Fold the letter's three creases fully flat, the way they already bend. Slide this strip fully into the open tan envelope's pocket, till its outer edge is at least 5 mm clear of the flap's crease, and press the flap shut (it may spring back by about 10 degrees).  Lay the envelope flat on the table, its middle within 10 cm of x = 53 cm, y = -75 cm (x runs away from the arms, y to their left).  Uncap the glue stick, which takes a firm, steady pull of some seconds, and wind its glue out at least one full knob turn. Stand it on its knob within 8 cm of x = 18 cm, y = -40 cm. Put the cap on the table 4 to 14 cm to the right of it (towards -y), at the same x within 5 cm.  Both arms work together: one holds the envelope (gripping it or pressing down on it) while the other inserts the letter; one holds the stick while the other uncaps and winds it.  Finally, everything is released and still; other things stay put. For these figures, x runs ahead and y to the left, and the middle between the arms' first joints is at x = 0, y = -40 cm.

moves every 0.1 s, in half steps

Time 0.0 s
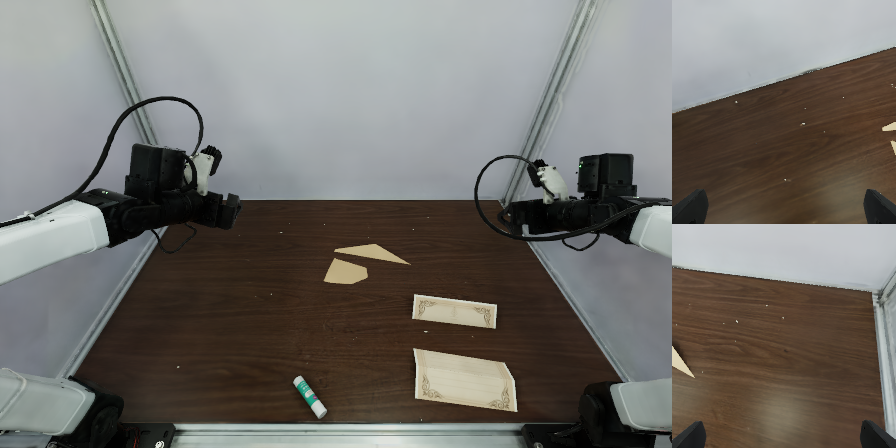C538 R601602394480560577597500526094 L434595394523544587596506472094

R486510476491502499495 L527512491498510501490
R469522452485506500495 L552524480498518501490
R458530431478508498500 L575534473496526502493
R453530418474512500495 L587540470496532500490
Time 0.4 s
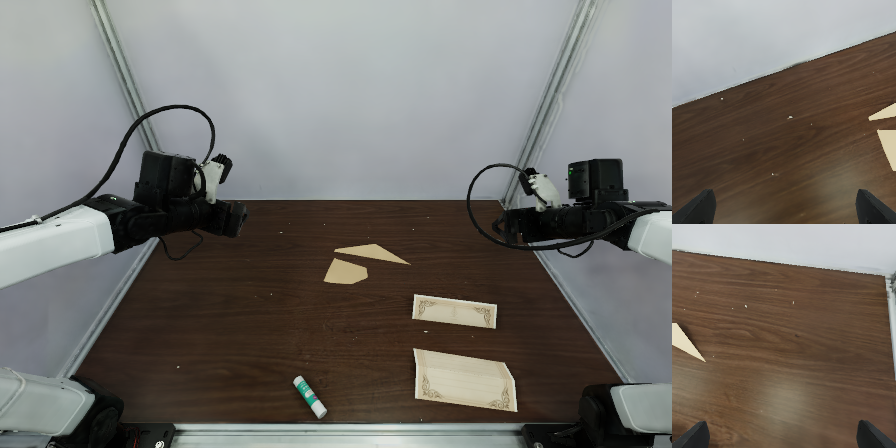C538 R596605388479566572596501527089 L441600391528547583593506465083

R462530418473516498495 L589532474497532499490
R468536418471520499500 L590528476501534497493
R470542417469520498494 L593528474501534497489
R472542416467522499494 L593528474501536497490
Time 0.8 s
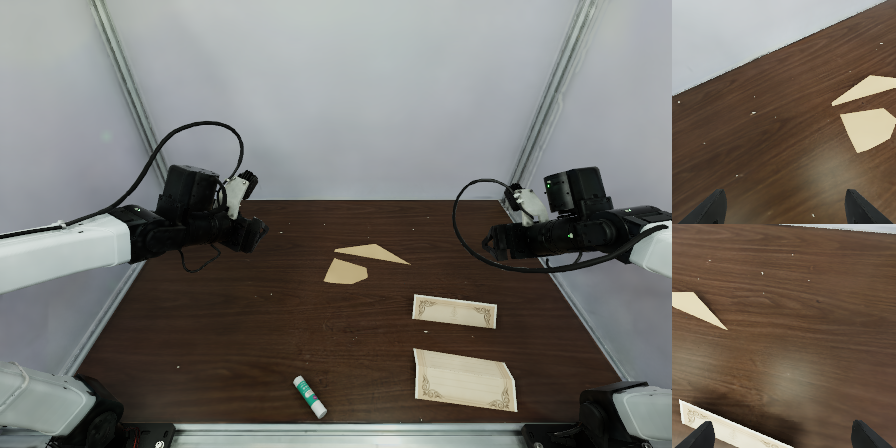C538 R587609377481574564597504524081 L453606387540550576587505451069

R472540416469522498500 L593526474501534497494
R474540416468524496495 L593526472501536497490
R474540416470524495495 L594526472503536497490
R476538417470524495500 L594526470503536497493
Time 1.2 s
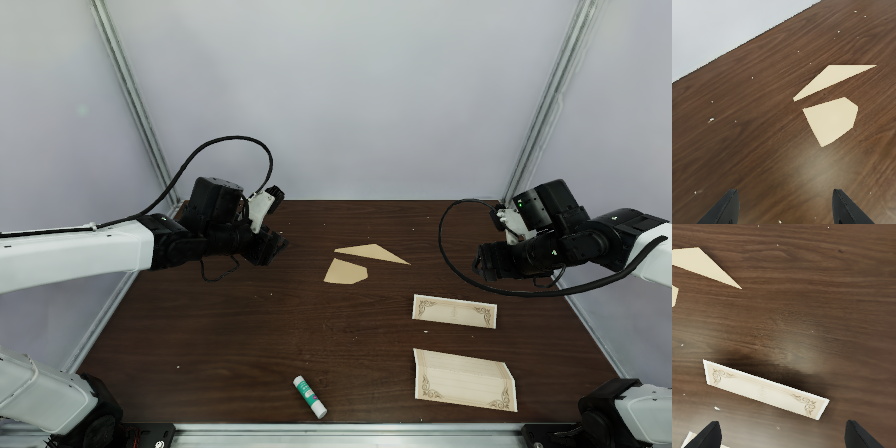C538 R579614365484584553598506520075 L467612383552552568578504438057

R477536419472524494495 L594526470503536497490
R477536419472526494495 L594526470500536496490
R475536419472526494500 L594524472500536496493
R476536421471526493494 L596520471502536495489
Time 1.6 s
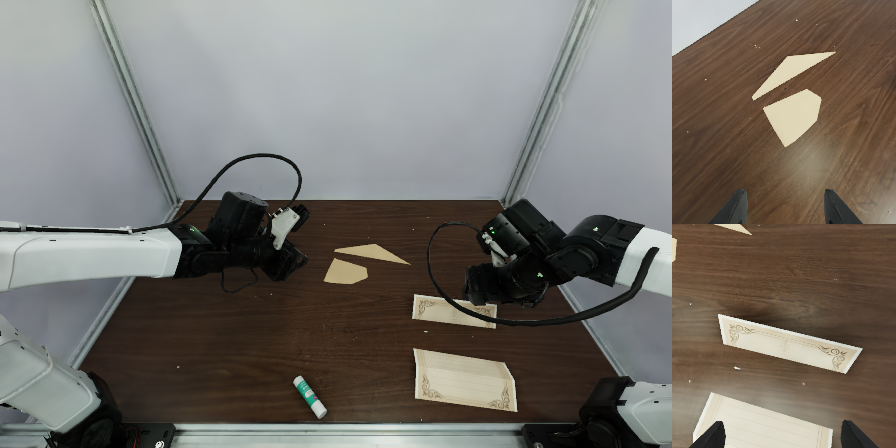C538 R571620352487591540599507515070 L479620378560556557567502426046

R475532424471526493494 L599512472503536492490
R474528426474524494500 L604502474505536491493
R470522428476524495495 L606496478506536489490
R466516429477524497495 L607494477506538489490
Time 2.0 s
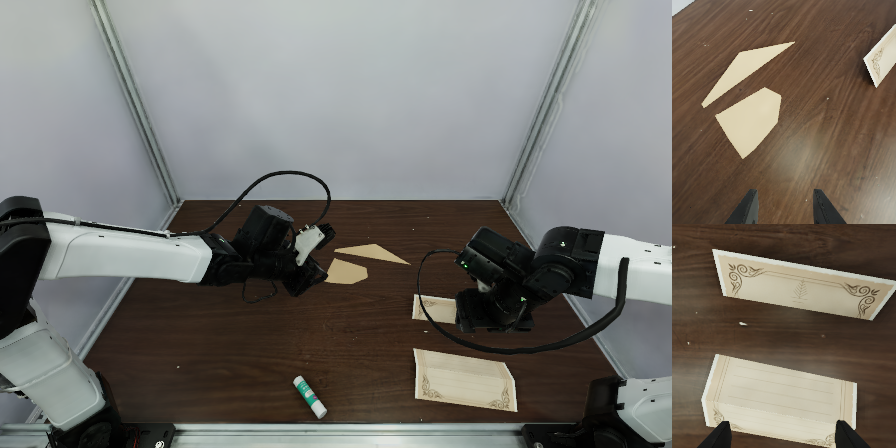C538 R566627340493596527600505508062 L492628373568558545555500417032

R462514429475524497500 L605496476504538488494
R459516426473524498495 L606498473504538488490
R457518423473522498495 L605500472504538488490
R456520421471522499500 L606500469504538490493
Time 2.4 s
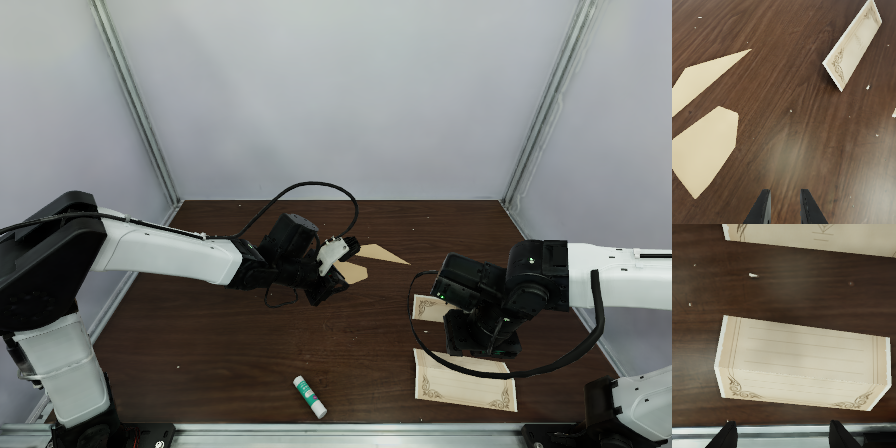C538 R559631329496599516600504502056 L505633369574559533542498409020

R454520420471520499494 L605502467502540490490
R452518420471520499494 L604502468502538490490
R453516424471520499500 L597500468502538488493
R464508444478518500500 L575496473502530490500
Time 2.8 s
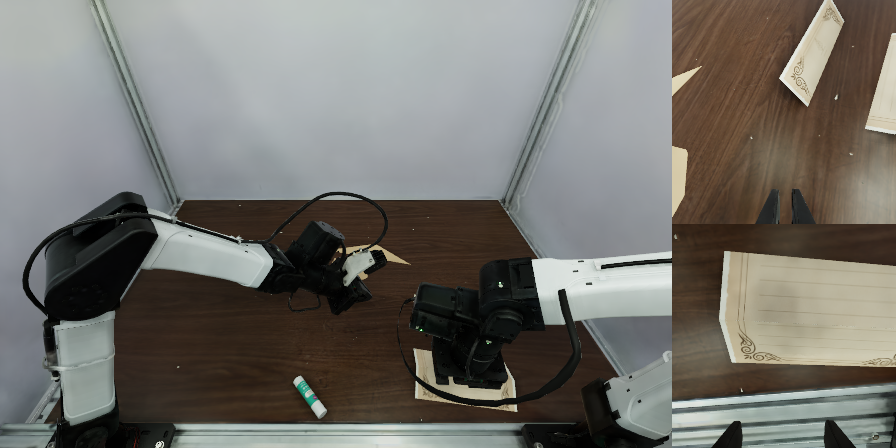C538 R552636318499600503600501496050 L519638365578559520527496404010

R478500468487514501500 L565492475502528490490
R488492486494510502500 L559488480502524490490
R491490495496508502500 L559488480502522490500
R494490496 L552492480501520493500
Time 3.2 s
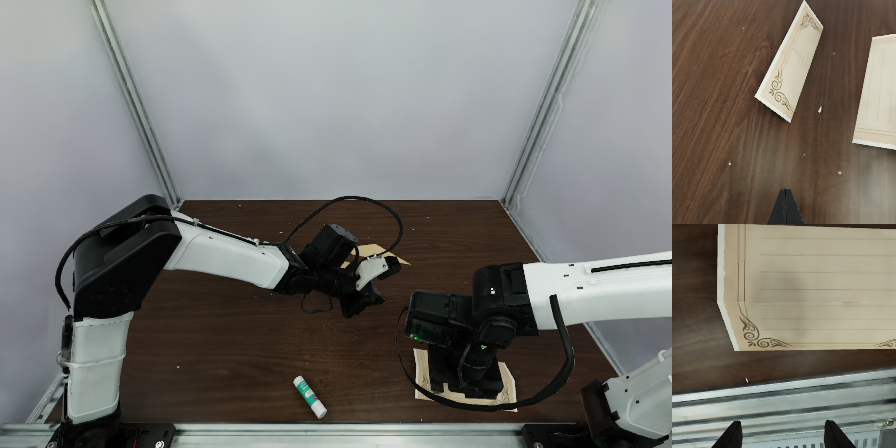C538 R551637315498600499600502492050 L526639363581558513519496402000

R494488496 L545494479500520494500
R495490498 L540492481500518494500
R497492499 L534492484500516494500
R503496497 L532492483500516496500
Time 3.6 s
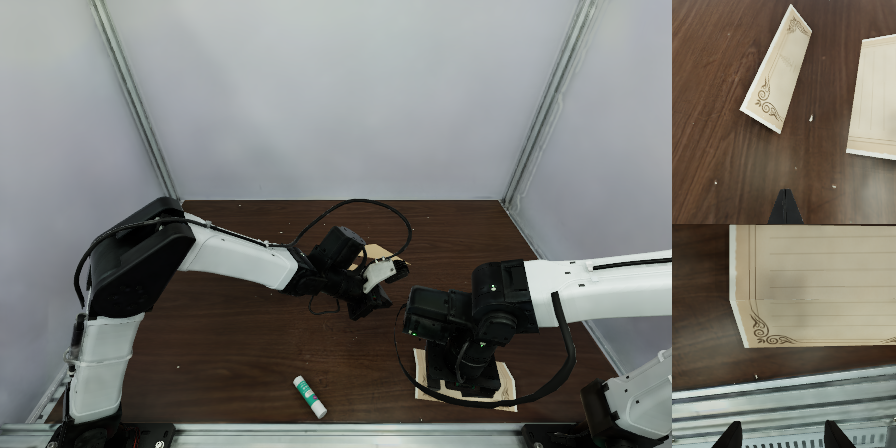C538 R549636315496600499599504490050 L529641362581557509515495401000

R507500497 L534492482500516496500
R506500498 L532492483500514496500
R504500498 L525490483500512496500
L520490485500510496500
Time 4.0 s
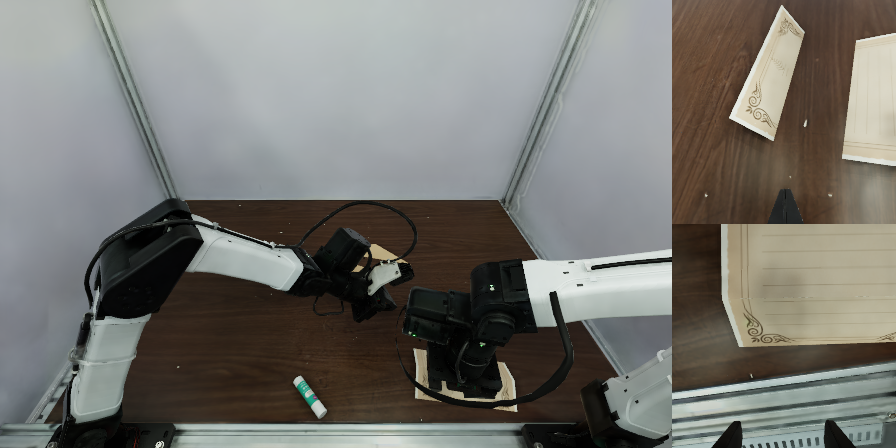C538 R550636315498600498599502490050 L532641361582557507512495401000

L517488489500510496500
L517488489500508496500
L518486490500508496500
L516488491500508496500
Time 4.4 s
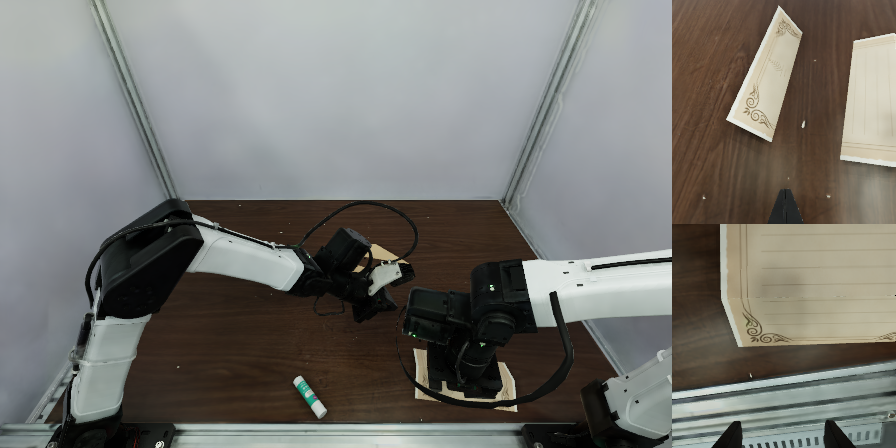C538 R550636315498600498599502490050 L533641360582557506511495401000

L514488492500508496500
L508494492499506498500
L504498494
hold
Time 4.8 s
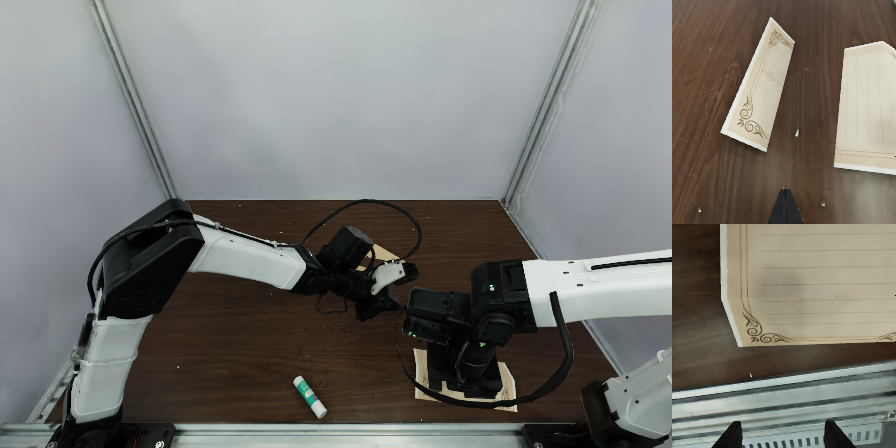C538 R550636315498600498599502490050 L534640359583556503508495400000

hold
hold
hold
hold
R501526497490498502494 L518520508
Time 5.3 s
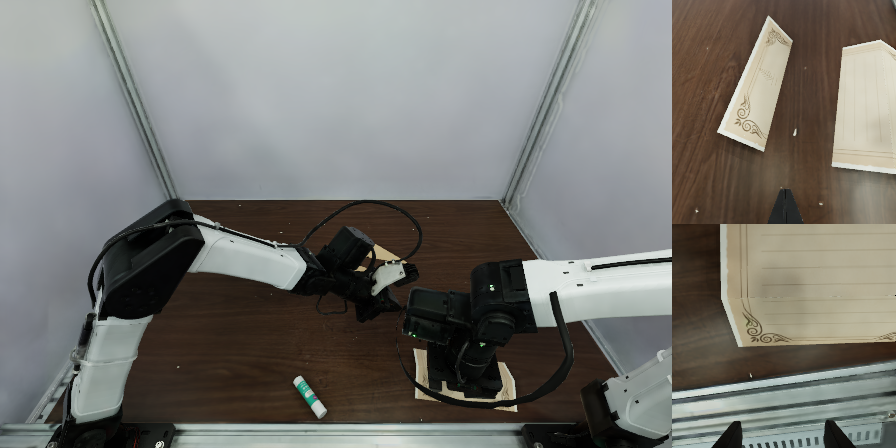C538 R550636315498600498599502490049 L534640359583556503507495400000

R501552493478496505494 L537540511
R504572490472496505492 L553556513
R509582490469496504495 L554560510
R505562491476496506500 L541536511
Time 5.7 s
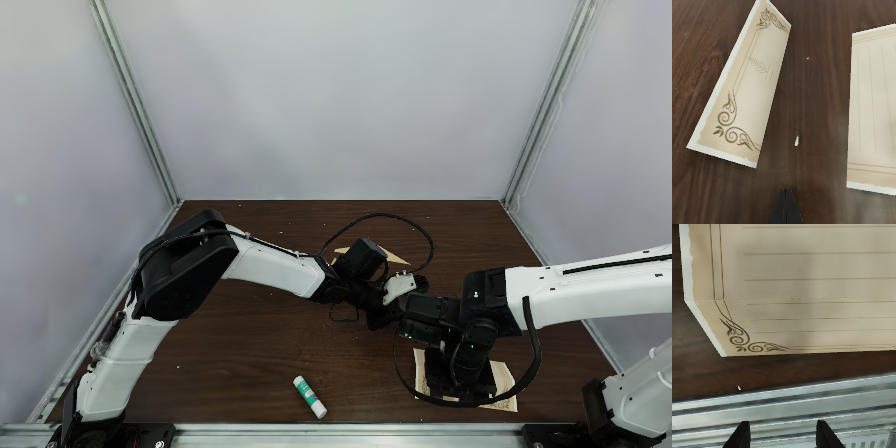C538 R551645314498599487599501490041 L541651359581558500505493400000

R498550494485496506500 L537518515504496494500
R498542496492496506500 L532508519505494491500
R503538497495498504500 L528504521505494491500
R508538499 L521508515504494494500
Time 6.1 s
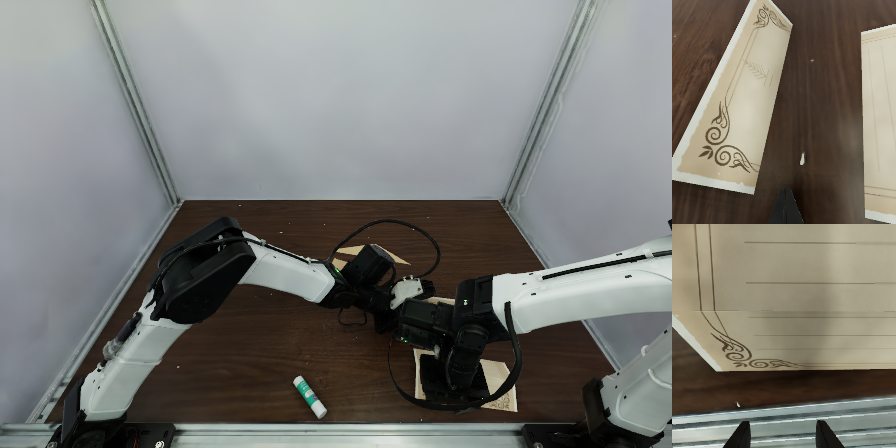C538 R549650313496598483600503492040 L545654360582557500504494400000

R508536499 L514508512503494497500
R509532501 L512502512503494497500
R511532500 L514502514503494497500
R511528500 L514504514503494497500
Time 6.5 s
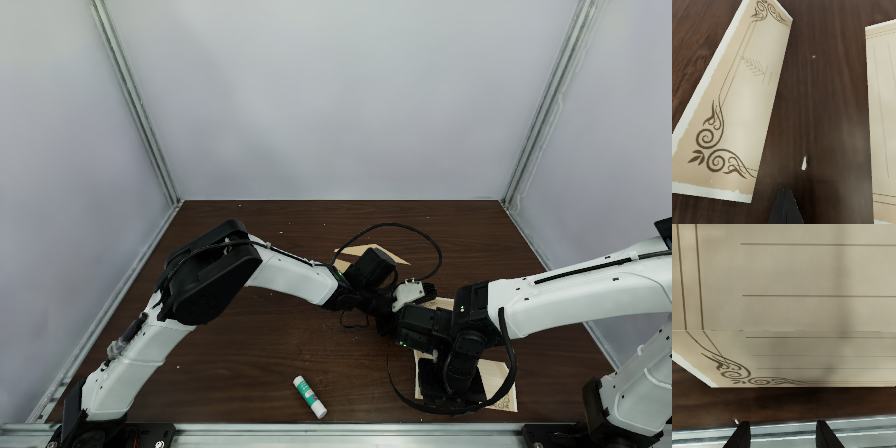C538 R549653313495598483600504492040 L546656360582557500504494400000

R513526499 L512504512503494497500
R513526499 L506502510503492497500
R514528498 L504498509503492497500
R514526498 L504498509501492497500
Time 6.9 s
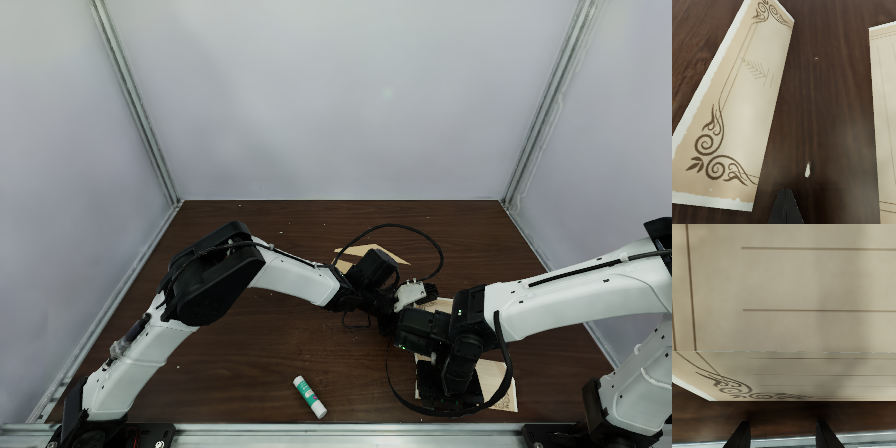C538 R548655313494598483600504492040 L547656361583556500504494400000

R516522498 L502498510501494497500
R518520497 L502500510501494497500
R518520497 L501500508501494497500
R518520497 L499500507
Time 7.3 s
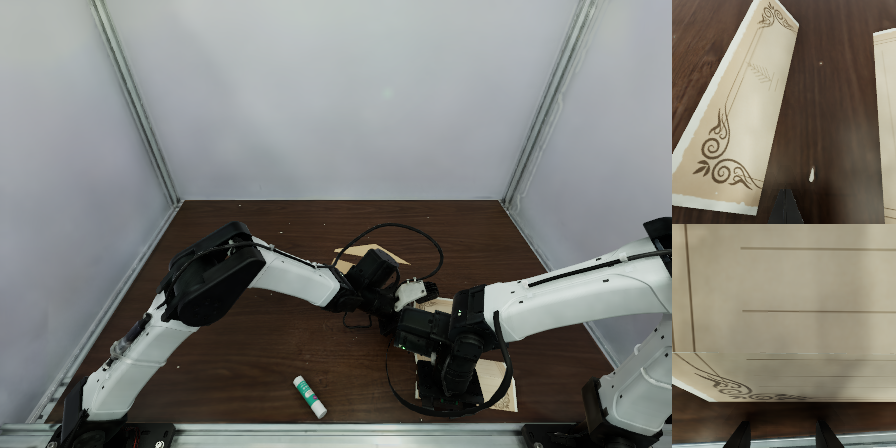C538 R548655313494598483600504492040 L548656361583555502506495400000

R518520497 L497502503
R518520497 L496504500
R518520497 L495506498
R518520497 L494508496
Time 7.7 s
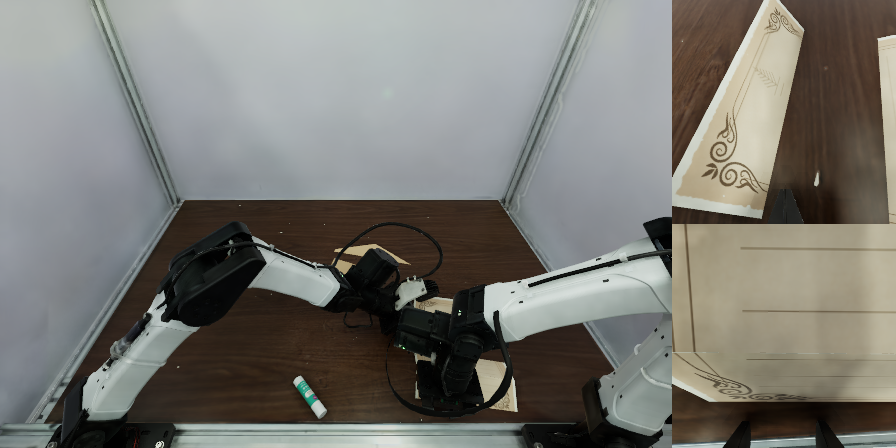C538 R548655313494598483600504492040 L548656362584555503507495400000

R518520497 L494508496
R518520497 L497504497
R518520497
R518520497
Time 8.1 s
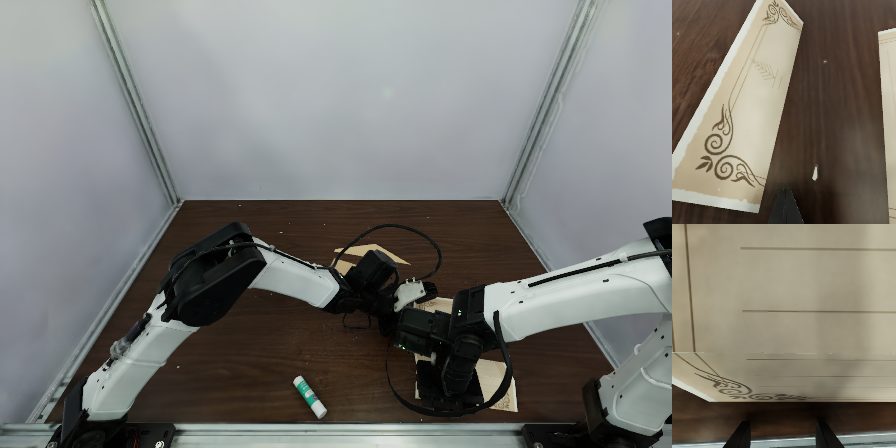C538 R548655313494598483600504492040 L547657362583555503507495400000

R518520497
R517516499 L501508502
R515510500 L502518504
R512506502497504497500 L500526504
R510502502497504497500 L500536506
R510502513503504497500 L497536503
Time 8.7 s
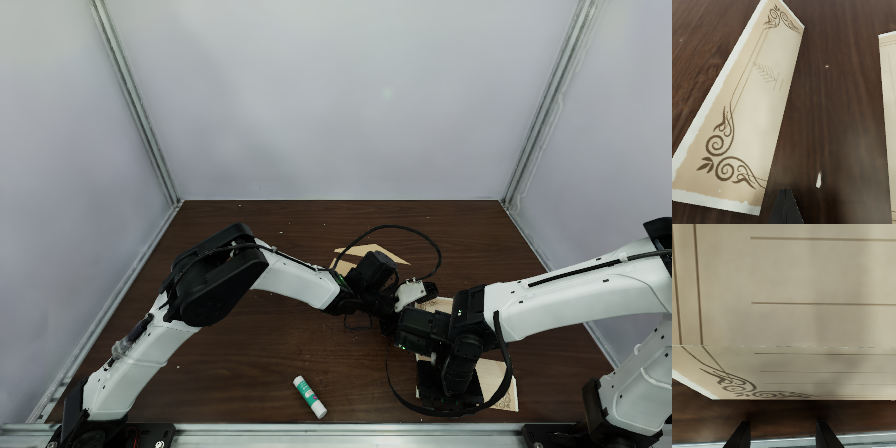C538 R548655313494598483600504492040 L549657362585553504507496400000

R512500523507504497500 L494534502498500505500
R515500535516504496500 L489534500497500508500
R517500545521504493500 L487536499496500510500
R532502552524504494506 L487536499496500510500
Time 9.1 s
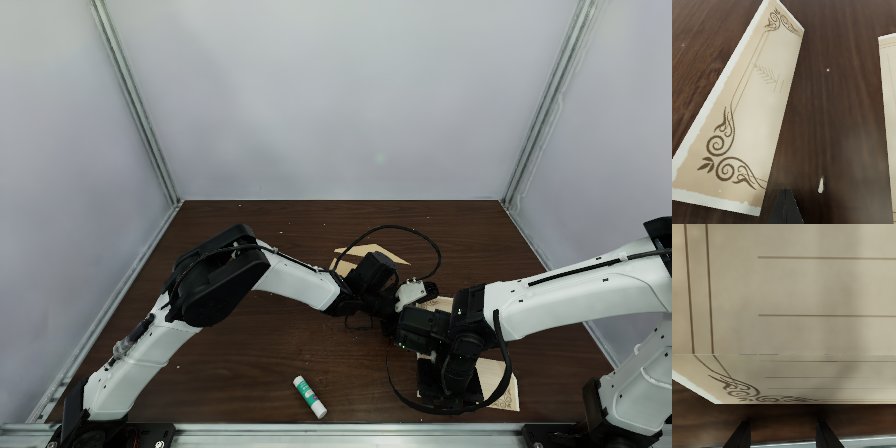C538 R549655315495599486600503491041 L549657363585552504507497400000

R545502555526504494506 L487534499496500510500
R559502558524502496508 L488534498496500510500
R570504553522500495505 L488534496496500510500
R579506554516498496500 L489532494496500510500
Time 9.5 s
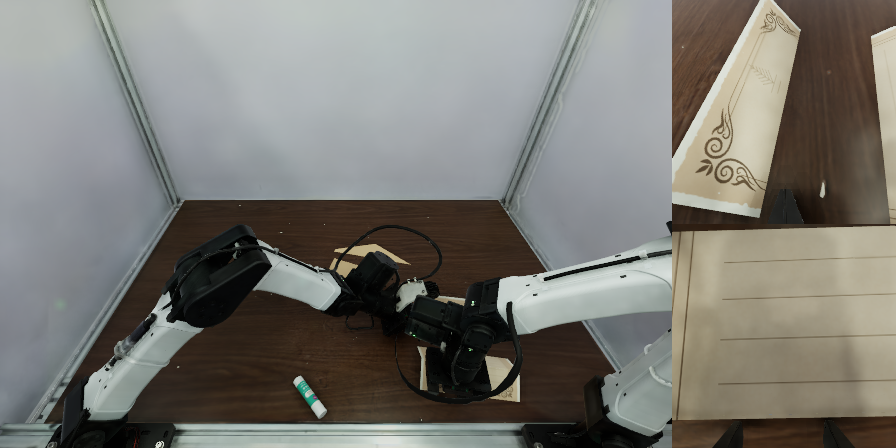C538 R555654322495600494599504489050 L550657363586551504507497400000

R581506555513498495500 L486532493496500510500
R584506556508496494500 L484532494496500510500
R581502553507494495500 L485530495495500509500
R568496554507492495500 L487528495495500509500
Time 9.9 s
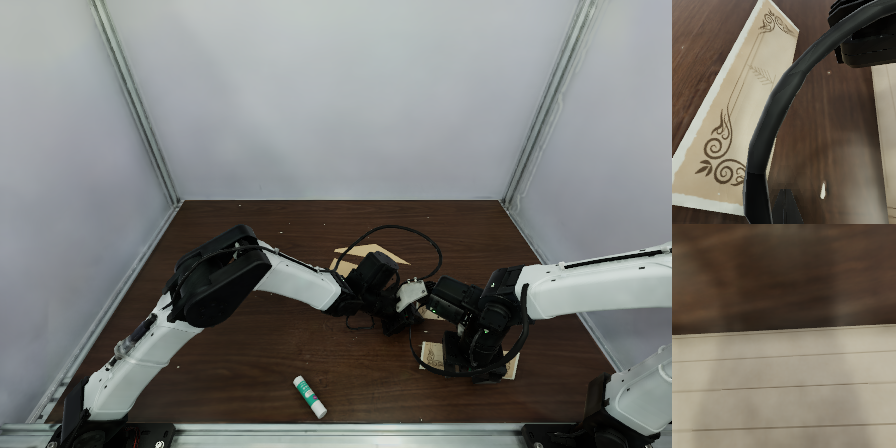C538 R564654330495600497599505486050 L550657363586551504507497400000

R559492553504490494500 L486528493497500508500
R545474546504490494500 L486530493495500509500
R532454541502490495500 L486530493495500509500
R520440544503492497500 L486530493496500510500
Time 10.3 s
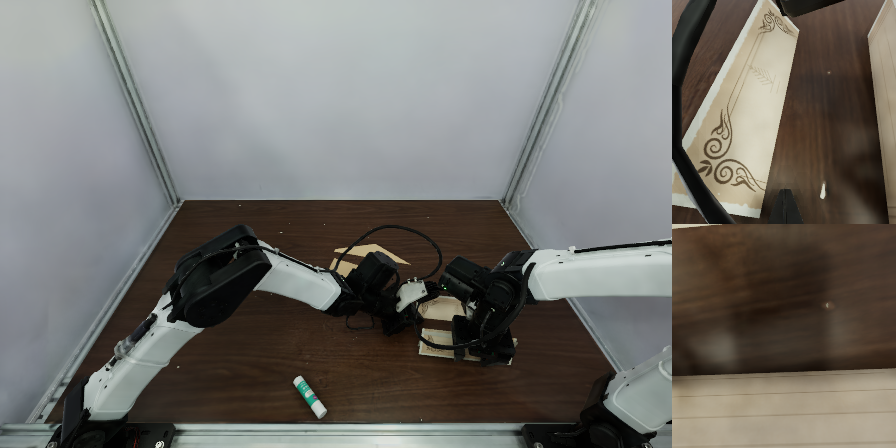C538 R569650338496600498599504488050 L550657363586551504507497400000

R521434545503494497500 L486528493496500510500
R528458547502496495500 L486528493497500508500
R530482546501496493500 L486528493497500508500
R528508541500496494500 L486528493497500508500
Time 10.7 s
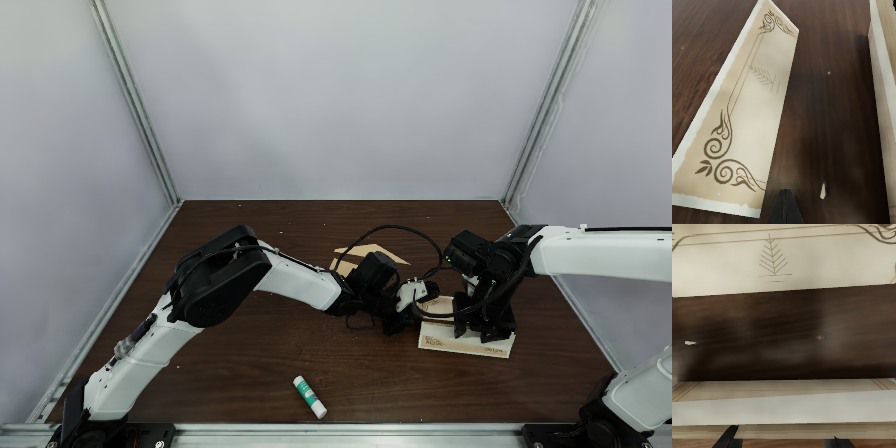C538 R570644345495600499599505488050 L550657363586551504506497400000

R526522537500494494500 L486530493496500510500
R521526535500496496500 L486530493496500510500
R513524538506496498500 L487528495497500508500
R507518534506496500500 L487528495497500508500
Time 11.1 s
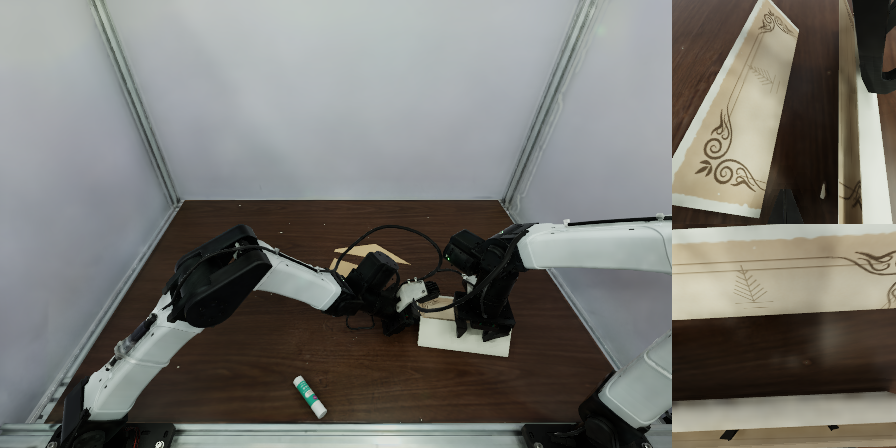C538 R572648348498600495599502489050 L550657363586551504506497400000

R506514530506498500500 L487528495497500508500
R506508526506498500500 L474502496495500509500
R507506521506500500500 L464474496495500509500
R507506521506500500500 L461472495495500509500
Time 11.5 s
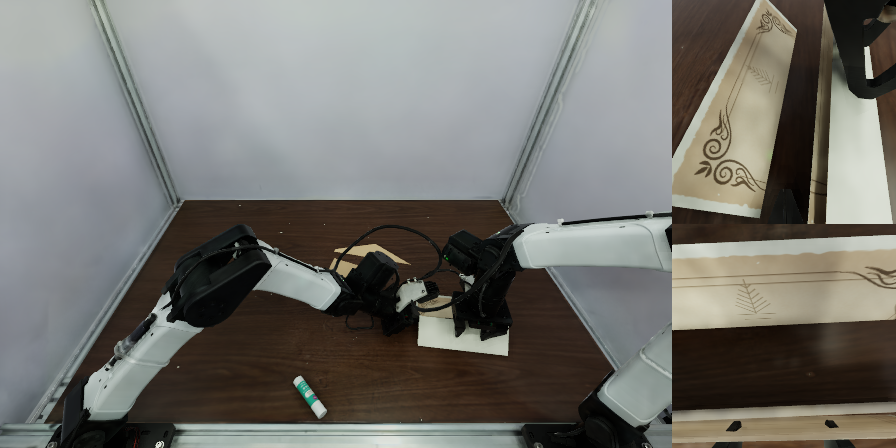C538 R572649349497600496600502491050 L549657363585552504506496400000

R508512518506502500500 L444460486495500509500
R509516516506502500500 L443450483
R509514511506500500500 L450446484
R512518508 L462438486
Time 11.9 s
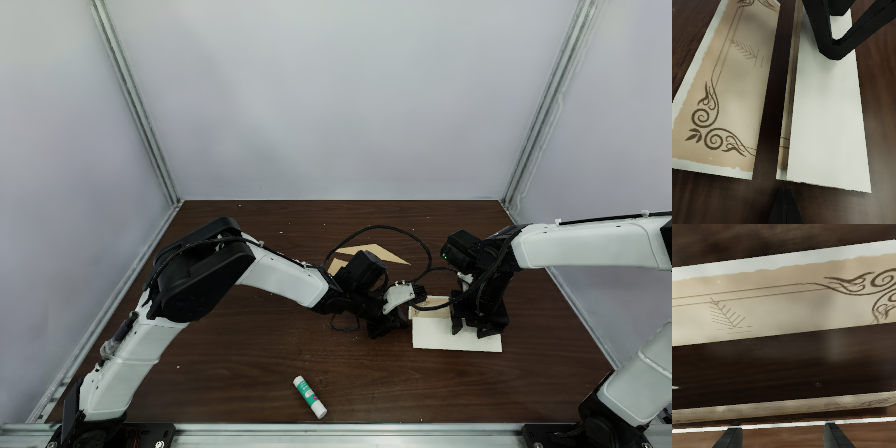C538 R571649351496600498599504490050 L540657359581559501507493401000

R514522503 L475430491506500493500
R517524499 L477426492507500491500
R518524497 L483422496508500488500
R518522497 L492418501509500485500
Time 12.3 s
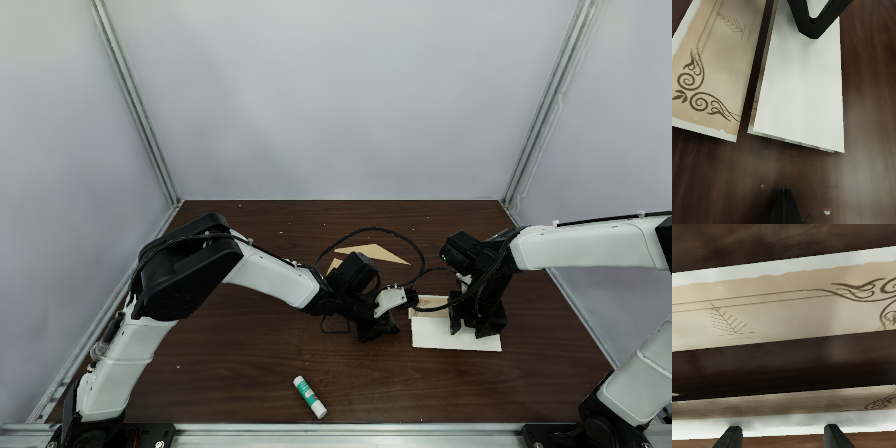C538 R571651351495600498599504491050 L534657356579562500507491401000

R518520497 L500416506510500483500
R518524497 L506416510509500481500
R517530495 L512416514511500480500
R517532495 L515416515511500480500
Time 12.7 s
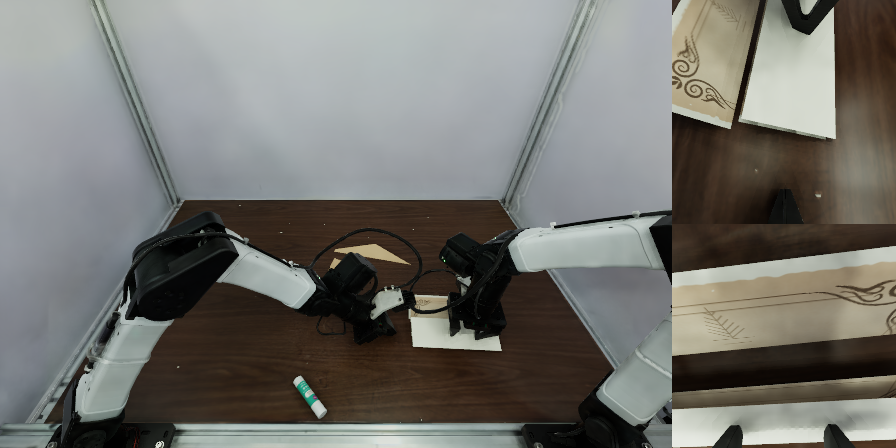C538 R571652351496600498599504491050 L533657355578563500507491401000

R517528495 L518416516511500480500
R516520498 L516416517511500480500
R516516498 L518416516511500480500
R516514498 L518416516511500480500
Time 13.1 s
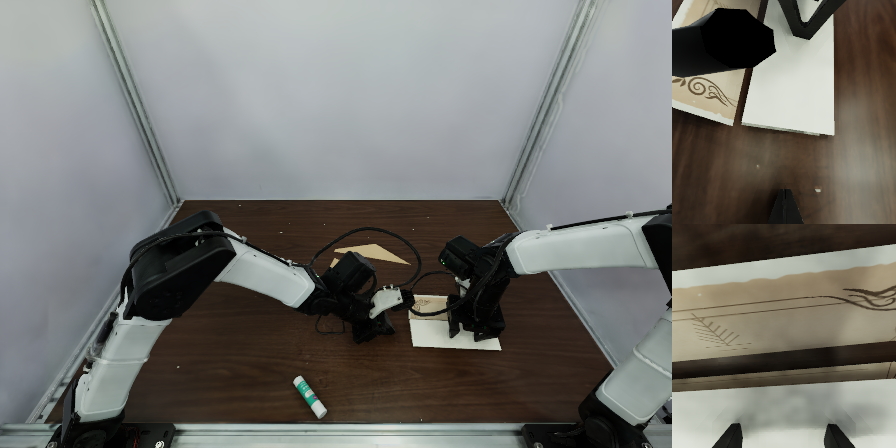C538 R571654351495600499599504491050 L532656355578563500508491401000

R517514495 L521422515511500480500
R519514494 L520438511510502483500
R517512495 L516464506507502486500
R514508498 L510488502503502492500
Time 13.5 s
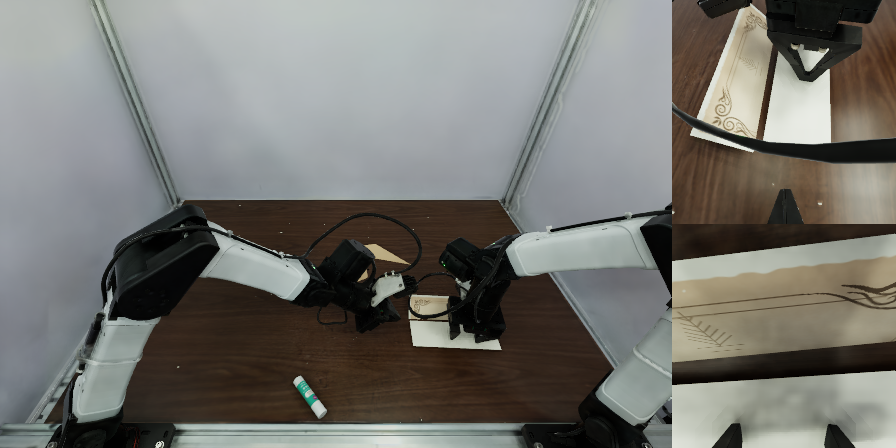C538 R571654351496600499599504491050 L534646357582557503507495400000

R514506498 L506500500
R513506499 L503504497
R512506497 L501508497
R512506497 L498510496
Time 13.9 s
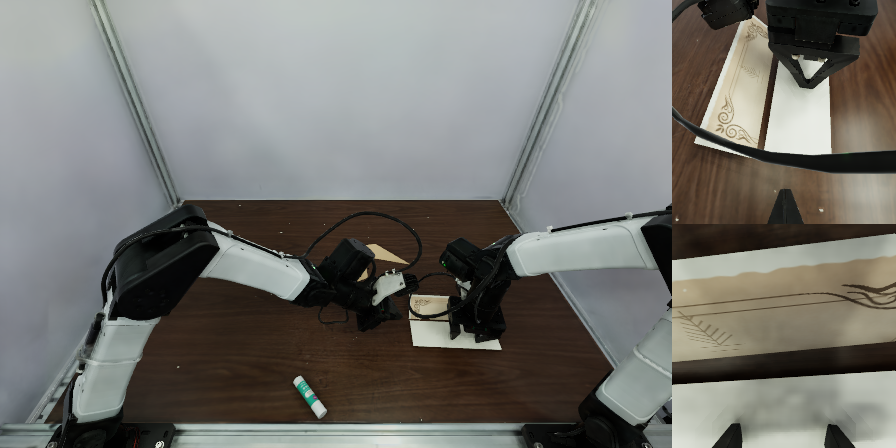C538 R571654351496600499600504491050 L535645357584555503506496400000

R512506497 L498510496
R512506497 L497510499
R512506497 L497510499
R512506497 L497510499
R512506497 L497510499
R512506497 L497510499
R508480508492496497500 L515520489499494503500
R502452516483488496500 L535530481499490503500
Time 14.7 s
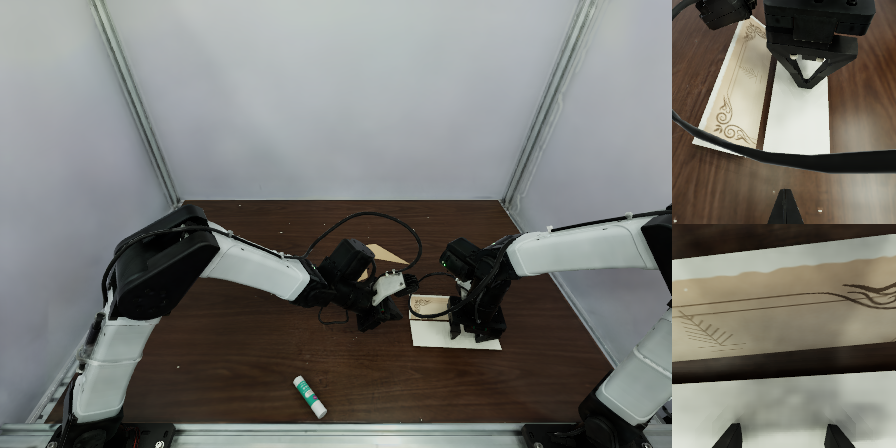C538 R572654351496600498600503492050 L535646357583555503507495400000

R498440520481486497500 L541532479499488503500
R489426537483486501500 L555530475500484500500
R489424537482486503500 L567514479502482495500
R495436530481490501500 L568496491503482492500
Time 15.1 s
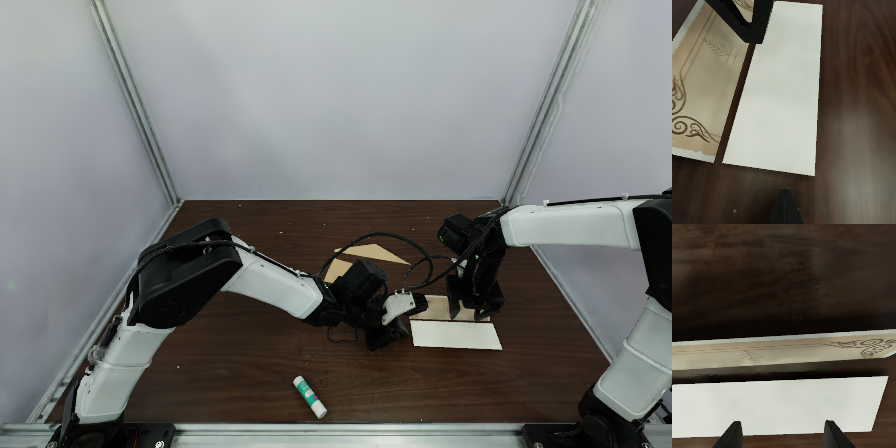C538 R571645360498600493600501497050 L540655352581558504510493401000

R497446540484492502500 L551486503505484491500
R500454548486494504500 L532480510504486494500
R499460550489496505500 L521478515504488494500
R498472564493498505500 L521486513504492494500
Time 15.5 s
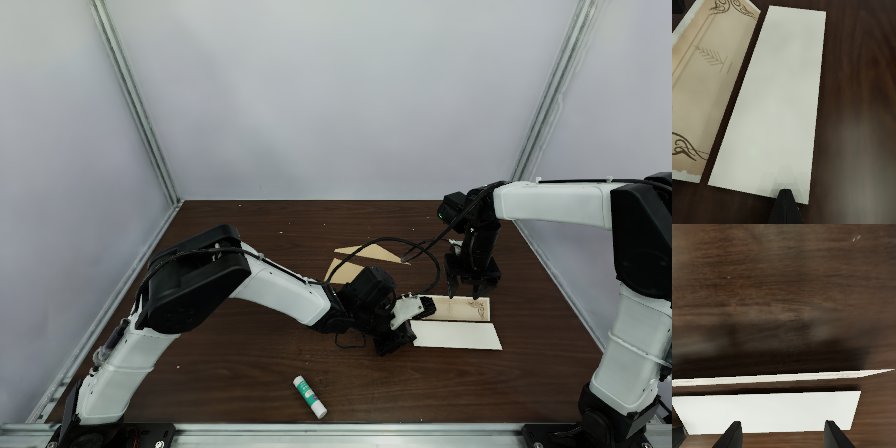C538 R572640370499599490600501498050 L543656351581558508514494401000

R497482566493496505500 L521494509504494494500
R495490565495496504500 L521498509504494494500
R494514552495498504500 L520506507504494494500
R495532535495498504500 L520510507504494494500
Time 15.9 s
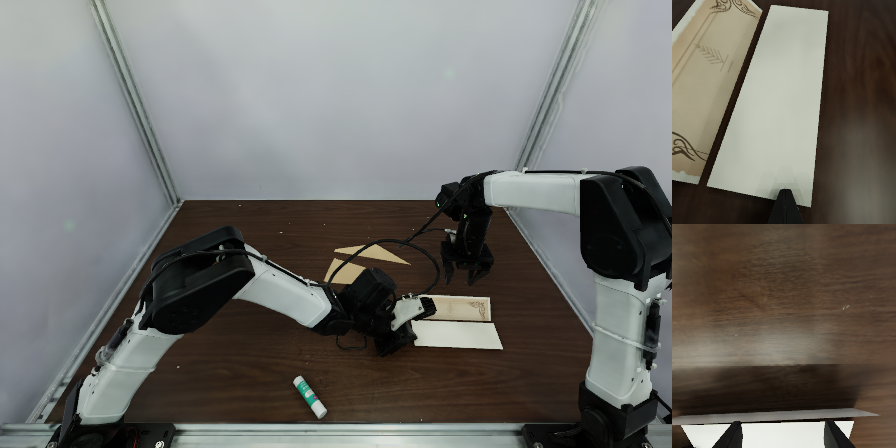C538 R573643380499599487600500498050 L544657352582556508514494401000

R492548516498498505500 L517520504503494497500
R487556516500498506500 L516526502
R485544506503498507500 L511526500
R487532495502500506500 L507526497500494504500
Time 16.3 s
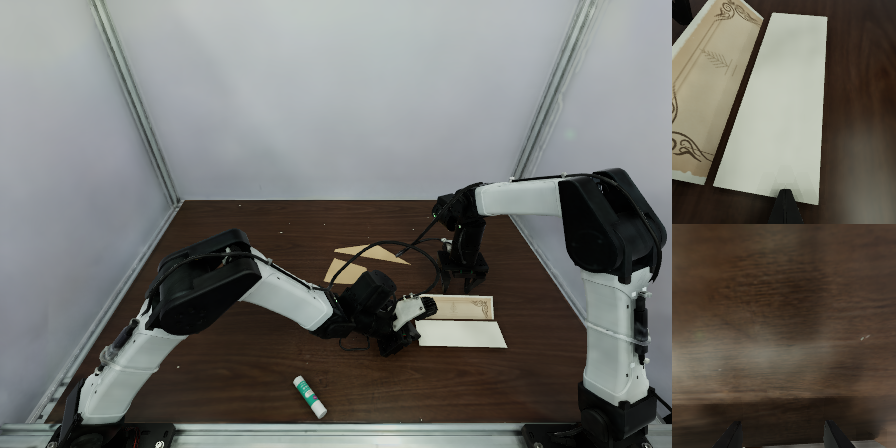C538 R573651381500599486600500499050 L546657353585552510514495401000

R485508480502500506500 L502528495499494507500
R484488472503500507500 L500528496497494508500
R480466467503500507500 L500528494498496510500
R479446470506500508500 L500526494498496510500
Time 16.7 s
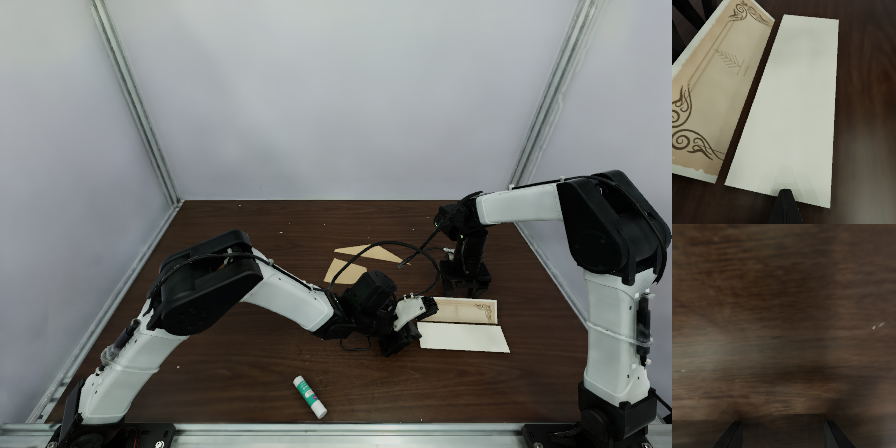C538 R575654377501599484600499500050 L546657353585552510515496401000

R476438462506500508500 L497526493498496510500
R477442451503502507500 L492526492496496510500
R479452433500504506500 L491526493495498509500
R480458426498504505500 L489526494495500509500
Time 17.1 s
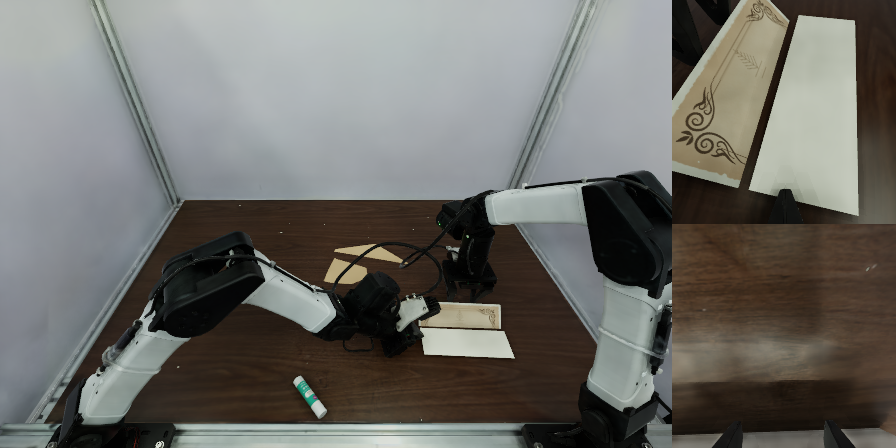C538 R574649371500599487600500501050 L547657353585552512517496401000

R480470422498504505500 L488526492495500509500
R479480424499504507500 L488524492497502508500
R479498429500504506500 L489524494497502508500
R477510438501506508500 L489522494497502508500
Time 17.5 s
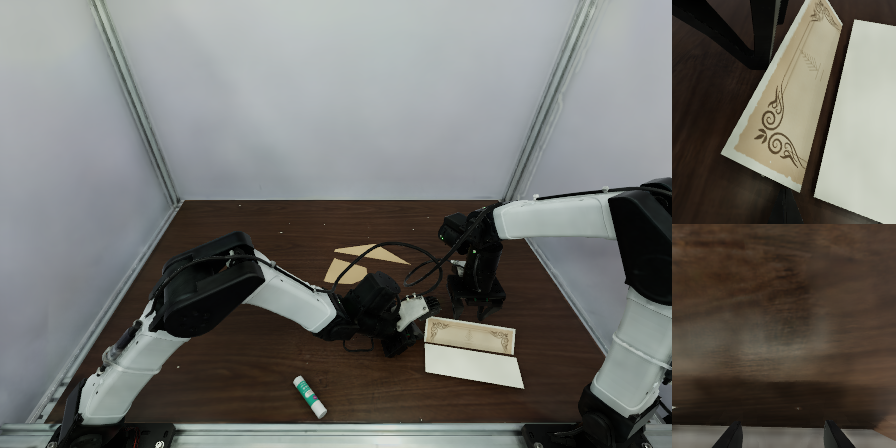C538 R574649359502599485600499501050 L547657353585552512517496402000

R474514463504506509500 L489522494497502508500
R475510482504506509500 L489522494497502508500
R475506497506506510500 L489522494497502508500
R474506500506504510500 L491522493499502507500
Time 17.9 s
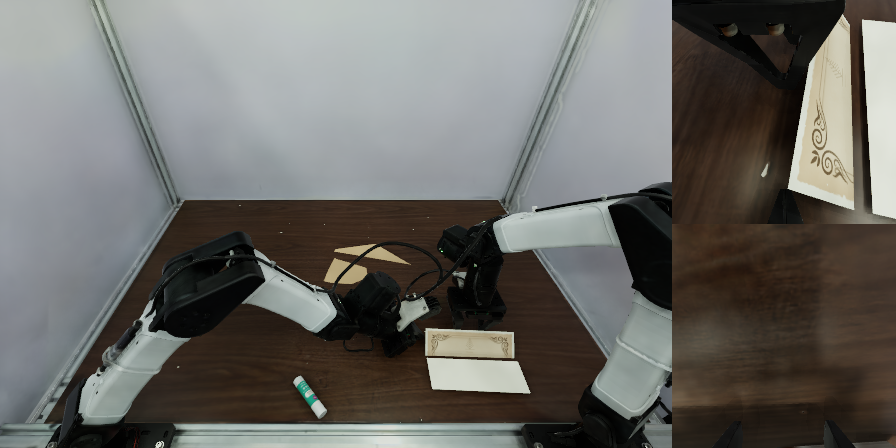C538 R573652355501599485600499500050 L547657353584552512517496402000

R477508497504502509500 L482494492499502507500
R477508497501502508500 L473464492498502505500
R478502498501502508500 L473462492499502507500
R480504498500502506500 L452448489498502505500
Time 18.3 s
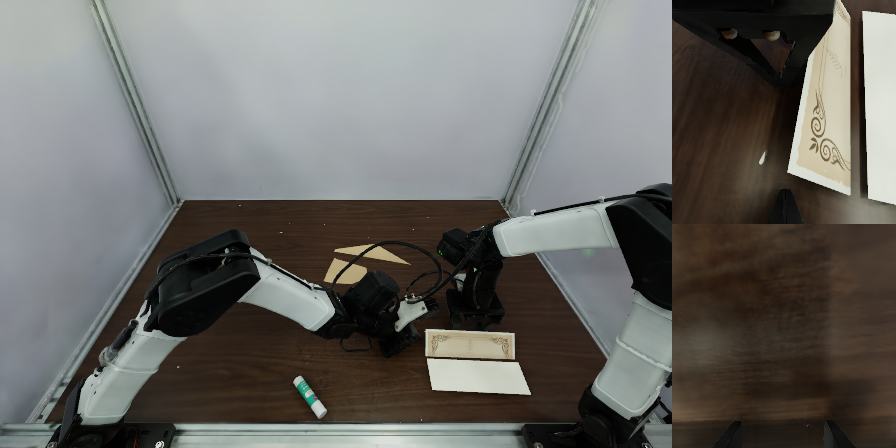C538 R573654355500599488600500500050 L545657352582556511517495402000

R481508495499502507500 L447438492
R482510492498502505500 L444428495
R482506492498502505500 L465428504503502492500
R482502492496502506500 L480420508505502487500
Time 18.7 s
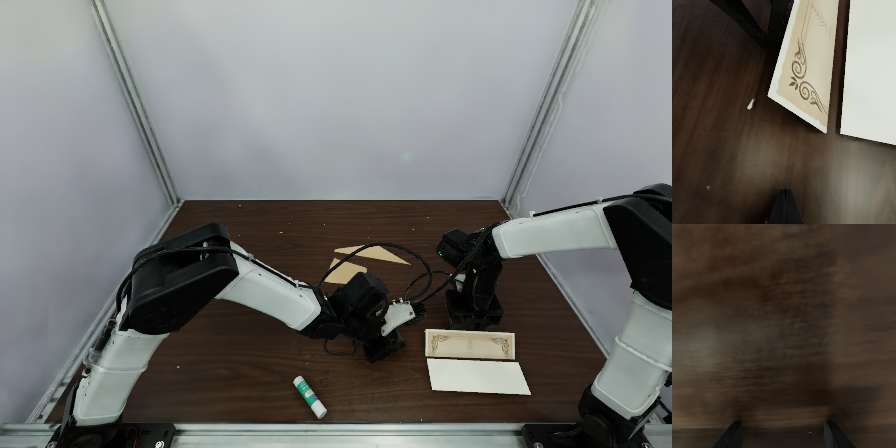C538 R573655356500599488600500500050 L536657348578563509517492402000

R483502490495502504500 L486412514508502484500
R483502490495502504500 L485408515509502481500
R483502490495502504500 L490404517510502478500
R483502490495502504500 L500402520512504476500
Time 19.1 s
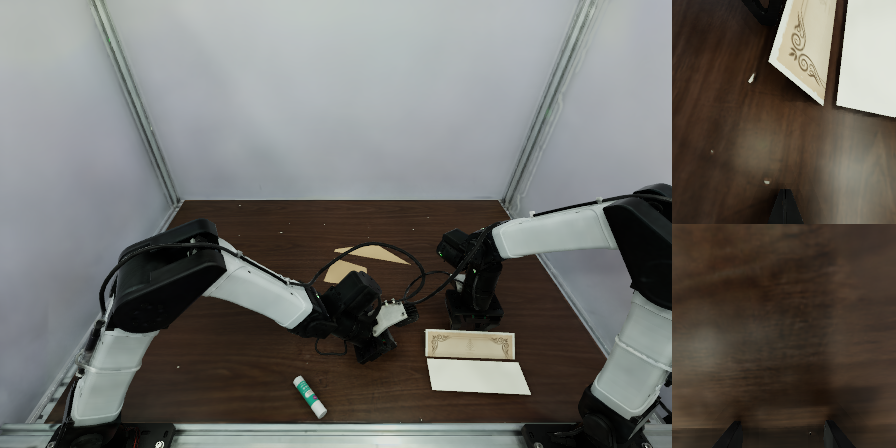C538 R573655356500599488600500500050 L531657347575566508519491402000

R483502490495502504500 L507398521513504473500
R483502490495502504500 L508396520513504473500
R483502490495502504500 L508394518513504473500
R483502490495502504500 L510396518513504473500
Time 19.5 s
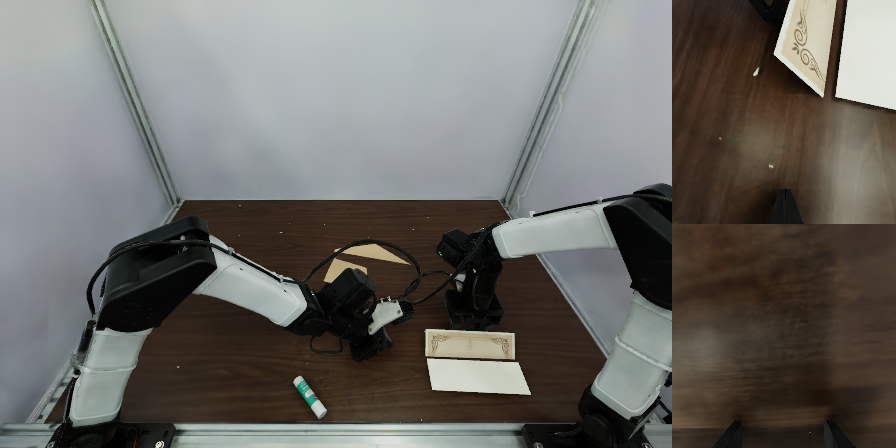C538 R573655356500599488600500500050 L529655347575566509519491402000

R483502490495502504500 L512400519513506473500
R483502490495502504500 L517406519513506473500
R483502490495502504500 L519410520513506473500
R483502490495502504500 L519412520513504473500
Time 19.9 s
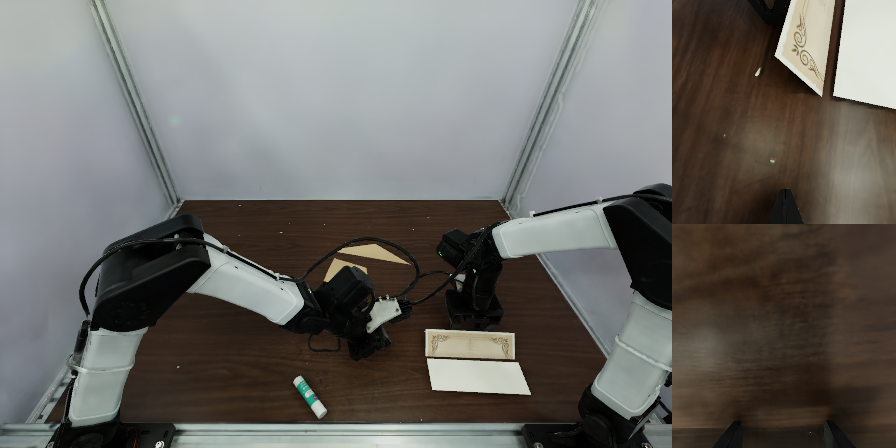C538 R573655356500599488600500500050 L528654347575566509519491402000

R483502490495502504500 L521412519513504473500
R483502490495502504500 L521412519513504473500
R483502490495502504500 L523414519513504473500
R483502490495502504500 L522426517512504476500
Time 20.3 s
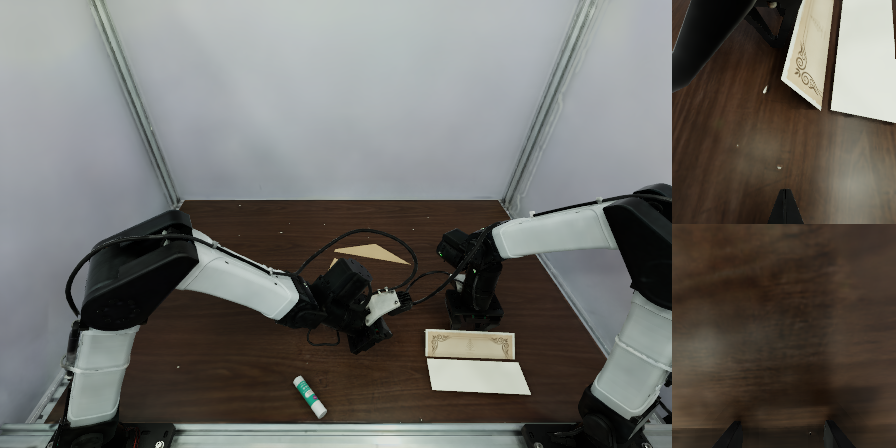C538 R573655356500599488600500500050 L529647349579561510517493402000

R483502490495502504500 L517452510508502482500
R483502490495502504500 L510482502505502491500
R483502490495502504500 L504502500
R483502490495502504500 L499508498
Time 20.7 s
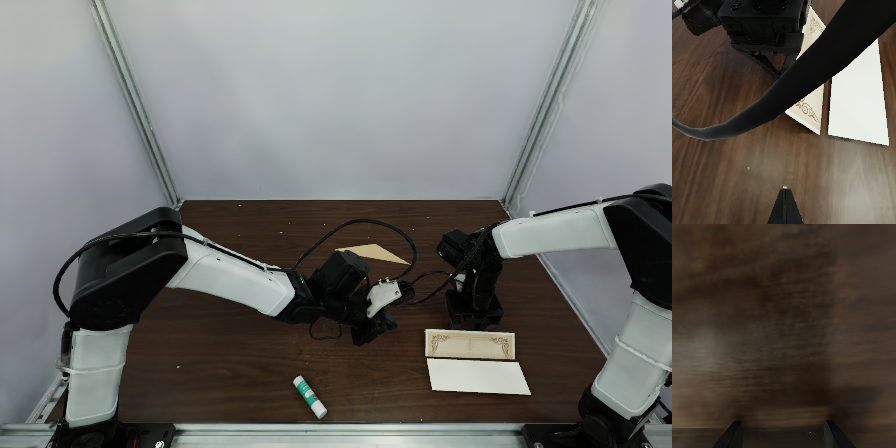C538 R573655356500599488600500500050 L531642350583555510516495401000

R483502490495502504500 L500508500
R483502490495502504500 L499508498
R483502490496502506500 L499508498
R483502490495502504500 L499508498
R483502490495502504500 L499508498
R483502490495502504500 L498508501
R483502490495502504500 L498508501
R483502490495502504500 L498508501
R483502490495502504500 L498508501
R483502490495502504500 L517516478499504503500
R483502490495502504500 L536524457499508503500
R483502490495502504500 L539524453498508501500
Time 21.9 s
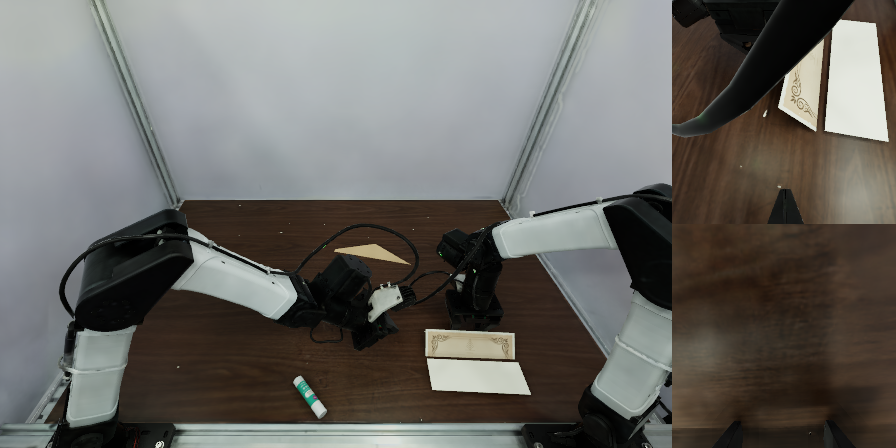C538 R573655356500599488600500500050 L532646347582557508514495401000

R483502490495502504500 L554516443499510498500
R483502490495502504500 L564500445501510493500
R483502490495502504500 L562490461502506490500
R483502490495502504500 L566492455502506490500
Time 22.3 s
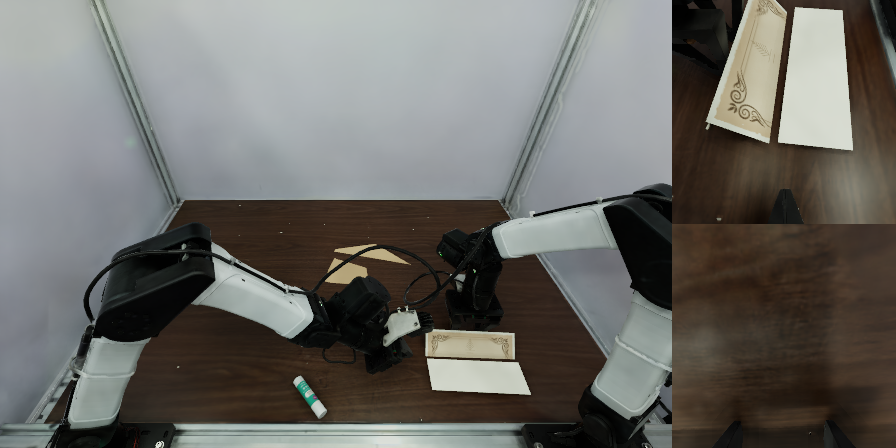C538 R573655356500599488600500500050 L539650337581558502507494400000

R483502490496502506500 L565498449501508493500
R483502490496502506500 L559496458501506493500
R483502490495502504500 L556502462501504493500
R483502490495502504500 L550508469500502494500
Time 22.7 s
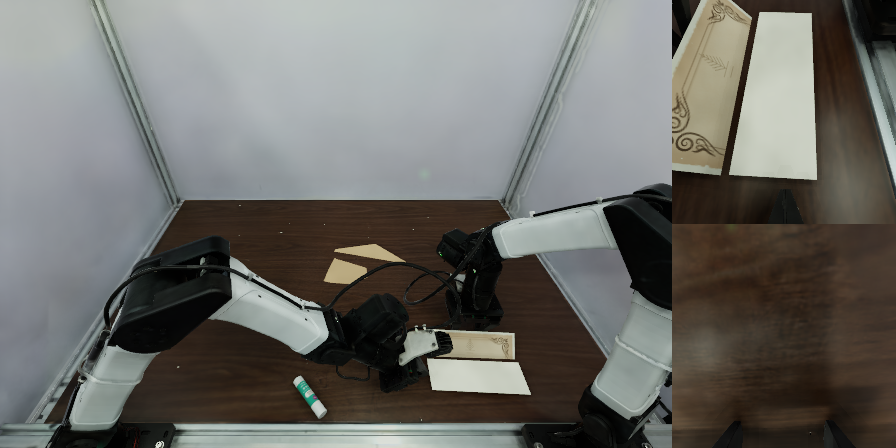C538 R573655356500599488600500500050 L545653330581558498502495400000

R483502490495502504500 L541502483500500494500
R484502492495500504500 L536506492500500494500
R485502491496500506500 L530508499501498493500
R484502492496500506500 L529500501501498491500
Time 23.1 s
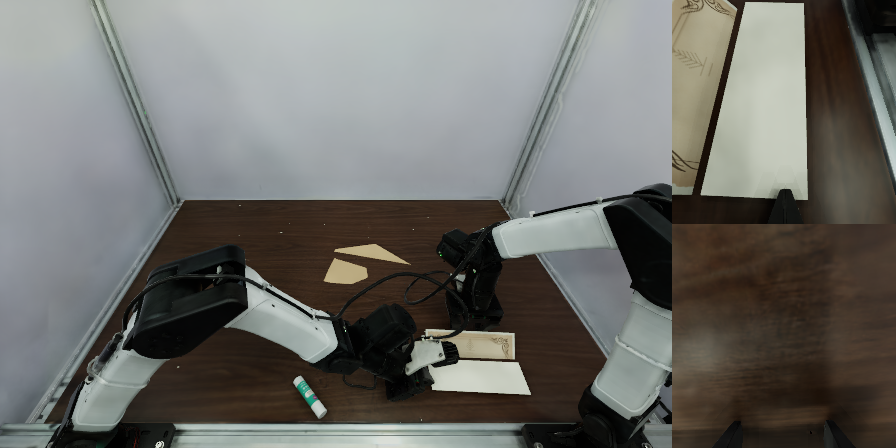C538 R573655355500599488600500499050 L548657328581558497501495400000

R484502492496498506500 L526504500501498491500
R484502492496498506500 L519508499500498494500
R485502491495498504500 L516514498
R484502492496498506500 L512514497
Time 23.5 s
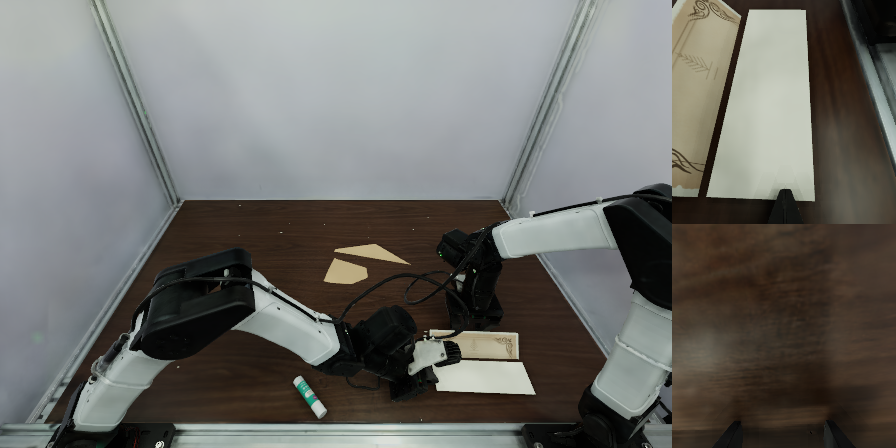C538 R573655355500599488600500498050 L550657328584555498501496400000

R484502492496498506500 L509520496
R484502492496498506500 L507528495
R484502492496498506500 L504532494
R485502491496498506500 L502538495498498505500
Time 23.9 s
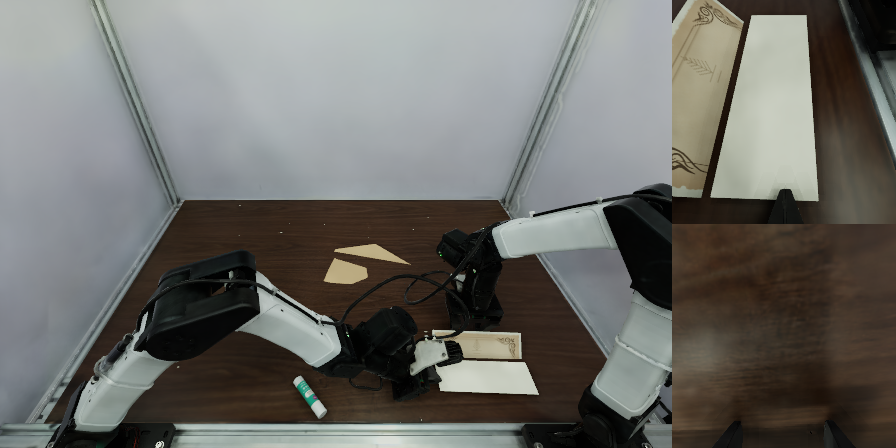C538 R573655355500599488600500498050 L552657329585552499500497400000

R484502492496498506500 L498538494497498508500
R485502491496498506500 L495538493496498510500
R484502492496498506500 L492538492496498510500
R484502492496498506500 L490538491496498512500
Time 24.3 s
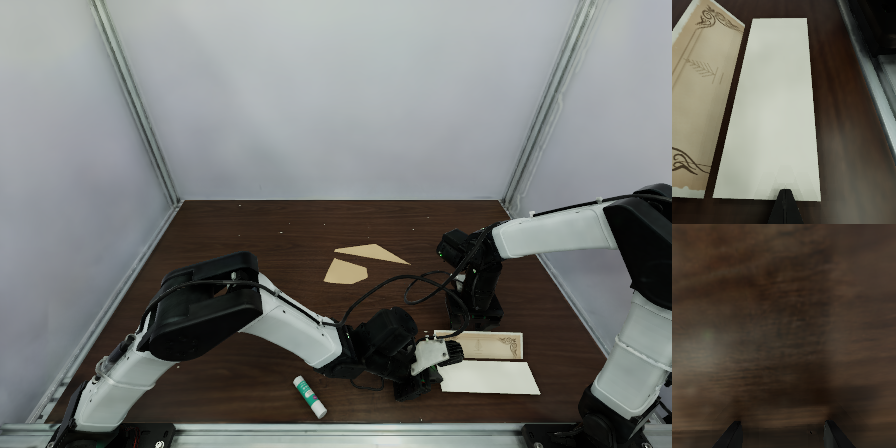C538 R573655355500599488600500498050 L553657329586551499500497400000

R485502491496498506500 L490538491495498513500
R484502492496498506500 L490538491495498513500
R484502492496498506500 L490536491495498513500
R484502492496498506500 L487536490496498512500
R484502492496498506500 L485536491496498512500
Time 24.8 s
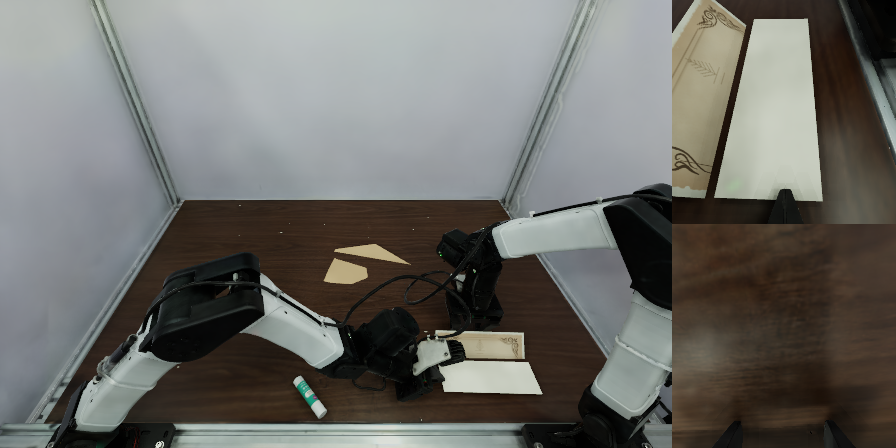C538 R573655355500599488600500498050 L553657329586551499501497400000

R484502492496498506500 L484536492496500512500
R485502491496498506500 L484536492496500512500
R484502492496498506500 L484536492496500512500
R485502491496498506500 L484534494496500512500
R484502492496498506500 L486532493498500510500
R484502492496498506500 L484532494498500510500
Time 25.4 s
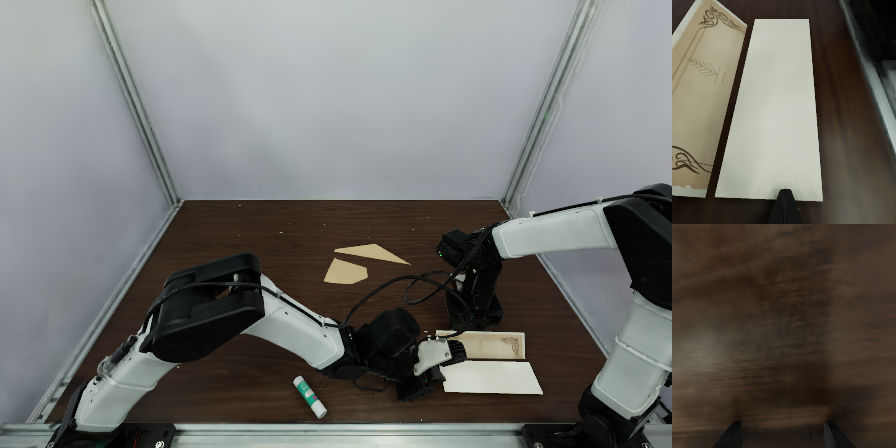C538 R573655355500599488600500498050 L554657329586551500502496400000

R484502492496498506500 L484532492498502510500
R484502492496498506500 L484532492498502510500
R484502492496498506500 L484532494498502510500
R485502491495498504500 L484532494498502510500
R484502492496498506500 L484532494498502512500
R485502491496498506500 L484532492496502512500
R485502491496498506500 L484532492496502512500
R485502491495498504500 L491490495499500503500
R485502491496498506500 L501450497502500495500
R484502492496498506500 L509414501504500488500
R484502492496498506500 L516378502506502478500
R484502492496498506500 L500384496500502496500
R484502492496498506500 L489390494497502508500
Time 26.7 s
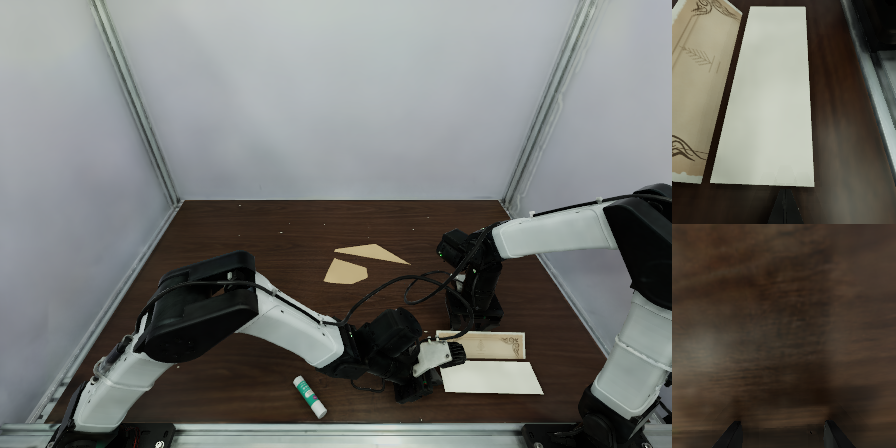C538 R573655355500599488600500498050 L551657328582557499502495400000

R485502491496498506500 L509396496
R484502492496498506500 L539402501501500491500
R485502491496498506500 L561412507504500479500
R485502491496498506500 L567426509505500476500
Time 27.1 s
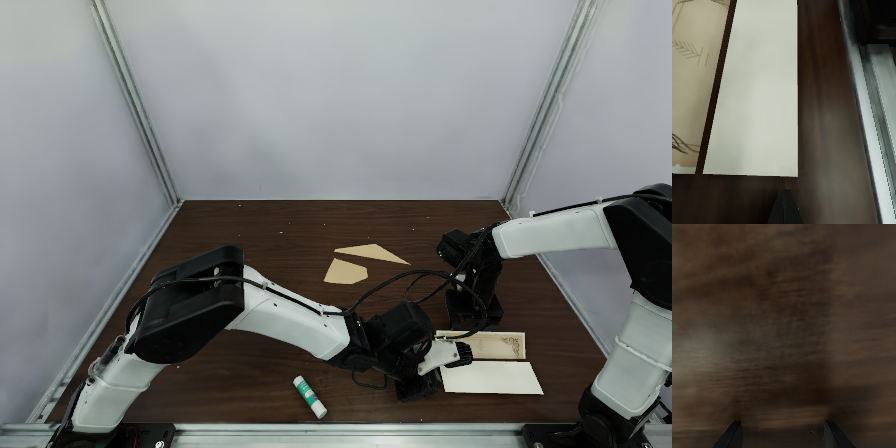C538 R573655355500599488600500498050 L551655326577564497502493400000

R485502491495498504500 L555438512505500476500
R484502492496498506500 L543446515505500476500
R484502492496498506500 L539438516506498474500
R485502491496498506500 L539440516506498474500
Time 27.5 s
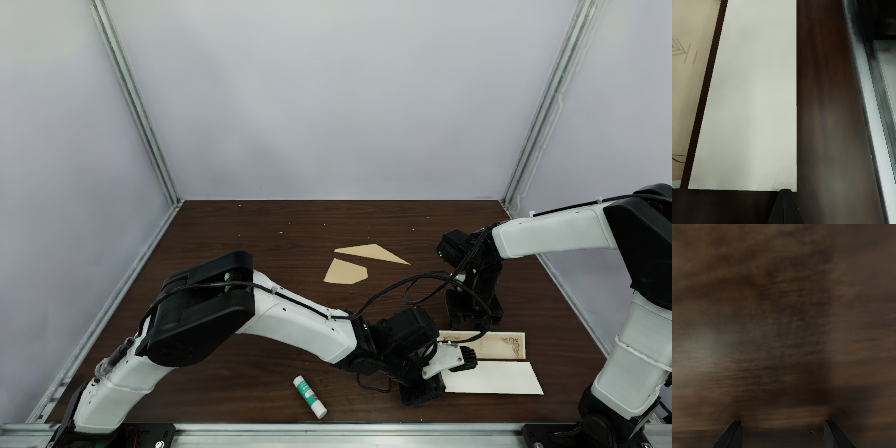C538 R573655355500599488600500498050 L553657325576565497502492400000

R485502491496498506500 L539440516506498474500
R484502492496498506500 L537446515506500474500
R484502492496498506500 L534452514507500475500
R485502491496498506500 L534458514505500476500
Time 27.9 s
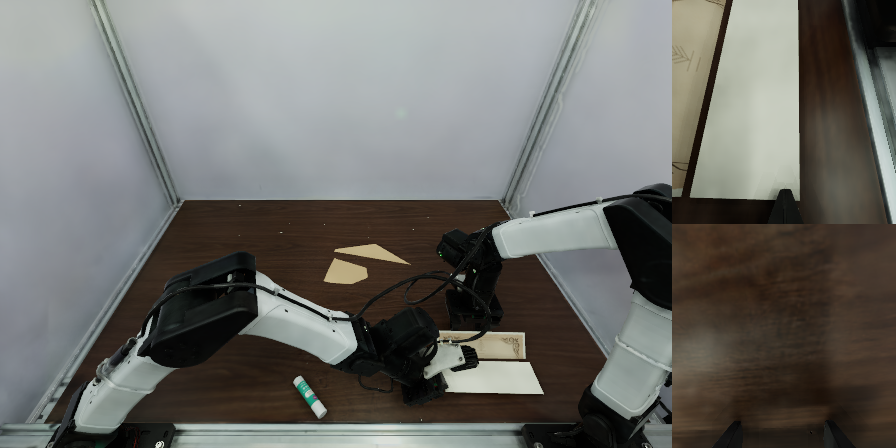C538 R573655355500599488600500498050 L554657326578563497502493400000

R484502492496498506500 L531464513506500478500
R485502491495498504500 L527464513505500481500
R485502491496498506500 L524464512503500481500
R484502492496498506500 L520464511504500483500
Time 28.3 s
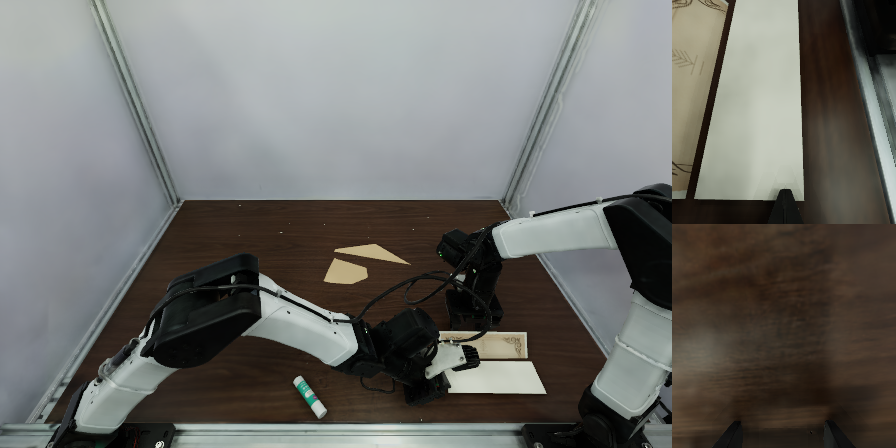C538 R573655355500599488600500498050 L555657326579561498502493400000

R485502491496498506500 L520464511505500485500
R485502491496498506500 L517464510503500486500
R484502492496498506500 L517464510503500486500
R484502492496498506500 L517466510503500486500
R484502492496498506500 L517466510503500486500
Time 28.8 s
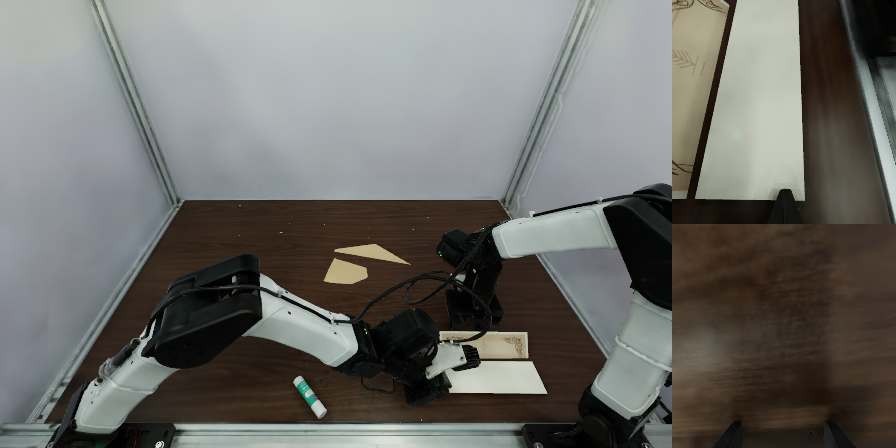C538 R573655355500599488600500498050 L556657326580560498502494400000

R484502492496498506500 L516466508504500488500
R484502492496498506500 L513468505504500488500
R485502491496498506500 L512470504502500490500
R484502492496498506500 L510474502501500493500
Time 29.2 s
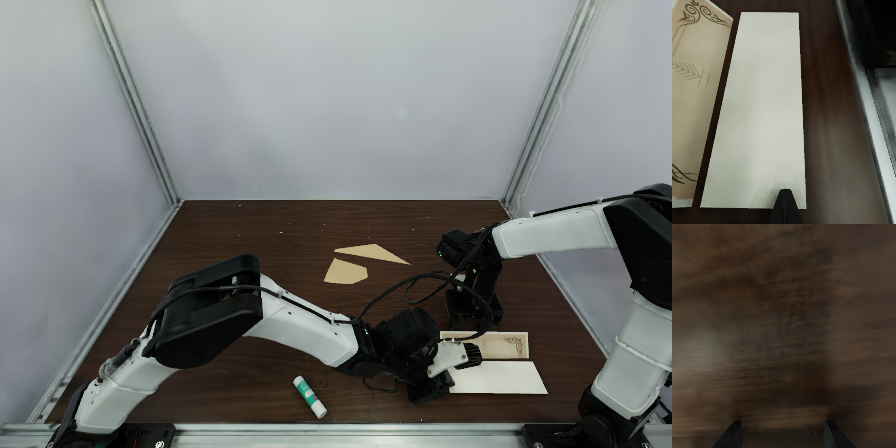C538 R573655355500599488600500498050 L557656326582557498502494400000

R485502491496498506500 L505480502
R485502491496498506500 L503482501
R484502492496498506500 L504482500
R484502492496498506500 L503484501
R484502492496498506500 L504484500
R485502491496498506500 L503484501
R485502491495498504500 L504484500
R484502492496498506500 L503484501
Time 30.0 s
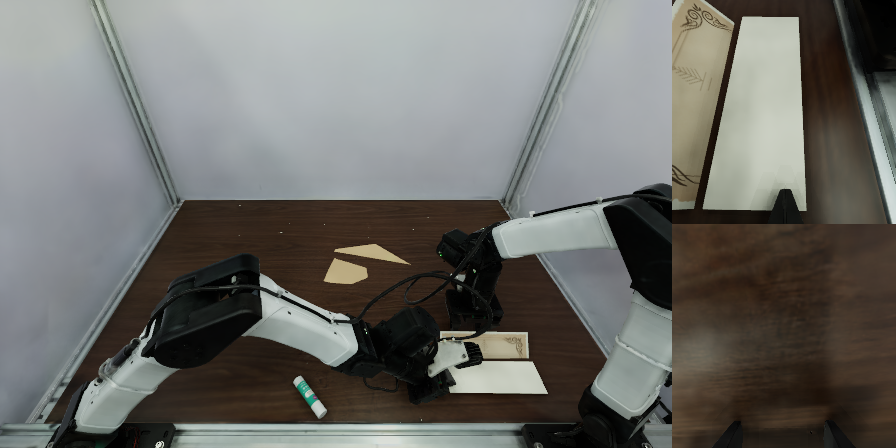C538 R573655355500599488600500498050 L558655327582557498502495400000

R484502492496498506500 L502488499
R484502492496498506500 L502494499
R485502491495498504500
R485502491495498504500
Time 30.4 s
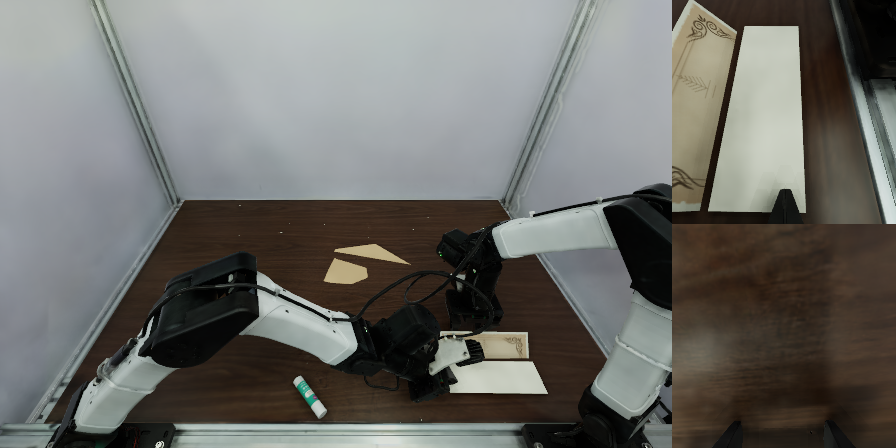C538 R573655355500599488600500498050 L558653327583556498502495400000

R484502492496498506500
R494494500496496506500 L506508500
R503486512497492503500 L512512504
R514478518497490503500 L514520503
R523472525498488505500 L510536504
R536474524500492504500 L502560499499502507500
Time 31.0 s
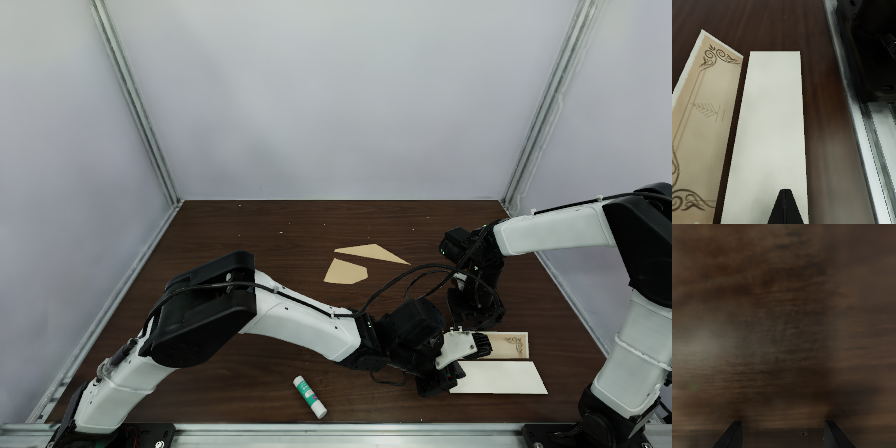C538 R575655357499599487600501501050 L561649327585552499501496400000

R540476518500494504500 L495574498498500510500
R535478511501494502500 L492576497498500510500
R526480506501494502500 L493564499499500507500
R522480502503494501500 L496558500
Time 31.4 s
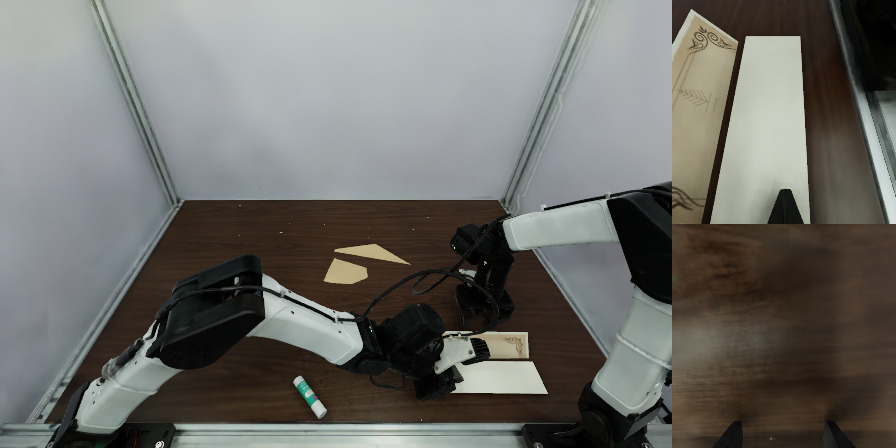C538 R579654358499599486600502502050 L561653327584554498501495400000

R520480500 L496560500
R523480497 L493566499
R517480499 L493564499498500505500
R519480499 L490558498498500505500
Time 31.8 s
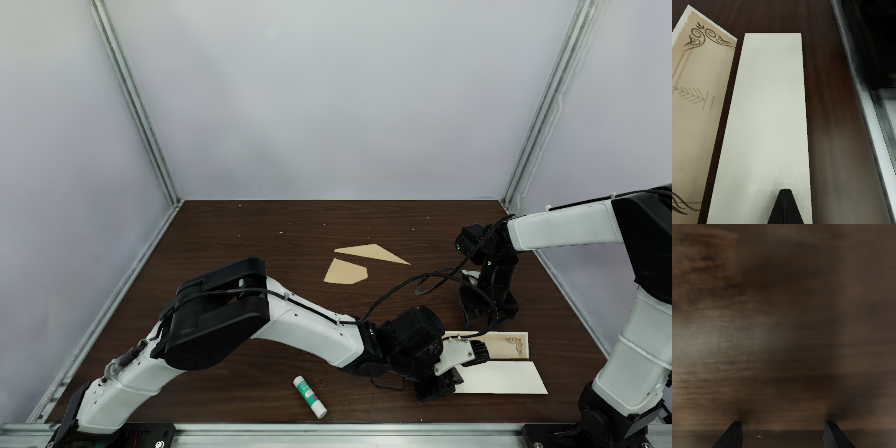C538 R581654358498599485600502503050 L561654327585553499501495400000

R521482498 L490554498498500505500
R523482497 L490552498499500507500
R518482501 L488554496499500507500
R510480504 L488556496499500509500
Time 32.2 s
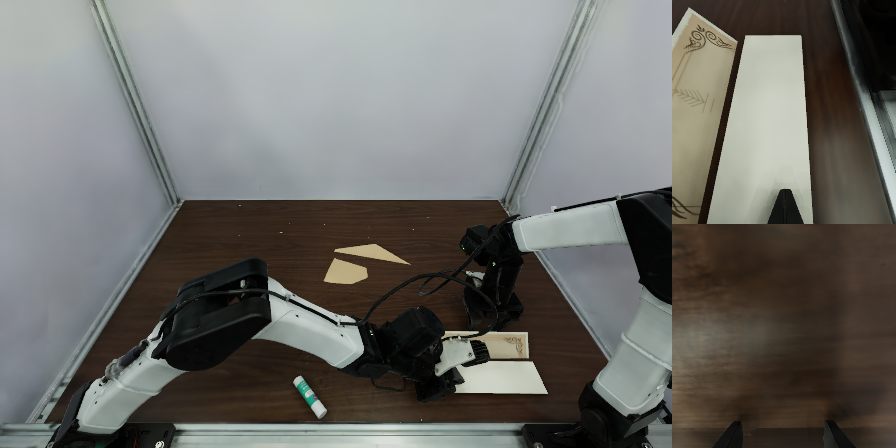C538 R583654357498599485600502503050 L562655327585553499501495400000

R508482503 L488552496499500509500
R506482504 L488538496499500507500
R506482504 L484536498498500510500
R506484504 L484536498498500510500
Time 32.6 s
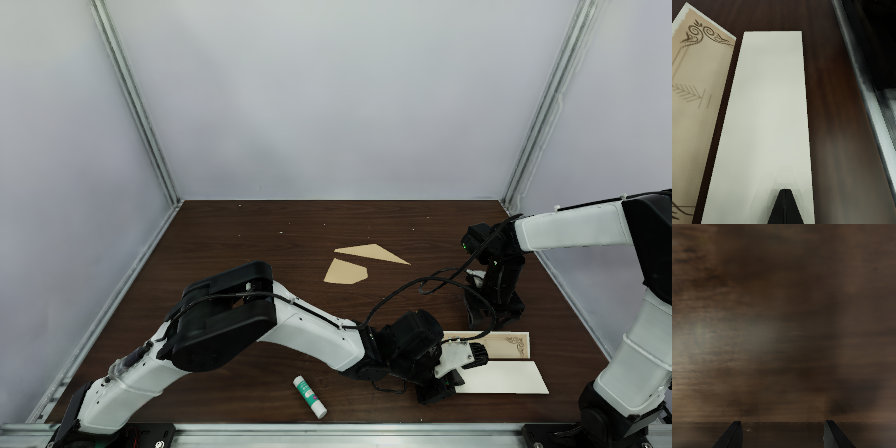C538 R583653358498599487600503504050 L562656328586551499501496400000

R507488501 L483536496498500512500
R506496500 L483534496498500512500
L483534496498500512500
L481534497496500512500
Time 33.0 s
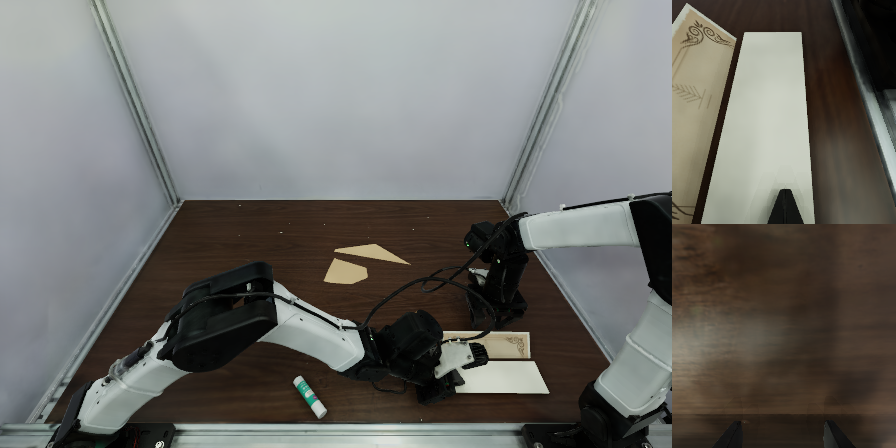C538 R584652357498599487600503504050 L563656327586551499501496400000

L483532496496500512500
L483532496498500512500
L486528497498500510500
L486528497498500510500
L486528497498500510500
L486528497498500510500
L486528497498500510500
L486528497498500510500
L486528497498500510500
L486528497498500510500
L486528497498500510500
L486528497498500510500
R500494489 L484528498498500510500
R503490475 L486528497498500510500
R503482466 L486528497498500510500
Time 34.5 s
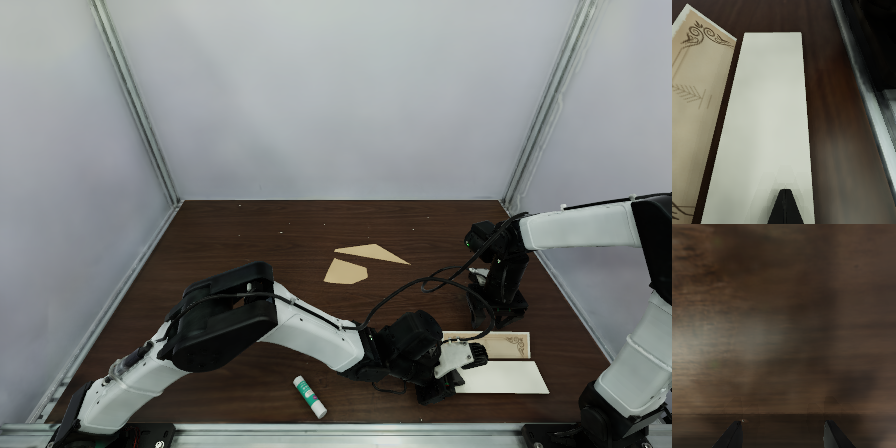C538 R584651357498599487600503504050 L563656327586550499501496400000

R503474455 L486528497498500512500
R502472447 L486528497498500512500
R501474439 L486528497498500512500
R500482426493500499500 L486528497498500512500
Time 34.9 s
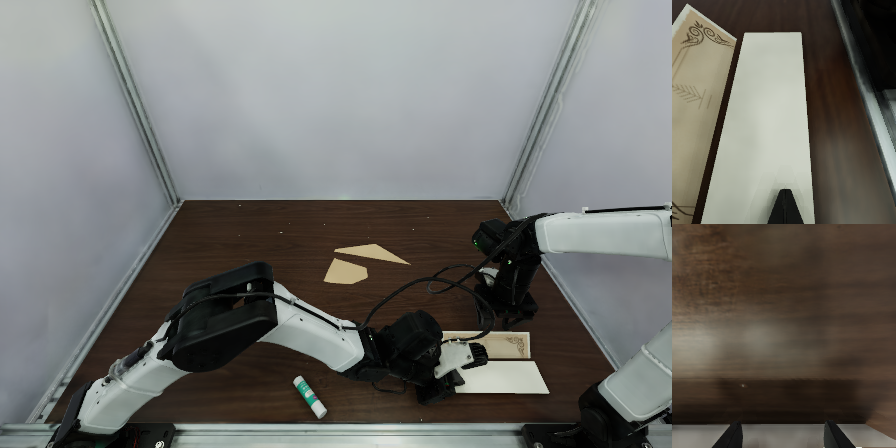C538 R585646353497599490600503505050 L563656327586550499501496400000

R499486420493502499500 L486528497498500512500
R500494416491502499500 L486528497498500512500
R500500416491502499500 L486528497498500512500
R499512418493502499500 L486528497498500512500
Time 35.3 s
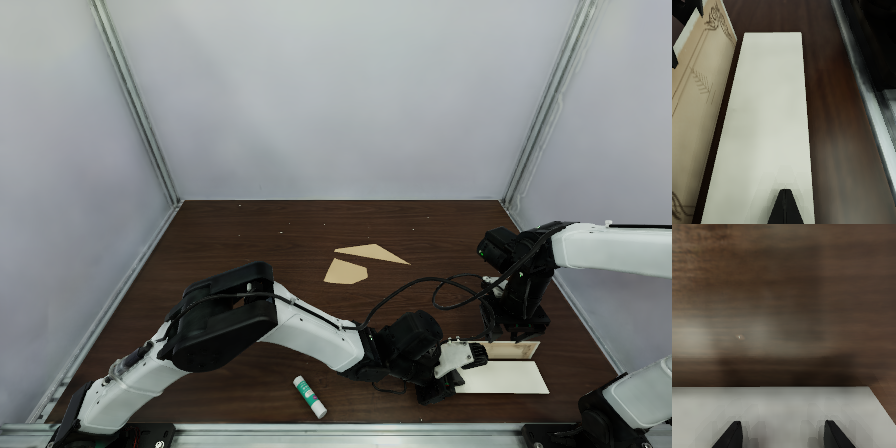C538 R585644343498599489600503505050 L563656327586550499501496400000

R498524421493504499500 L486528497498500512500
R497532434494504500500 L486528497498500510500
R496536450494504502500 L486528497498500510500
R494536470497504503500 L486528497498500512500
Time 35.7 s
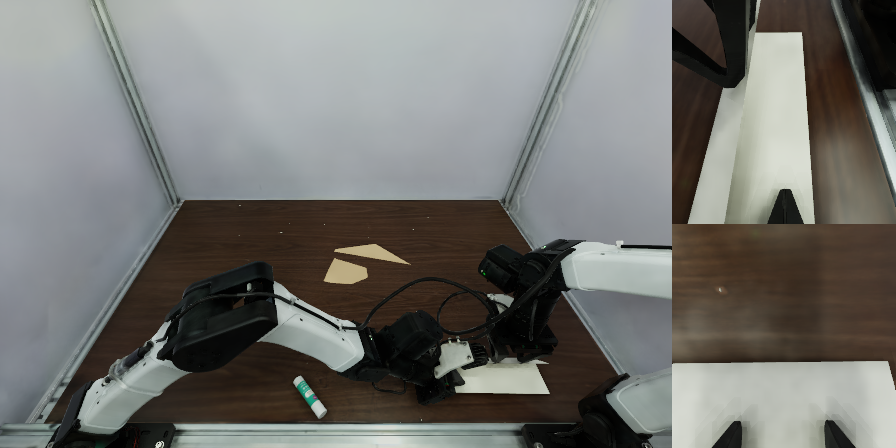C538 R585648335498599489600502505050 L563656327586550499501496400000

R494536474 L486528497498500512500
R497534471494502500500 L472500496498500512500
R500530468489500500500 L458474493498500510500
R503524464487500499500 L458472493498498512500
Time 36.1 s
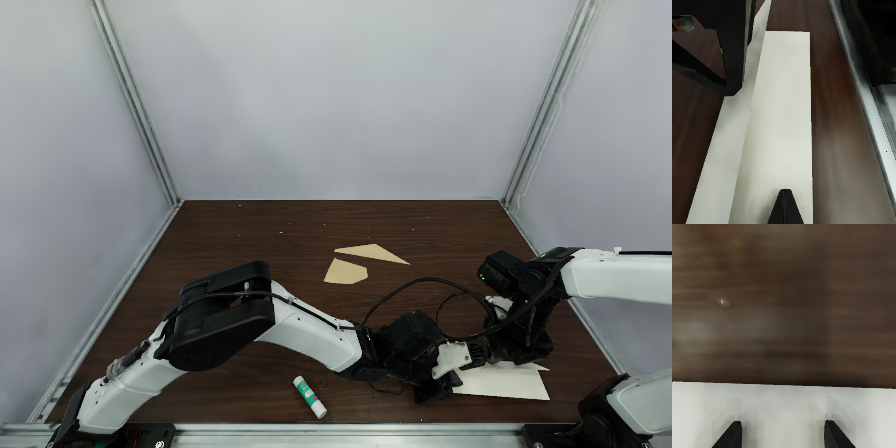C538 R585650335498600491600503504050 L560656327585552498500496400000

R500524470488500498500 L444454495498498510500
R497524477491500499500 L445438499
R497524477492500501500 L442426500
R497520482494500500500 L467426505
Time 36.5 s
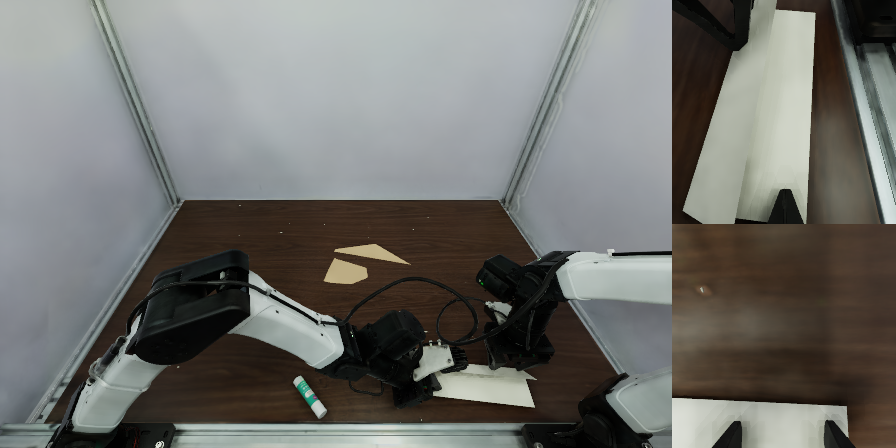C538 R585652334499599489600502504050 L549657325580560497501493400000

R496518484 L482418508502500490500
R494518485 L493410509505500485500
R494518485 L490404508506500482500
R496518484494500502500 L495400509505500481500
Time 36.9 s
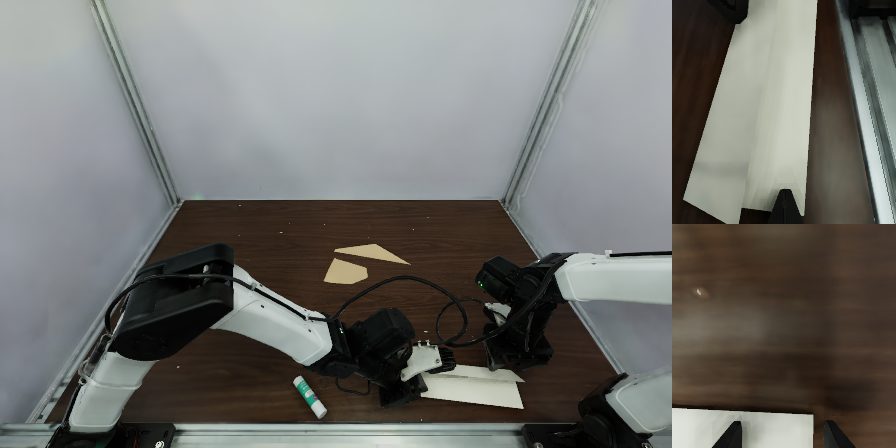C538 R585653334499599489600502504050 L543657324577564496502492400000

R496516484494500502500 L505396511506500478500
R496516484494500502500 L514392512506500474500
R495516483494500500500 L521384515507500471500
R497516482494500500500 L525380513509500468500
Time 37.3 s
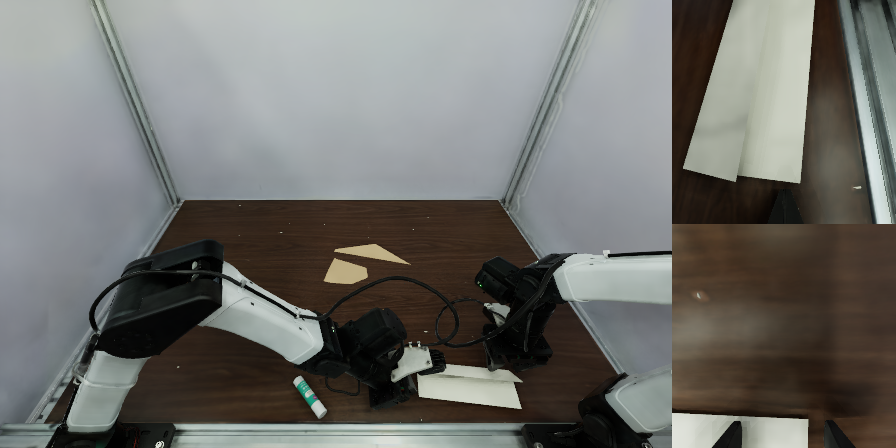C538 R585654334499599489600502504050 L538658323574567496502491400000

R497516482494502502500 L528378515509500468500
R498516484494500502500 L532376515510500466500
R496514484494500502500 L539376516509500464500
R496512484 L546376518511500463500
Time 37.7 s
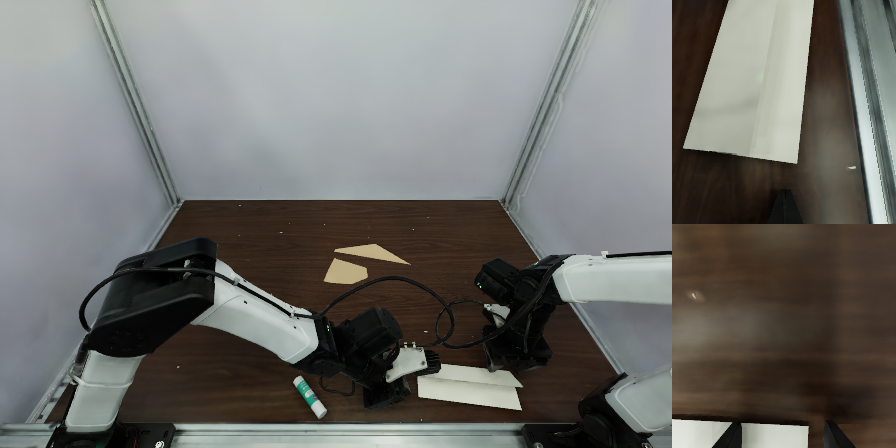C538 R585654334499599489600502504050 L535658323573569495503491400000

R495512483494500502500 L549376519510500461500
R496510484494500502500 L549376519510500461500
R498510484 L549376519510500461500
R497506488 L548380517511500463500
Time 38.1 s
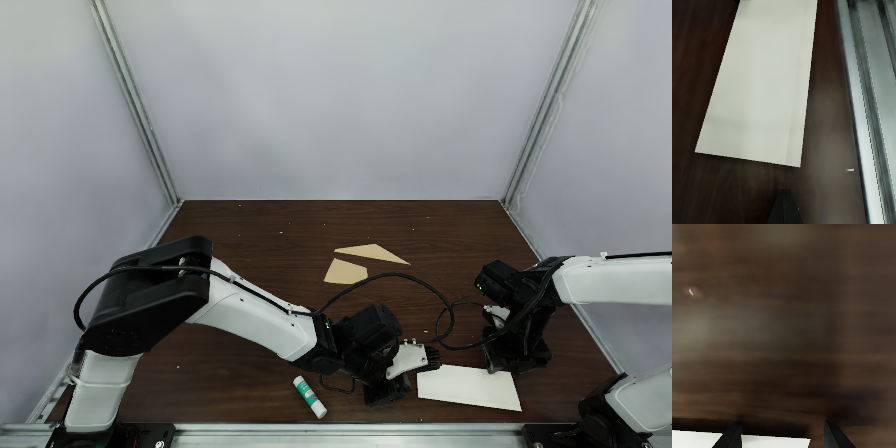C538 R585655333498599489600502504050 L536654324574567496503491400000

R497506488 L545394514510502466500
R500506489 L541418509507502471500
R500506489 L531448507505502481500
R500506489 L524470505504500488500
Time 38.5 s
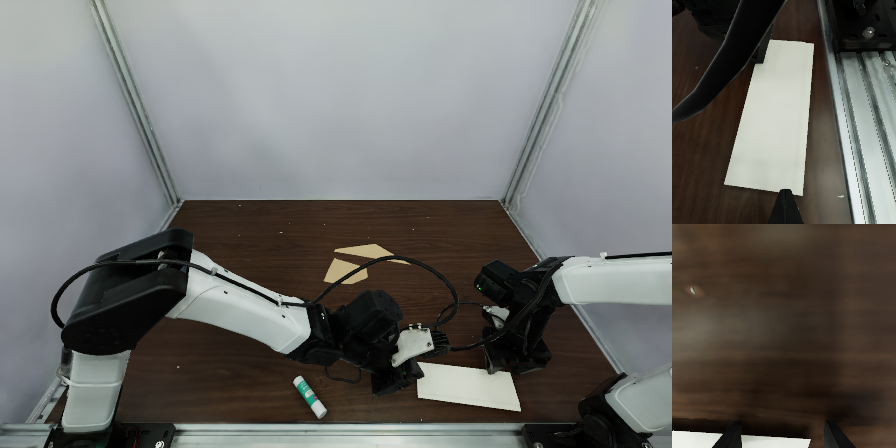C538 R585655333498599489600503504050 L540643325582558498501494400000

R500506489 L514484503501500493500
R500506489 L507494501
R501506491
R500506489 L500506500
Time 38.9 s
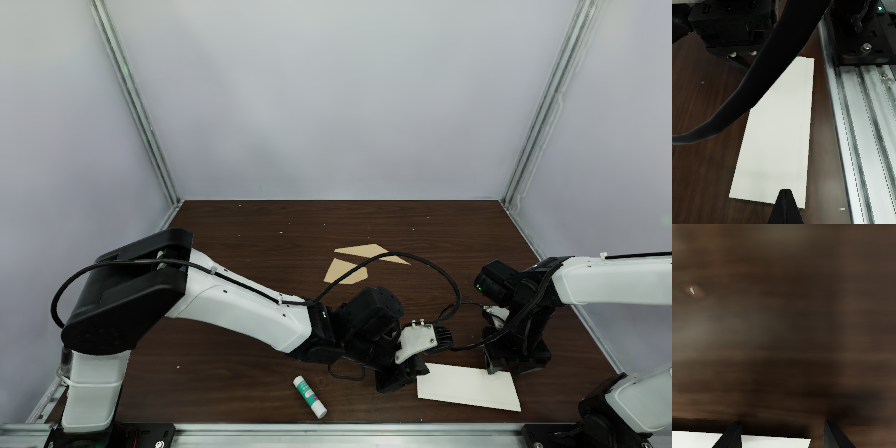C538 R585655333498599489600502504050 L542641325583555498501495400000

R500506489 L498506501
R500506489 L498506501
R500506489 L497506499
R500506489 L497506499
R500506489 L498506501
R500506489 L498506501
R500506489 L498506501
R500506489 L497506499
R485480517508500508500 L460482512
R469454545521500515500 L419458525
R457436563530500520500 L397446534501498502514
R449422582537500521500 L393442534501498502506
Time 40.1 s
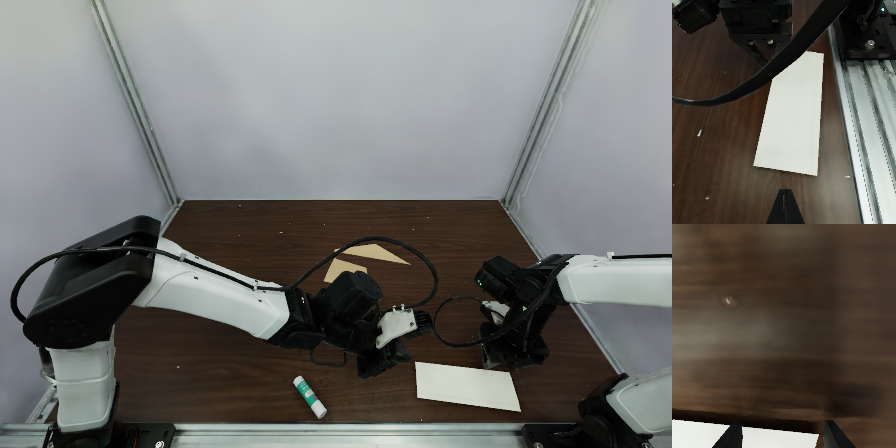C538 R582652336493600494600507504050 L533634331584554500504495400005

R450420583537500521500 L410454524501500502500
R448434578528486516505 L412496523498490505500
R444448573524472510505 L411528530497480508507
R451458564518470506500 L426536526497480508507
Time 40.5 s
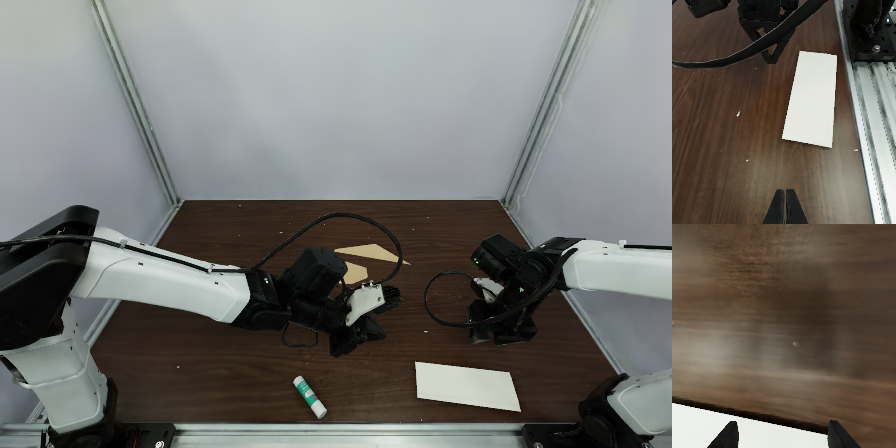C538 R575645345487599504599513510055 L520630336584554505509495401006

R446464563517460504505 L432528539500472504514
R444464564517456504505 L437514552501466497509
R449464560518460506500 L442508548501468497506
R444462564519456505506 L438508554500464496509
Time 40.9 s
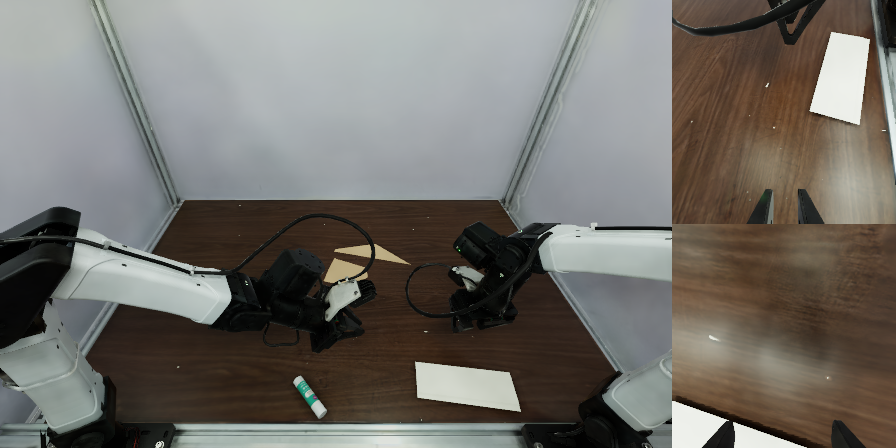C538 R568643351486599504595513527060 L511632343583554515521495402018

R443462565519454505506 L437508557502462495509
R447464561519458505500 L442512548501468497506
R444464562518456506505 L436512555501464497510
R445462562518452506505 L435510557502462495509
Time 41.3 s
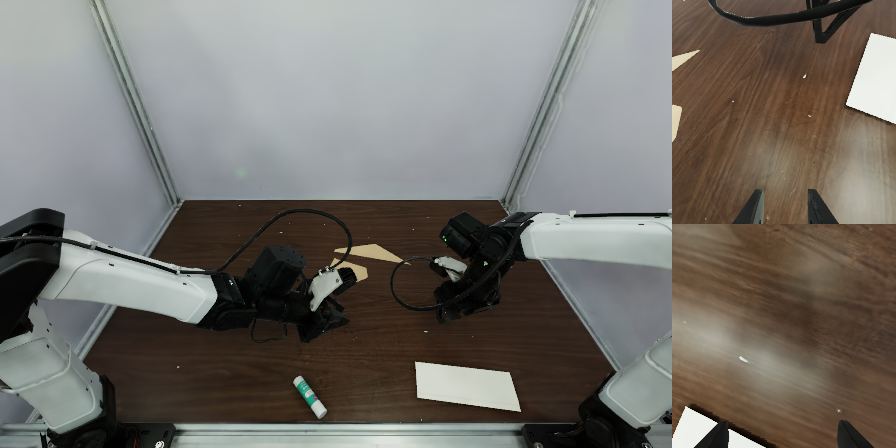C538 R561641358484599504589512545068 L503633351580553528535495407031

R448462558518458506500 L439512547501466497506
R443462561517452504506 L458510530501476497500
R441462561517448504505 L480504515501486497500
R430458572519442503508 L488504503502492499500
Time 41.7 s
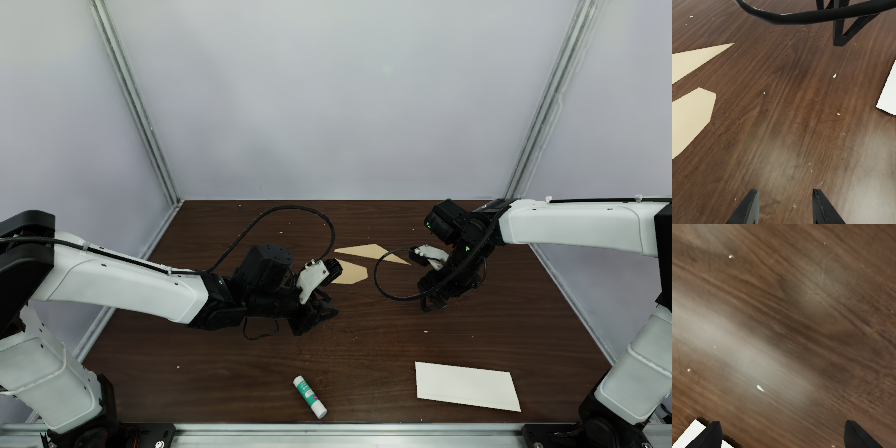C538 R553639366482598505577511562075 L498633356578551536544495410034

R427456574519438503505 L487508501500492500500
R429456569519436503509 L487512499499494503500
R430456566519434503506 L487512499499494503500
R434458564517434504509 L488510498
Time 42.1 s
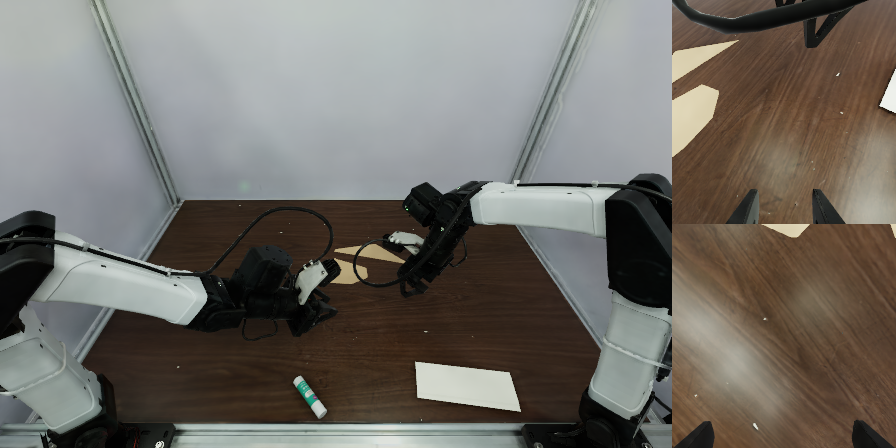C538 R541636376479598506557507582085 L496634356577552537546495411034

R434458564516434502505 L493504499
R432464561516436502508
R433470558516438502505
R436486548512454502500
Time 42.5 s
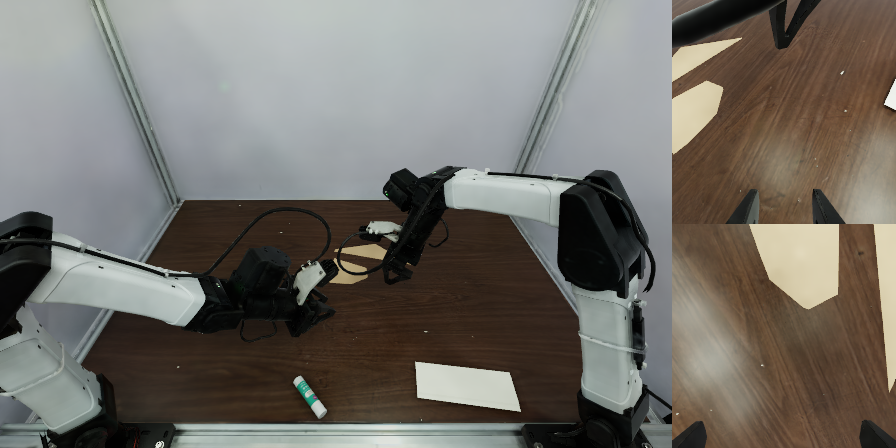C538 R530634385477597505533503594093 L496634356577552538547495412034

R443498541509470501500
R454504534505482502500
R461502527505488502500
R467494529506492504500
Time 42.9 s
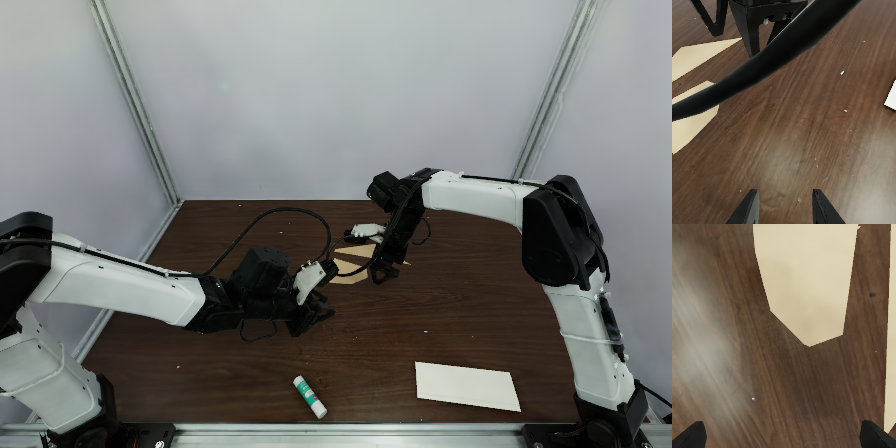C538 R524639388478598502525503597093 L496634356577552538547495412034

R470488527507494506500
R473486524509496505500
R477486523507496506500
R477484523507496506500
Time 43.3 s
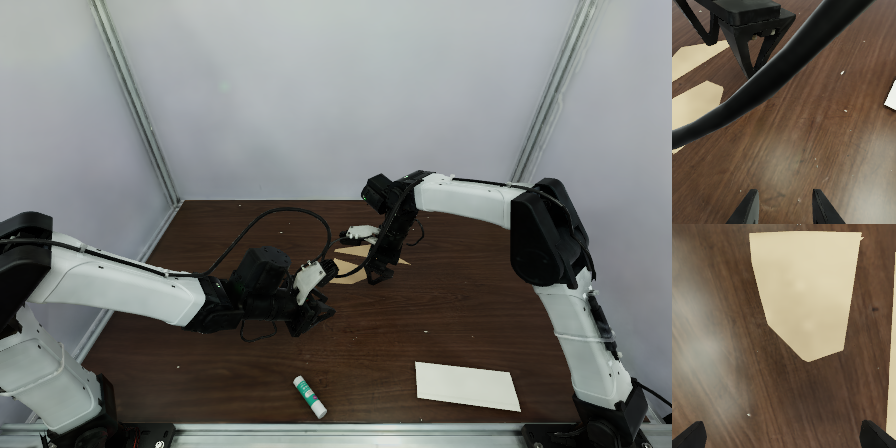C538 R521641390478598502524503597093 L496634356577552538547495412034

R476484525509496505500
R476484525509496505500
R480482519507496506500
R484478518507498506500
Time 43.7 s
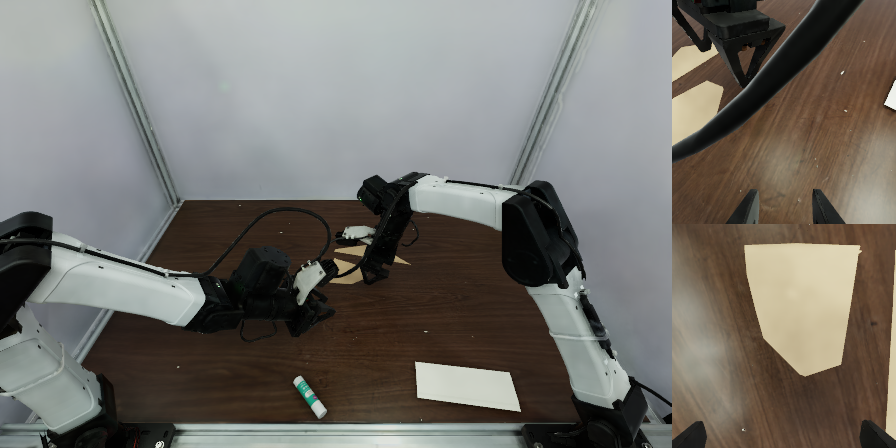C538 R519643391478598502524503597093 L496634356577552538547495412034

R489476515507498506500
R489472515507498506500
R490474517507498506500
R490472517509498505500
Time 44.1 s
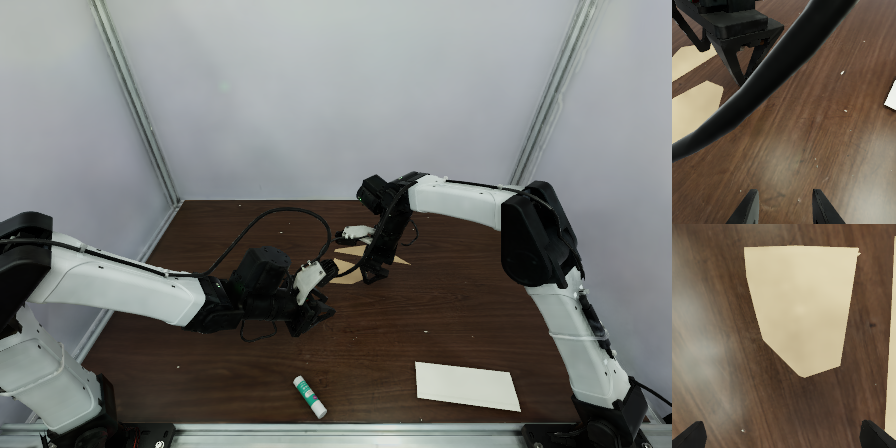C538 R519642392478597503524502597093 L496634356577552538547495412034

R491476515507498506500
R495486509
R498492505
R500492504
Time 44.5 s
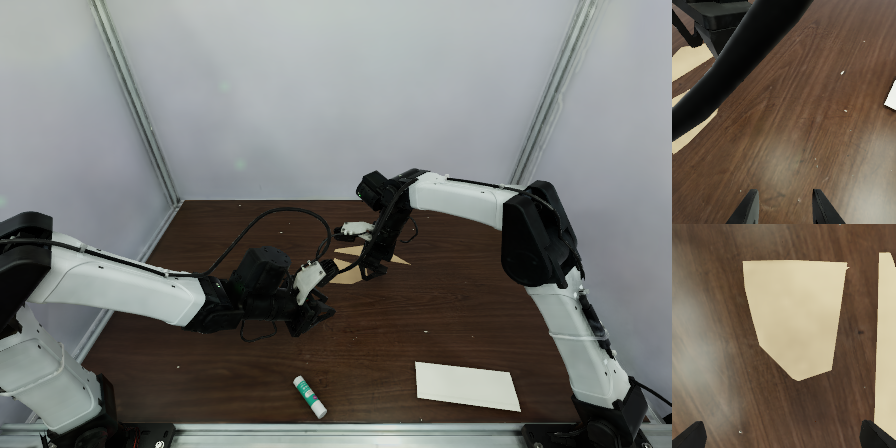C538 R518640393476597504523501597093 L496634356577552538547495412034

R500494504
R499494503
R498494501
R498496501
R499496503
R499496503
R498496501
R498496501
R499496503
R501496502
R501496502
R498496501
R501516502
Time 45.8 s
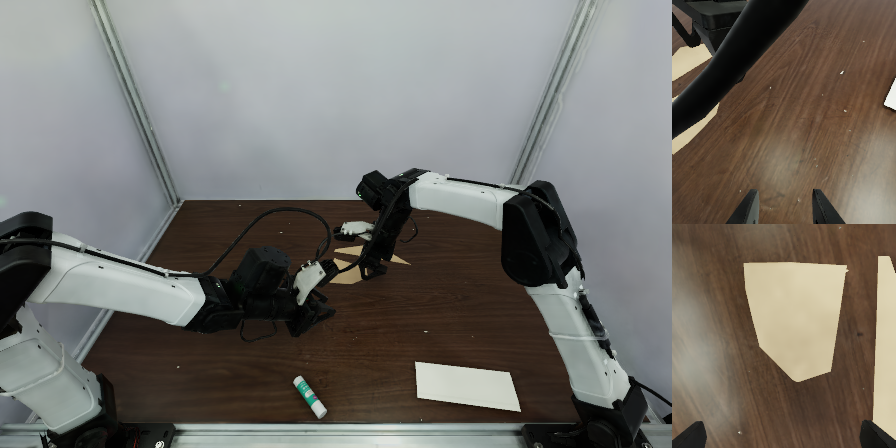C538 R517640393476597505522501597093 L496634356577552538547495412034

R501530502
R503542503
R505542496
R507544495
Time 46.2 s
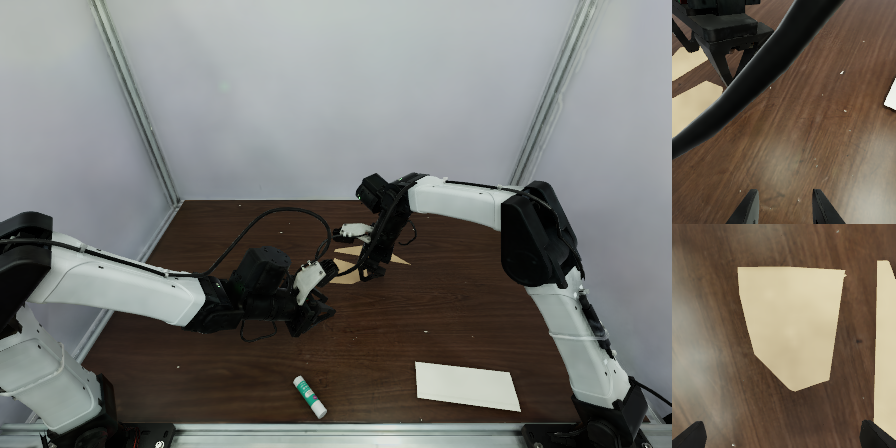C538 R517642394474596507522499597093 L496634356577552538547495412034

R507544495
R508548494496498495500
R510548494495498493500
R510550494495498493500
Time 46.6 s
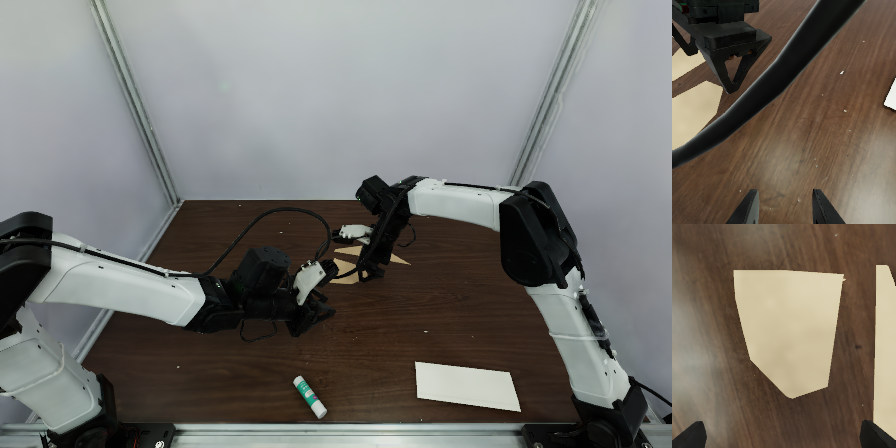C538 R516643394473596508522498598093 L496634356577552538547495412034

R512556493493500494500
R515562489492500492500
R515558489492500492500
R515554489492500492500
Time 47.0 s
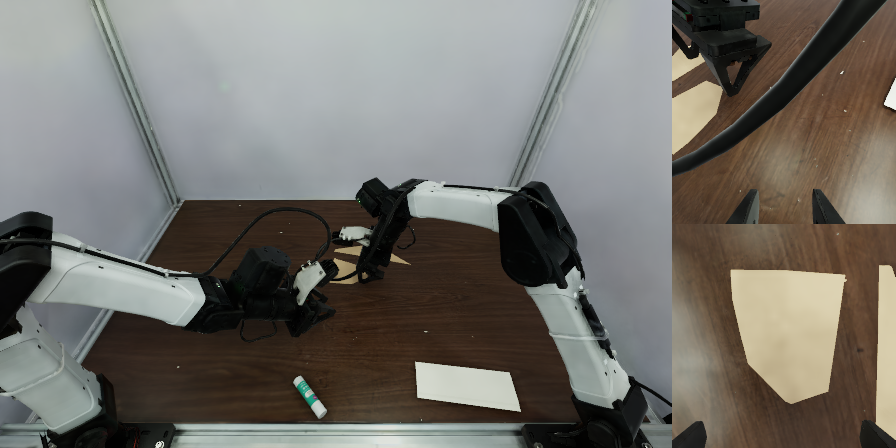C538 R516645395473596508521498598093 L496634356577552538547495412034

R515550489492500492500
R515548489491500493500
R517548489490500491500
R517546489490500491500
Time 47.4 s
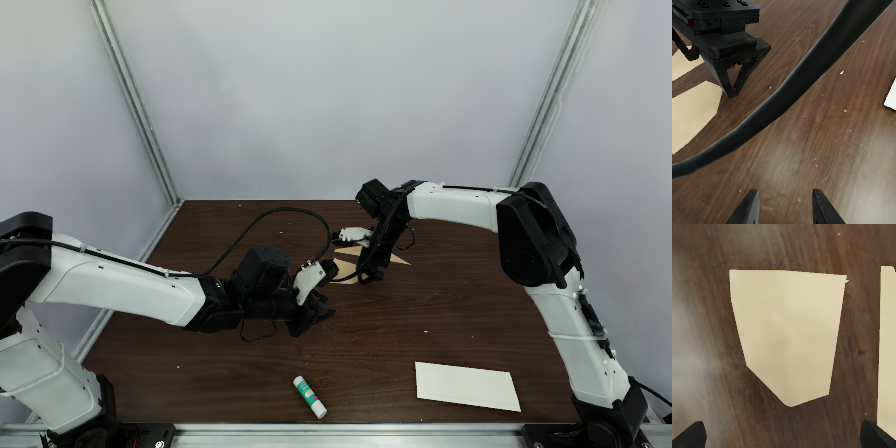C538 R516646395473596508521498598093 L496634356577552538547495412034

R515542489491500493500
R514528492493502494500
R507510497
R503496503
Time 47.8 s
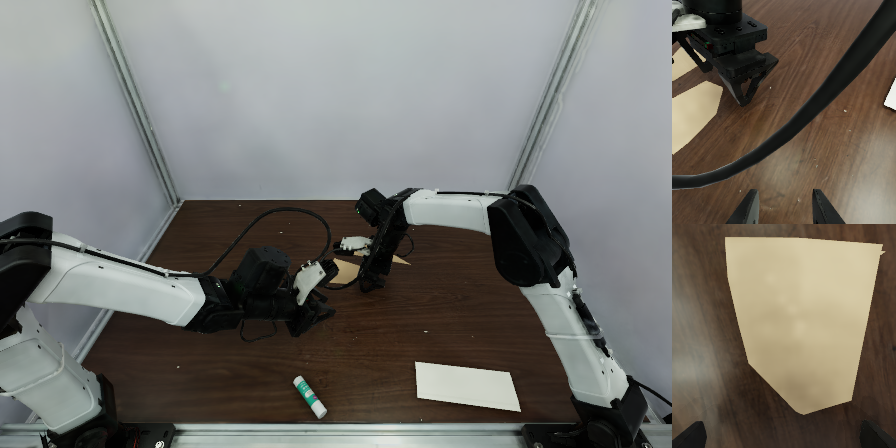C538 R517652393476597504521501598093 L496634356577552538547495412034

R502494504
R502494504
R502494504
R501494502
R501494502
R500494500
R500494500
R500496500
R500496500
R500504500
R500512500
R501518502
R499522503
R499522503
R499526503
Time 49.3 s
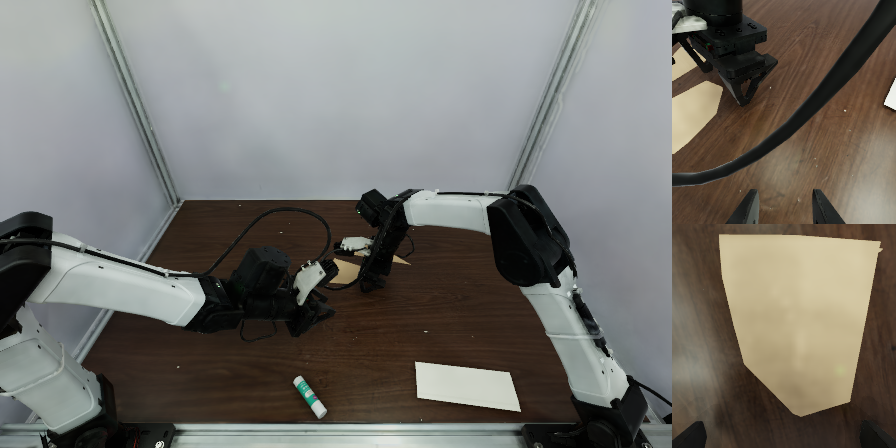C538 R518653393476597505521501598093 L496634356577552538547495412034

R501532502
R501534502
R501530502
R500528500
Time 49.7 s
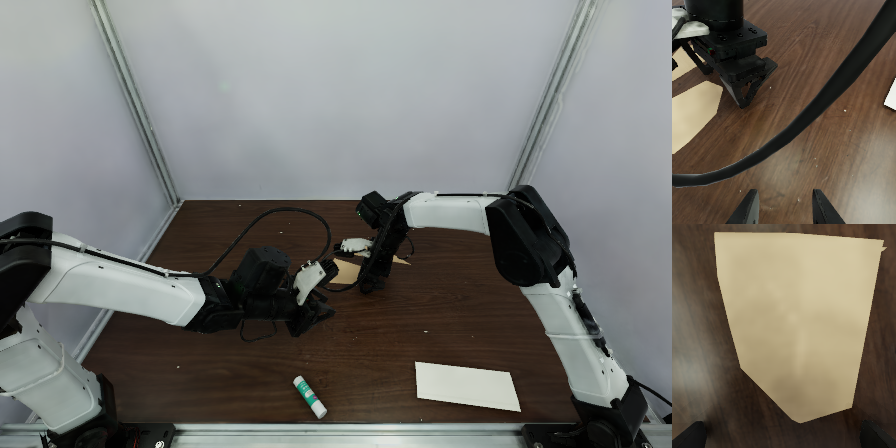C538 R517654394475597505521500598093 L496634356577552538547495412034

R502526499
R502526499
R502526499
R504526498
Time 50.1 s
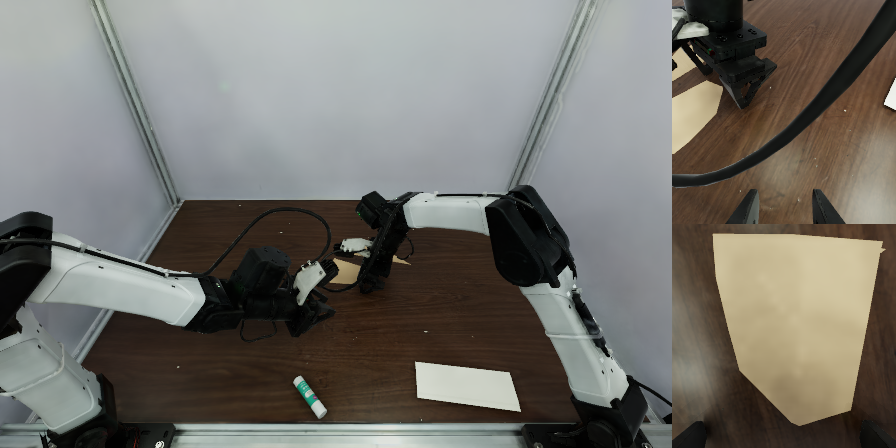C538 R517654394475597506521500598093 L496634356577552538547495412034

R504524498499500498483
R504524498497500499483
R502522495497500497488
R503524492497500497495
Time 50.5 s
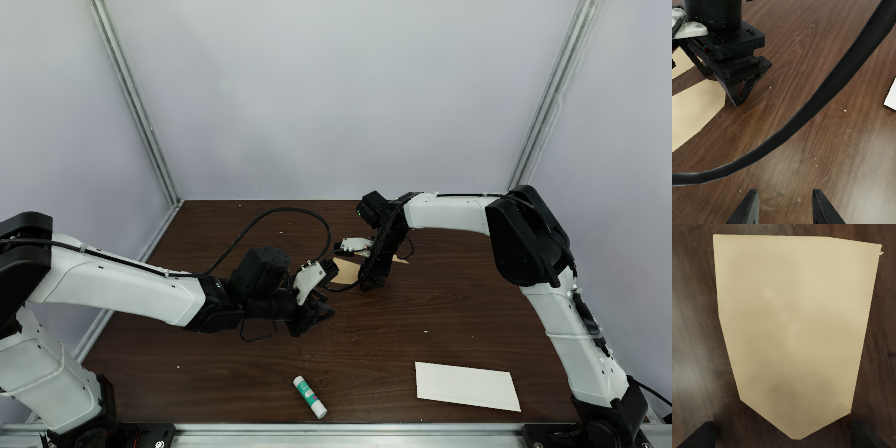C538 R517654395474596507521499598081 L496634356577552538547495412034

R503522492497500497495
R505522491497500497495
R503522492497500497505
R503522492
R503522492
R503522492
R503522492
R503522492
R503522492
R505522491
R505522491
R503522492
R503522492496500495500
R505522491496500495500
R505522491496500495500
R505488491496500495500
R505454491
R507422491
R505390491
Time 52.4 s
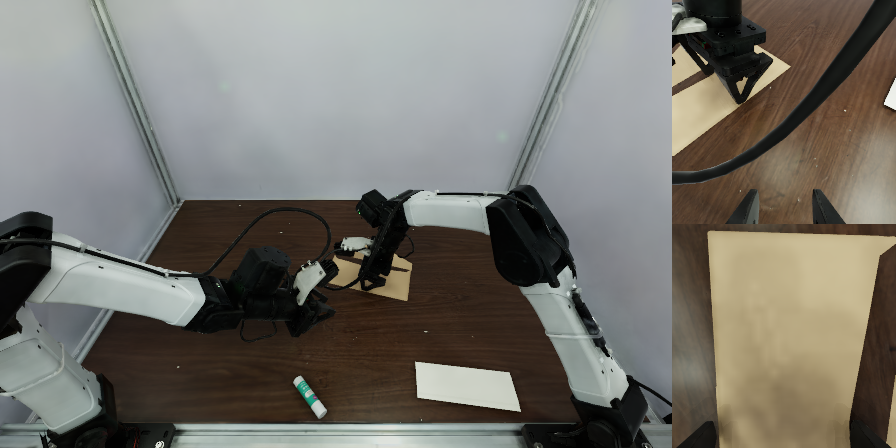C538 R518652394476597505521501598081 L496634356577552538547495412034

R532394489500494500500
R561410485501490502500
R574428480503488501500
R584430483506484504500
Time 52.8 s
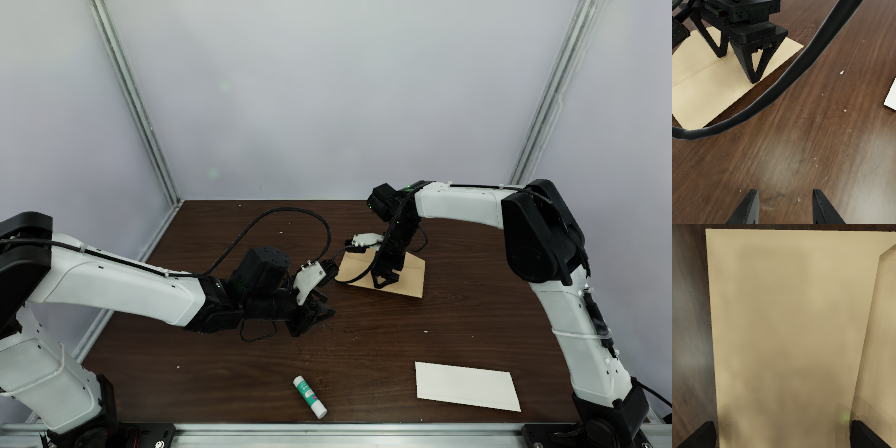C538 R527648392480598500521504598081 L496634356577552538547495412034

R574428486509480507500
R576436484510476509500
R552438494513478510500
R552442496514478512500
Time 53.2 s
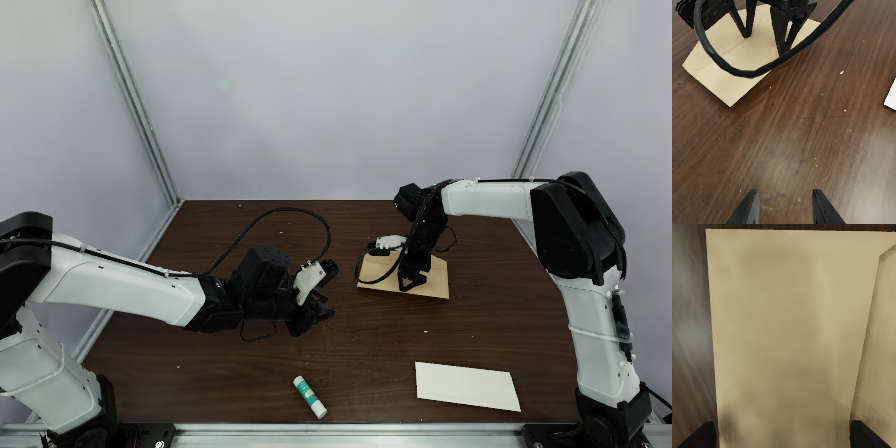C538 R540647389481598497516506599081 L496634356577552538547495412034

R554444495514478512500
R569446489514476512500
R554444495514480512500
R555444497515478511500
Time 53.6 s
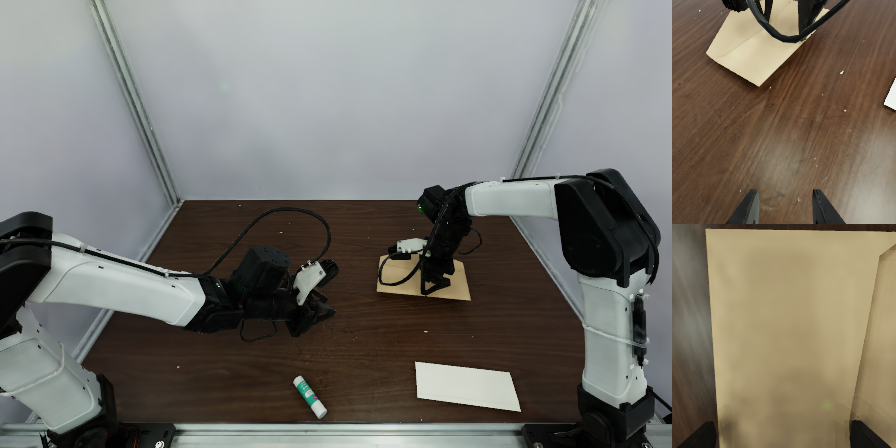C538 R552647386480598496510506599081 L496634356577552538547495412034

R555448497515476509500
R568454487512474508500
R557452491512478508500
R559452491512476508500
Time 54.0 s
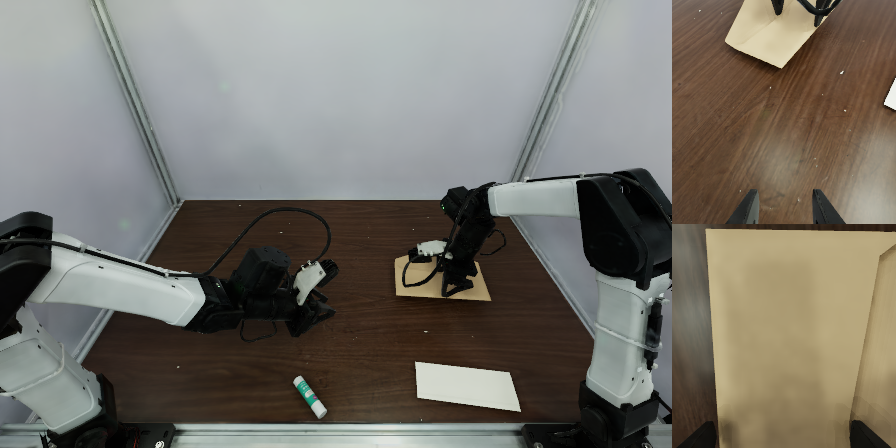C538 R563647385479598495504506600081 L496634356577552538547495412034

R560454488512474508500
R571458483510474509500
R557458487509478507500
R559458486511476506500
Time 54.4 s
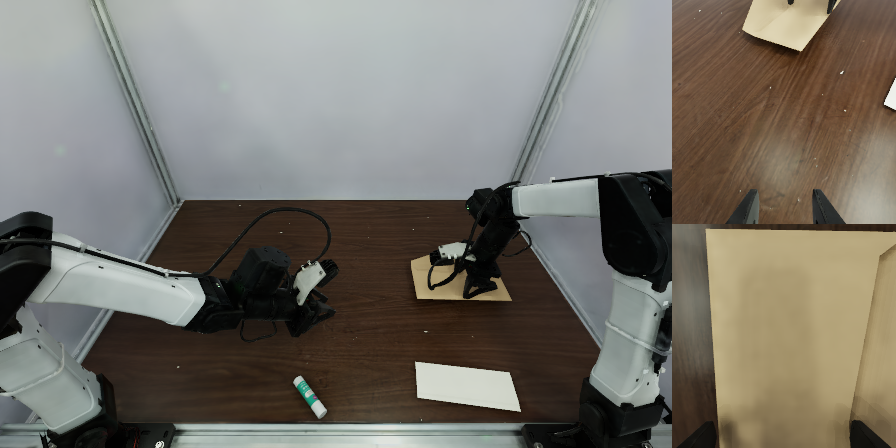C538 R574647383478597496498504600081 L496634356577552538547495412034

R560460482509474505500
R574464476507474506500
R560462482507478506500
R536484483507480506500
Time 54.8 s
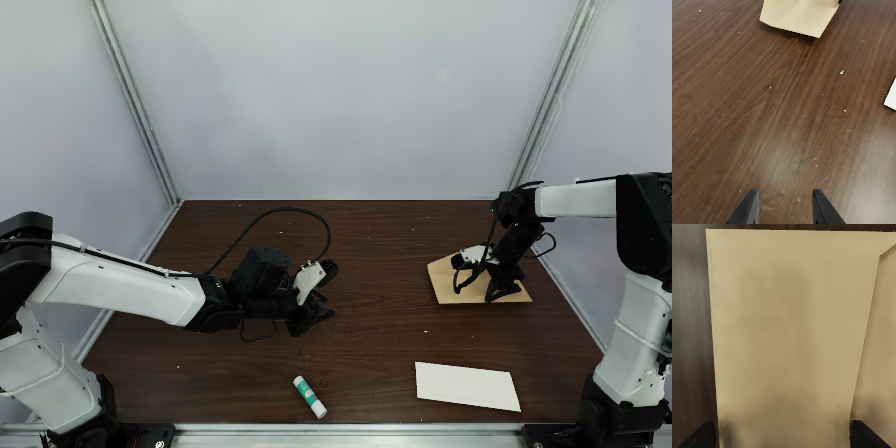C538 R586647382478597495492504600081 L496634356577552538547495412034

R513504484506482504500
R500520489507484506500
R498528501509490505500
R496522510510492504500
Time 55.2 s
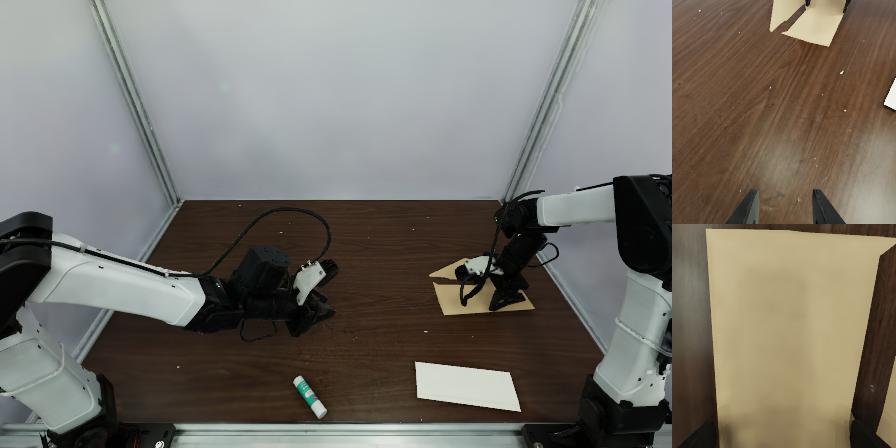C538 R587653379477597494487503599081 L496634356577552538547495412034

R493518509508494503500
R494508507505494502500
R494508507505494502500
R494506507505494502500
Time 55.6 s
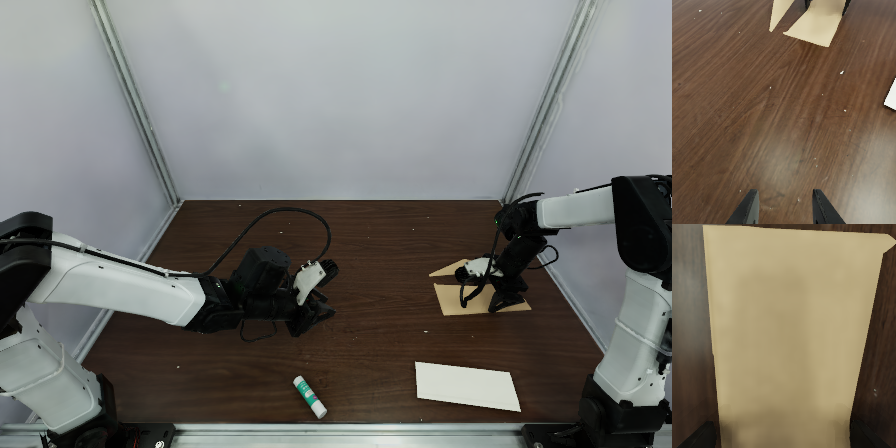C538 R587653379476597494487503599081 L496634356577552538547495412034

R493506505505494502500
R494506507505494502514
R494506507505494502513
R494506507505494502510
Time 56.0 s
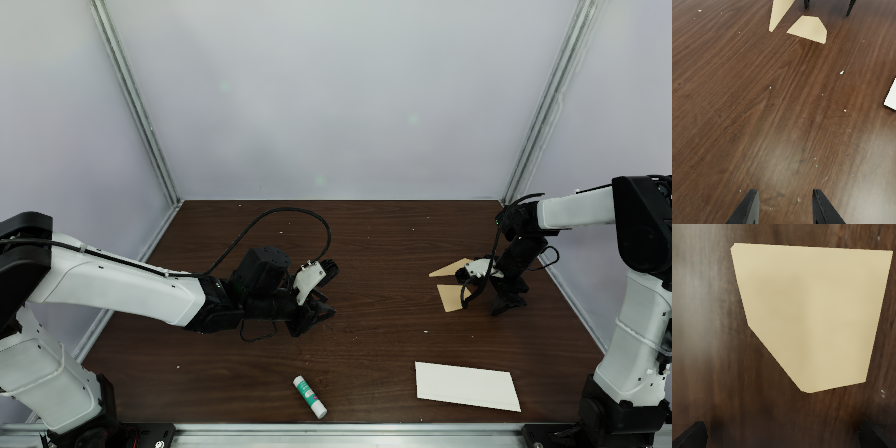C538 R587654378476597493487504599092 L496634356577552538547495412034

R495506513507494501500
R495506513507494501500
R495506513507494501500
R495506513507494501500
R493506514507494501500
R495480513507494501500
R495456513507494501500
R495430513507494501500
R494406511507496501500
R494386511507496501500
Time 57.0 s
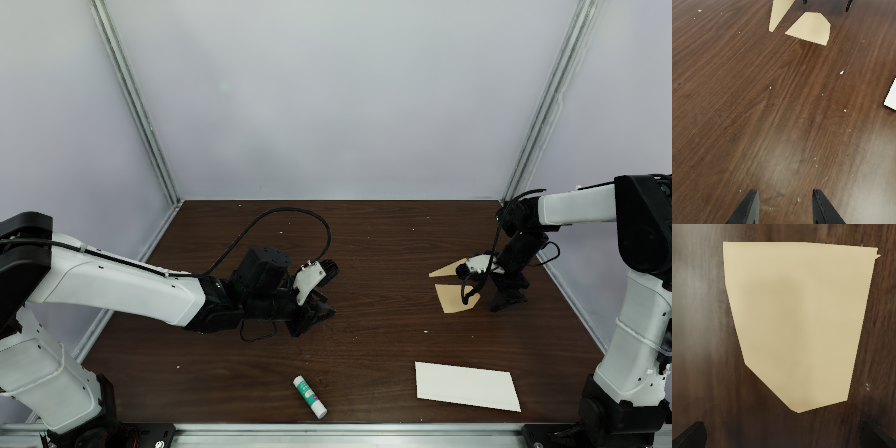C538 R587650379476597494486503599093 L496634356577552538547495412034

R495374504507496501500
R495394498506496500500
R494420492504496500500
R495446487
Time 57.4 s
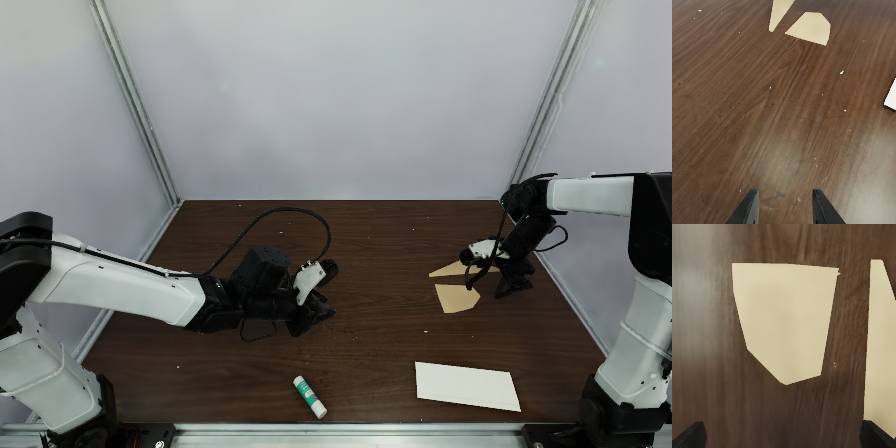C538 R587641381476597495486502599093 L496634356577552538547495412034

R496456491
R496456495504496500500
R495456498506496500500
R496458500506496500500
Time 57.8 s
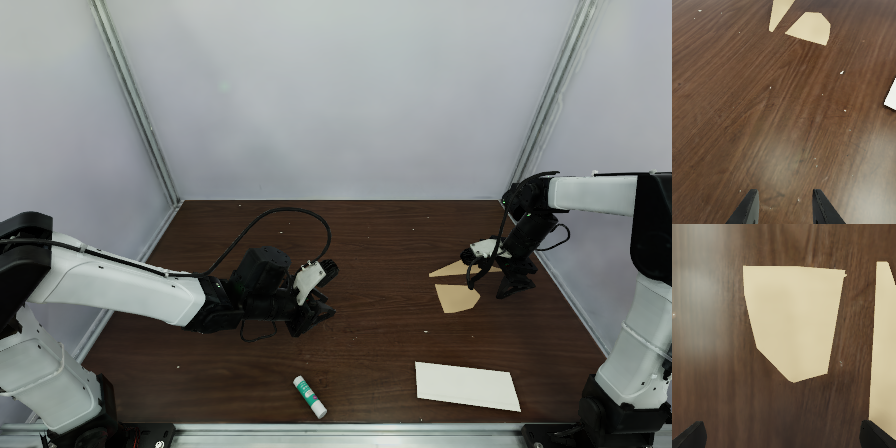C538 R587639379476597494486502599093 L496634356577552538547495412034

R496468502506496500500
R498484501
hold
R499508498
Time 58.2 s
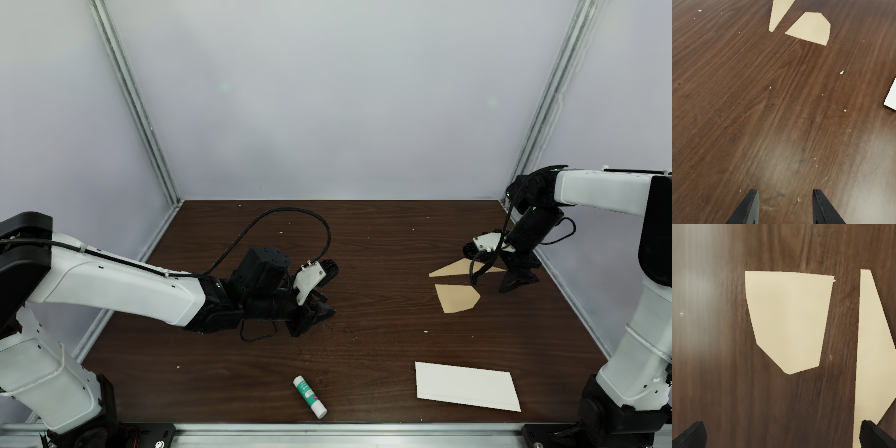C538 R587635380476597497486500599093 L496634356577552538547495412034

R499508503
R499506503
R499506503
R499506503
R499506503
R501506502
R501506502
R501506502
R501504502
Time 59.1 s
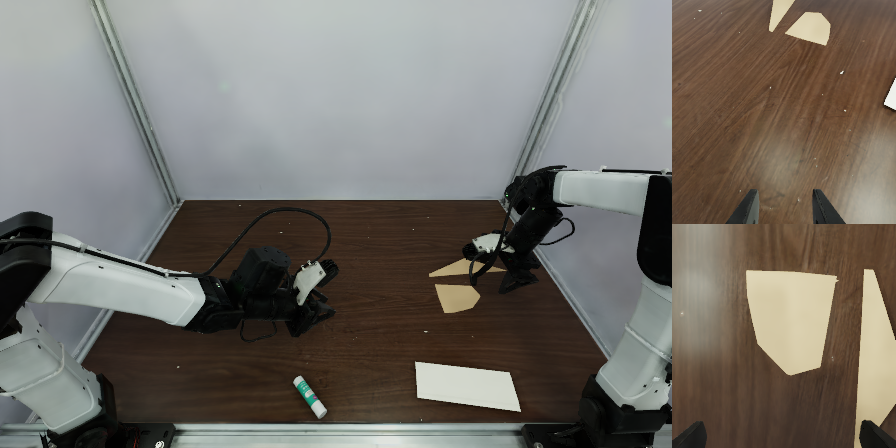C538 R587635379476597496485500599093 L496634356577552538547495412034

hold
hold
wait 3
R487500473499502498500
R473500446499506498500
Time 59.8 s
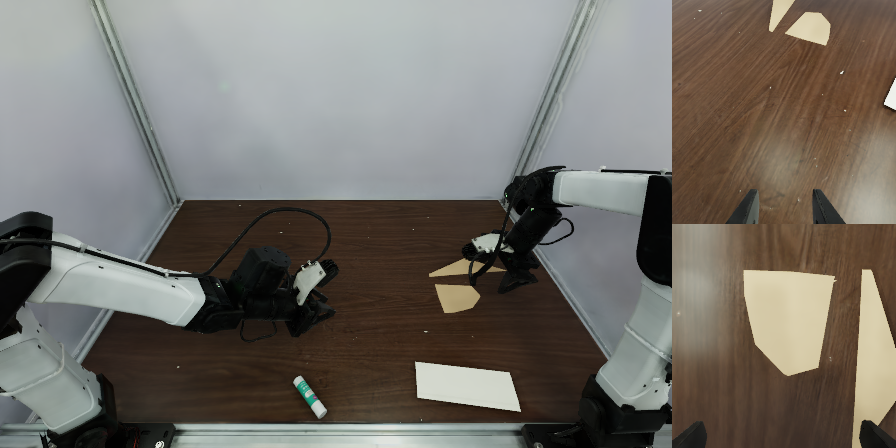C538 R586636379476597496484500599093 L496634356577552538547495412034

R460498419498510496500
R467488431501512497500
R470480439505516496500
R470488439505518496500
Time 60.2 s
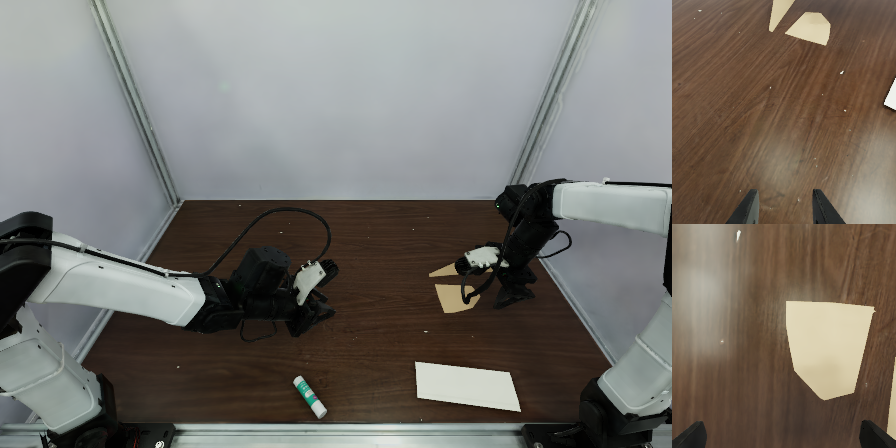C538 R580635368478597496485501599093 L496634356577552538547495412034

R466496419500520494500
R472494432500518496500
R473492435500520496500
R472496433500522496500
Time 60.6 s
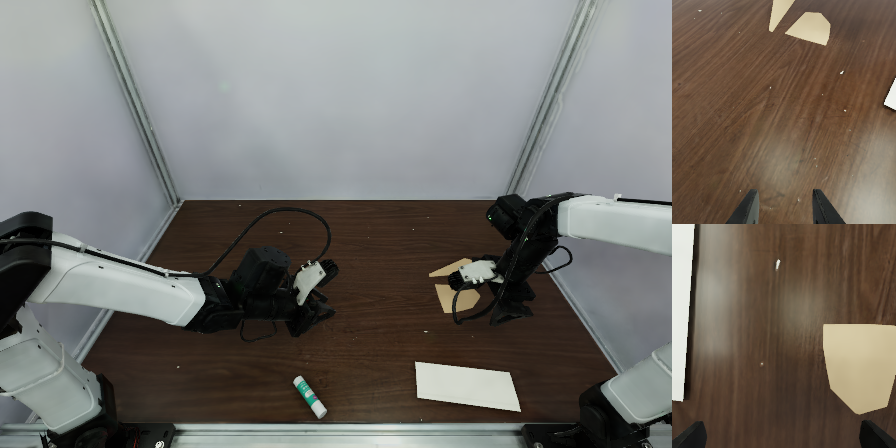C538 R574634357480598497489501599093 L496634356577552538547495412034

R468500418498522494500
R472498433498518496500
R476496436500522496500
R477498434498524494500
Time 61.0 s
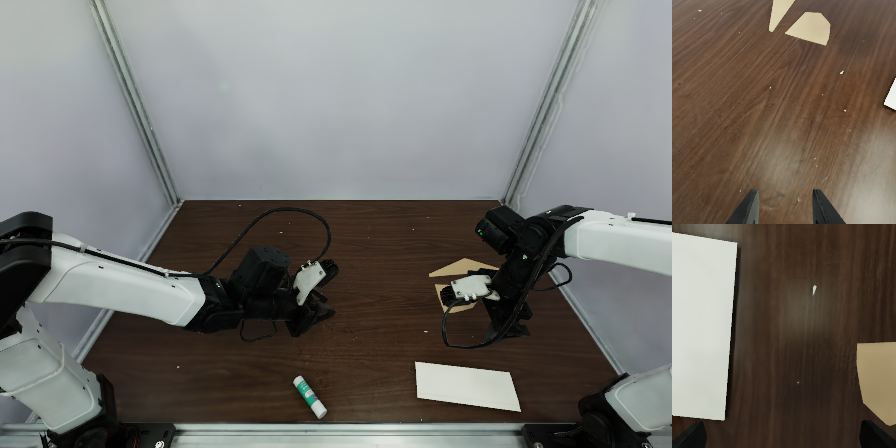C538 R568634347482598498492500600093 L496634356577552538547495412034

R472502416497524493500
R478500431498522494500
R483502433498526494500
R487504438497528493500
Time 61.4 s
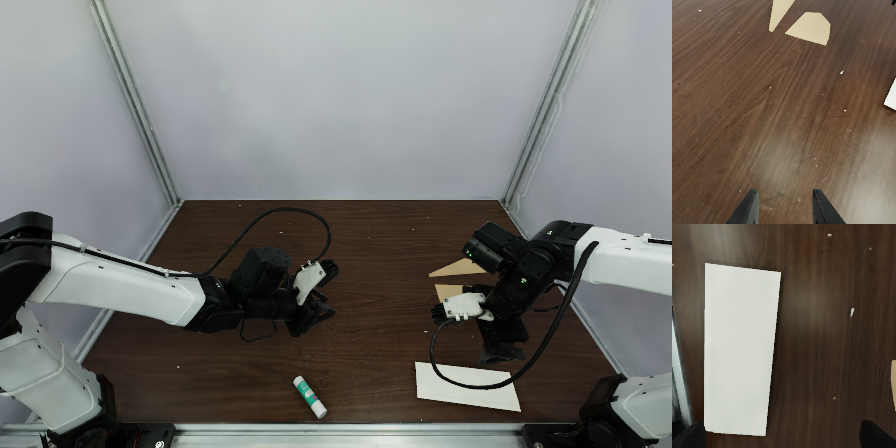C538 R562633336484599499496500600093 L496634356577552538547495412034

R487506438497526493500
R487504443497522493500
R497506462498522494500
R504516474497520488500
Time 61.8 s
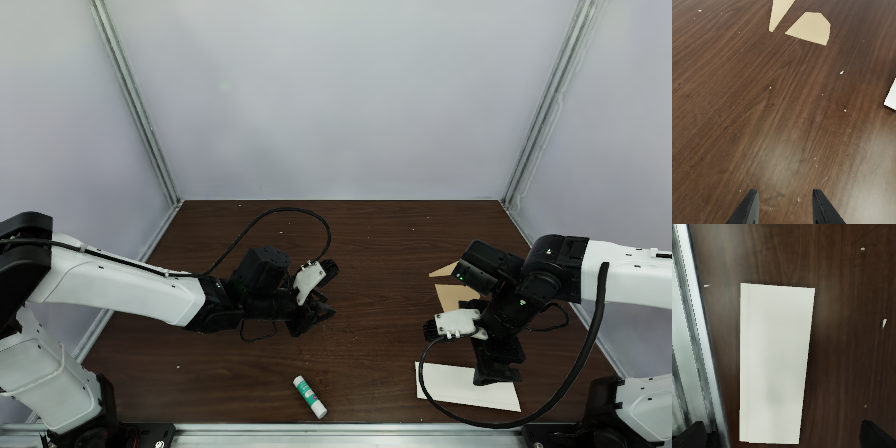C538 R558633328486599499500501600093 L496634356577552538547495412034

R508522482498518486500
R509526485497514482500
R511524489498512484500
R513522495498510486500
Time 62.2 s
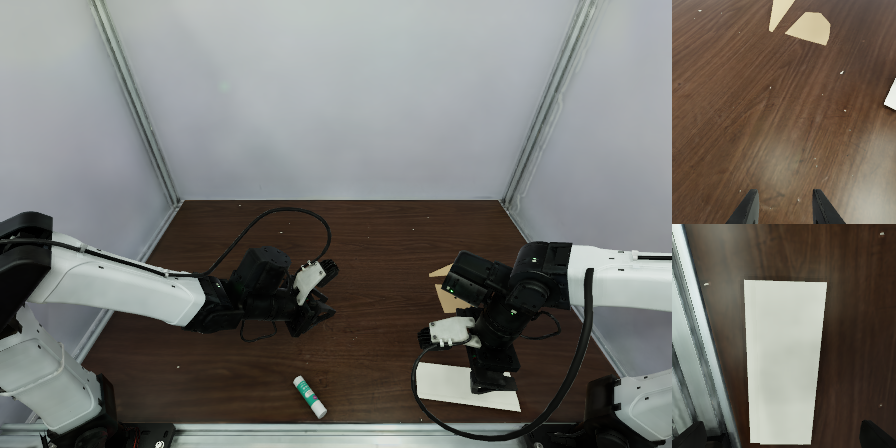C538 R558636326492600498504502600093 L496634356577552538547495412034

R510520498499508487500
R510522498499508487500
R508524499500506485500
R507518501502506488500
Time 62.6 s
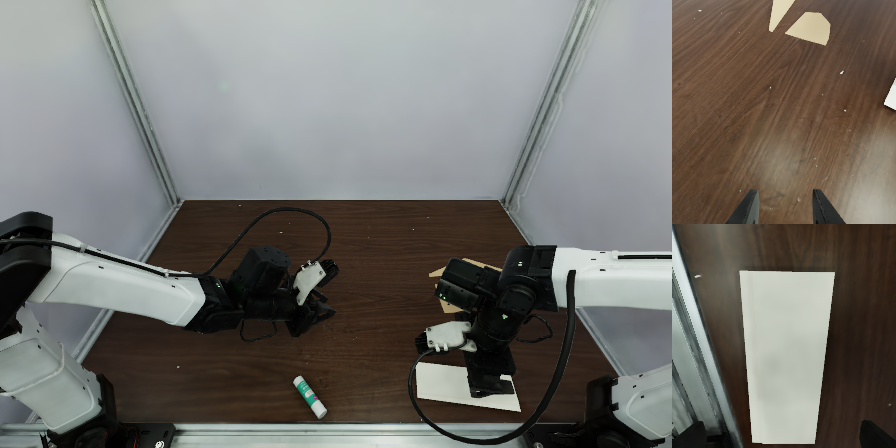C538 R558639326499600497505504600093 L496634356577552538547495412034

R505512502501506493500
R504506505503506497500
R504502505504506498500
R503502503504506498500
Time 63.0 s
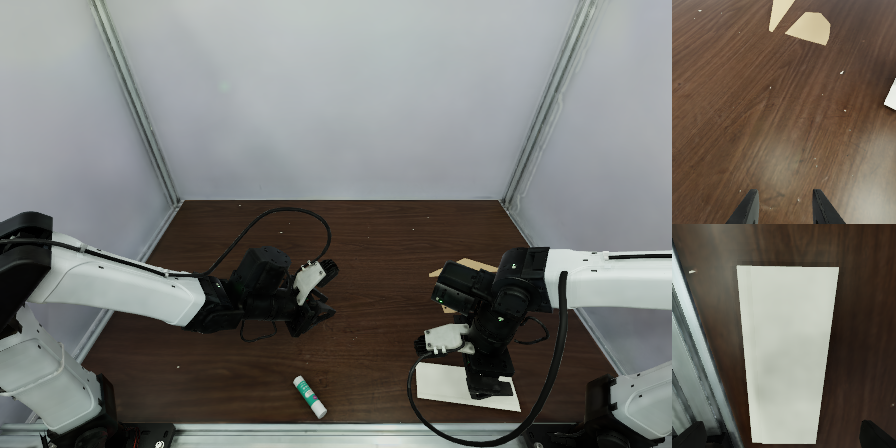C538 R559640326501600497505503600093 L496634356577552538547495412034

R503502503502506499500
R503502503
hold
hold
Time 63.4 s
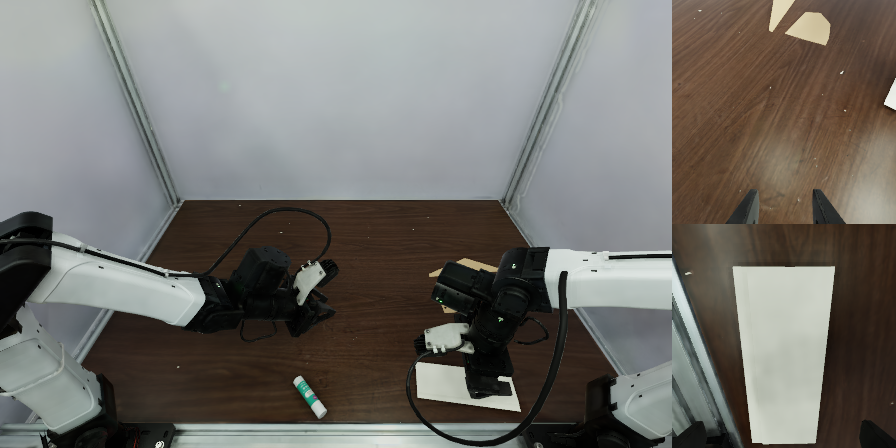C538 R559640326501600497507503600093 L496634356577552538547495412034

hold
hold
hold
hold
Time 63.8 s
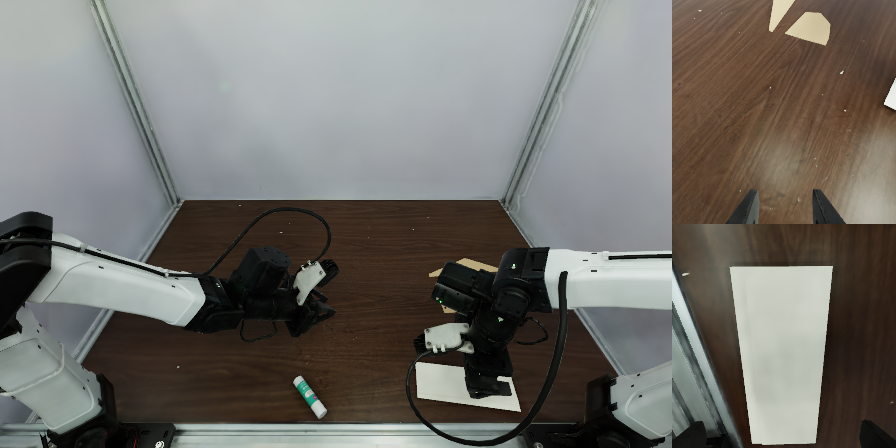C538 R559640326501600497508502600093 L496634356577552538547495412034

hold
hold
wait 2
R504524498
R506546500
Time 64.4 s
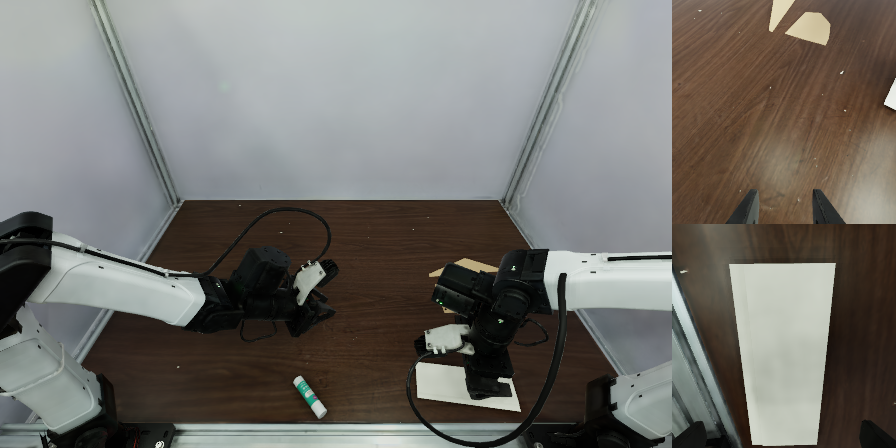C538 R560642326501600497508503600093 L496634356577552538547495412034

R506550500
R500546504503498501500
R495540509
R497538508
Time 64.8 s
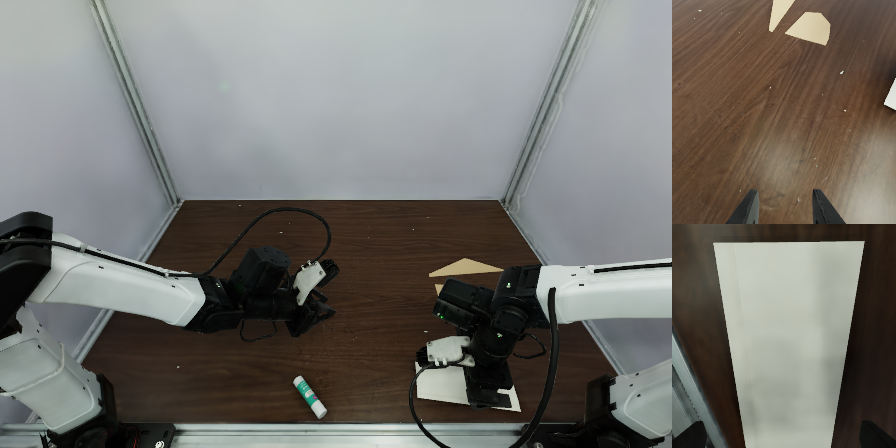C538 R561649325502600497508503600093 L496634356577552538547495412034

R498534505
R494524507
R494520507
R494520507
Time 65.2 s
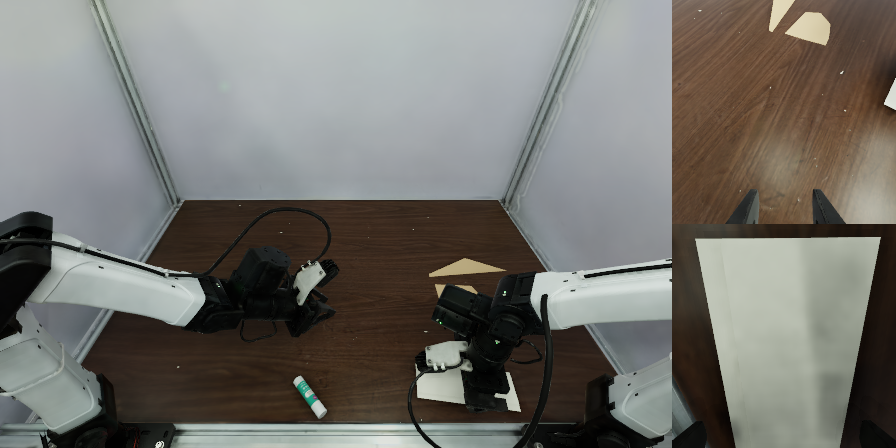C538 R561652325501600498508502600093 L496634356577552538547495412034

R498518505
R500520504
R500520504
R500518504
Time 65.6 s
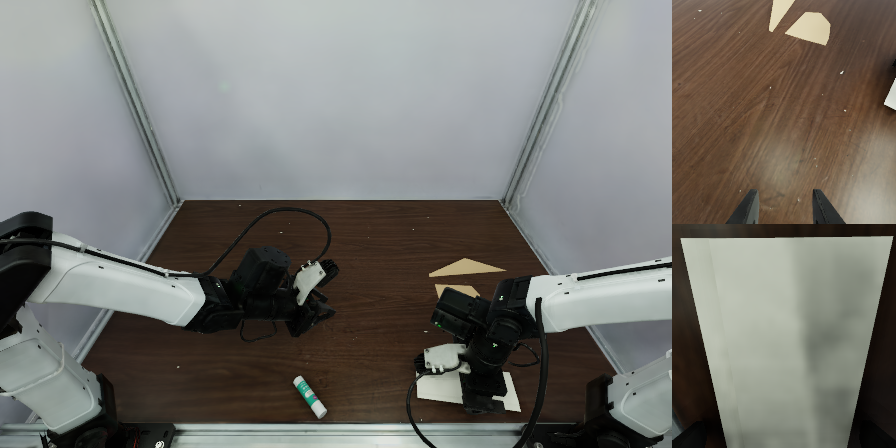C538 R561655325501600498508502600093 L496634356577552538547495412034

R500512504
R500508504
R500508504
R500508504
R500506504
R500508504
R500508504500498500466
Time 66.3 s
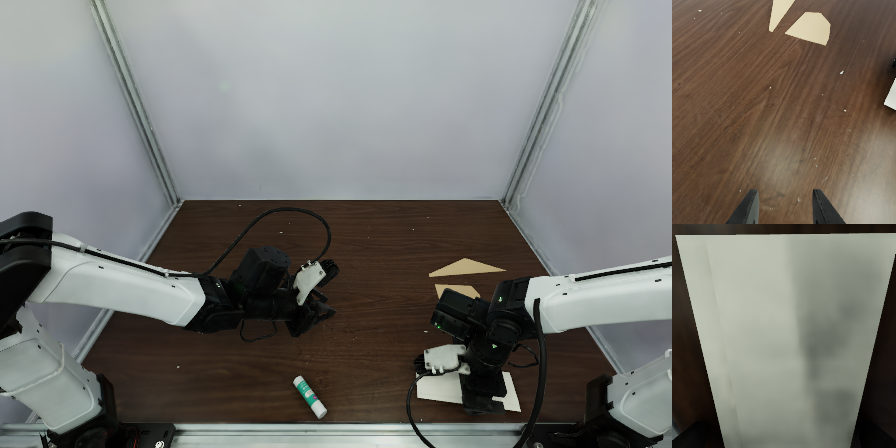C538 R561655325501600498508502600087 L496634356577552538547495412034

R500508504500498500466
R502508504499498498478
R502508504499498498495
R502508504499498498495
R502506504499498498495
R502506504499498498505
R502506504
R502506504
R502506504
R502506504
R502506504
R502506504
R502506504
R502506504
R502506504
R502506504
R502506504
R502506504
R503478503
R503450503
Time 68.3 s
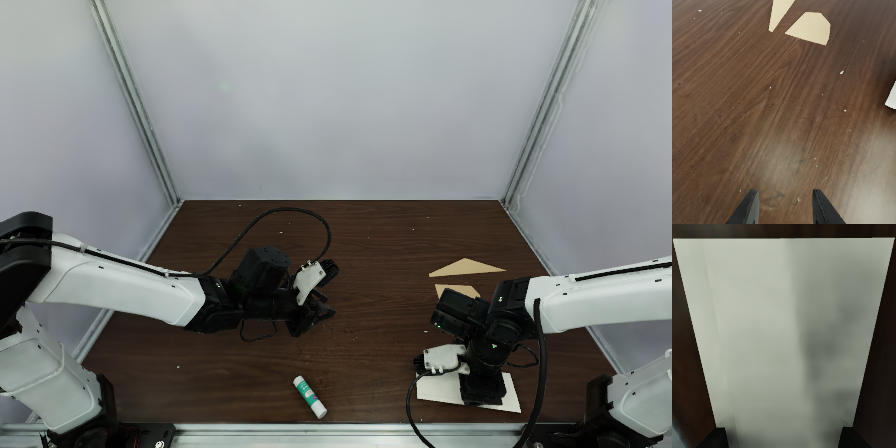C538 R561655325501600498507502600064 L496634356577552538547495412034

R503424503
R498398505
R500404511501506502500
R512422512499516498500
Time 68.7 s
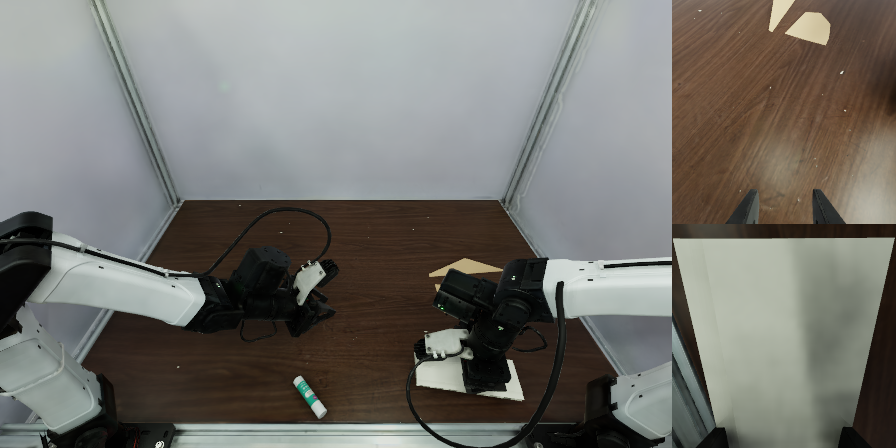C538 R559643327498600499508501600064 L496634356577552538547495412034

R523452523496532495500
R525470533496544495500
R522478543497552499500
R515482548497556499500
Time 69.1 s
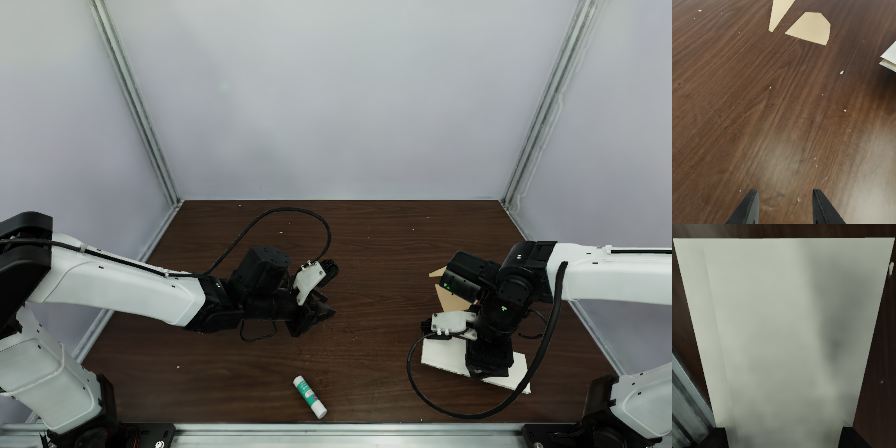C538 R564641332500600498527502596064 L496634356577552538547495412034

R512484549500558500500
R510484550500560500500
R508484551501560502500
R509484553501560502500
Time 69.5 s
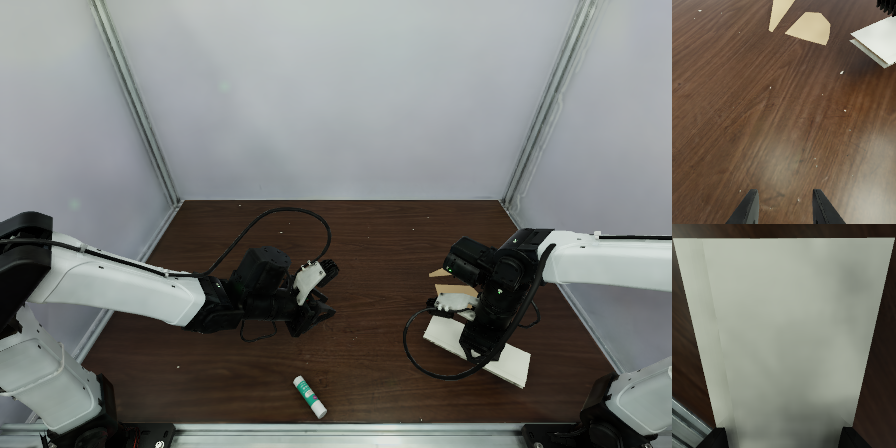C538 R567641340501600497552502585064 L496634356577552538547495412034

R508484555503560503500
R506484556503560503500
R506484556503560503500
R507484558503562503500
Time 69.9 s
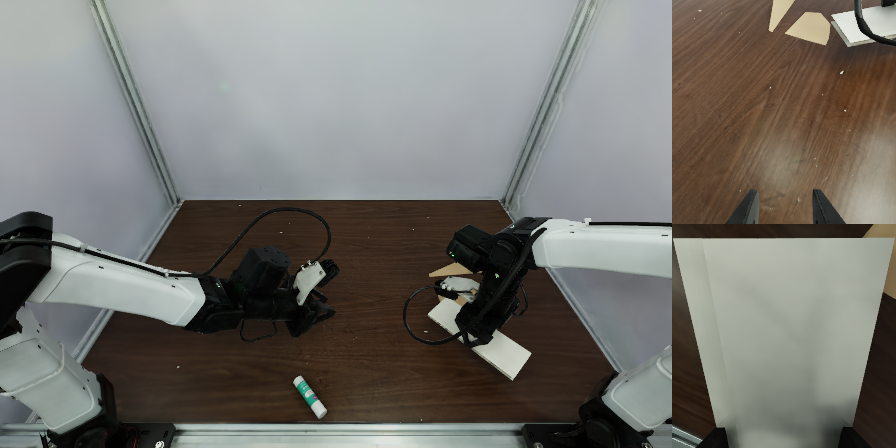C538 R571641347501600496574502568064 L496634356577552538547495412034

R507486560503562503500
R507486560503562503500
R506486560503562503500
R506484560506562504500
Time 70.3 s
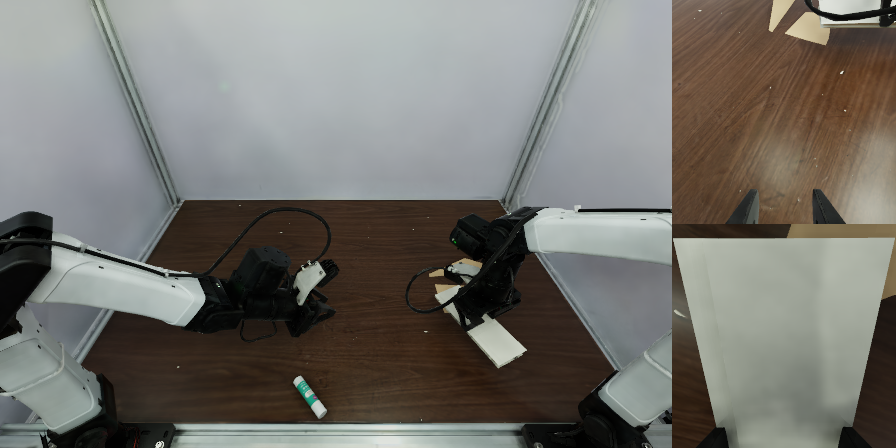C538 R574641354500600495590502544064 L496634356577552538547495412034

R506484560506562504500
R506484562506562504500
R506484562505564502500
R508484562503564503500
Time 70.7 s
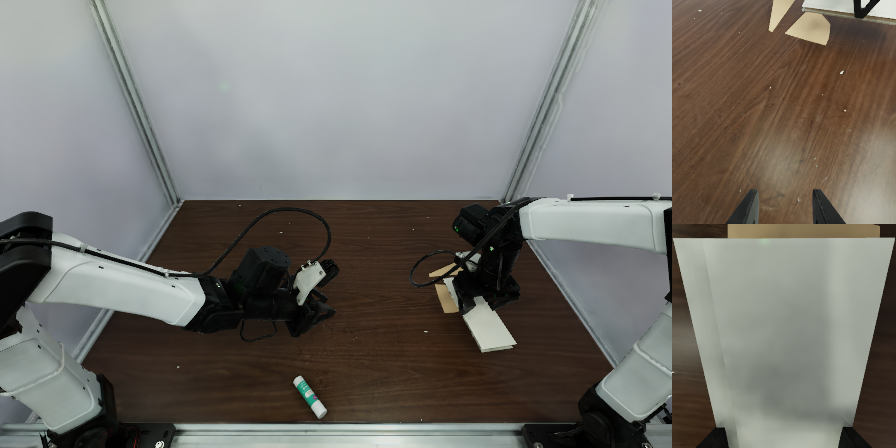C538 R577641361499600496598501517064 L496634356577552538547495412034

R508484555503558503500 L529502507
R507484547503550503500 L558504515
R504484542503546503500 L585502521
R502484532503534503500 L572496516
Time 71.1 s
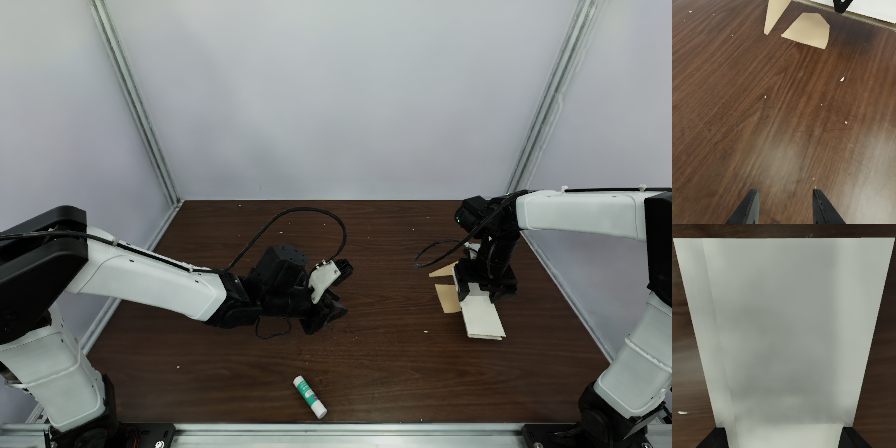C538 R579641367499600498600501495064 L504636358577553537546495411034

R503484533503534503500 L572494516501500497500
R504486535503536503500 L571496520
R503486540503540503500 L585500523498500501500
R503486533503532501500 L567502515
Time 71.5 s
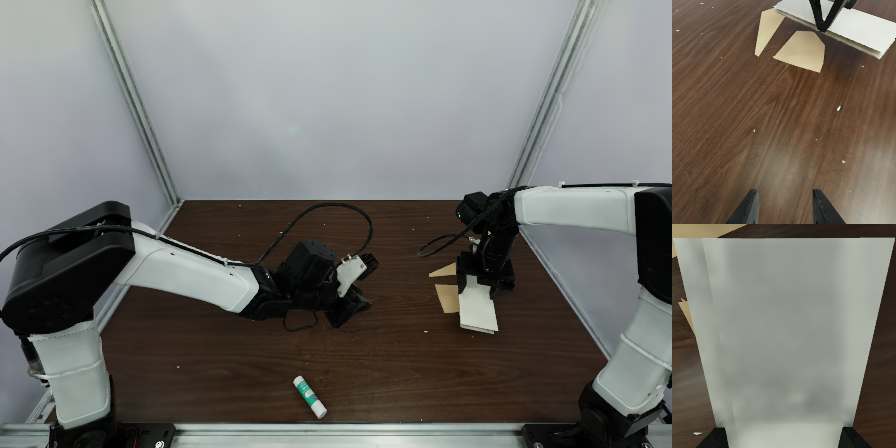C538 R580641371498600498598501480064 L516635362578551536545495411034

R505484533501534502500 L566504512
R505484533503534501500 L566506514
R506484536501538502500 L583508518498500505500
R507486527501532502500 L566508512
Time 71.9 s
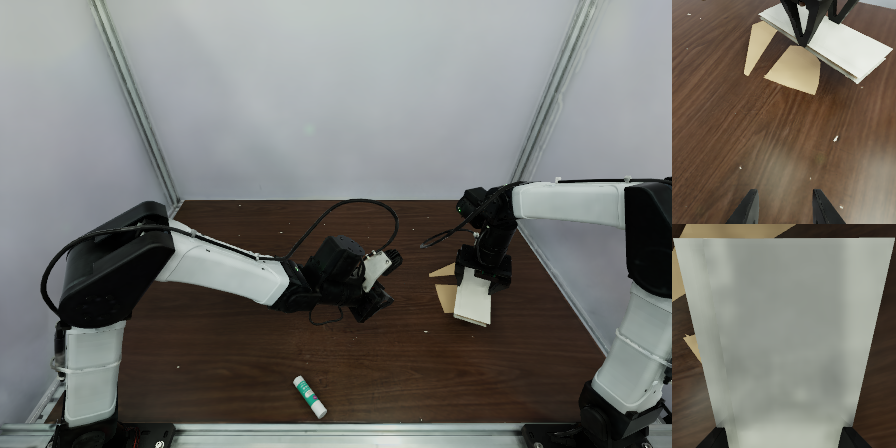C538 R581641375498600499594502466064 L528635365578551535544495410034

R507486527501534502500 L563508511
R507486527501536502500 L564510513
R507484534501540502500 L580510516
R506484530501532502500 L563512511
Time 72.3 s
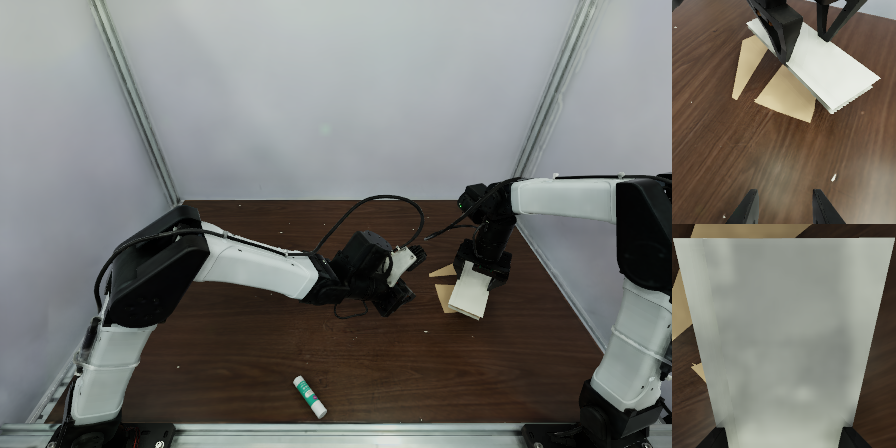C538 R583641379498600500588502453064 L540635368578551535543495410034

R507484527499534503500 L560514510498500505500
R509484527498536501500 L563514511496500506500
R509484533498540501500 L581512518
R512486540499548503500 L574526517
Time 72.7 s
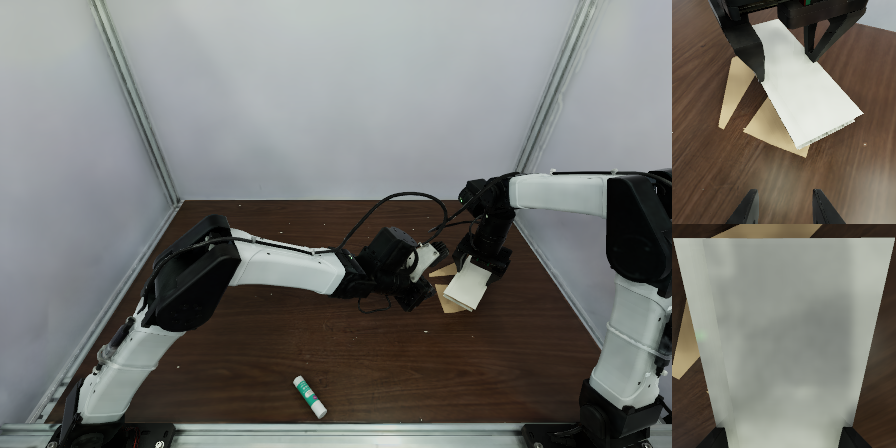C538 R584641383498600501580502440065 L552636371579551534542494410034

R514488544499556503500 L559544512497500508500
R515486548499560503500 L547558509497498508500
R515486548499564503500 L544562512497498508500
R515484546499562503500 L545558514498498505500
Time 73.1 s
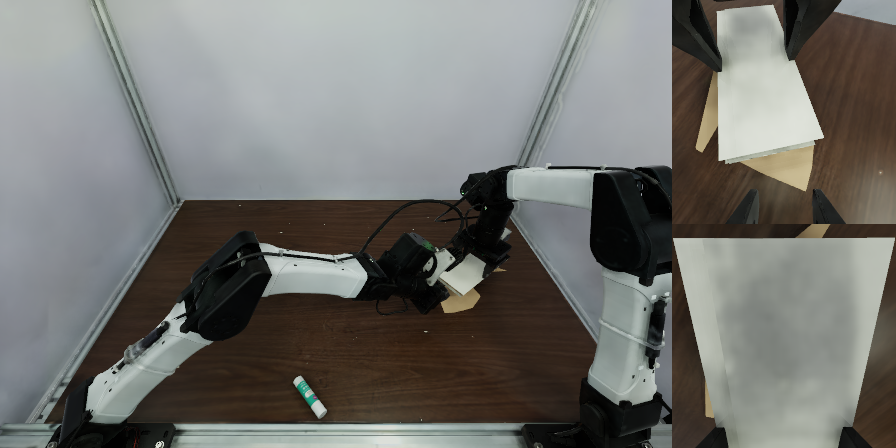C538 R586642390498600502562503422065 L561644374578553533542494409034

R514486540498560501500 L542548513
R510486528496548502500 L532534509
R511486526496546502500 L518520501
R510486524496544502500 L507508495
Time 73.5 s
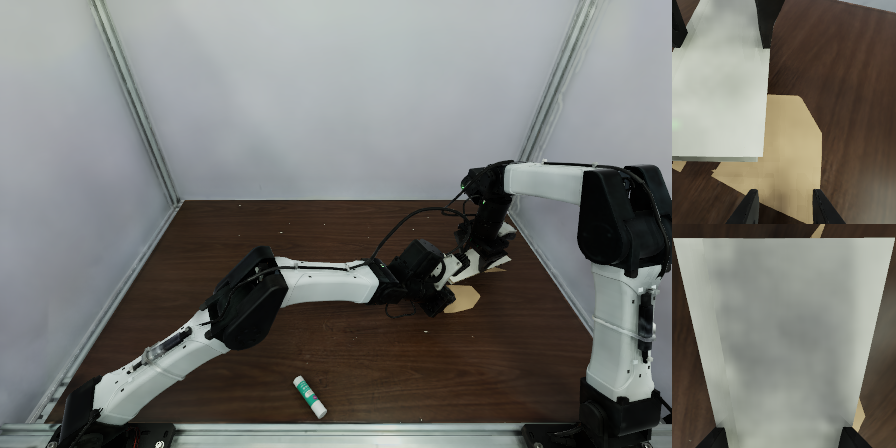C538 R588642395498600502544503410065 L565649376578553533542494409034

R513486525498544501500 L502500495
R510486518498534501500 L502498495
R507486512496528502500 L504496494
R507486512496526502500 L504496494
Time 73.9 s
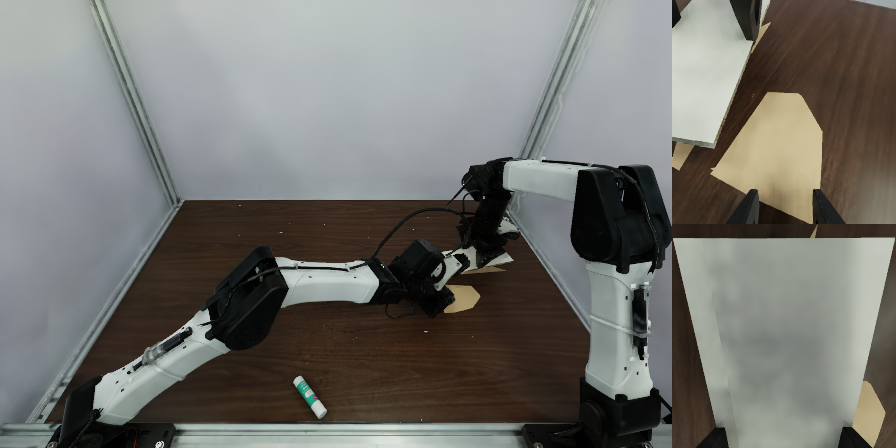C538 R588642397498600503530503405064 L565650376577554533542494410034

R509486516498528501500 L504496494
R509486516498528501500 L503496497
R508486514498528501500
R507486512498524501500
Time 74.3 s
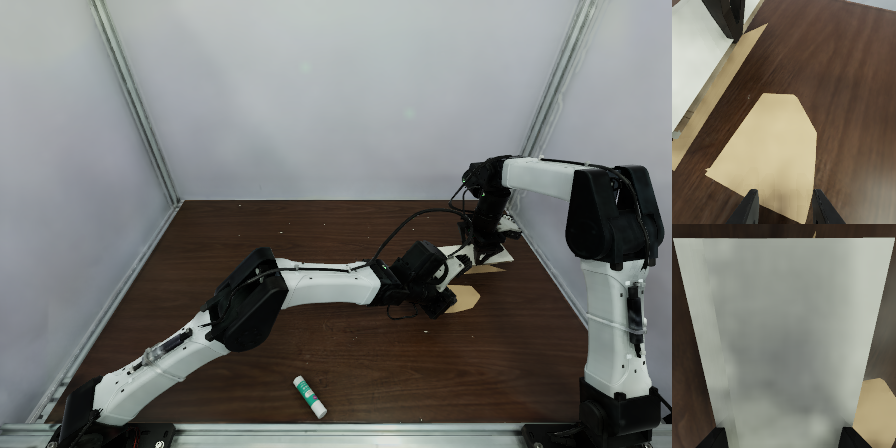C538 R589642400498600503520503402064 L566649375577554533543494410034

R507486506498518501500 L500500504
R506488500496512502500
R504486498496508502500
R504486498498506501500 L499504503
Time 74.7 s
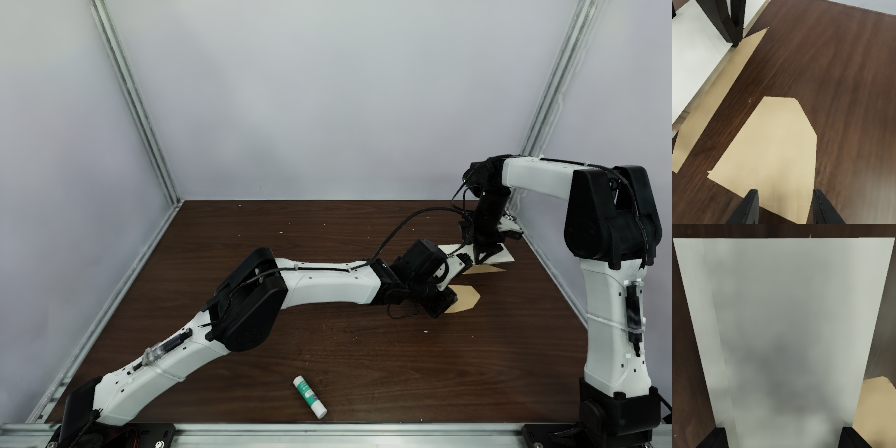C538 R590642400498600503516503401064 L566648375578554533543494410034

R502486499498506501500 L496506502
R502488499 L498506501
R502492499 L496506502
R502496499 L498506501
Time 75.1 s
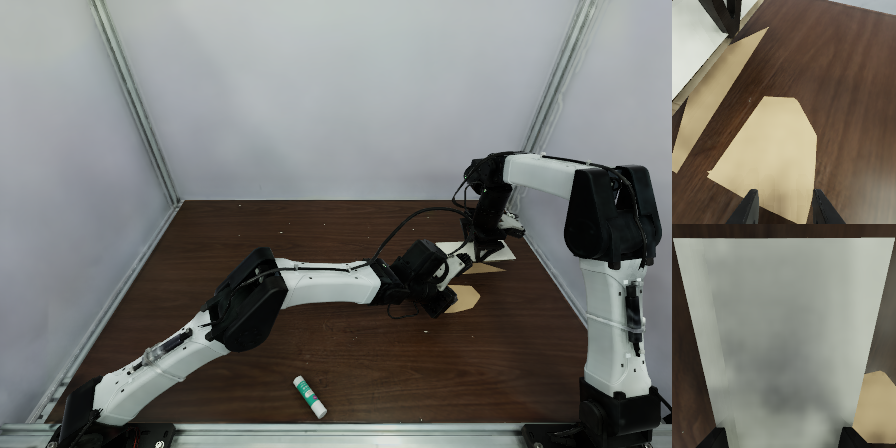C538 R590640401498600503514503401064 L566648375578554533543494410034

L498506501
L498506501
L498504501
hold
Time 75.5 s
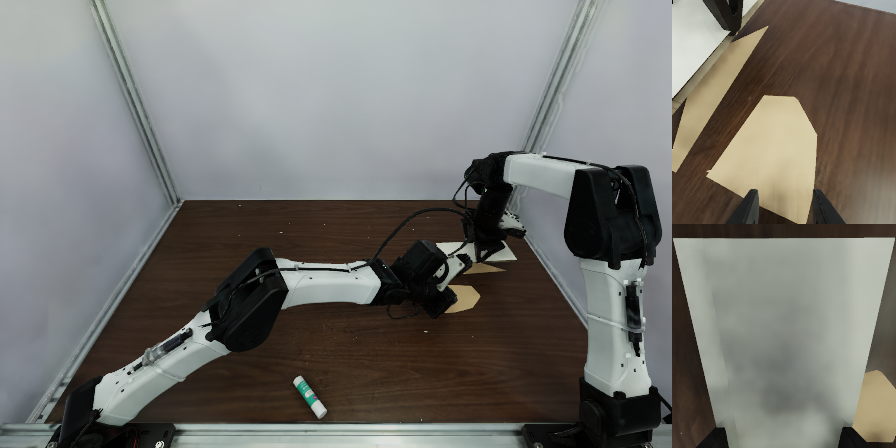C538 R590640400498600502513502401064 L566649375577554533543494410034

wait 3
R498520501 L505510507
R497540499 L510518513
R497558497 L511526515
R497570493498502501500 L509524511
R497562497 L504520509
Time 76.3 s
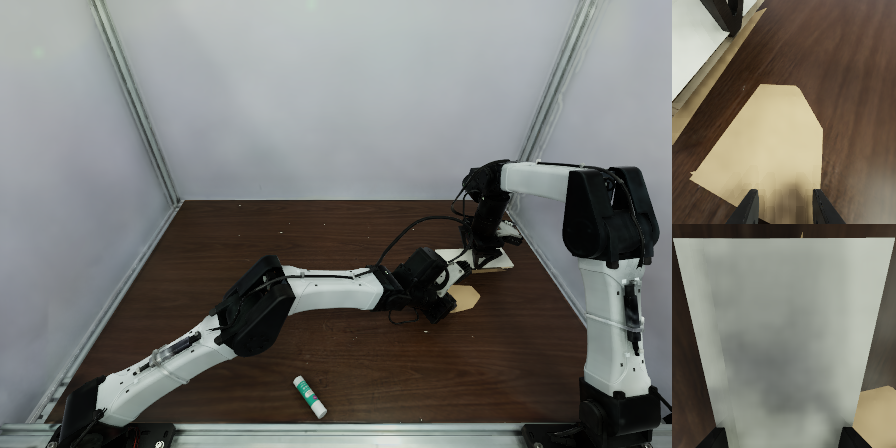C538 R590647400498600501513501401064 L567655376577555533543494410034

R496550502 L506512510
R496540502 L505518511
R497536499 L504528509
R498528496 L499538509
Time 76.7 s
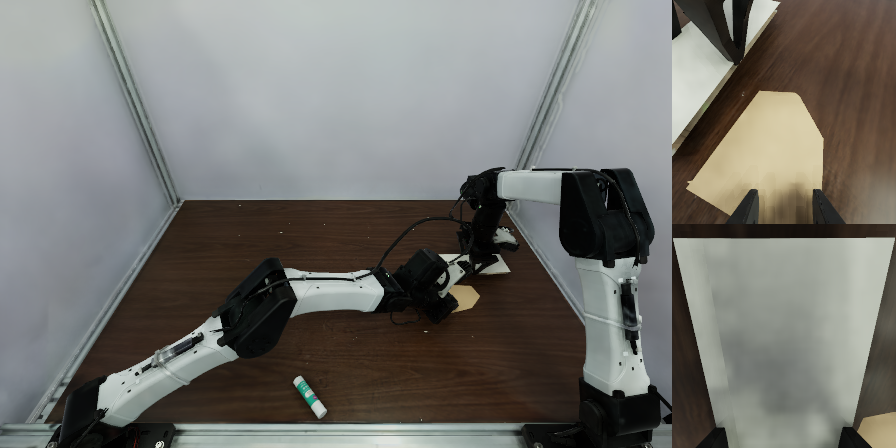C538 R590651400498600502513502401064 L569655376578552534543494410034

R498522496 L497548508
R498516496 L493548505
R500514494 L491546504497500508500
R499514492499500498521 L486546502496500510500
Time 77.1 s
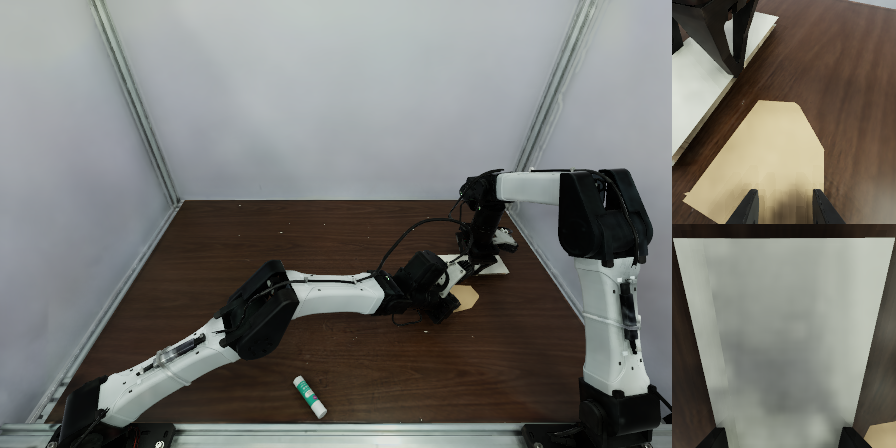C538 R590652401498600503513503401067 L570655377580549535543495410034

R499512492499500498521 L486546502496500510500
R499510492499500498516 L483546501494500511500
R498504496 L485546500494500511500
L485546500494500511500
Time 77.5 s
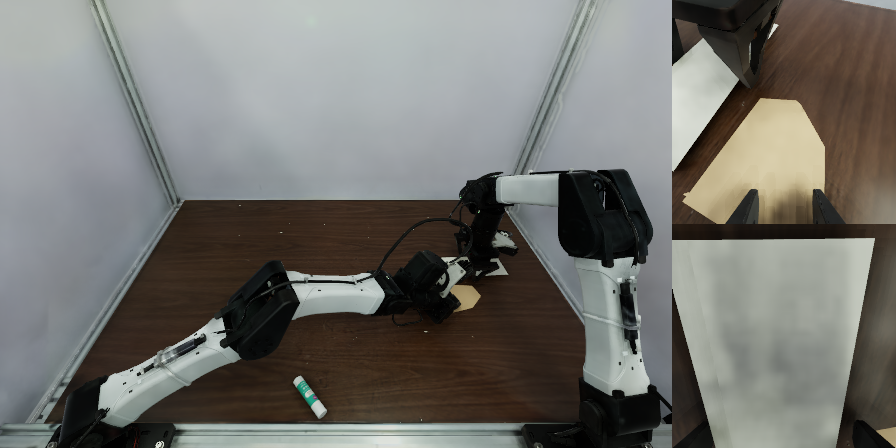C538 R590654400498600502512502401085 L570655377580549535543495410034

L485546500494500511500
L482544499494500511500
L481544497494500511500
R501474502 L481544497495500513500
R502450504 L481544497494500511500
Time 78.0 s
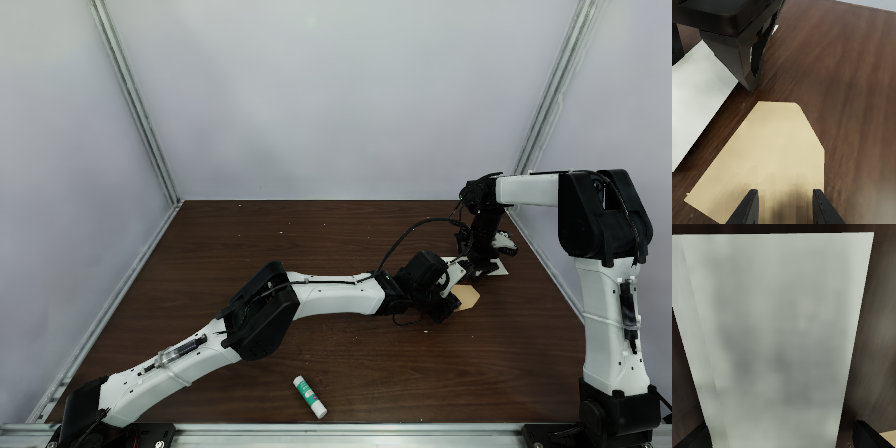C538 R590654399498600501512502401085 L571655377580549535542495410034

R502428506 L481542497494500511500
R501408513 L481542497494500511500
R500422511504452498500 L481542497494500511500
R502442504502406499500 L481542497495500513500
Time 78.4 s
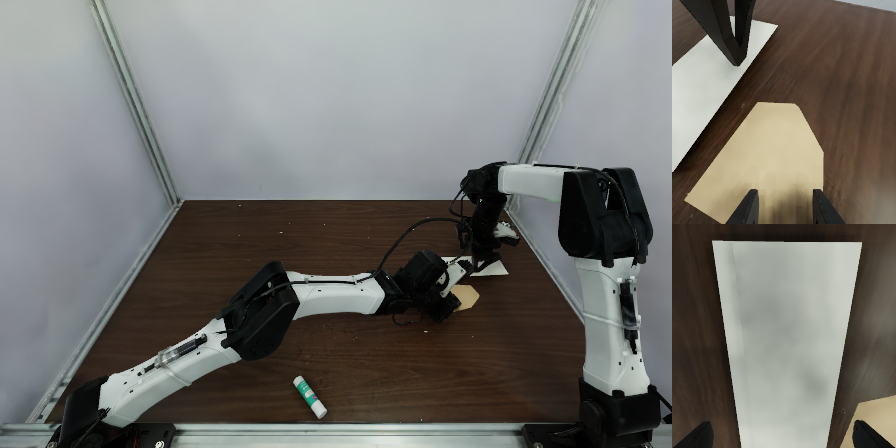C538 R590647401498600501519502402085 L571655377580549534542494410034

R503462497501364497500 L481542497494500511500
R502466499503342497500 L483542496496498510500
R500466504506330500500 L484540498496498510500
R499466507506324500500 L481542497496498510500
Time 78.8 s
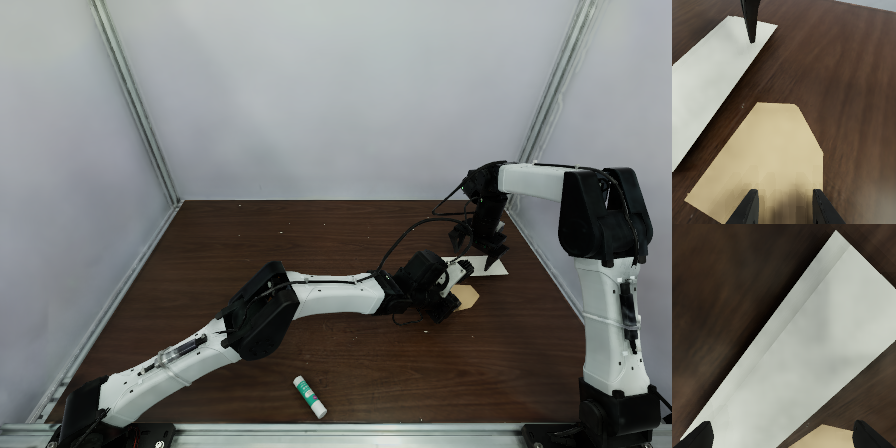C538 R590647402497600497576500435085 L571655377580549534542494409034

R501468530517356495488 L481542497495498513500
R497470551527388493488 L481542497495498513500
R499472570541418494479 L481540497495498513500
R497472581547434493487 L483540496496498510500
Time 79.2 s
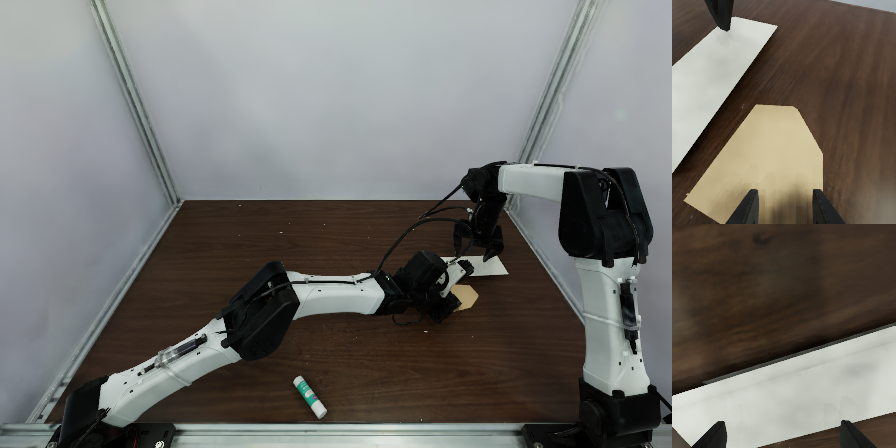C538 R590648407498600503598502482065 L571655378581548534542494409034

R497474586550442495480 L484540498496498510500
R494468591552446496487 L483540496496498510500
R494464578544458497492 L481542497495498513500
R494468563536468498500 L481542497495498513500
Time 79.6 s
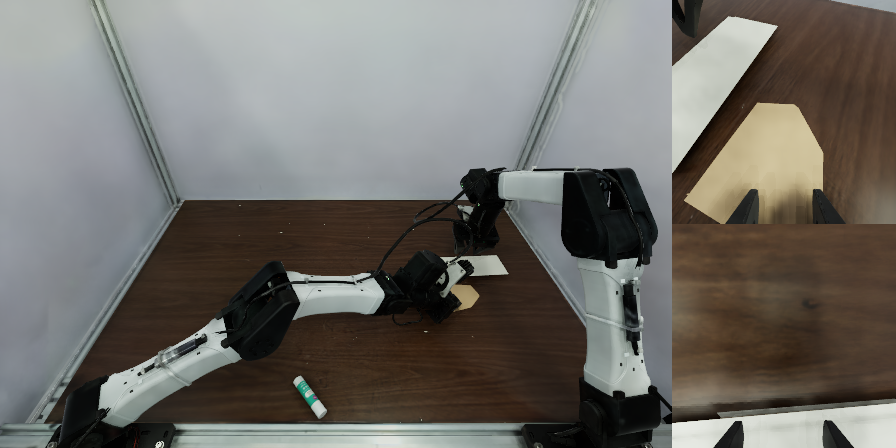C538 R589649415497598518600502504049 L571655378581548534542494409034

R496474554532476498500 L481542497495498513500
R499484539523484499500 L483540496496498510500
R500488530519488499500 L483540496496498510500
R499486529517492499500 L483540496496498510500
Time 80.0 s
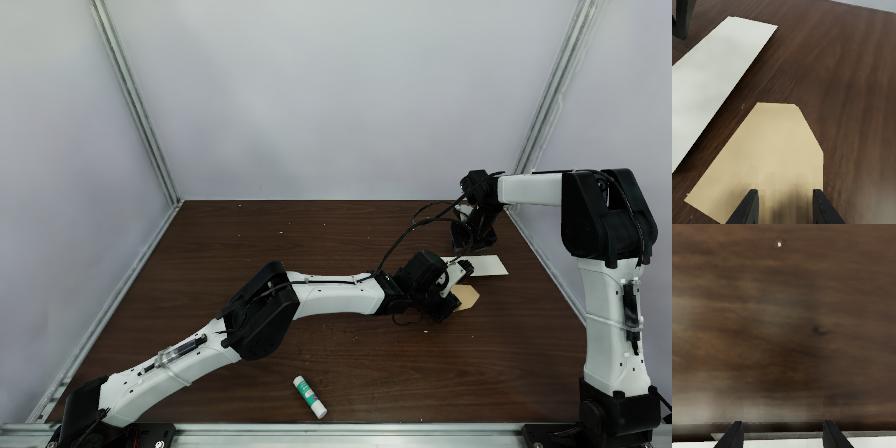C538 R588651418496597523599501510049 L571655378581548534542494409034

R500482526515494500500 L481542497495498513500
R500488522513494501500 L481542497495498513500
R502490521513496499500 L481542497495498513500
R501496519511496500500 L483540496496498510500
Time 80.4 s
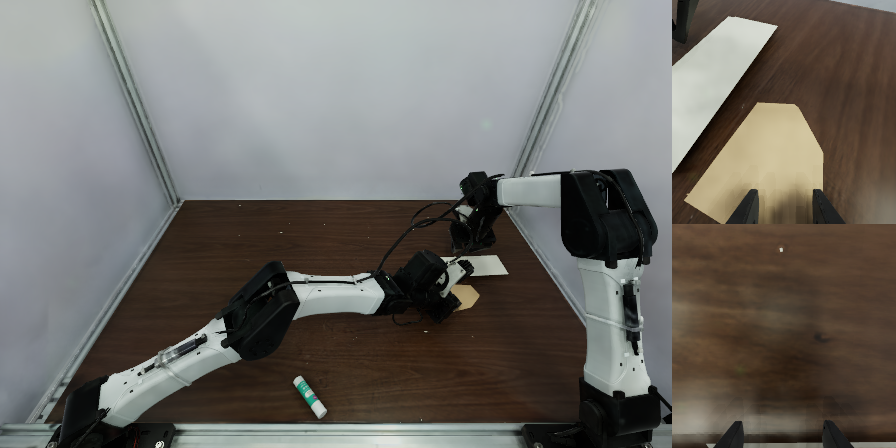C538 R588652418496597525599501511049 L571655378581548534542494409034

R501496519511496500500 L483540496496498510500
R501492519511496500500 L483540496496498510500
R501490517509496501500 L481542497495498513500
R501488517509496501500 L481542497495498513500
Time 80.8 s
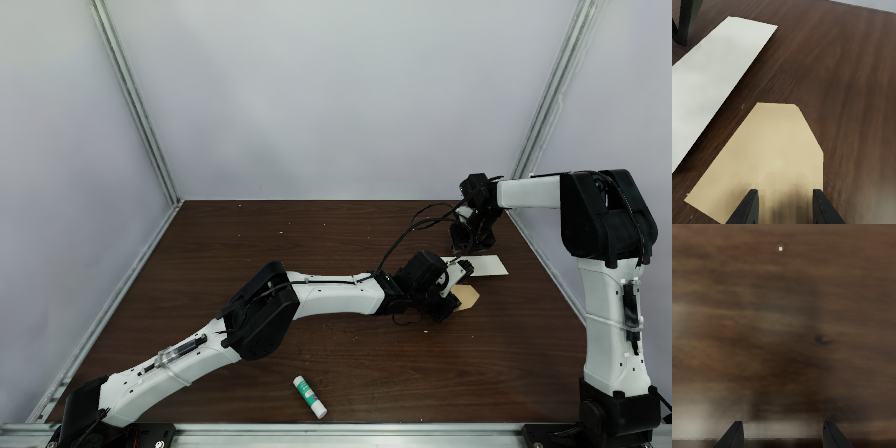C538 R588653418496597526599501511049 L571655378581548534542494409034

R501486517509496501500 L481542497495498513500
R501486517509496501500 L483540496496498510500
R502488514506496500500 L483540496496498510500
R502490510 L483540496496498510500
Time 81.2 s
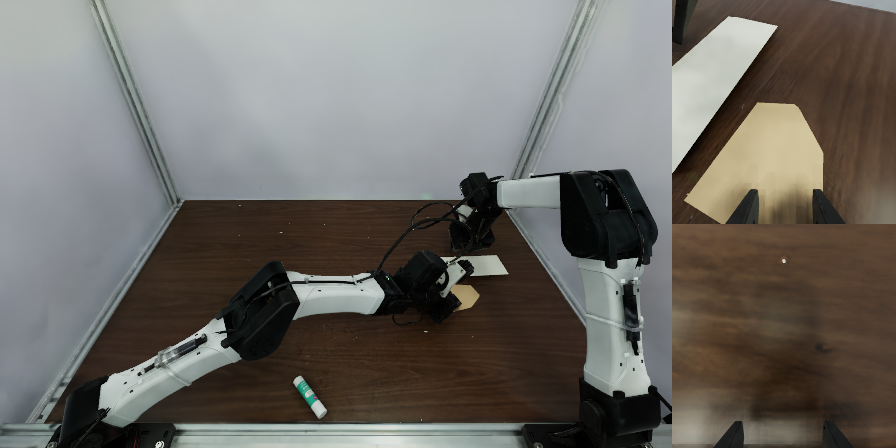C538 R588652420496596528599501513049 L571655378581548534542494409034

R503490507 L481542497495498513500
R502490506 L481542497495498513500
R502490506 L481542497495498513500
R502492506 L483540496496498510500
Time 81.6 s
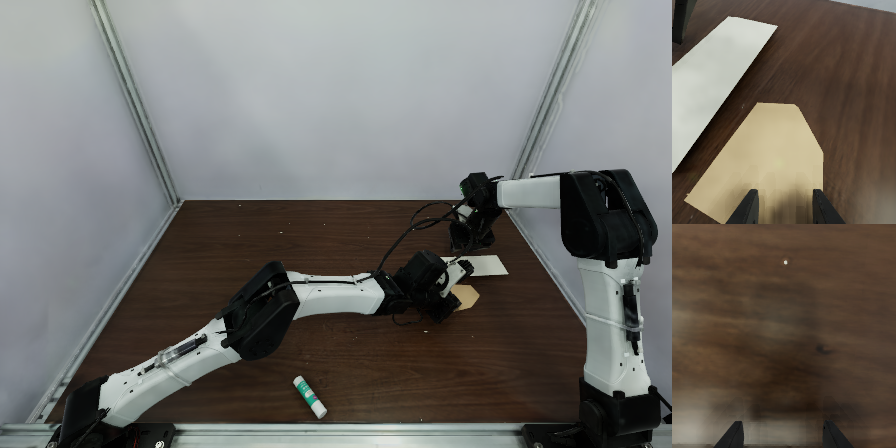C538 R588652420496596528599500513049 L571655378581548534542494409034

R502492506 L483540496496498510500
R500492506 L483540496496498510500
R500492504 L481542497495498513500
R498492505 L481542497495498513500
R498492505 L481542497495498513500
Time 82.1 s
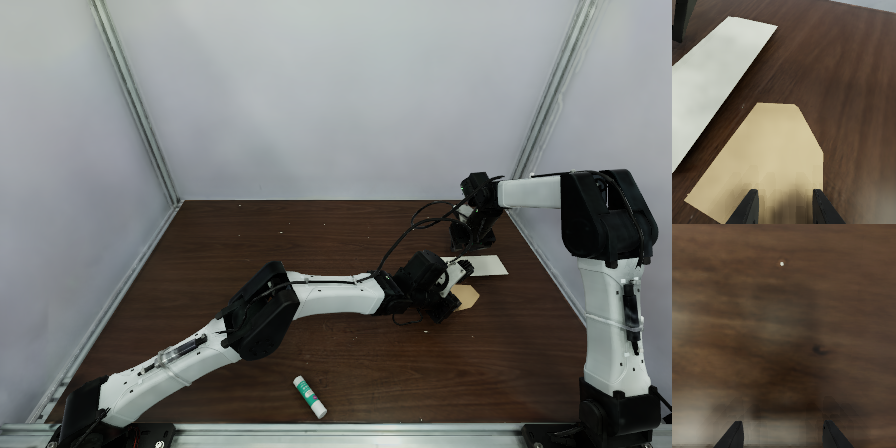C538 R588652420496596528599500513049 L571655378581548534542494409034

R497492503 L483540496496498510500
R498496501 L483540496496498510500
L483540496496498510500
L481542497495498513500
R500500500 L500500500500500500500
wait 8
R501510497 L500510500
R503520497 L500516500
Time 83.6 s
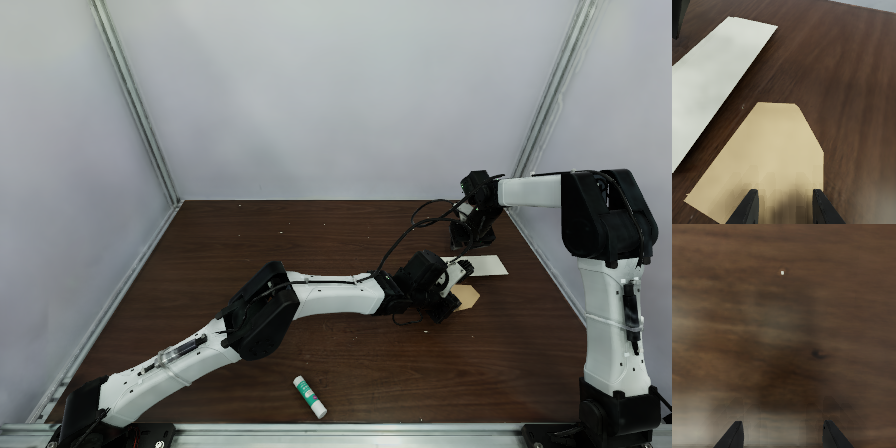C538 R588651421496596529599500513049 L571655378581548534542494409034

R503528497 L500522500
R505536496500502500500 L498530501
R506536493 L497530499
R506536489 L497530497
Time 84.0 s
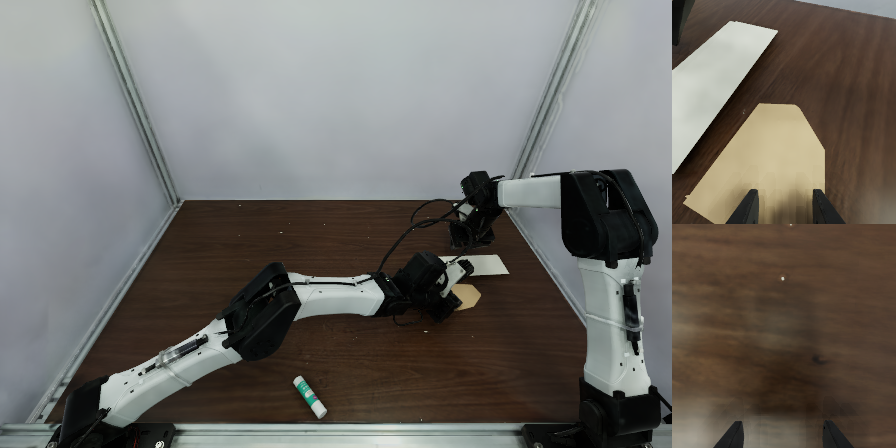C538 R588652421496595531599500513049 L572655378582546535542495409034

R507534480 L494528496496500506500
R507532469 L493530494496500506500
R507530458 L491530495497500508500
R506516456 L491530495497500508500
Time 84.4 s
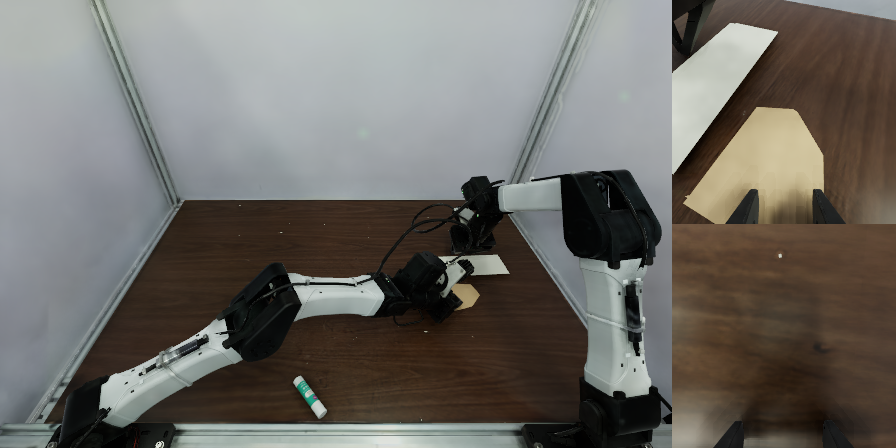C538 R589654418496595530599500513049 L572655378582545535542495409034

R506514452 L491530495497500508500
R504514453 L491530495496500506500
R504512453 L491530495497500508500
R502512452 L491530495497500508500
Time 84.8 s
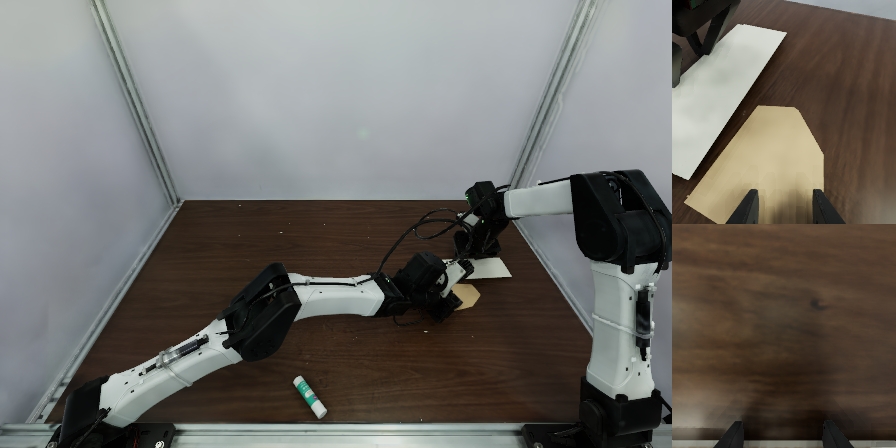C538 R590654412496596529599500513049 L572655378582545535542495409034

R501510450 L491530495497500508500
R500510448 L491530495497500508500
R500514444 L491530495496500506500
R499514446 L491530495496500506500
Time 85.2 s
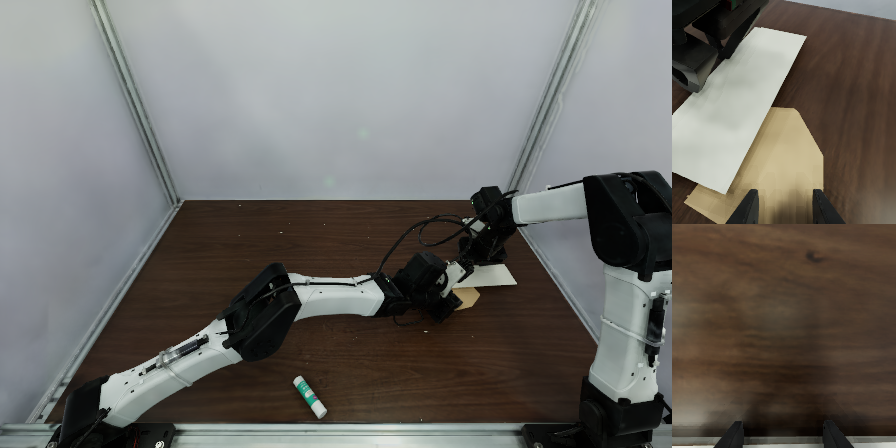C538 R591654406496596529599500513049 L572655378582545535542495409034

R497514451 L491530495497500508500
R498512453 L491530495497500508500
R497512467 L491528495497500508500
R497514467 L491530495496500506500
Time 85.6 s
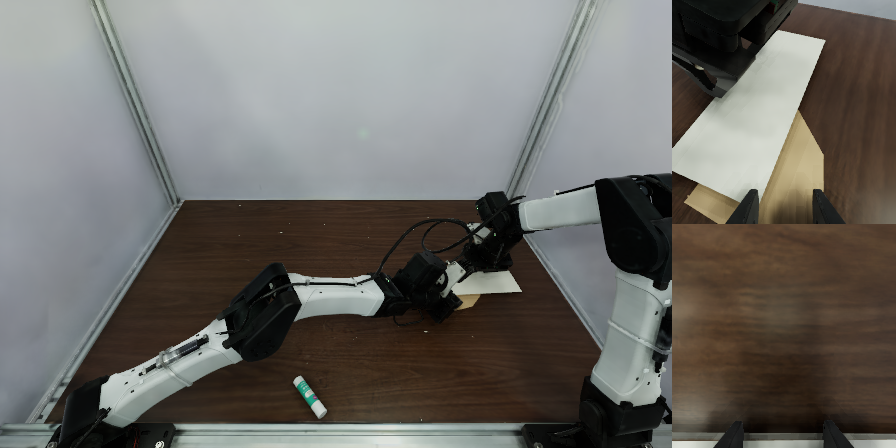C538 R592653400496595529599501512049 L572655378582545535542495409034

R496516469 L491530495496500506500
R496516465 L491530495497500508500
R496516469 L491530495497500508500
R495516472 L491530495497500508500
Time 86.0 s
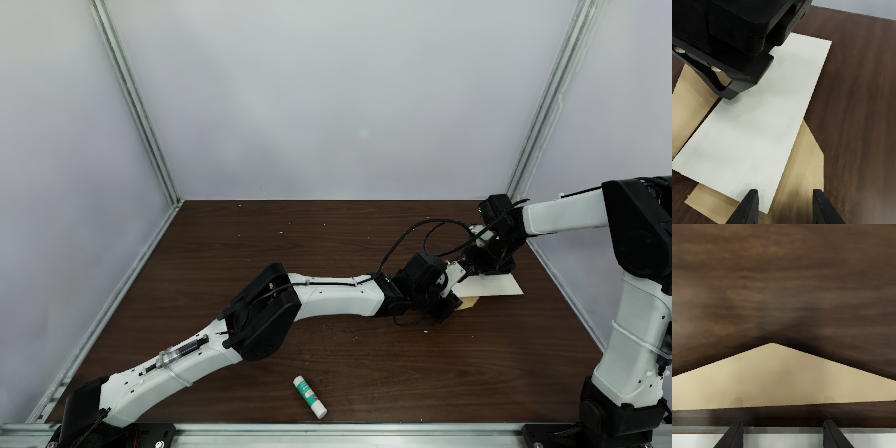C538 R592653398496595530599501512049 L572655378582545535542495409034

R494518470 L491530495496500506500
R495518467 L491530495496500506500
R494518464 L491528495496500506500
R494518470 L491530495497500508500
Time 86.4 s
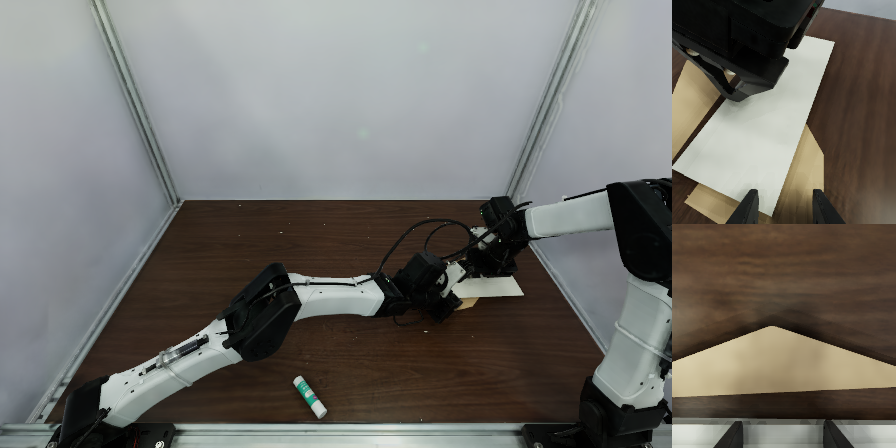C538 R592653396496595531599501512049 L572655378582545535542495409034

R494518474 L491530495497500508500
R494518481 L491528495497500508500
R495518483 L491530495496500506500
R493518483 L491530495496500506500
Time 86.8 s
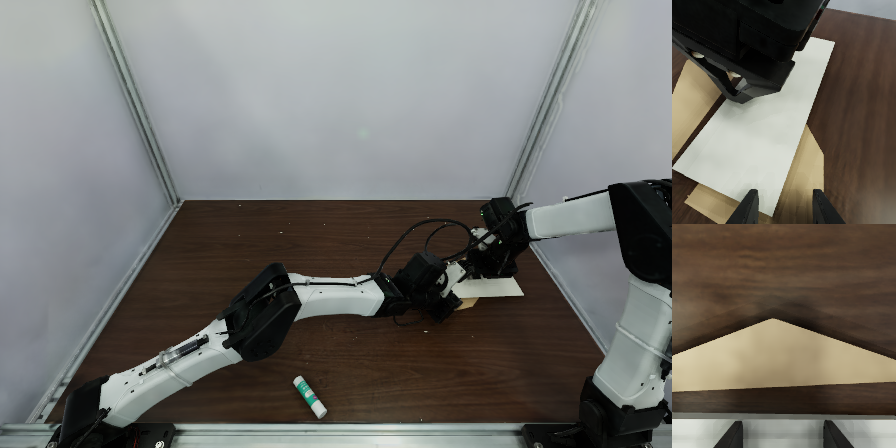C538 R592653395496595531599501512049 L572655378582545535542495409034

R495518483 L491530495496500506500
R495518483 L491530495497500508500
R495518483494500500500 L491530495497500508500
R496516484492498501500 L491530495497500508500
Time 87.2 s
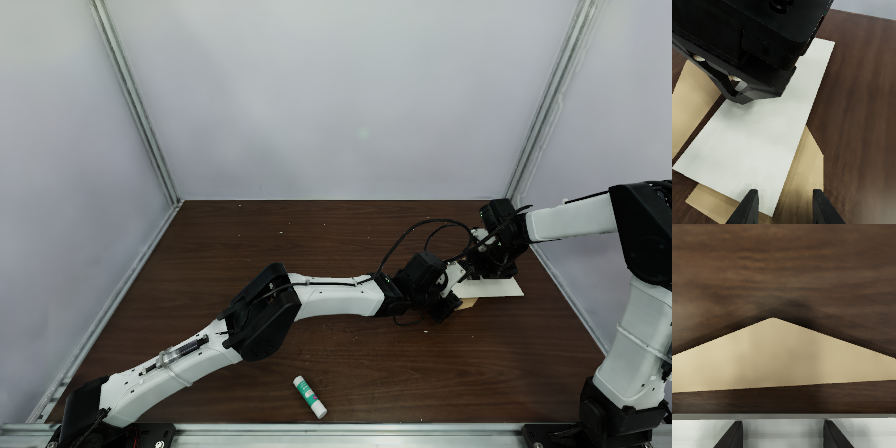C538 R592653395497594533599500511049 L572655378582545535542495409034

R496516484492498501500 L491530495496500506500
R496516484492498501500 L491530495496500506500
R496516486492498501500 L491530493497500508500
R496516486492498501500 L491530493497500508500
R496514486492498501500 L491530495497500508500
R496514486492498501500 L491530495496500506500
R496514486494498500500 L491530495496500506500
R497514488494498500500 L491530493496500506500
R497512488494498500500 L491530495497500508500
R497512488494498500500 L491530495497500508500
R497512488494498500500 L491530495495500509500
R497512488494498500500 L491528495495500509500
R497512488494498500500 L491528493495500509500
R497512488494498500500 L491528493496500506500
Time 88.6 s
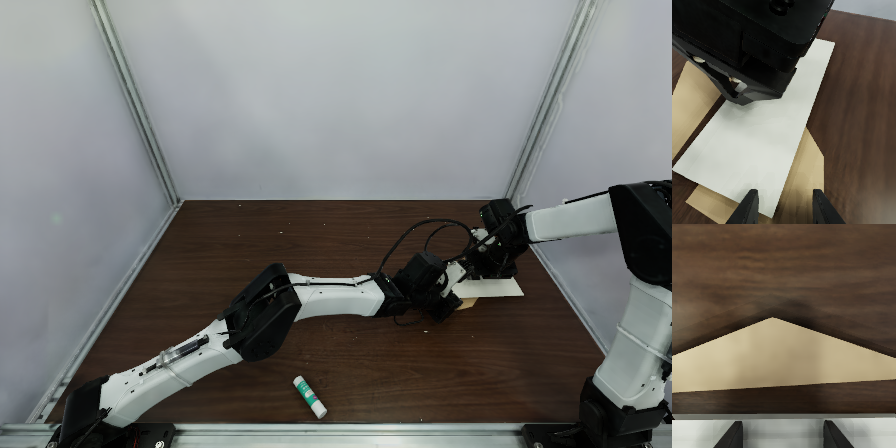C538 R592653395497594533599500511049 L572655378582545535542495409034

R497512488494498500500 L491528493496500506500
R497512488494498500500 L491528493497500508500
R497512488494498500500 L491530493495500509500
R497512488494498500500 L491530493495500509500
R498512486494498500500 L491530493495500509500
R499514481494498500500 L491528493495500509500
R497514477494498500500 L491528493497500508500
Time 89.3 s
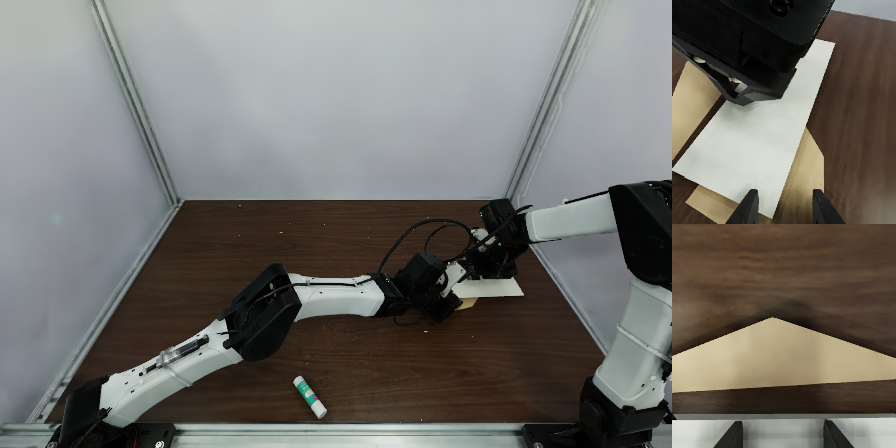C538 R592653395497594533599500511049 L572655378582545535542495409034

R497514473494498500500 L491528493497500508500
R499514470494498500500 L491528493497500508500
R499514466491498499500 L491530493495500509500
R499514466489498500500 L491530493495500509500
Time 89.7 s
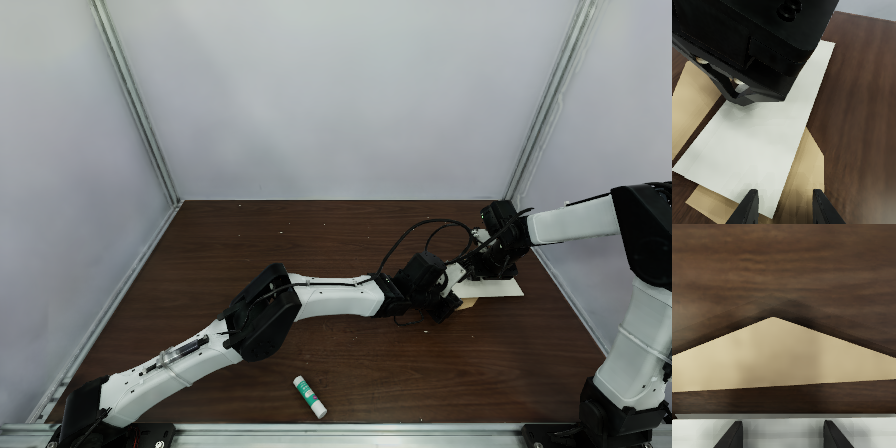C538 R592653395496594535599500511049 L572655378582545535542495409034

R499516466488498498500 L491530493495500509500
R499516466487498499500 L491526493497500508500
R499516466487498499500 L491526495496500506500
R499516466487498499500 L491526493496500506500
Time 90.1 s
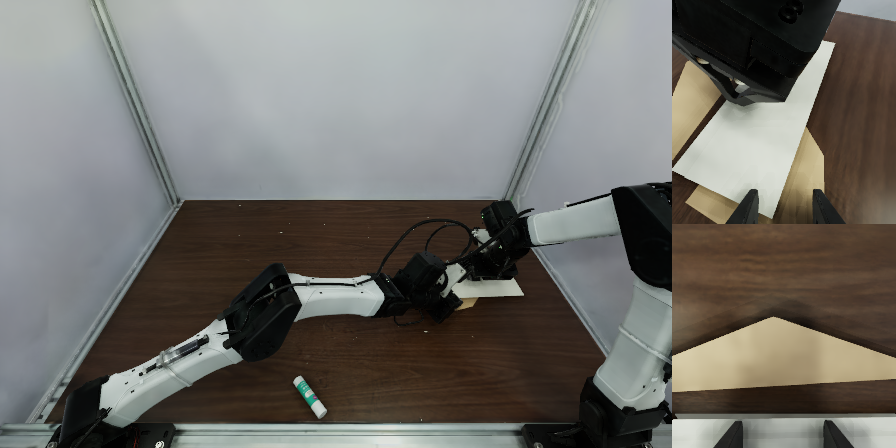C538 R592653395496593536599500511049 L572655378582545535542495409034

R499514466487498499500 L491526493496500506500
R499516466487498499500 L491528493497500508500
R499516466487498499500 L491528493495500509500
R499514466487498499500 L491526493495500509500
R499514466487498499500 L491526493497500508500
R499516466487498499500 L491526493497500508500
R499516466487498499500 L491526493497500508500
R499514466487498499500 L491526493495500509500
R495482487496498502500 L491526493495500509500
R492450508508498503500 L491526493495500509500
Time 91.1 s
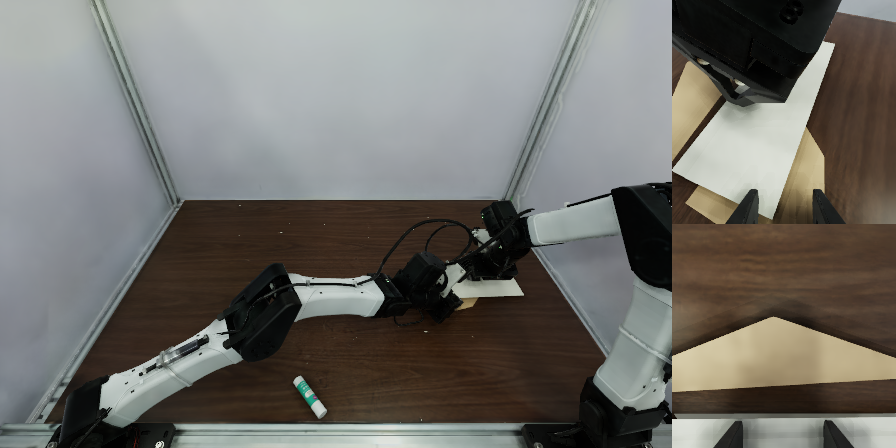C538 R592653394496593536599500511049 L572655379582544535542495409034

R487422527518498506500 L491526493497500508500
R488392548528500506500 L491526493497500508500
R498394557514500503500 L491526493495500509500
R506398560500502500500 L491526493495500509500
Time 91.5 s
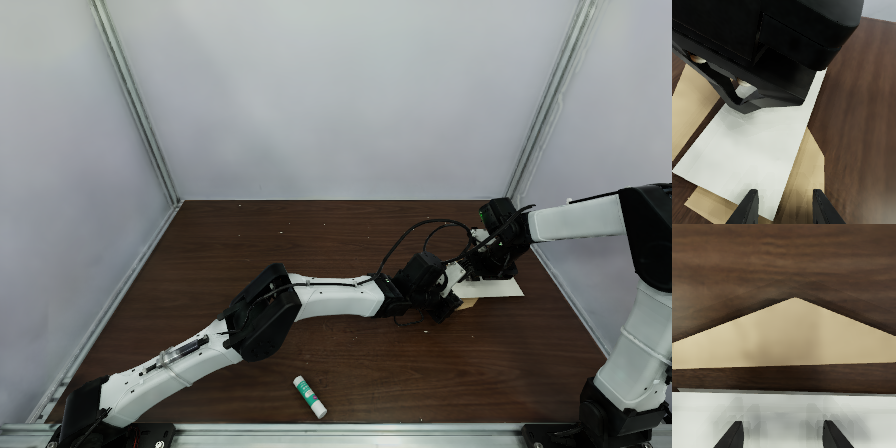C538 R589649393494595531599502513049 L572655379582544535542495409034

R511412558488502496500 L491526493495500509500
R520446537471502493500 L491526493497500508500
R523482525466502492500 L491526493497500508500
R525492529471502493500 L491526493497500508500
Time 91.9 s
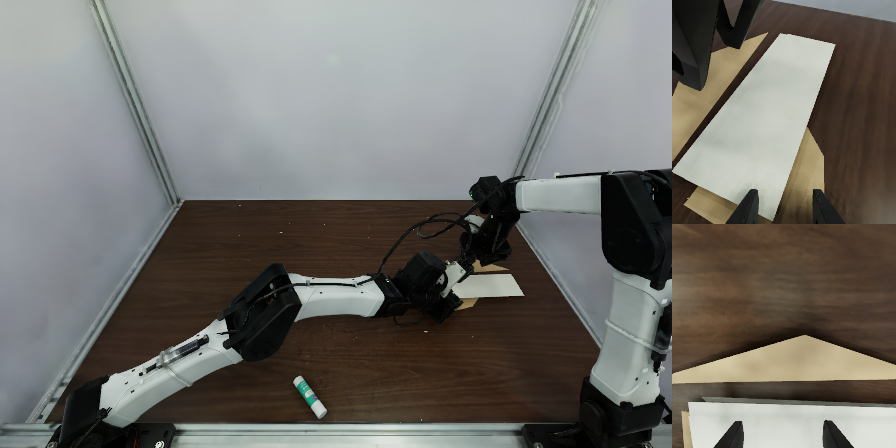C538 R588646398495599514599503514049 L572655379582544535542495409034

R526482532489502494500 L491526493495500509500
R527478534 L491526493495500509500
R525476535513502499500 L491526493495500509500
R524476542517502499500 L491526493497500508500
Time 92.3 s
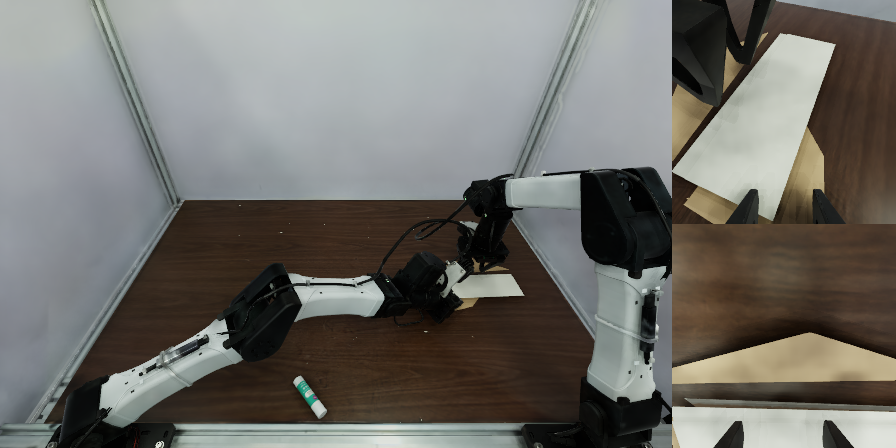C538 R588649397497600504599503514049 L572655379582544535542495409034

R524476546519504499500 L491526493497500508500
R524480546519504499500 L491526493497500508500
R524482546522504500500 L491526493495500509500
R522486547522504500500 L491526493495500509500
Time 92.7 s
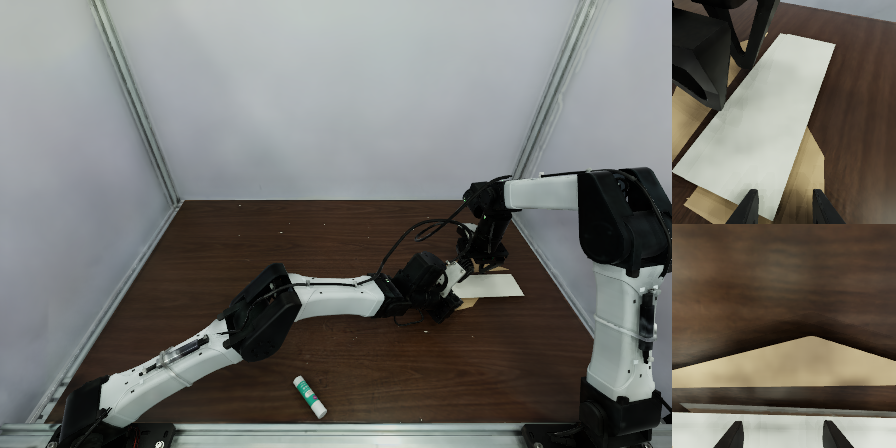C538 R588651397497600503599503514049 L572655379582544535542495409034

R524490546522504500500 L491526493495500509500
R523488549522504500500 L491526493497500508500
R523482549522504500500 L491526493497500508500
R523476549522504500500 L491526493497500508500
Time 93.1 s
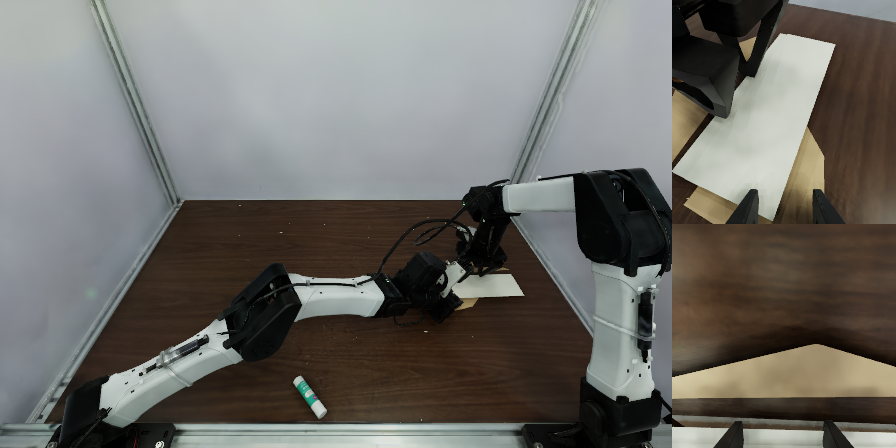C538 R588654397497600503599503514049 L572655379582544535542495409034

R524472548521504498500 L491524495497500508500
R524470546521504498500 L491526495497500508500
R524470546521504498500 L491526493497500508500
R522472543519504499500 L491526495497500508500
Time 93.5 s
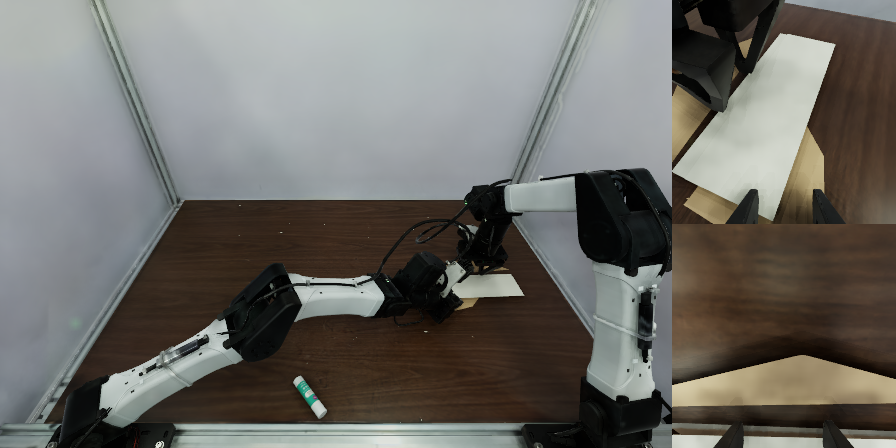C538 R590653399496600505599503513049 L572655379582544535542495409034

R513472536517502499500 L491526495497500508500
R504474526513500499500 L491526495497500508500
R500474520510498498500 L491526495495500509500
R500476515508500499500 L491526493494500507500
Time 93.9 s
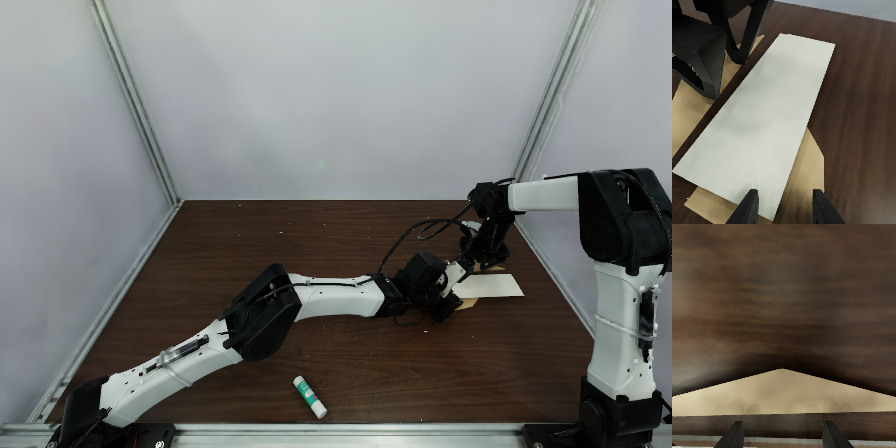C538 R591652402496599510599502513049 L572655379582544535542495409034

R499480509506500500500 L491524495496500506500
R499486503 L491526493497500508500
R498492501 L491526493497500508500
L491524495496500506500
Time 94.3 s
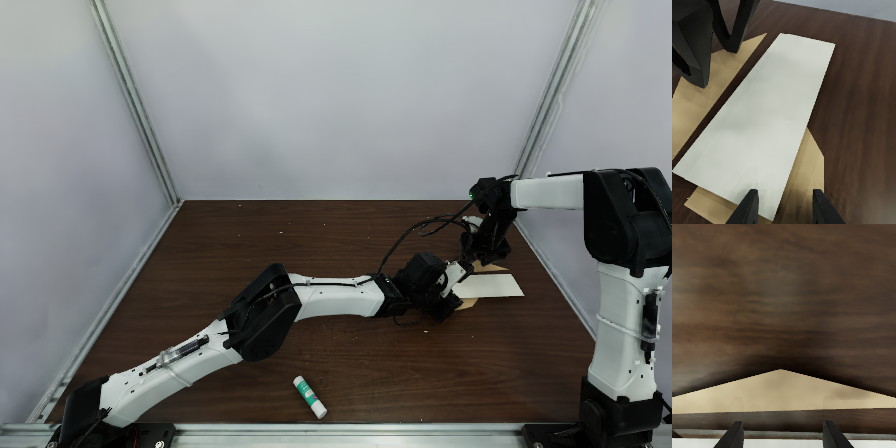C538 R591650403497599513599502513049 L572655379582544535542495409034

R499504498 L491526495497500508500
R498504496 L491526493497500508500
R498504496 L491526493496500506500
R498504496 L491526495496500506500
R498504496 L491526495497500508500
R498504496 L491526493495500509500
R498504496 L491524493497500508500
R498504496 L491524493497500508500
R498504496 L491526493495500509500
R501518493 L491526493495500509500
R502530488 L491524493497500508500
R503538486 L491524495497500508500
R503546481 L491526493495500509500
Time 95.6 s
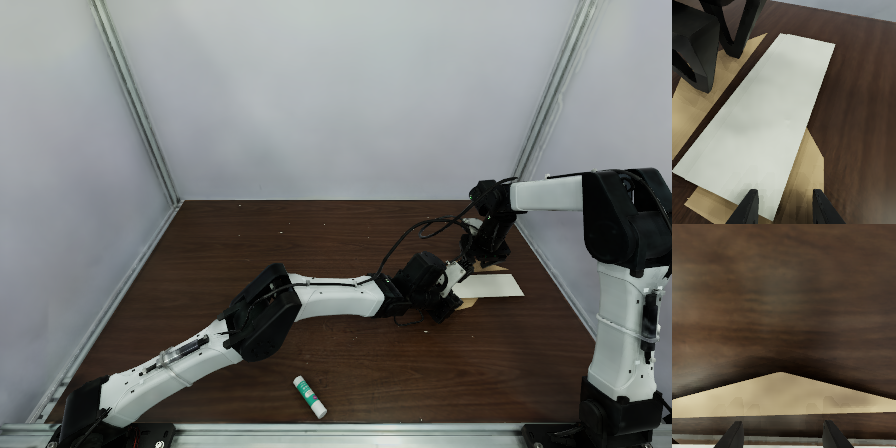C538 R591652402497599513599502513049 L572655379582544535542495409034

R502536480 L491526493495500509500
R502528478 L491524493497500508500
R502520473 L491524493497500508500
R501512471 L491526493495500509500
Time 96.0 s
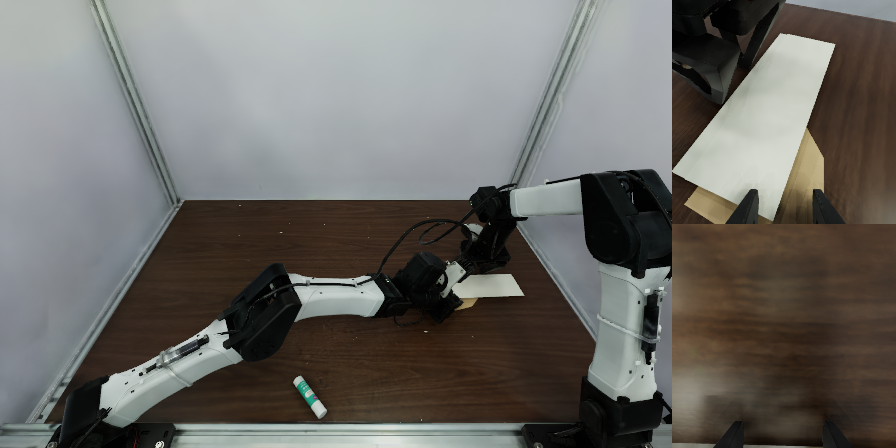C538 R591654400496599514599502513049 L572655379582544535542495409034

R503512466 L491526493495500509500
R504512462 L491526493497500508500
R504512462495500498500 L491524493497500508500
R503512460493500499500 L491526493495500509500
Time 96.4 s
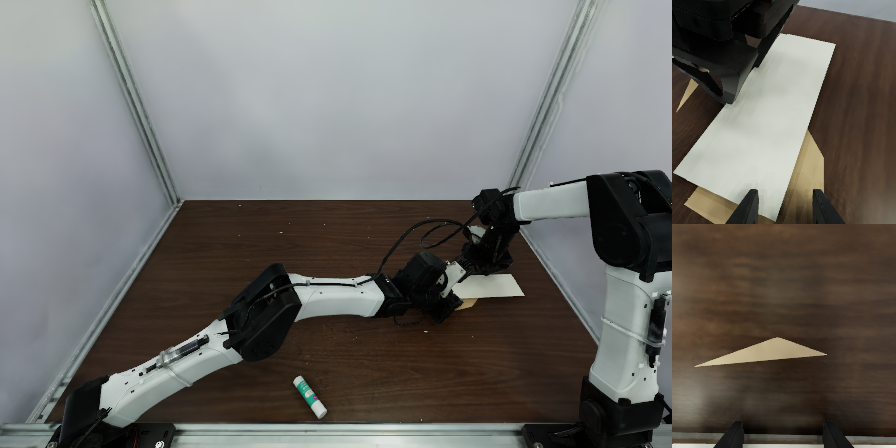C538 R592654398496599515599502513049 L572655379582544535542495409034

R504512464493500499500 L491526493495500509500
R504512464493500499500 L491524493497500508500
R504512464 L491524493497500508500
R504512464493500499500 L491526495495500509500
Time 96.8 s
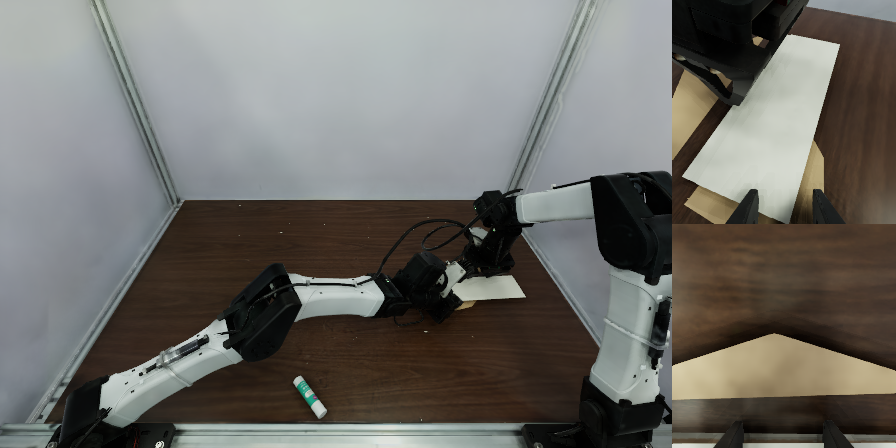C538 R592654396496599516599502513049 L572655379582544535542495409034

R503512464493500499500 L491526493495500509500
R502512469493500499500 L491526493495500509500
R502514469491500499500 L491524493496500506500
R502516469490500498500 L491524493496500506500
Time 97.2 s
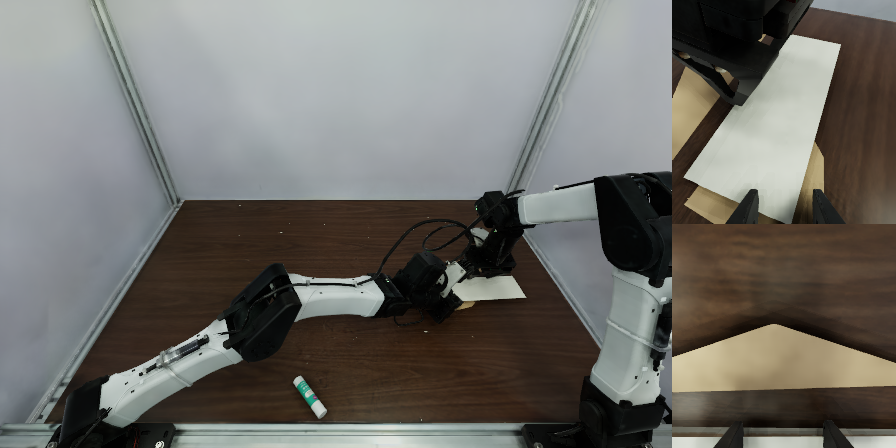C538 R592654396496599516599502513049 L572655379582544535542495409034

R503516471490500498500 L491526493496500506500
R501516471490500498500 L491526493495500509500
R502514473490500498500 L491524493495500509500
R502514473488500498500 L491524493495500509500
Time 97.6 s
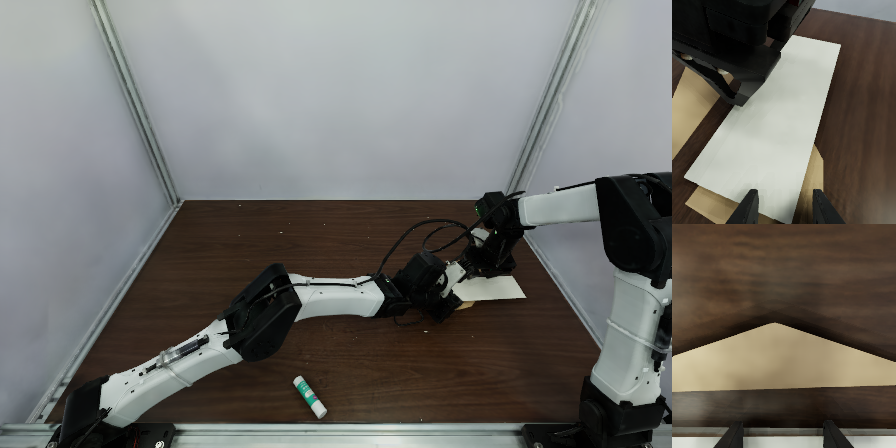C538 R592653395497598518599501513049 L572655379582544535542495409034

R503514475488500498500 L491524493495500509500
R503514475488500498500 L491526493495500509500
R503514475489500500500 L491524493495500509500
R501514476489500500500 L491524493495500509500
R501514476489500500500 L491524493495500509500
R502514478489500500500 L491524493495500509500
R502512478489500500500 L491524493495500509500
R502512478489500500500 L491526493495500509500
R502512478489500500500 L491524493495500509500
R502514478489500500500 L491524493495500509500
R502514478489500500500 L491526493495500509500
R502512478489500500500 L491524493495500509500
R502512478489500500500 L491526493495500509500
R502512478489500500500 L491524493495500509500
R500488496498500501500 L491526493495500509500
R497464514505500502500 L491524493495500509500
R494440533514500503500 L491524493495500509500
R491416551524500505500 L491524493495500509500
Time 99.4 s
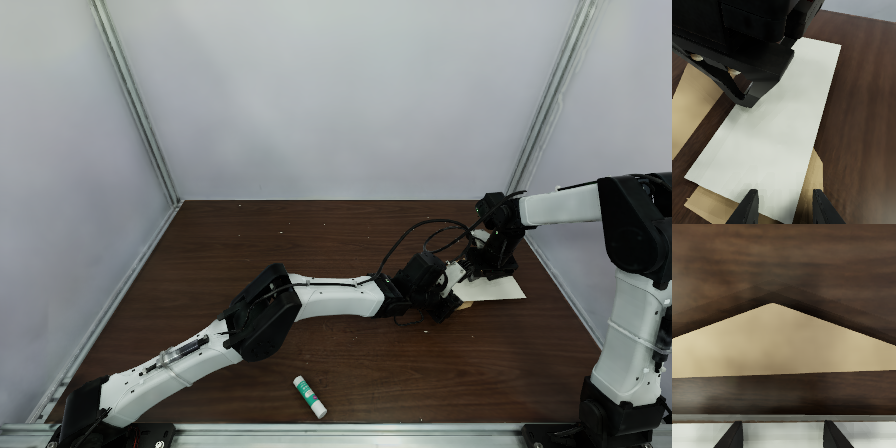C538 R593653393497599514599501513049 L572655379582544535542495409034

R492386594514500503500 L491524493495500509500
R490392602519500503500 L491526493495500509500
R490404610526500506500 L491526493495500509500
R499420596510502502500 L491524495495500509500
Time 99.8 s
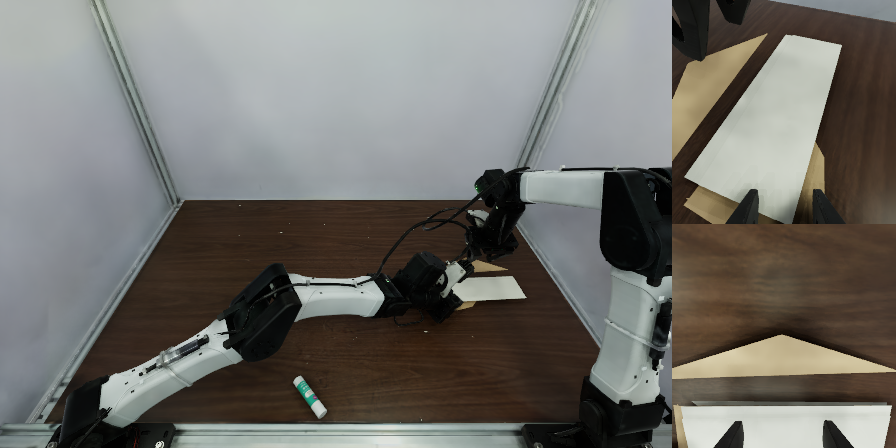C538 R592642398498599511599501513049 L572655379582544535542495409034

R499450598494502500500 L491524493495500509500
R495454628494500500500 L491524493495500509500
R498476611494500502500 L491524493496500506500
R505486576492500501500 L491524493496500506500
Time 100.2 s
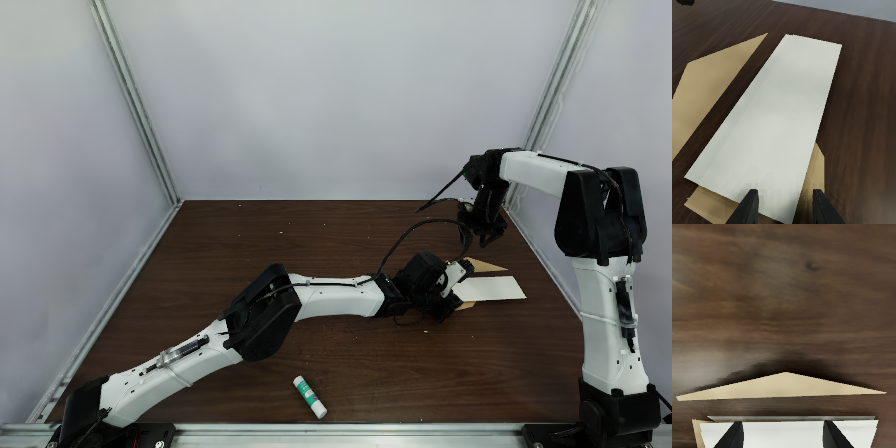C538 R589640410500600498599501513049 L572655379582544535542495409034

R507490560497502503500 L491526493497500508500
R510490556503500503500 L491524495497500508500
R510492554510500504500 L491526493497500508500
R509490557516500506500 L491524495496500506500
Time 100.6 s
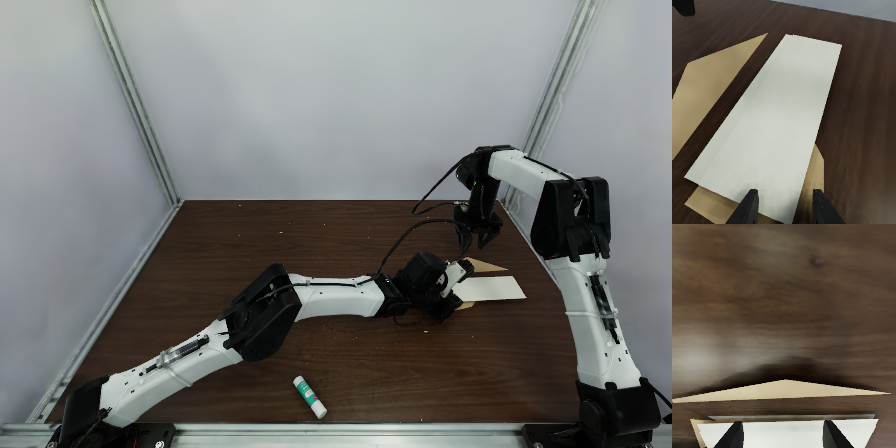C538 R590643411501599486599500512049 L572655379582544535542495409034

R509492557519500505500 L491524493497500508500
R506492562522500506500 L491524493496500506500
R506496567525500507500 L491524495496500506500
R506500567525500507500 L491524493497500508500
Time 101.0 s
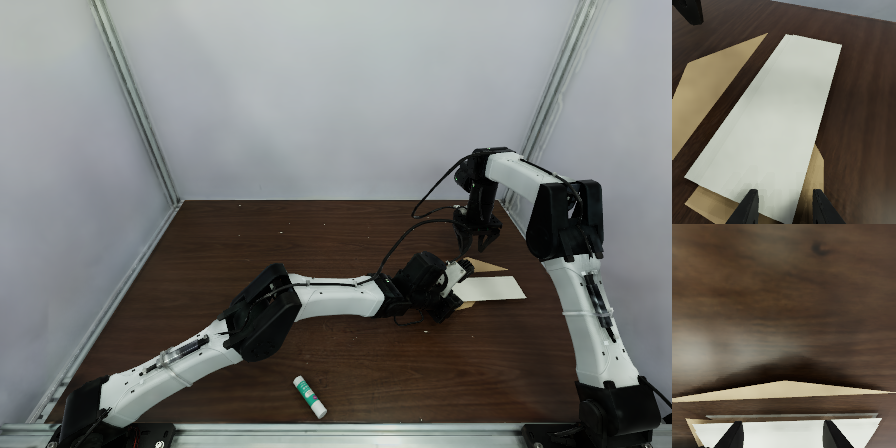C538 R590645410502598482599500512049 L572655379582544535542495409034

R506498567526500506500 L491526493497500508500
R507490569529500507500 L491524493497500508500
R506484571529500507500 L491526493495500509500
R506482571531500507500 L491524495497500508500
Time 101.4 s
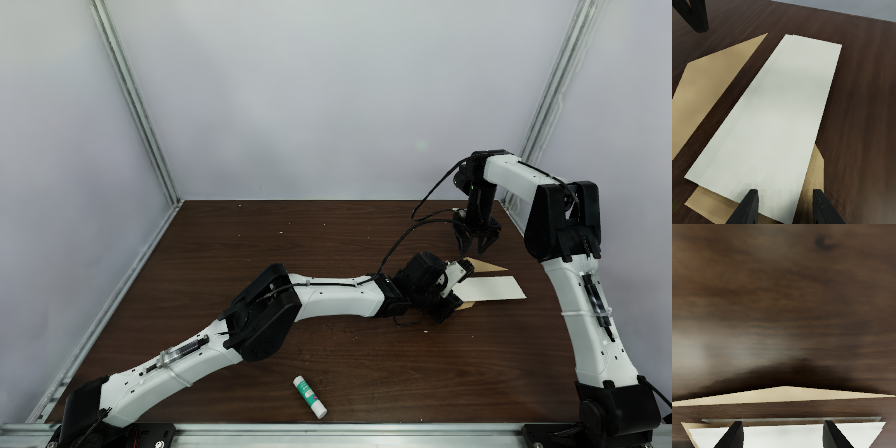C538 R590646410502598480599500512049 L572655379582544535541495409034

R506484571532500509500 L491524495496500506500
R507486569529500507500 L491524493496500506500
R504486568529500507500 L491526493495500509500
R500486558526500506500 L491524495497500508500
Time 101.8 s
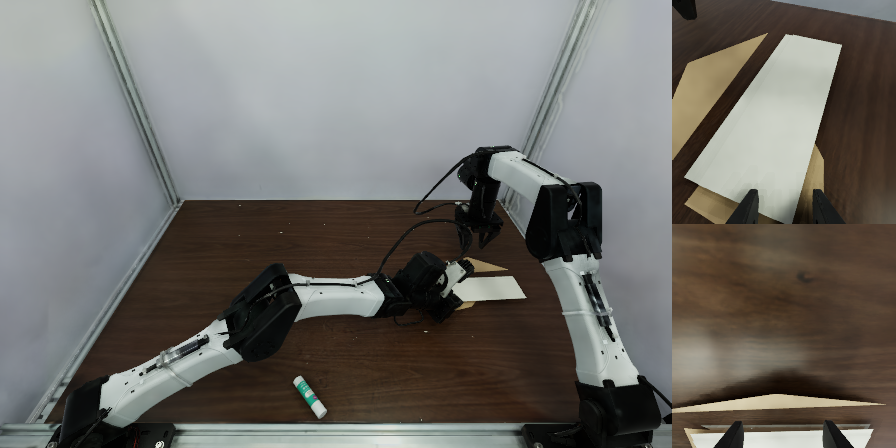C538 R591644414500599487599501512049 L572655379582544535541495409034

R495498539519500503500 L491524495496500506500
R492502523510500502500 L491524495496500506500
R495502513507500501500 L491526493495500509500
R495502504 L491524495497500508500
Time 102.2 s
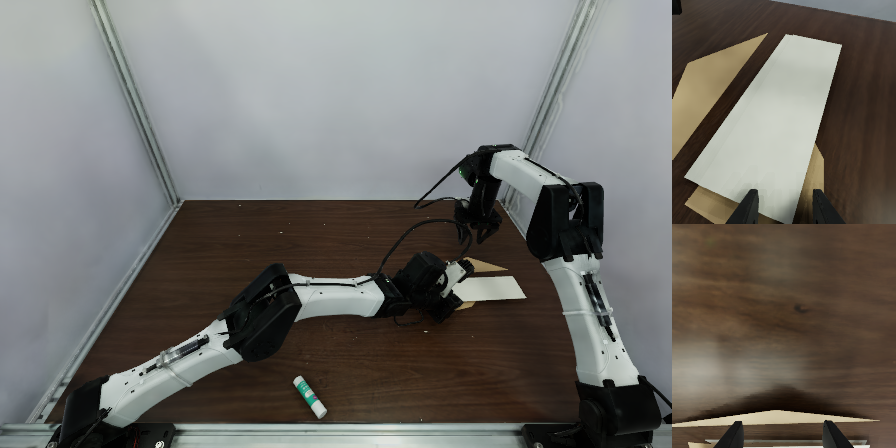C538 R591644418499600493599502512049 L572655379582544535541495409034

R496502502 L491524495496500506500
R498500496 L491524495496500506500
R498498494 L491524495496500506500
R498496494 L491524495497500508500
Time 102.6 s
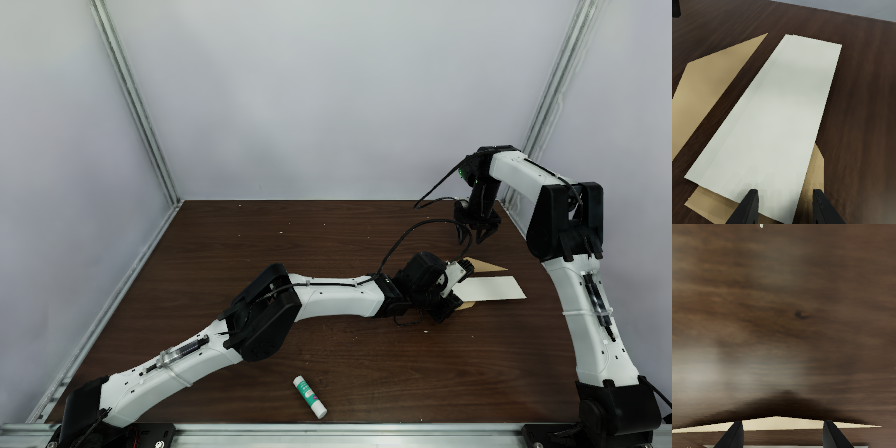C538 R591645418499600494599502512049 L572655379582544535541495409034

R498496494 L491524493497500508500
R498494496 L491524493497500508500
R498494496 L491524493494500507500
R499494498 L491524495495500509500
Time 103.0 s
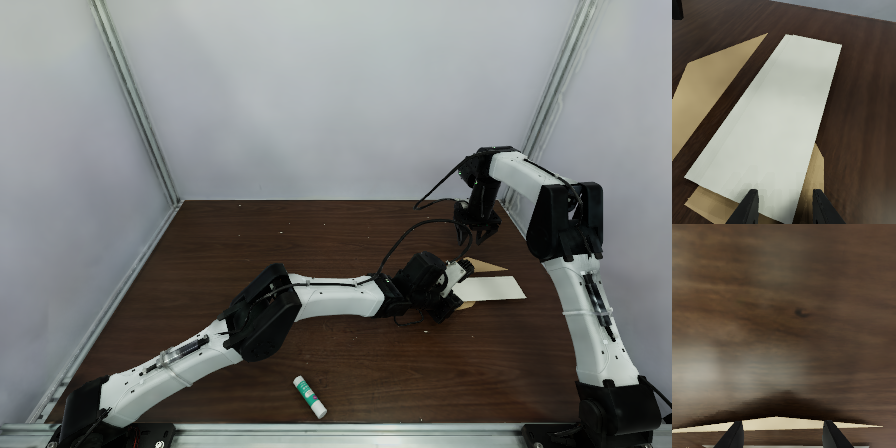C538 R591645418499600493599502512049 L572655379582544535541495409034

R500494500 L491524495496500506500
R501492502 L491524493496500506500
R501492502 L491524495496500506500
R500514500497500499500 L491524493496500506500
R500536500496500500500 L491524493496500506500
R501546491493500499500 L491524493496500506500
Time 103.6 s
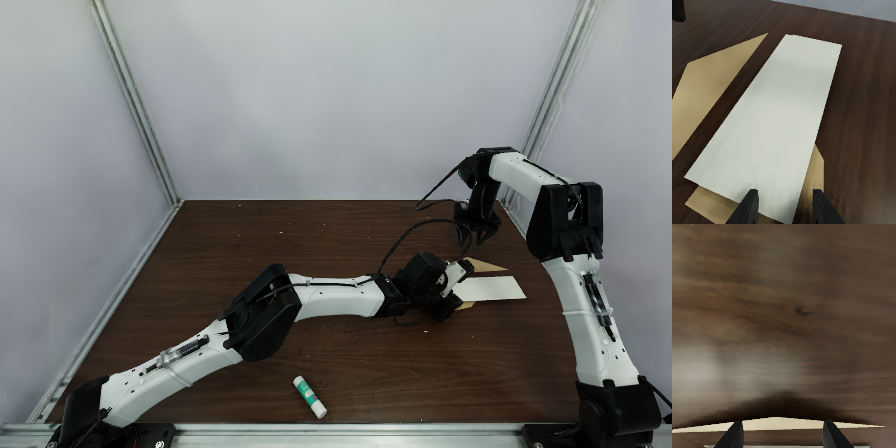C538 R591646418499600492599502512049 L572655379582544535541495409034

R501556482491500499500 L491524495495500509500
R501544471491500499500 L491524493495500509500
R502520469494500500500 L491524493497500508500
R501484476 L491524493496500506500
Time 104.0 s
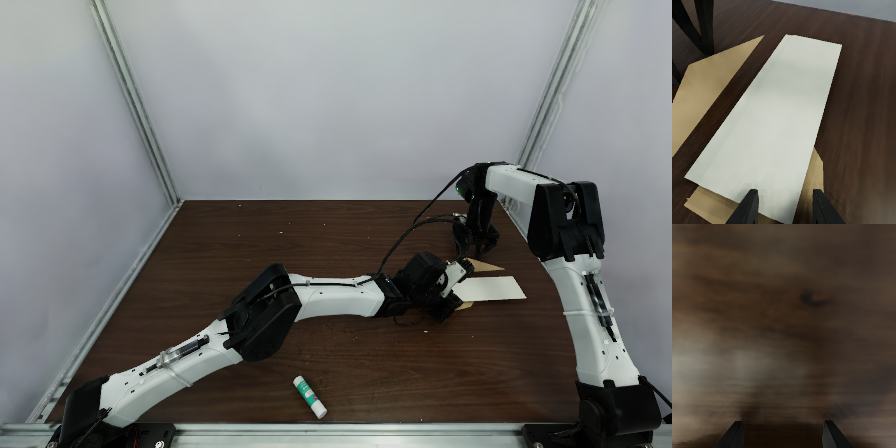C538 R592654413499599487599502511049 L572655379582544535541495409034

R500458478 L491524495496500506500
R501454471 L491526493496500506500
R502462469 L491524493496500506500
R501472461493500499500 L491524493496500506500
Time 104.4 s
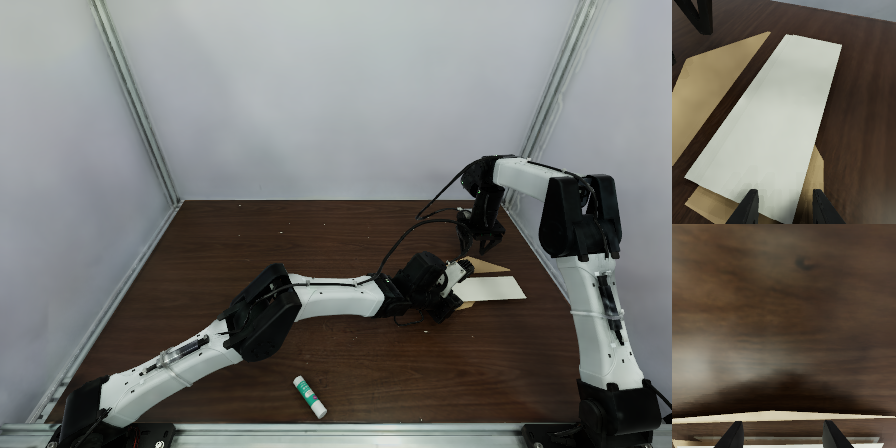C538 R592647410499599489599502511049 L572655379582544535541495409034

R501476456491500499500 L491524495496500506500
R502482452491500499500 L491526495495500509500
R500488448489500500500 L491524493495500509500
R500494452491500499500 L491524493496500506500
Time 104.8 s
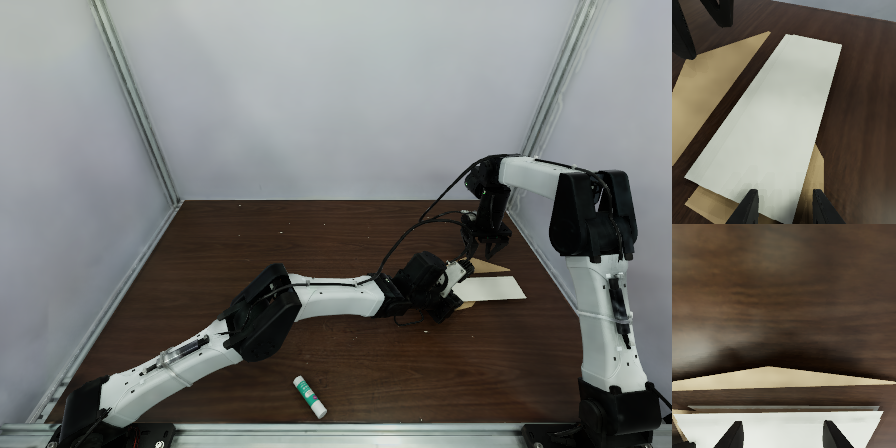C538 R593645404499599485599502511049 L572655379582544535541495409034

R497500462494500500500 L491526495496500506500
R497506467 L491526493496500506500
R495510472496500500500 L491524493496500506500
R495512478 L491524493496500506500
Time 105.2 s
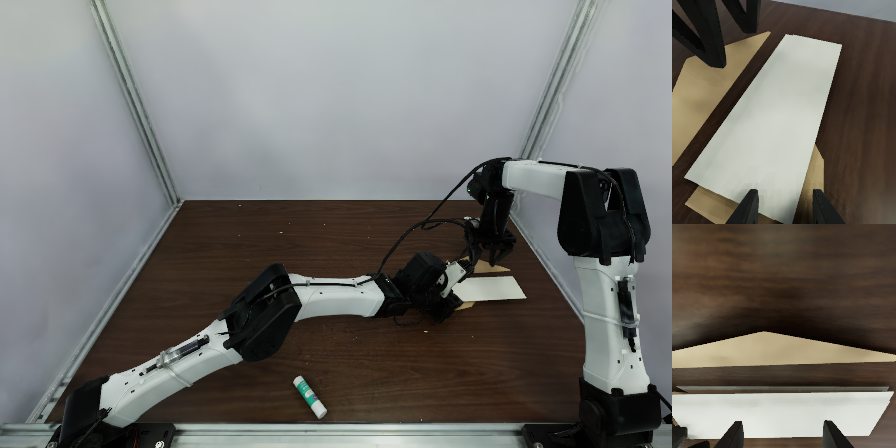C538 R593646398500598482599502511049 L572655379582544535541495409034

R495516483498500501500 L491524495496500506500
R496520484496500502500 L491524493497500508500
R496522486 L491524493495500509500
R496522491498500501500 L491524493496500506500
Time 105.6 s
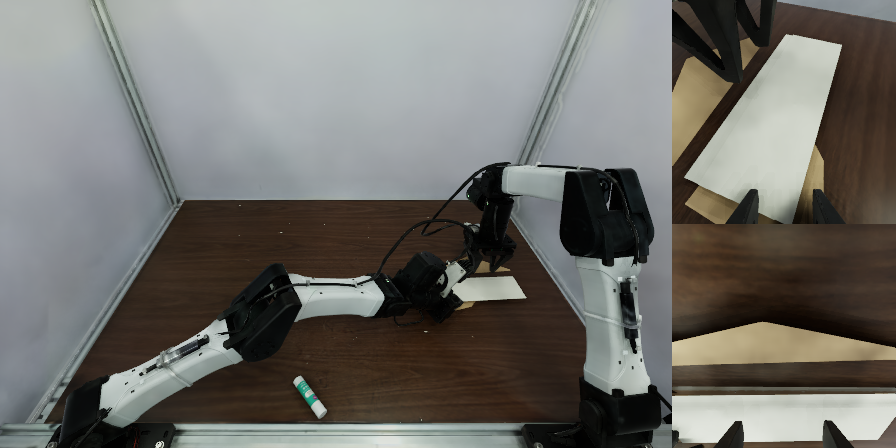C538 R593649395500598480599503511049 L572655379582544535541495409034

R495522493497500499500 L491524495496500506500
R495518498 L491526493495500509500
R496518500 L491524493495500509500
R497524497 L491526493495500509500
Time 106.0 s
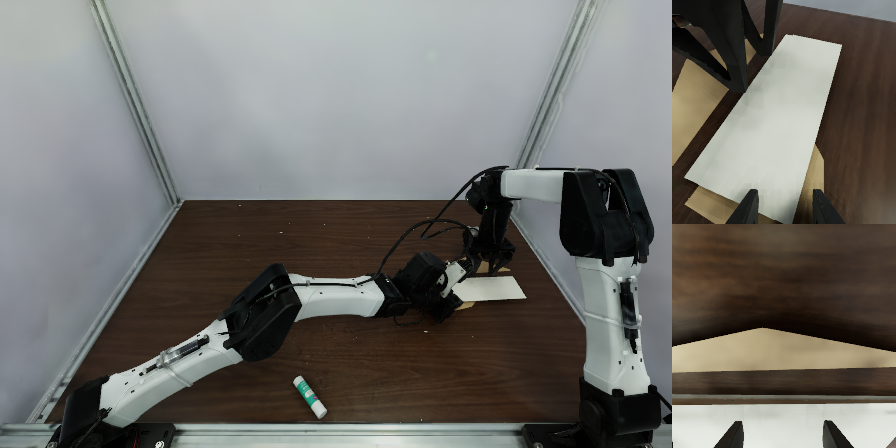C538 R593651395500598480599503512049 L572655379582544535541495409034

R498526494 L491524495496500506500
R497522497 L491524495496500506500
R498518496 L491524493497500508500
R497514497 L491526493495500509500
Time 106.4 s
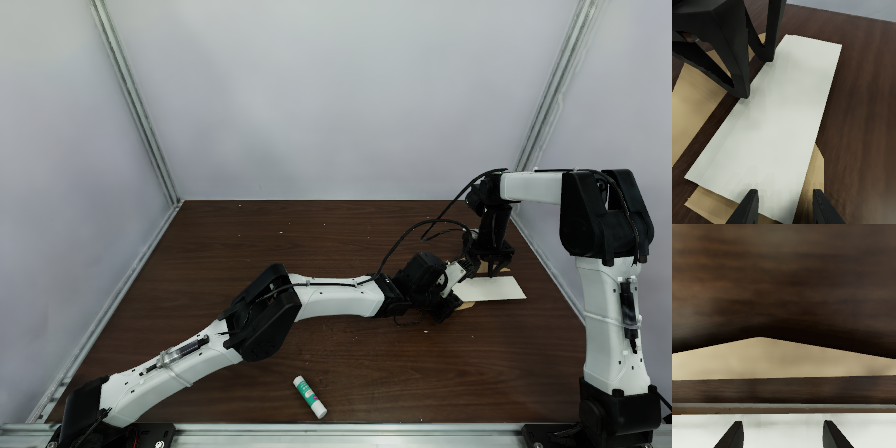C538 R593652395500598481599503512049 L572655379582544535541495409034

R498512496 L491526495495500509500
R498512494 L491524493494500507500
R498512494 L491524493496500506500
R498512494 L491524493496500506500
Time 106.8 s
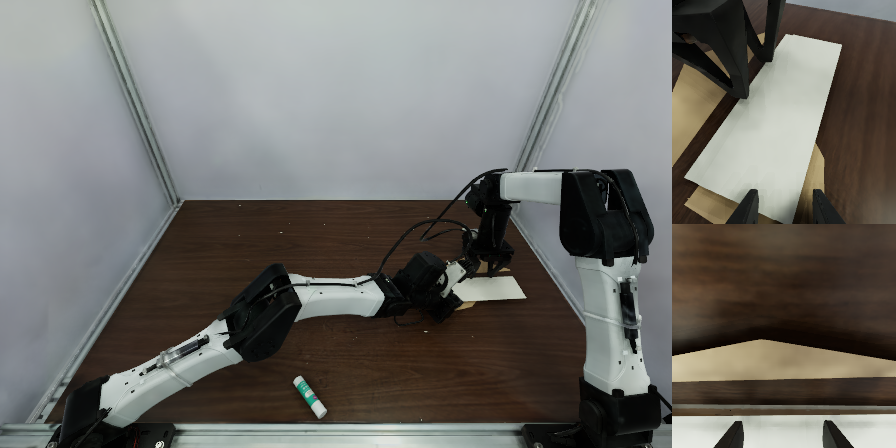C538 R593652395500598481599503512049 L572655379582544535541495409034

R498512494 L491526493496500506500
R500512496 L491524495496500506500
R502510495 L491524493496500506500
R503510497 L491524493495500509500
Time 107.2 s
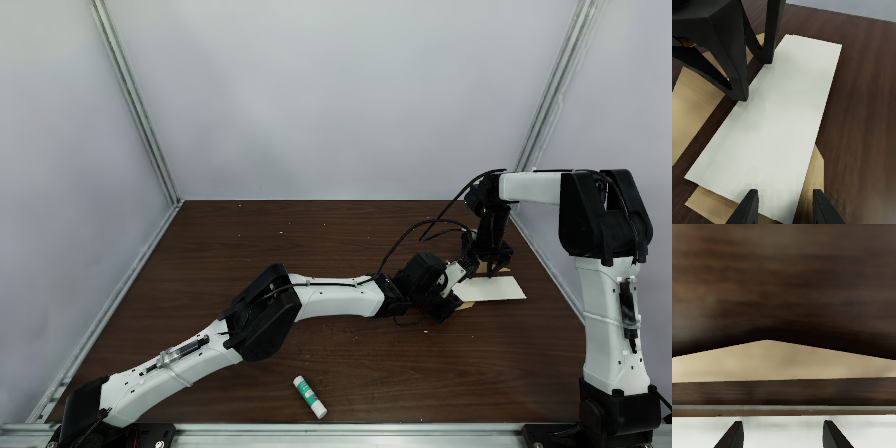C538 R593652394500598480599503512049 L572655379582544535541495409034

R503510497 L491524493494500507500
R501506497 L491524493497500508500
L491524493496500506500
L491524493496500506500
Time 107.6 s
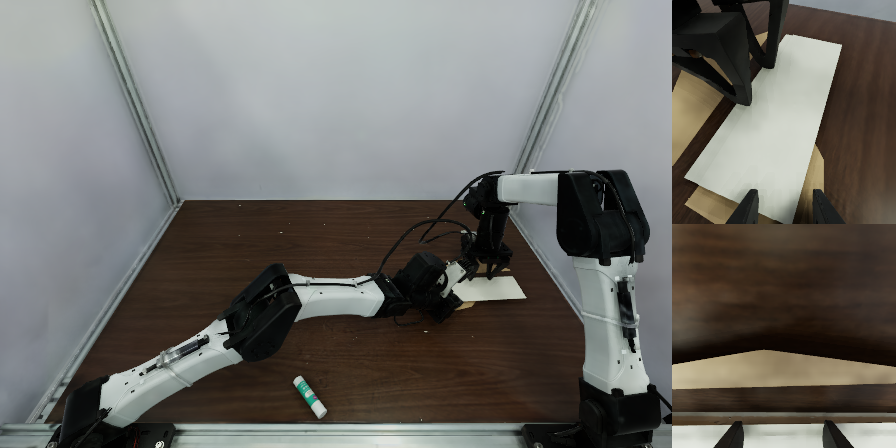C538 R593654394500598479599503512049 L572655379582544535541495409034

L491526493495500509500
R497478519508500503500 L491526493495500509500
R496458538517500504500 L491524495495500509500
R493436557526500504500 L491524495497500508500
R489418574533500506500 L491524493496500506500
R490394584528500504492 L491524493496500506500
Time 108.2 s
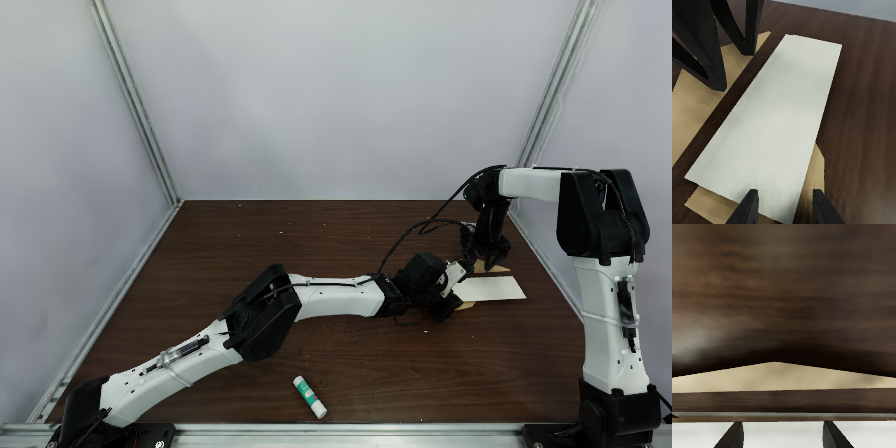C538 R592649400499599487599503512047 L572655379582544535541495409034

R493376592518500501492 L491524493496500506500
R494408589513500499494 L491524493497500508500
R499468559502500499500 L491524493495500509500
R503522518490500498500 L491524493494500507500
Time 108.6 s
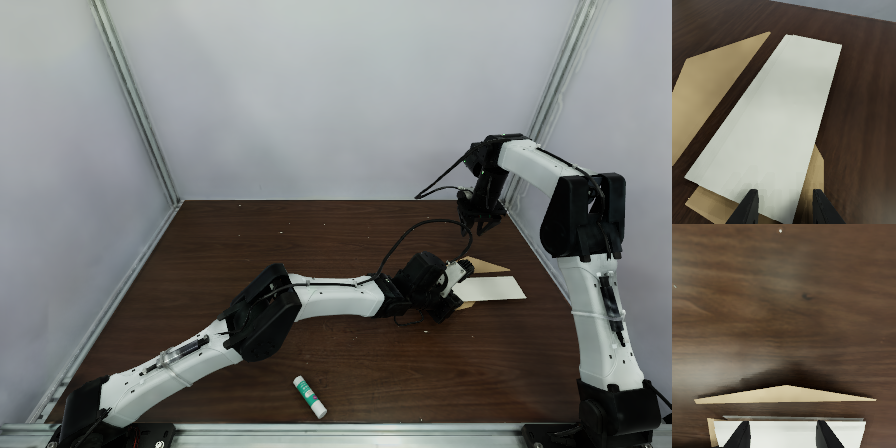C538 R589636416497600498599503512041 L572655379582544535541495409034

R505528513490500498500 L491526493494500507500
R504506520 L491524493497500508500
R504496520 L491524493495500509500
R505496511504500498500 L491524493495500509500
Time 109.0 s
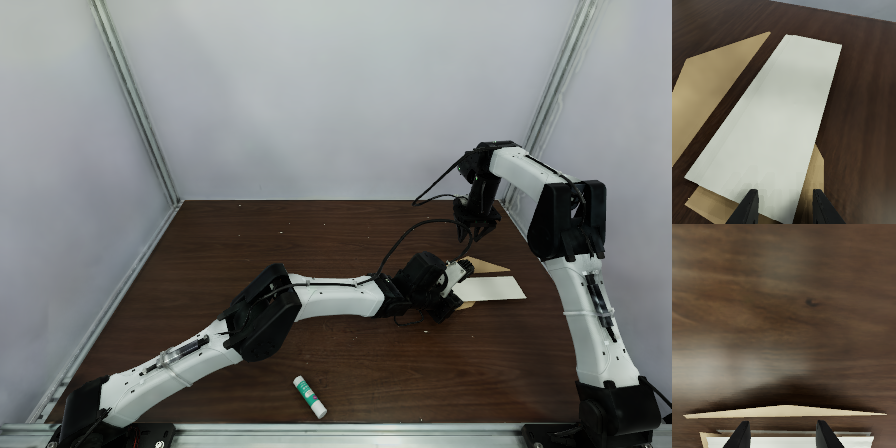C538 R589641417498600494599503512040 L572655379582544535541495409034

R505502507 L491524493496500506500
R505508507499500498500 L491524493497500508500
R505514507 L491524493495500509500
R505518507 L491524493495500509500
R505510507500500500500 L491524493495500509500
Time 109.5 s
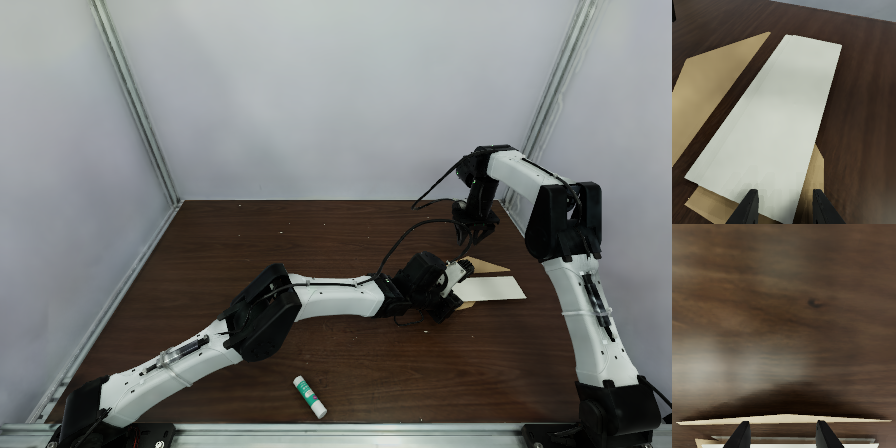C538 R589644417498600491599503512040 L572655379582544535541495409034

R506500508 L491524493496500506500
R504498509 L491526493494500507500
R506498508 L491526493495500509500
R505496511 L491526493495500509500
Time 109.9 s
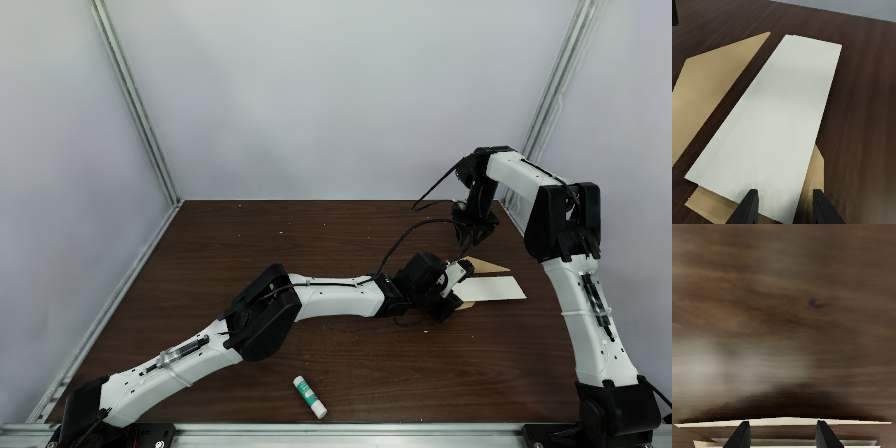C538 R589645416498600491599503512040 L572655379582544535541495409034

R505492511 L491524493496500506500
R504494509 L491524495496500506500
R505494507 L491526493495500509500
R505496502 L491524493495500509500
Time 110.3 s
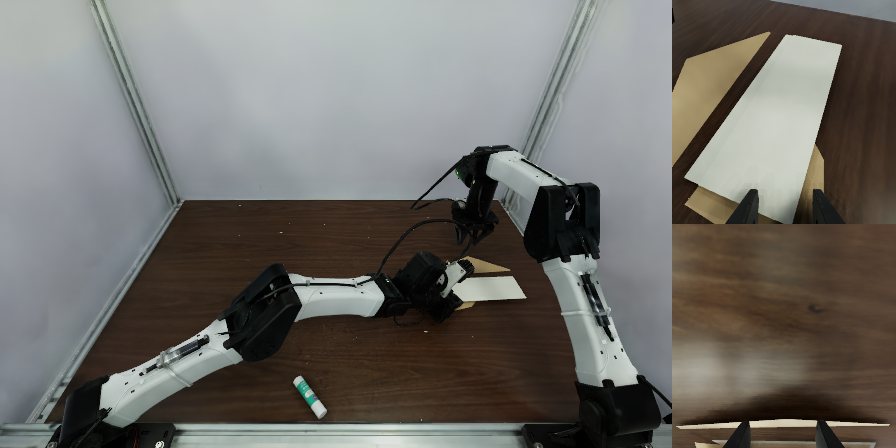C538 R589645417498600492599503512040 L572655379582544535541495409034

R505496502 L491524493495500509500
R503496503 L491524493495500509500
R503496501 L491524493496500506500
R501496502 L491524493494500507500
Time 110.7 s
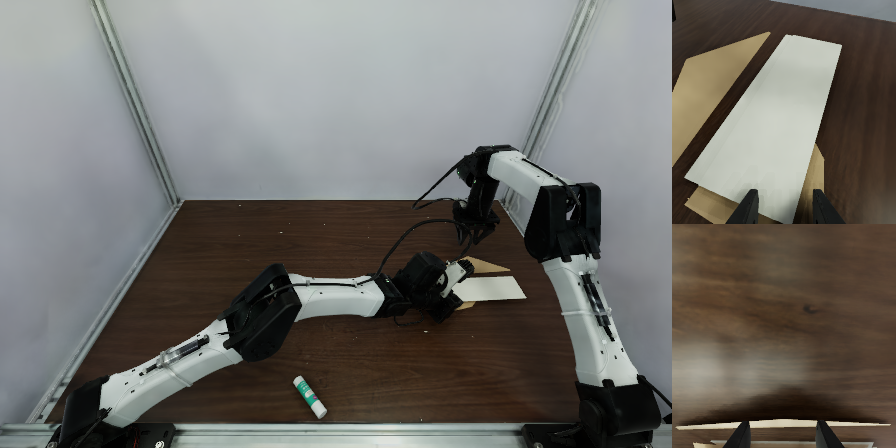C538 R590644418498600492599503511040 L572655379582544535541495409034

L491526493495500509500
L491524493495500509500
R499522498499500498500 L491524493495500509500
R499544498497500499500 L491524493494500507500
R500552494 L491524493496500506500
R501548491495500498500 L491524493495500509500
R500540489 L491524493495500509500
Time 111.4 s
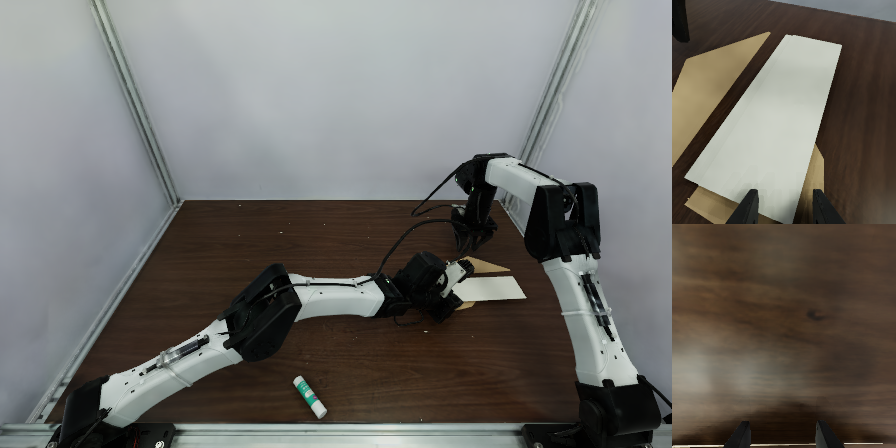C538 R590650417498600490599503511040 L572655379582544535541495409034

R499534492496500500500 L491524493495500509500
R500528489 L491524493495500509500
R499516492 L491524493494500507500
R500514480 L491524493495500509500
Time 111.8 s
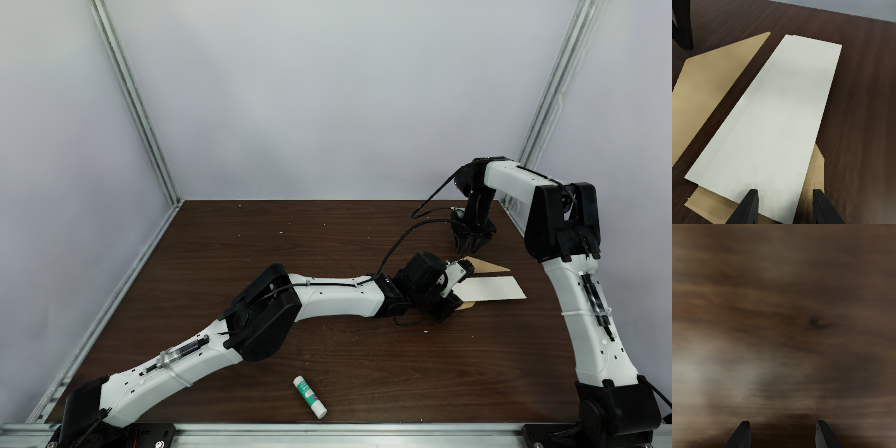C538 R590652417498600491599503511040 L572655379582544535541495409034

R501512467493500499500 L491524493497500508500
R502502458493500499500 L491524493496500506500
R499472466 L491526493495500509500
R498466464 L491524493495500509500
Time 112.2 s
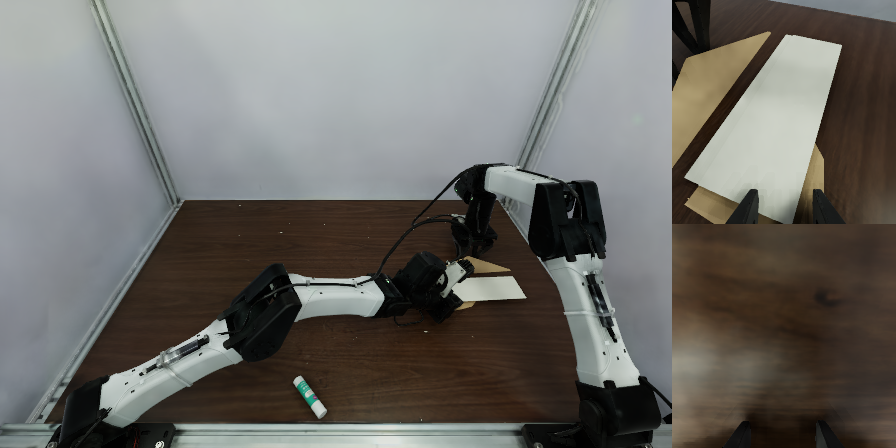C538 R591655413499599488599503511040 L572655379582544535541495409034

R498458464 L491524493495500509500
R499458457 L491524493495500509500
R499462455496500500500 L491524495494500507500
R499468451493500499500 L491524493495500509500
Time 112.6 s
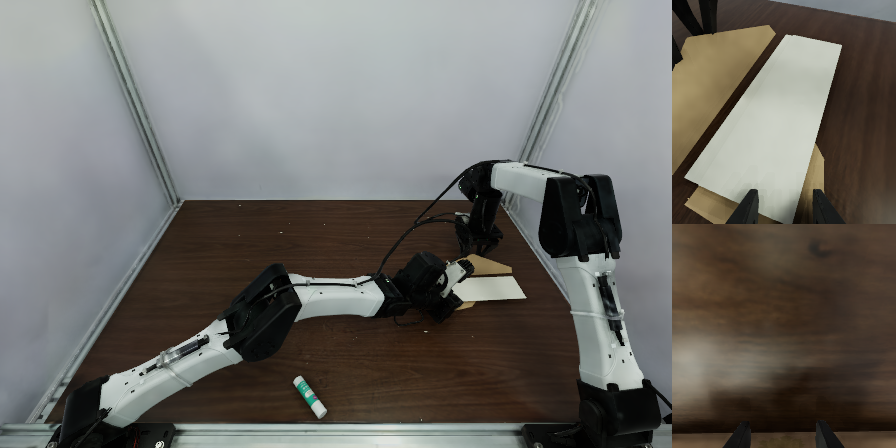C538 R591650409499599488599503511040 L572655379582544535541495409034

R498470453493500499500 L491524493495500509500
R497474447491500499500 L491524493495500509500
R497474447493500499500 L491524493494500507500
R496478450494500500500 L491524493495500509500
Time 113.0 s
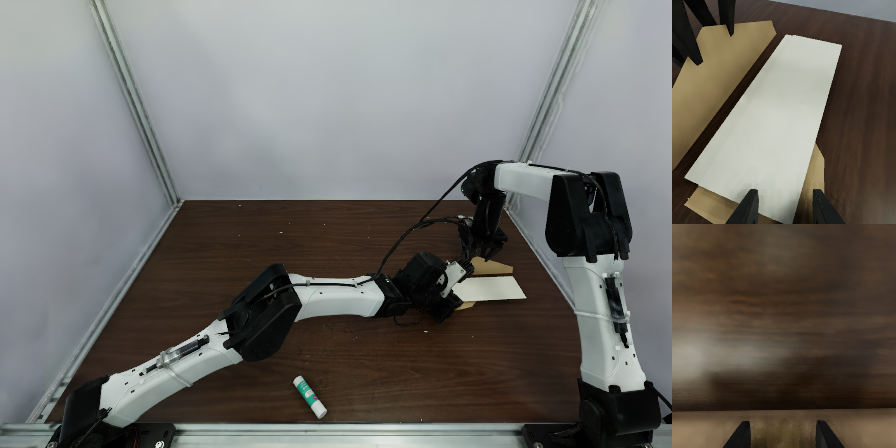C538 R592649403499599484599503511040 L572655379582544535541495409034

R495482452 L491524493495500509500
R494490459496500500500 L491524493495500509500
R494494464 L491524493494500507500
R491500469498498501500 L491524493495500509500
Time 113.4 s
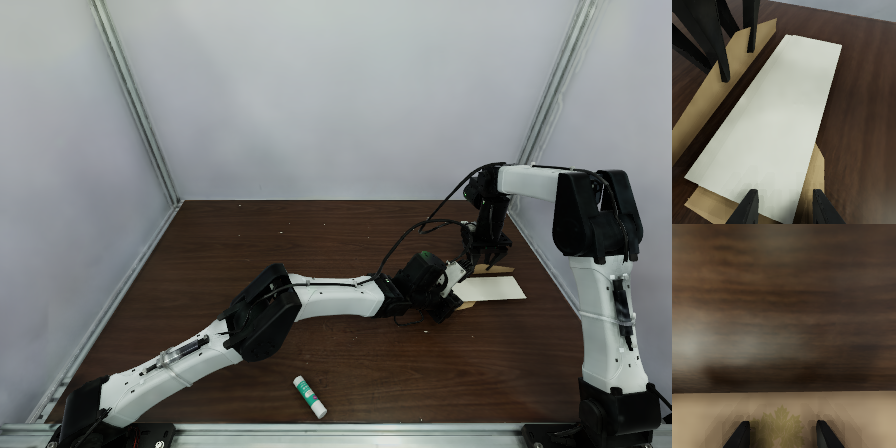C538 R593650398500598480599503511040 L572655379582544535541495409034

R491504469498498501500 L491524493495500509500
R491498478 L491524493497500508500
R491498484 L491524493495500509500
R490498487500500500500 L491524493495500509500
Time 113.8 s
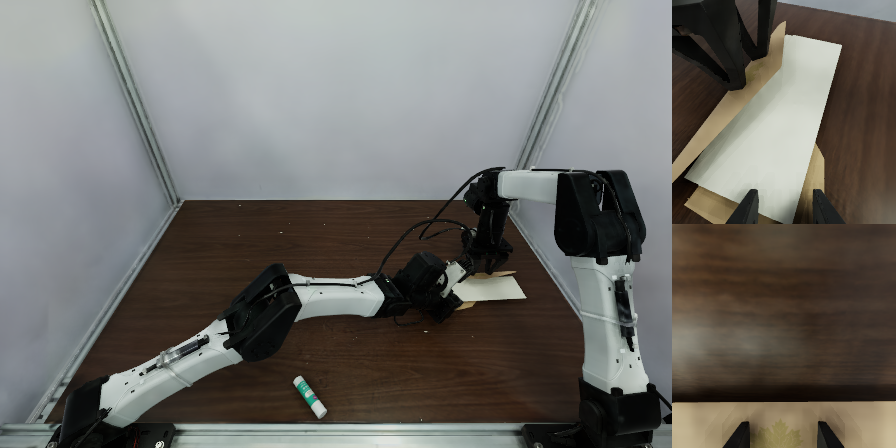C538 R593652396500598479599503511040 L572655379582544535541495409034

R489500485 L491524493495500509500
R490502487 L491524493495500509500
R491508484 L491524493495500509500
R492510486 L491526493495500509500
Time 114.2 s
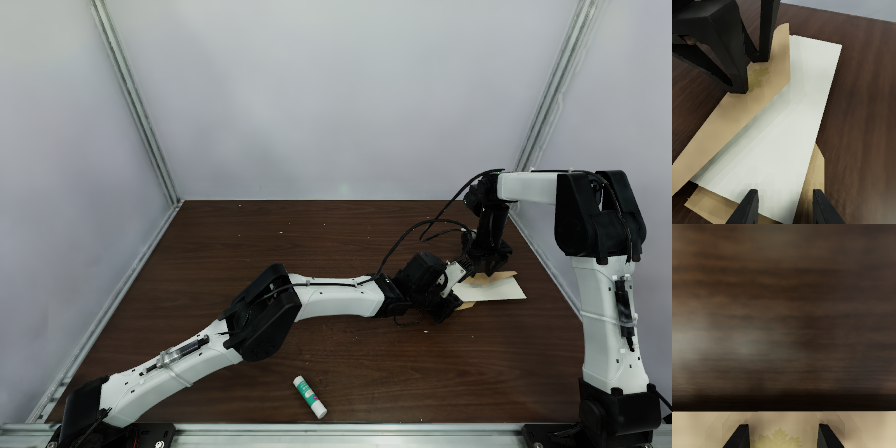C538 R593653395500598479599503511040 L572655379582544535541495409034

R492506486 L491526493495500509500
R491502489 L491524493495500509500
R491500489 L491524493495500509500
R491500489 L491524493495500509500
R491500489 L491524493495500509500
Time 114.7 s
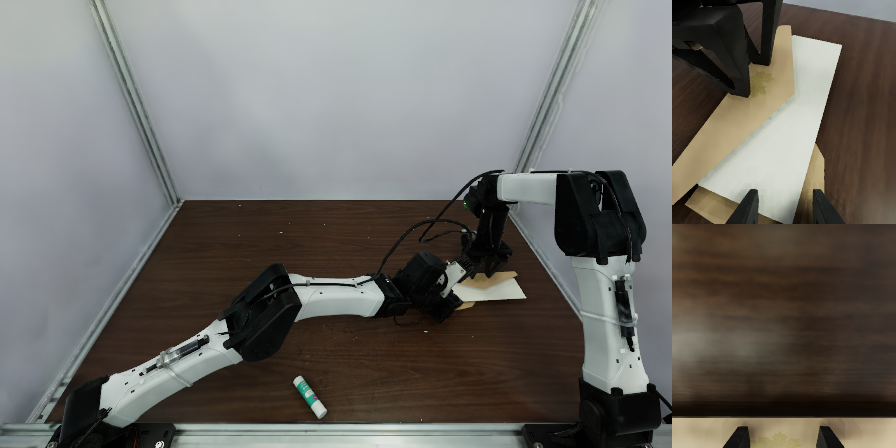C538 R593654395500598479599503511040 L572655379582544535541495409034

R491500489 L491524493495500509500
R493500488 L490524496495500509500
R493500488 L491524493494500507500
R494500490 L491524493496500506500
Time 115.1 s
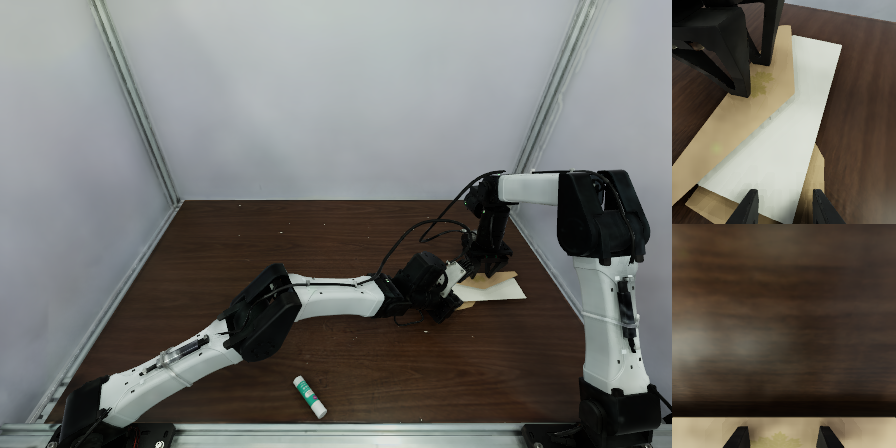C538 R593654395500598481599502511040 L572655379582544535541495409034

R494500490 L491526493495500509500
R495500489 L491524493495500509500
R495500489 L491524493495500509500
R496500491 L491524493495500509500
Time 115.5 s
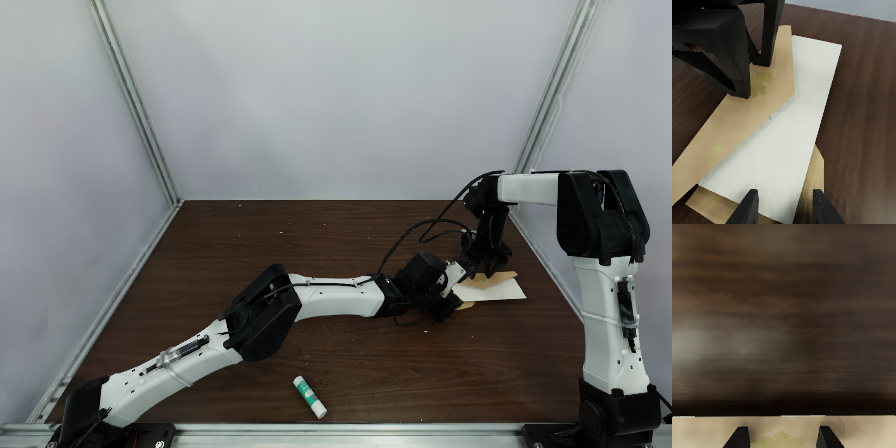C538 R593654395500598481599502511040 L572655379582544535541495409034

R496500491 L491524493495500509500
R499500492 L491524493495500509500
R500500494 L491524493494500507500
R500500496 L491524493495500509500
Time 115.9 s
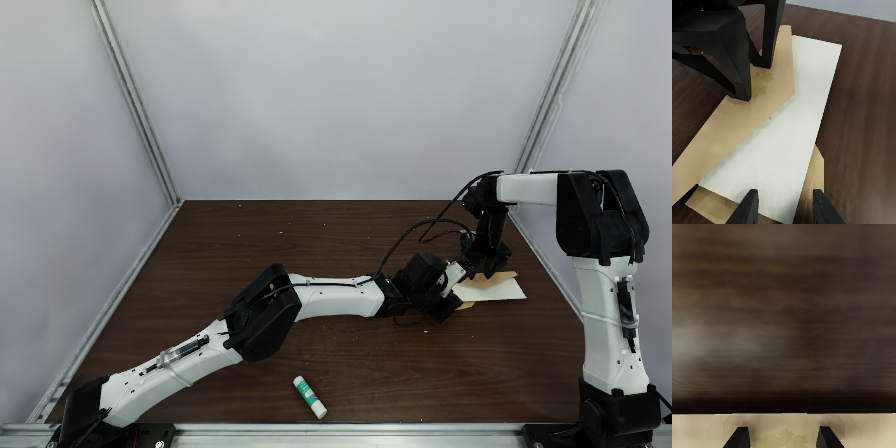C538 R592654394500598480599502511040 L572655379582544535541495409034

R500502496 L491524493495500509500
L491524493494500507500
R503502503 L491524493495500509500
R504502505 L491524493495500509500
R504502505 L491524493495500509500
R504502505 L491524493495500509500
R504502505 L491524493494500507500
R504502505 L485496491495500509500
R502502506 L478466488495500509500
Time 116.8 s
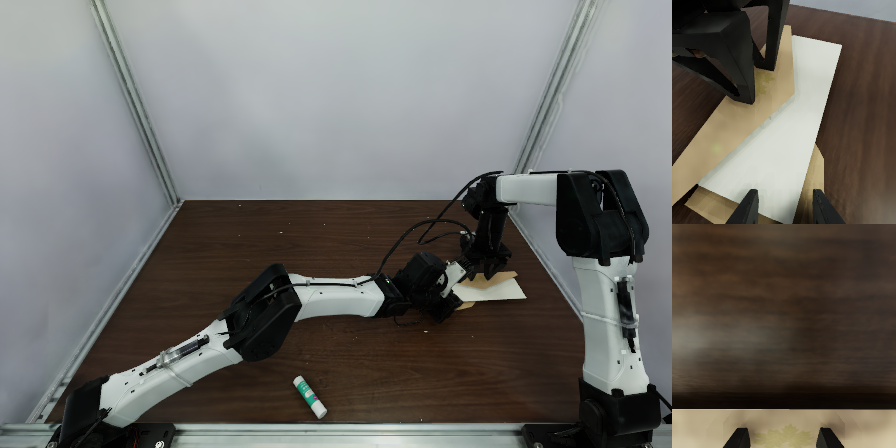C538 R592654393500598478599503511040 L572655378582544535541495409034

R502502504 L478456488495500509500
R500500504 L474430485496500506500
R502500504 L480400489
R502502504 L485390491
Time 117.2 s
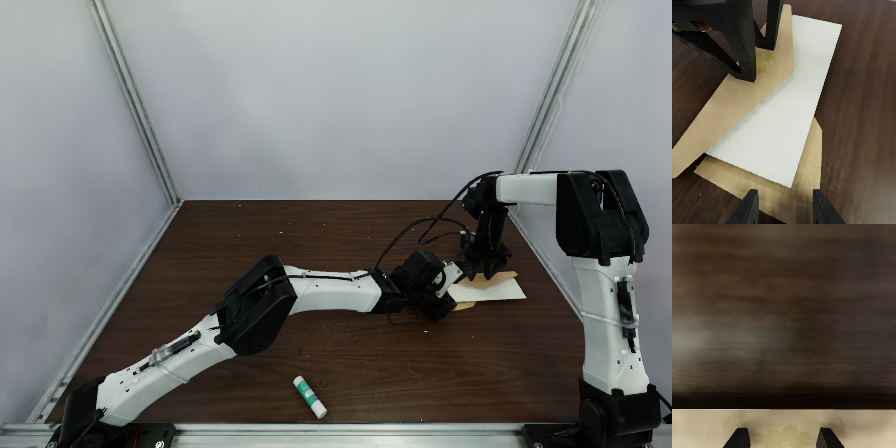C538 R592654393500598478599503511040 L567655376578553533542495409034

R502502504 L485364489504500494500
R500500504 L486340486507502491500
L496340491511504485500
R500500504 L515338500514502477500
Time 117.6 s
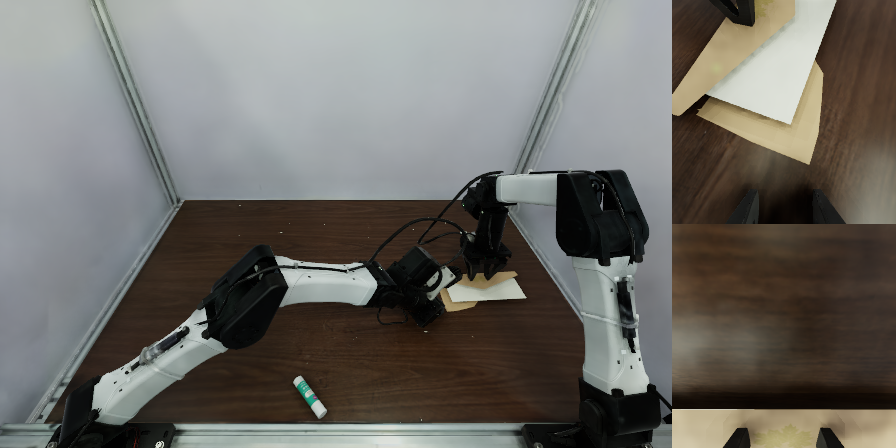C538 R592654393500598478599503511040 L559657372570565529543495410034

R500500504 L538326513520502464500
L544326517521502461500
L546326516523502460500
L546326516523502460500
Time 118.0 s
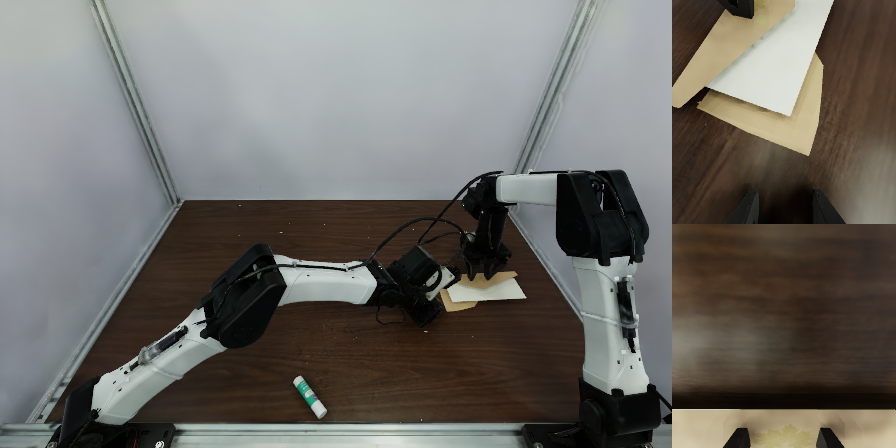C538 R592654393500598478599503511040 L558657372569566529543495410034

L546328518522502458500
L546336516521502461500
L541362515518502464500
L533398512515502472500
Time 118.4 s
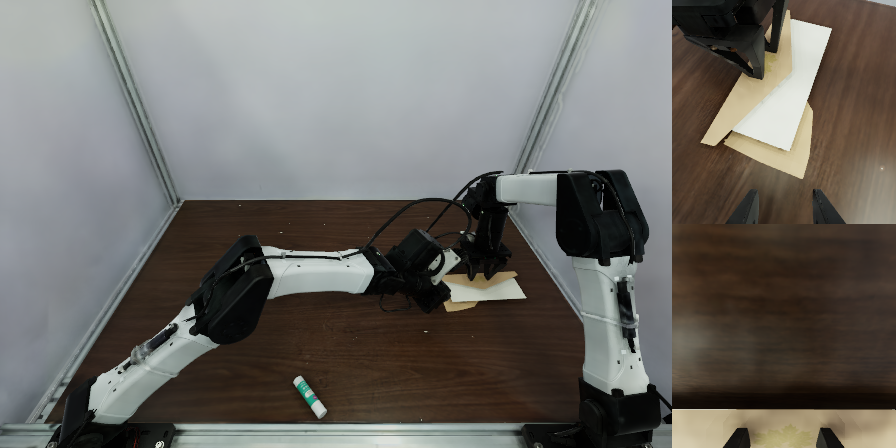C538 R592654393500598478599503511040 L561642374575557532542495409034

R498482520510500502500 L500432494515512489500
R494464537517500504500 L470460474516522506500
R495460541519500503500 L461478469512522512500
R492448549523500503500 L448484459512526519500
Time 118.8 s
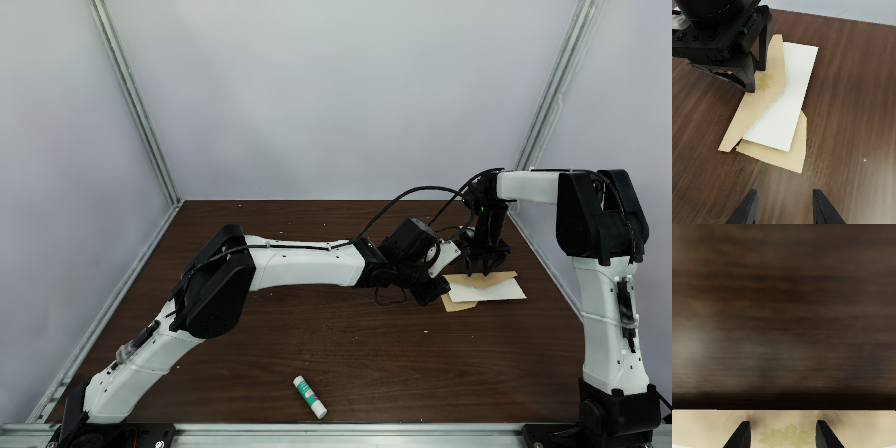C538 R591652397499599483599503511040 L558633371578555530535502406034

R492440544525500503500 L441500453513528525500
R494440537523500503500 L440522454510526528500
R499434503519500503500 L436526451509528531505
R501426467513500501500 L434526450509530533505
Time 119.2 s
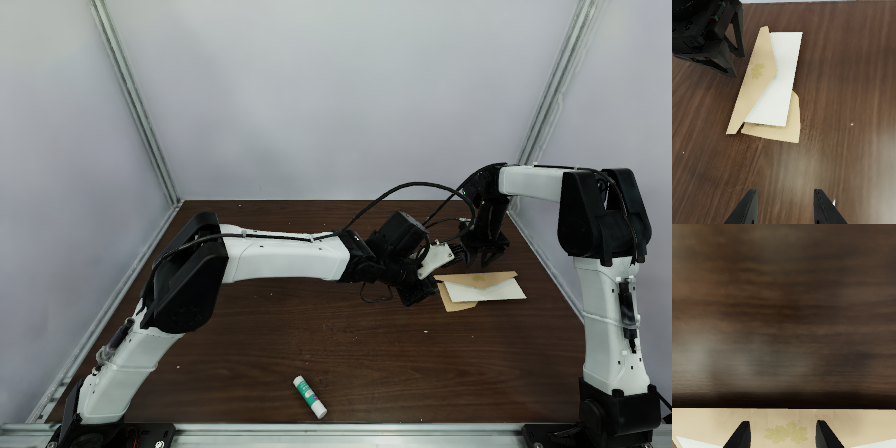C538 R591648400498599489599503511040 L550630366575561526524512404037

R503428449511500500500 L434528450507528532500
R504432431506500500500 L430526447507528534500
R505442422 L431524442507530534500
R504452420 L432528441507528534500
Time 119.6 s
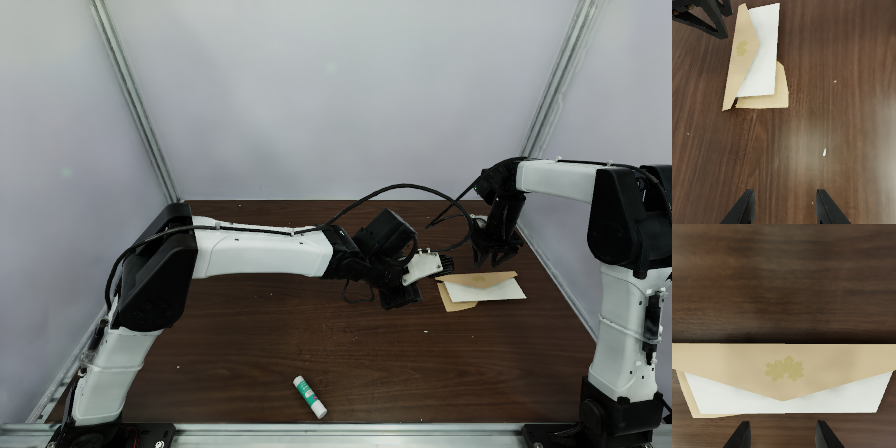C538 R592639390498600492599503512040 L541628361570568522510520403038

R503456414499502498506 L428530437506530536500
R503456414499504498506 L426530436507532538500
R505464413 L428534441506528536500
R507478406495504498525 L422534443507528538505
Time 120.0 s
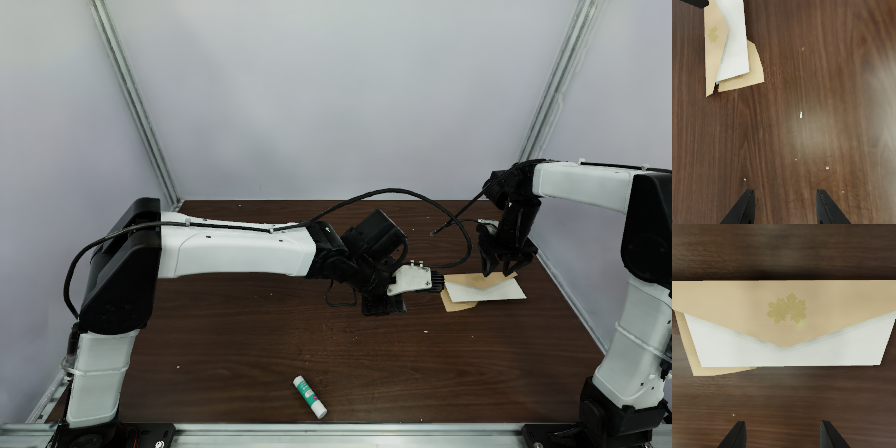C538 R592634379498600492599503511050 L533627353564575517494526404039

R508492404493502499525 L420534442509528537505
R506502404490502498516 L421536446509526537500
R505510407490502498521 L415534442511528541500
R504514412491502499520 L411532442511530543500
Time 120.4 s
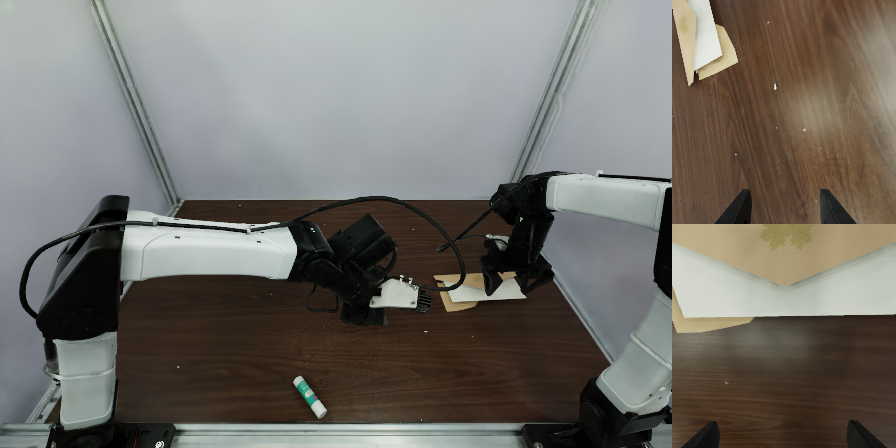C538 R593635365499599487599503511083 L524626346556581514478531407042

R504514427491502499512 L420534449508526540500
R501530456491502499500 L413534447509526542500
R498548484489502500500 L409534447509528544500
R497554493489502500500 L415538451509524542500
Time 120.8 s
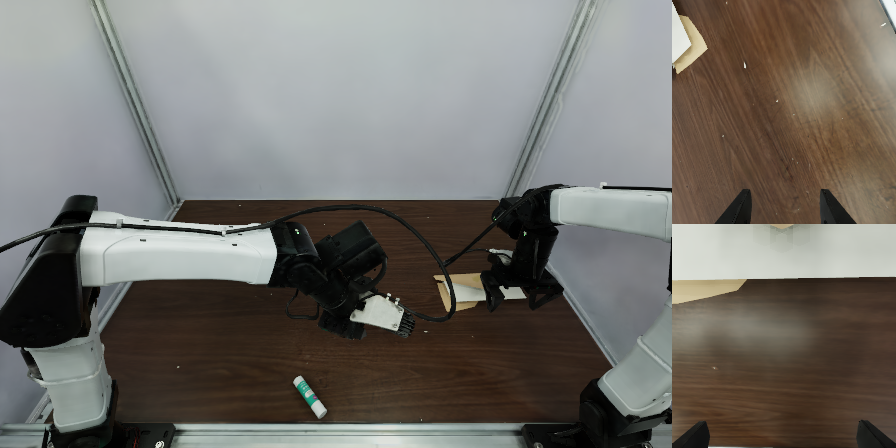C538 R594639359500598483599502511090 L515625339547587513463533413042

R496556500489502500500 L411534448509526544500
R496548506494502500500 L407532448510528546500
R497534508 L414534454509524542500
R498534510 L406532450509526544506
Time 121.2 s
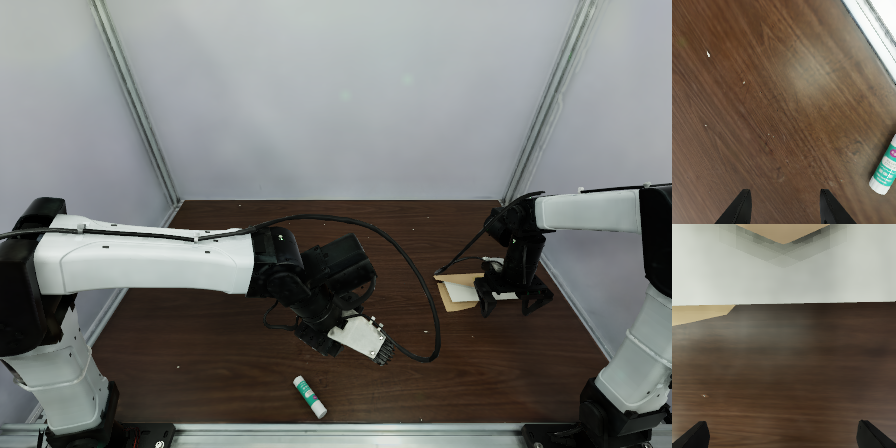C538 R594646361500598480599502511090 L506625332537592513448533421043

R498536512 L403530449510526546506
R498532510 L410532455509522544500
R496534512 L407534454511526547500
R496536517 L401538454513528551500
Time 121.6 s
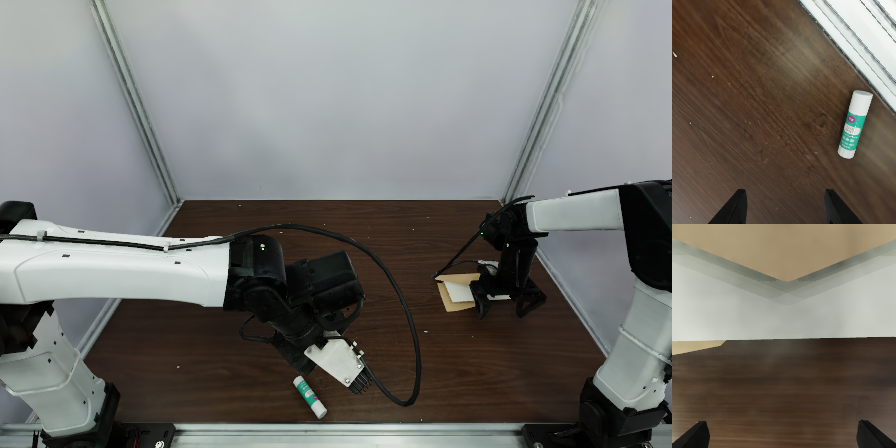C538 R593651363500598479599502511090 L497625325528595515435530431048

R497526514 L415540466510520546500
R498516512 L432552476503512544500
R499502507 L448564489496502543500
R498496505 L456578494493496546500
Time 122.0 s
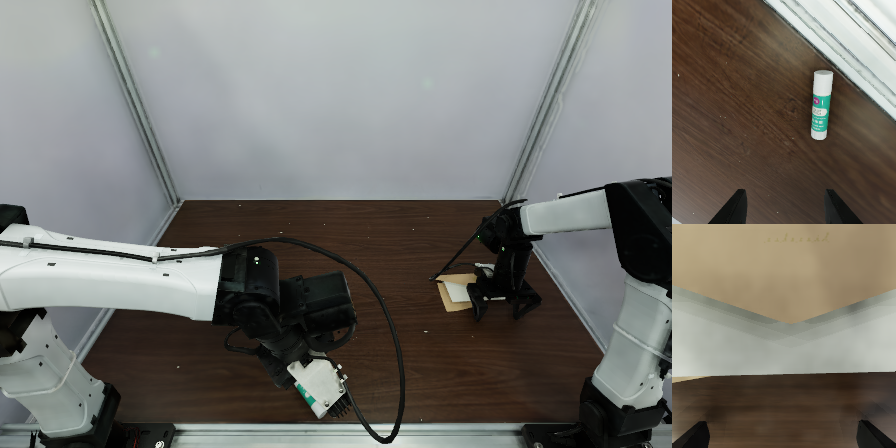C538 R593654365500598478599502511090 L491628321518597516427524436048

R499496503 L464586496491496547500
R499496503 L468578496492494542500
R499496503 L475552497495496530500
R499496503 L479540496496496526500
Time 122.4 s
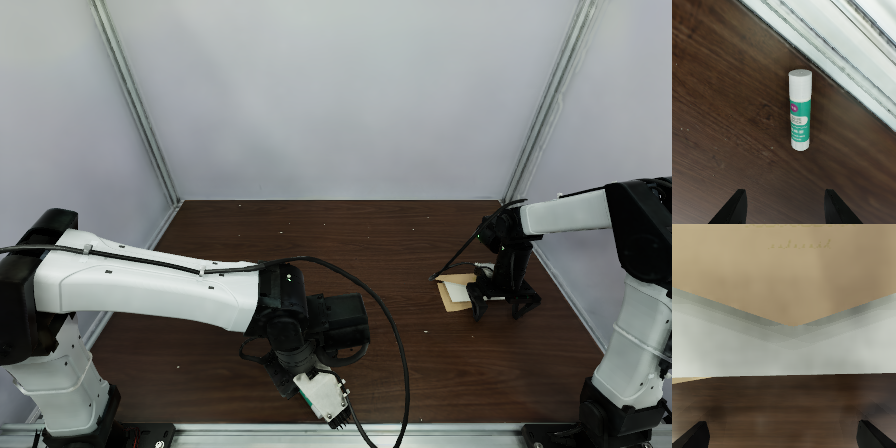C538 R593654365500598479599502511090 L489636320505599513424513436048

L479538496495494524500
L480542498494494526500
L477546497494494528500
R503500497 L474544496494494528500
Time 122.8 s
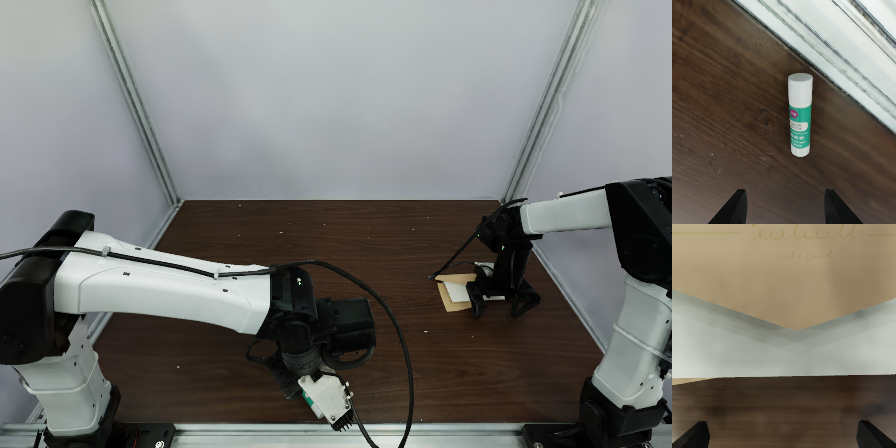C538 R592654365499598479599503511090 L490639321502599513424510436048

R503498497 L474544496494492528500
R503500497 L474538496496494526500
L474534496495494524500
L472528496496494521500
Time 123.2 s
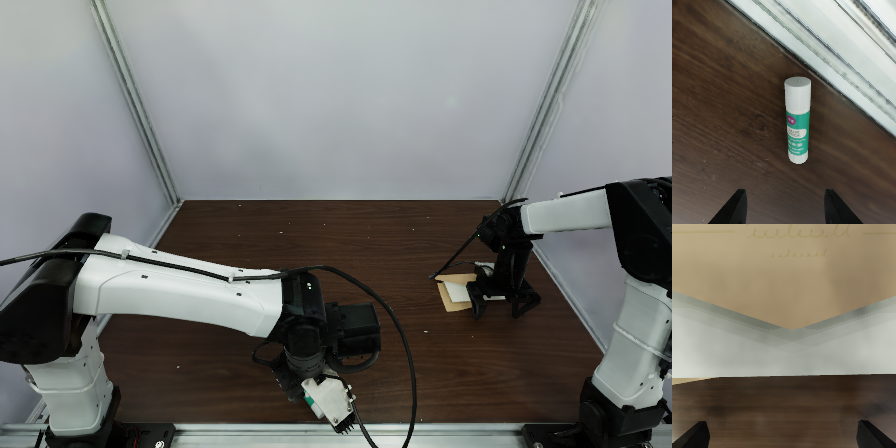C538 R593654365499598479599503511090 L490641321499599512424507435048

L472524496495494519500
L472524496495494519500
L474524496495494519500
L476522495496494517500
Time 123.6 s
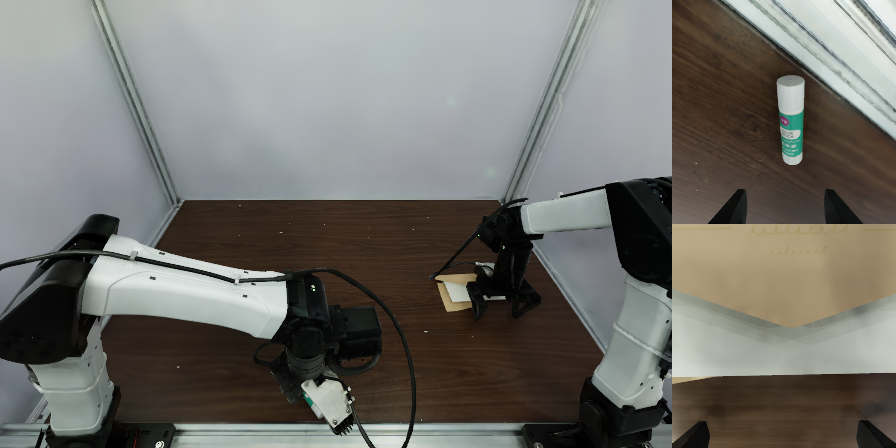C538 R593654365499598479599503511090 L489643320494599511424503435048

L481514497496496512500
L488504498498498505500
L495500498
hold
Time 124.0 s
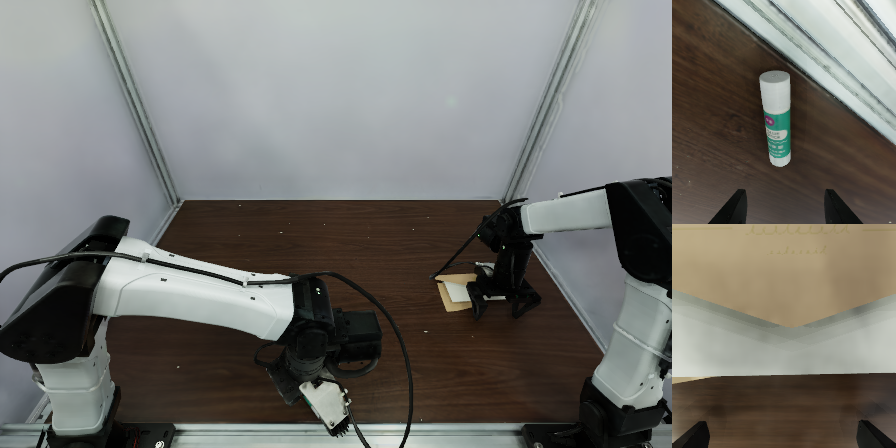C538 R593654365499598479599503511090 L486644320490599510426499433048

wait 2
R500500500 L508522499
R501502502 L514546496501498497500
R500502504 L516564498
R500502506 L516574496
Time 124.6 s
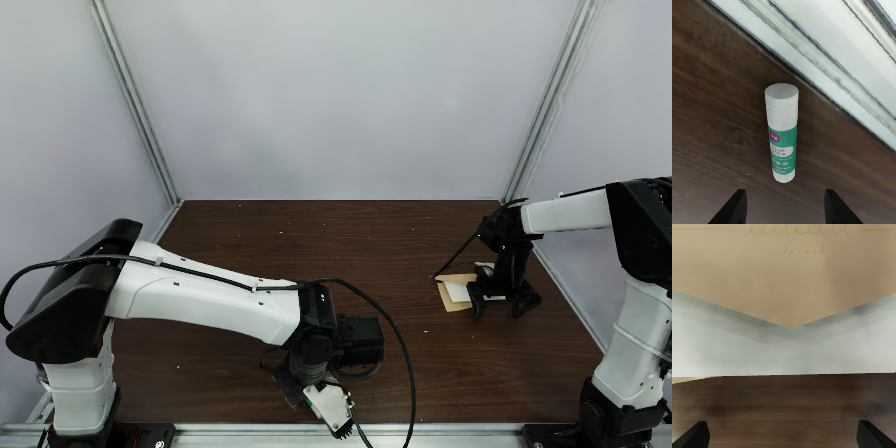C538 R593654365499598479599503511090 L488649320490599510426499432048

R499500518 L510562498
R499500529 L510546498
R497500545 L507534497
R497500555 L503532497
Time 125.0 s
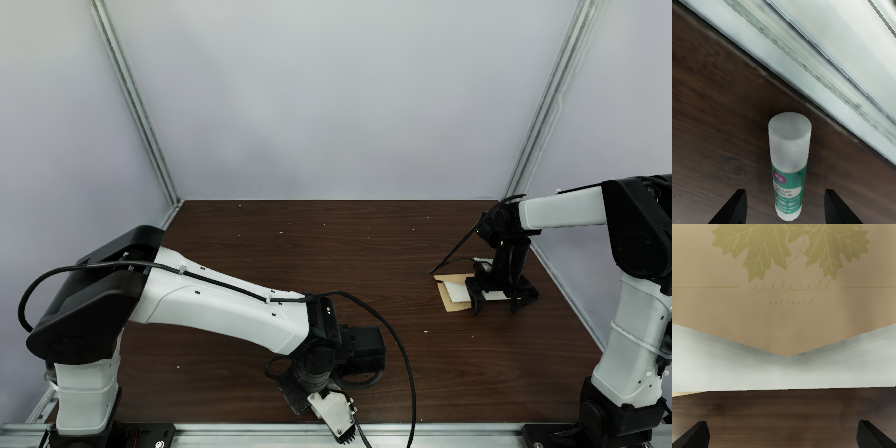C538 R593654369499598479599503510090 L489655321491599510427500432048

R497500560 L500528496
R496500562 L498524496
R496500562 L498516496
R497500560 L497514497
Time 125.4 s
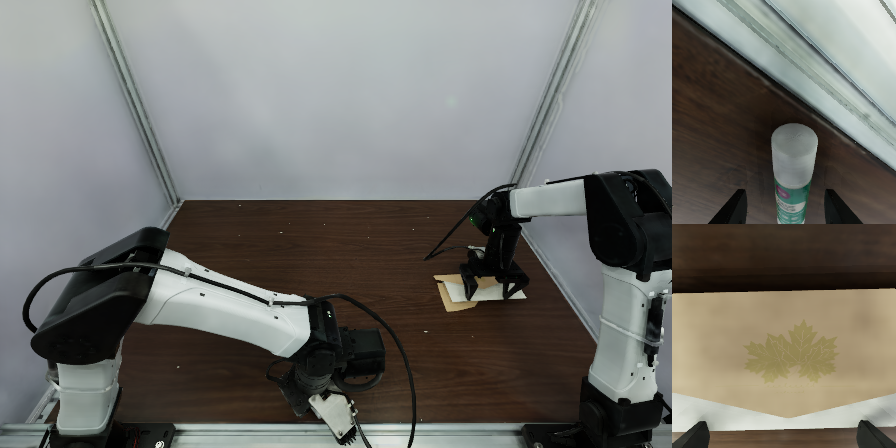C538 R592653380499598480600503509090 L489656321491599510427501432048

R499502559 L496514495
R498502557 L496514495
R498502557 L496512495499500503460
R498504557 L497508497499500503460
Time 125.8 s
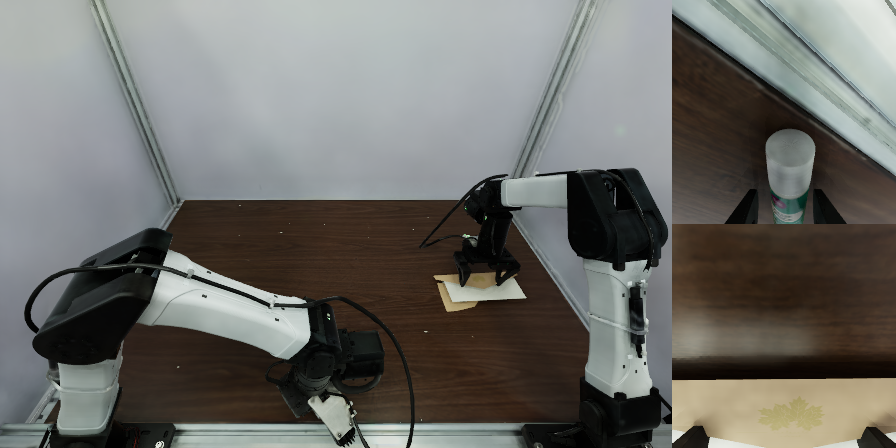C538 R591653390499598480600503509090 L489658320491599510427500432026

R499504555 L498504496500500500466
R500504552 L501502497500500500482
R501504549 L499502498500500500482
R500504548 L499502498500500500482
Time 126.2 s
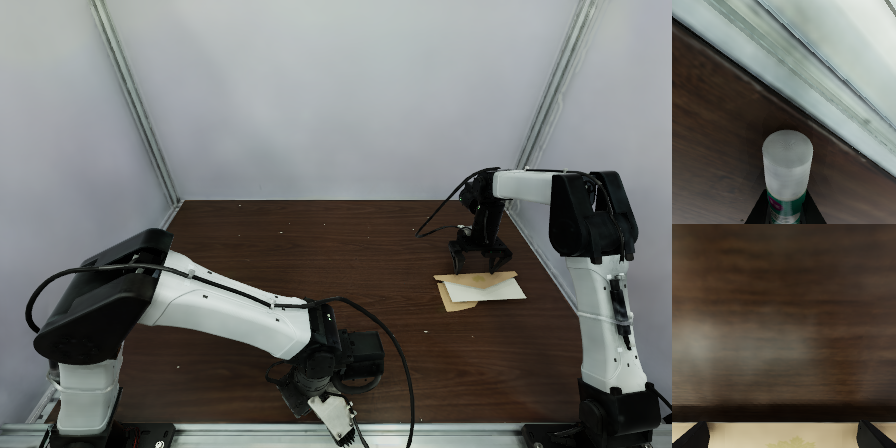C538 R590653399498598481600503509090 L489658320490599510427500432018

R499504546
R499504546495498498500
R501506528495498498500
R504506509495498498500
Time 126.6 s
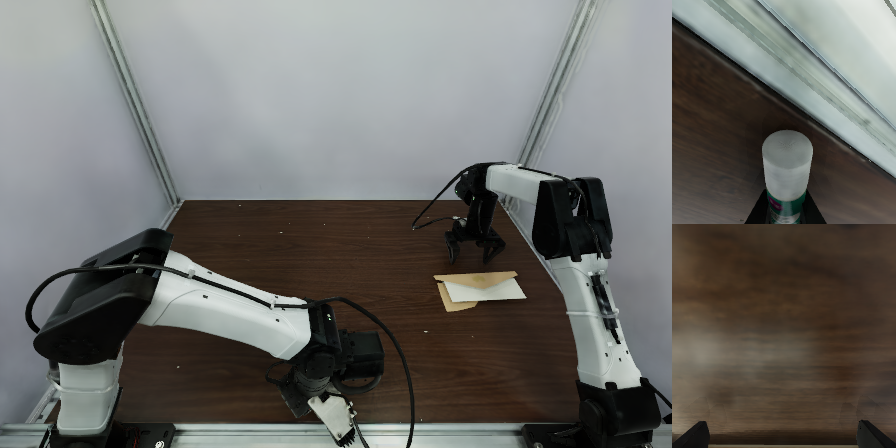C538 R590653407498598481600504509090 L489658320490599510427500431018

R506484482504496498500
R505466476513496499500
R503452475522496500500
R499442503527496502500
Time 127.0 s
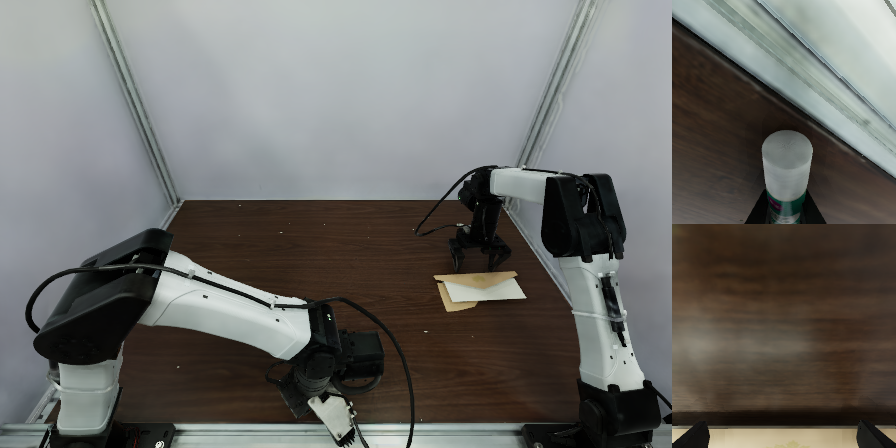C538 R591651400498598479600503509090 L489658320490599510427500431018

R497440519531496502500
R496456517528496499500
R499472503521498498500
R499472503519498499500
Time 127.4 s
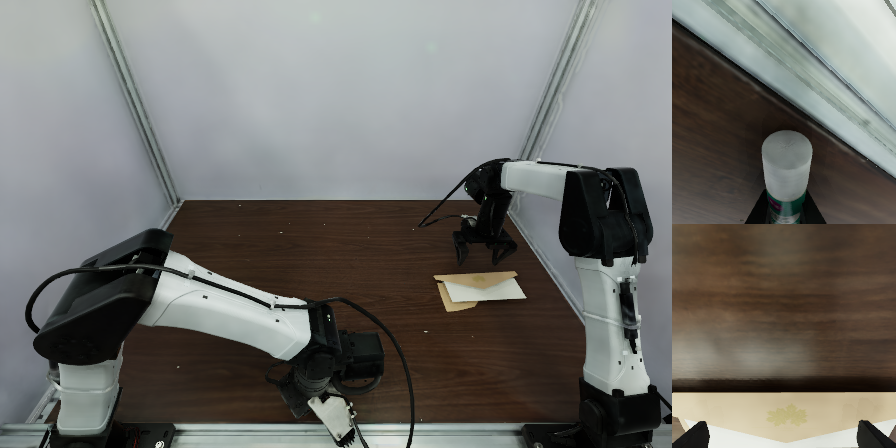C538 R591645399497599488599504509090 L489658320490599510427500431018

R498468510521498498500
R496468510521496498500
R497468508519498499500
R497470508519496499500
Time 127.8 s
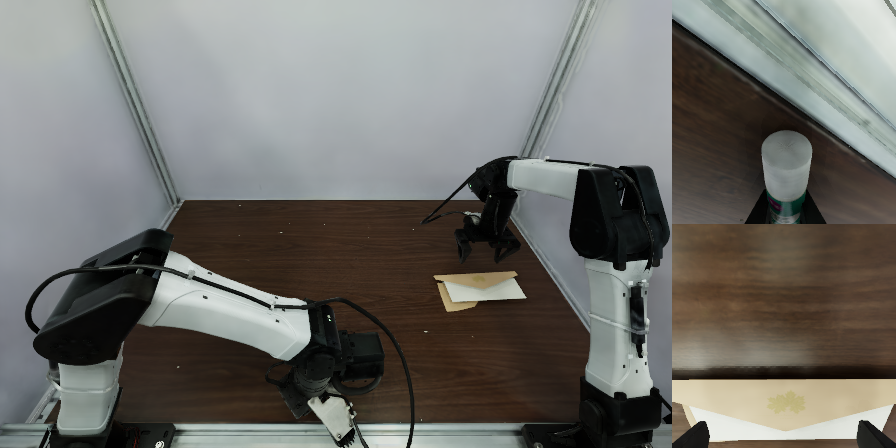C538 R591642398497600492599504509090 L489658320490599511427500432018

R497474508516498498500
R496480510514498498500
R496484512512498497500
R496490512511498495500
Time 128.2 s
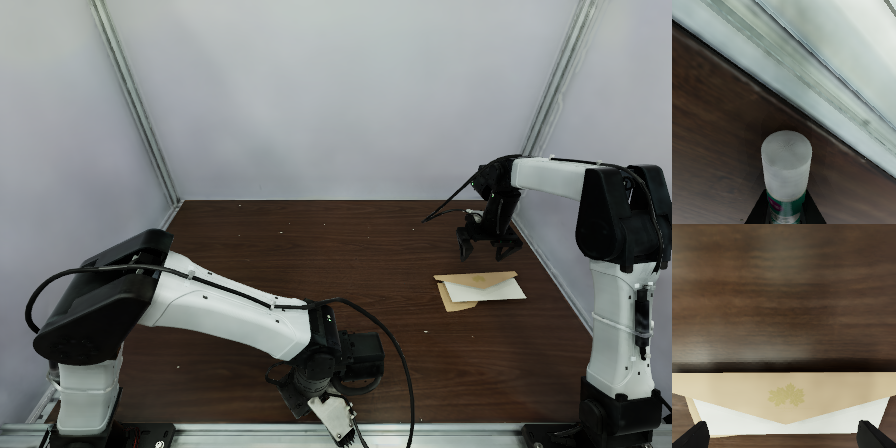C538 R591641398496600494599504510090 L489658320490599511427500432018

R496490510509496496500
R496490510509496496500
R498488510510498498500
R499490507508498499500
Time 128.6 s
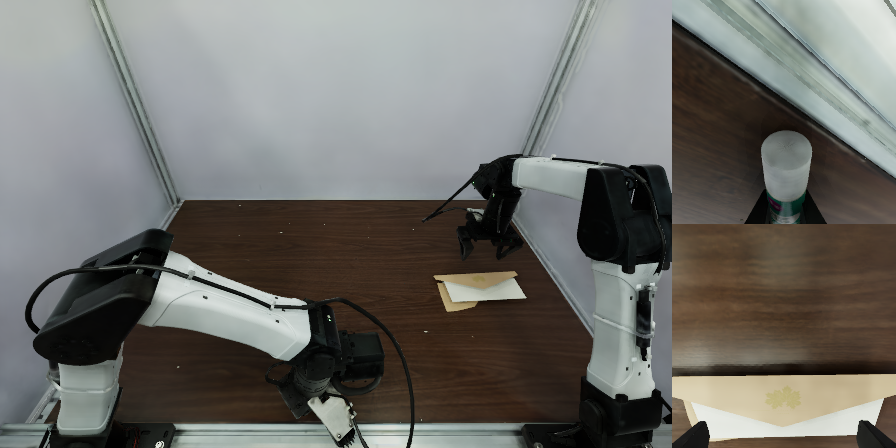C538 R592640399498600497599503510090 L489658320490599511427500432018

R498494505
R495498504
R496504502
R497504499
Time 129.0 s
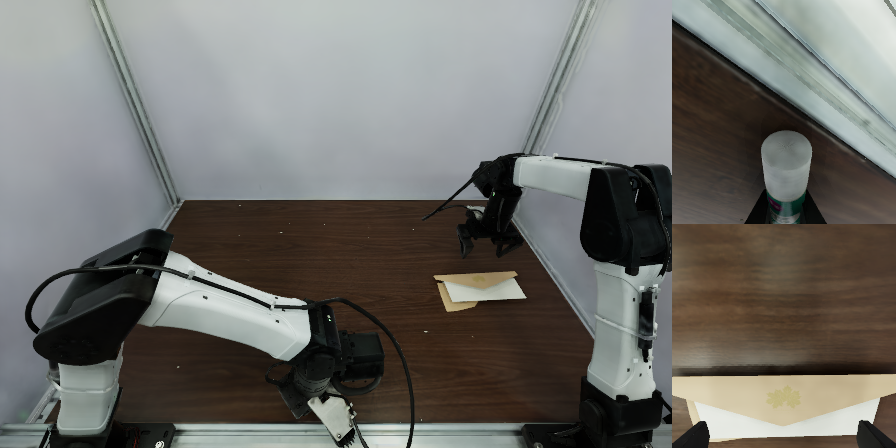C538 R591639400498600500599502510090 L489658320490599511427500432018

R498504501
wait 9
R502506469496500500500
R505508439491500499500
R506510411488500498500
R505494424494500500500
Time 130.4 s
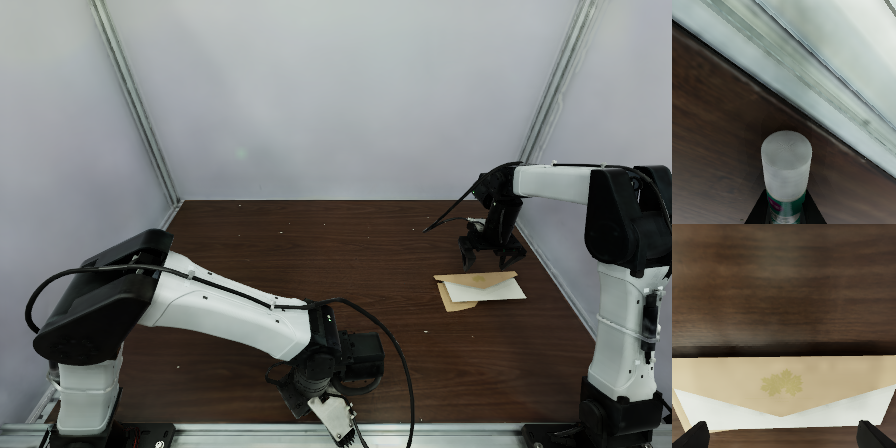C538 R592643391499600492599502511090 L489658320490599511427500432018

R503480429501500502500
R503482429501500502500
R506494409496500502500
R502494426494500502500
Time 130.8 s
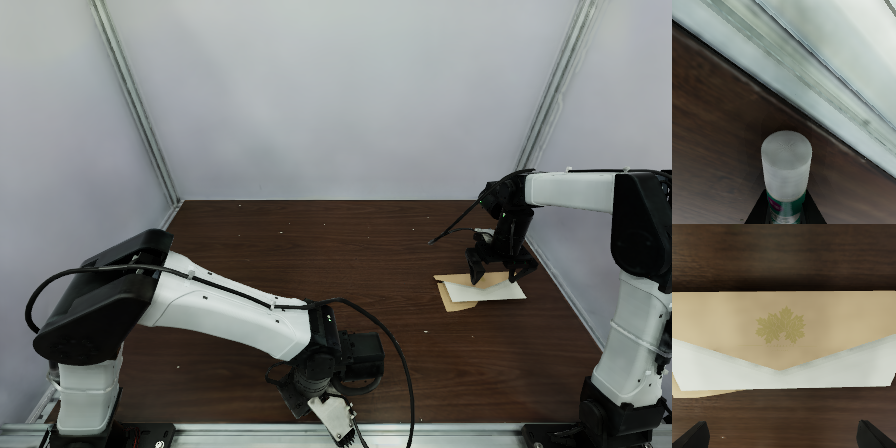C538 R593642380499599490599502512090 L489658320490599511427500432018

R502496428496502502500
R502498426494502502500
R503502403492502501500
R502498426494502502500
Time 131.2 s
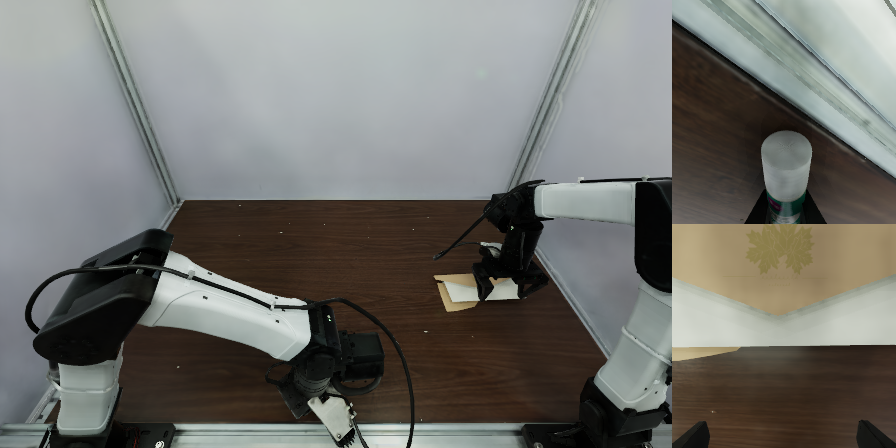C538 R594642368500599486599502513090 L489658320490599511427500432018

R501516450
R499534472
R499540477
R497540488
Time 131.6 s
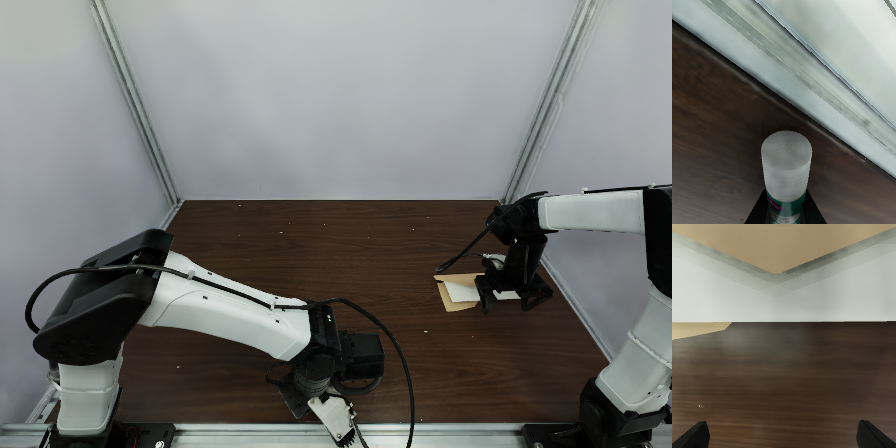C538 R595646364501599485599501513090 L489658320490599511427500432018

R495536498
R496538500
R497538497496504502500
R496534495496504502500
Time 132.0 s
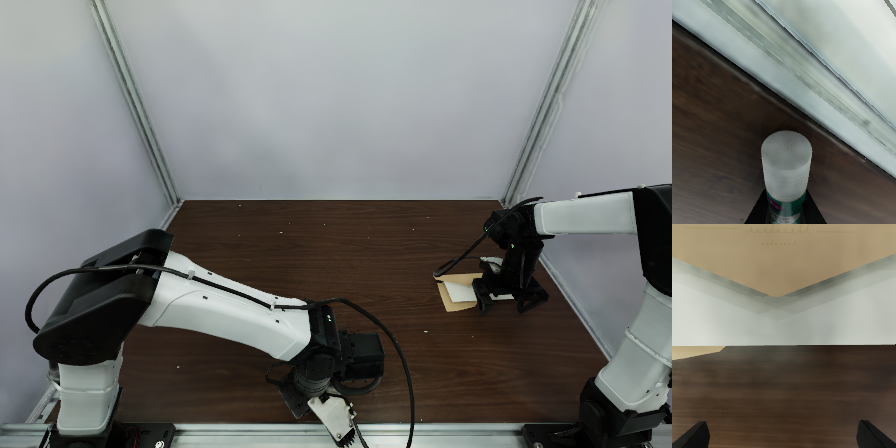C538 R594650365500599487599502513090 L489658320490599511427500432018

R496530495496504502500
R496526495
R498526494496504502500
R497528493496504502500
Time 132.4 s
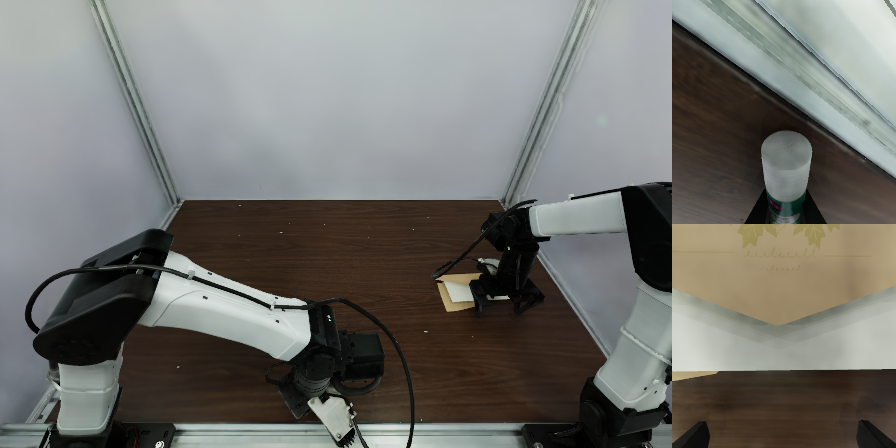C538 R594653367500599487599502513090 L489658320490599511427500432018

R498524490496504502500
R497518488496504502500
R498512486496504502500
R498510486494504502500
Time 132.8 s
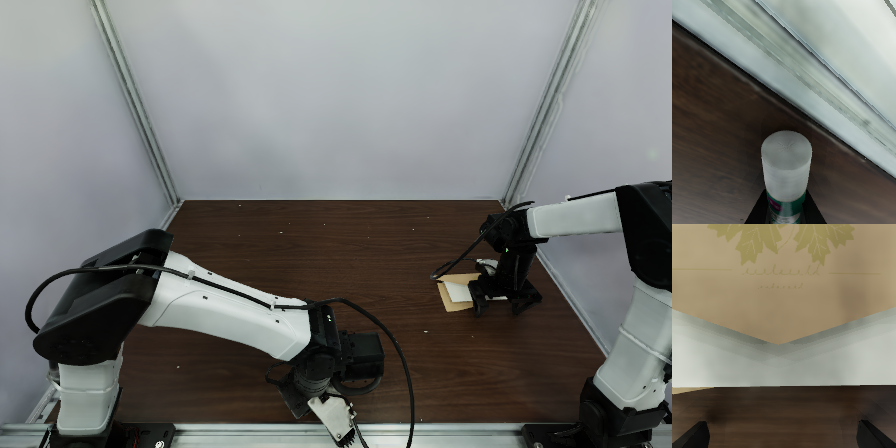C538 R594654368500599488599502513090 L489658320490599511427500432018

R499510483494504502500
R499510483494504500500
R499510483494504502500
R498506490
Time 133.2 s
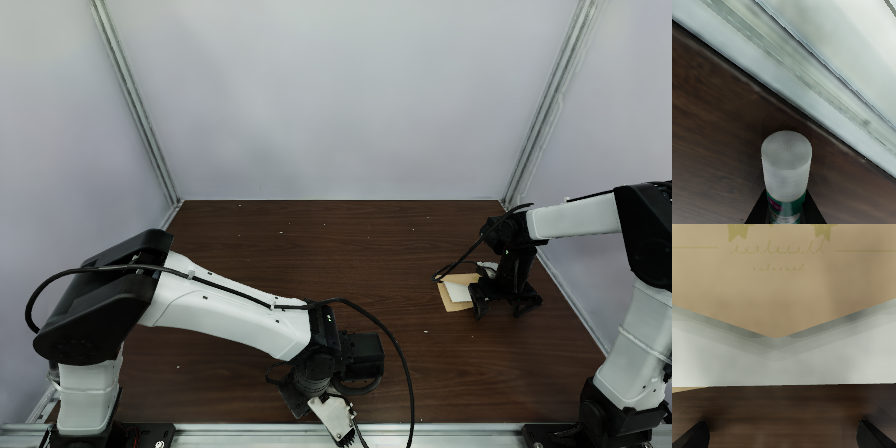C538 R594655366500599486599502512090 L489658320490599511427500432018

R498502494
R498502494
R500502496
R500502496
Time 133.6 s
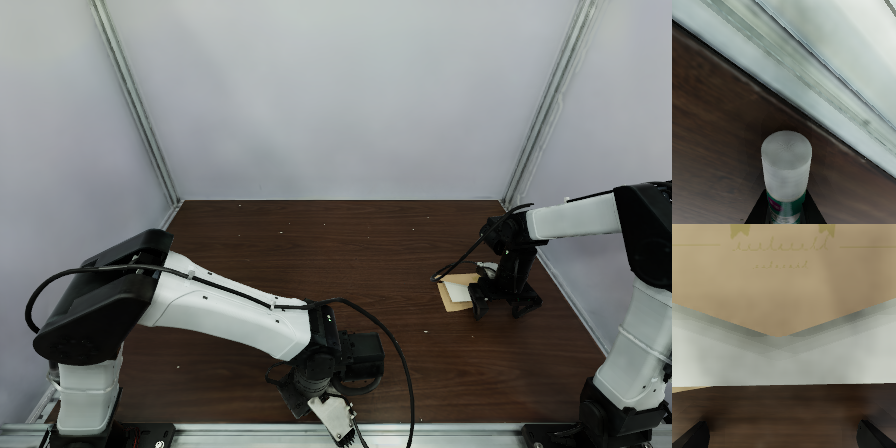C538 R594655366499599486599503511090 L489658320490599511427500432018

R500502496
R500502496
R500502496
R500502496
R500502496
R500502496
R500502496
R499500507
R500498520496500500500
R497498536493500499500
R495496552493500499500
R495496565496500500500
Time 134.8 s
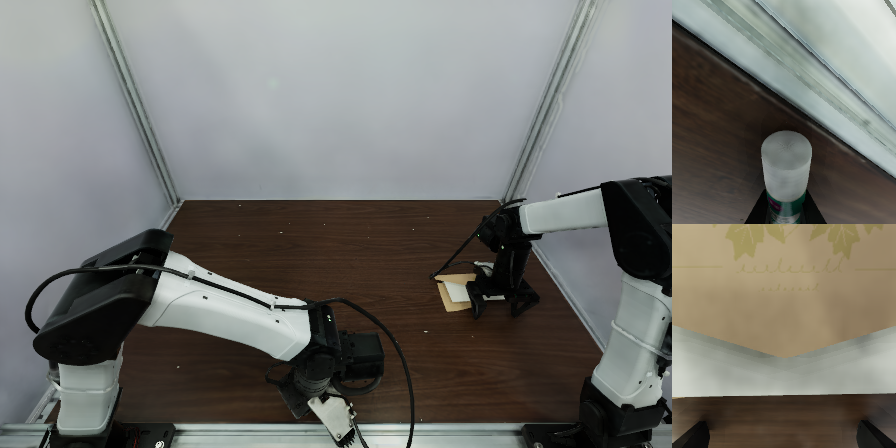C538 R593655367500598478599503511090 L489658320490599511427500432018

R495496578
R498496590506500500500
R499496596509500501500
R501496601511500500500
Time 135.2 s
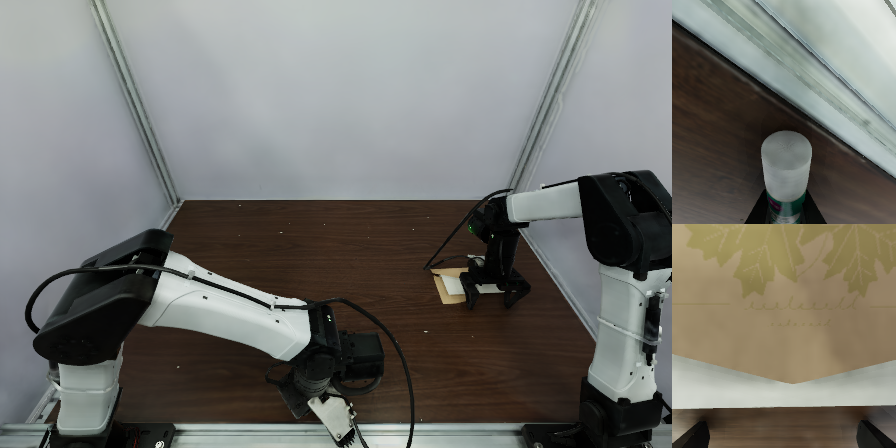C538 R592655374500596473599503510090 L489658320490599511427500432018

R502496599513498499500
R503496596513498499500
R504496594513496501500
R505496595515496500500
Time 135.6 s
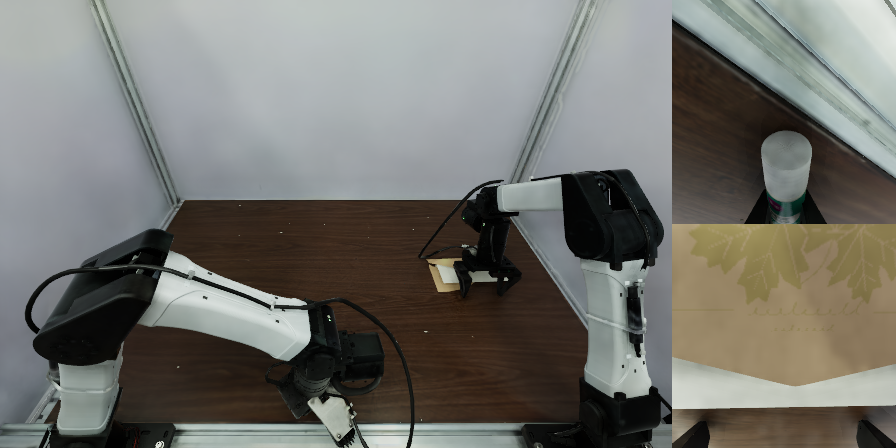C538 R591655383500596472600503509090 L489658320490599511427500432018

R506496597515496500500
R500500500500500500500
hold
R504500479
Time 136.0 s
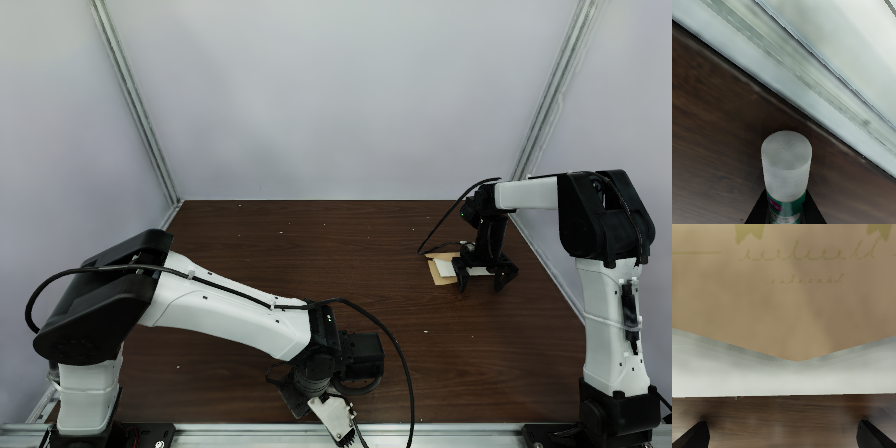C538 R590655385499596472600503509090 L489658320490599511427500432018

R502502490
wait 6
R502498510504500500500
R500496520509498501500
R500496530511498500500
R500494541511500500500
R502494551511500500500
R501494565513500499500
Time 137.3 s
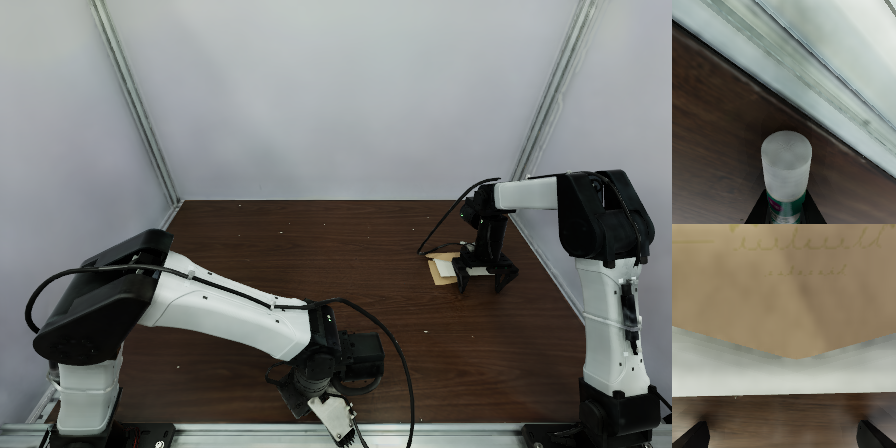C538 R590656386499596472600503509090 L489658320490599511427500432018

R502494568513500499500
R504492568513500499500
R508492566511500500500
R509492568513502499500
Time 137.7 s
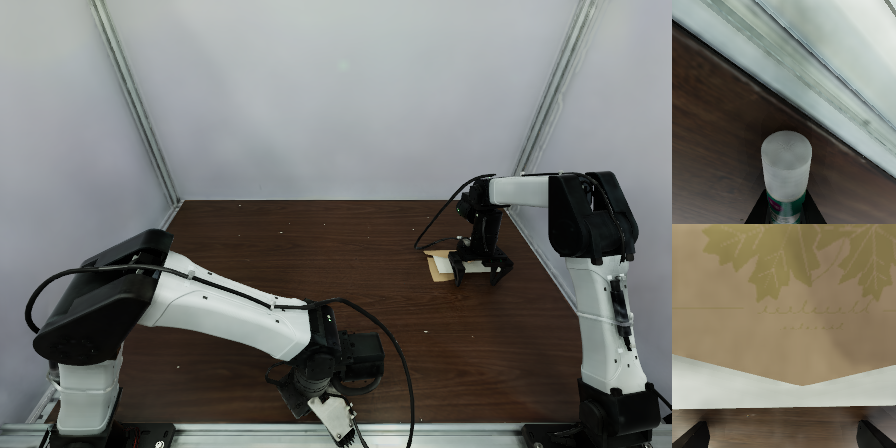C538 R589655391499596472600503508090 L489658320490599511427500432018

R511494569513502499500
R511494569513502499500
R512494571513502499500
R513492568513502499500
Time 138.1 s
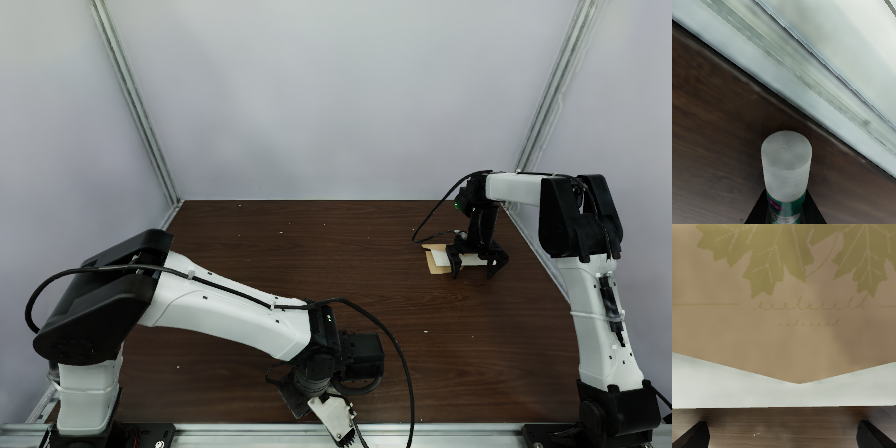C538 R589655397498596473600504507090 L489658320490599511427500432018

R514492566513500499500
R515494561511500500500
R514494550510500498500
R514494540510500498500
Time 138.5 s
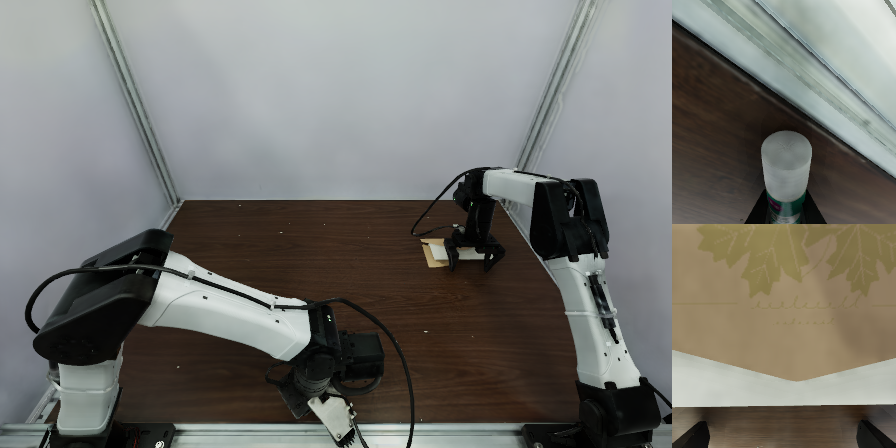C538 R589655402498596473600504505090 L489658320490599511427500432018

R515466515521498498500
R514438503534498499500
R515414489545498499500
R514388492554498499500
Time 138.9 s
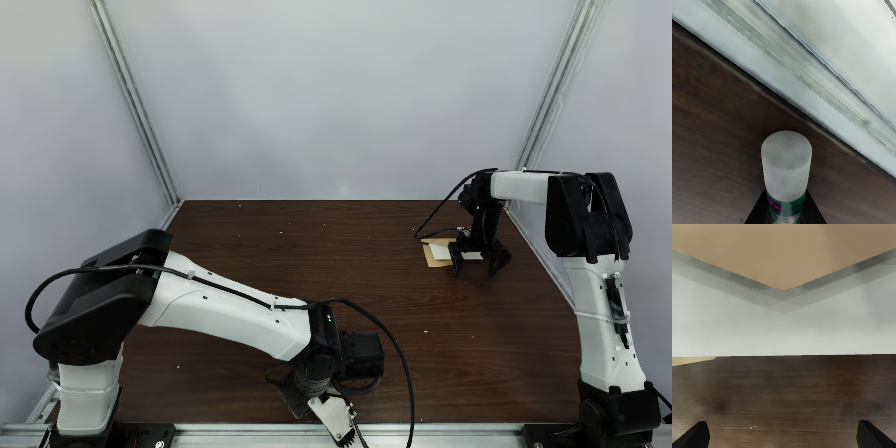C538 R590652396497598479600504506090 L489658320490599511427500432018

R507398521551498498500
R505422537540498498500
R506458541526500496500
R510482528515500494500
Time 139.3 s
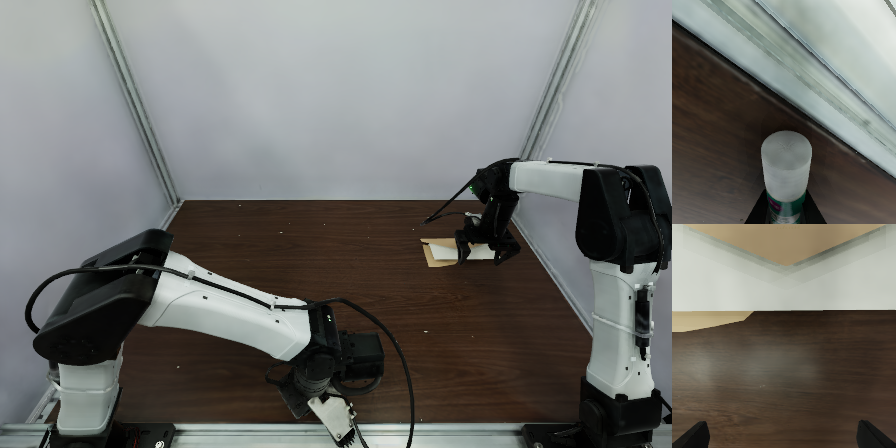C538 R590643397495600494600505506090 L489658320490599511427500432018

R509482522512500493500
R510482518510500494500
R509482516508500494500
R506484515507500497500
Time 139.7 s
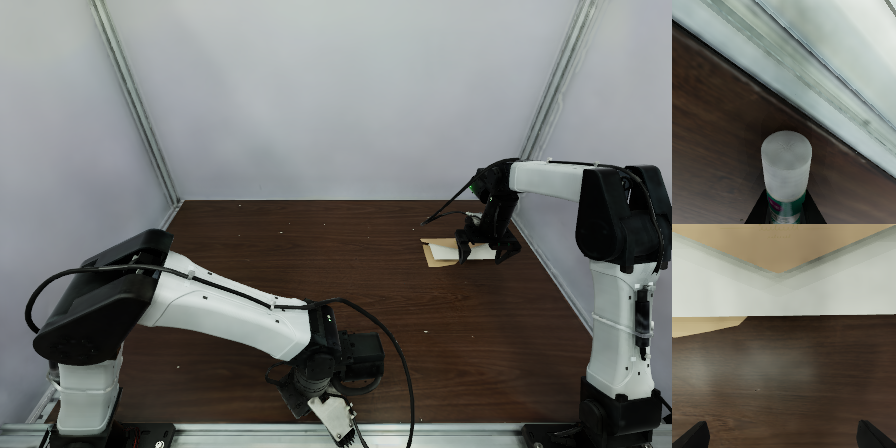C538 R591643398497600495600503507090 L489658320490599511427500432018

R503484512508500499500
R500484511506500500500
R498484510506500500500
R499484507
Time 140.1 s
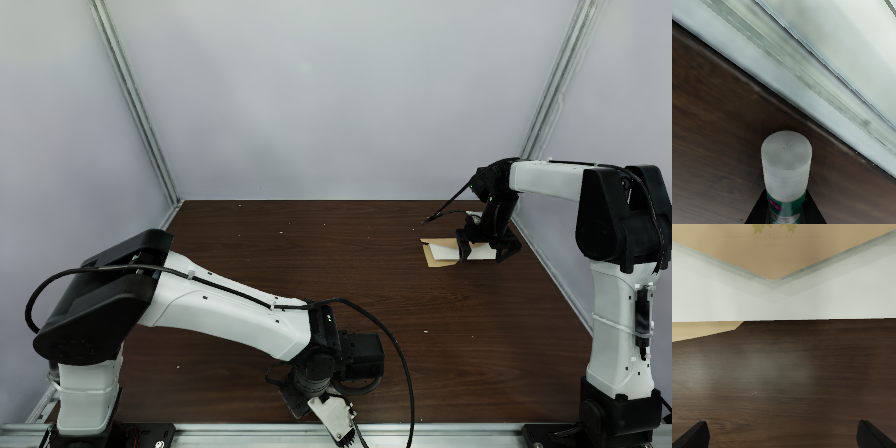C538 R592642399499600497600502507090 L489658320490599511427500432018

R498486505
R499490503
R498494501
hold
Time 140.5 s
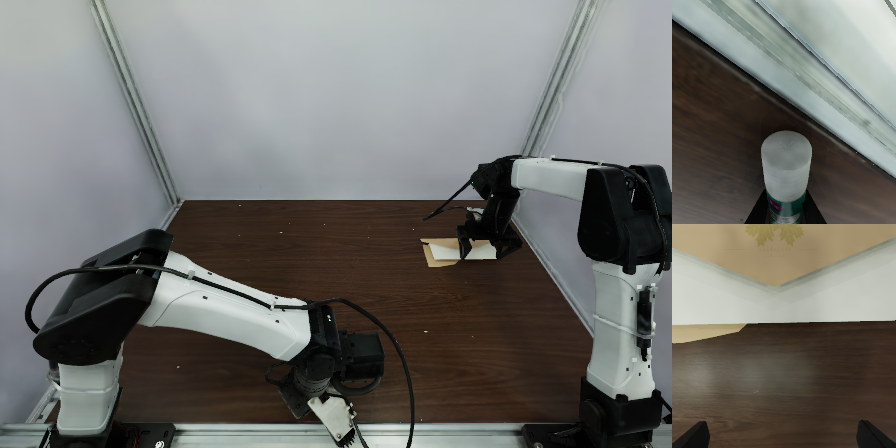C538 R592640400498600499600502506090 L489658320490599511427500432018

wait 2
R475496482496500517500 L499470498
R449490467493500535500 L497442499
R425484451490500550493 L501428508506496493490
R411484437488500559493 L508414518514492488490
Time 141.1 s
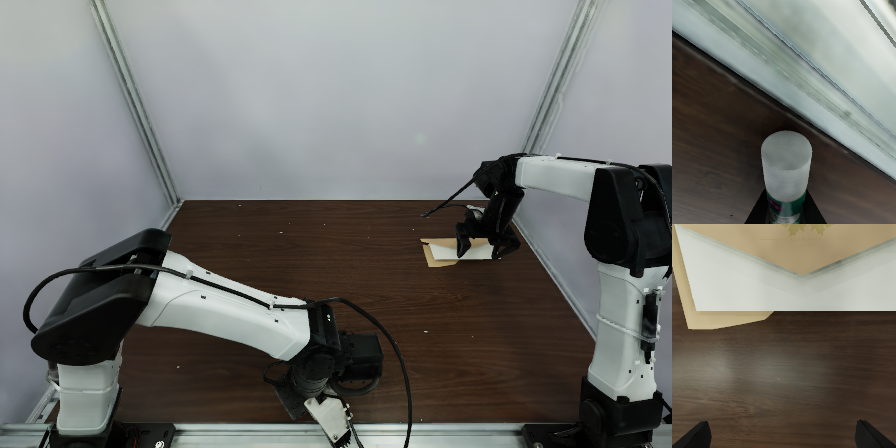C538 R587637397487599499599513506086 L487656319488599510427498431018

R403488434485500563491 L520414537528486473490
R398492436484500565500 L524420548538482467490
R394490438485500567493 L524432557544480465490
R394488438485500567500 L522442562548478465490
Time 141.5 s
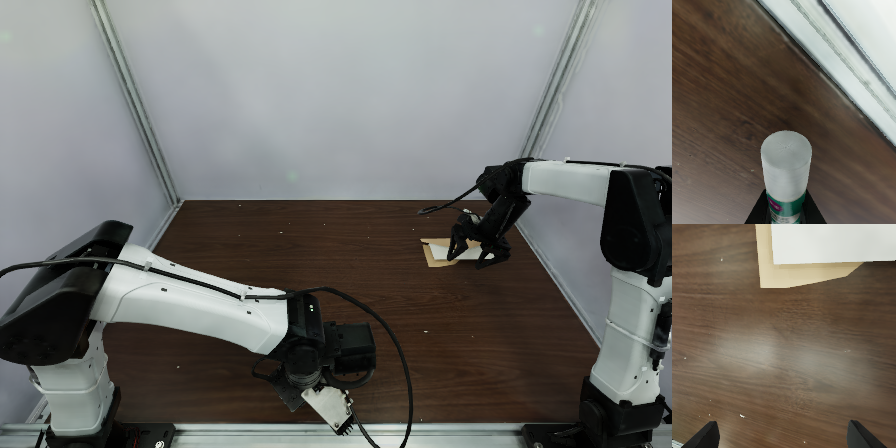C538 R576636388461592494592539504076 L487649323497598521432513428018

R395484440485500569494 L523446566549476462490
R394478442486500571500 L529442570552476459490
R394476442486500571494 L532438571553474456490
R394474442486500571495 L534432572553474456490
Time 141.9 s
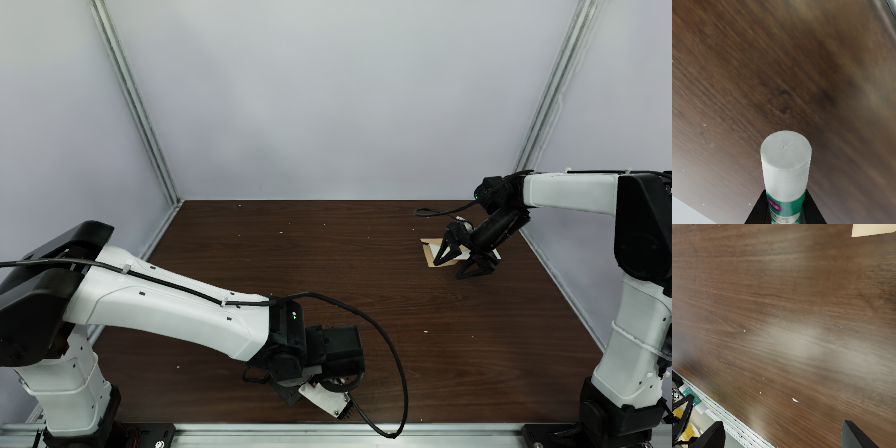C538 R563634380438578490578562500069 L487646330505592539442534426018

R395472444487500573493 L536430572554474454490
R397468445487500573500 L534428571554474454490
R401466448488500574494 L532426571554474454490
R401462450488500574500 L532422571556474453490
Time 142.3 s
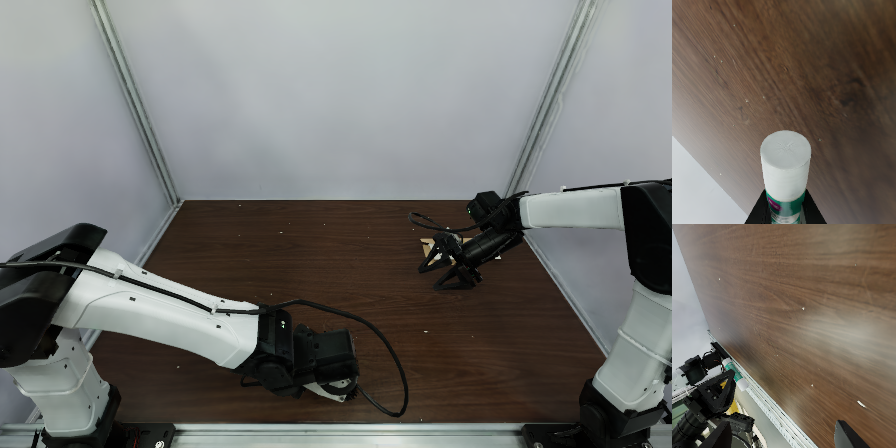C538 R550633371419557488558581495062 L488643337513582556454555430018

R402458452489500574493 L532420571556472453490
R405454453489500574495 L529418570557472450490
R405450455492498575493 L529416570557472450490
R409444458495498576500 L527416569557472450490
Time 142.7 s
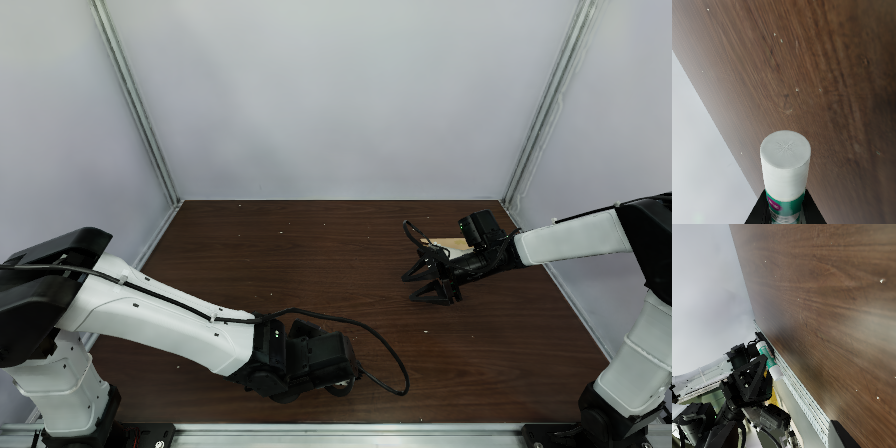C538 R538632364407534488535593488054 L489639343518567572468574440018

R410444461497496571495 L527412569557472450490
R409450453497494566500 L524414568557470450490
R409464449494492554500 L520418570557468450490
R411474446494492544500 L517422567557468455490
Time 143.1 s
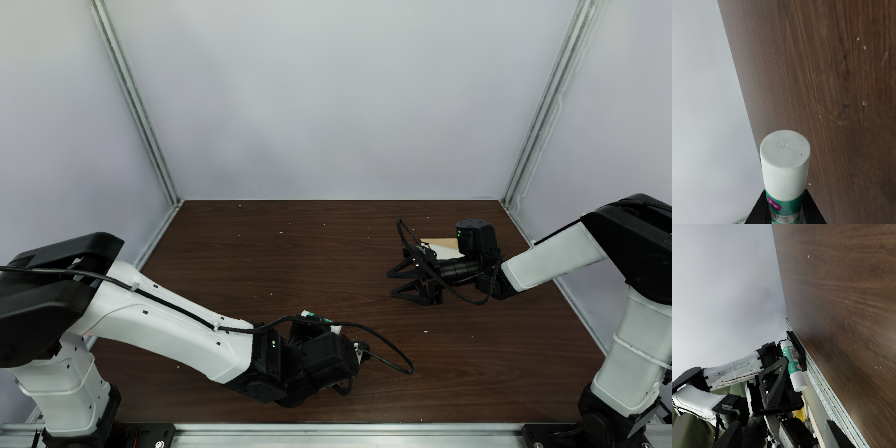C538 R527629363402515489517598487050 L492633349522547585487588455018

R433474454497494534500 L510430556546472464490
R446476468502498525500 L507428553542474465490
R464484487502502516500 L505426550540474466490
R473498498504504509500 L503432549538474467490
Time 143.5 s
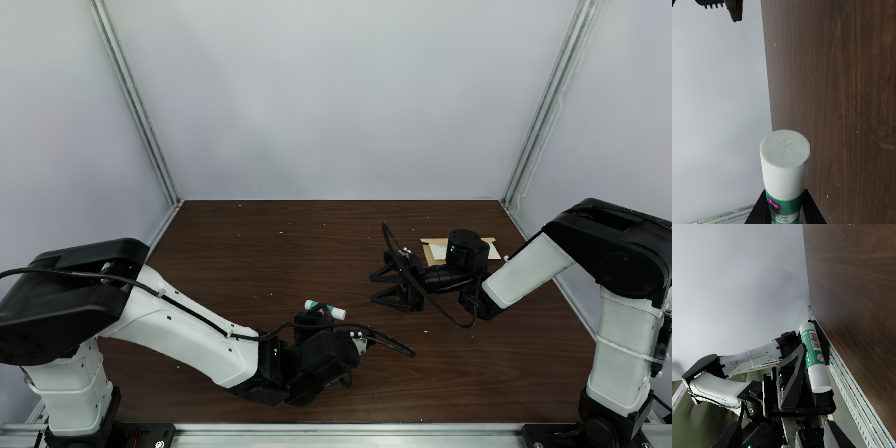C538 R517624357401504486506599486050 L493630354521532593499595468018

R482512499 L500440541530476473490
R480516498 L496444532523480477490
R482514499 L495446524518484482490
R480514500 L493452520514484486490
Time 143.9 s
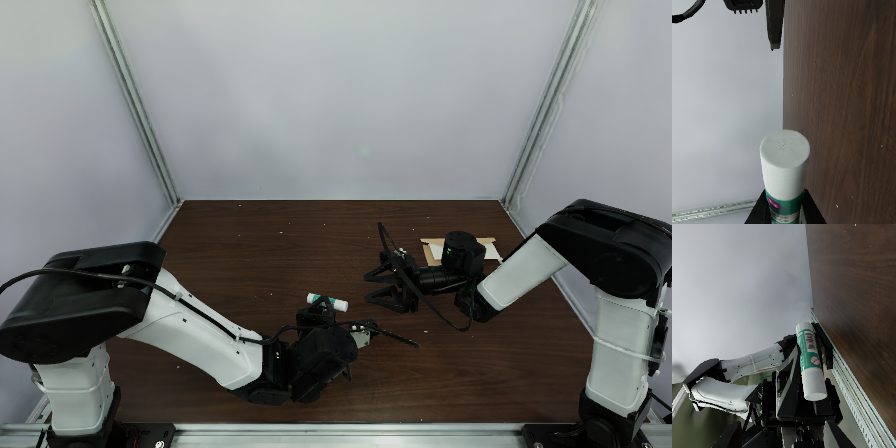C538 R515624357401503487505599486050 L494627356519524595506597475018

R480516498 L491460519512486488490
R480518498 L491462519511486489490
R480520500 L494466516509488490490
R487520499 L498474510505492491490
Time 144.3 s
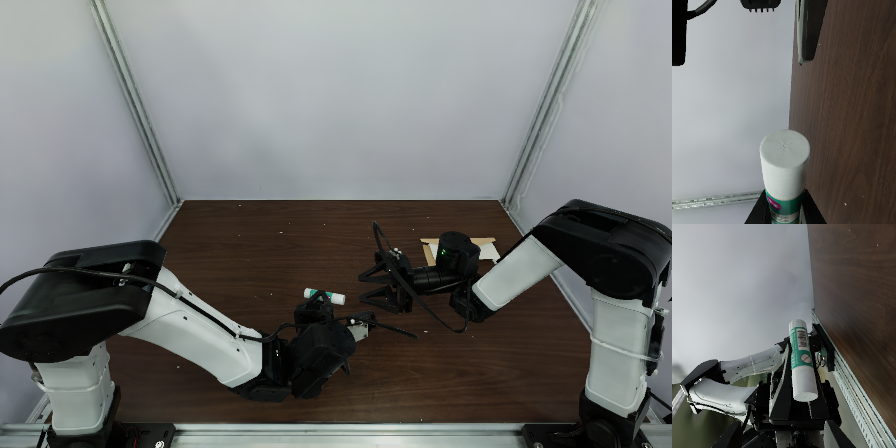C538 R512624357401503487504599487050 L492624357515520597509597478018

R492520501 L502480506504496494490
R497518499 L507484501502498495490
R498518501 L507488501
R497518499 L504492500
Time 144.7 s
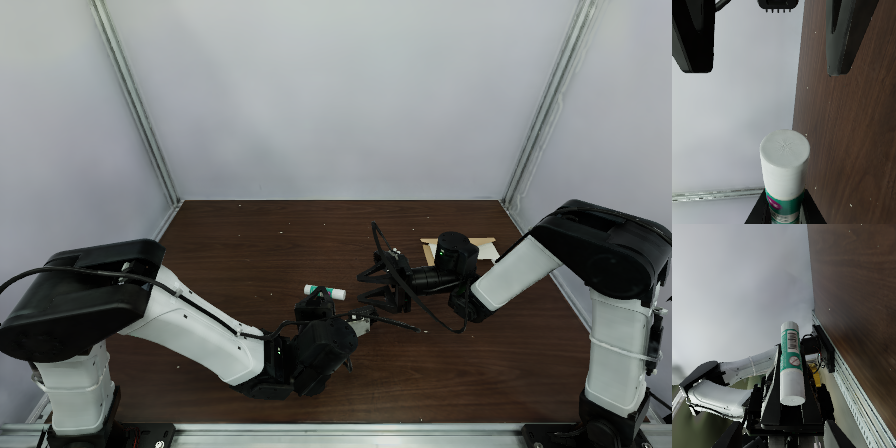C538 R512624357401503487504599487050 L492622358514518597512597480018

R497518499
R497516499
R499508498
hold
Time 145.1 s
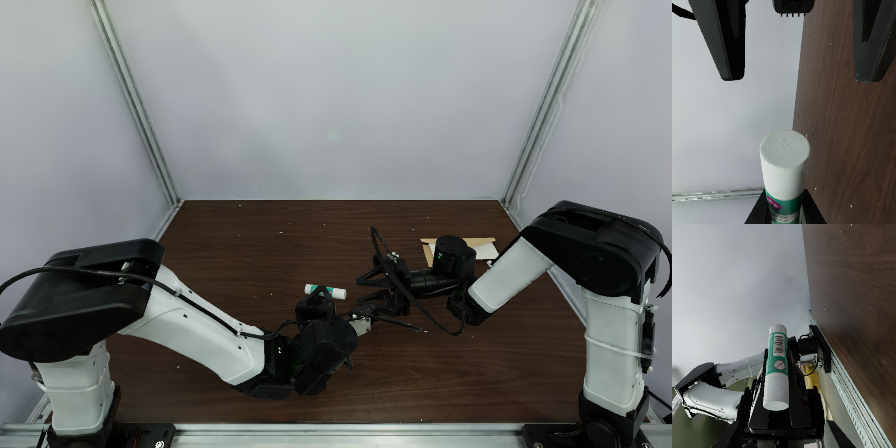C538 R511627357401503487505599486050 L492622358514518597512597480018

hold
hold
hold
hold
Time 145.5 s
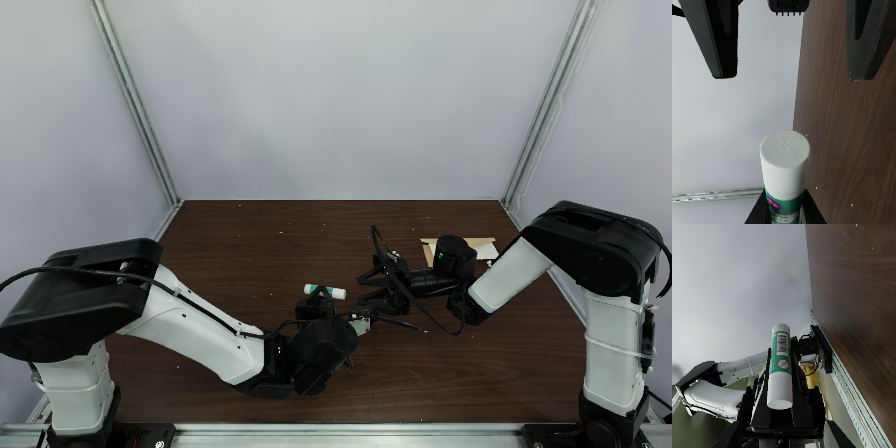C538 R511626357401503487504599487050 L492622358514518597512597480018

hold
hold
hold
R484500494
R472500490500498500500
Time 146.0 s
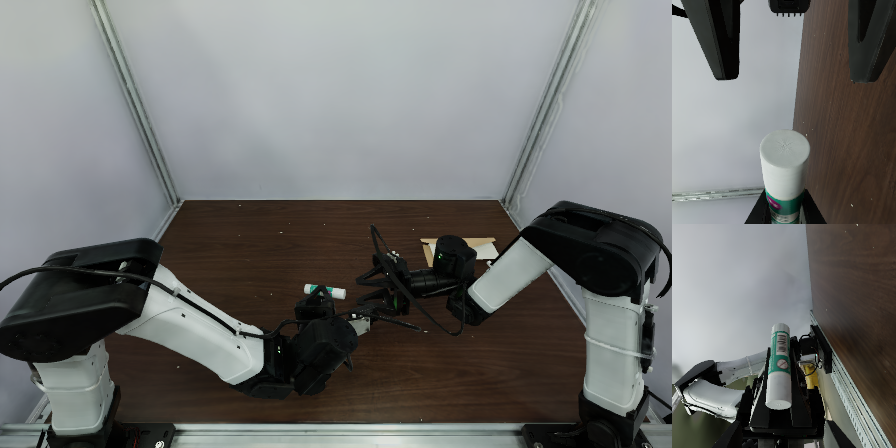C538 R510626356401502486504599488050 L492622358514518597512597480018

R465498489
R475500497
R482504503497504499493
R483506507497504499493
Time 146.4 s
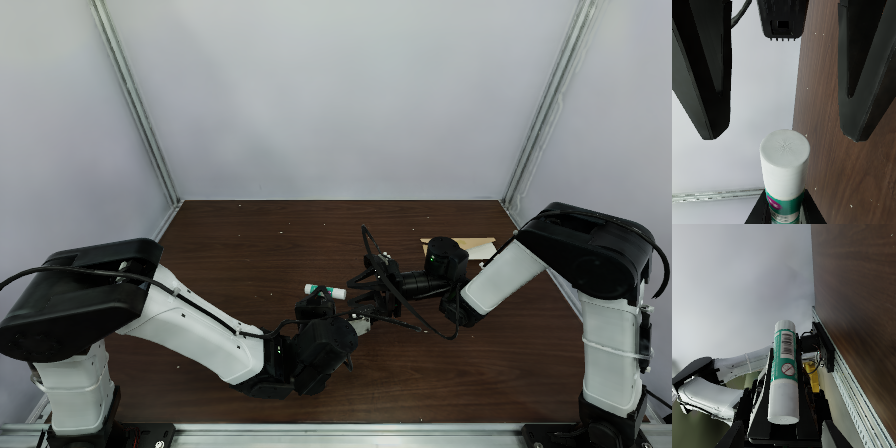C538 R506625354401502485503599489046 L492622358514518597512597480018

R481506506497504499495
R484504504
R484502504
R484502504
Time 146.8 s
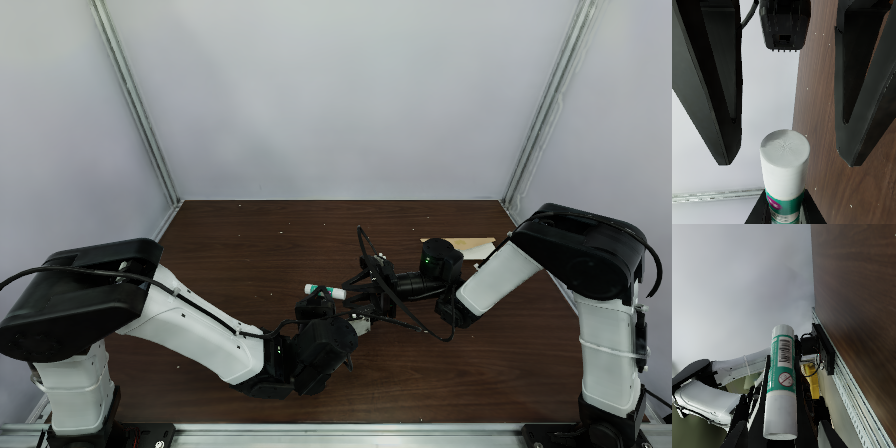C538 R504626354401502485503599489043 L492622358514518597512597480018

R481502506
R484502504
R492504506
R497504508495502498500
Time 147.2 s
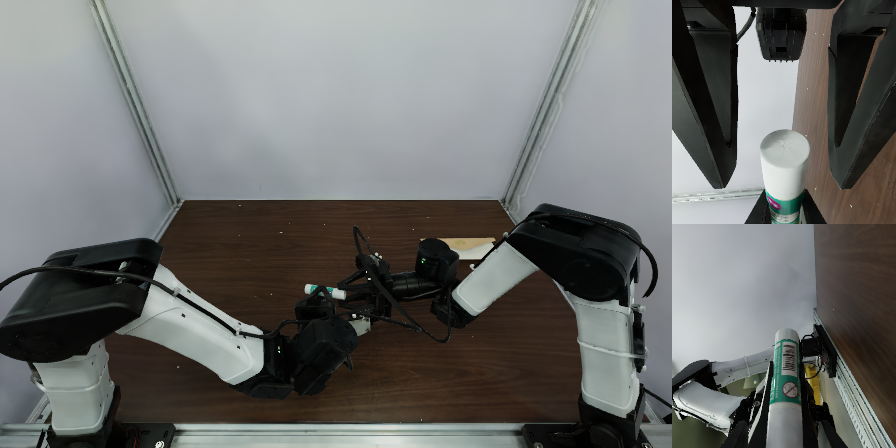C538 R502625354401501485503599490043 L492622358514518597512597480018

R499506507495502498500
R499506507495502498500
R500506506495502498500
R500504504495502498500
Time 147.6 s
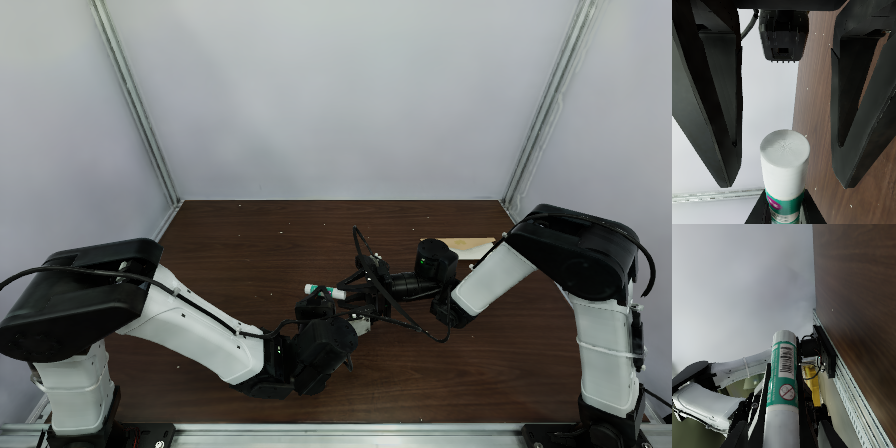C538 R502626354401501485503599490043 L492622358514518597512597480018

R500502504495502498460
R500502504495502498460
R501500502497500499474
R501500502497500499482
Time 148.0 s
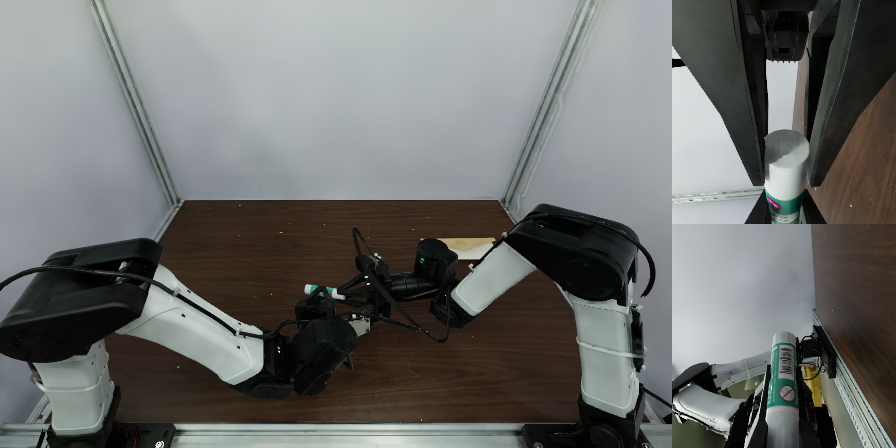C538 R501626354401502485503599489019 L492622358514518597512597480018

R501502502497500499482
R500502500499500498482
hold
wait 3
R516496491498506494490
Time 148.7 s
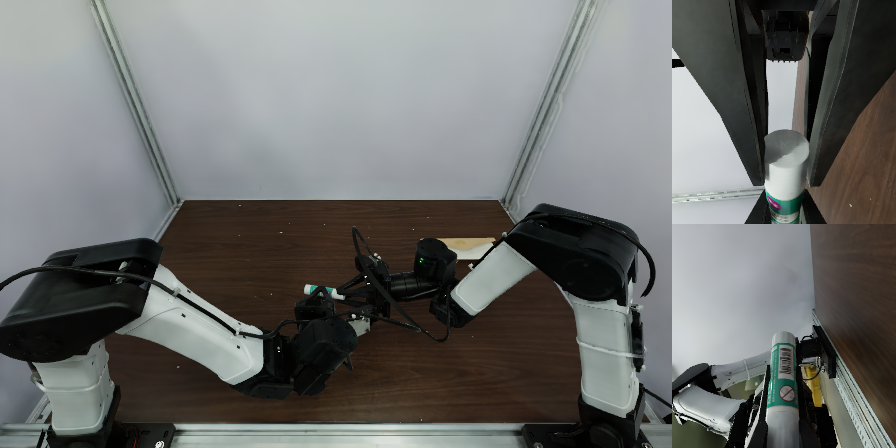C538 R501626354401502485504599488019 L492622358514519597512597480018

R530490483495514489490
R544484480493520483490
R552480480494522481490 L494500500
R552478485497522482490 L483502507503492507490
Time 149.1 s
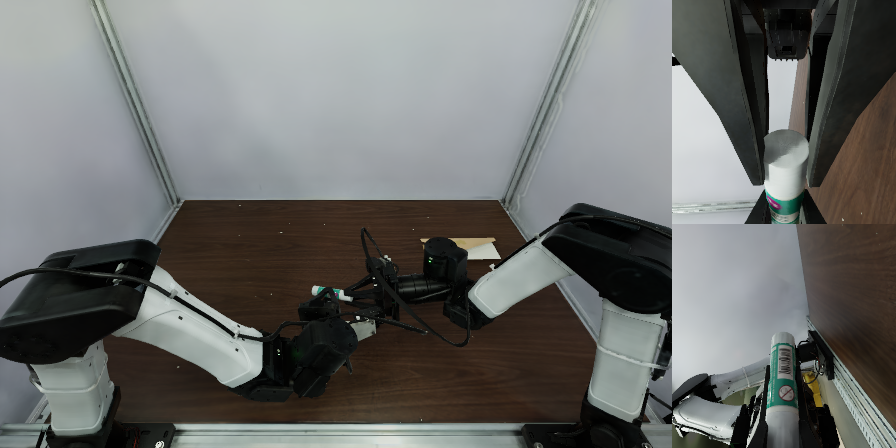C538 R506624351401509494510598483019 L497620356522518596518596477018

R552482489498520484490 L472508511504488514490
R551486492498518486490 L462516513503484518490
R549486493501516487490 L452520515505480522490
R546486492501514487490 L443524519504478526490
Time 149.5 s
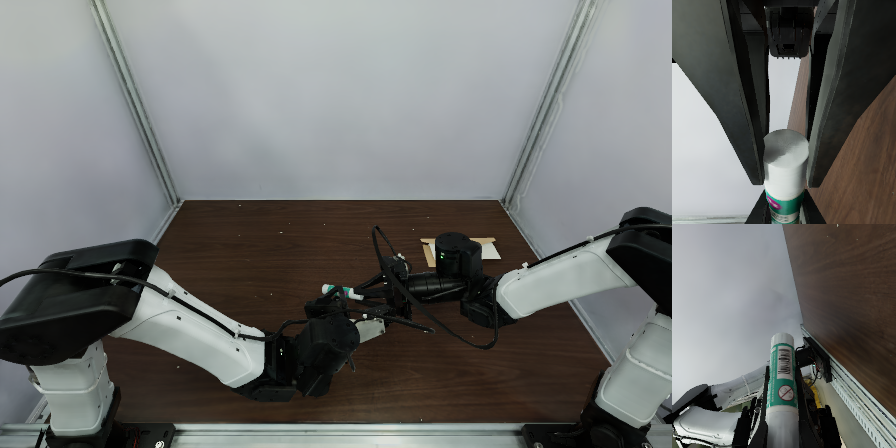C538 R511620350401517501517597480019 L501618355529518594524594475018

R545486488502514488490 L435528521505476528490
R541488485502512490490 L427534522505472533490
R541490483503512492490 L421538524506470536490
R538488482503510492490 L414542527505466539490
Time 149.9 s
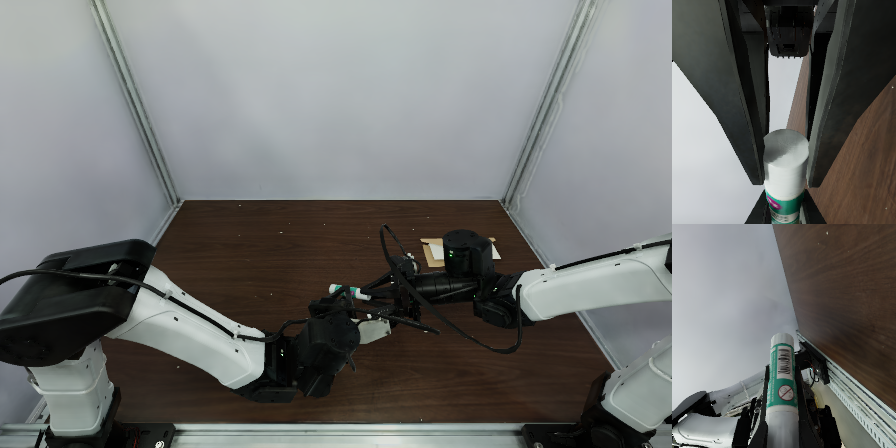C538 R514618348403522506521595478018 L505616353535517592527592473018

R537488480503510492490 L407544532506464541490
R536486478504508494490 L402546534507462543490
R535486475502508495490 L396550537508460546490
R535486475502506495490 L391554541508456546490
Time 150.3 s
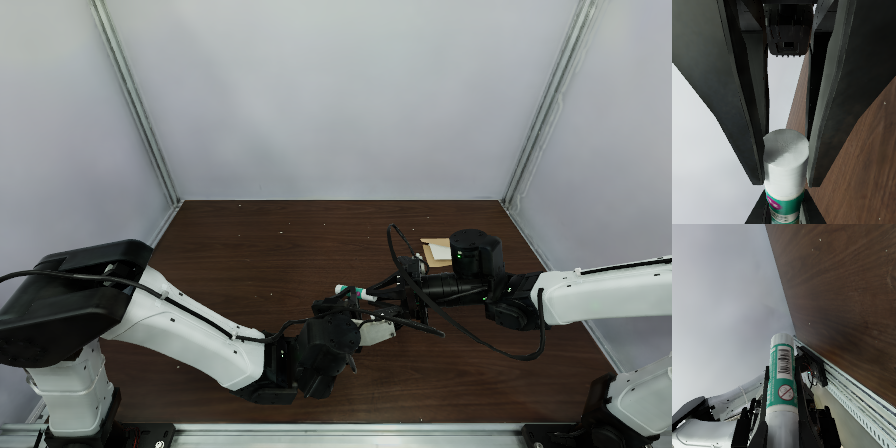C538 R517616345404527511524594477019 L508614352539516591529591471018

R534486473503506497490 L388554544509454548490
R532486474503504497490 L384556548510452550490
R530486474 L380558550509450553490
R530484473501502497490 L373560553509448553490
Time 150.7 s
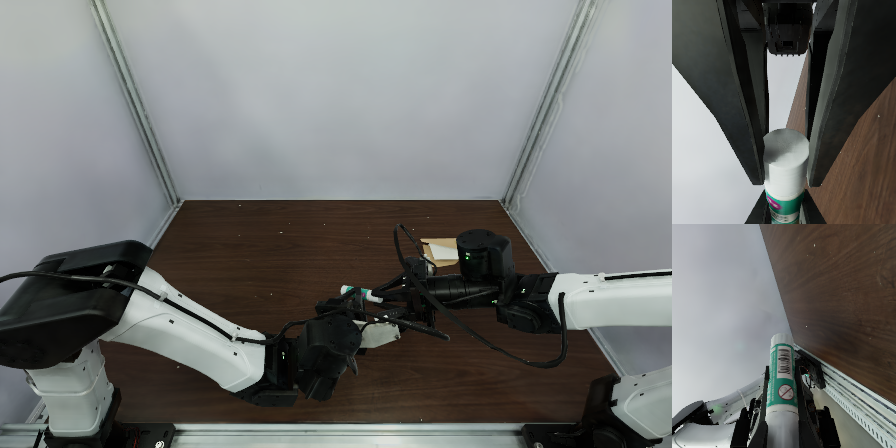C538 R519614344406530514526594476019 L510613350543515589531590470018

R530482473 L369562554510446554490
R530482468501500497490 L365564556510444556490
R528482469501500497490 L362568559510442556490
R530482468 L357570563511440558490
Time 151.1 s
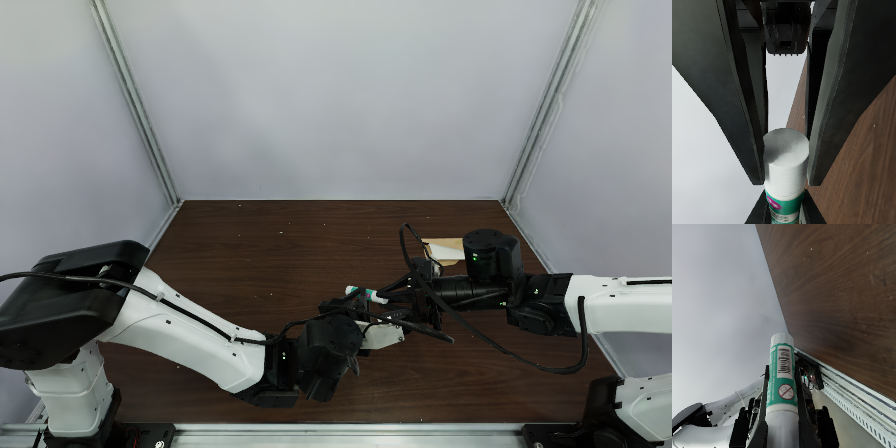C538 R521613342407532517528593476019 L512612349546515587531589468018

R528480469499500498490 L354572565512438560490
R525482472 L349574569512436560490
R520484474 L345576571513434562490
R517486478500494504490 L340578573513432562490
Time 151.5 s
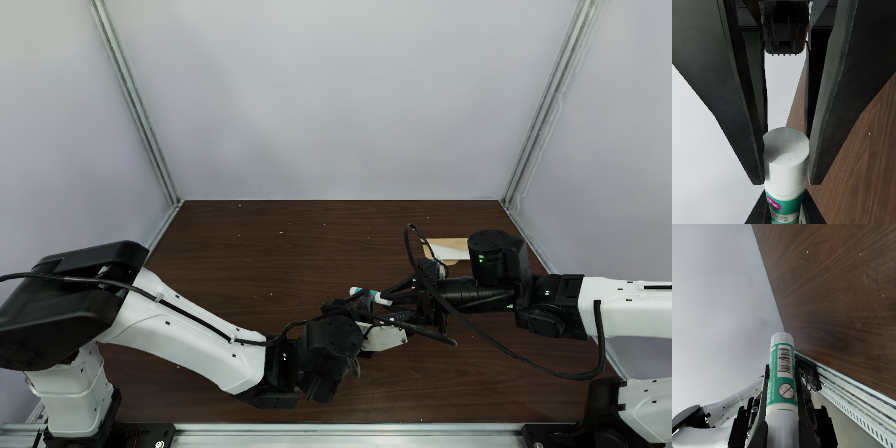C538 R523612340408534519529592476019 L514611348549515586532589467018

R515486479500494504490 L339578576513432562490
R515486479500494504490 L339578576513432562490
R515486479500494504490 L339578576513432562490
R516486480500494504490 L339578576513432562490
R516486480500494504490 L339578576513432562490
R513486479500494504490 L339578576513432562490
R513488479500494504490 L339578576513432562490
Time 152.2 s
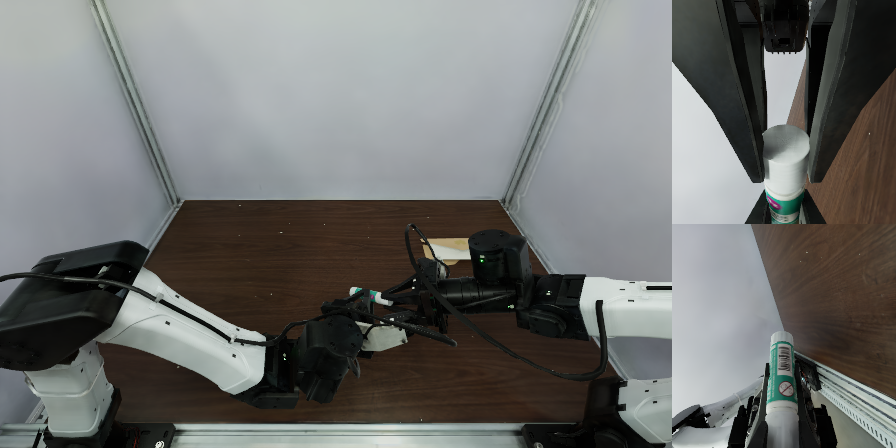C538 R523612340408534519529592476019 L514611348549515586532589467018

R514488481500494504490 L339578576513432562490
R514486481500494504490 L341578575513432562490
R514486481500494504490 L341576575513432562490
R514486481500494506490 L341576575513432562490
R512486482500494506490 L341576575513432562490
R512486482500494506490 L341576575513432562490
R512486482500494506490 L341576575513432562490
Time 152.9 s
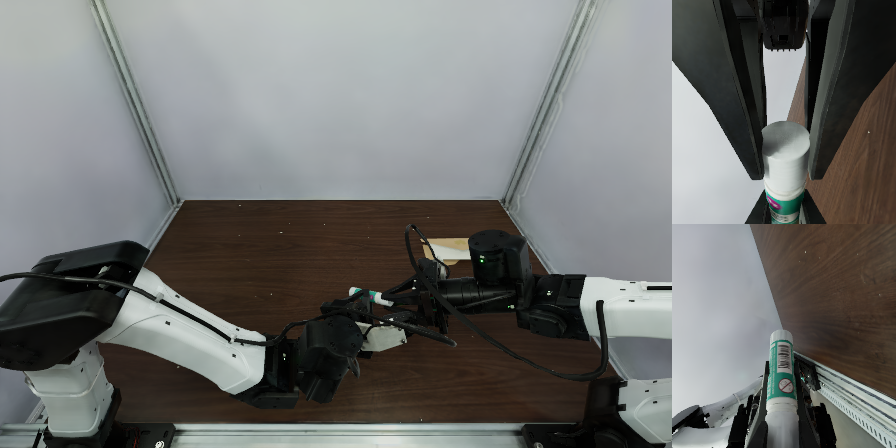C538 R523612340408535519530592475019 L513612348549515586531589467018

R512486482500494506490 L342574574515432561490
R512484482500494506490 L342574574515432561490
R512484482500494506490 L342574574515432561490
R512484482500494506490 L342574574515432561490
R512484482500494506490 L342572574515432561490
R512484482500494506490 L342572572515432561490
R512484482500494506490 L344572573514432559490
R512484482500494506490 L344572573514432559490
R512482482500494506490 L344572573514432559490
R512482482501494508490 L344570573514432559490
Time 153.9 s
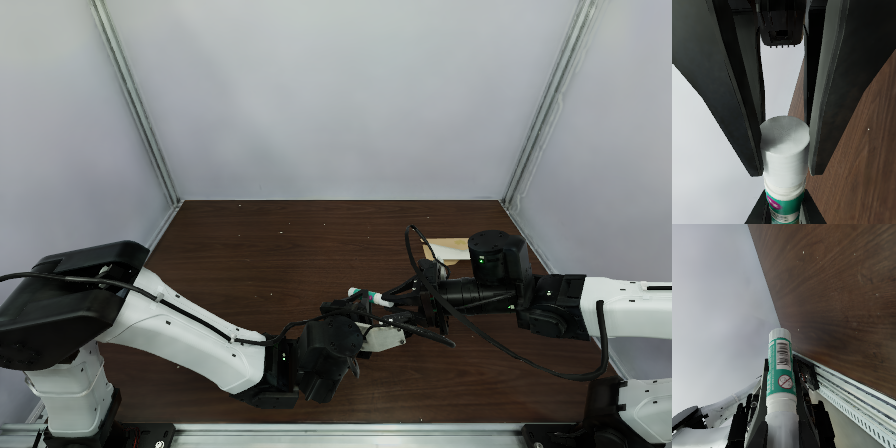C538 R523612340408536519530592475019 L513612348548516586530589467018

R510482483501494508490 L344570573514432559490
R510482483503494507490 L343570571514432559490
R510482483501494508490 L345570571513432557490
R510480483501494508490 L345568571515432557490
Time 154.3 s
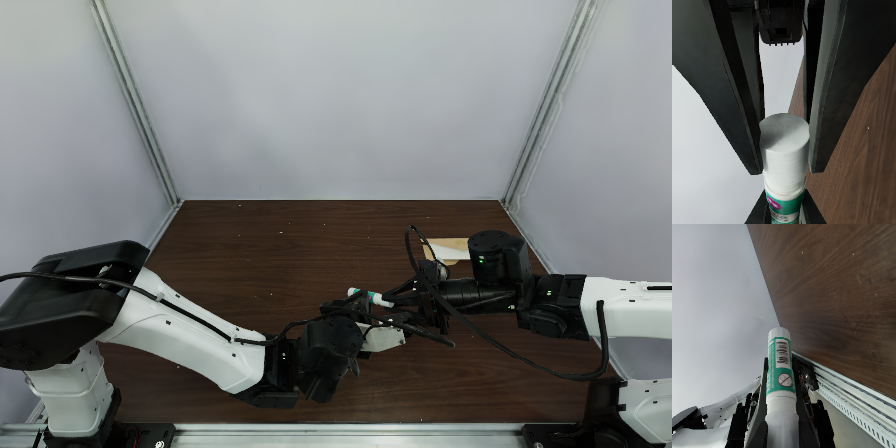C538 R523613340409536519531592475019 L513613348548516586530590467018

R510480483503494507490 L345568571515434557490
R510480483503494507490 L345568571515434557490
R510480483503494507490 L345566571515434557490
R510480483503494507490 L348566572515434557490
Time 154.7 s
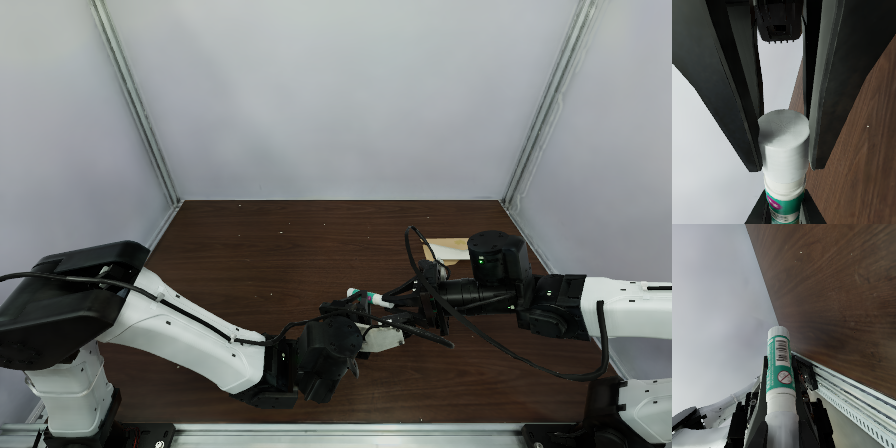C538 R524612339409536519531592475019 L508615351541518590526592470018

R511478485504494509490 L348564572515434557490
R505486487501494508490 L416534537509462533490
R501504493499494503490 L495502493505492507490
R499512498 L529496477500510496490
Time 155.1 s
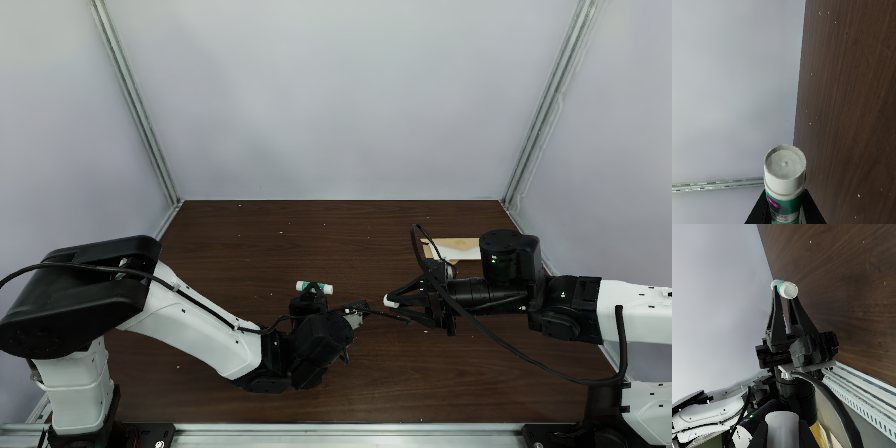C538 R525609337407533517529593476019 L488622360509517598510598482018

R499506503 L534496484497512493490
R498502505 L526496496496510491490
R498498505 L522496502496508491490
R498496505 L518498501496506491490
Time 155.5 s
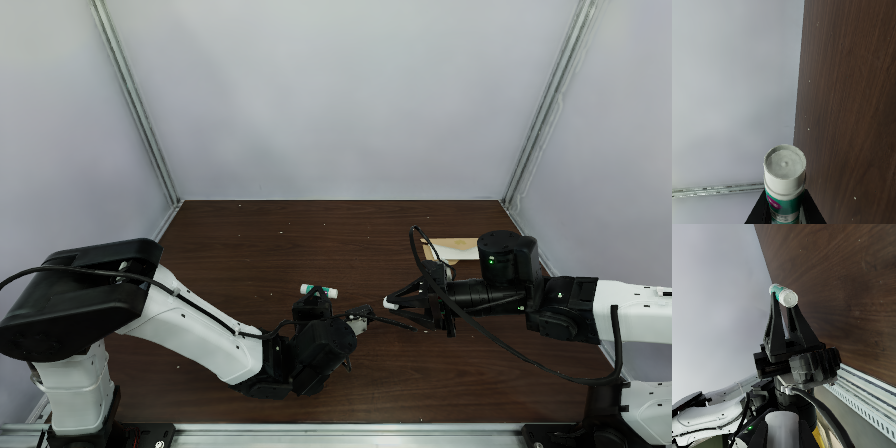C538 R525611337407533516529593476019 L490622358511518598510598481018

R499496503 L513498501497506493490
R499496503 L510498502500504494490
L505500502
L501500502
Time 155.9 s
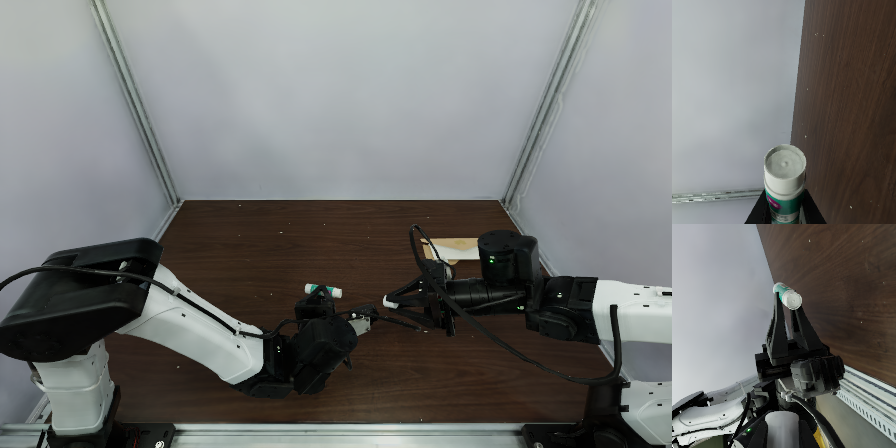C538 R524610338407532516528593476019 L492622358515518597513597480018

hold
L496502500
L494502500
L494504500
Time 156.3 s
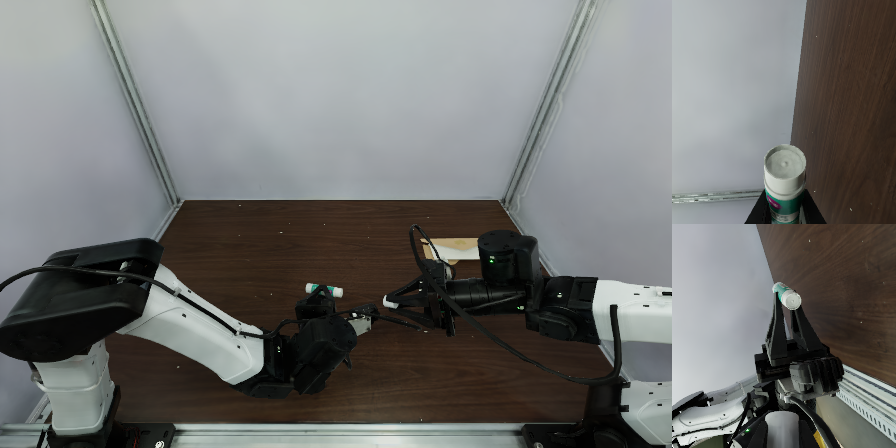C538 R525610338407532516528593476019 L493621358515518597513597480018

L494504500
R506518508492502486490 L495504498
R512538514484502472490 L495504498
R518554518475502461490 L495504498
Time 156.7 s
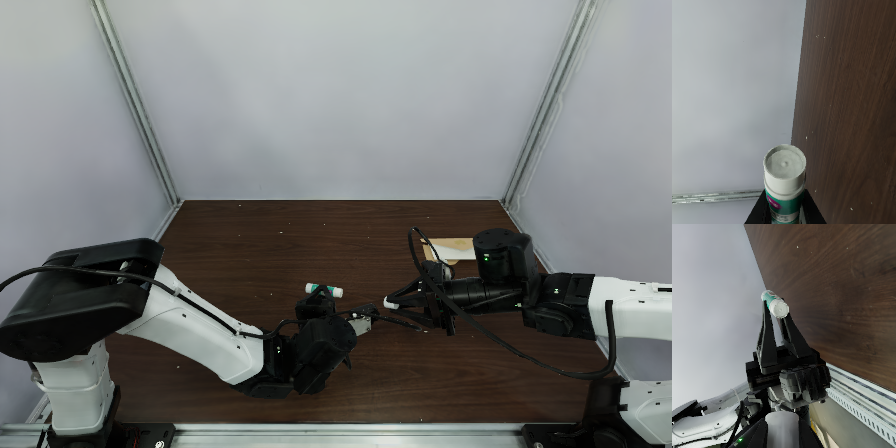C538 R525613340409539516534590472019 L493622358515518597513597480018

R522560517470500454490 L494504500
R526564511469498450490 L496500506492498486490
R529570507466496449490 L496496512485498469490
R532572504465496447490 L501492517480500456490
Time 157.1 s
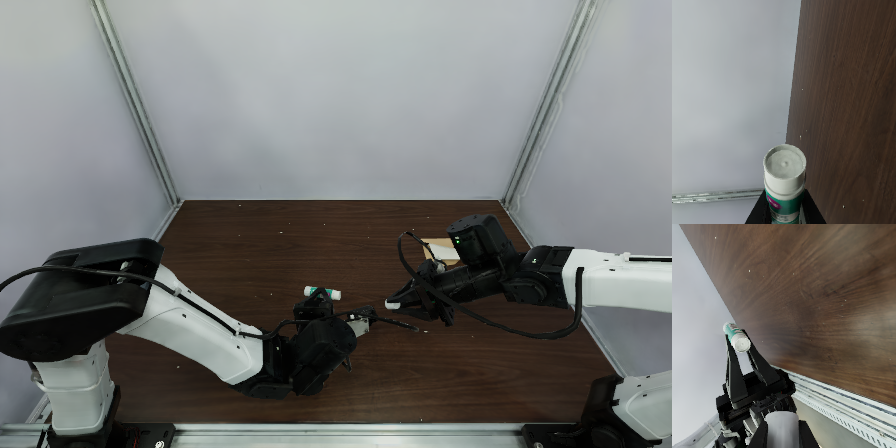C538 R528621344420560511551576460019 L492624359515521597516596477018

R533572501465496447490 L505482522477500445490
R534570499463496448490 L507472523477500438490
R539568499465498447490 L512472519475500435490
R541566500464500445490 L514474518475500435490
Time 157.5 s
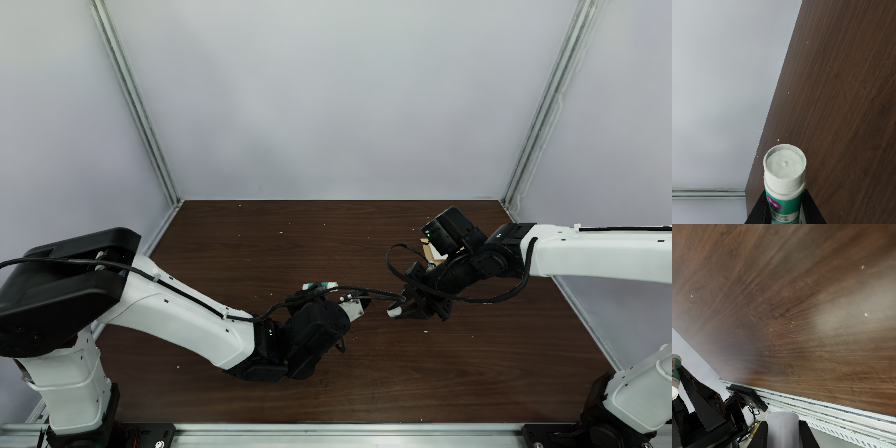C538 R531631347436577500567555449019 L490624362519527594538587468018

R544564501464500445490 L516474517475502435490
R546564502465500443490 L517472519474502433490
R548564502465500443490 L515472520474502433490
R550564496465500441490 L514472518474502433490
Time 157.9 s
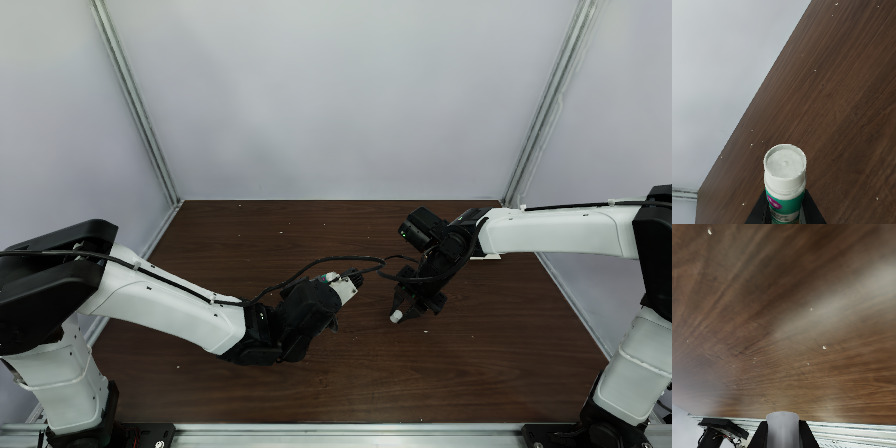C538 R533640351456589487576530442019 L490623366527531591560569459018

R550562495465500441490 L513476516475502435490
R546560490473500455490 L512480512475502439490
R541554485481500469490 L510482509477502445490
R537542480487500479490 L512480508481504449490
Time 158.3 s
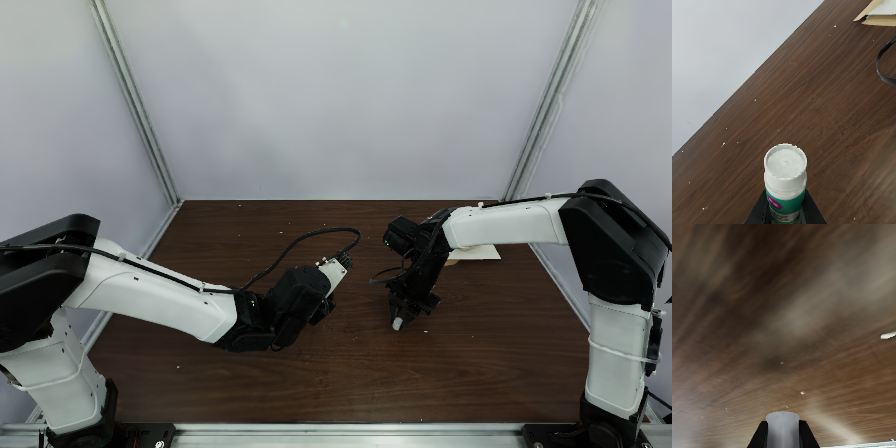C538 R535649353470593478579511440019 L489623369533534588574548453018

R531534481492500486490 L512478508480504448490
R528538480492500486490 L513474510481502445490
R526534480493500488490 L513470510484502450490
R522530484493500488490 L515466511484502446490
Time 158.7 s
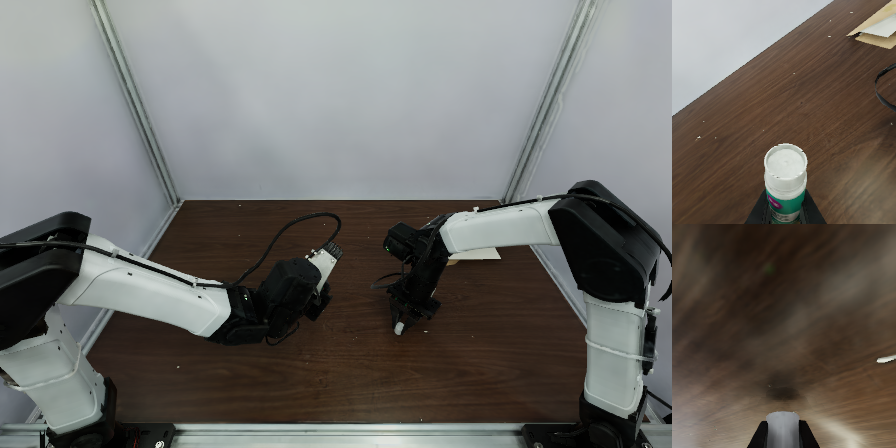C538 R537652352472593477580509440019 L489624370539536585581530450018

R522526484494500490490 L517466510483502442490
R521522483494500490490 L516466513480502437490
R523518482494500490490 L518464512479502433490
R523512482493500488490 L521462513480502430490
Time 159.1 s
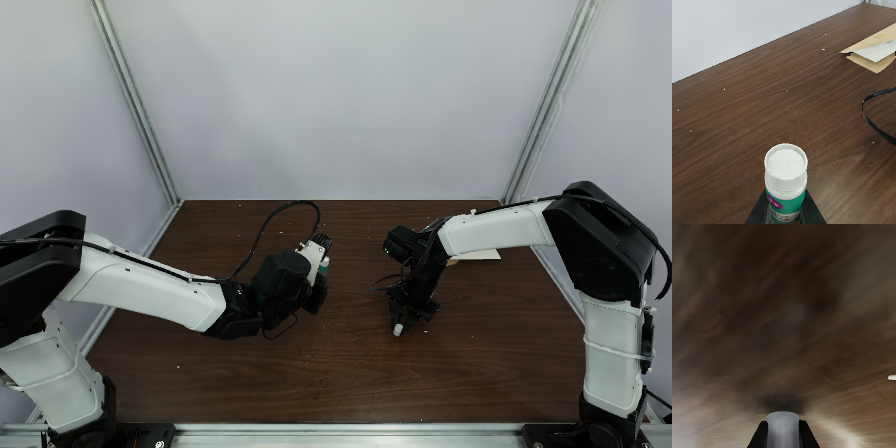C538 R536654353471593478579510440019 L489625373545535582586506450018

R525510481493500488490 L524458510479504429490
R524510479493500488490 L522458506485504443490
R524510479493500488490 L520460502491504458490
R520508481494500490490 L519460499499504472490
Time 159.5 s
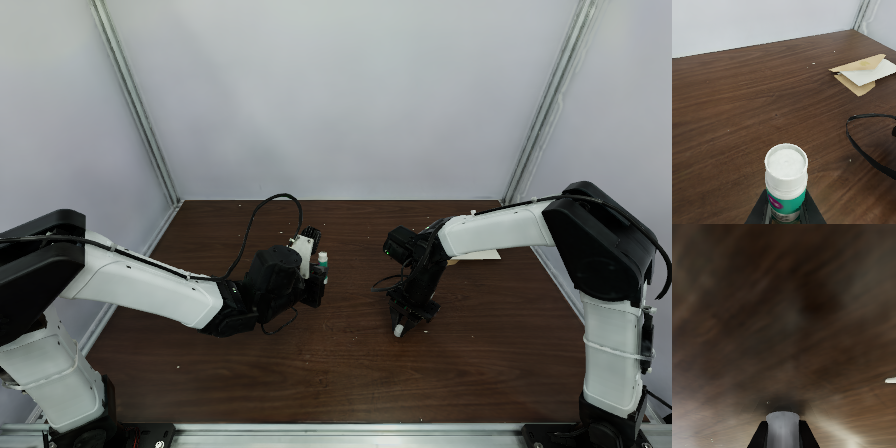C538 R537655352472593477580509440019 L490625374551532580586485451018

R517506484492500490490 L514464498502504480490
R512504486495500493490 L511466500502504484490
R511504489496500495490 L509468501503504486490
R508502492 L507470501502502488490
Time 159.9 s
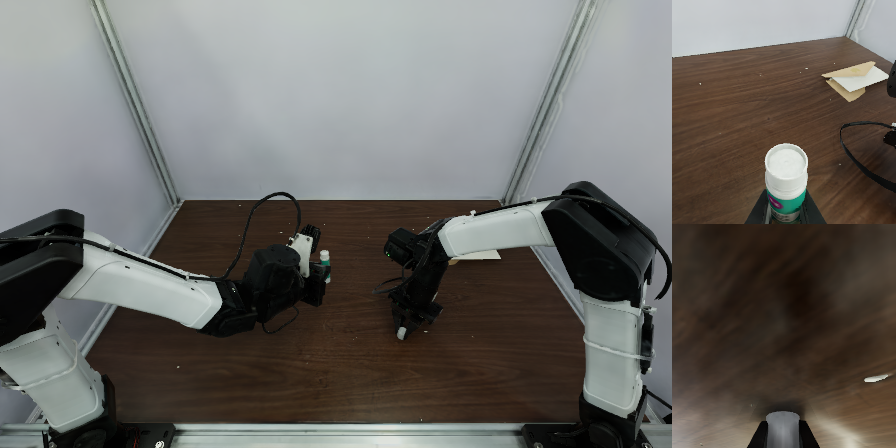C538 R538655351474594475580506440019 L491624373554530579584481450018

R504502494 L505476502502500490490
R505502496 L503486503
R503502497 L501494502
hold
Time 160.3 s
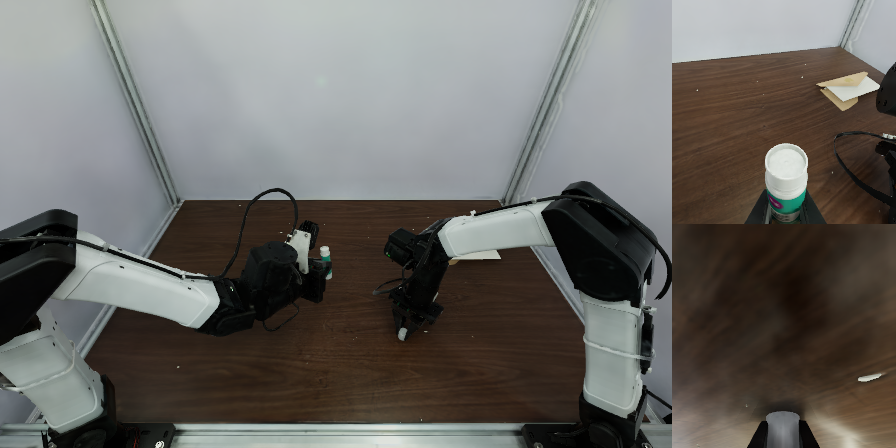C538 R539655351475594475580505440019 L492621374555527579584478450018

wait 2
R502502499499500498522 L502500506487498490490
R502502499499500498522 L504500509476496480490
R502502499499500498521 L507500512466494471490
R493496505 L511498511459494465490
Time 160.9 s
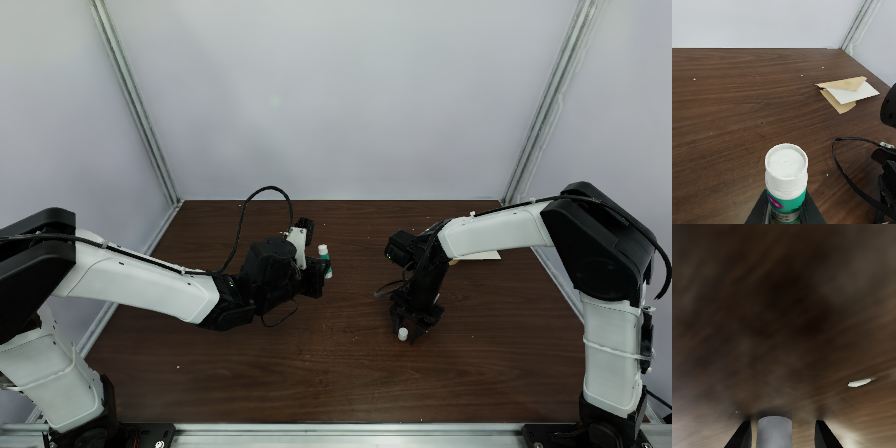C538 R540655350476594474580504440039 L491622375555530578582466455018

R494466502 L516496508456494462490
R494436502 L517500504454494463490
R494438502 L515502500465496473490
R482418514509502511500 L514506498465498473490
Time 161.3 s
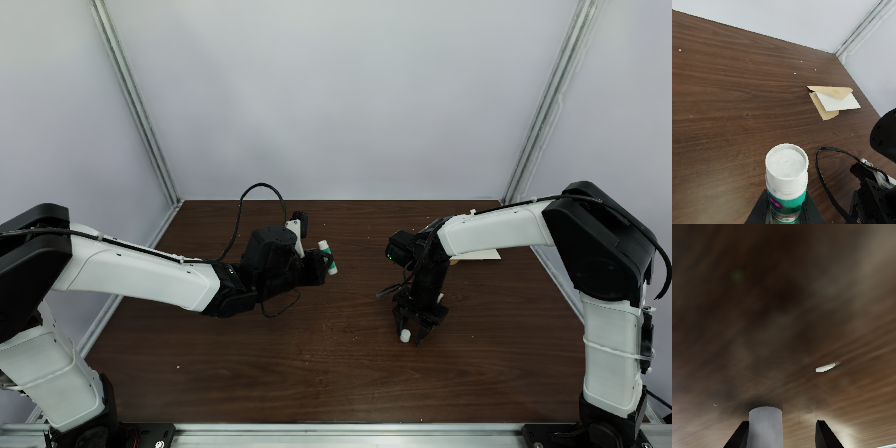C538 R542654348481594471580498440040 L493622376558533575576445466018

R474404520517504519500 L515508500463498472490
R464402528527510530500 L517508504458496466490
R455406534538514540500 L519506505455494465490
R452420535543520545500 L522512502452494463490
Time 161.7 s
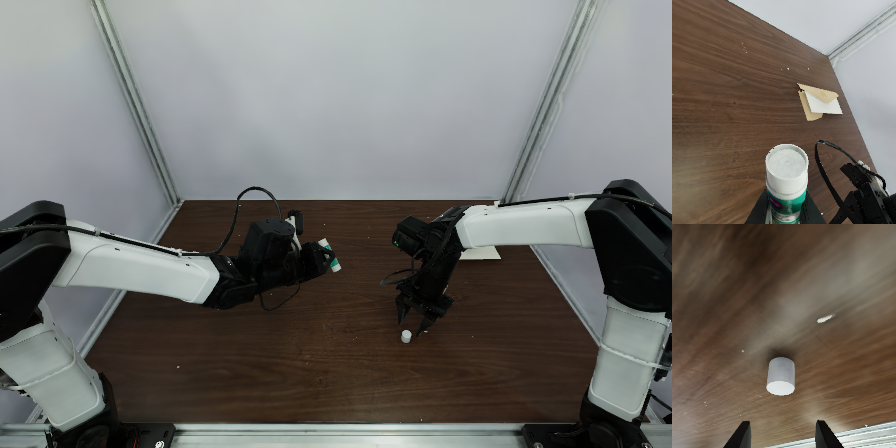C538 R541644349472594480578510438040 L494622377561535571566428479018

R451434533546522548500 L523518499451496464490
R444436543547524550500 L522524502449496465490
R436432548551522555500 L520526502449496465490
R430424551553522556500 L522524502449496465490
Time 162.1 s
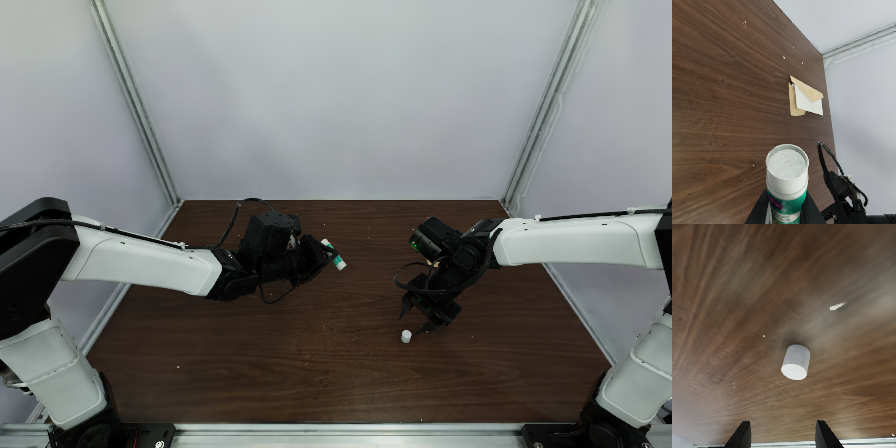C538 R540642349458591498568531433040 L497623377566538565551414498018

R429418553554522558500 L524522501451496464490
R429412553554522558500 L526518500451496464490
R430408555555524559500 L525514503452496462490
R432404554556524561500 L526508504453496461490
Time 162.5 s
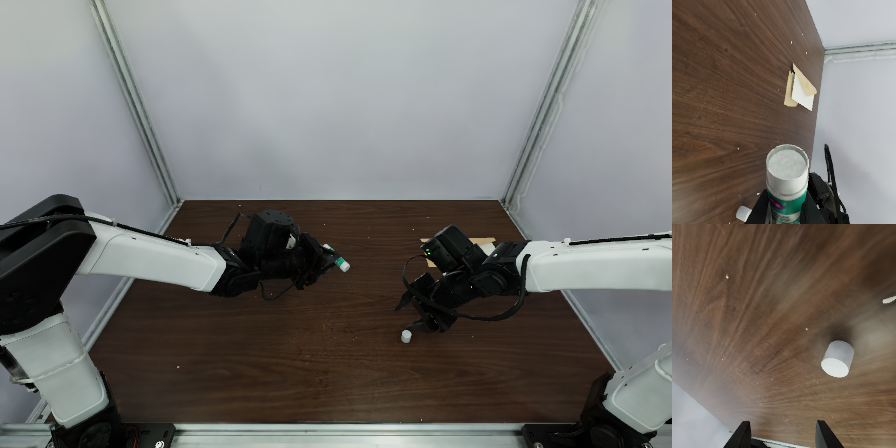C538 R537640350444581519555553436040 L499626377570541559536409521018

R432398554556524561500 L526506506455496458490
R432390556557524563500 L528504506455496458490
R432384556559524564500 L530502505456496457490
R437378552560524566500 L526498504468498470490
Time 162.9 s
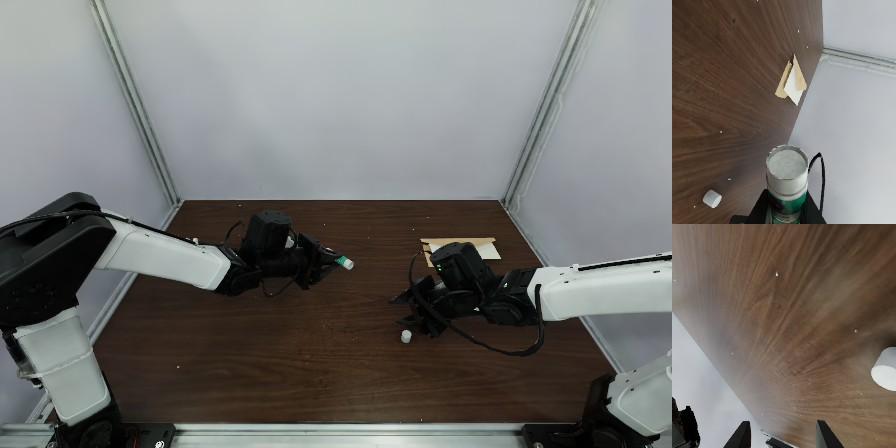C538 R532638353435566539539572443040 L501628377575539553518411541018

R438374549561524568500 L520496502481500480490
R440368549561524568500 L516494502491502489490
R443366550560524571500 L514498503495504493490
R445380549551520561500 L512502504
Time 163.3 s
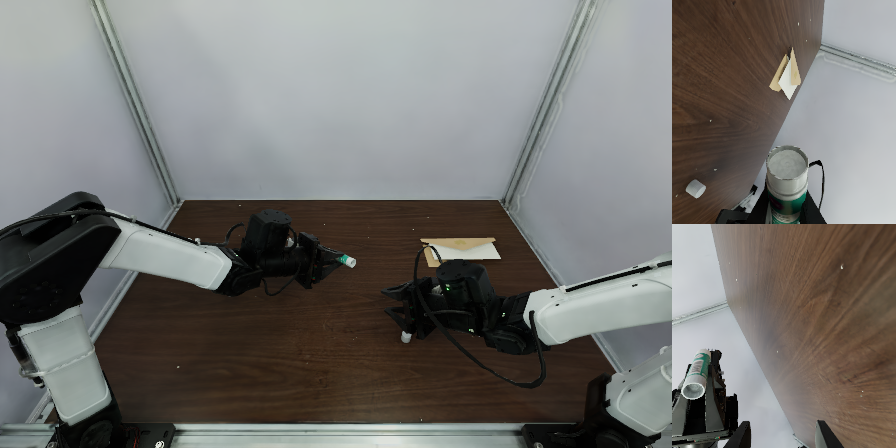C538 R527634357430544556521588457040 L503627376577538551512412547018

R448388547542516554500 L510504504
R452390541534512546500 L510504502
R456398535528508541500 L504504500
R457402531523504536500
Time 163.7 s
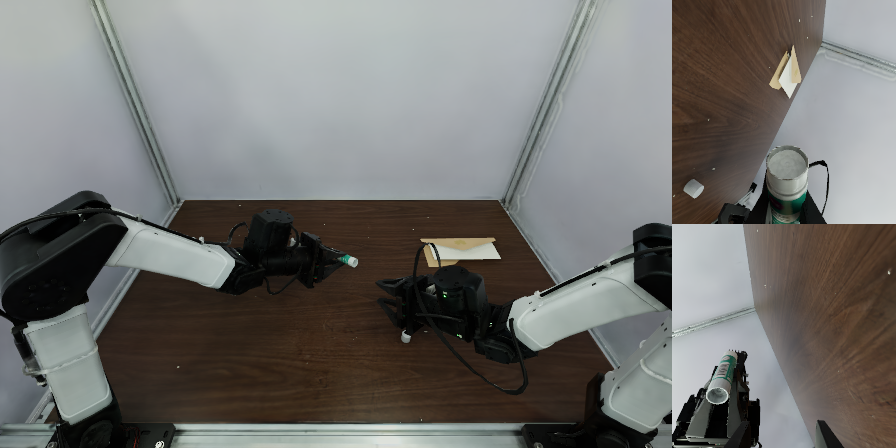C538 R524632361430533564511593465040 L504627377578537550512413547018

R456408529520502533500
R453410528519500529500
R455414527517500530500
R457418527516500528500
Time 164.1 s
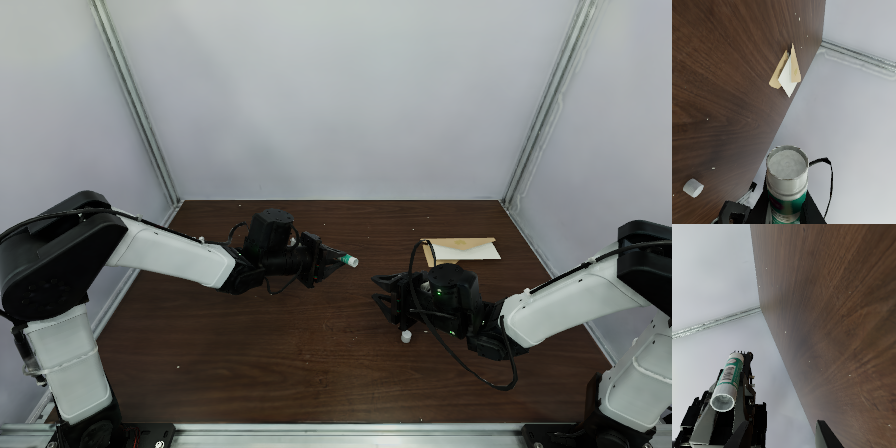C538 R522632363430530565509594466040 L504627377578537550512413547018

R462420522515500526500
R466418518515498526500
R468416517515498526500
R470418517515498526500
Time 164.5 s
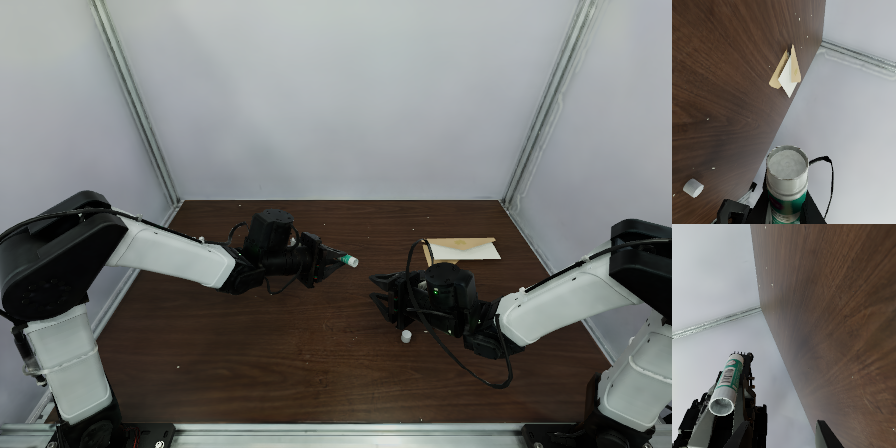C538 R521632363430530565509594466040 L504627377578537550512413547018

R469418513515498526500
R469418513515498526500
R472426511514498524500
R483444507510498520500
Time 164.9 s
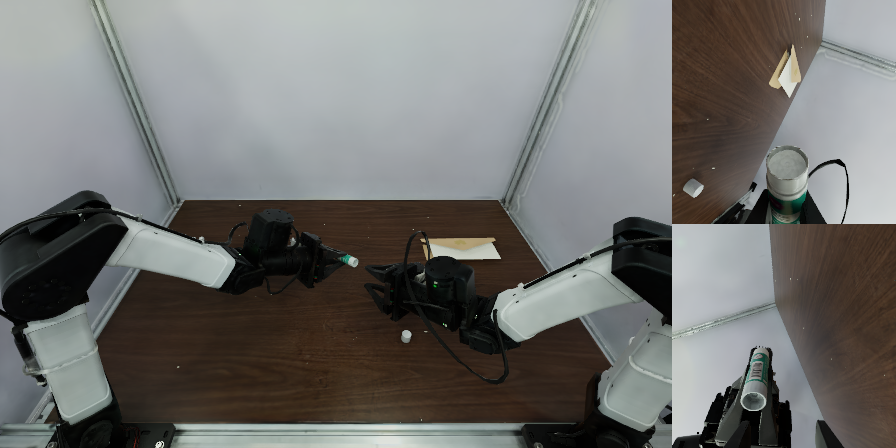C538 R518625365428522566502595470040 L504627377578537550512413547018

R493466503507500512500
R496480500503498507500
R497488497
R499494498
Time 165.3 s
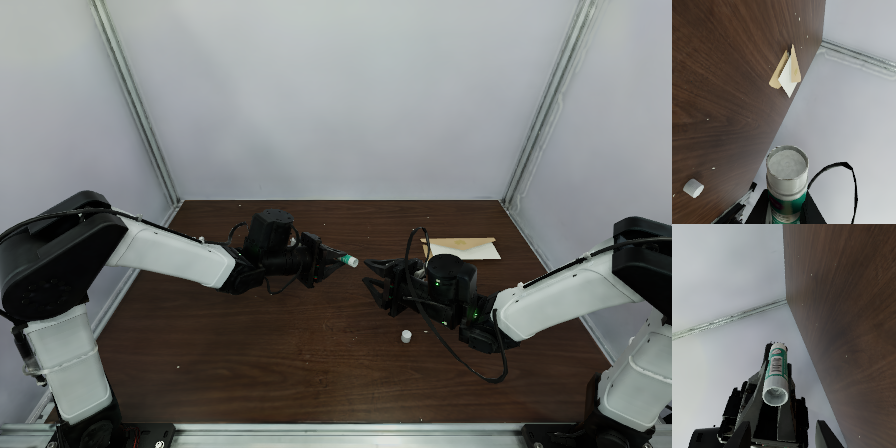C538 R517623366427518566498596472040 L504627377578537550512413547018

hold
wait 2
R490498506
R480498515
R474500520500498500500
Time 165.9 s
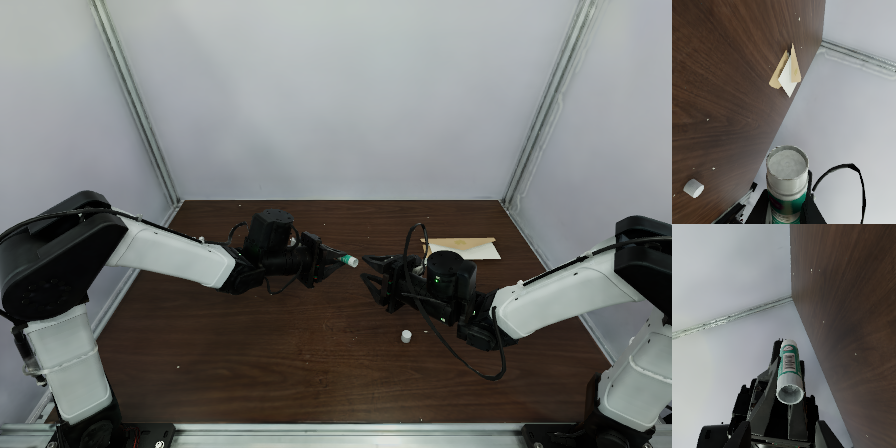C538 R515619367426514566495596474040 L504627377578537550512412547018

R476516516
R481534512497498493500
R488540512496498491500
R488532514497500493500
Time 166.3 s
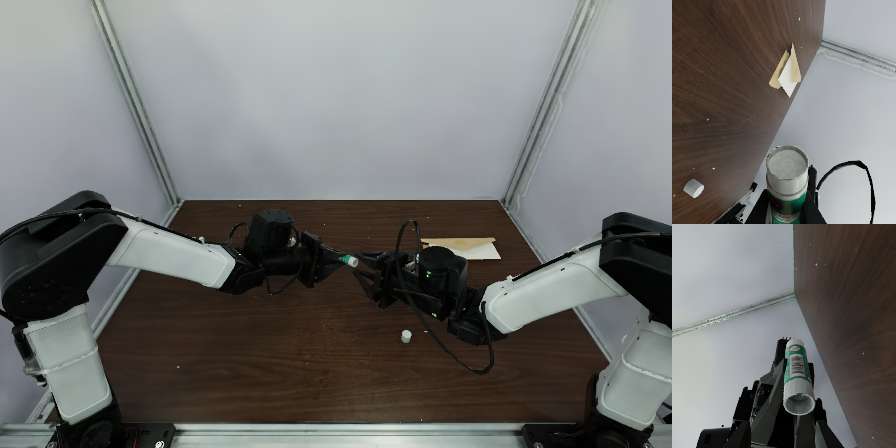C538 R511619368425514565495596473040 L504627377578537550512412547018

R487526516498500494500
R488526518498500494500
R492530516497500493500
R497530514497502493500
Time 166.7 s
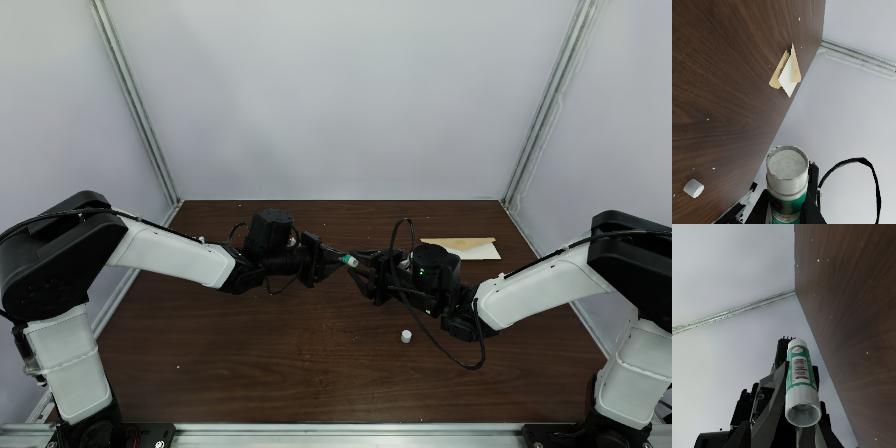C538 R509619369425514564495596474040 L504627377578537550512412547018

R503530512497502493500
R505530511497502493500
R505530511497502493500
R505530511497502493500
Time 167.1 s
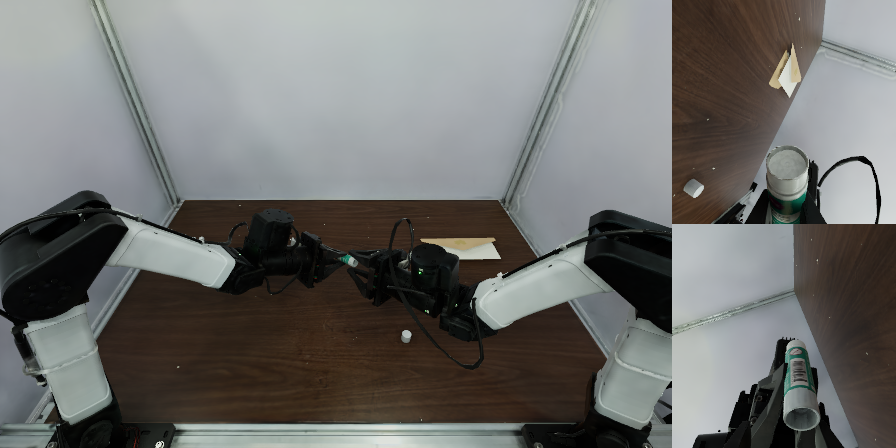C538 R509620370425515564496596473040 L504627377578537550512412547018

R506526508497502493500
R504516505498502496460
R501506502501500497460
R500504500501500497478
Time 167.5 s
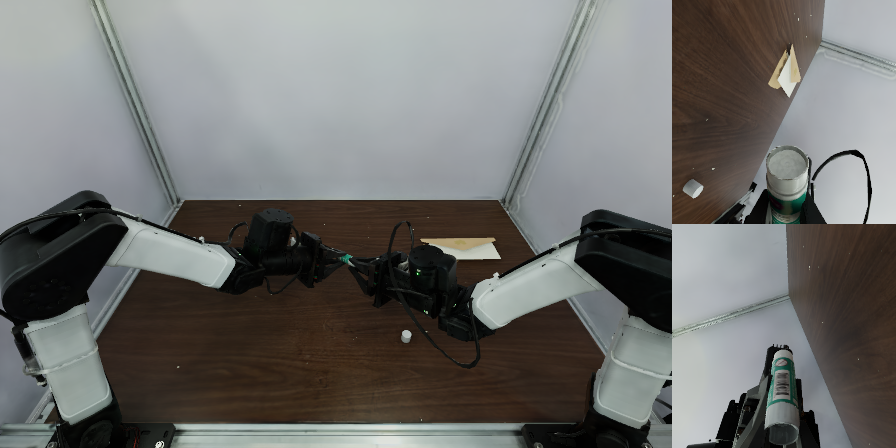C538 R509622371426517565497596472018 L504627377578537550512412547018

R500502500501500497483
R500502500501500497483
R500502500502500499483
hold
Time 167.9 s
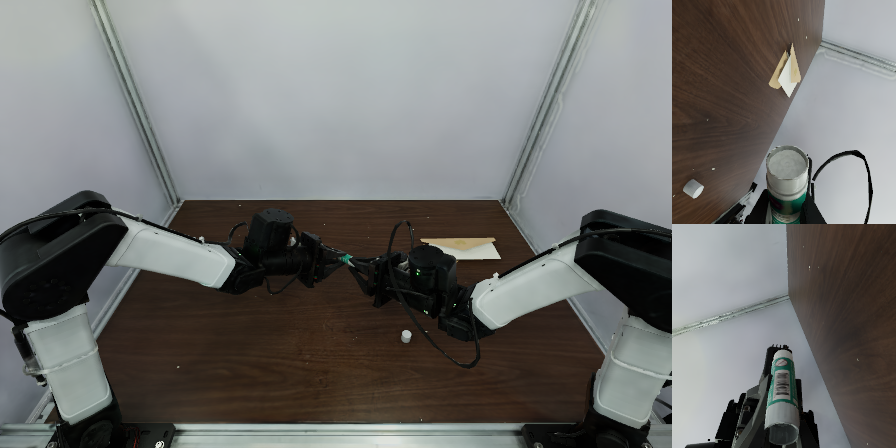C538 R509623371426517565498596473018 L504627377578537550512412547018

hold
hold
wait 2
R502500499533492469490
R502500499568484439490
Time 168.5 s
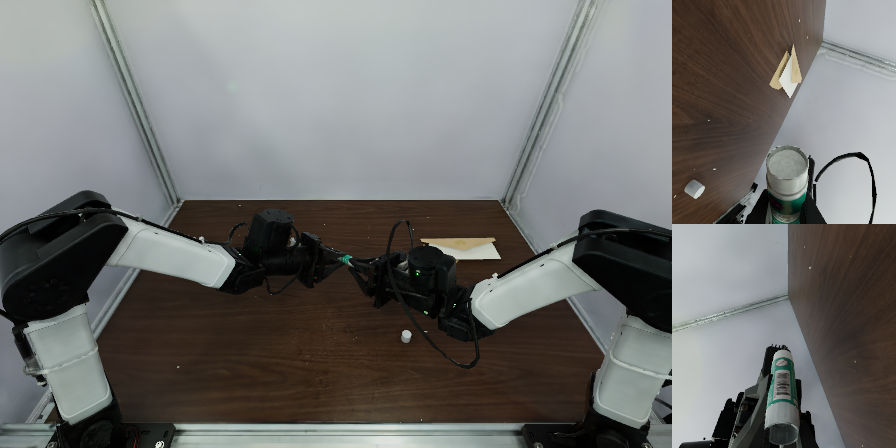C538 R509623371425517564504598479018 L504627377578538550512412547018

R502498499598478412490
R500498500614474399490
R500496500622472391490
R500494500626470387490
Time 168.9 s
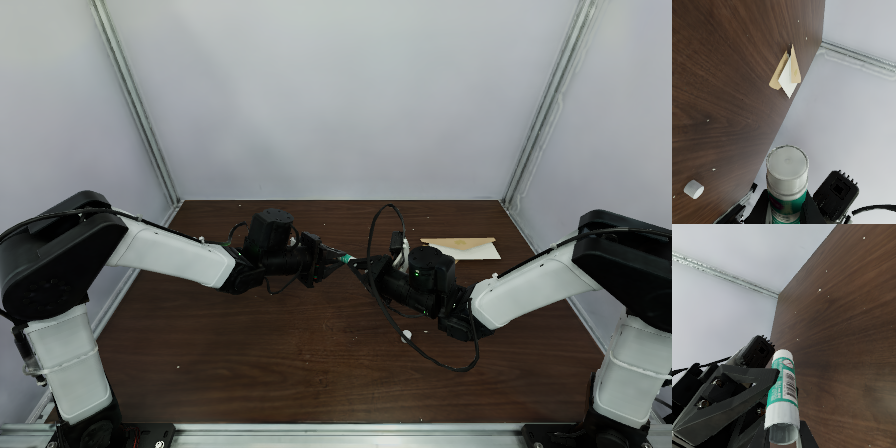C538 R510622372425520563546584529018 L504627377578537550512412547018

R499492498628468386490
R499490498630468385490
R497488497630466385490
R496486495630466385490
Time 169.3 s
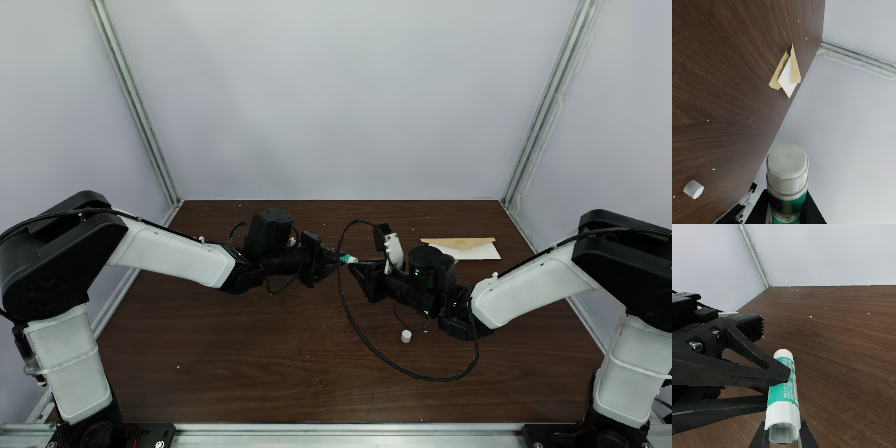C538 R510621372426523564568521571018 L504627377578537550512412547018

R494484496630466385490
R493484494630466385490
R492484492630466385490
R492484492630466385490
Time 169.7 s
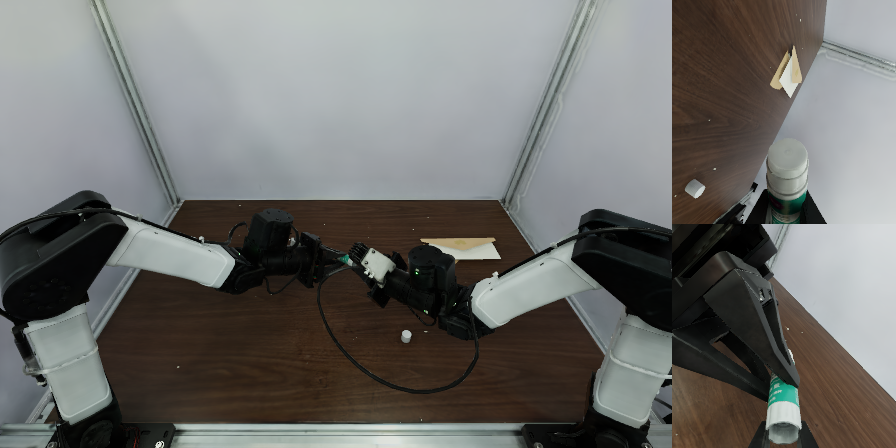C538 R509619372429524566545444569018 L504627377578538550512413547018

R492484492628464386490
R490484491628464386490
R489484489628464386490 L501496502
R489486489628464386490 L501496502
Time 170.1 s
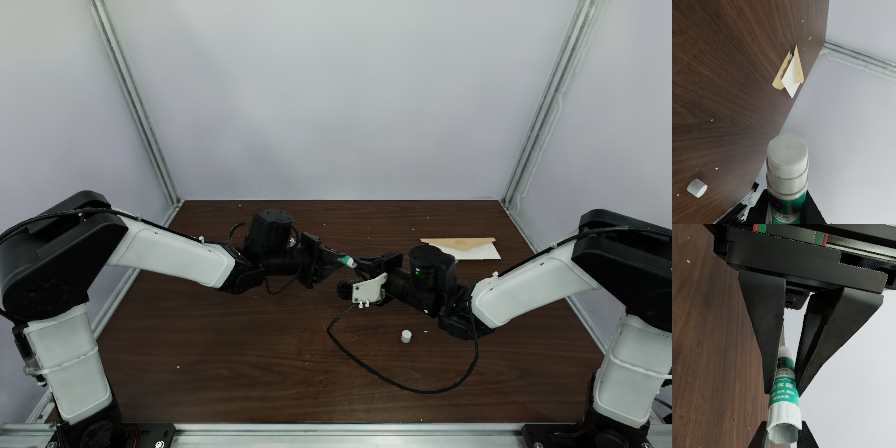C538 R508619371431523569493403525018 L503628376578539550513413548018

R488488488593472416490 L501494502
R488490488558480448490 L501494502
R490492487528488473490 L503494501
R490494487512492488490 L503494501
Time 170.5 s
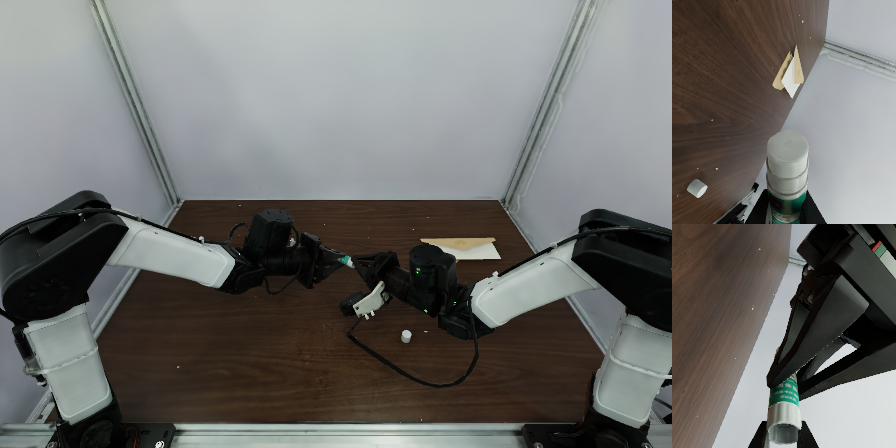C538 R508620370431521569464407493018 L503628377578539550513413548018

R490494487505494496517 L503494501
R490494487501494497517 L501494502
R490494487500496500516 L501494502
R494494490
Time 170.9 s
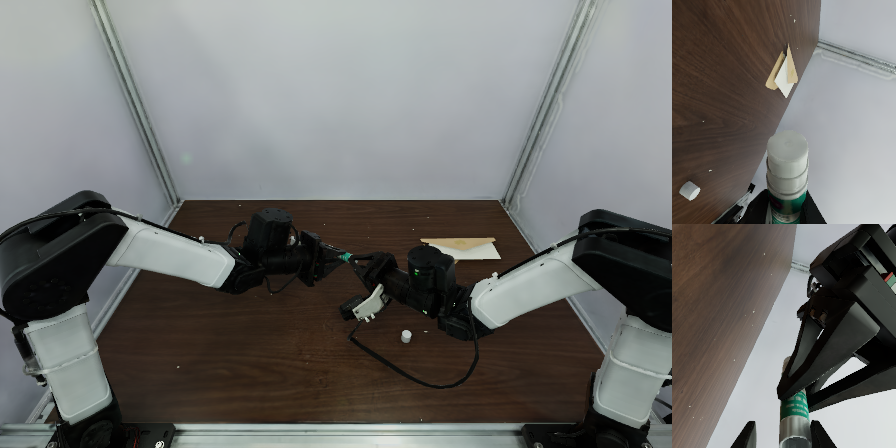C538 R507620369430522568461408491034 L504626377578536551511412546018

R496490495 L498508496
R500490500 L498508496
R501490502 L498508496
R501490502464508534500 L497508499
R501490502430518566500 L499508498
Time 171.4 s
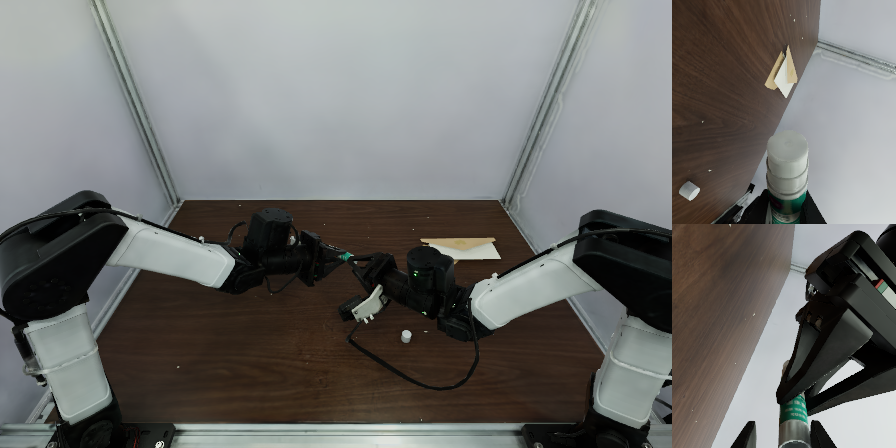C538 R506620368430523568466406496034 L504626377578536551511412546018

R501492502402524593500 L498508496
R501494502386528606500 L498506496
R503498501377530612500 L499504498
R503498501373532616500
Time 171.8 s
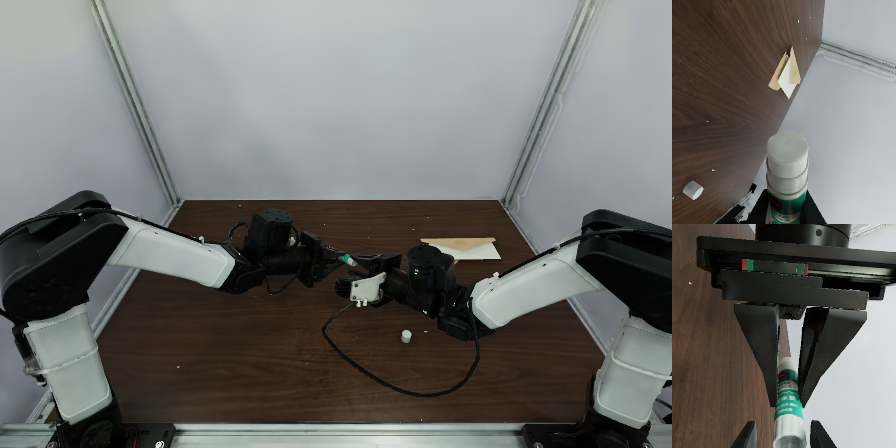C538 R507618369428523566513411545034 L503627377578537551512412547018

R503498503371532616500
R503498503370532619500
R503498503370532619500
R503496501368532620500
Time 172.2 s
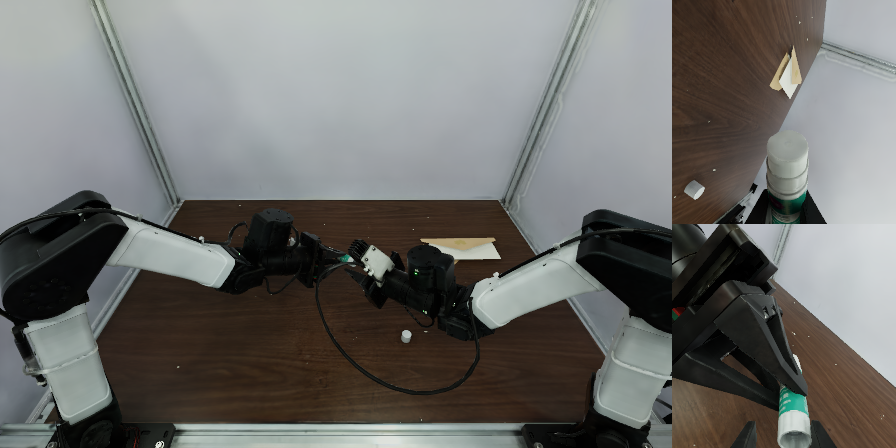C538 R508618371427523564557469576034 L503627377578538550512413547018

R503496503370532619500
R503496503370532619500
R503498503370532619500
R503498503370532619500 L501496502
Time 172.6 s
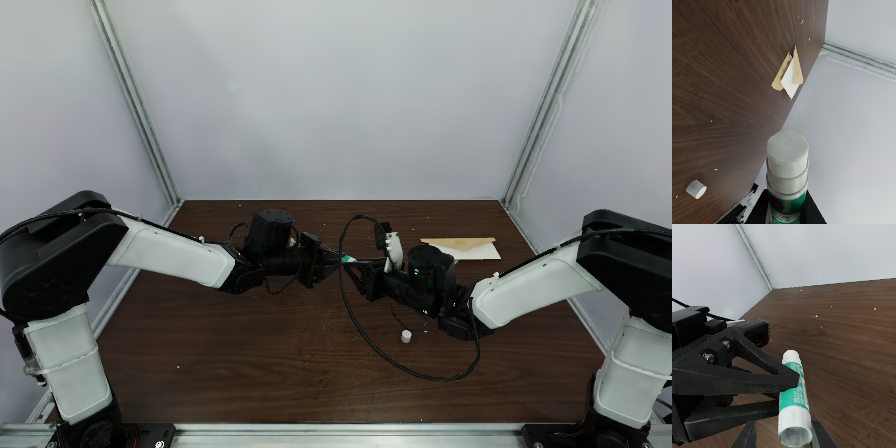C538 R509620372425521563564547560034 L503628377578538550512413548018

R503498503370532619500 L501496502
R503498503370532619500 L501496502
R504498505372534618500 L501496502
R504498505372534618500 L501496502
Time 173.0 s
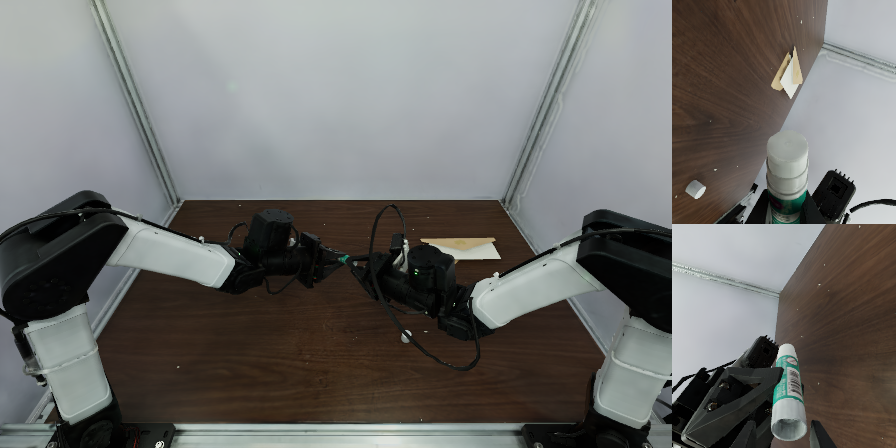C538 R509622371425519563530595506034 L503627377578538550512413547018

R504498505406526587500
R506498504441518557500
R507498506471510529500
R505498507485506517500
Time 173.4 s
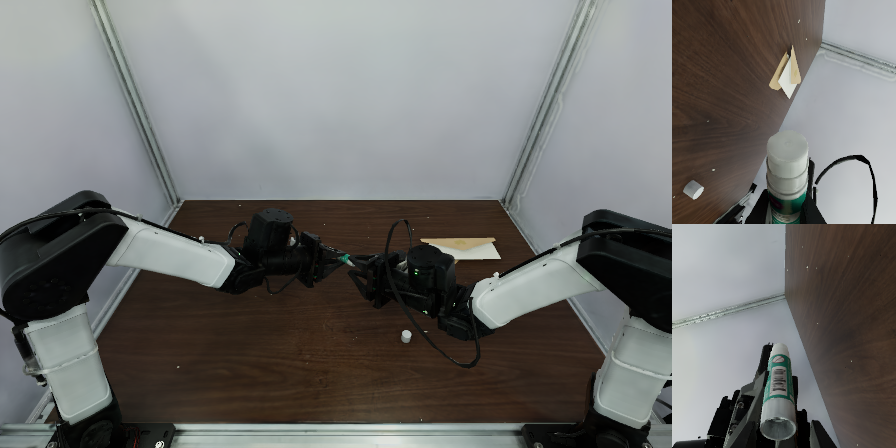C538 R509623370425518564502597474034 L504627377578537550512412547018

R507498506493504509466
R504498505498504505466
R505502502499502503482
R505502502501502502483
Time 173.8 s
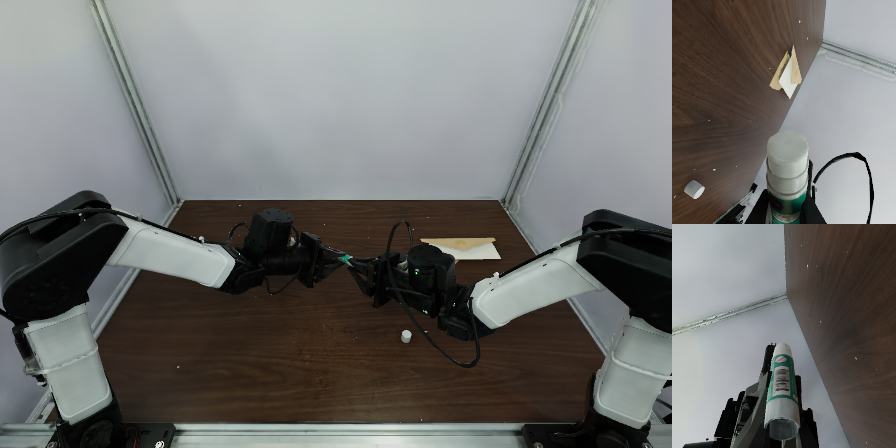C538 R509623370425518564498596472018 L503627377578538550512413547018

R503502503503502501483
R503502503502500499483
R503502503
R503504503
R503504501
R503504501
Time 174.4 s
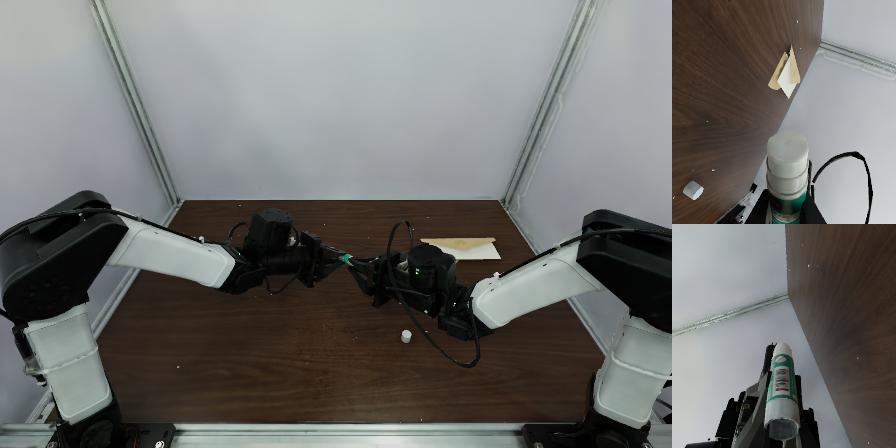C538 R509622370425517564498596472018 L504627377578537551512412546018

R503504501
R503506501
R503506501
R503506501
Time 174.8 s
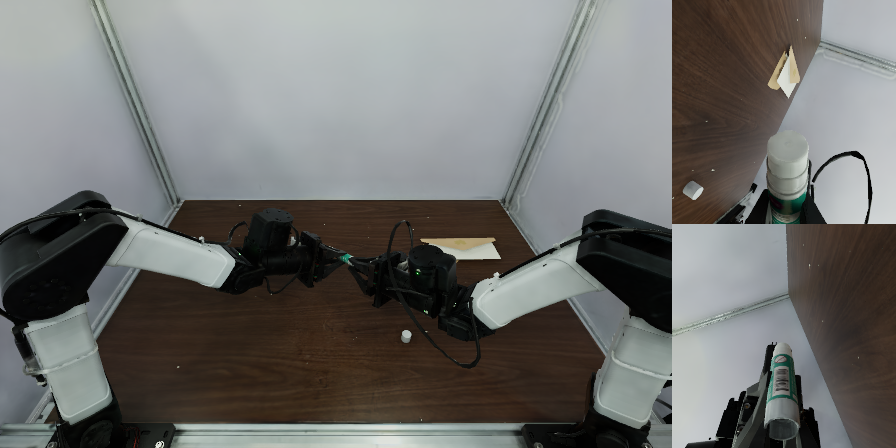C538 R509622370425517564497596472018 L504627377578537550512412546018

R503504501
R503506501
R501504502
R501504502
R501504502
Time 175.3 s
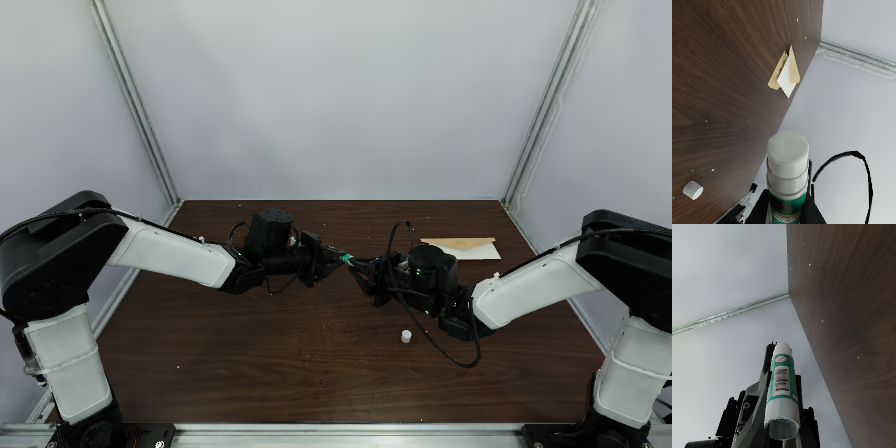C538 R509622370425516564498596472018 L504627377578537550512412546018

R501504502533494469490
R501504502564486441490
R501504502593480416490
R501502502609476403490
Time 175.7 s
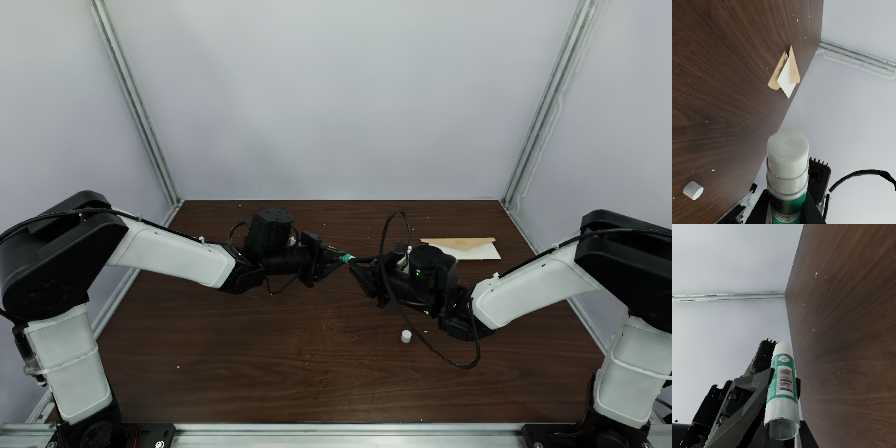C538 R510622371425518563522597499018 L504627377578537551512412546018

R501500502617474395490
R501496502620472394490
R501494502622472393490
R498490501624470392490
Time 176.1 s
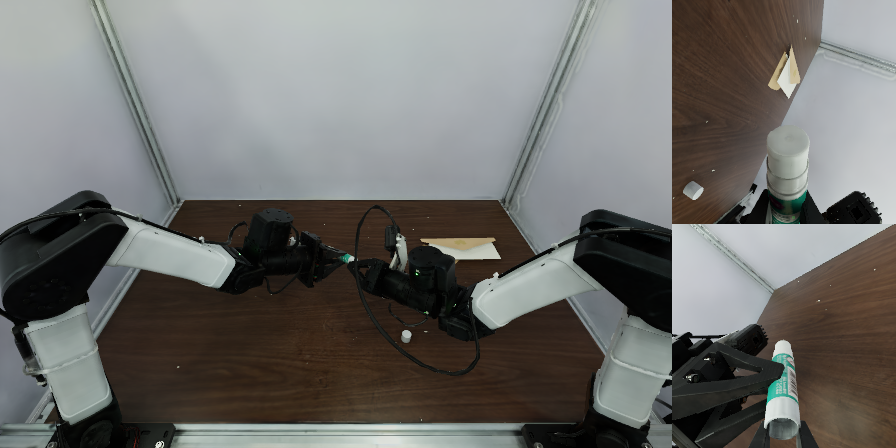C538 R510622372425522563560562551018 L504627377578537551512412546018

R497488499624470392490
R495486498625468394490
R492484497625468394490
R491482495625466394490
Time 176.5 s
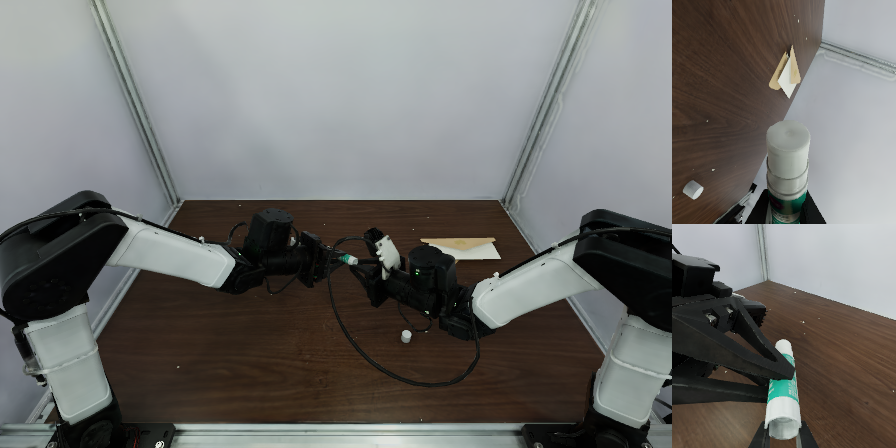C538 R510620372427524564564491576018 L504627377578537550512412547018

R489482494625466394490
R488482492622466393490
R485480489622464393490
R485482489622464393490
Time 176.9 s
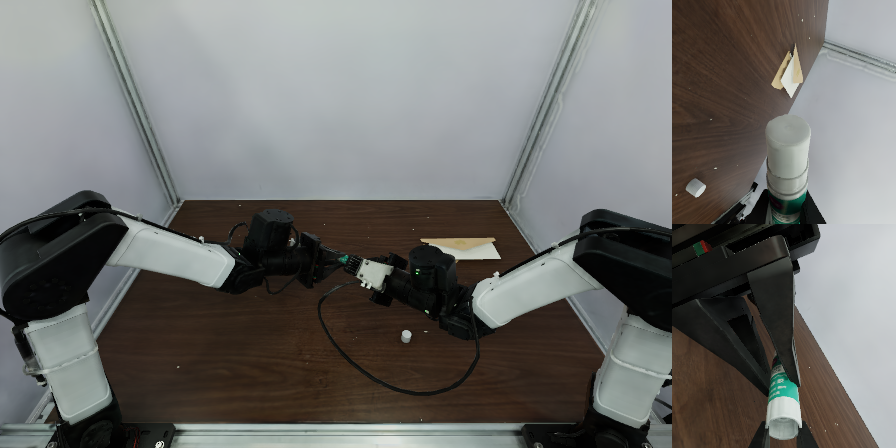C538 R509620372430525567530425559018 L503628376578538550512413548018

R485480489622464393490 L502496504
R484482487620464394490 L502494504
R484484487587472423490 L502492504506498500490
R484486487556480453490 L500492506506498498490
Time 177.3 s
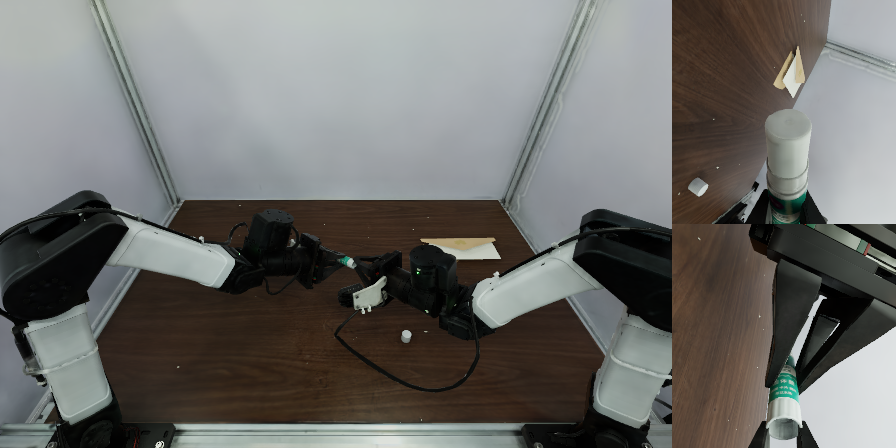C538 R508620371431523569483403515018 L503628376578539549513414549018

R484488487527486476490 L500492506506498498490
R486490486513490490490 L502492504
R485490485505492496523 L502492504
R483492485502492499523 L500492504
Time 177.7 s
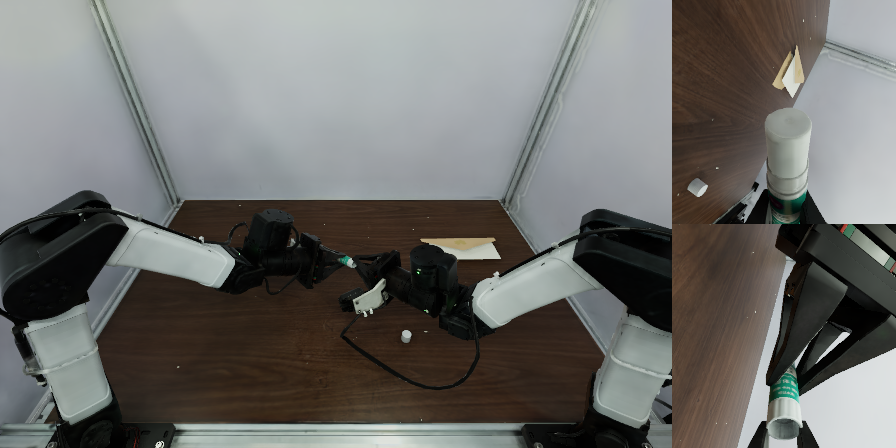C538 R508620370431522569475403505028 L503627377578538550512413547018

R486492486498494501521 L502494504
R486494488
R491492495 L498510496
R496492500 L498512494
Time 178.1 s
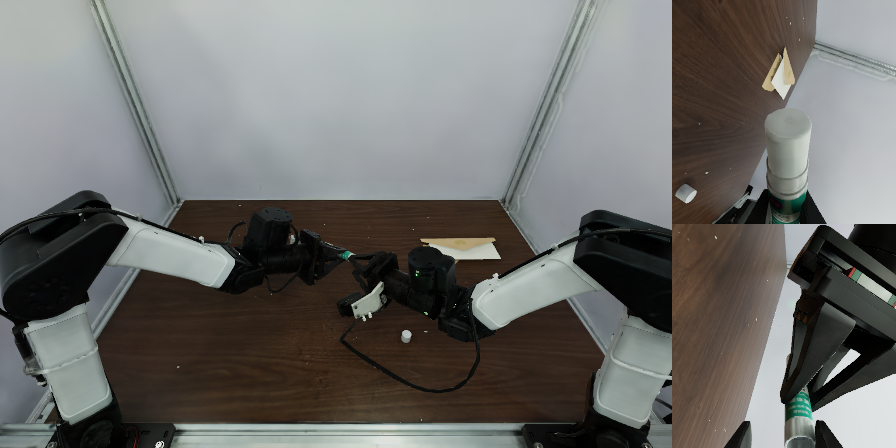C538 R507620368429523567473404504039 L504625378578535552510411545018

R499490503 L498512494
R512488493 L498512494
R521486483 L498512494
R529486477 L498512494
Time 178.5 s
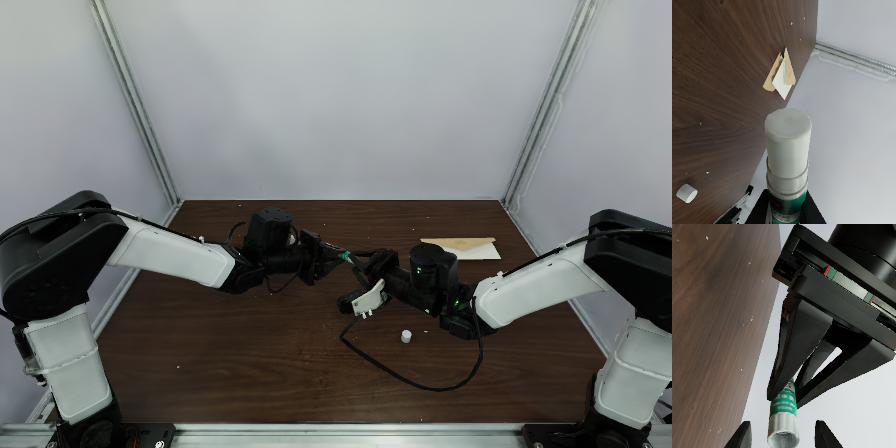C538 R507616368429521567476403504039 L504626378578535552510412546018

R528502478 L498510494
R527520482 L498508496
R526526485496502495500 L498506496
R527528482496502495500 L499504498
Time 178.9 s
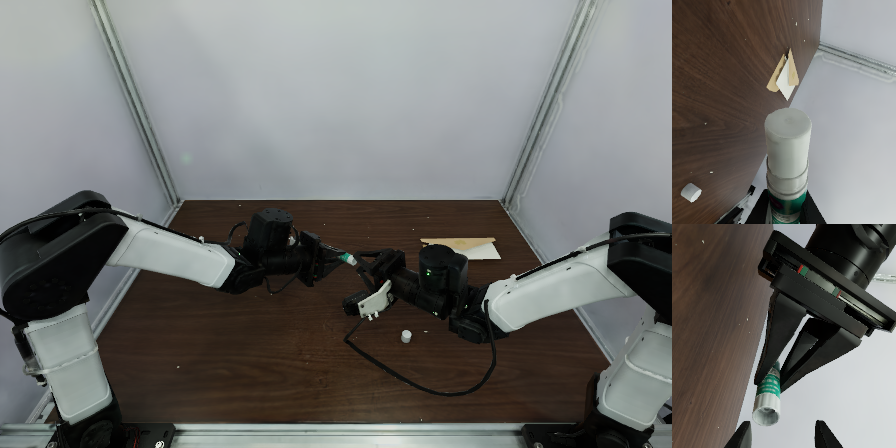C538 R509615365428520567476403503039 L503627378577537551511412546018

R527520482
R525512483
R525512483
R524514486
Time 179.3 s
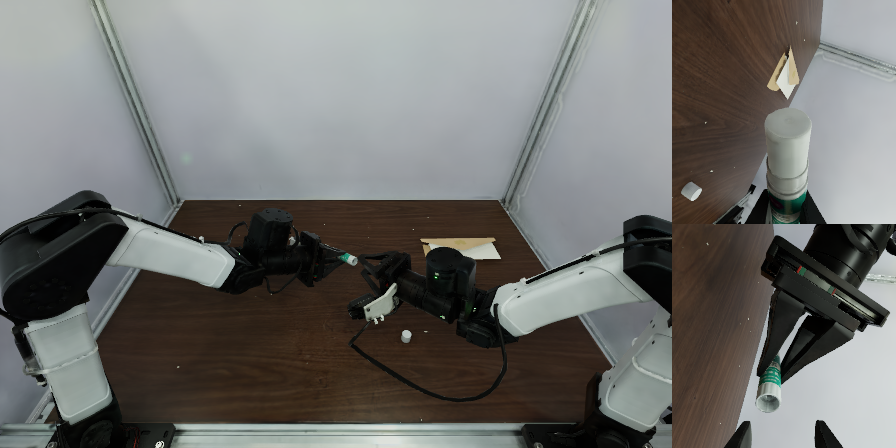C538 R511614363428519566477403503039 L503627377578537551511412547018

R520520490496504495500
R515522494496504495500
R514526496496504495500
R514524498496504495500
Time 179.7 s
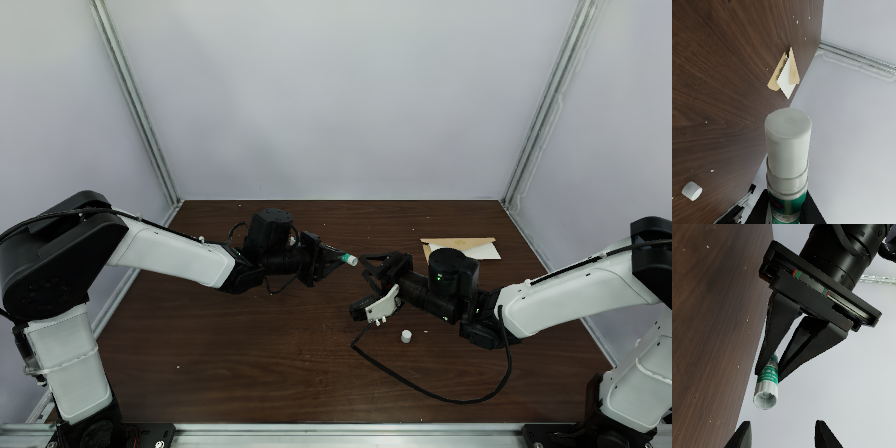C538 R512614362428520566477403503039 L503627377578537551511412547018

R514524498496504495500
R513522499497504497500
R511514500
R505506502
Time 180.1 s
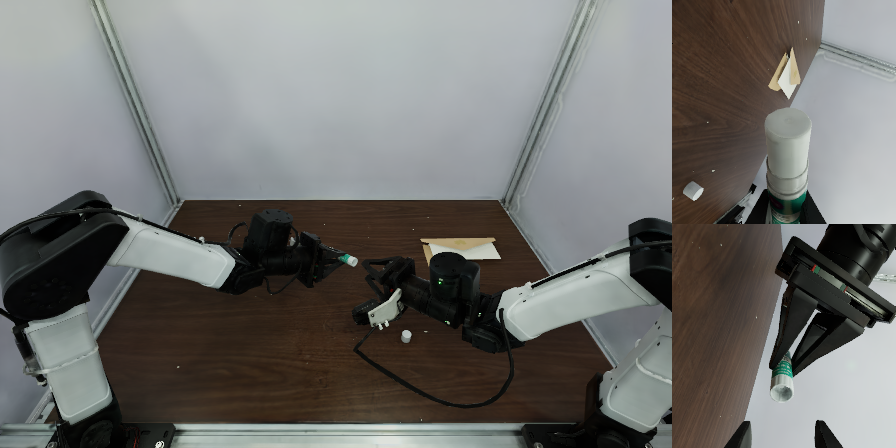C538 R513617362429522567475403505039 L503627377578537551511412547018

hold
hold
hold
hold
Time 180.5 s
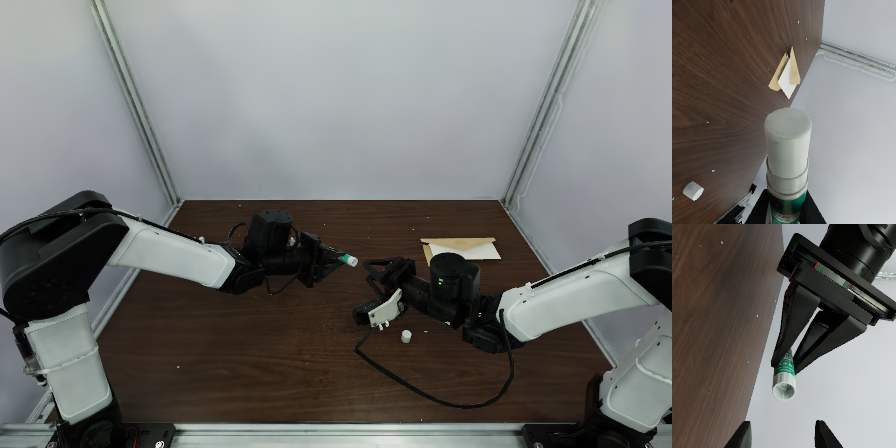C538 R514617362429522567475403505039 L503627377578537551511412547018

R526490506 L498500494511504506490
R555480512 L494502490522508512490
R567476511 L490500487528510515490
R579468517 L490492487535514516490
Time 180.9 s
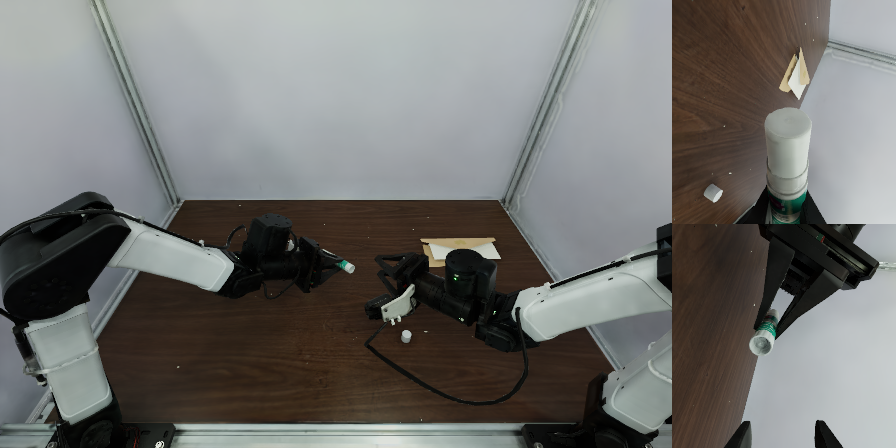C538 R521613364431520569478403505039 L501631376577540550519411542018

R575474514500494496500 L493480488538514514490
R568494507498492490500 L495470489540514512490
R570498506497490488500 L497464488543516510490
R571500503495490489500 L499462487546516511490
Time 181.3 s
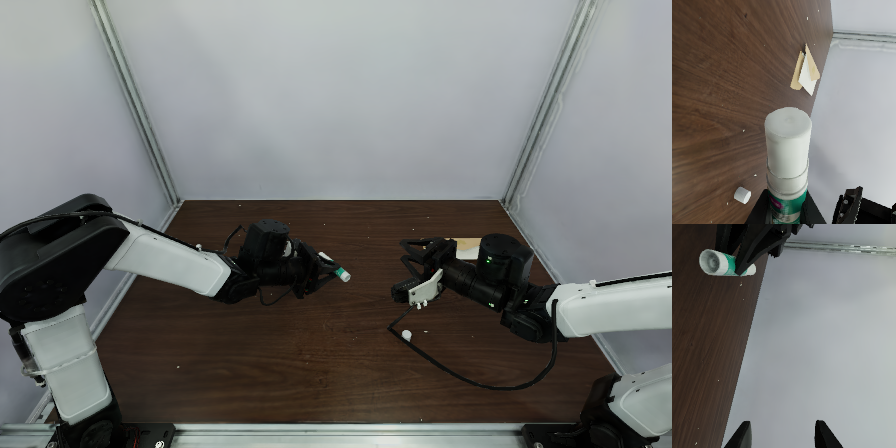C538 R533607367432517571480402504039 L499633374577540549530409528018

R568506502495490487500 L500464489543514510490
R570504501495488489500 L505468485546512511490
R569506499493486488500 L509470485547510513490
R564510497493486488500 L512470486546508511490
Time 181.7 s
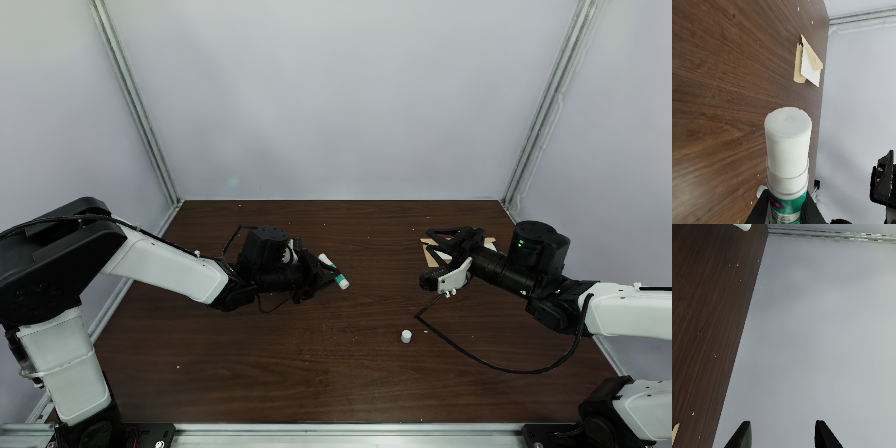C538 R546602371433517572479402503039 L499635371578539549539409511018

R564508497493486488500 L514472488547506513490
R563506495492484490500 L513472490548506512490
R559506497492486490500 L512474493546504511490
R534506493492486492500 L513480490549504514490
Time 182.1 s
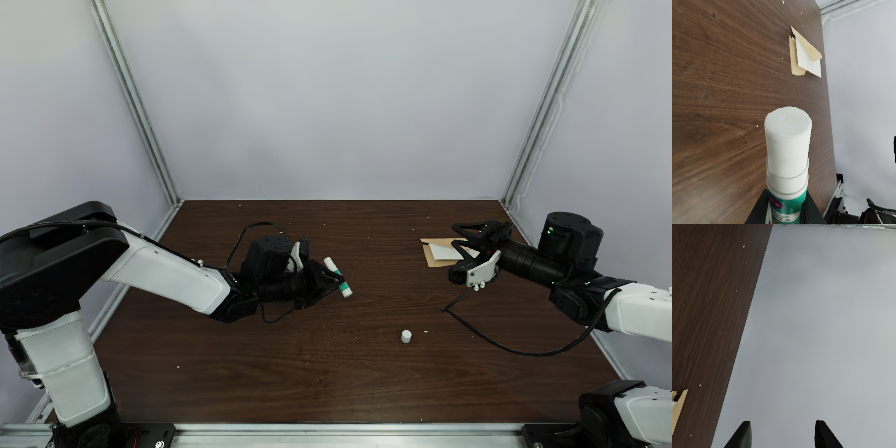C538 R559602373434519572477403505039 L501635368578536551546412493018

R505504485495484493500 L517484489554506516490
R489502485496484495500 L520492485558506519490
R492496492498488496500 L519498483559506523490
R494494496501492497500 L517502484559506523490
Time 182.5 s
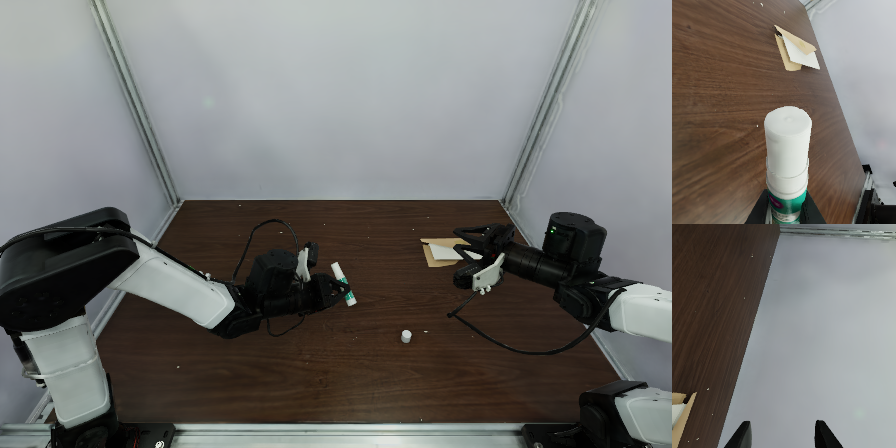C538 R559603371431522569476403506039 L504636364578533554554421470018

R497490499501494497500 L518500486559504523490
R498490501 L519498488561504522490
R500494500 L518496486561504522490
L517496484561506522490
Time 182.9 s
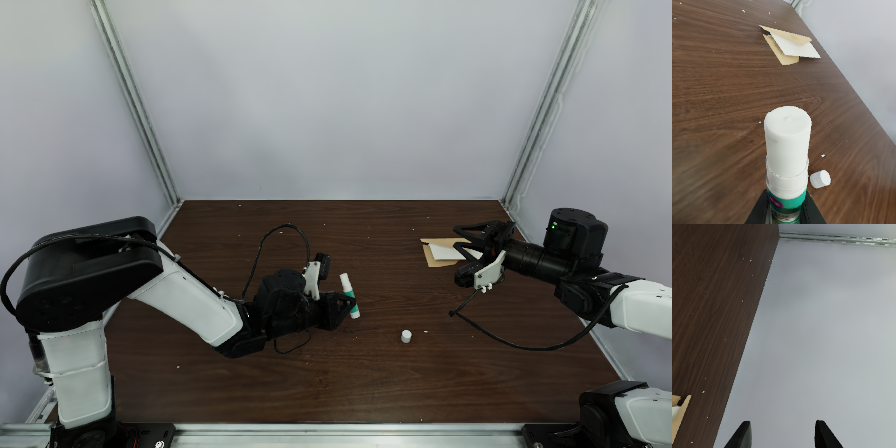C538 R558602371429522567475403505039 L507639361578529556560439448018

L516494487561504522490
L518492486560504520490
L518494486560504520490
L517494484560506520490
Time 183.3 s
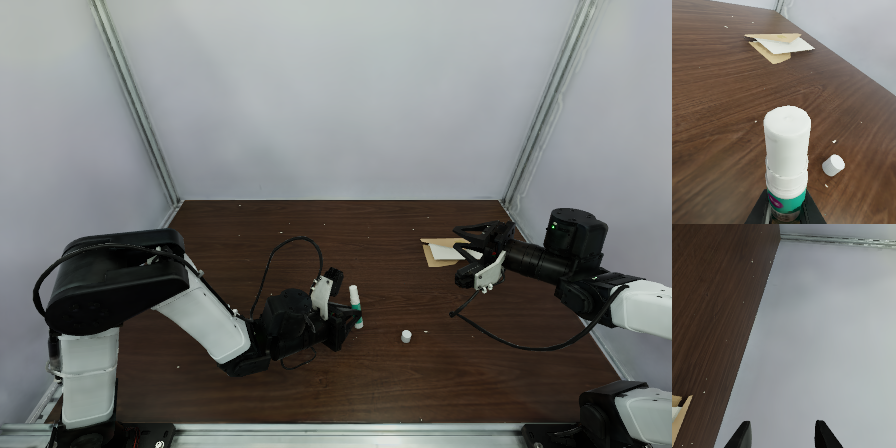C538 R558602371429522567475403505039 L510642357578524557562462431018

L517492484560506520490
L515496485558504519490
L516498487554502516490
L511506495541500509490
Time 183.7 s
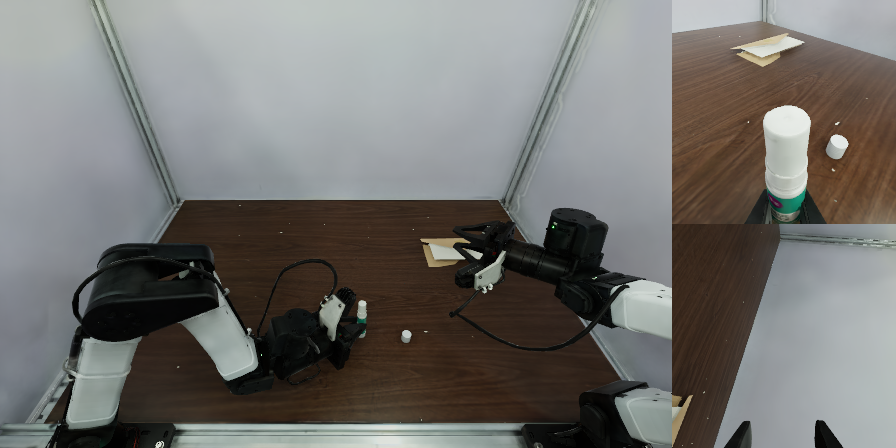C538 R558602371429522567475403505039 L512645353579520558561488421018

L506508504527498502490
L504502509517496495490
L506490510511494491490
L508486510509494490490
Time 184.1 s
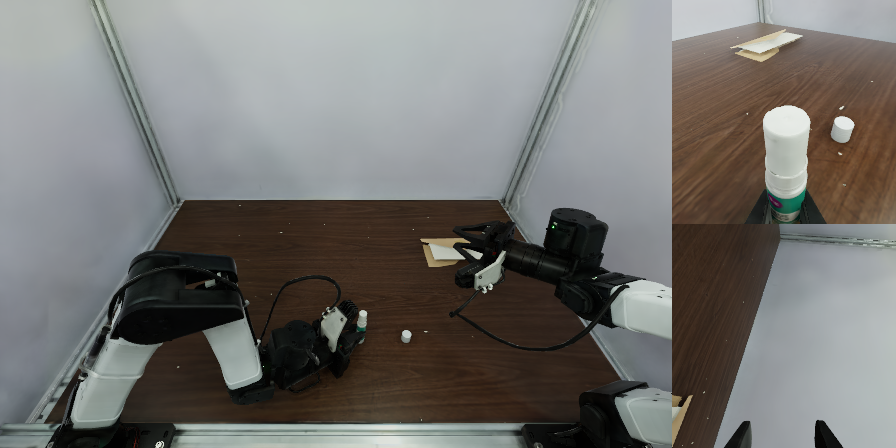C538 R558602371429522567475403505039 L512649353579518558560495420018

L508490510505494491490
L508496508505494491490
L508496508504496494490
L509502507502496495490
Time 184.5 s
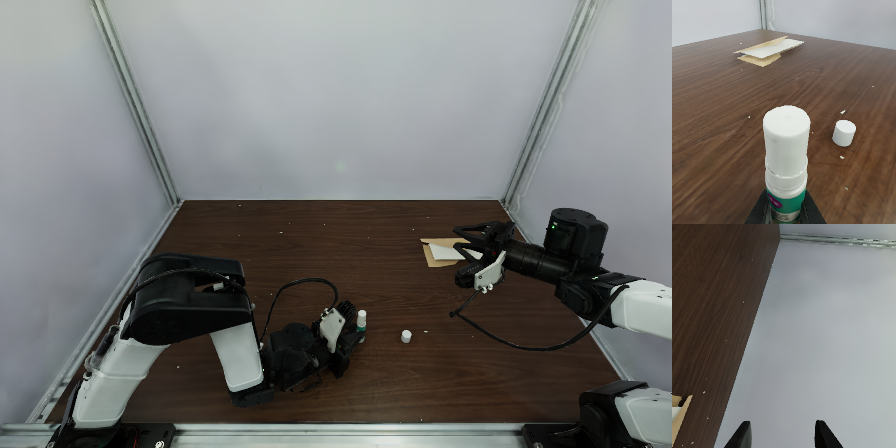C538 R558602371429522567475403505039 L512649353579515559560494421018

L509508507
L509510505
L507510506
L504510505
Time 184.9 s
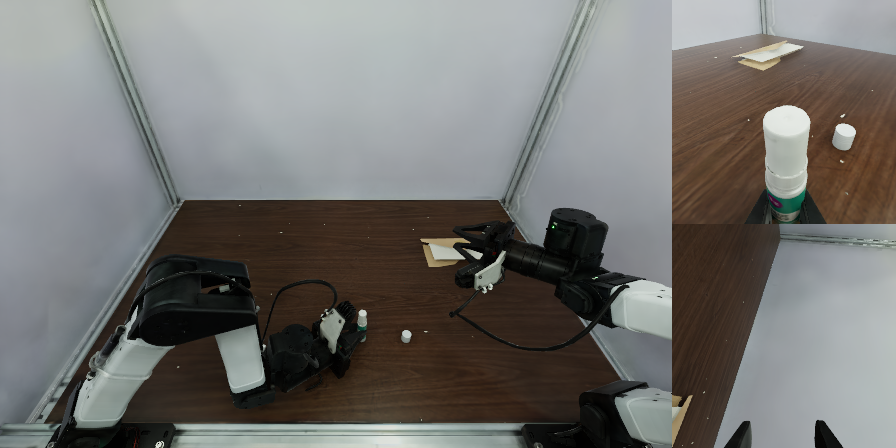C538 R558602371429522567475403505039 L512649353579513559560494421018

L504510505
L504510505
L504510505
L503510503
L501510502
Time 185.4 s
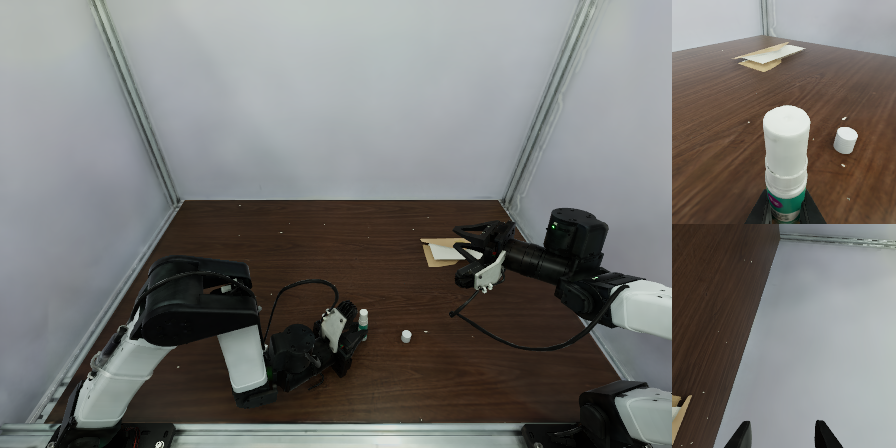C538 R558602371429522567475403505039 L513649354579512560561494421018

L498510501
L497510499
L497510499
L497510499
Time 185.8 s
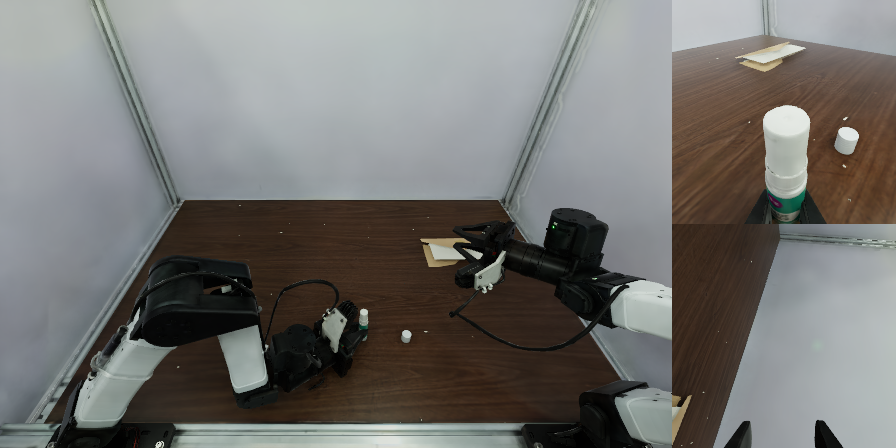C538 R558602371429522567475403505039 L513649354579512561561494421018

L497510499
L497510499
L497508499
L497508499
L497508499
L497508499
L497508499
L497508499
L497508499
L497508499
L497506499
L497504499
L497504499
L499504498
L499504498
L497504499
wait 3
L498504501
L500506500
L497506499
L498506501501500502505
L498506501
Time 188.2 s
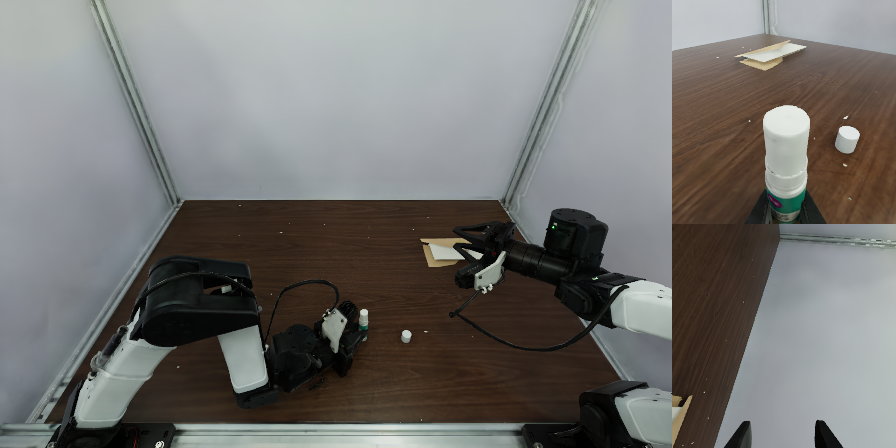C538 R558602371429522567475403505039 L513649354579513561562494421018

L498506501
L498506501
L498506501
L498506501501500502514
L498504501501500502507
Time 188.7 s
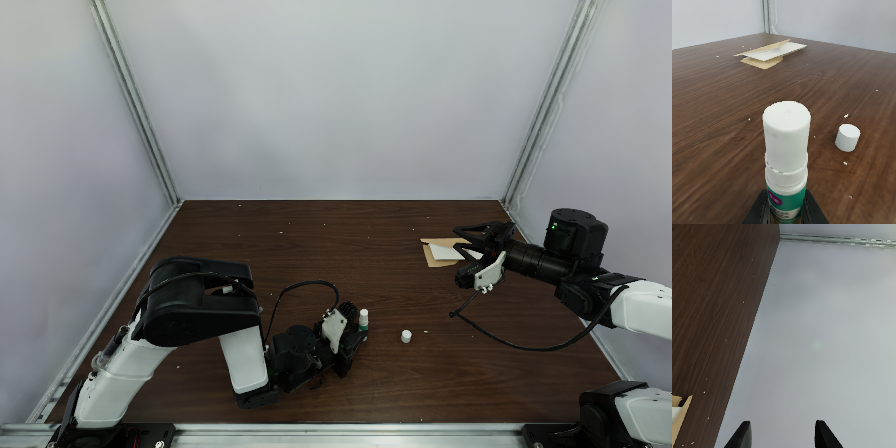C538 R558602371429522567475403505039 L513652354578515561562495422024

L500502500500500500505
L505476502503500492500
L505478502503500492500
L505478502503500492500
L505480502503500492500
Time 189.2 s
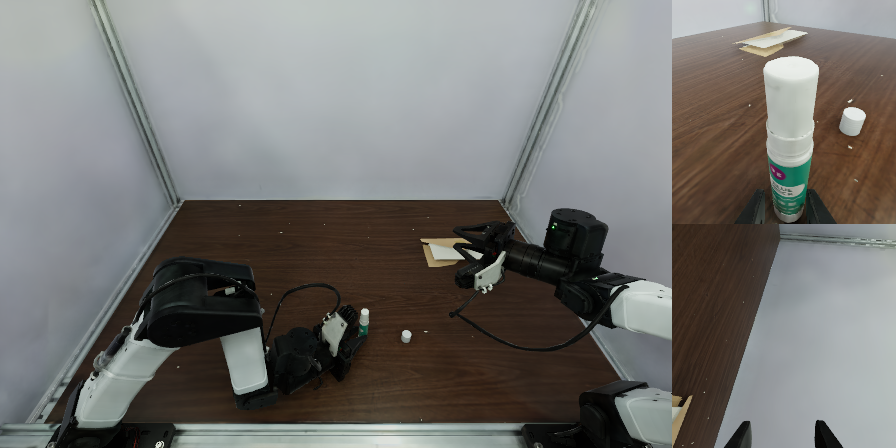C538 R558602371429522567475403505039 L512653353578517560562495422027

L505480502503500492528
L505480502503500492528
L505480502504500494519
L505480502504500494500
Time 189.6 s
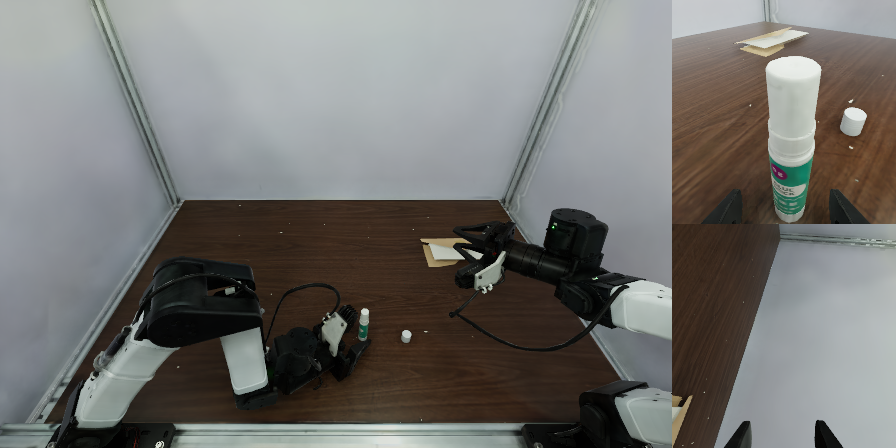C538 R558602371429522567475403505039 L512653354578517561562495422054

L505480502504500494500
L505482502502500495500
L505482502502500495500
L505482502502500495500
L488474488496500502500
L470466474490500508500
L455458460485500515500
L452458453482500518500
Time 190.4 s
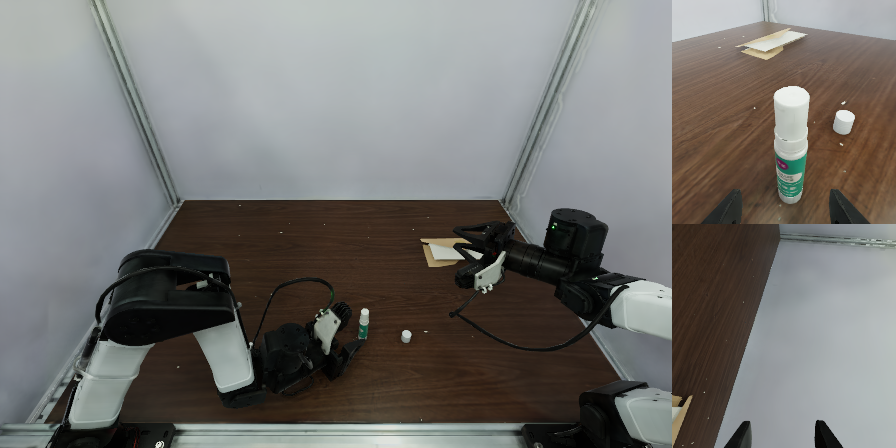C538 R558602371429522567475403505039 L508646350578520559561496421054

L453460455479498522500
L446468458477498527500
L442468459475496530500
L437468459474496532500
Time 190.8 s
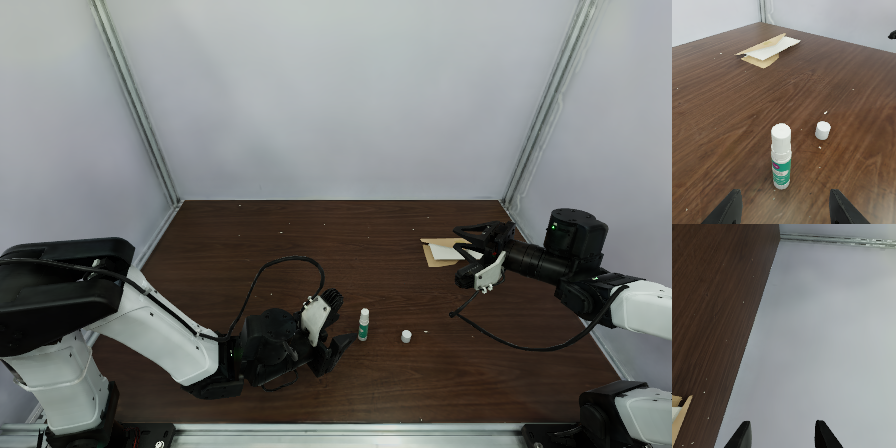C538 R558602371429522567475403505039 L503632344578526557561493421054

L449502467478496531500
L461532479484496528500
L475554491487496525500
L484550494491496519500
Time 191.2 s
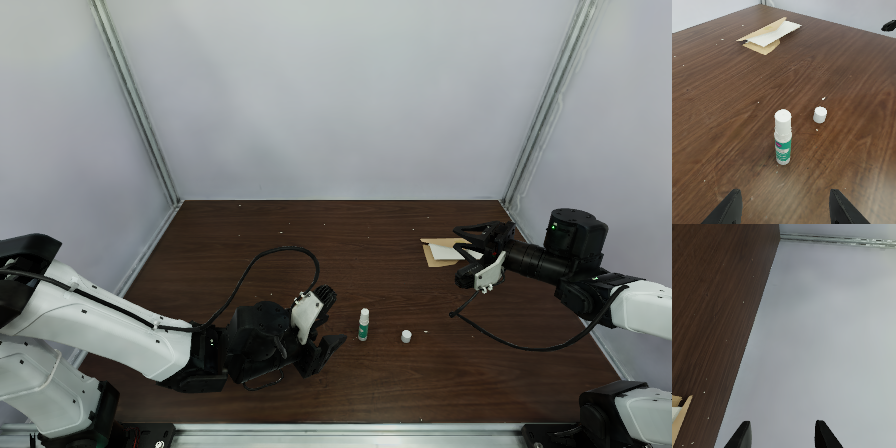C538 R558602371429522567475403505039 L498631341575535556561494421054

L490532496492496512500
L495524498495496509500
L497518497496496506500
L500508500
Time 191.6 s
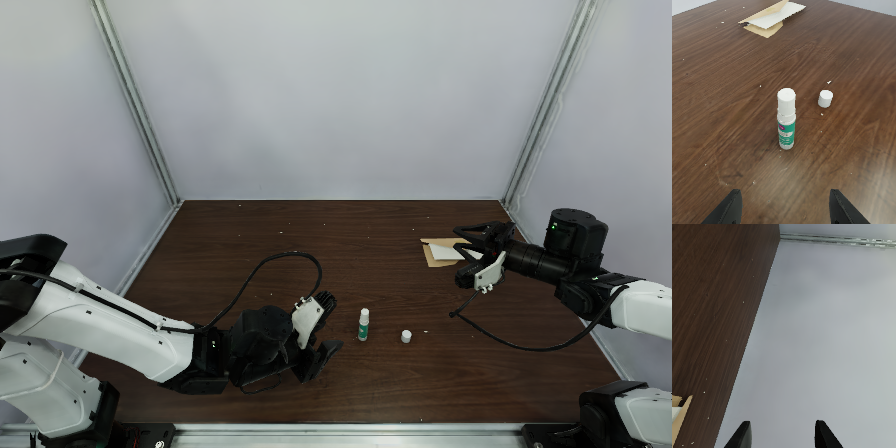C538 R558602371429522567475403505039 L497635341572541556563495422054

hold
L503492503
L505490502
L505490502
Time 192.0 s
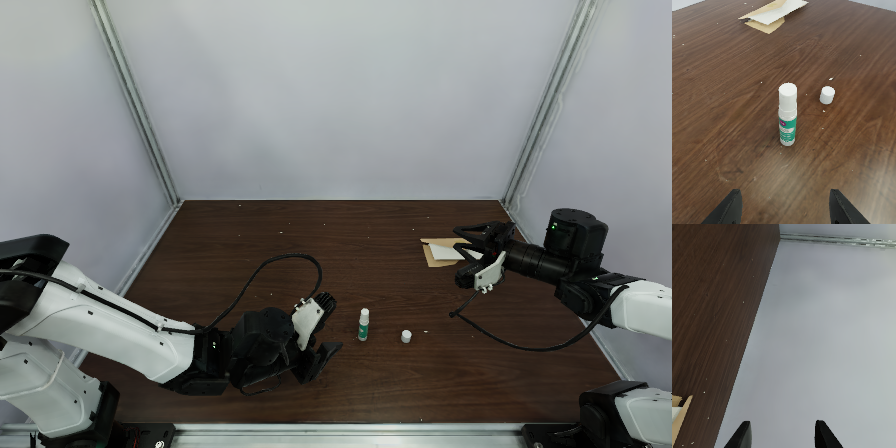C538 R558602371429522567475403505039 L496635341572541556563495423054

L505490502
L504492500
L503496501
hold
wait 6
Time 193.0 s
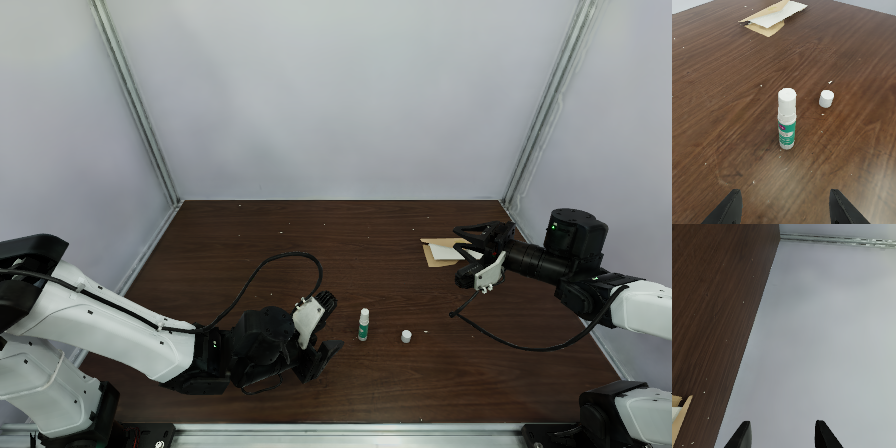C538 R558602371429522567475403505039 L497635341572541556563495423054

hold
hold
hold
hold
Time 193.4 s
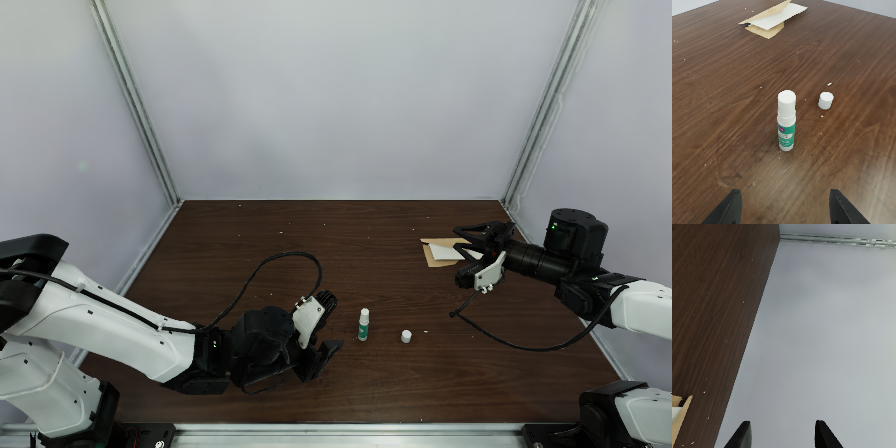C538 R558602371429522567475403505039 L497634341572540556563495423054

hold
hold
hold
hold
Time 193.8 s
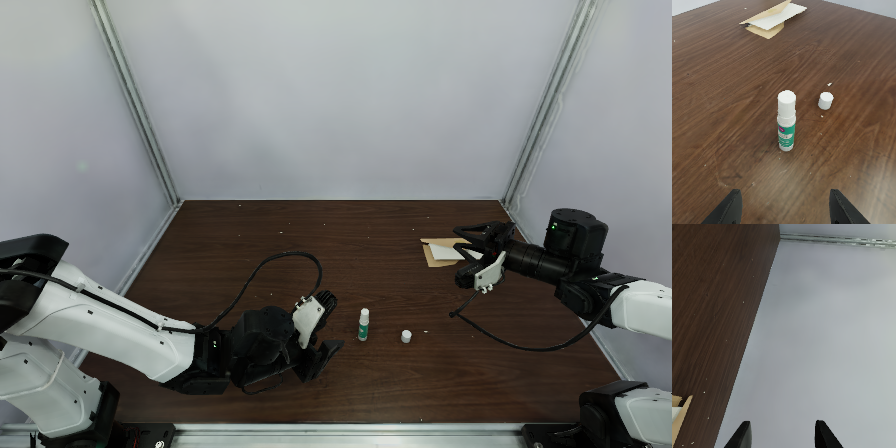C538 R558602371429522567475403505039 L497634341572540556563495423054

done
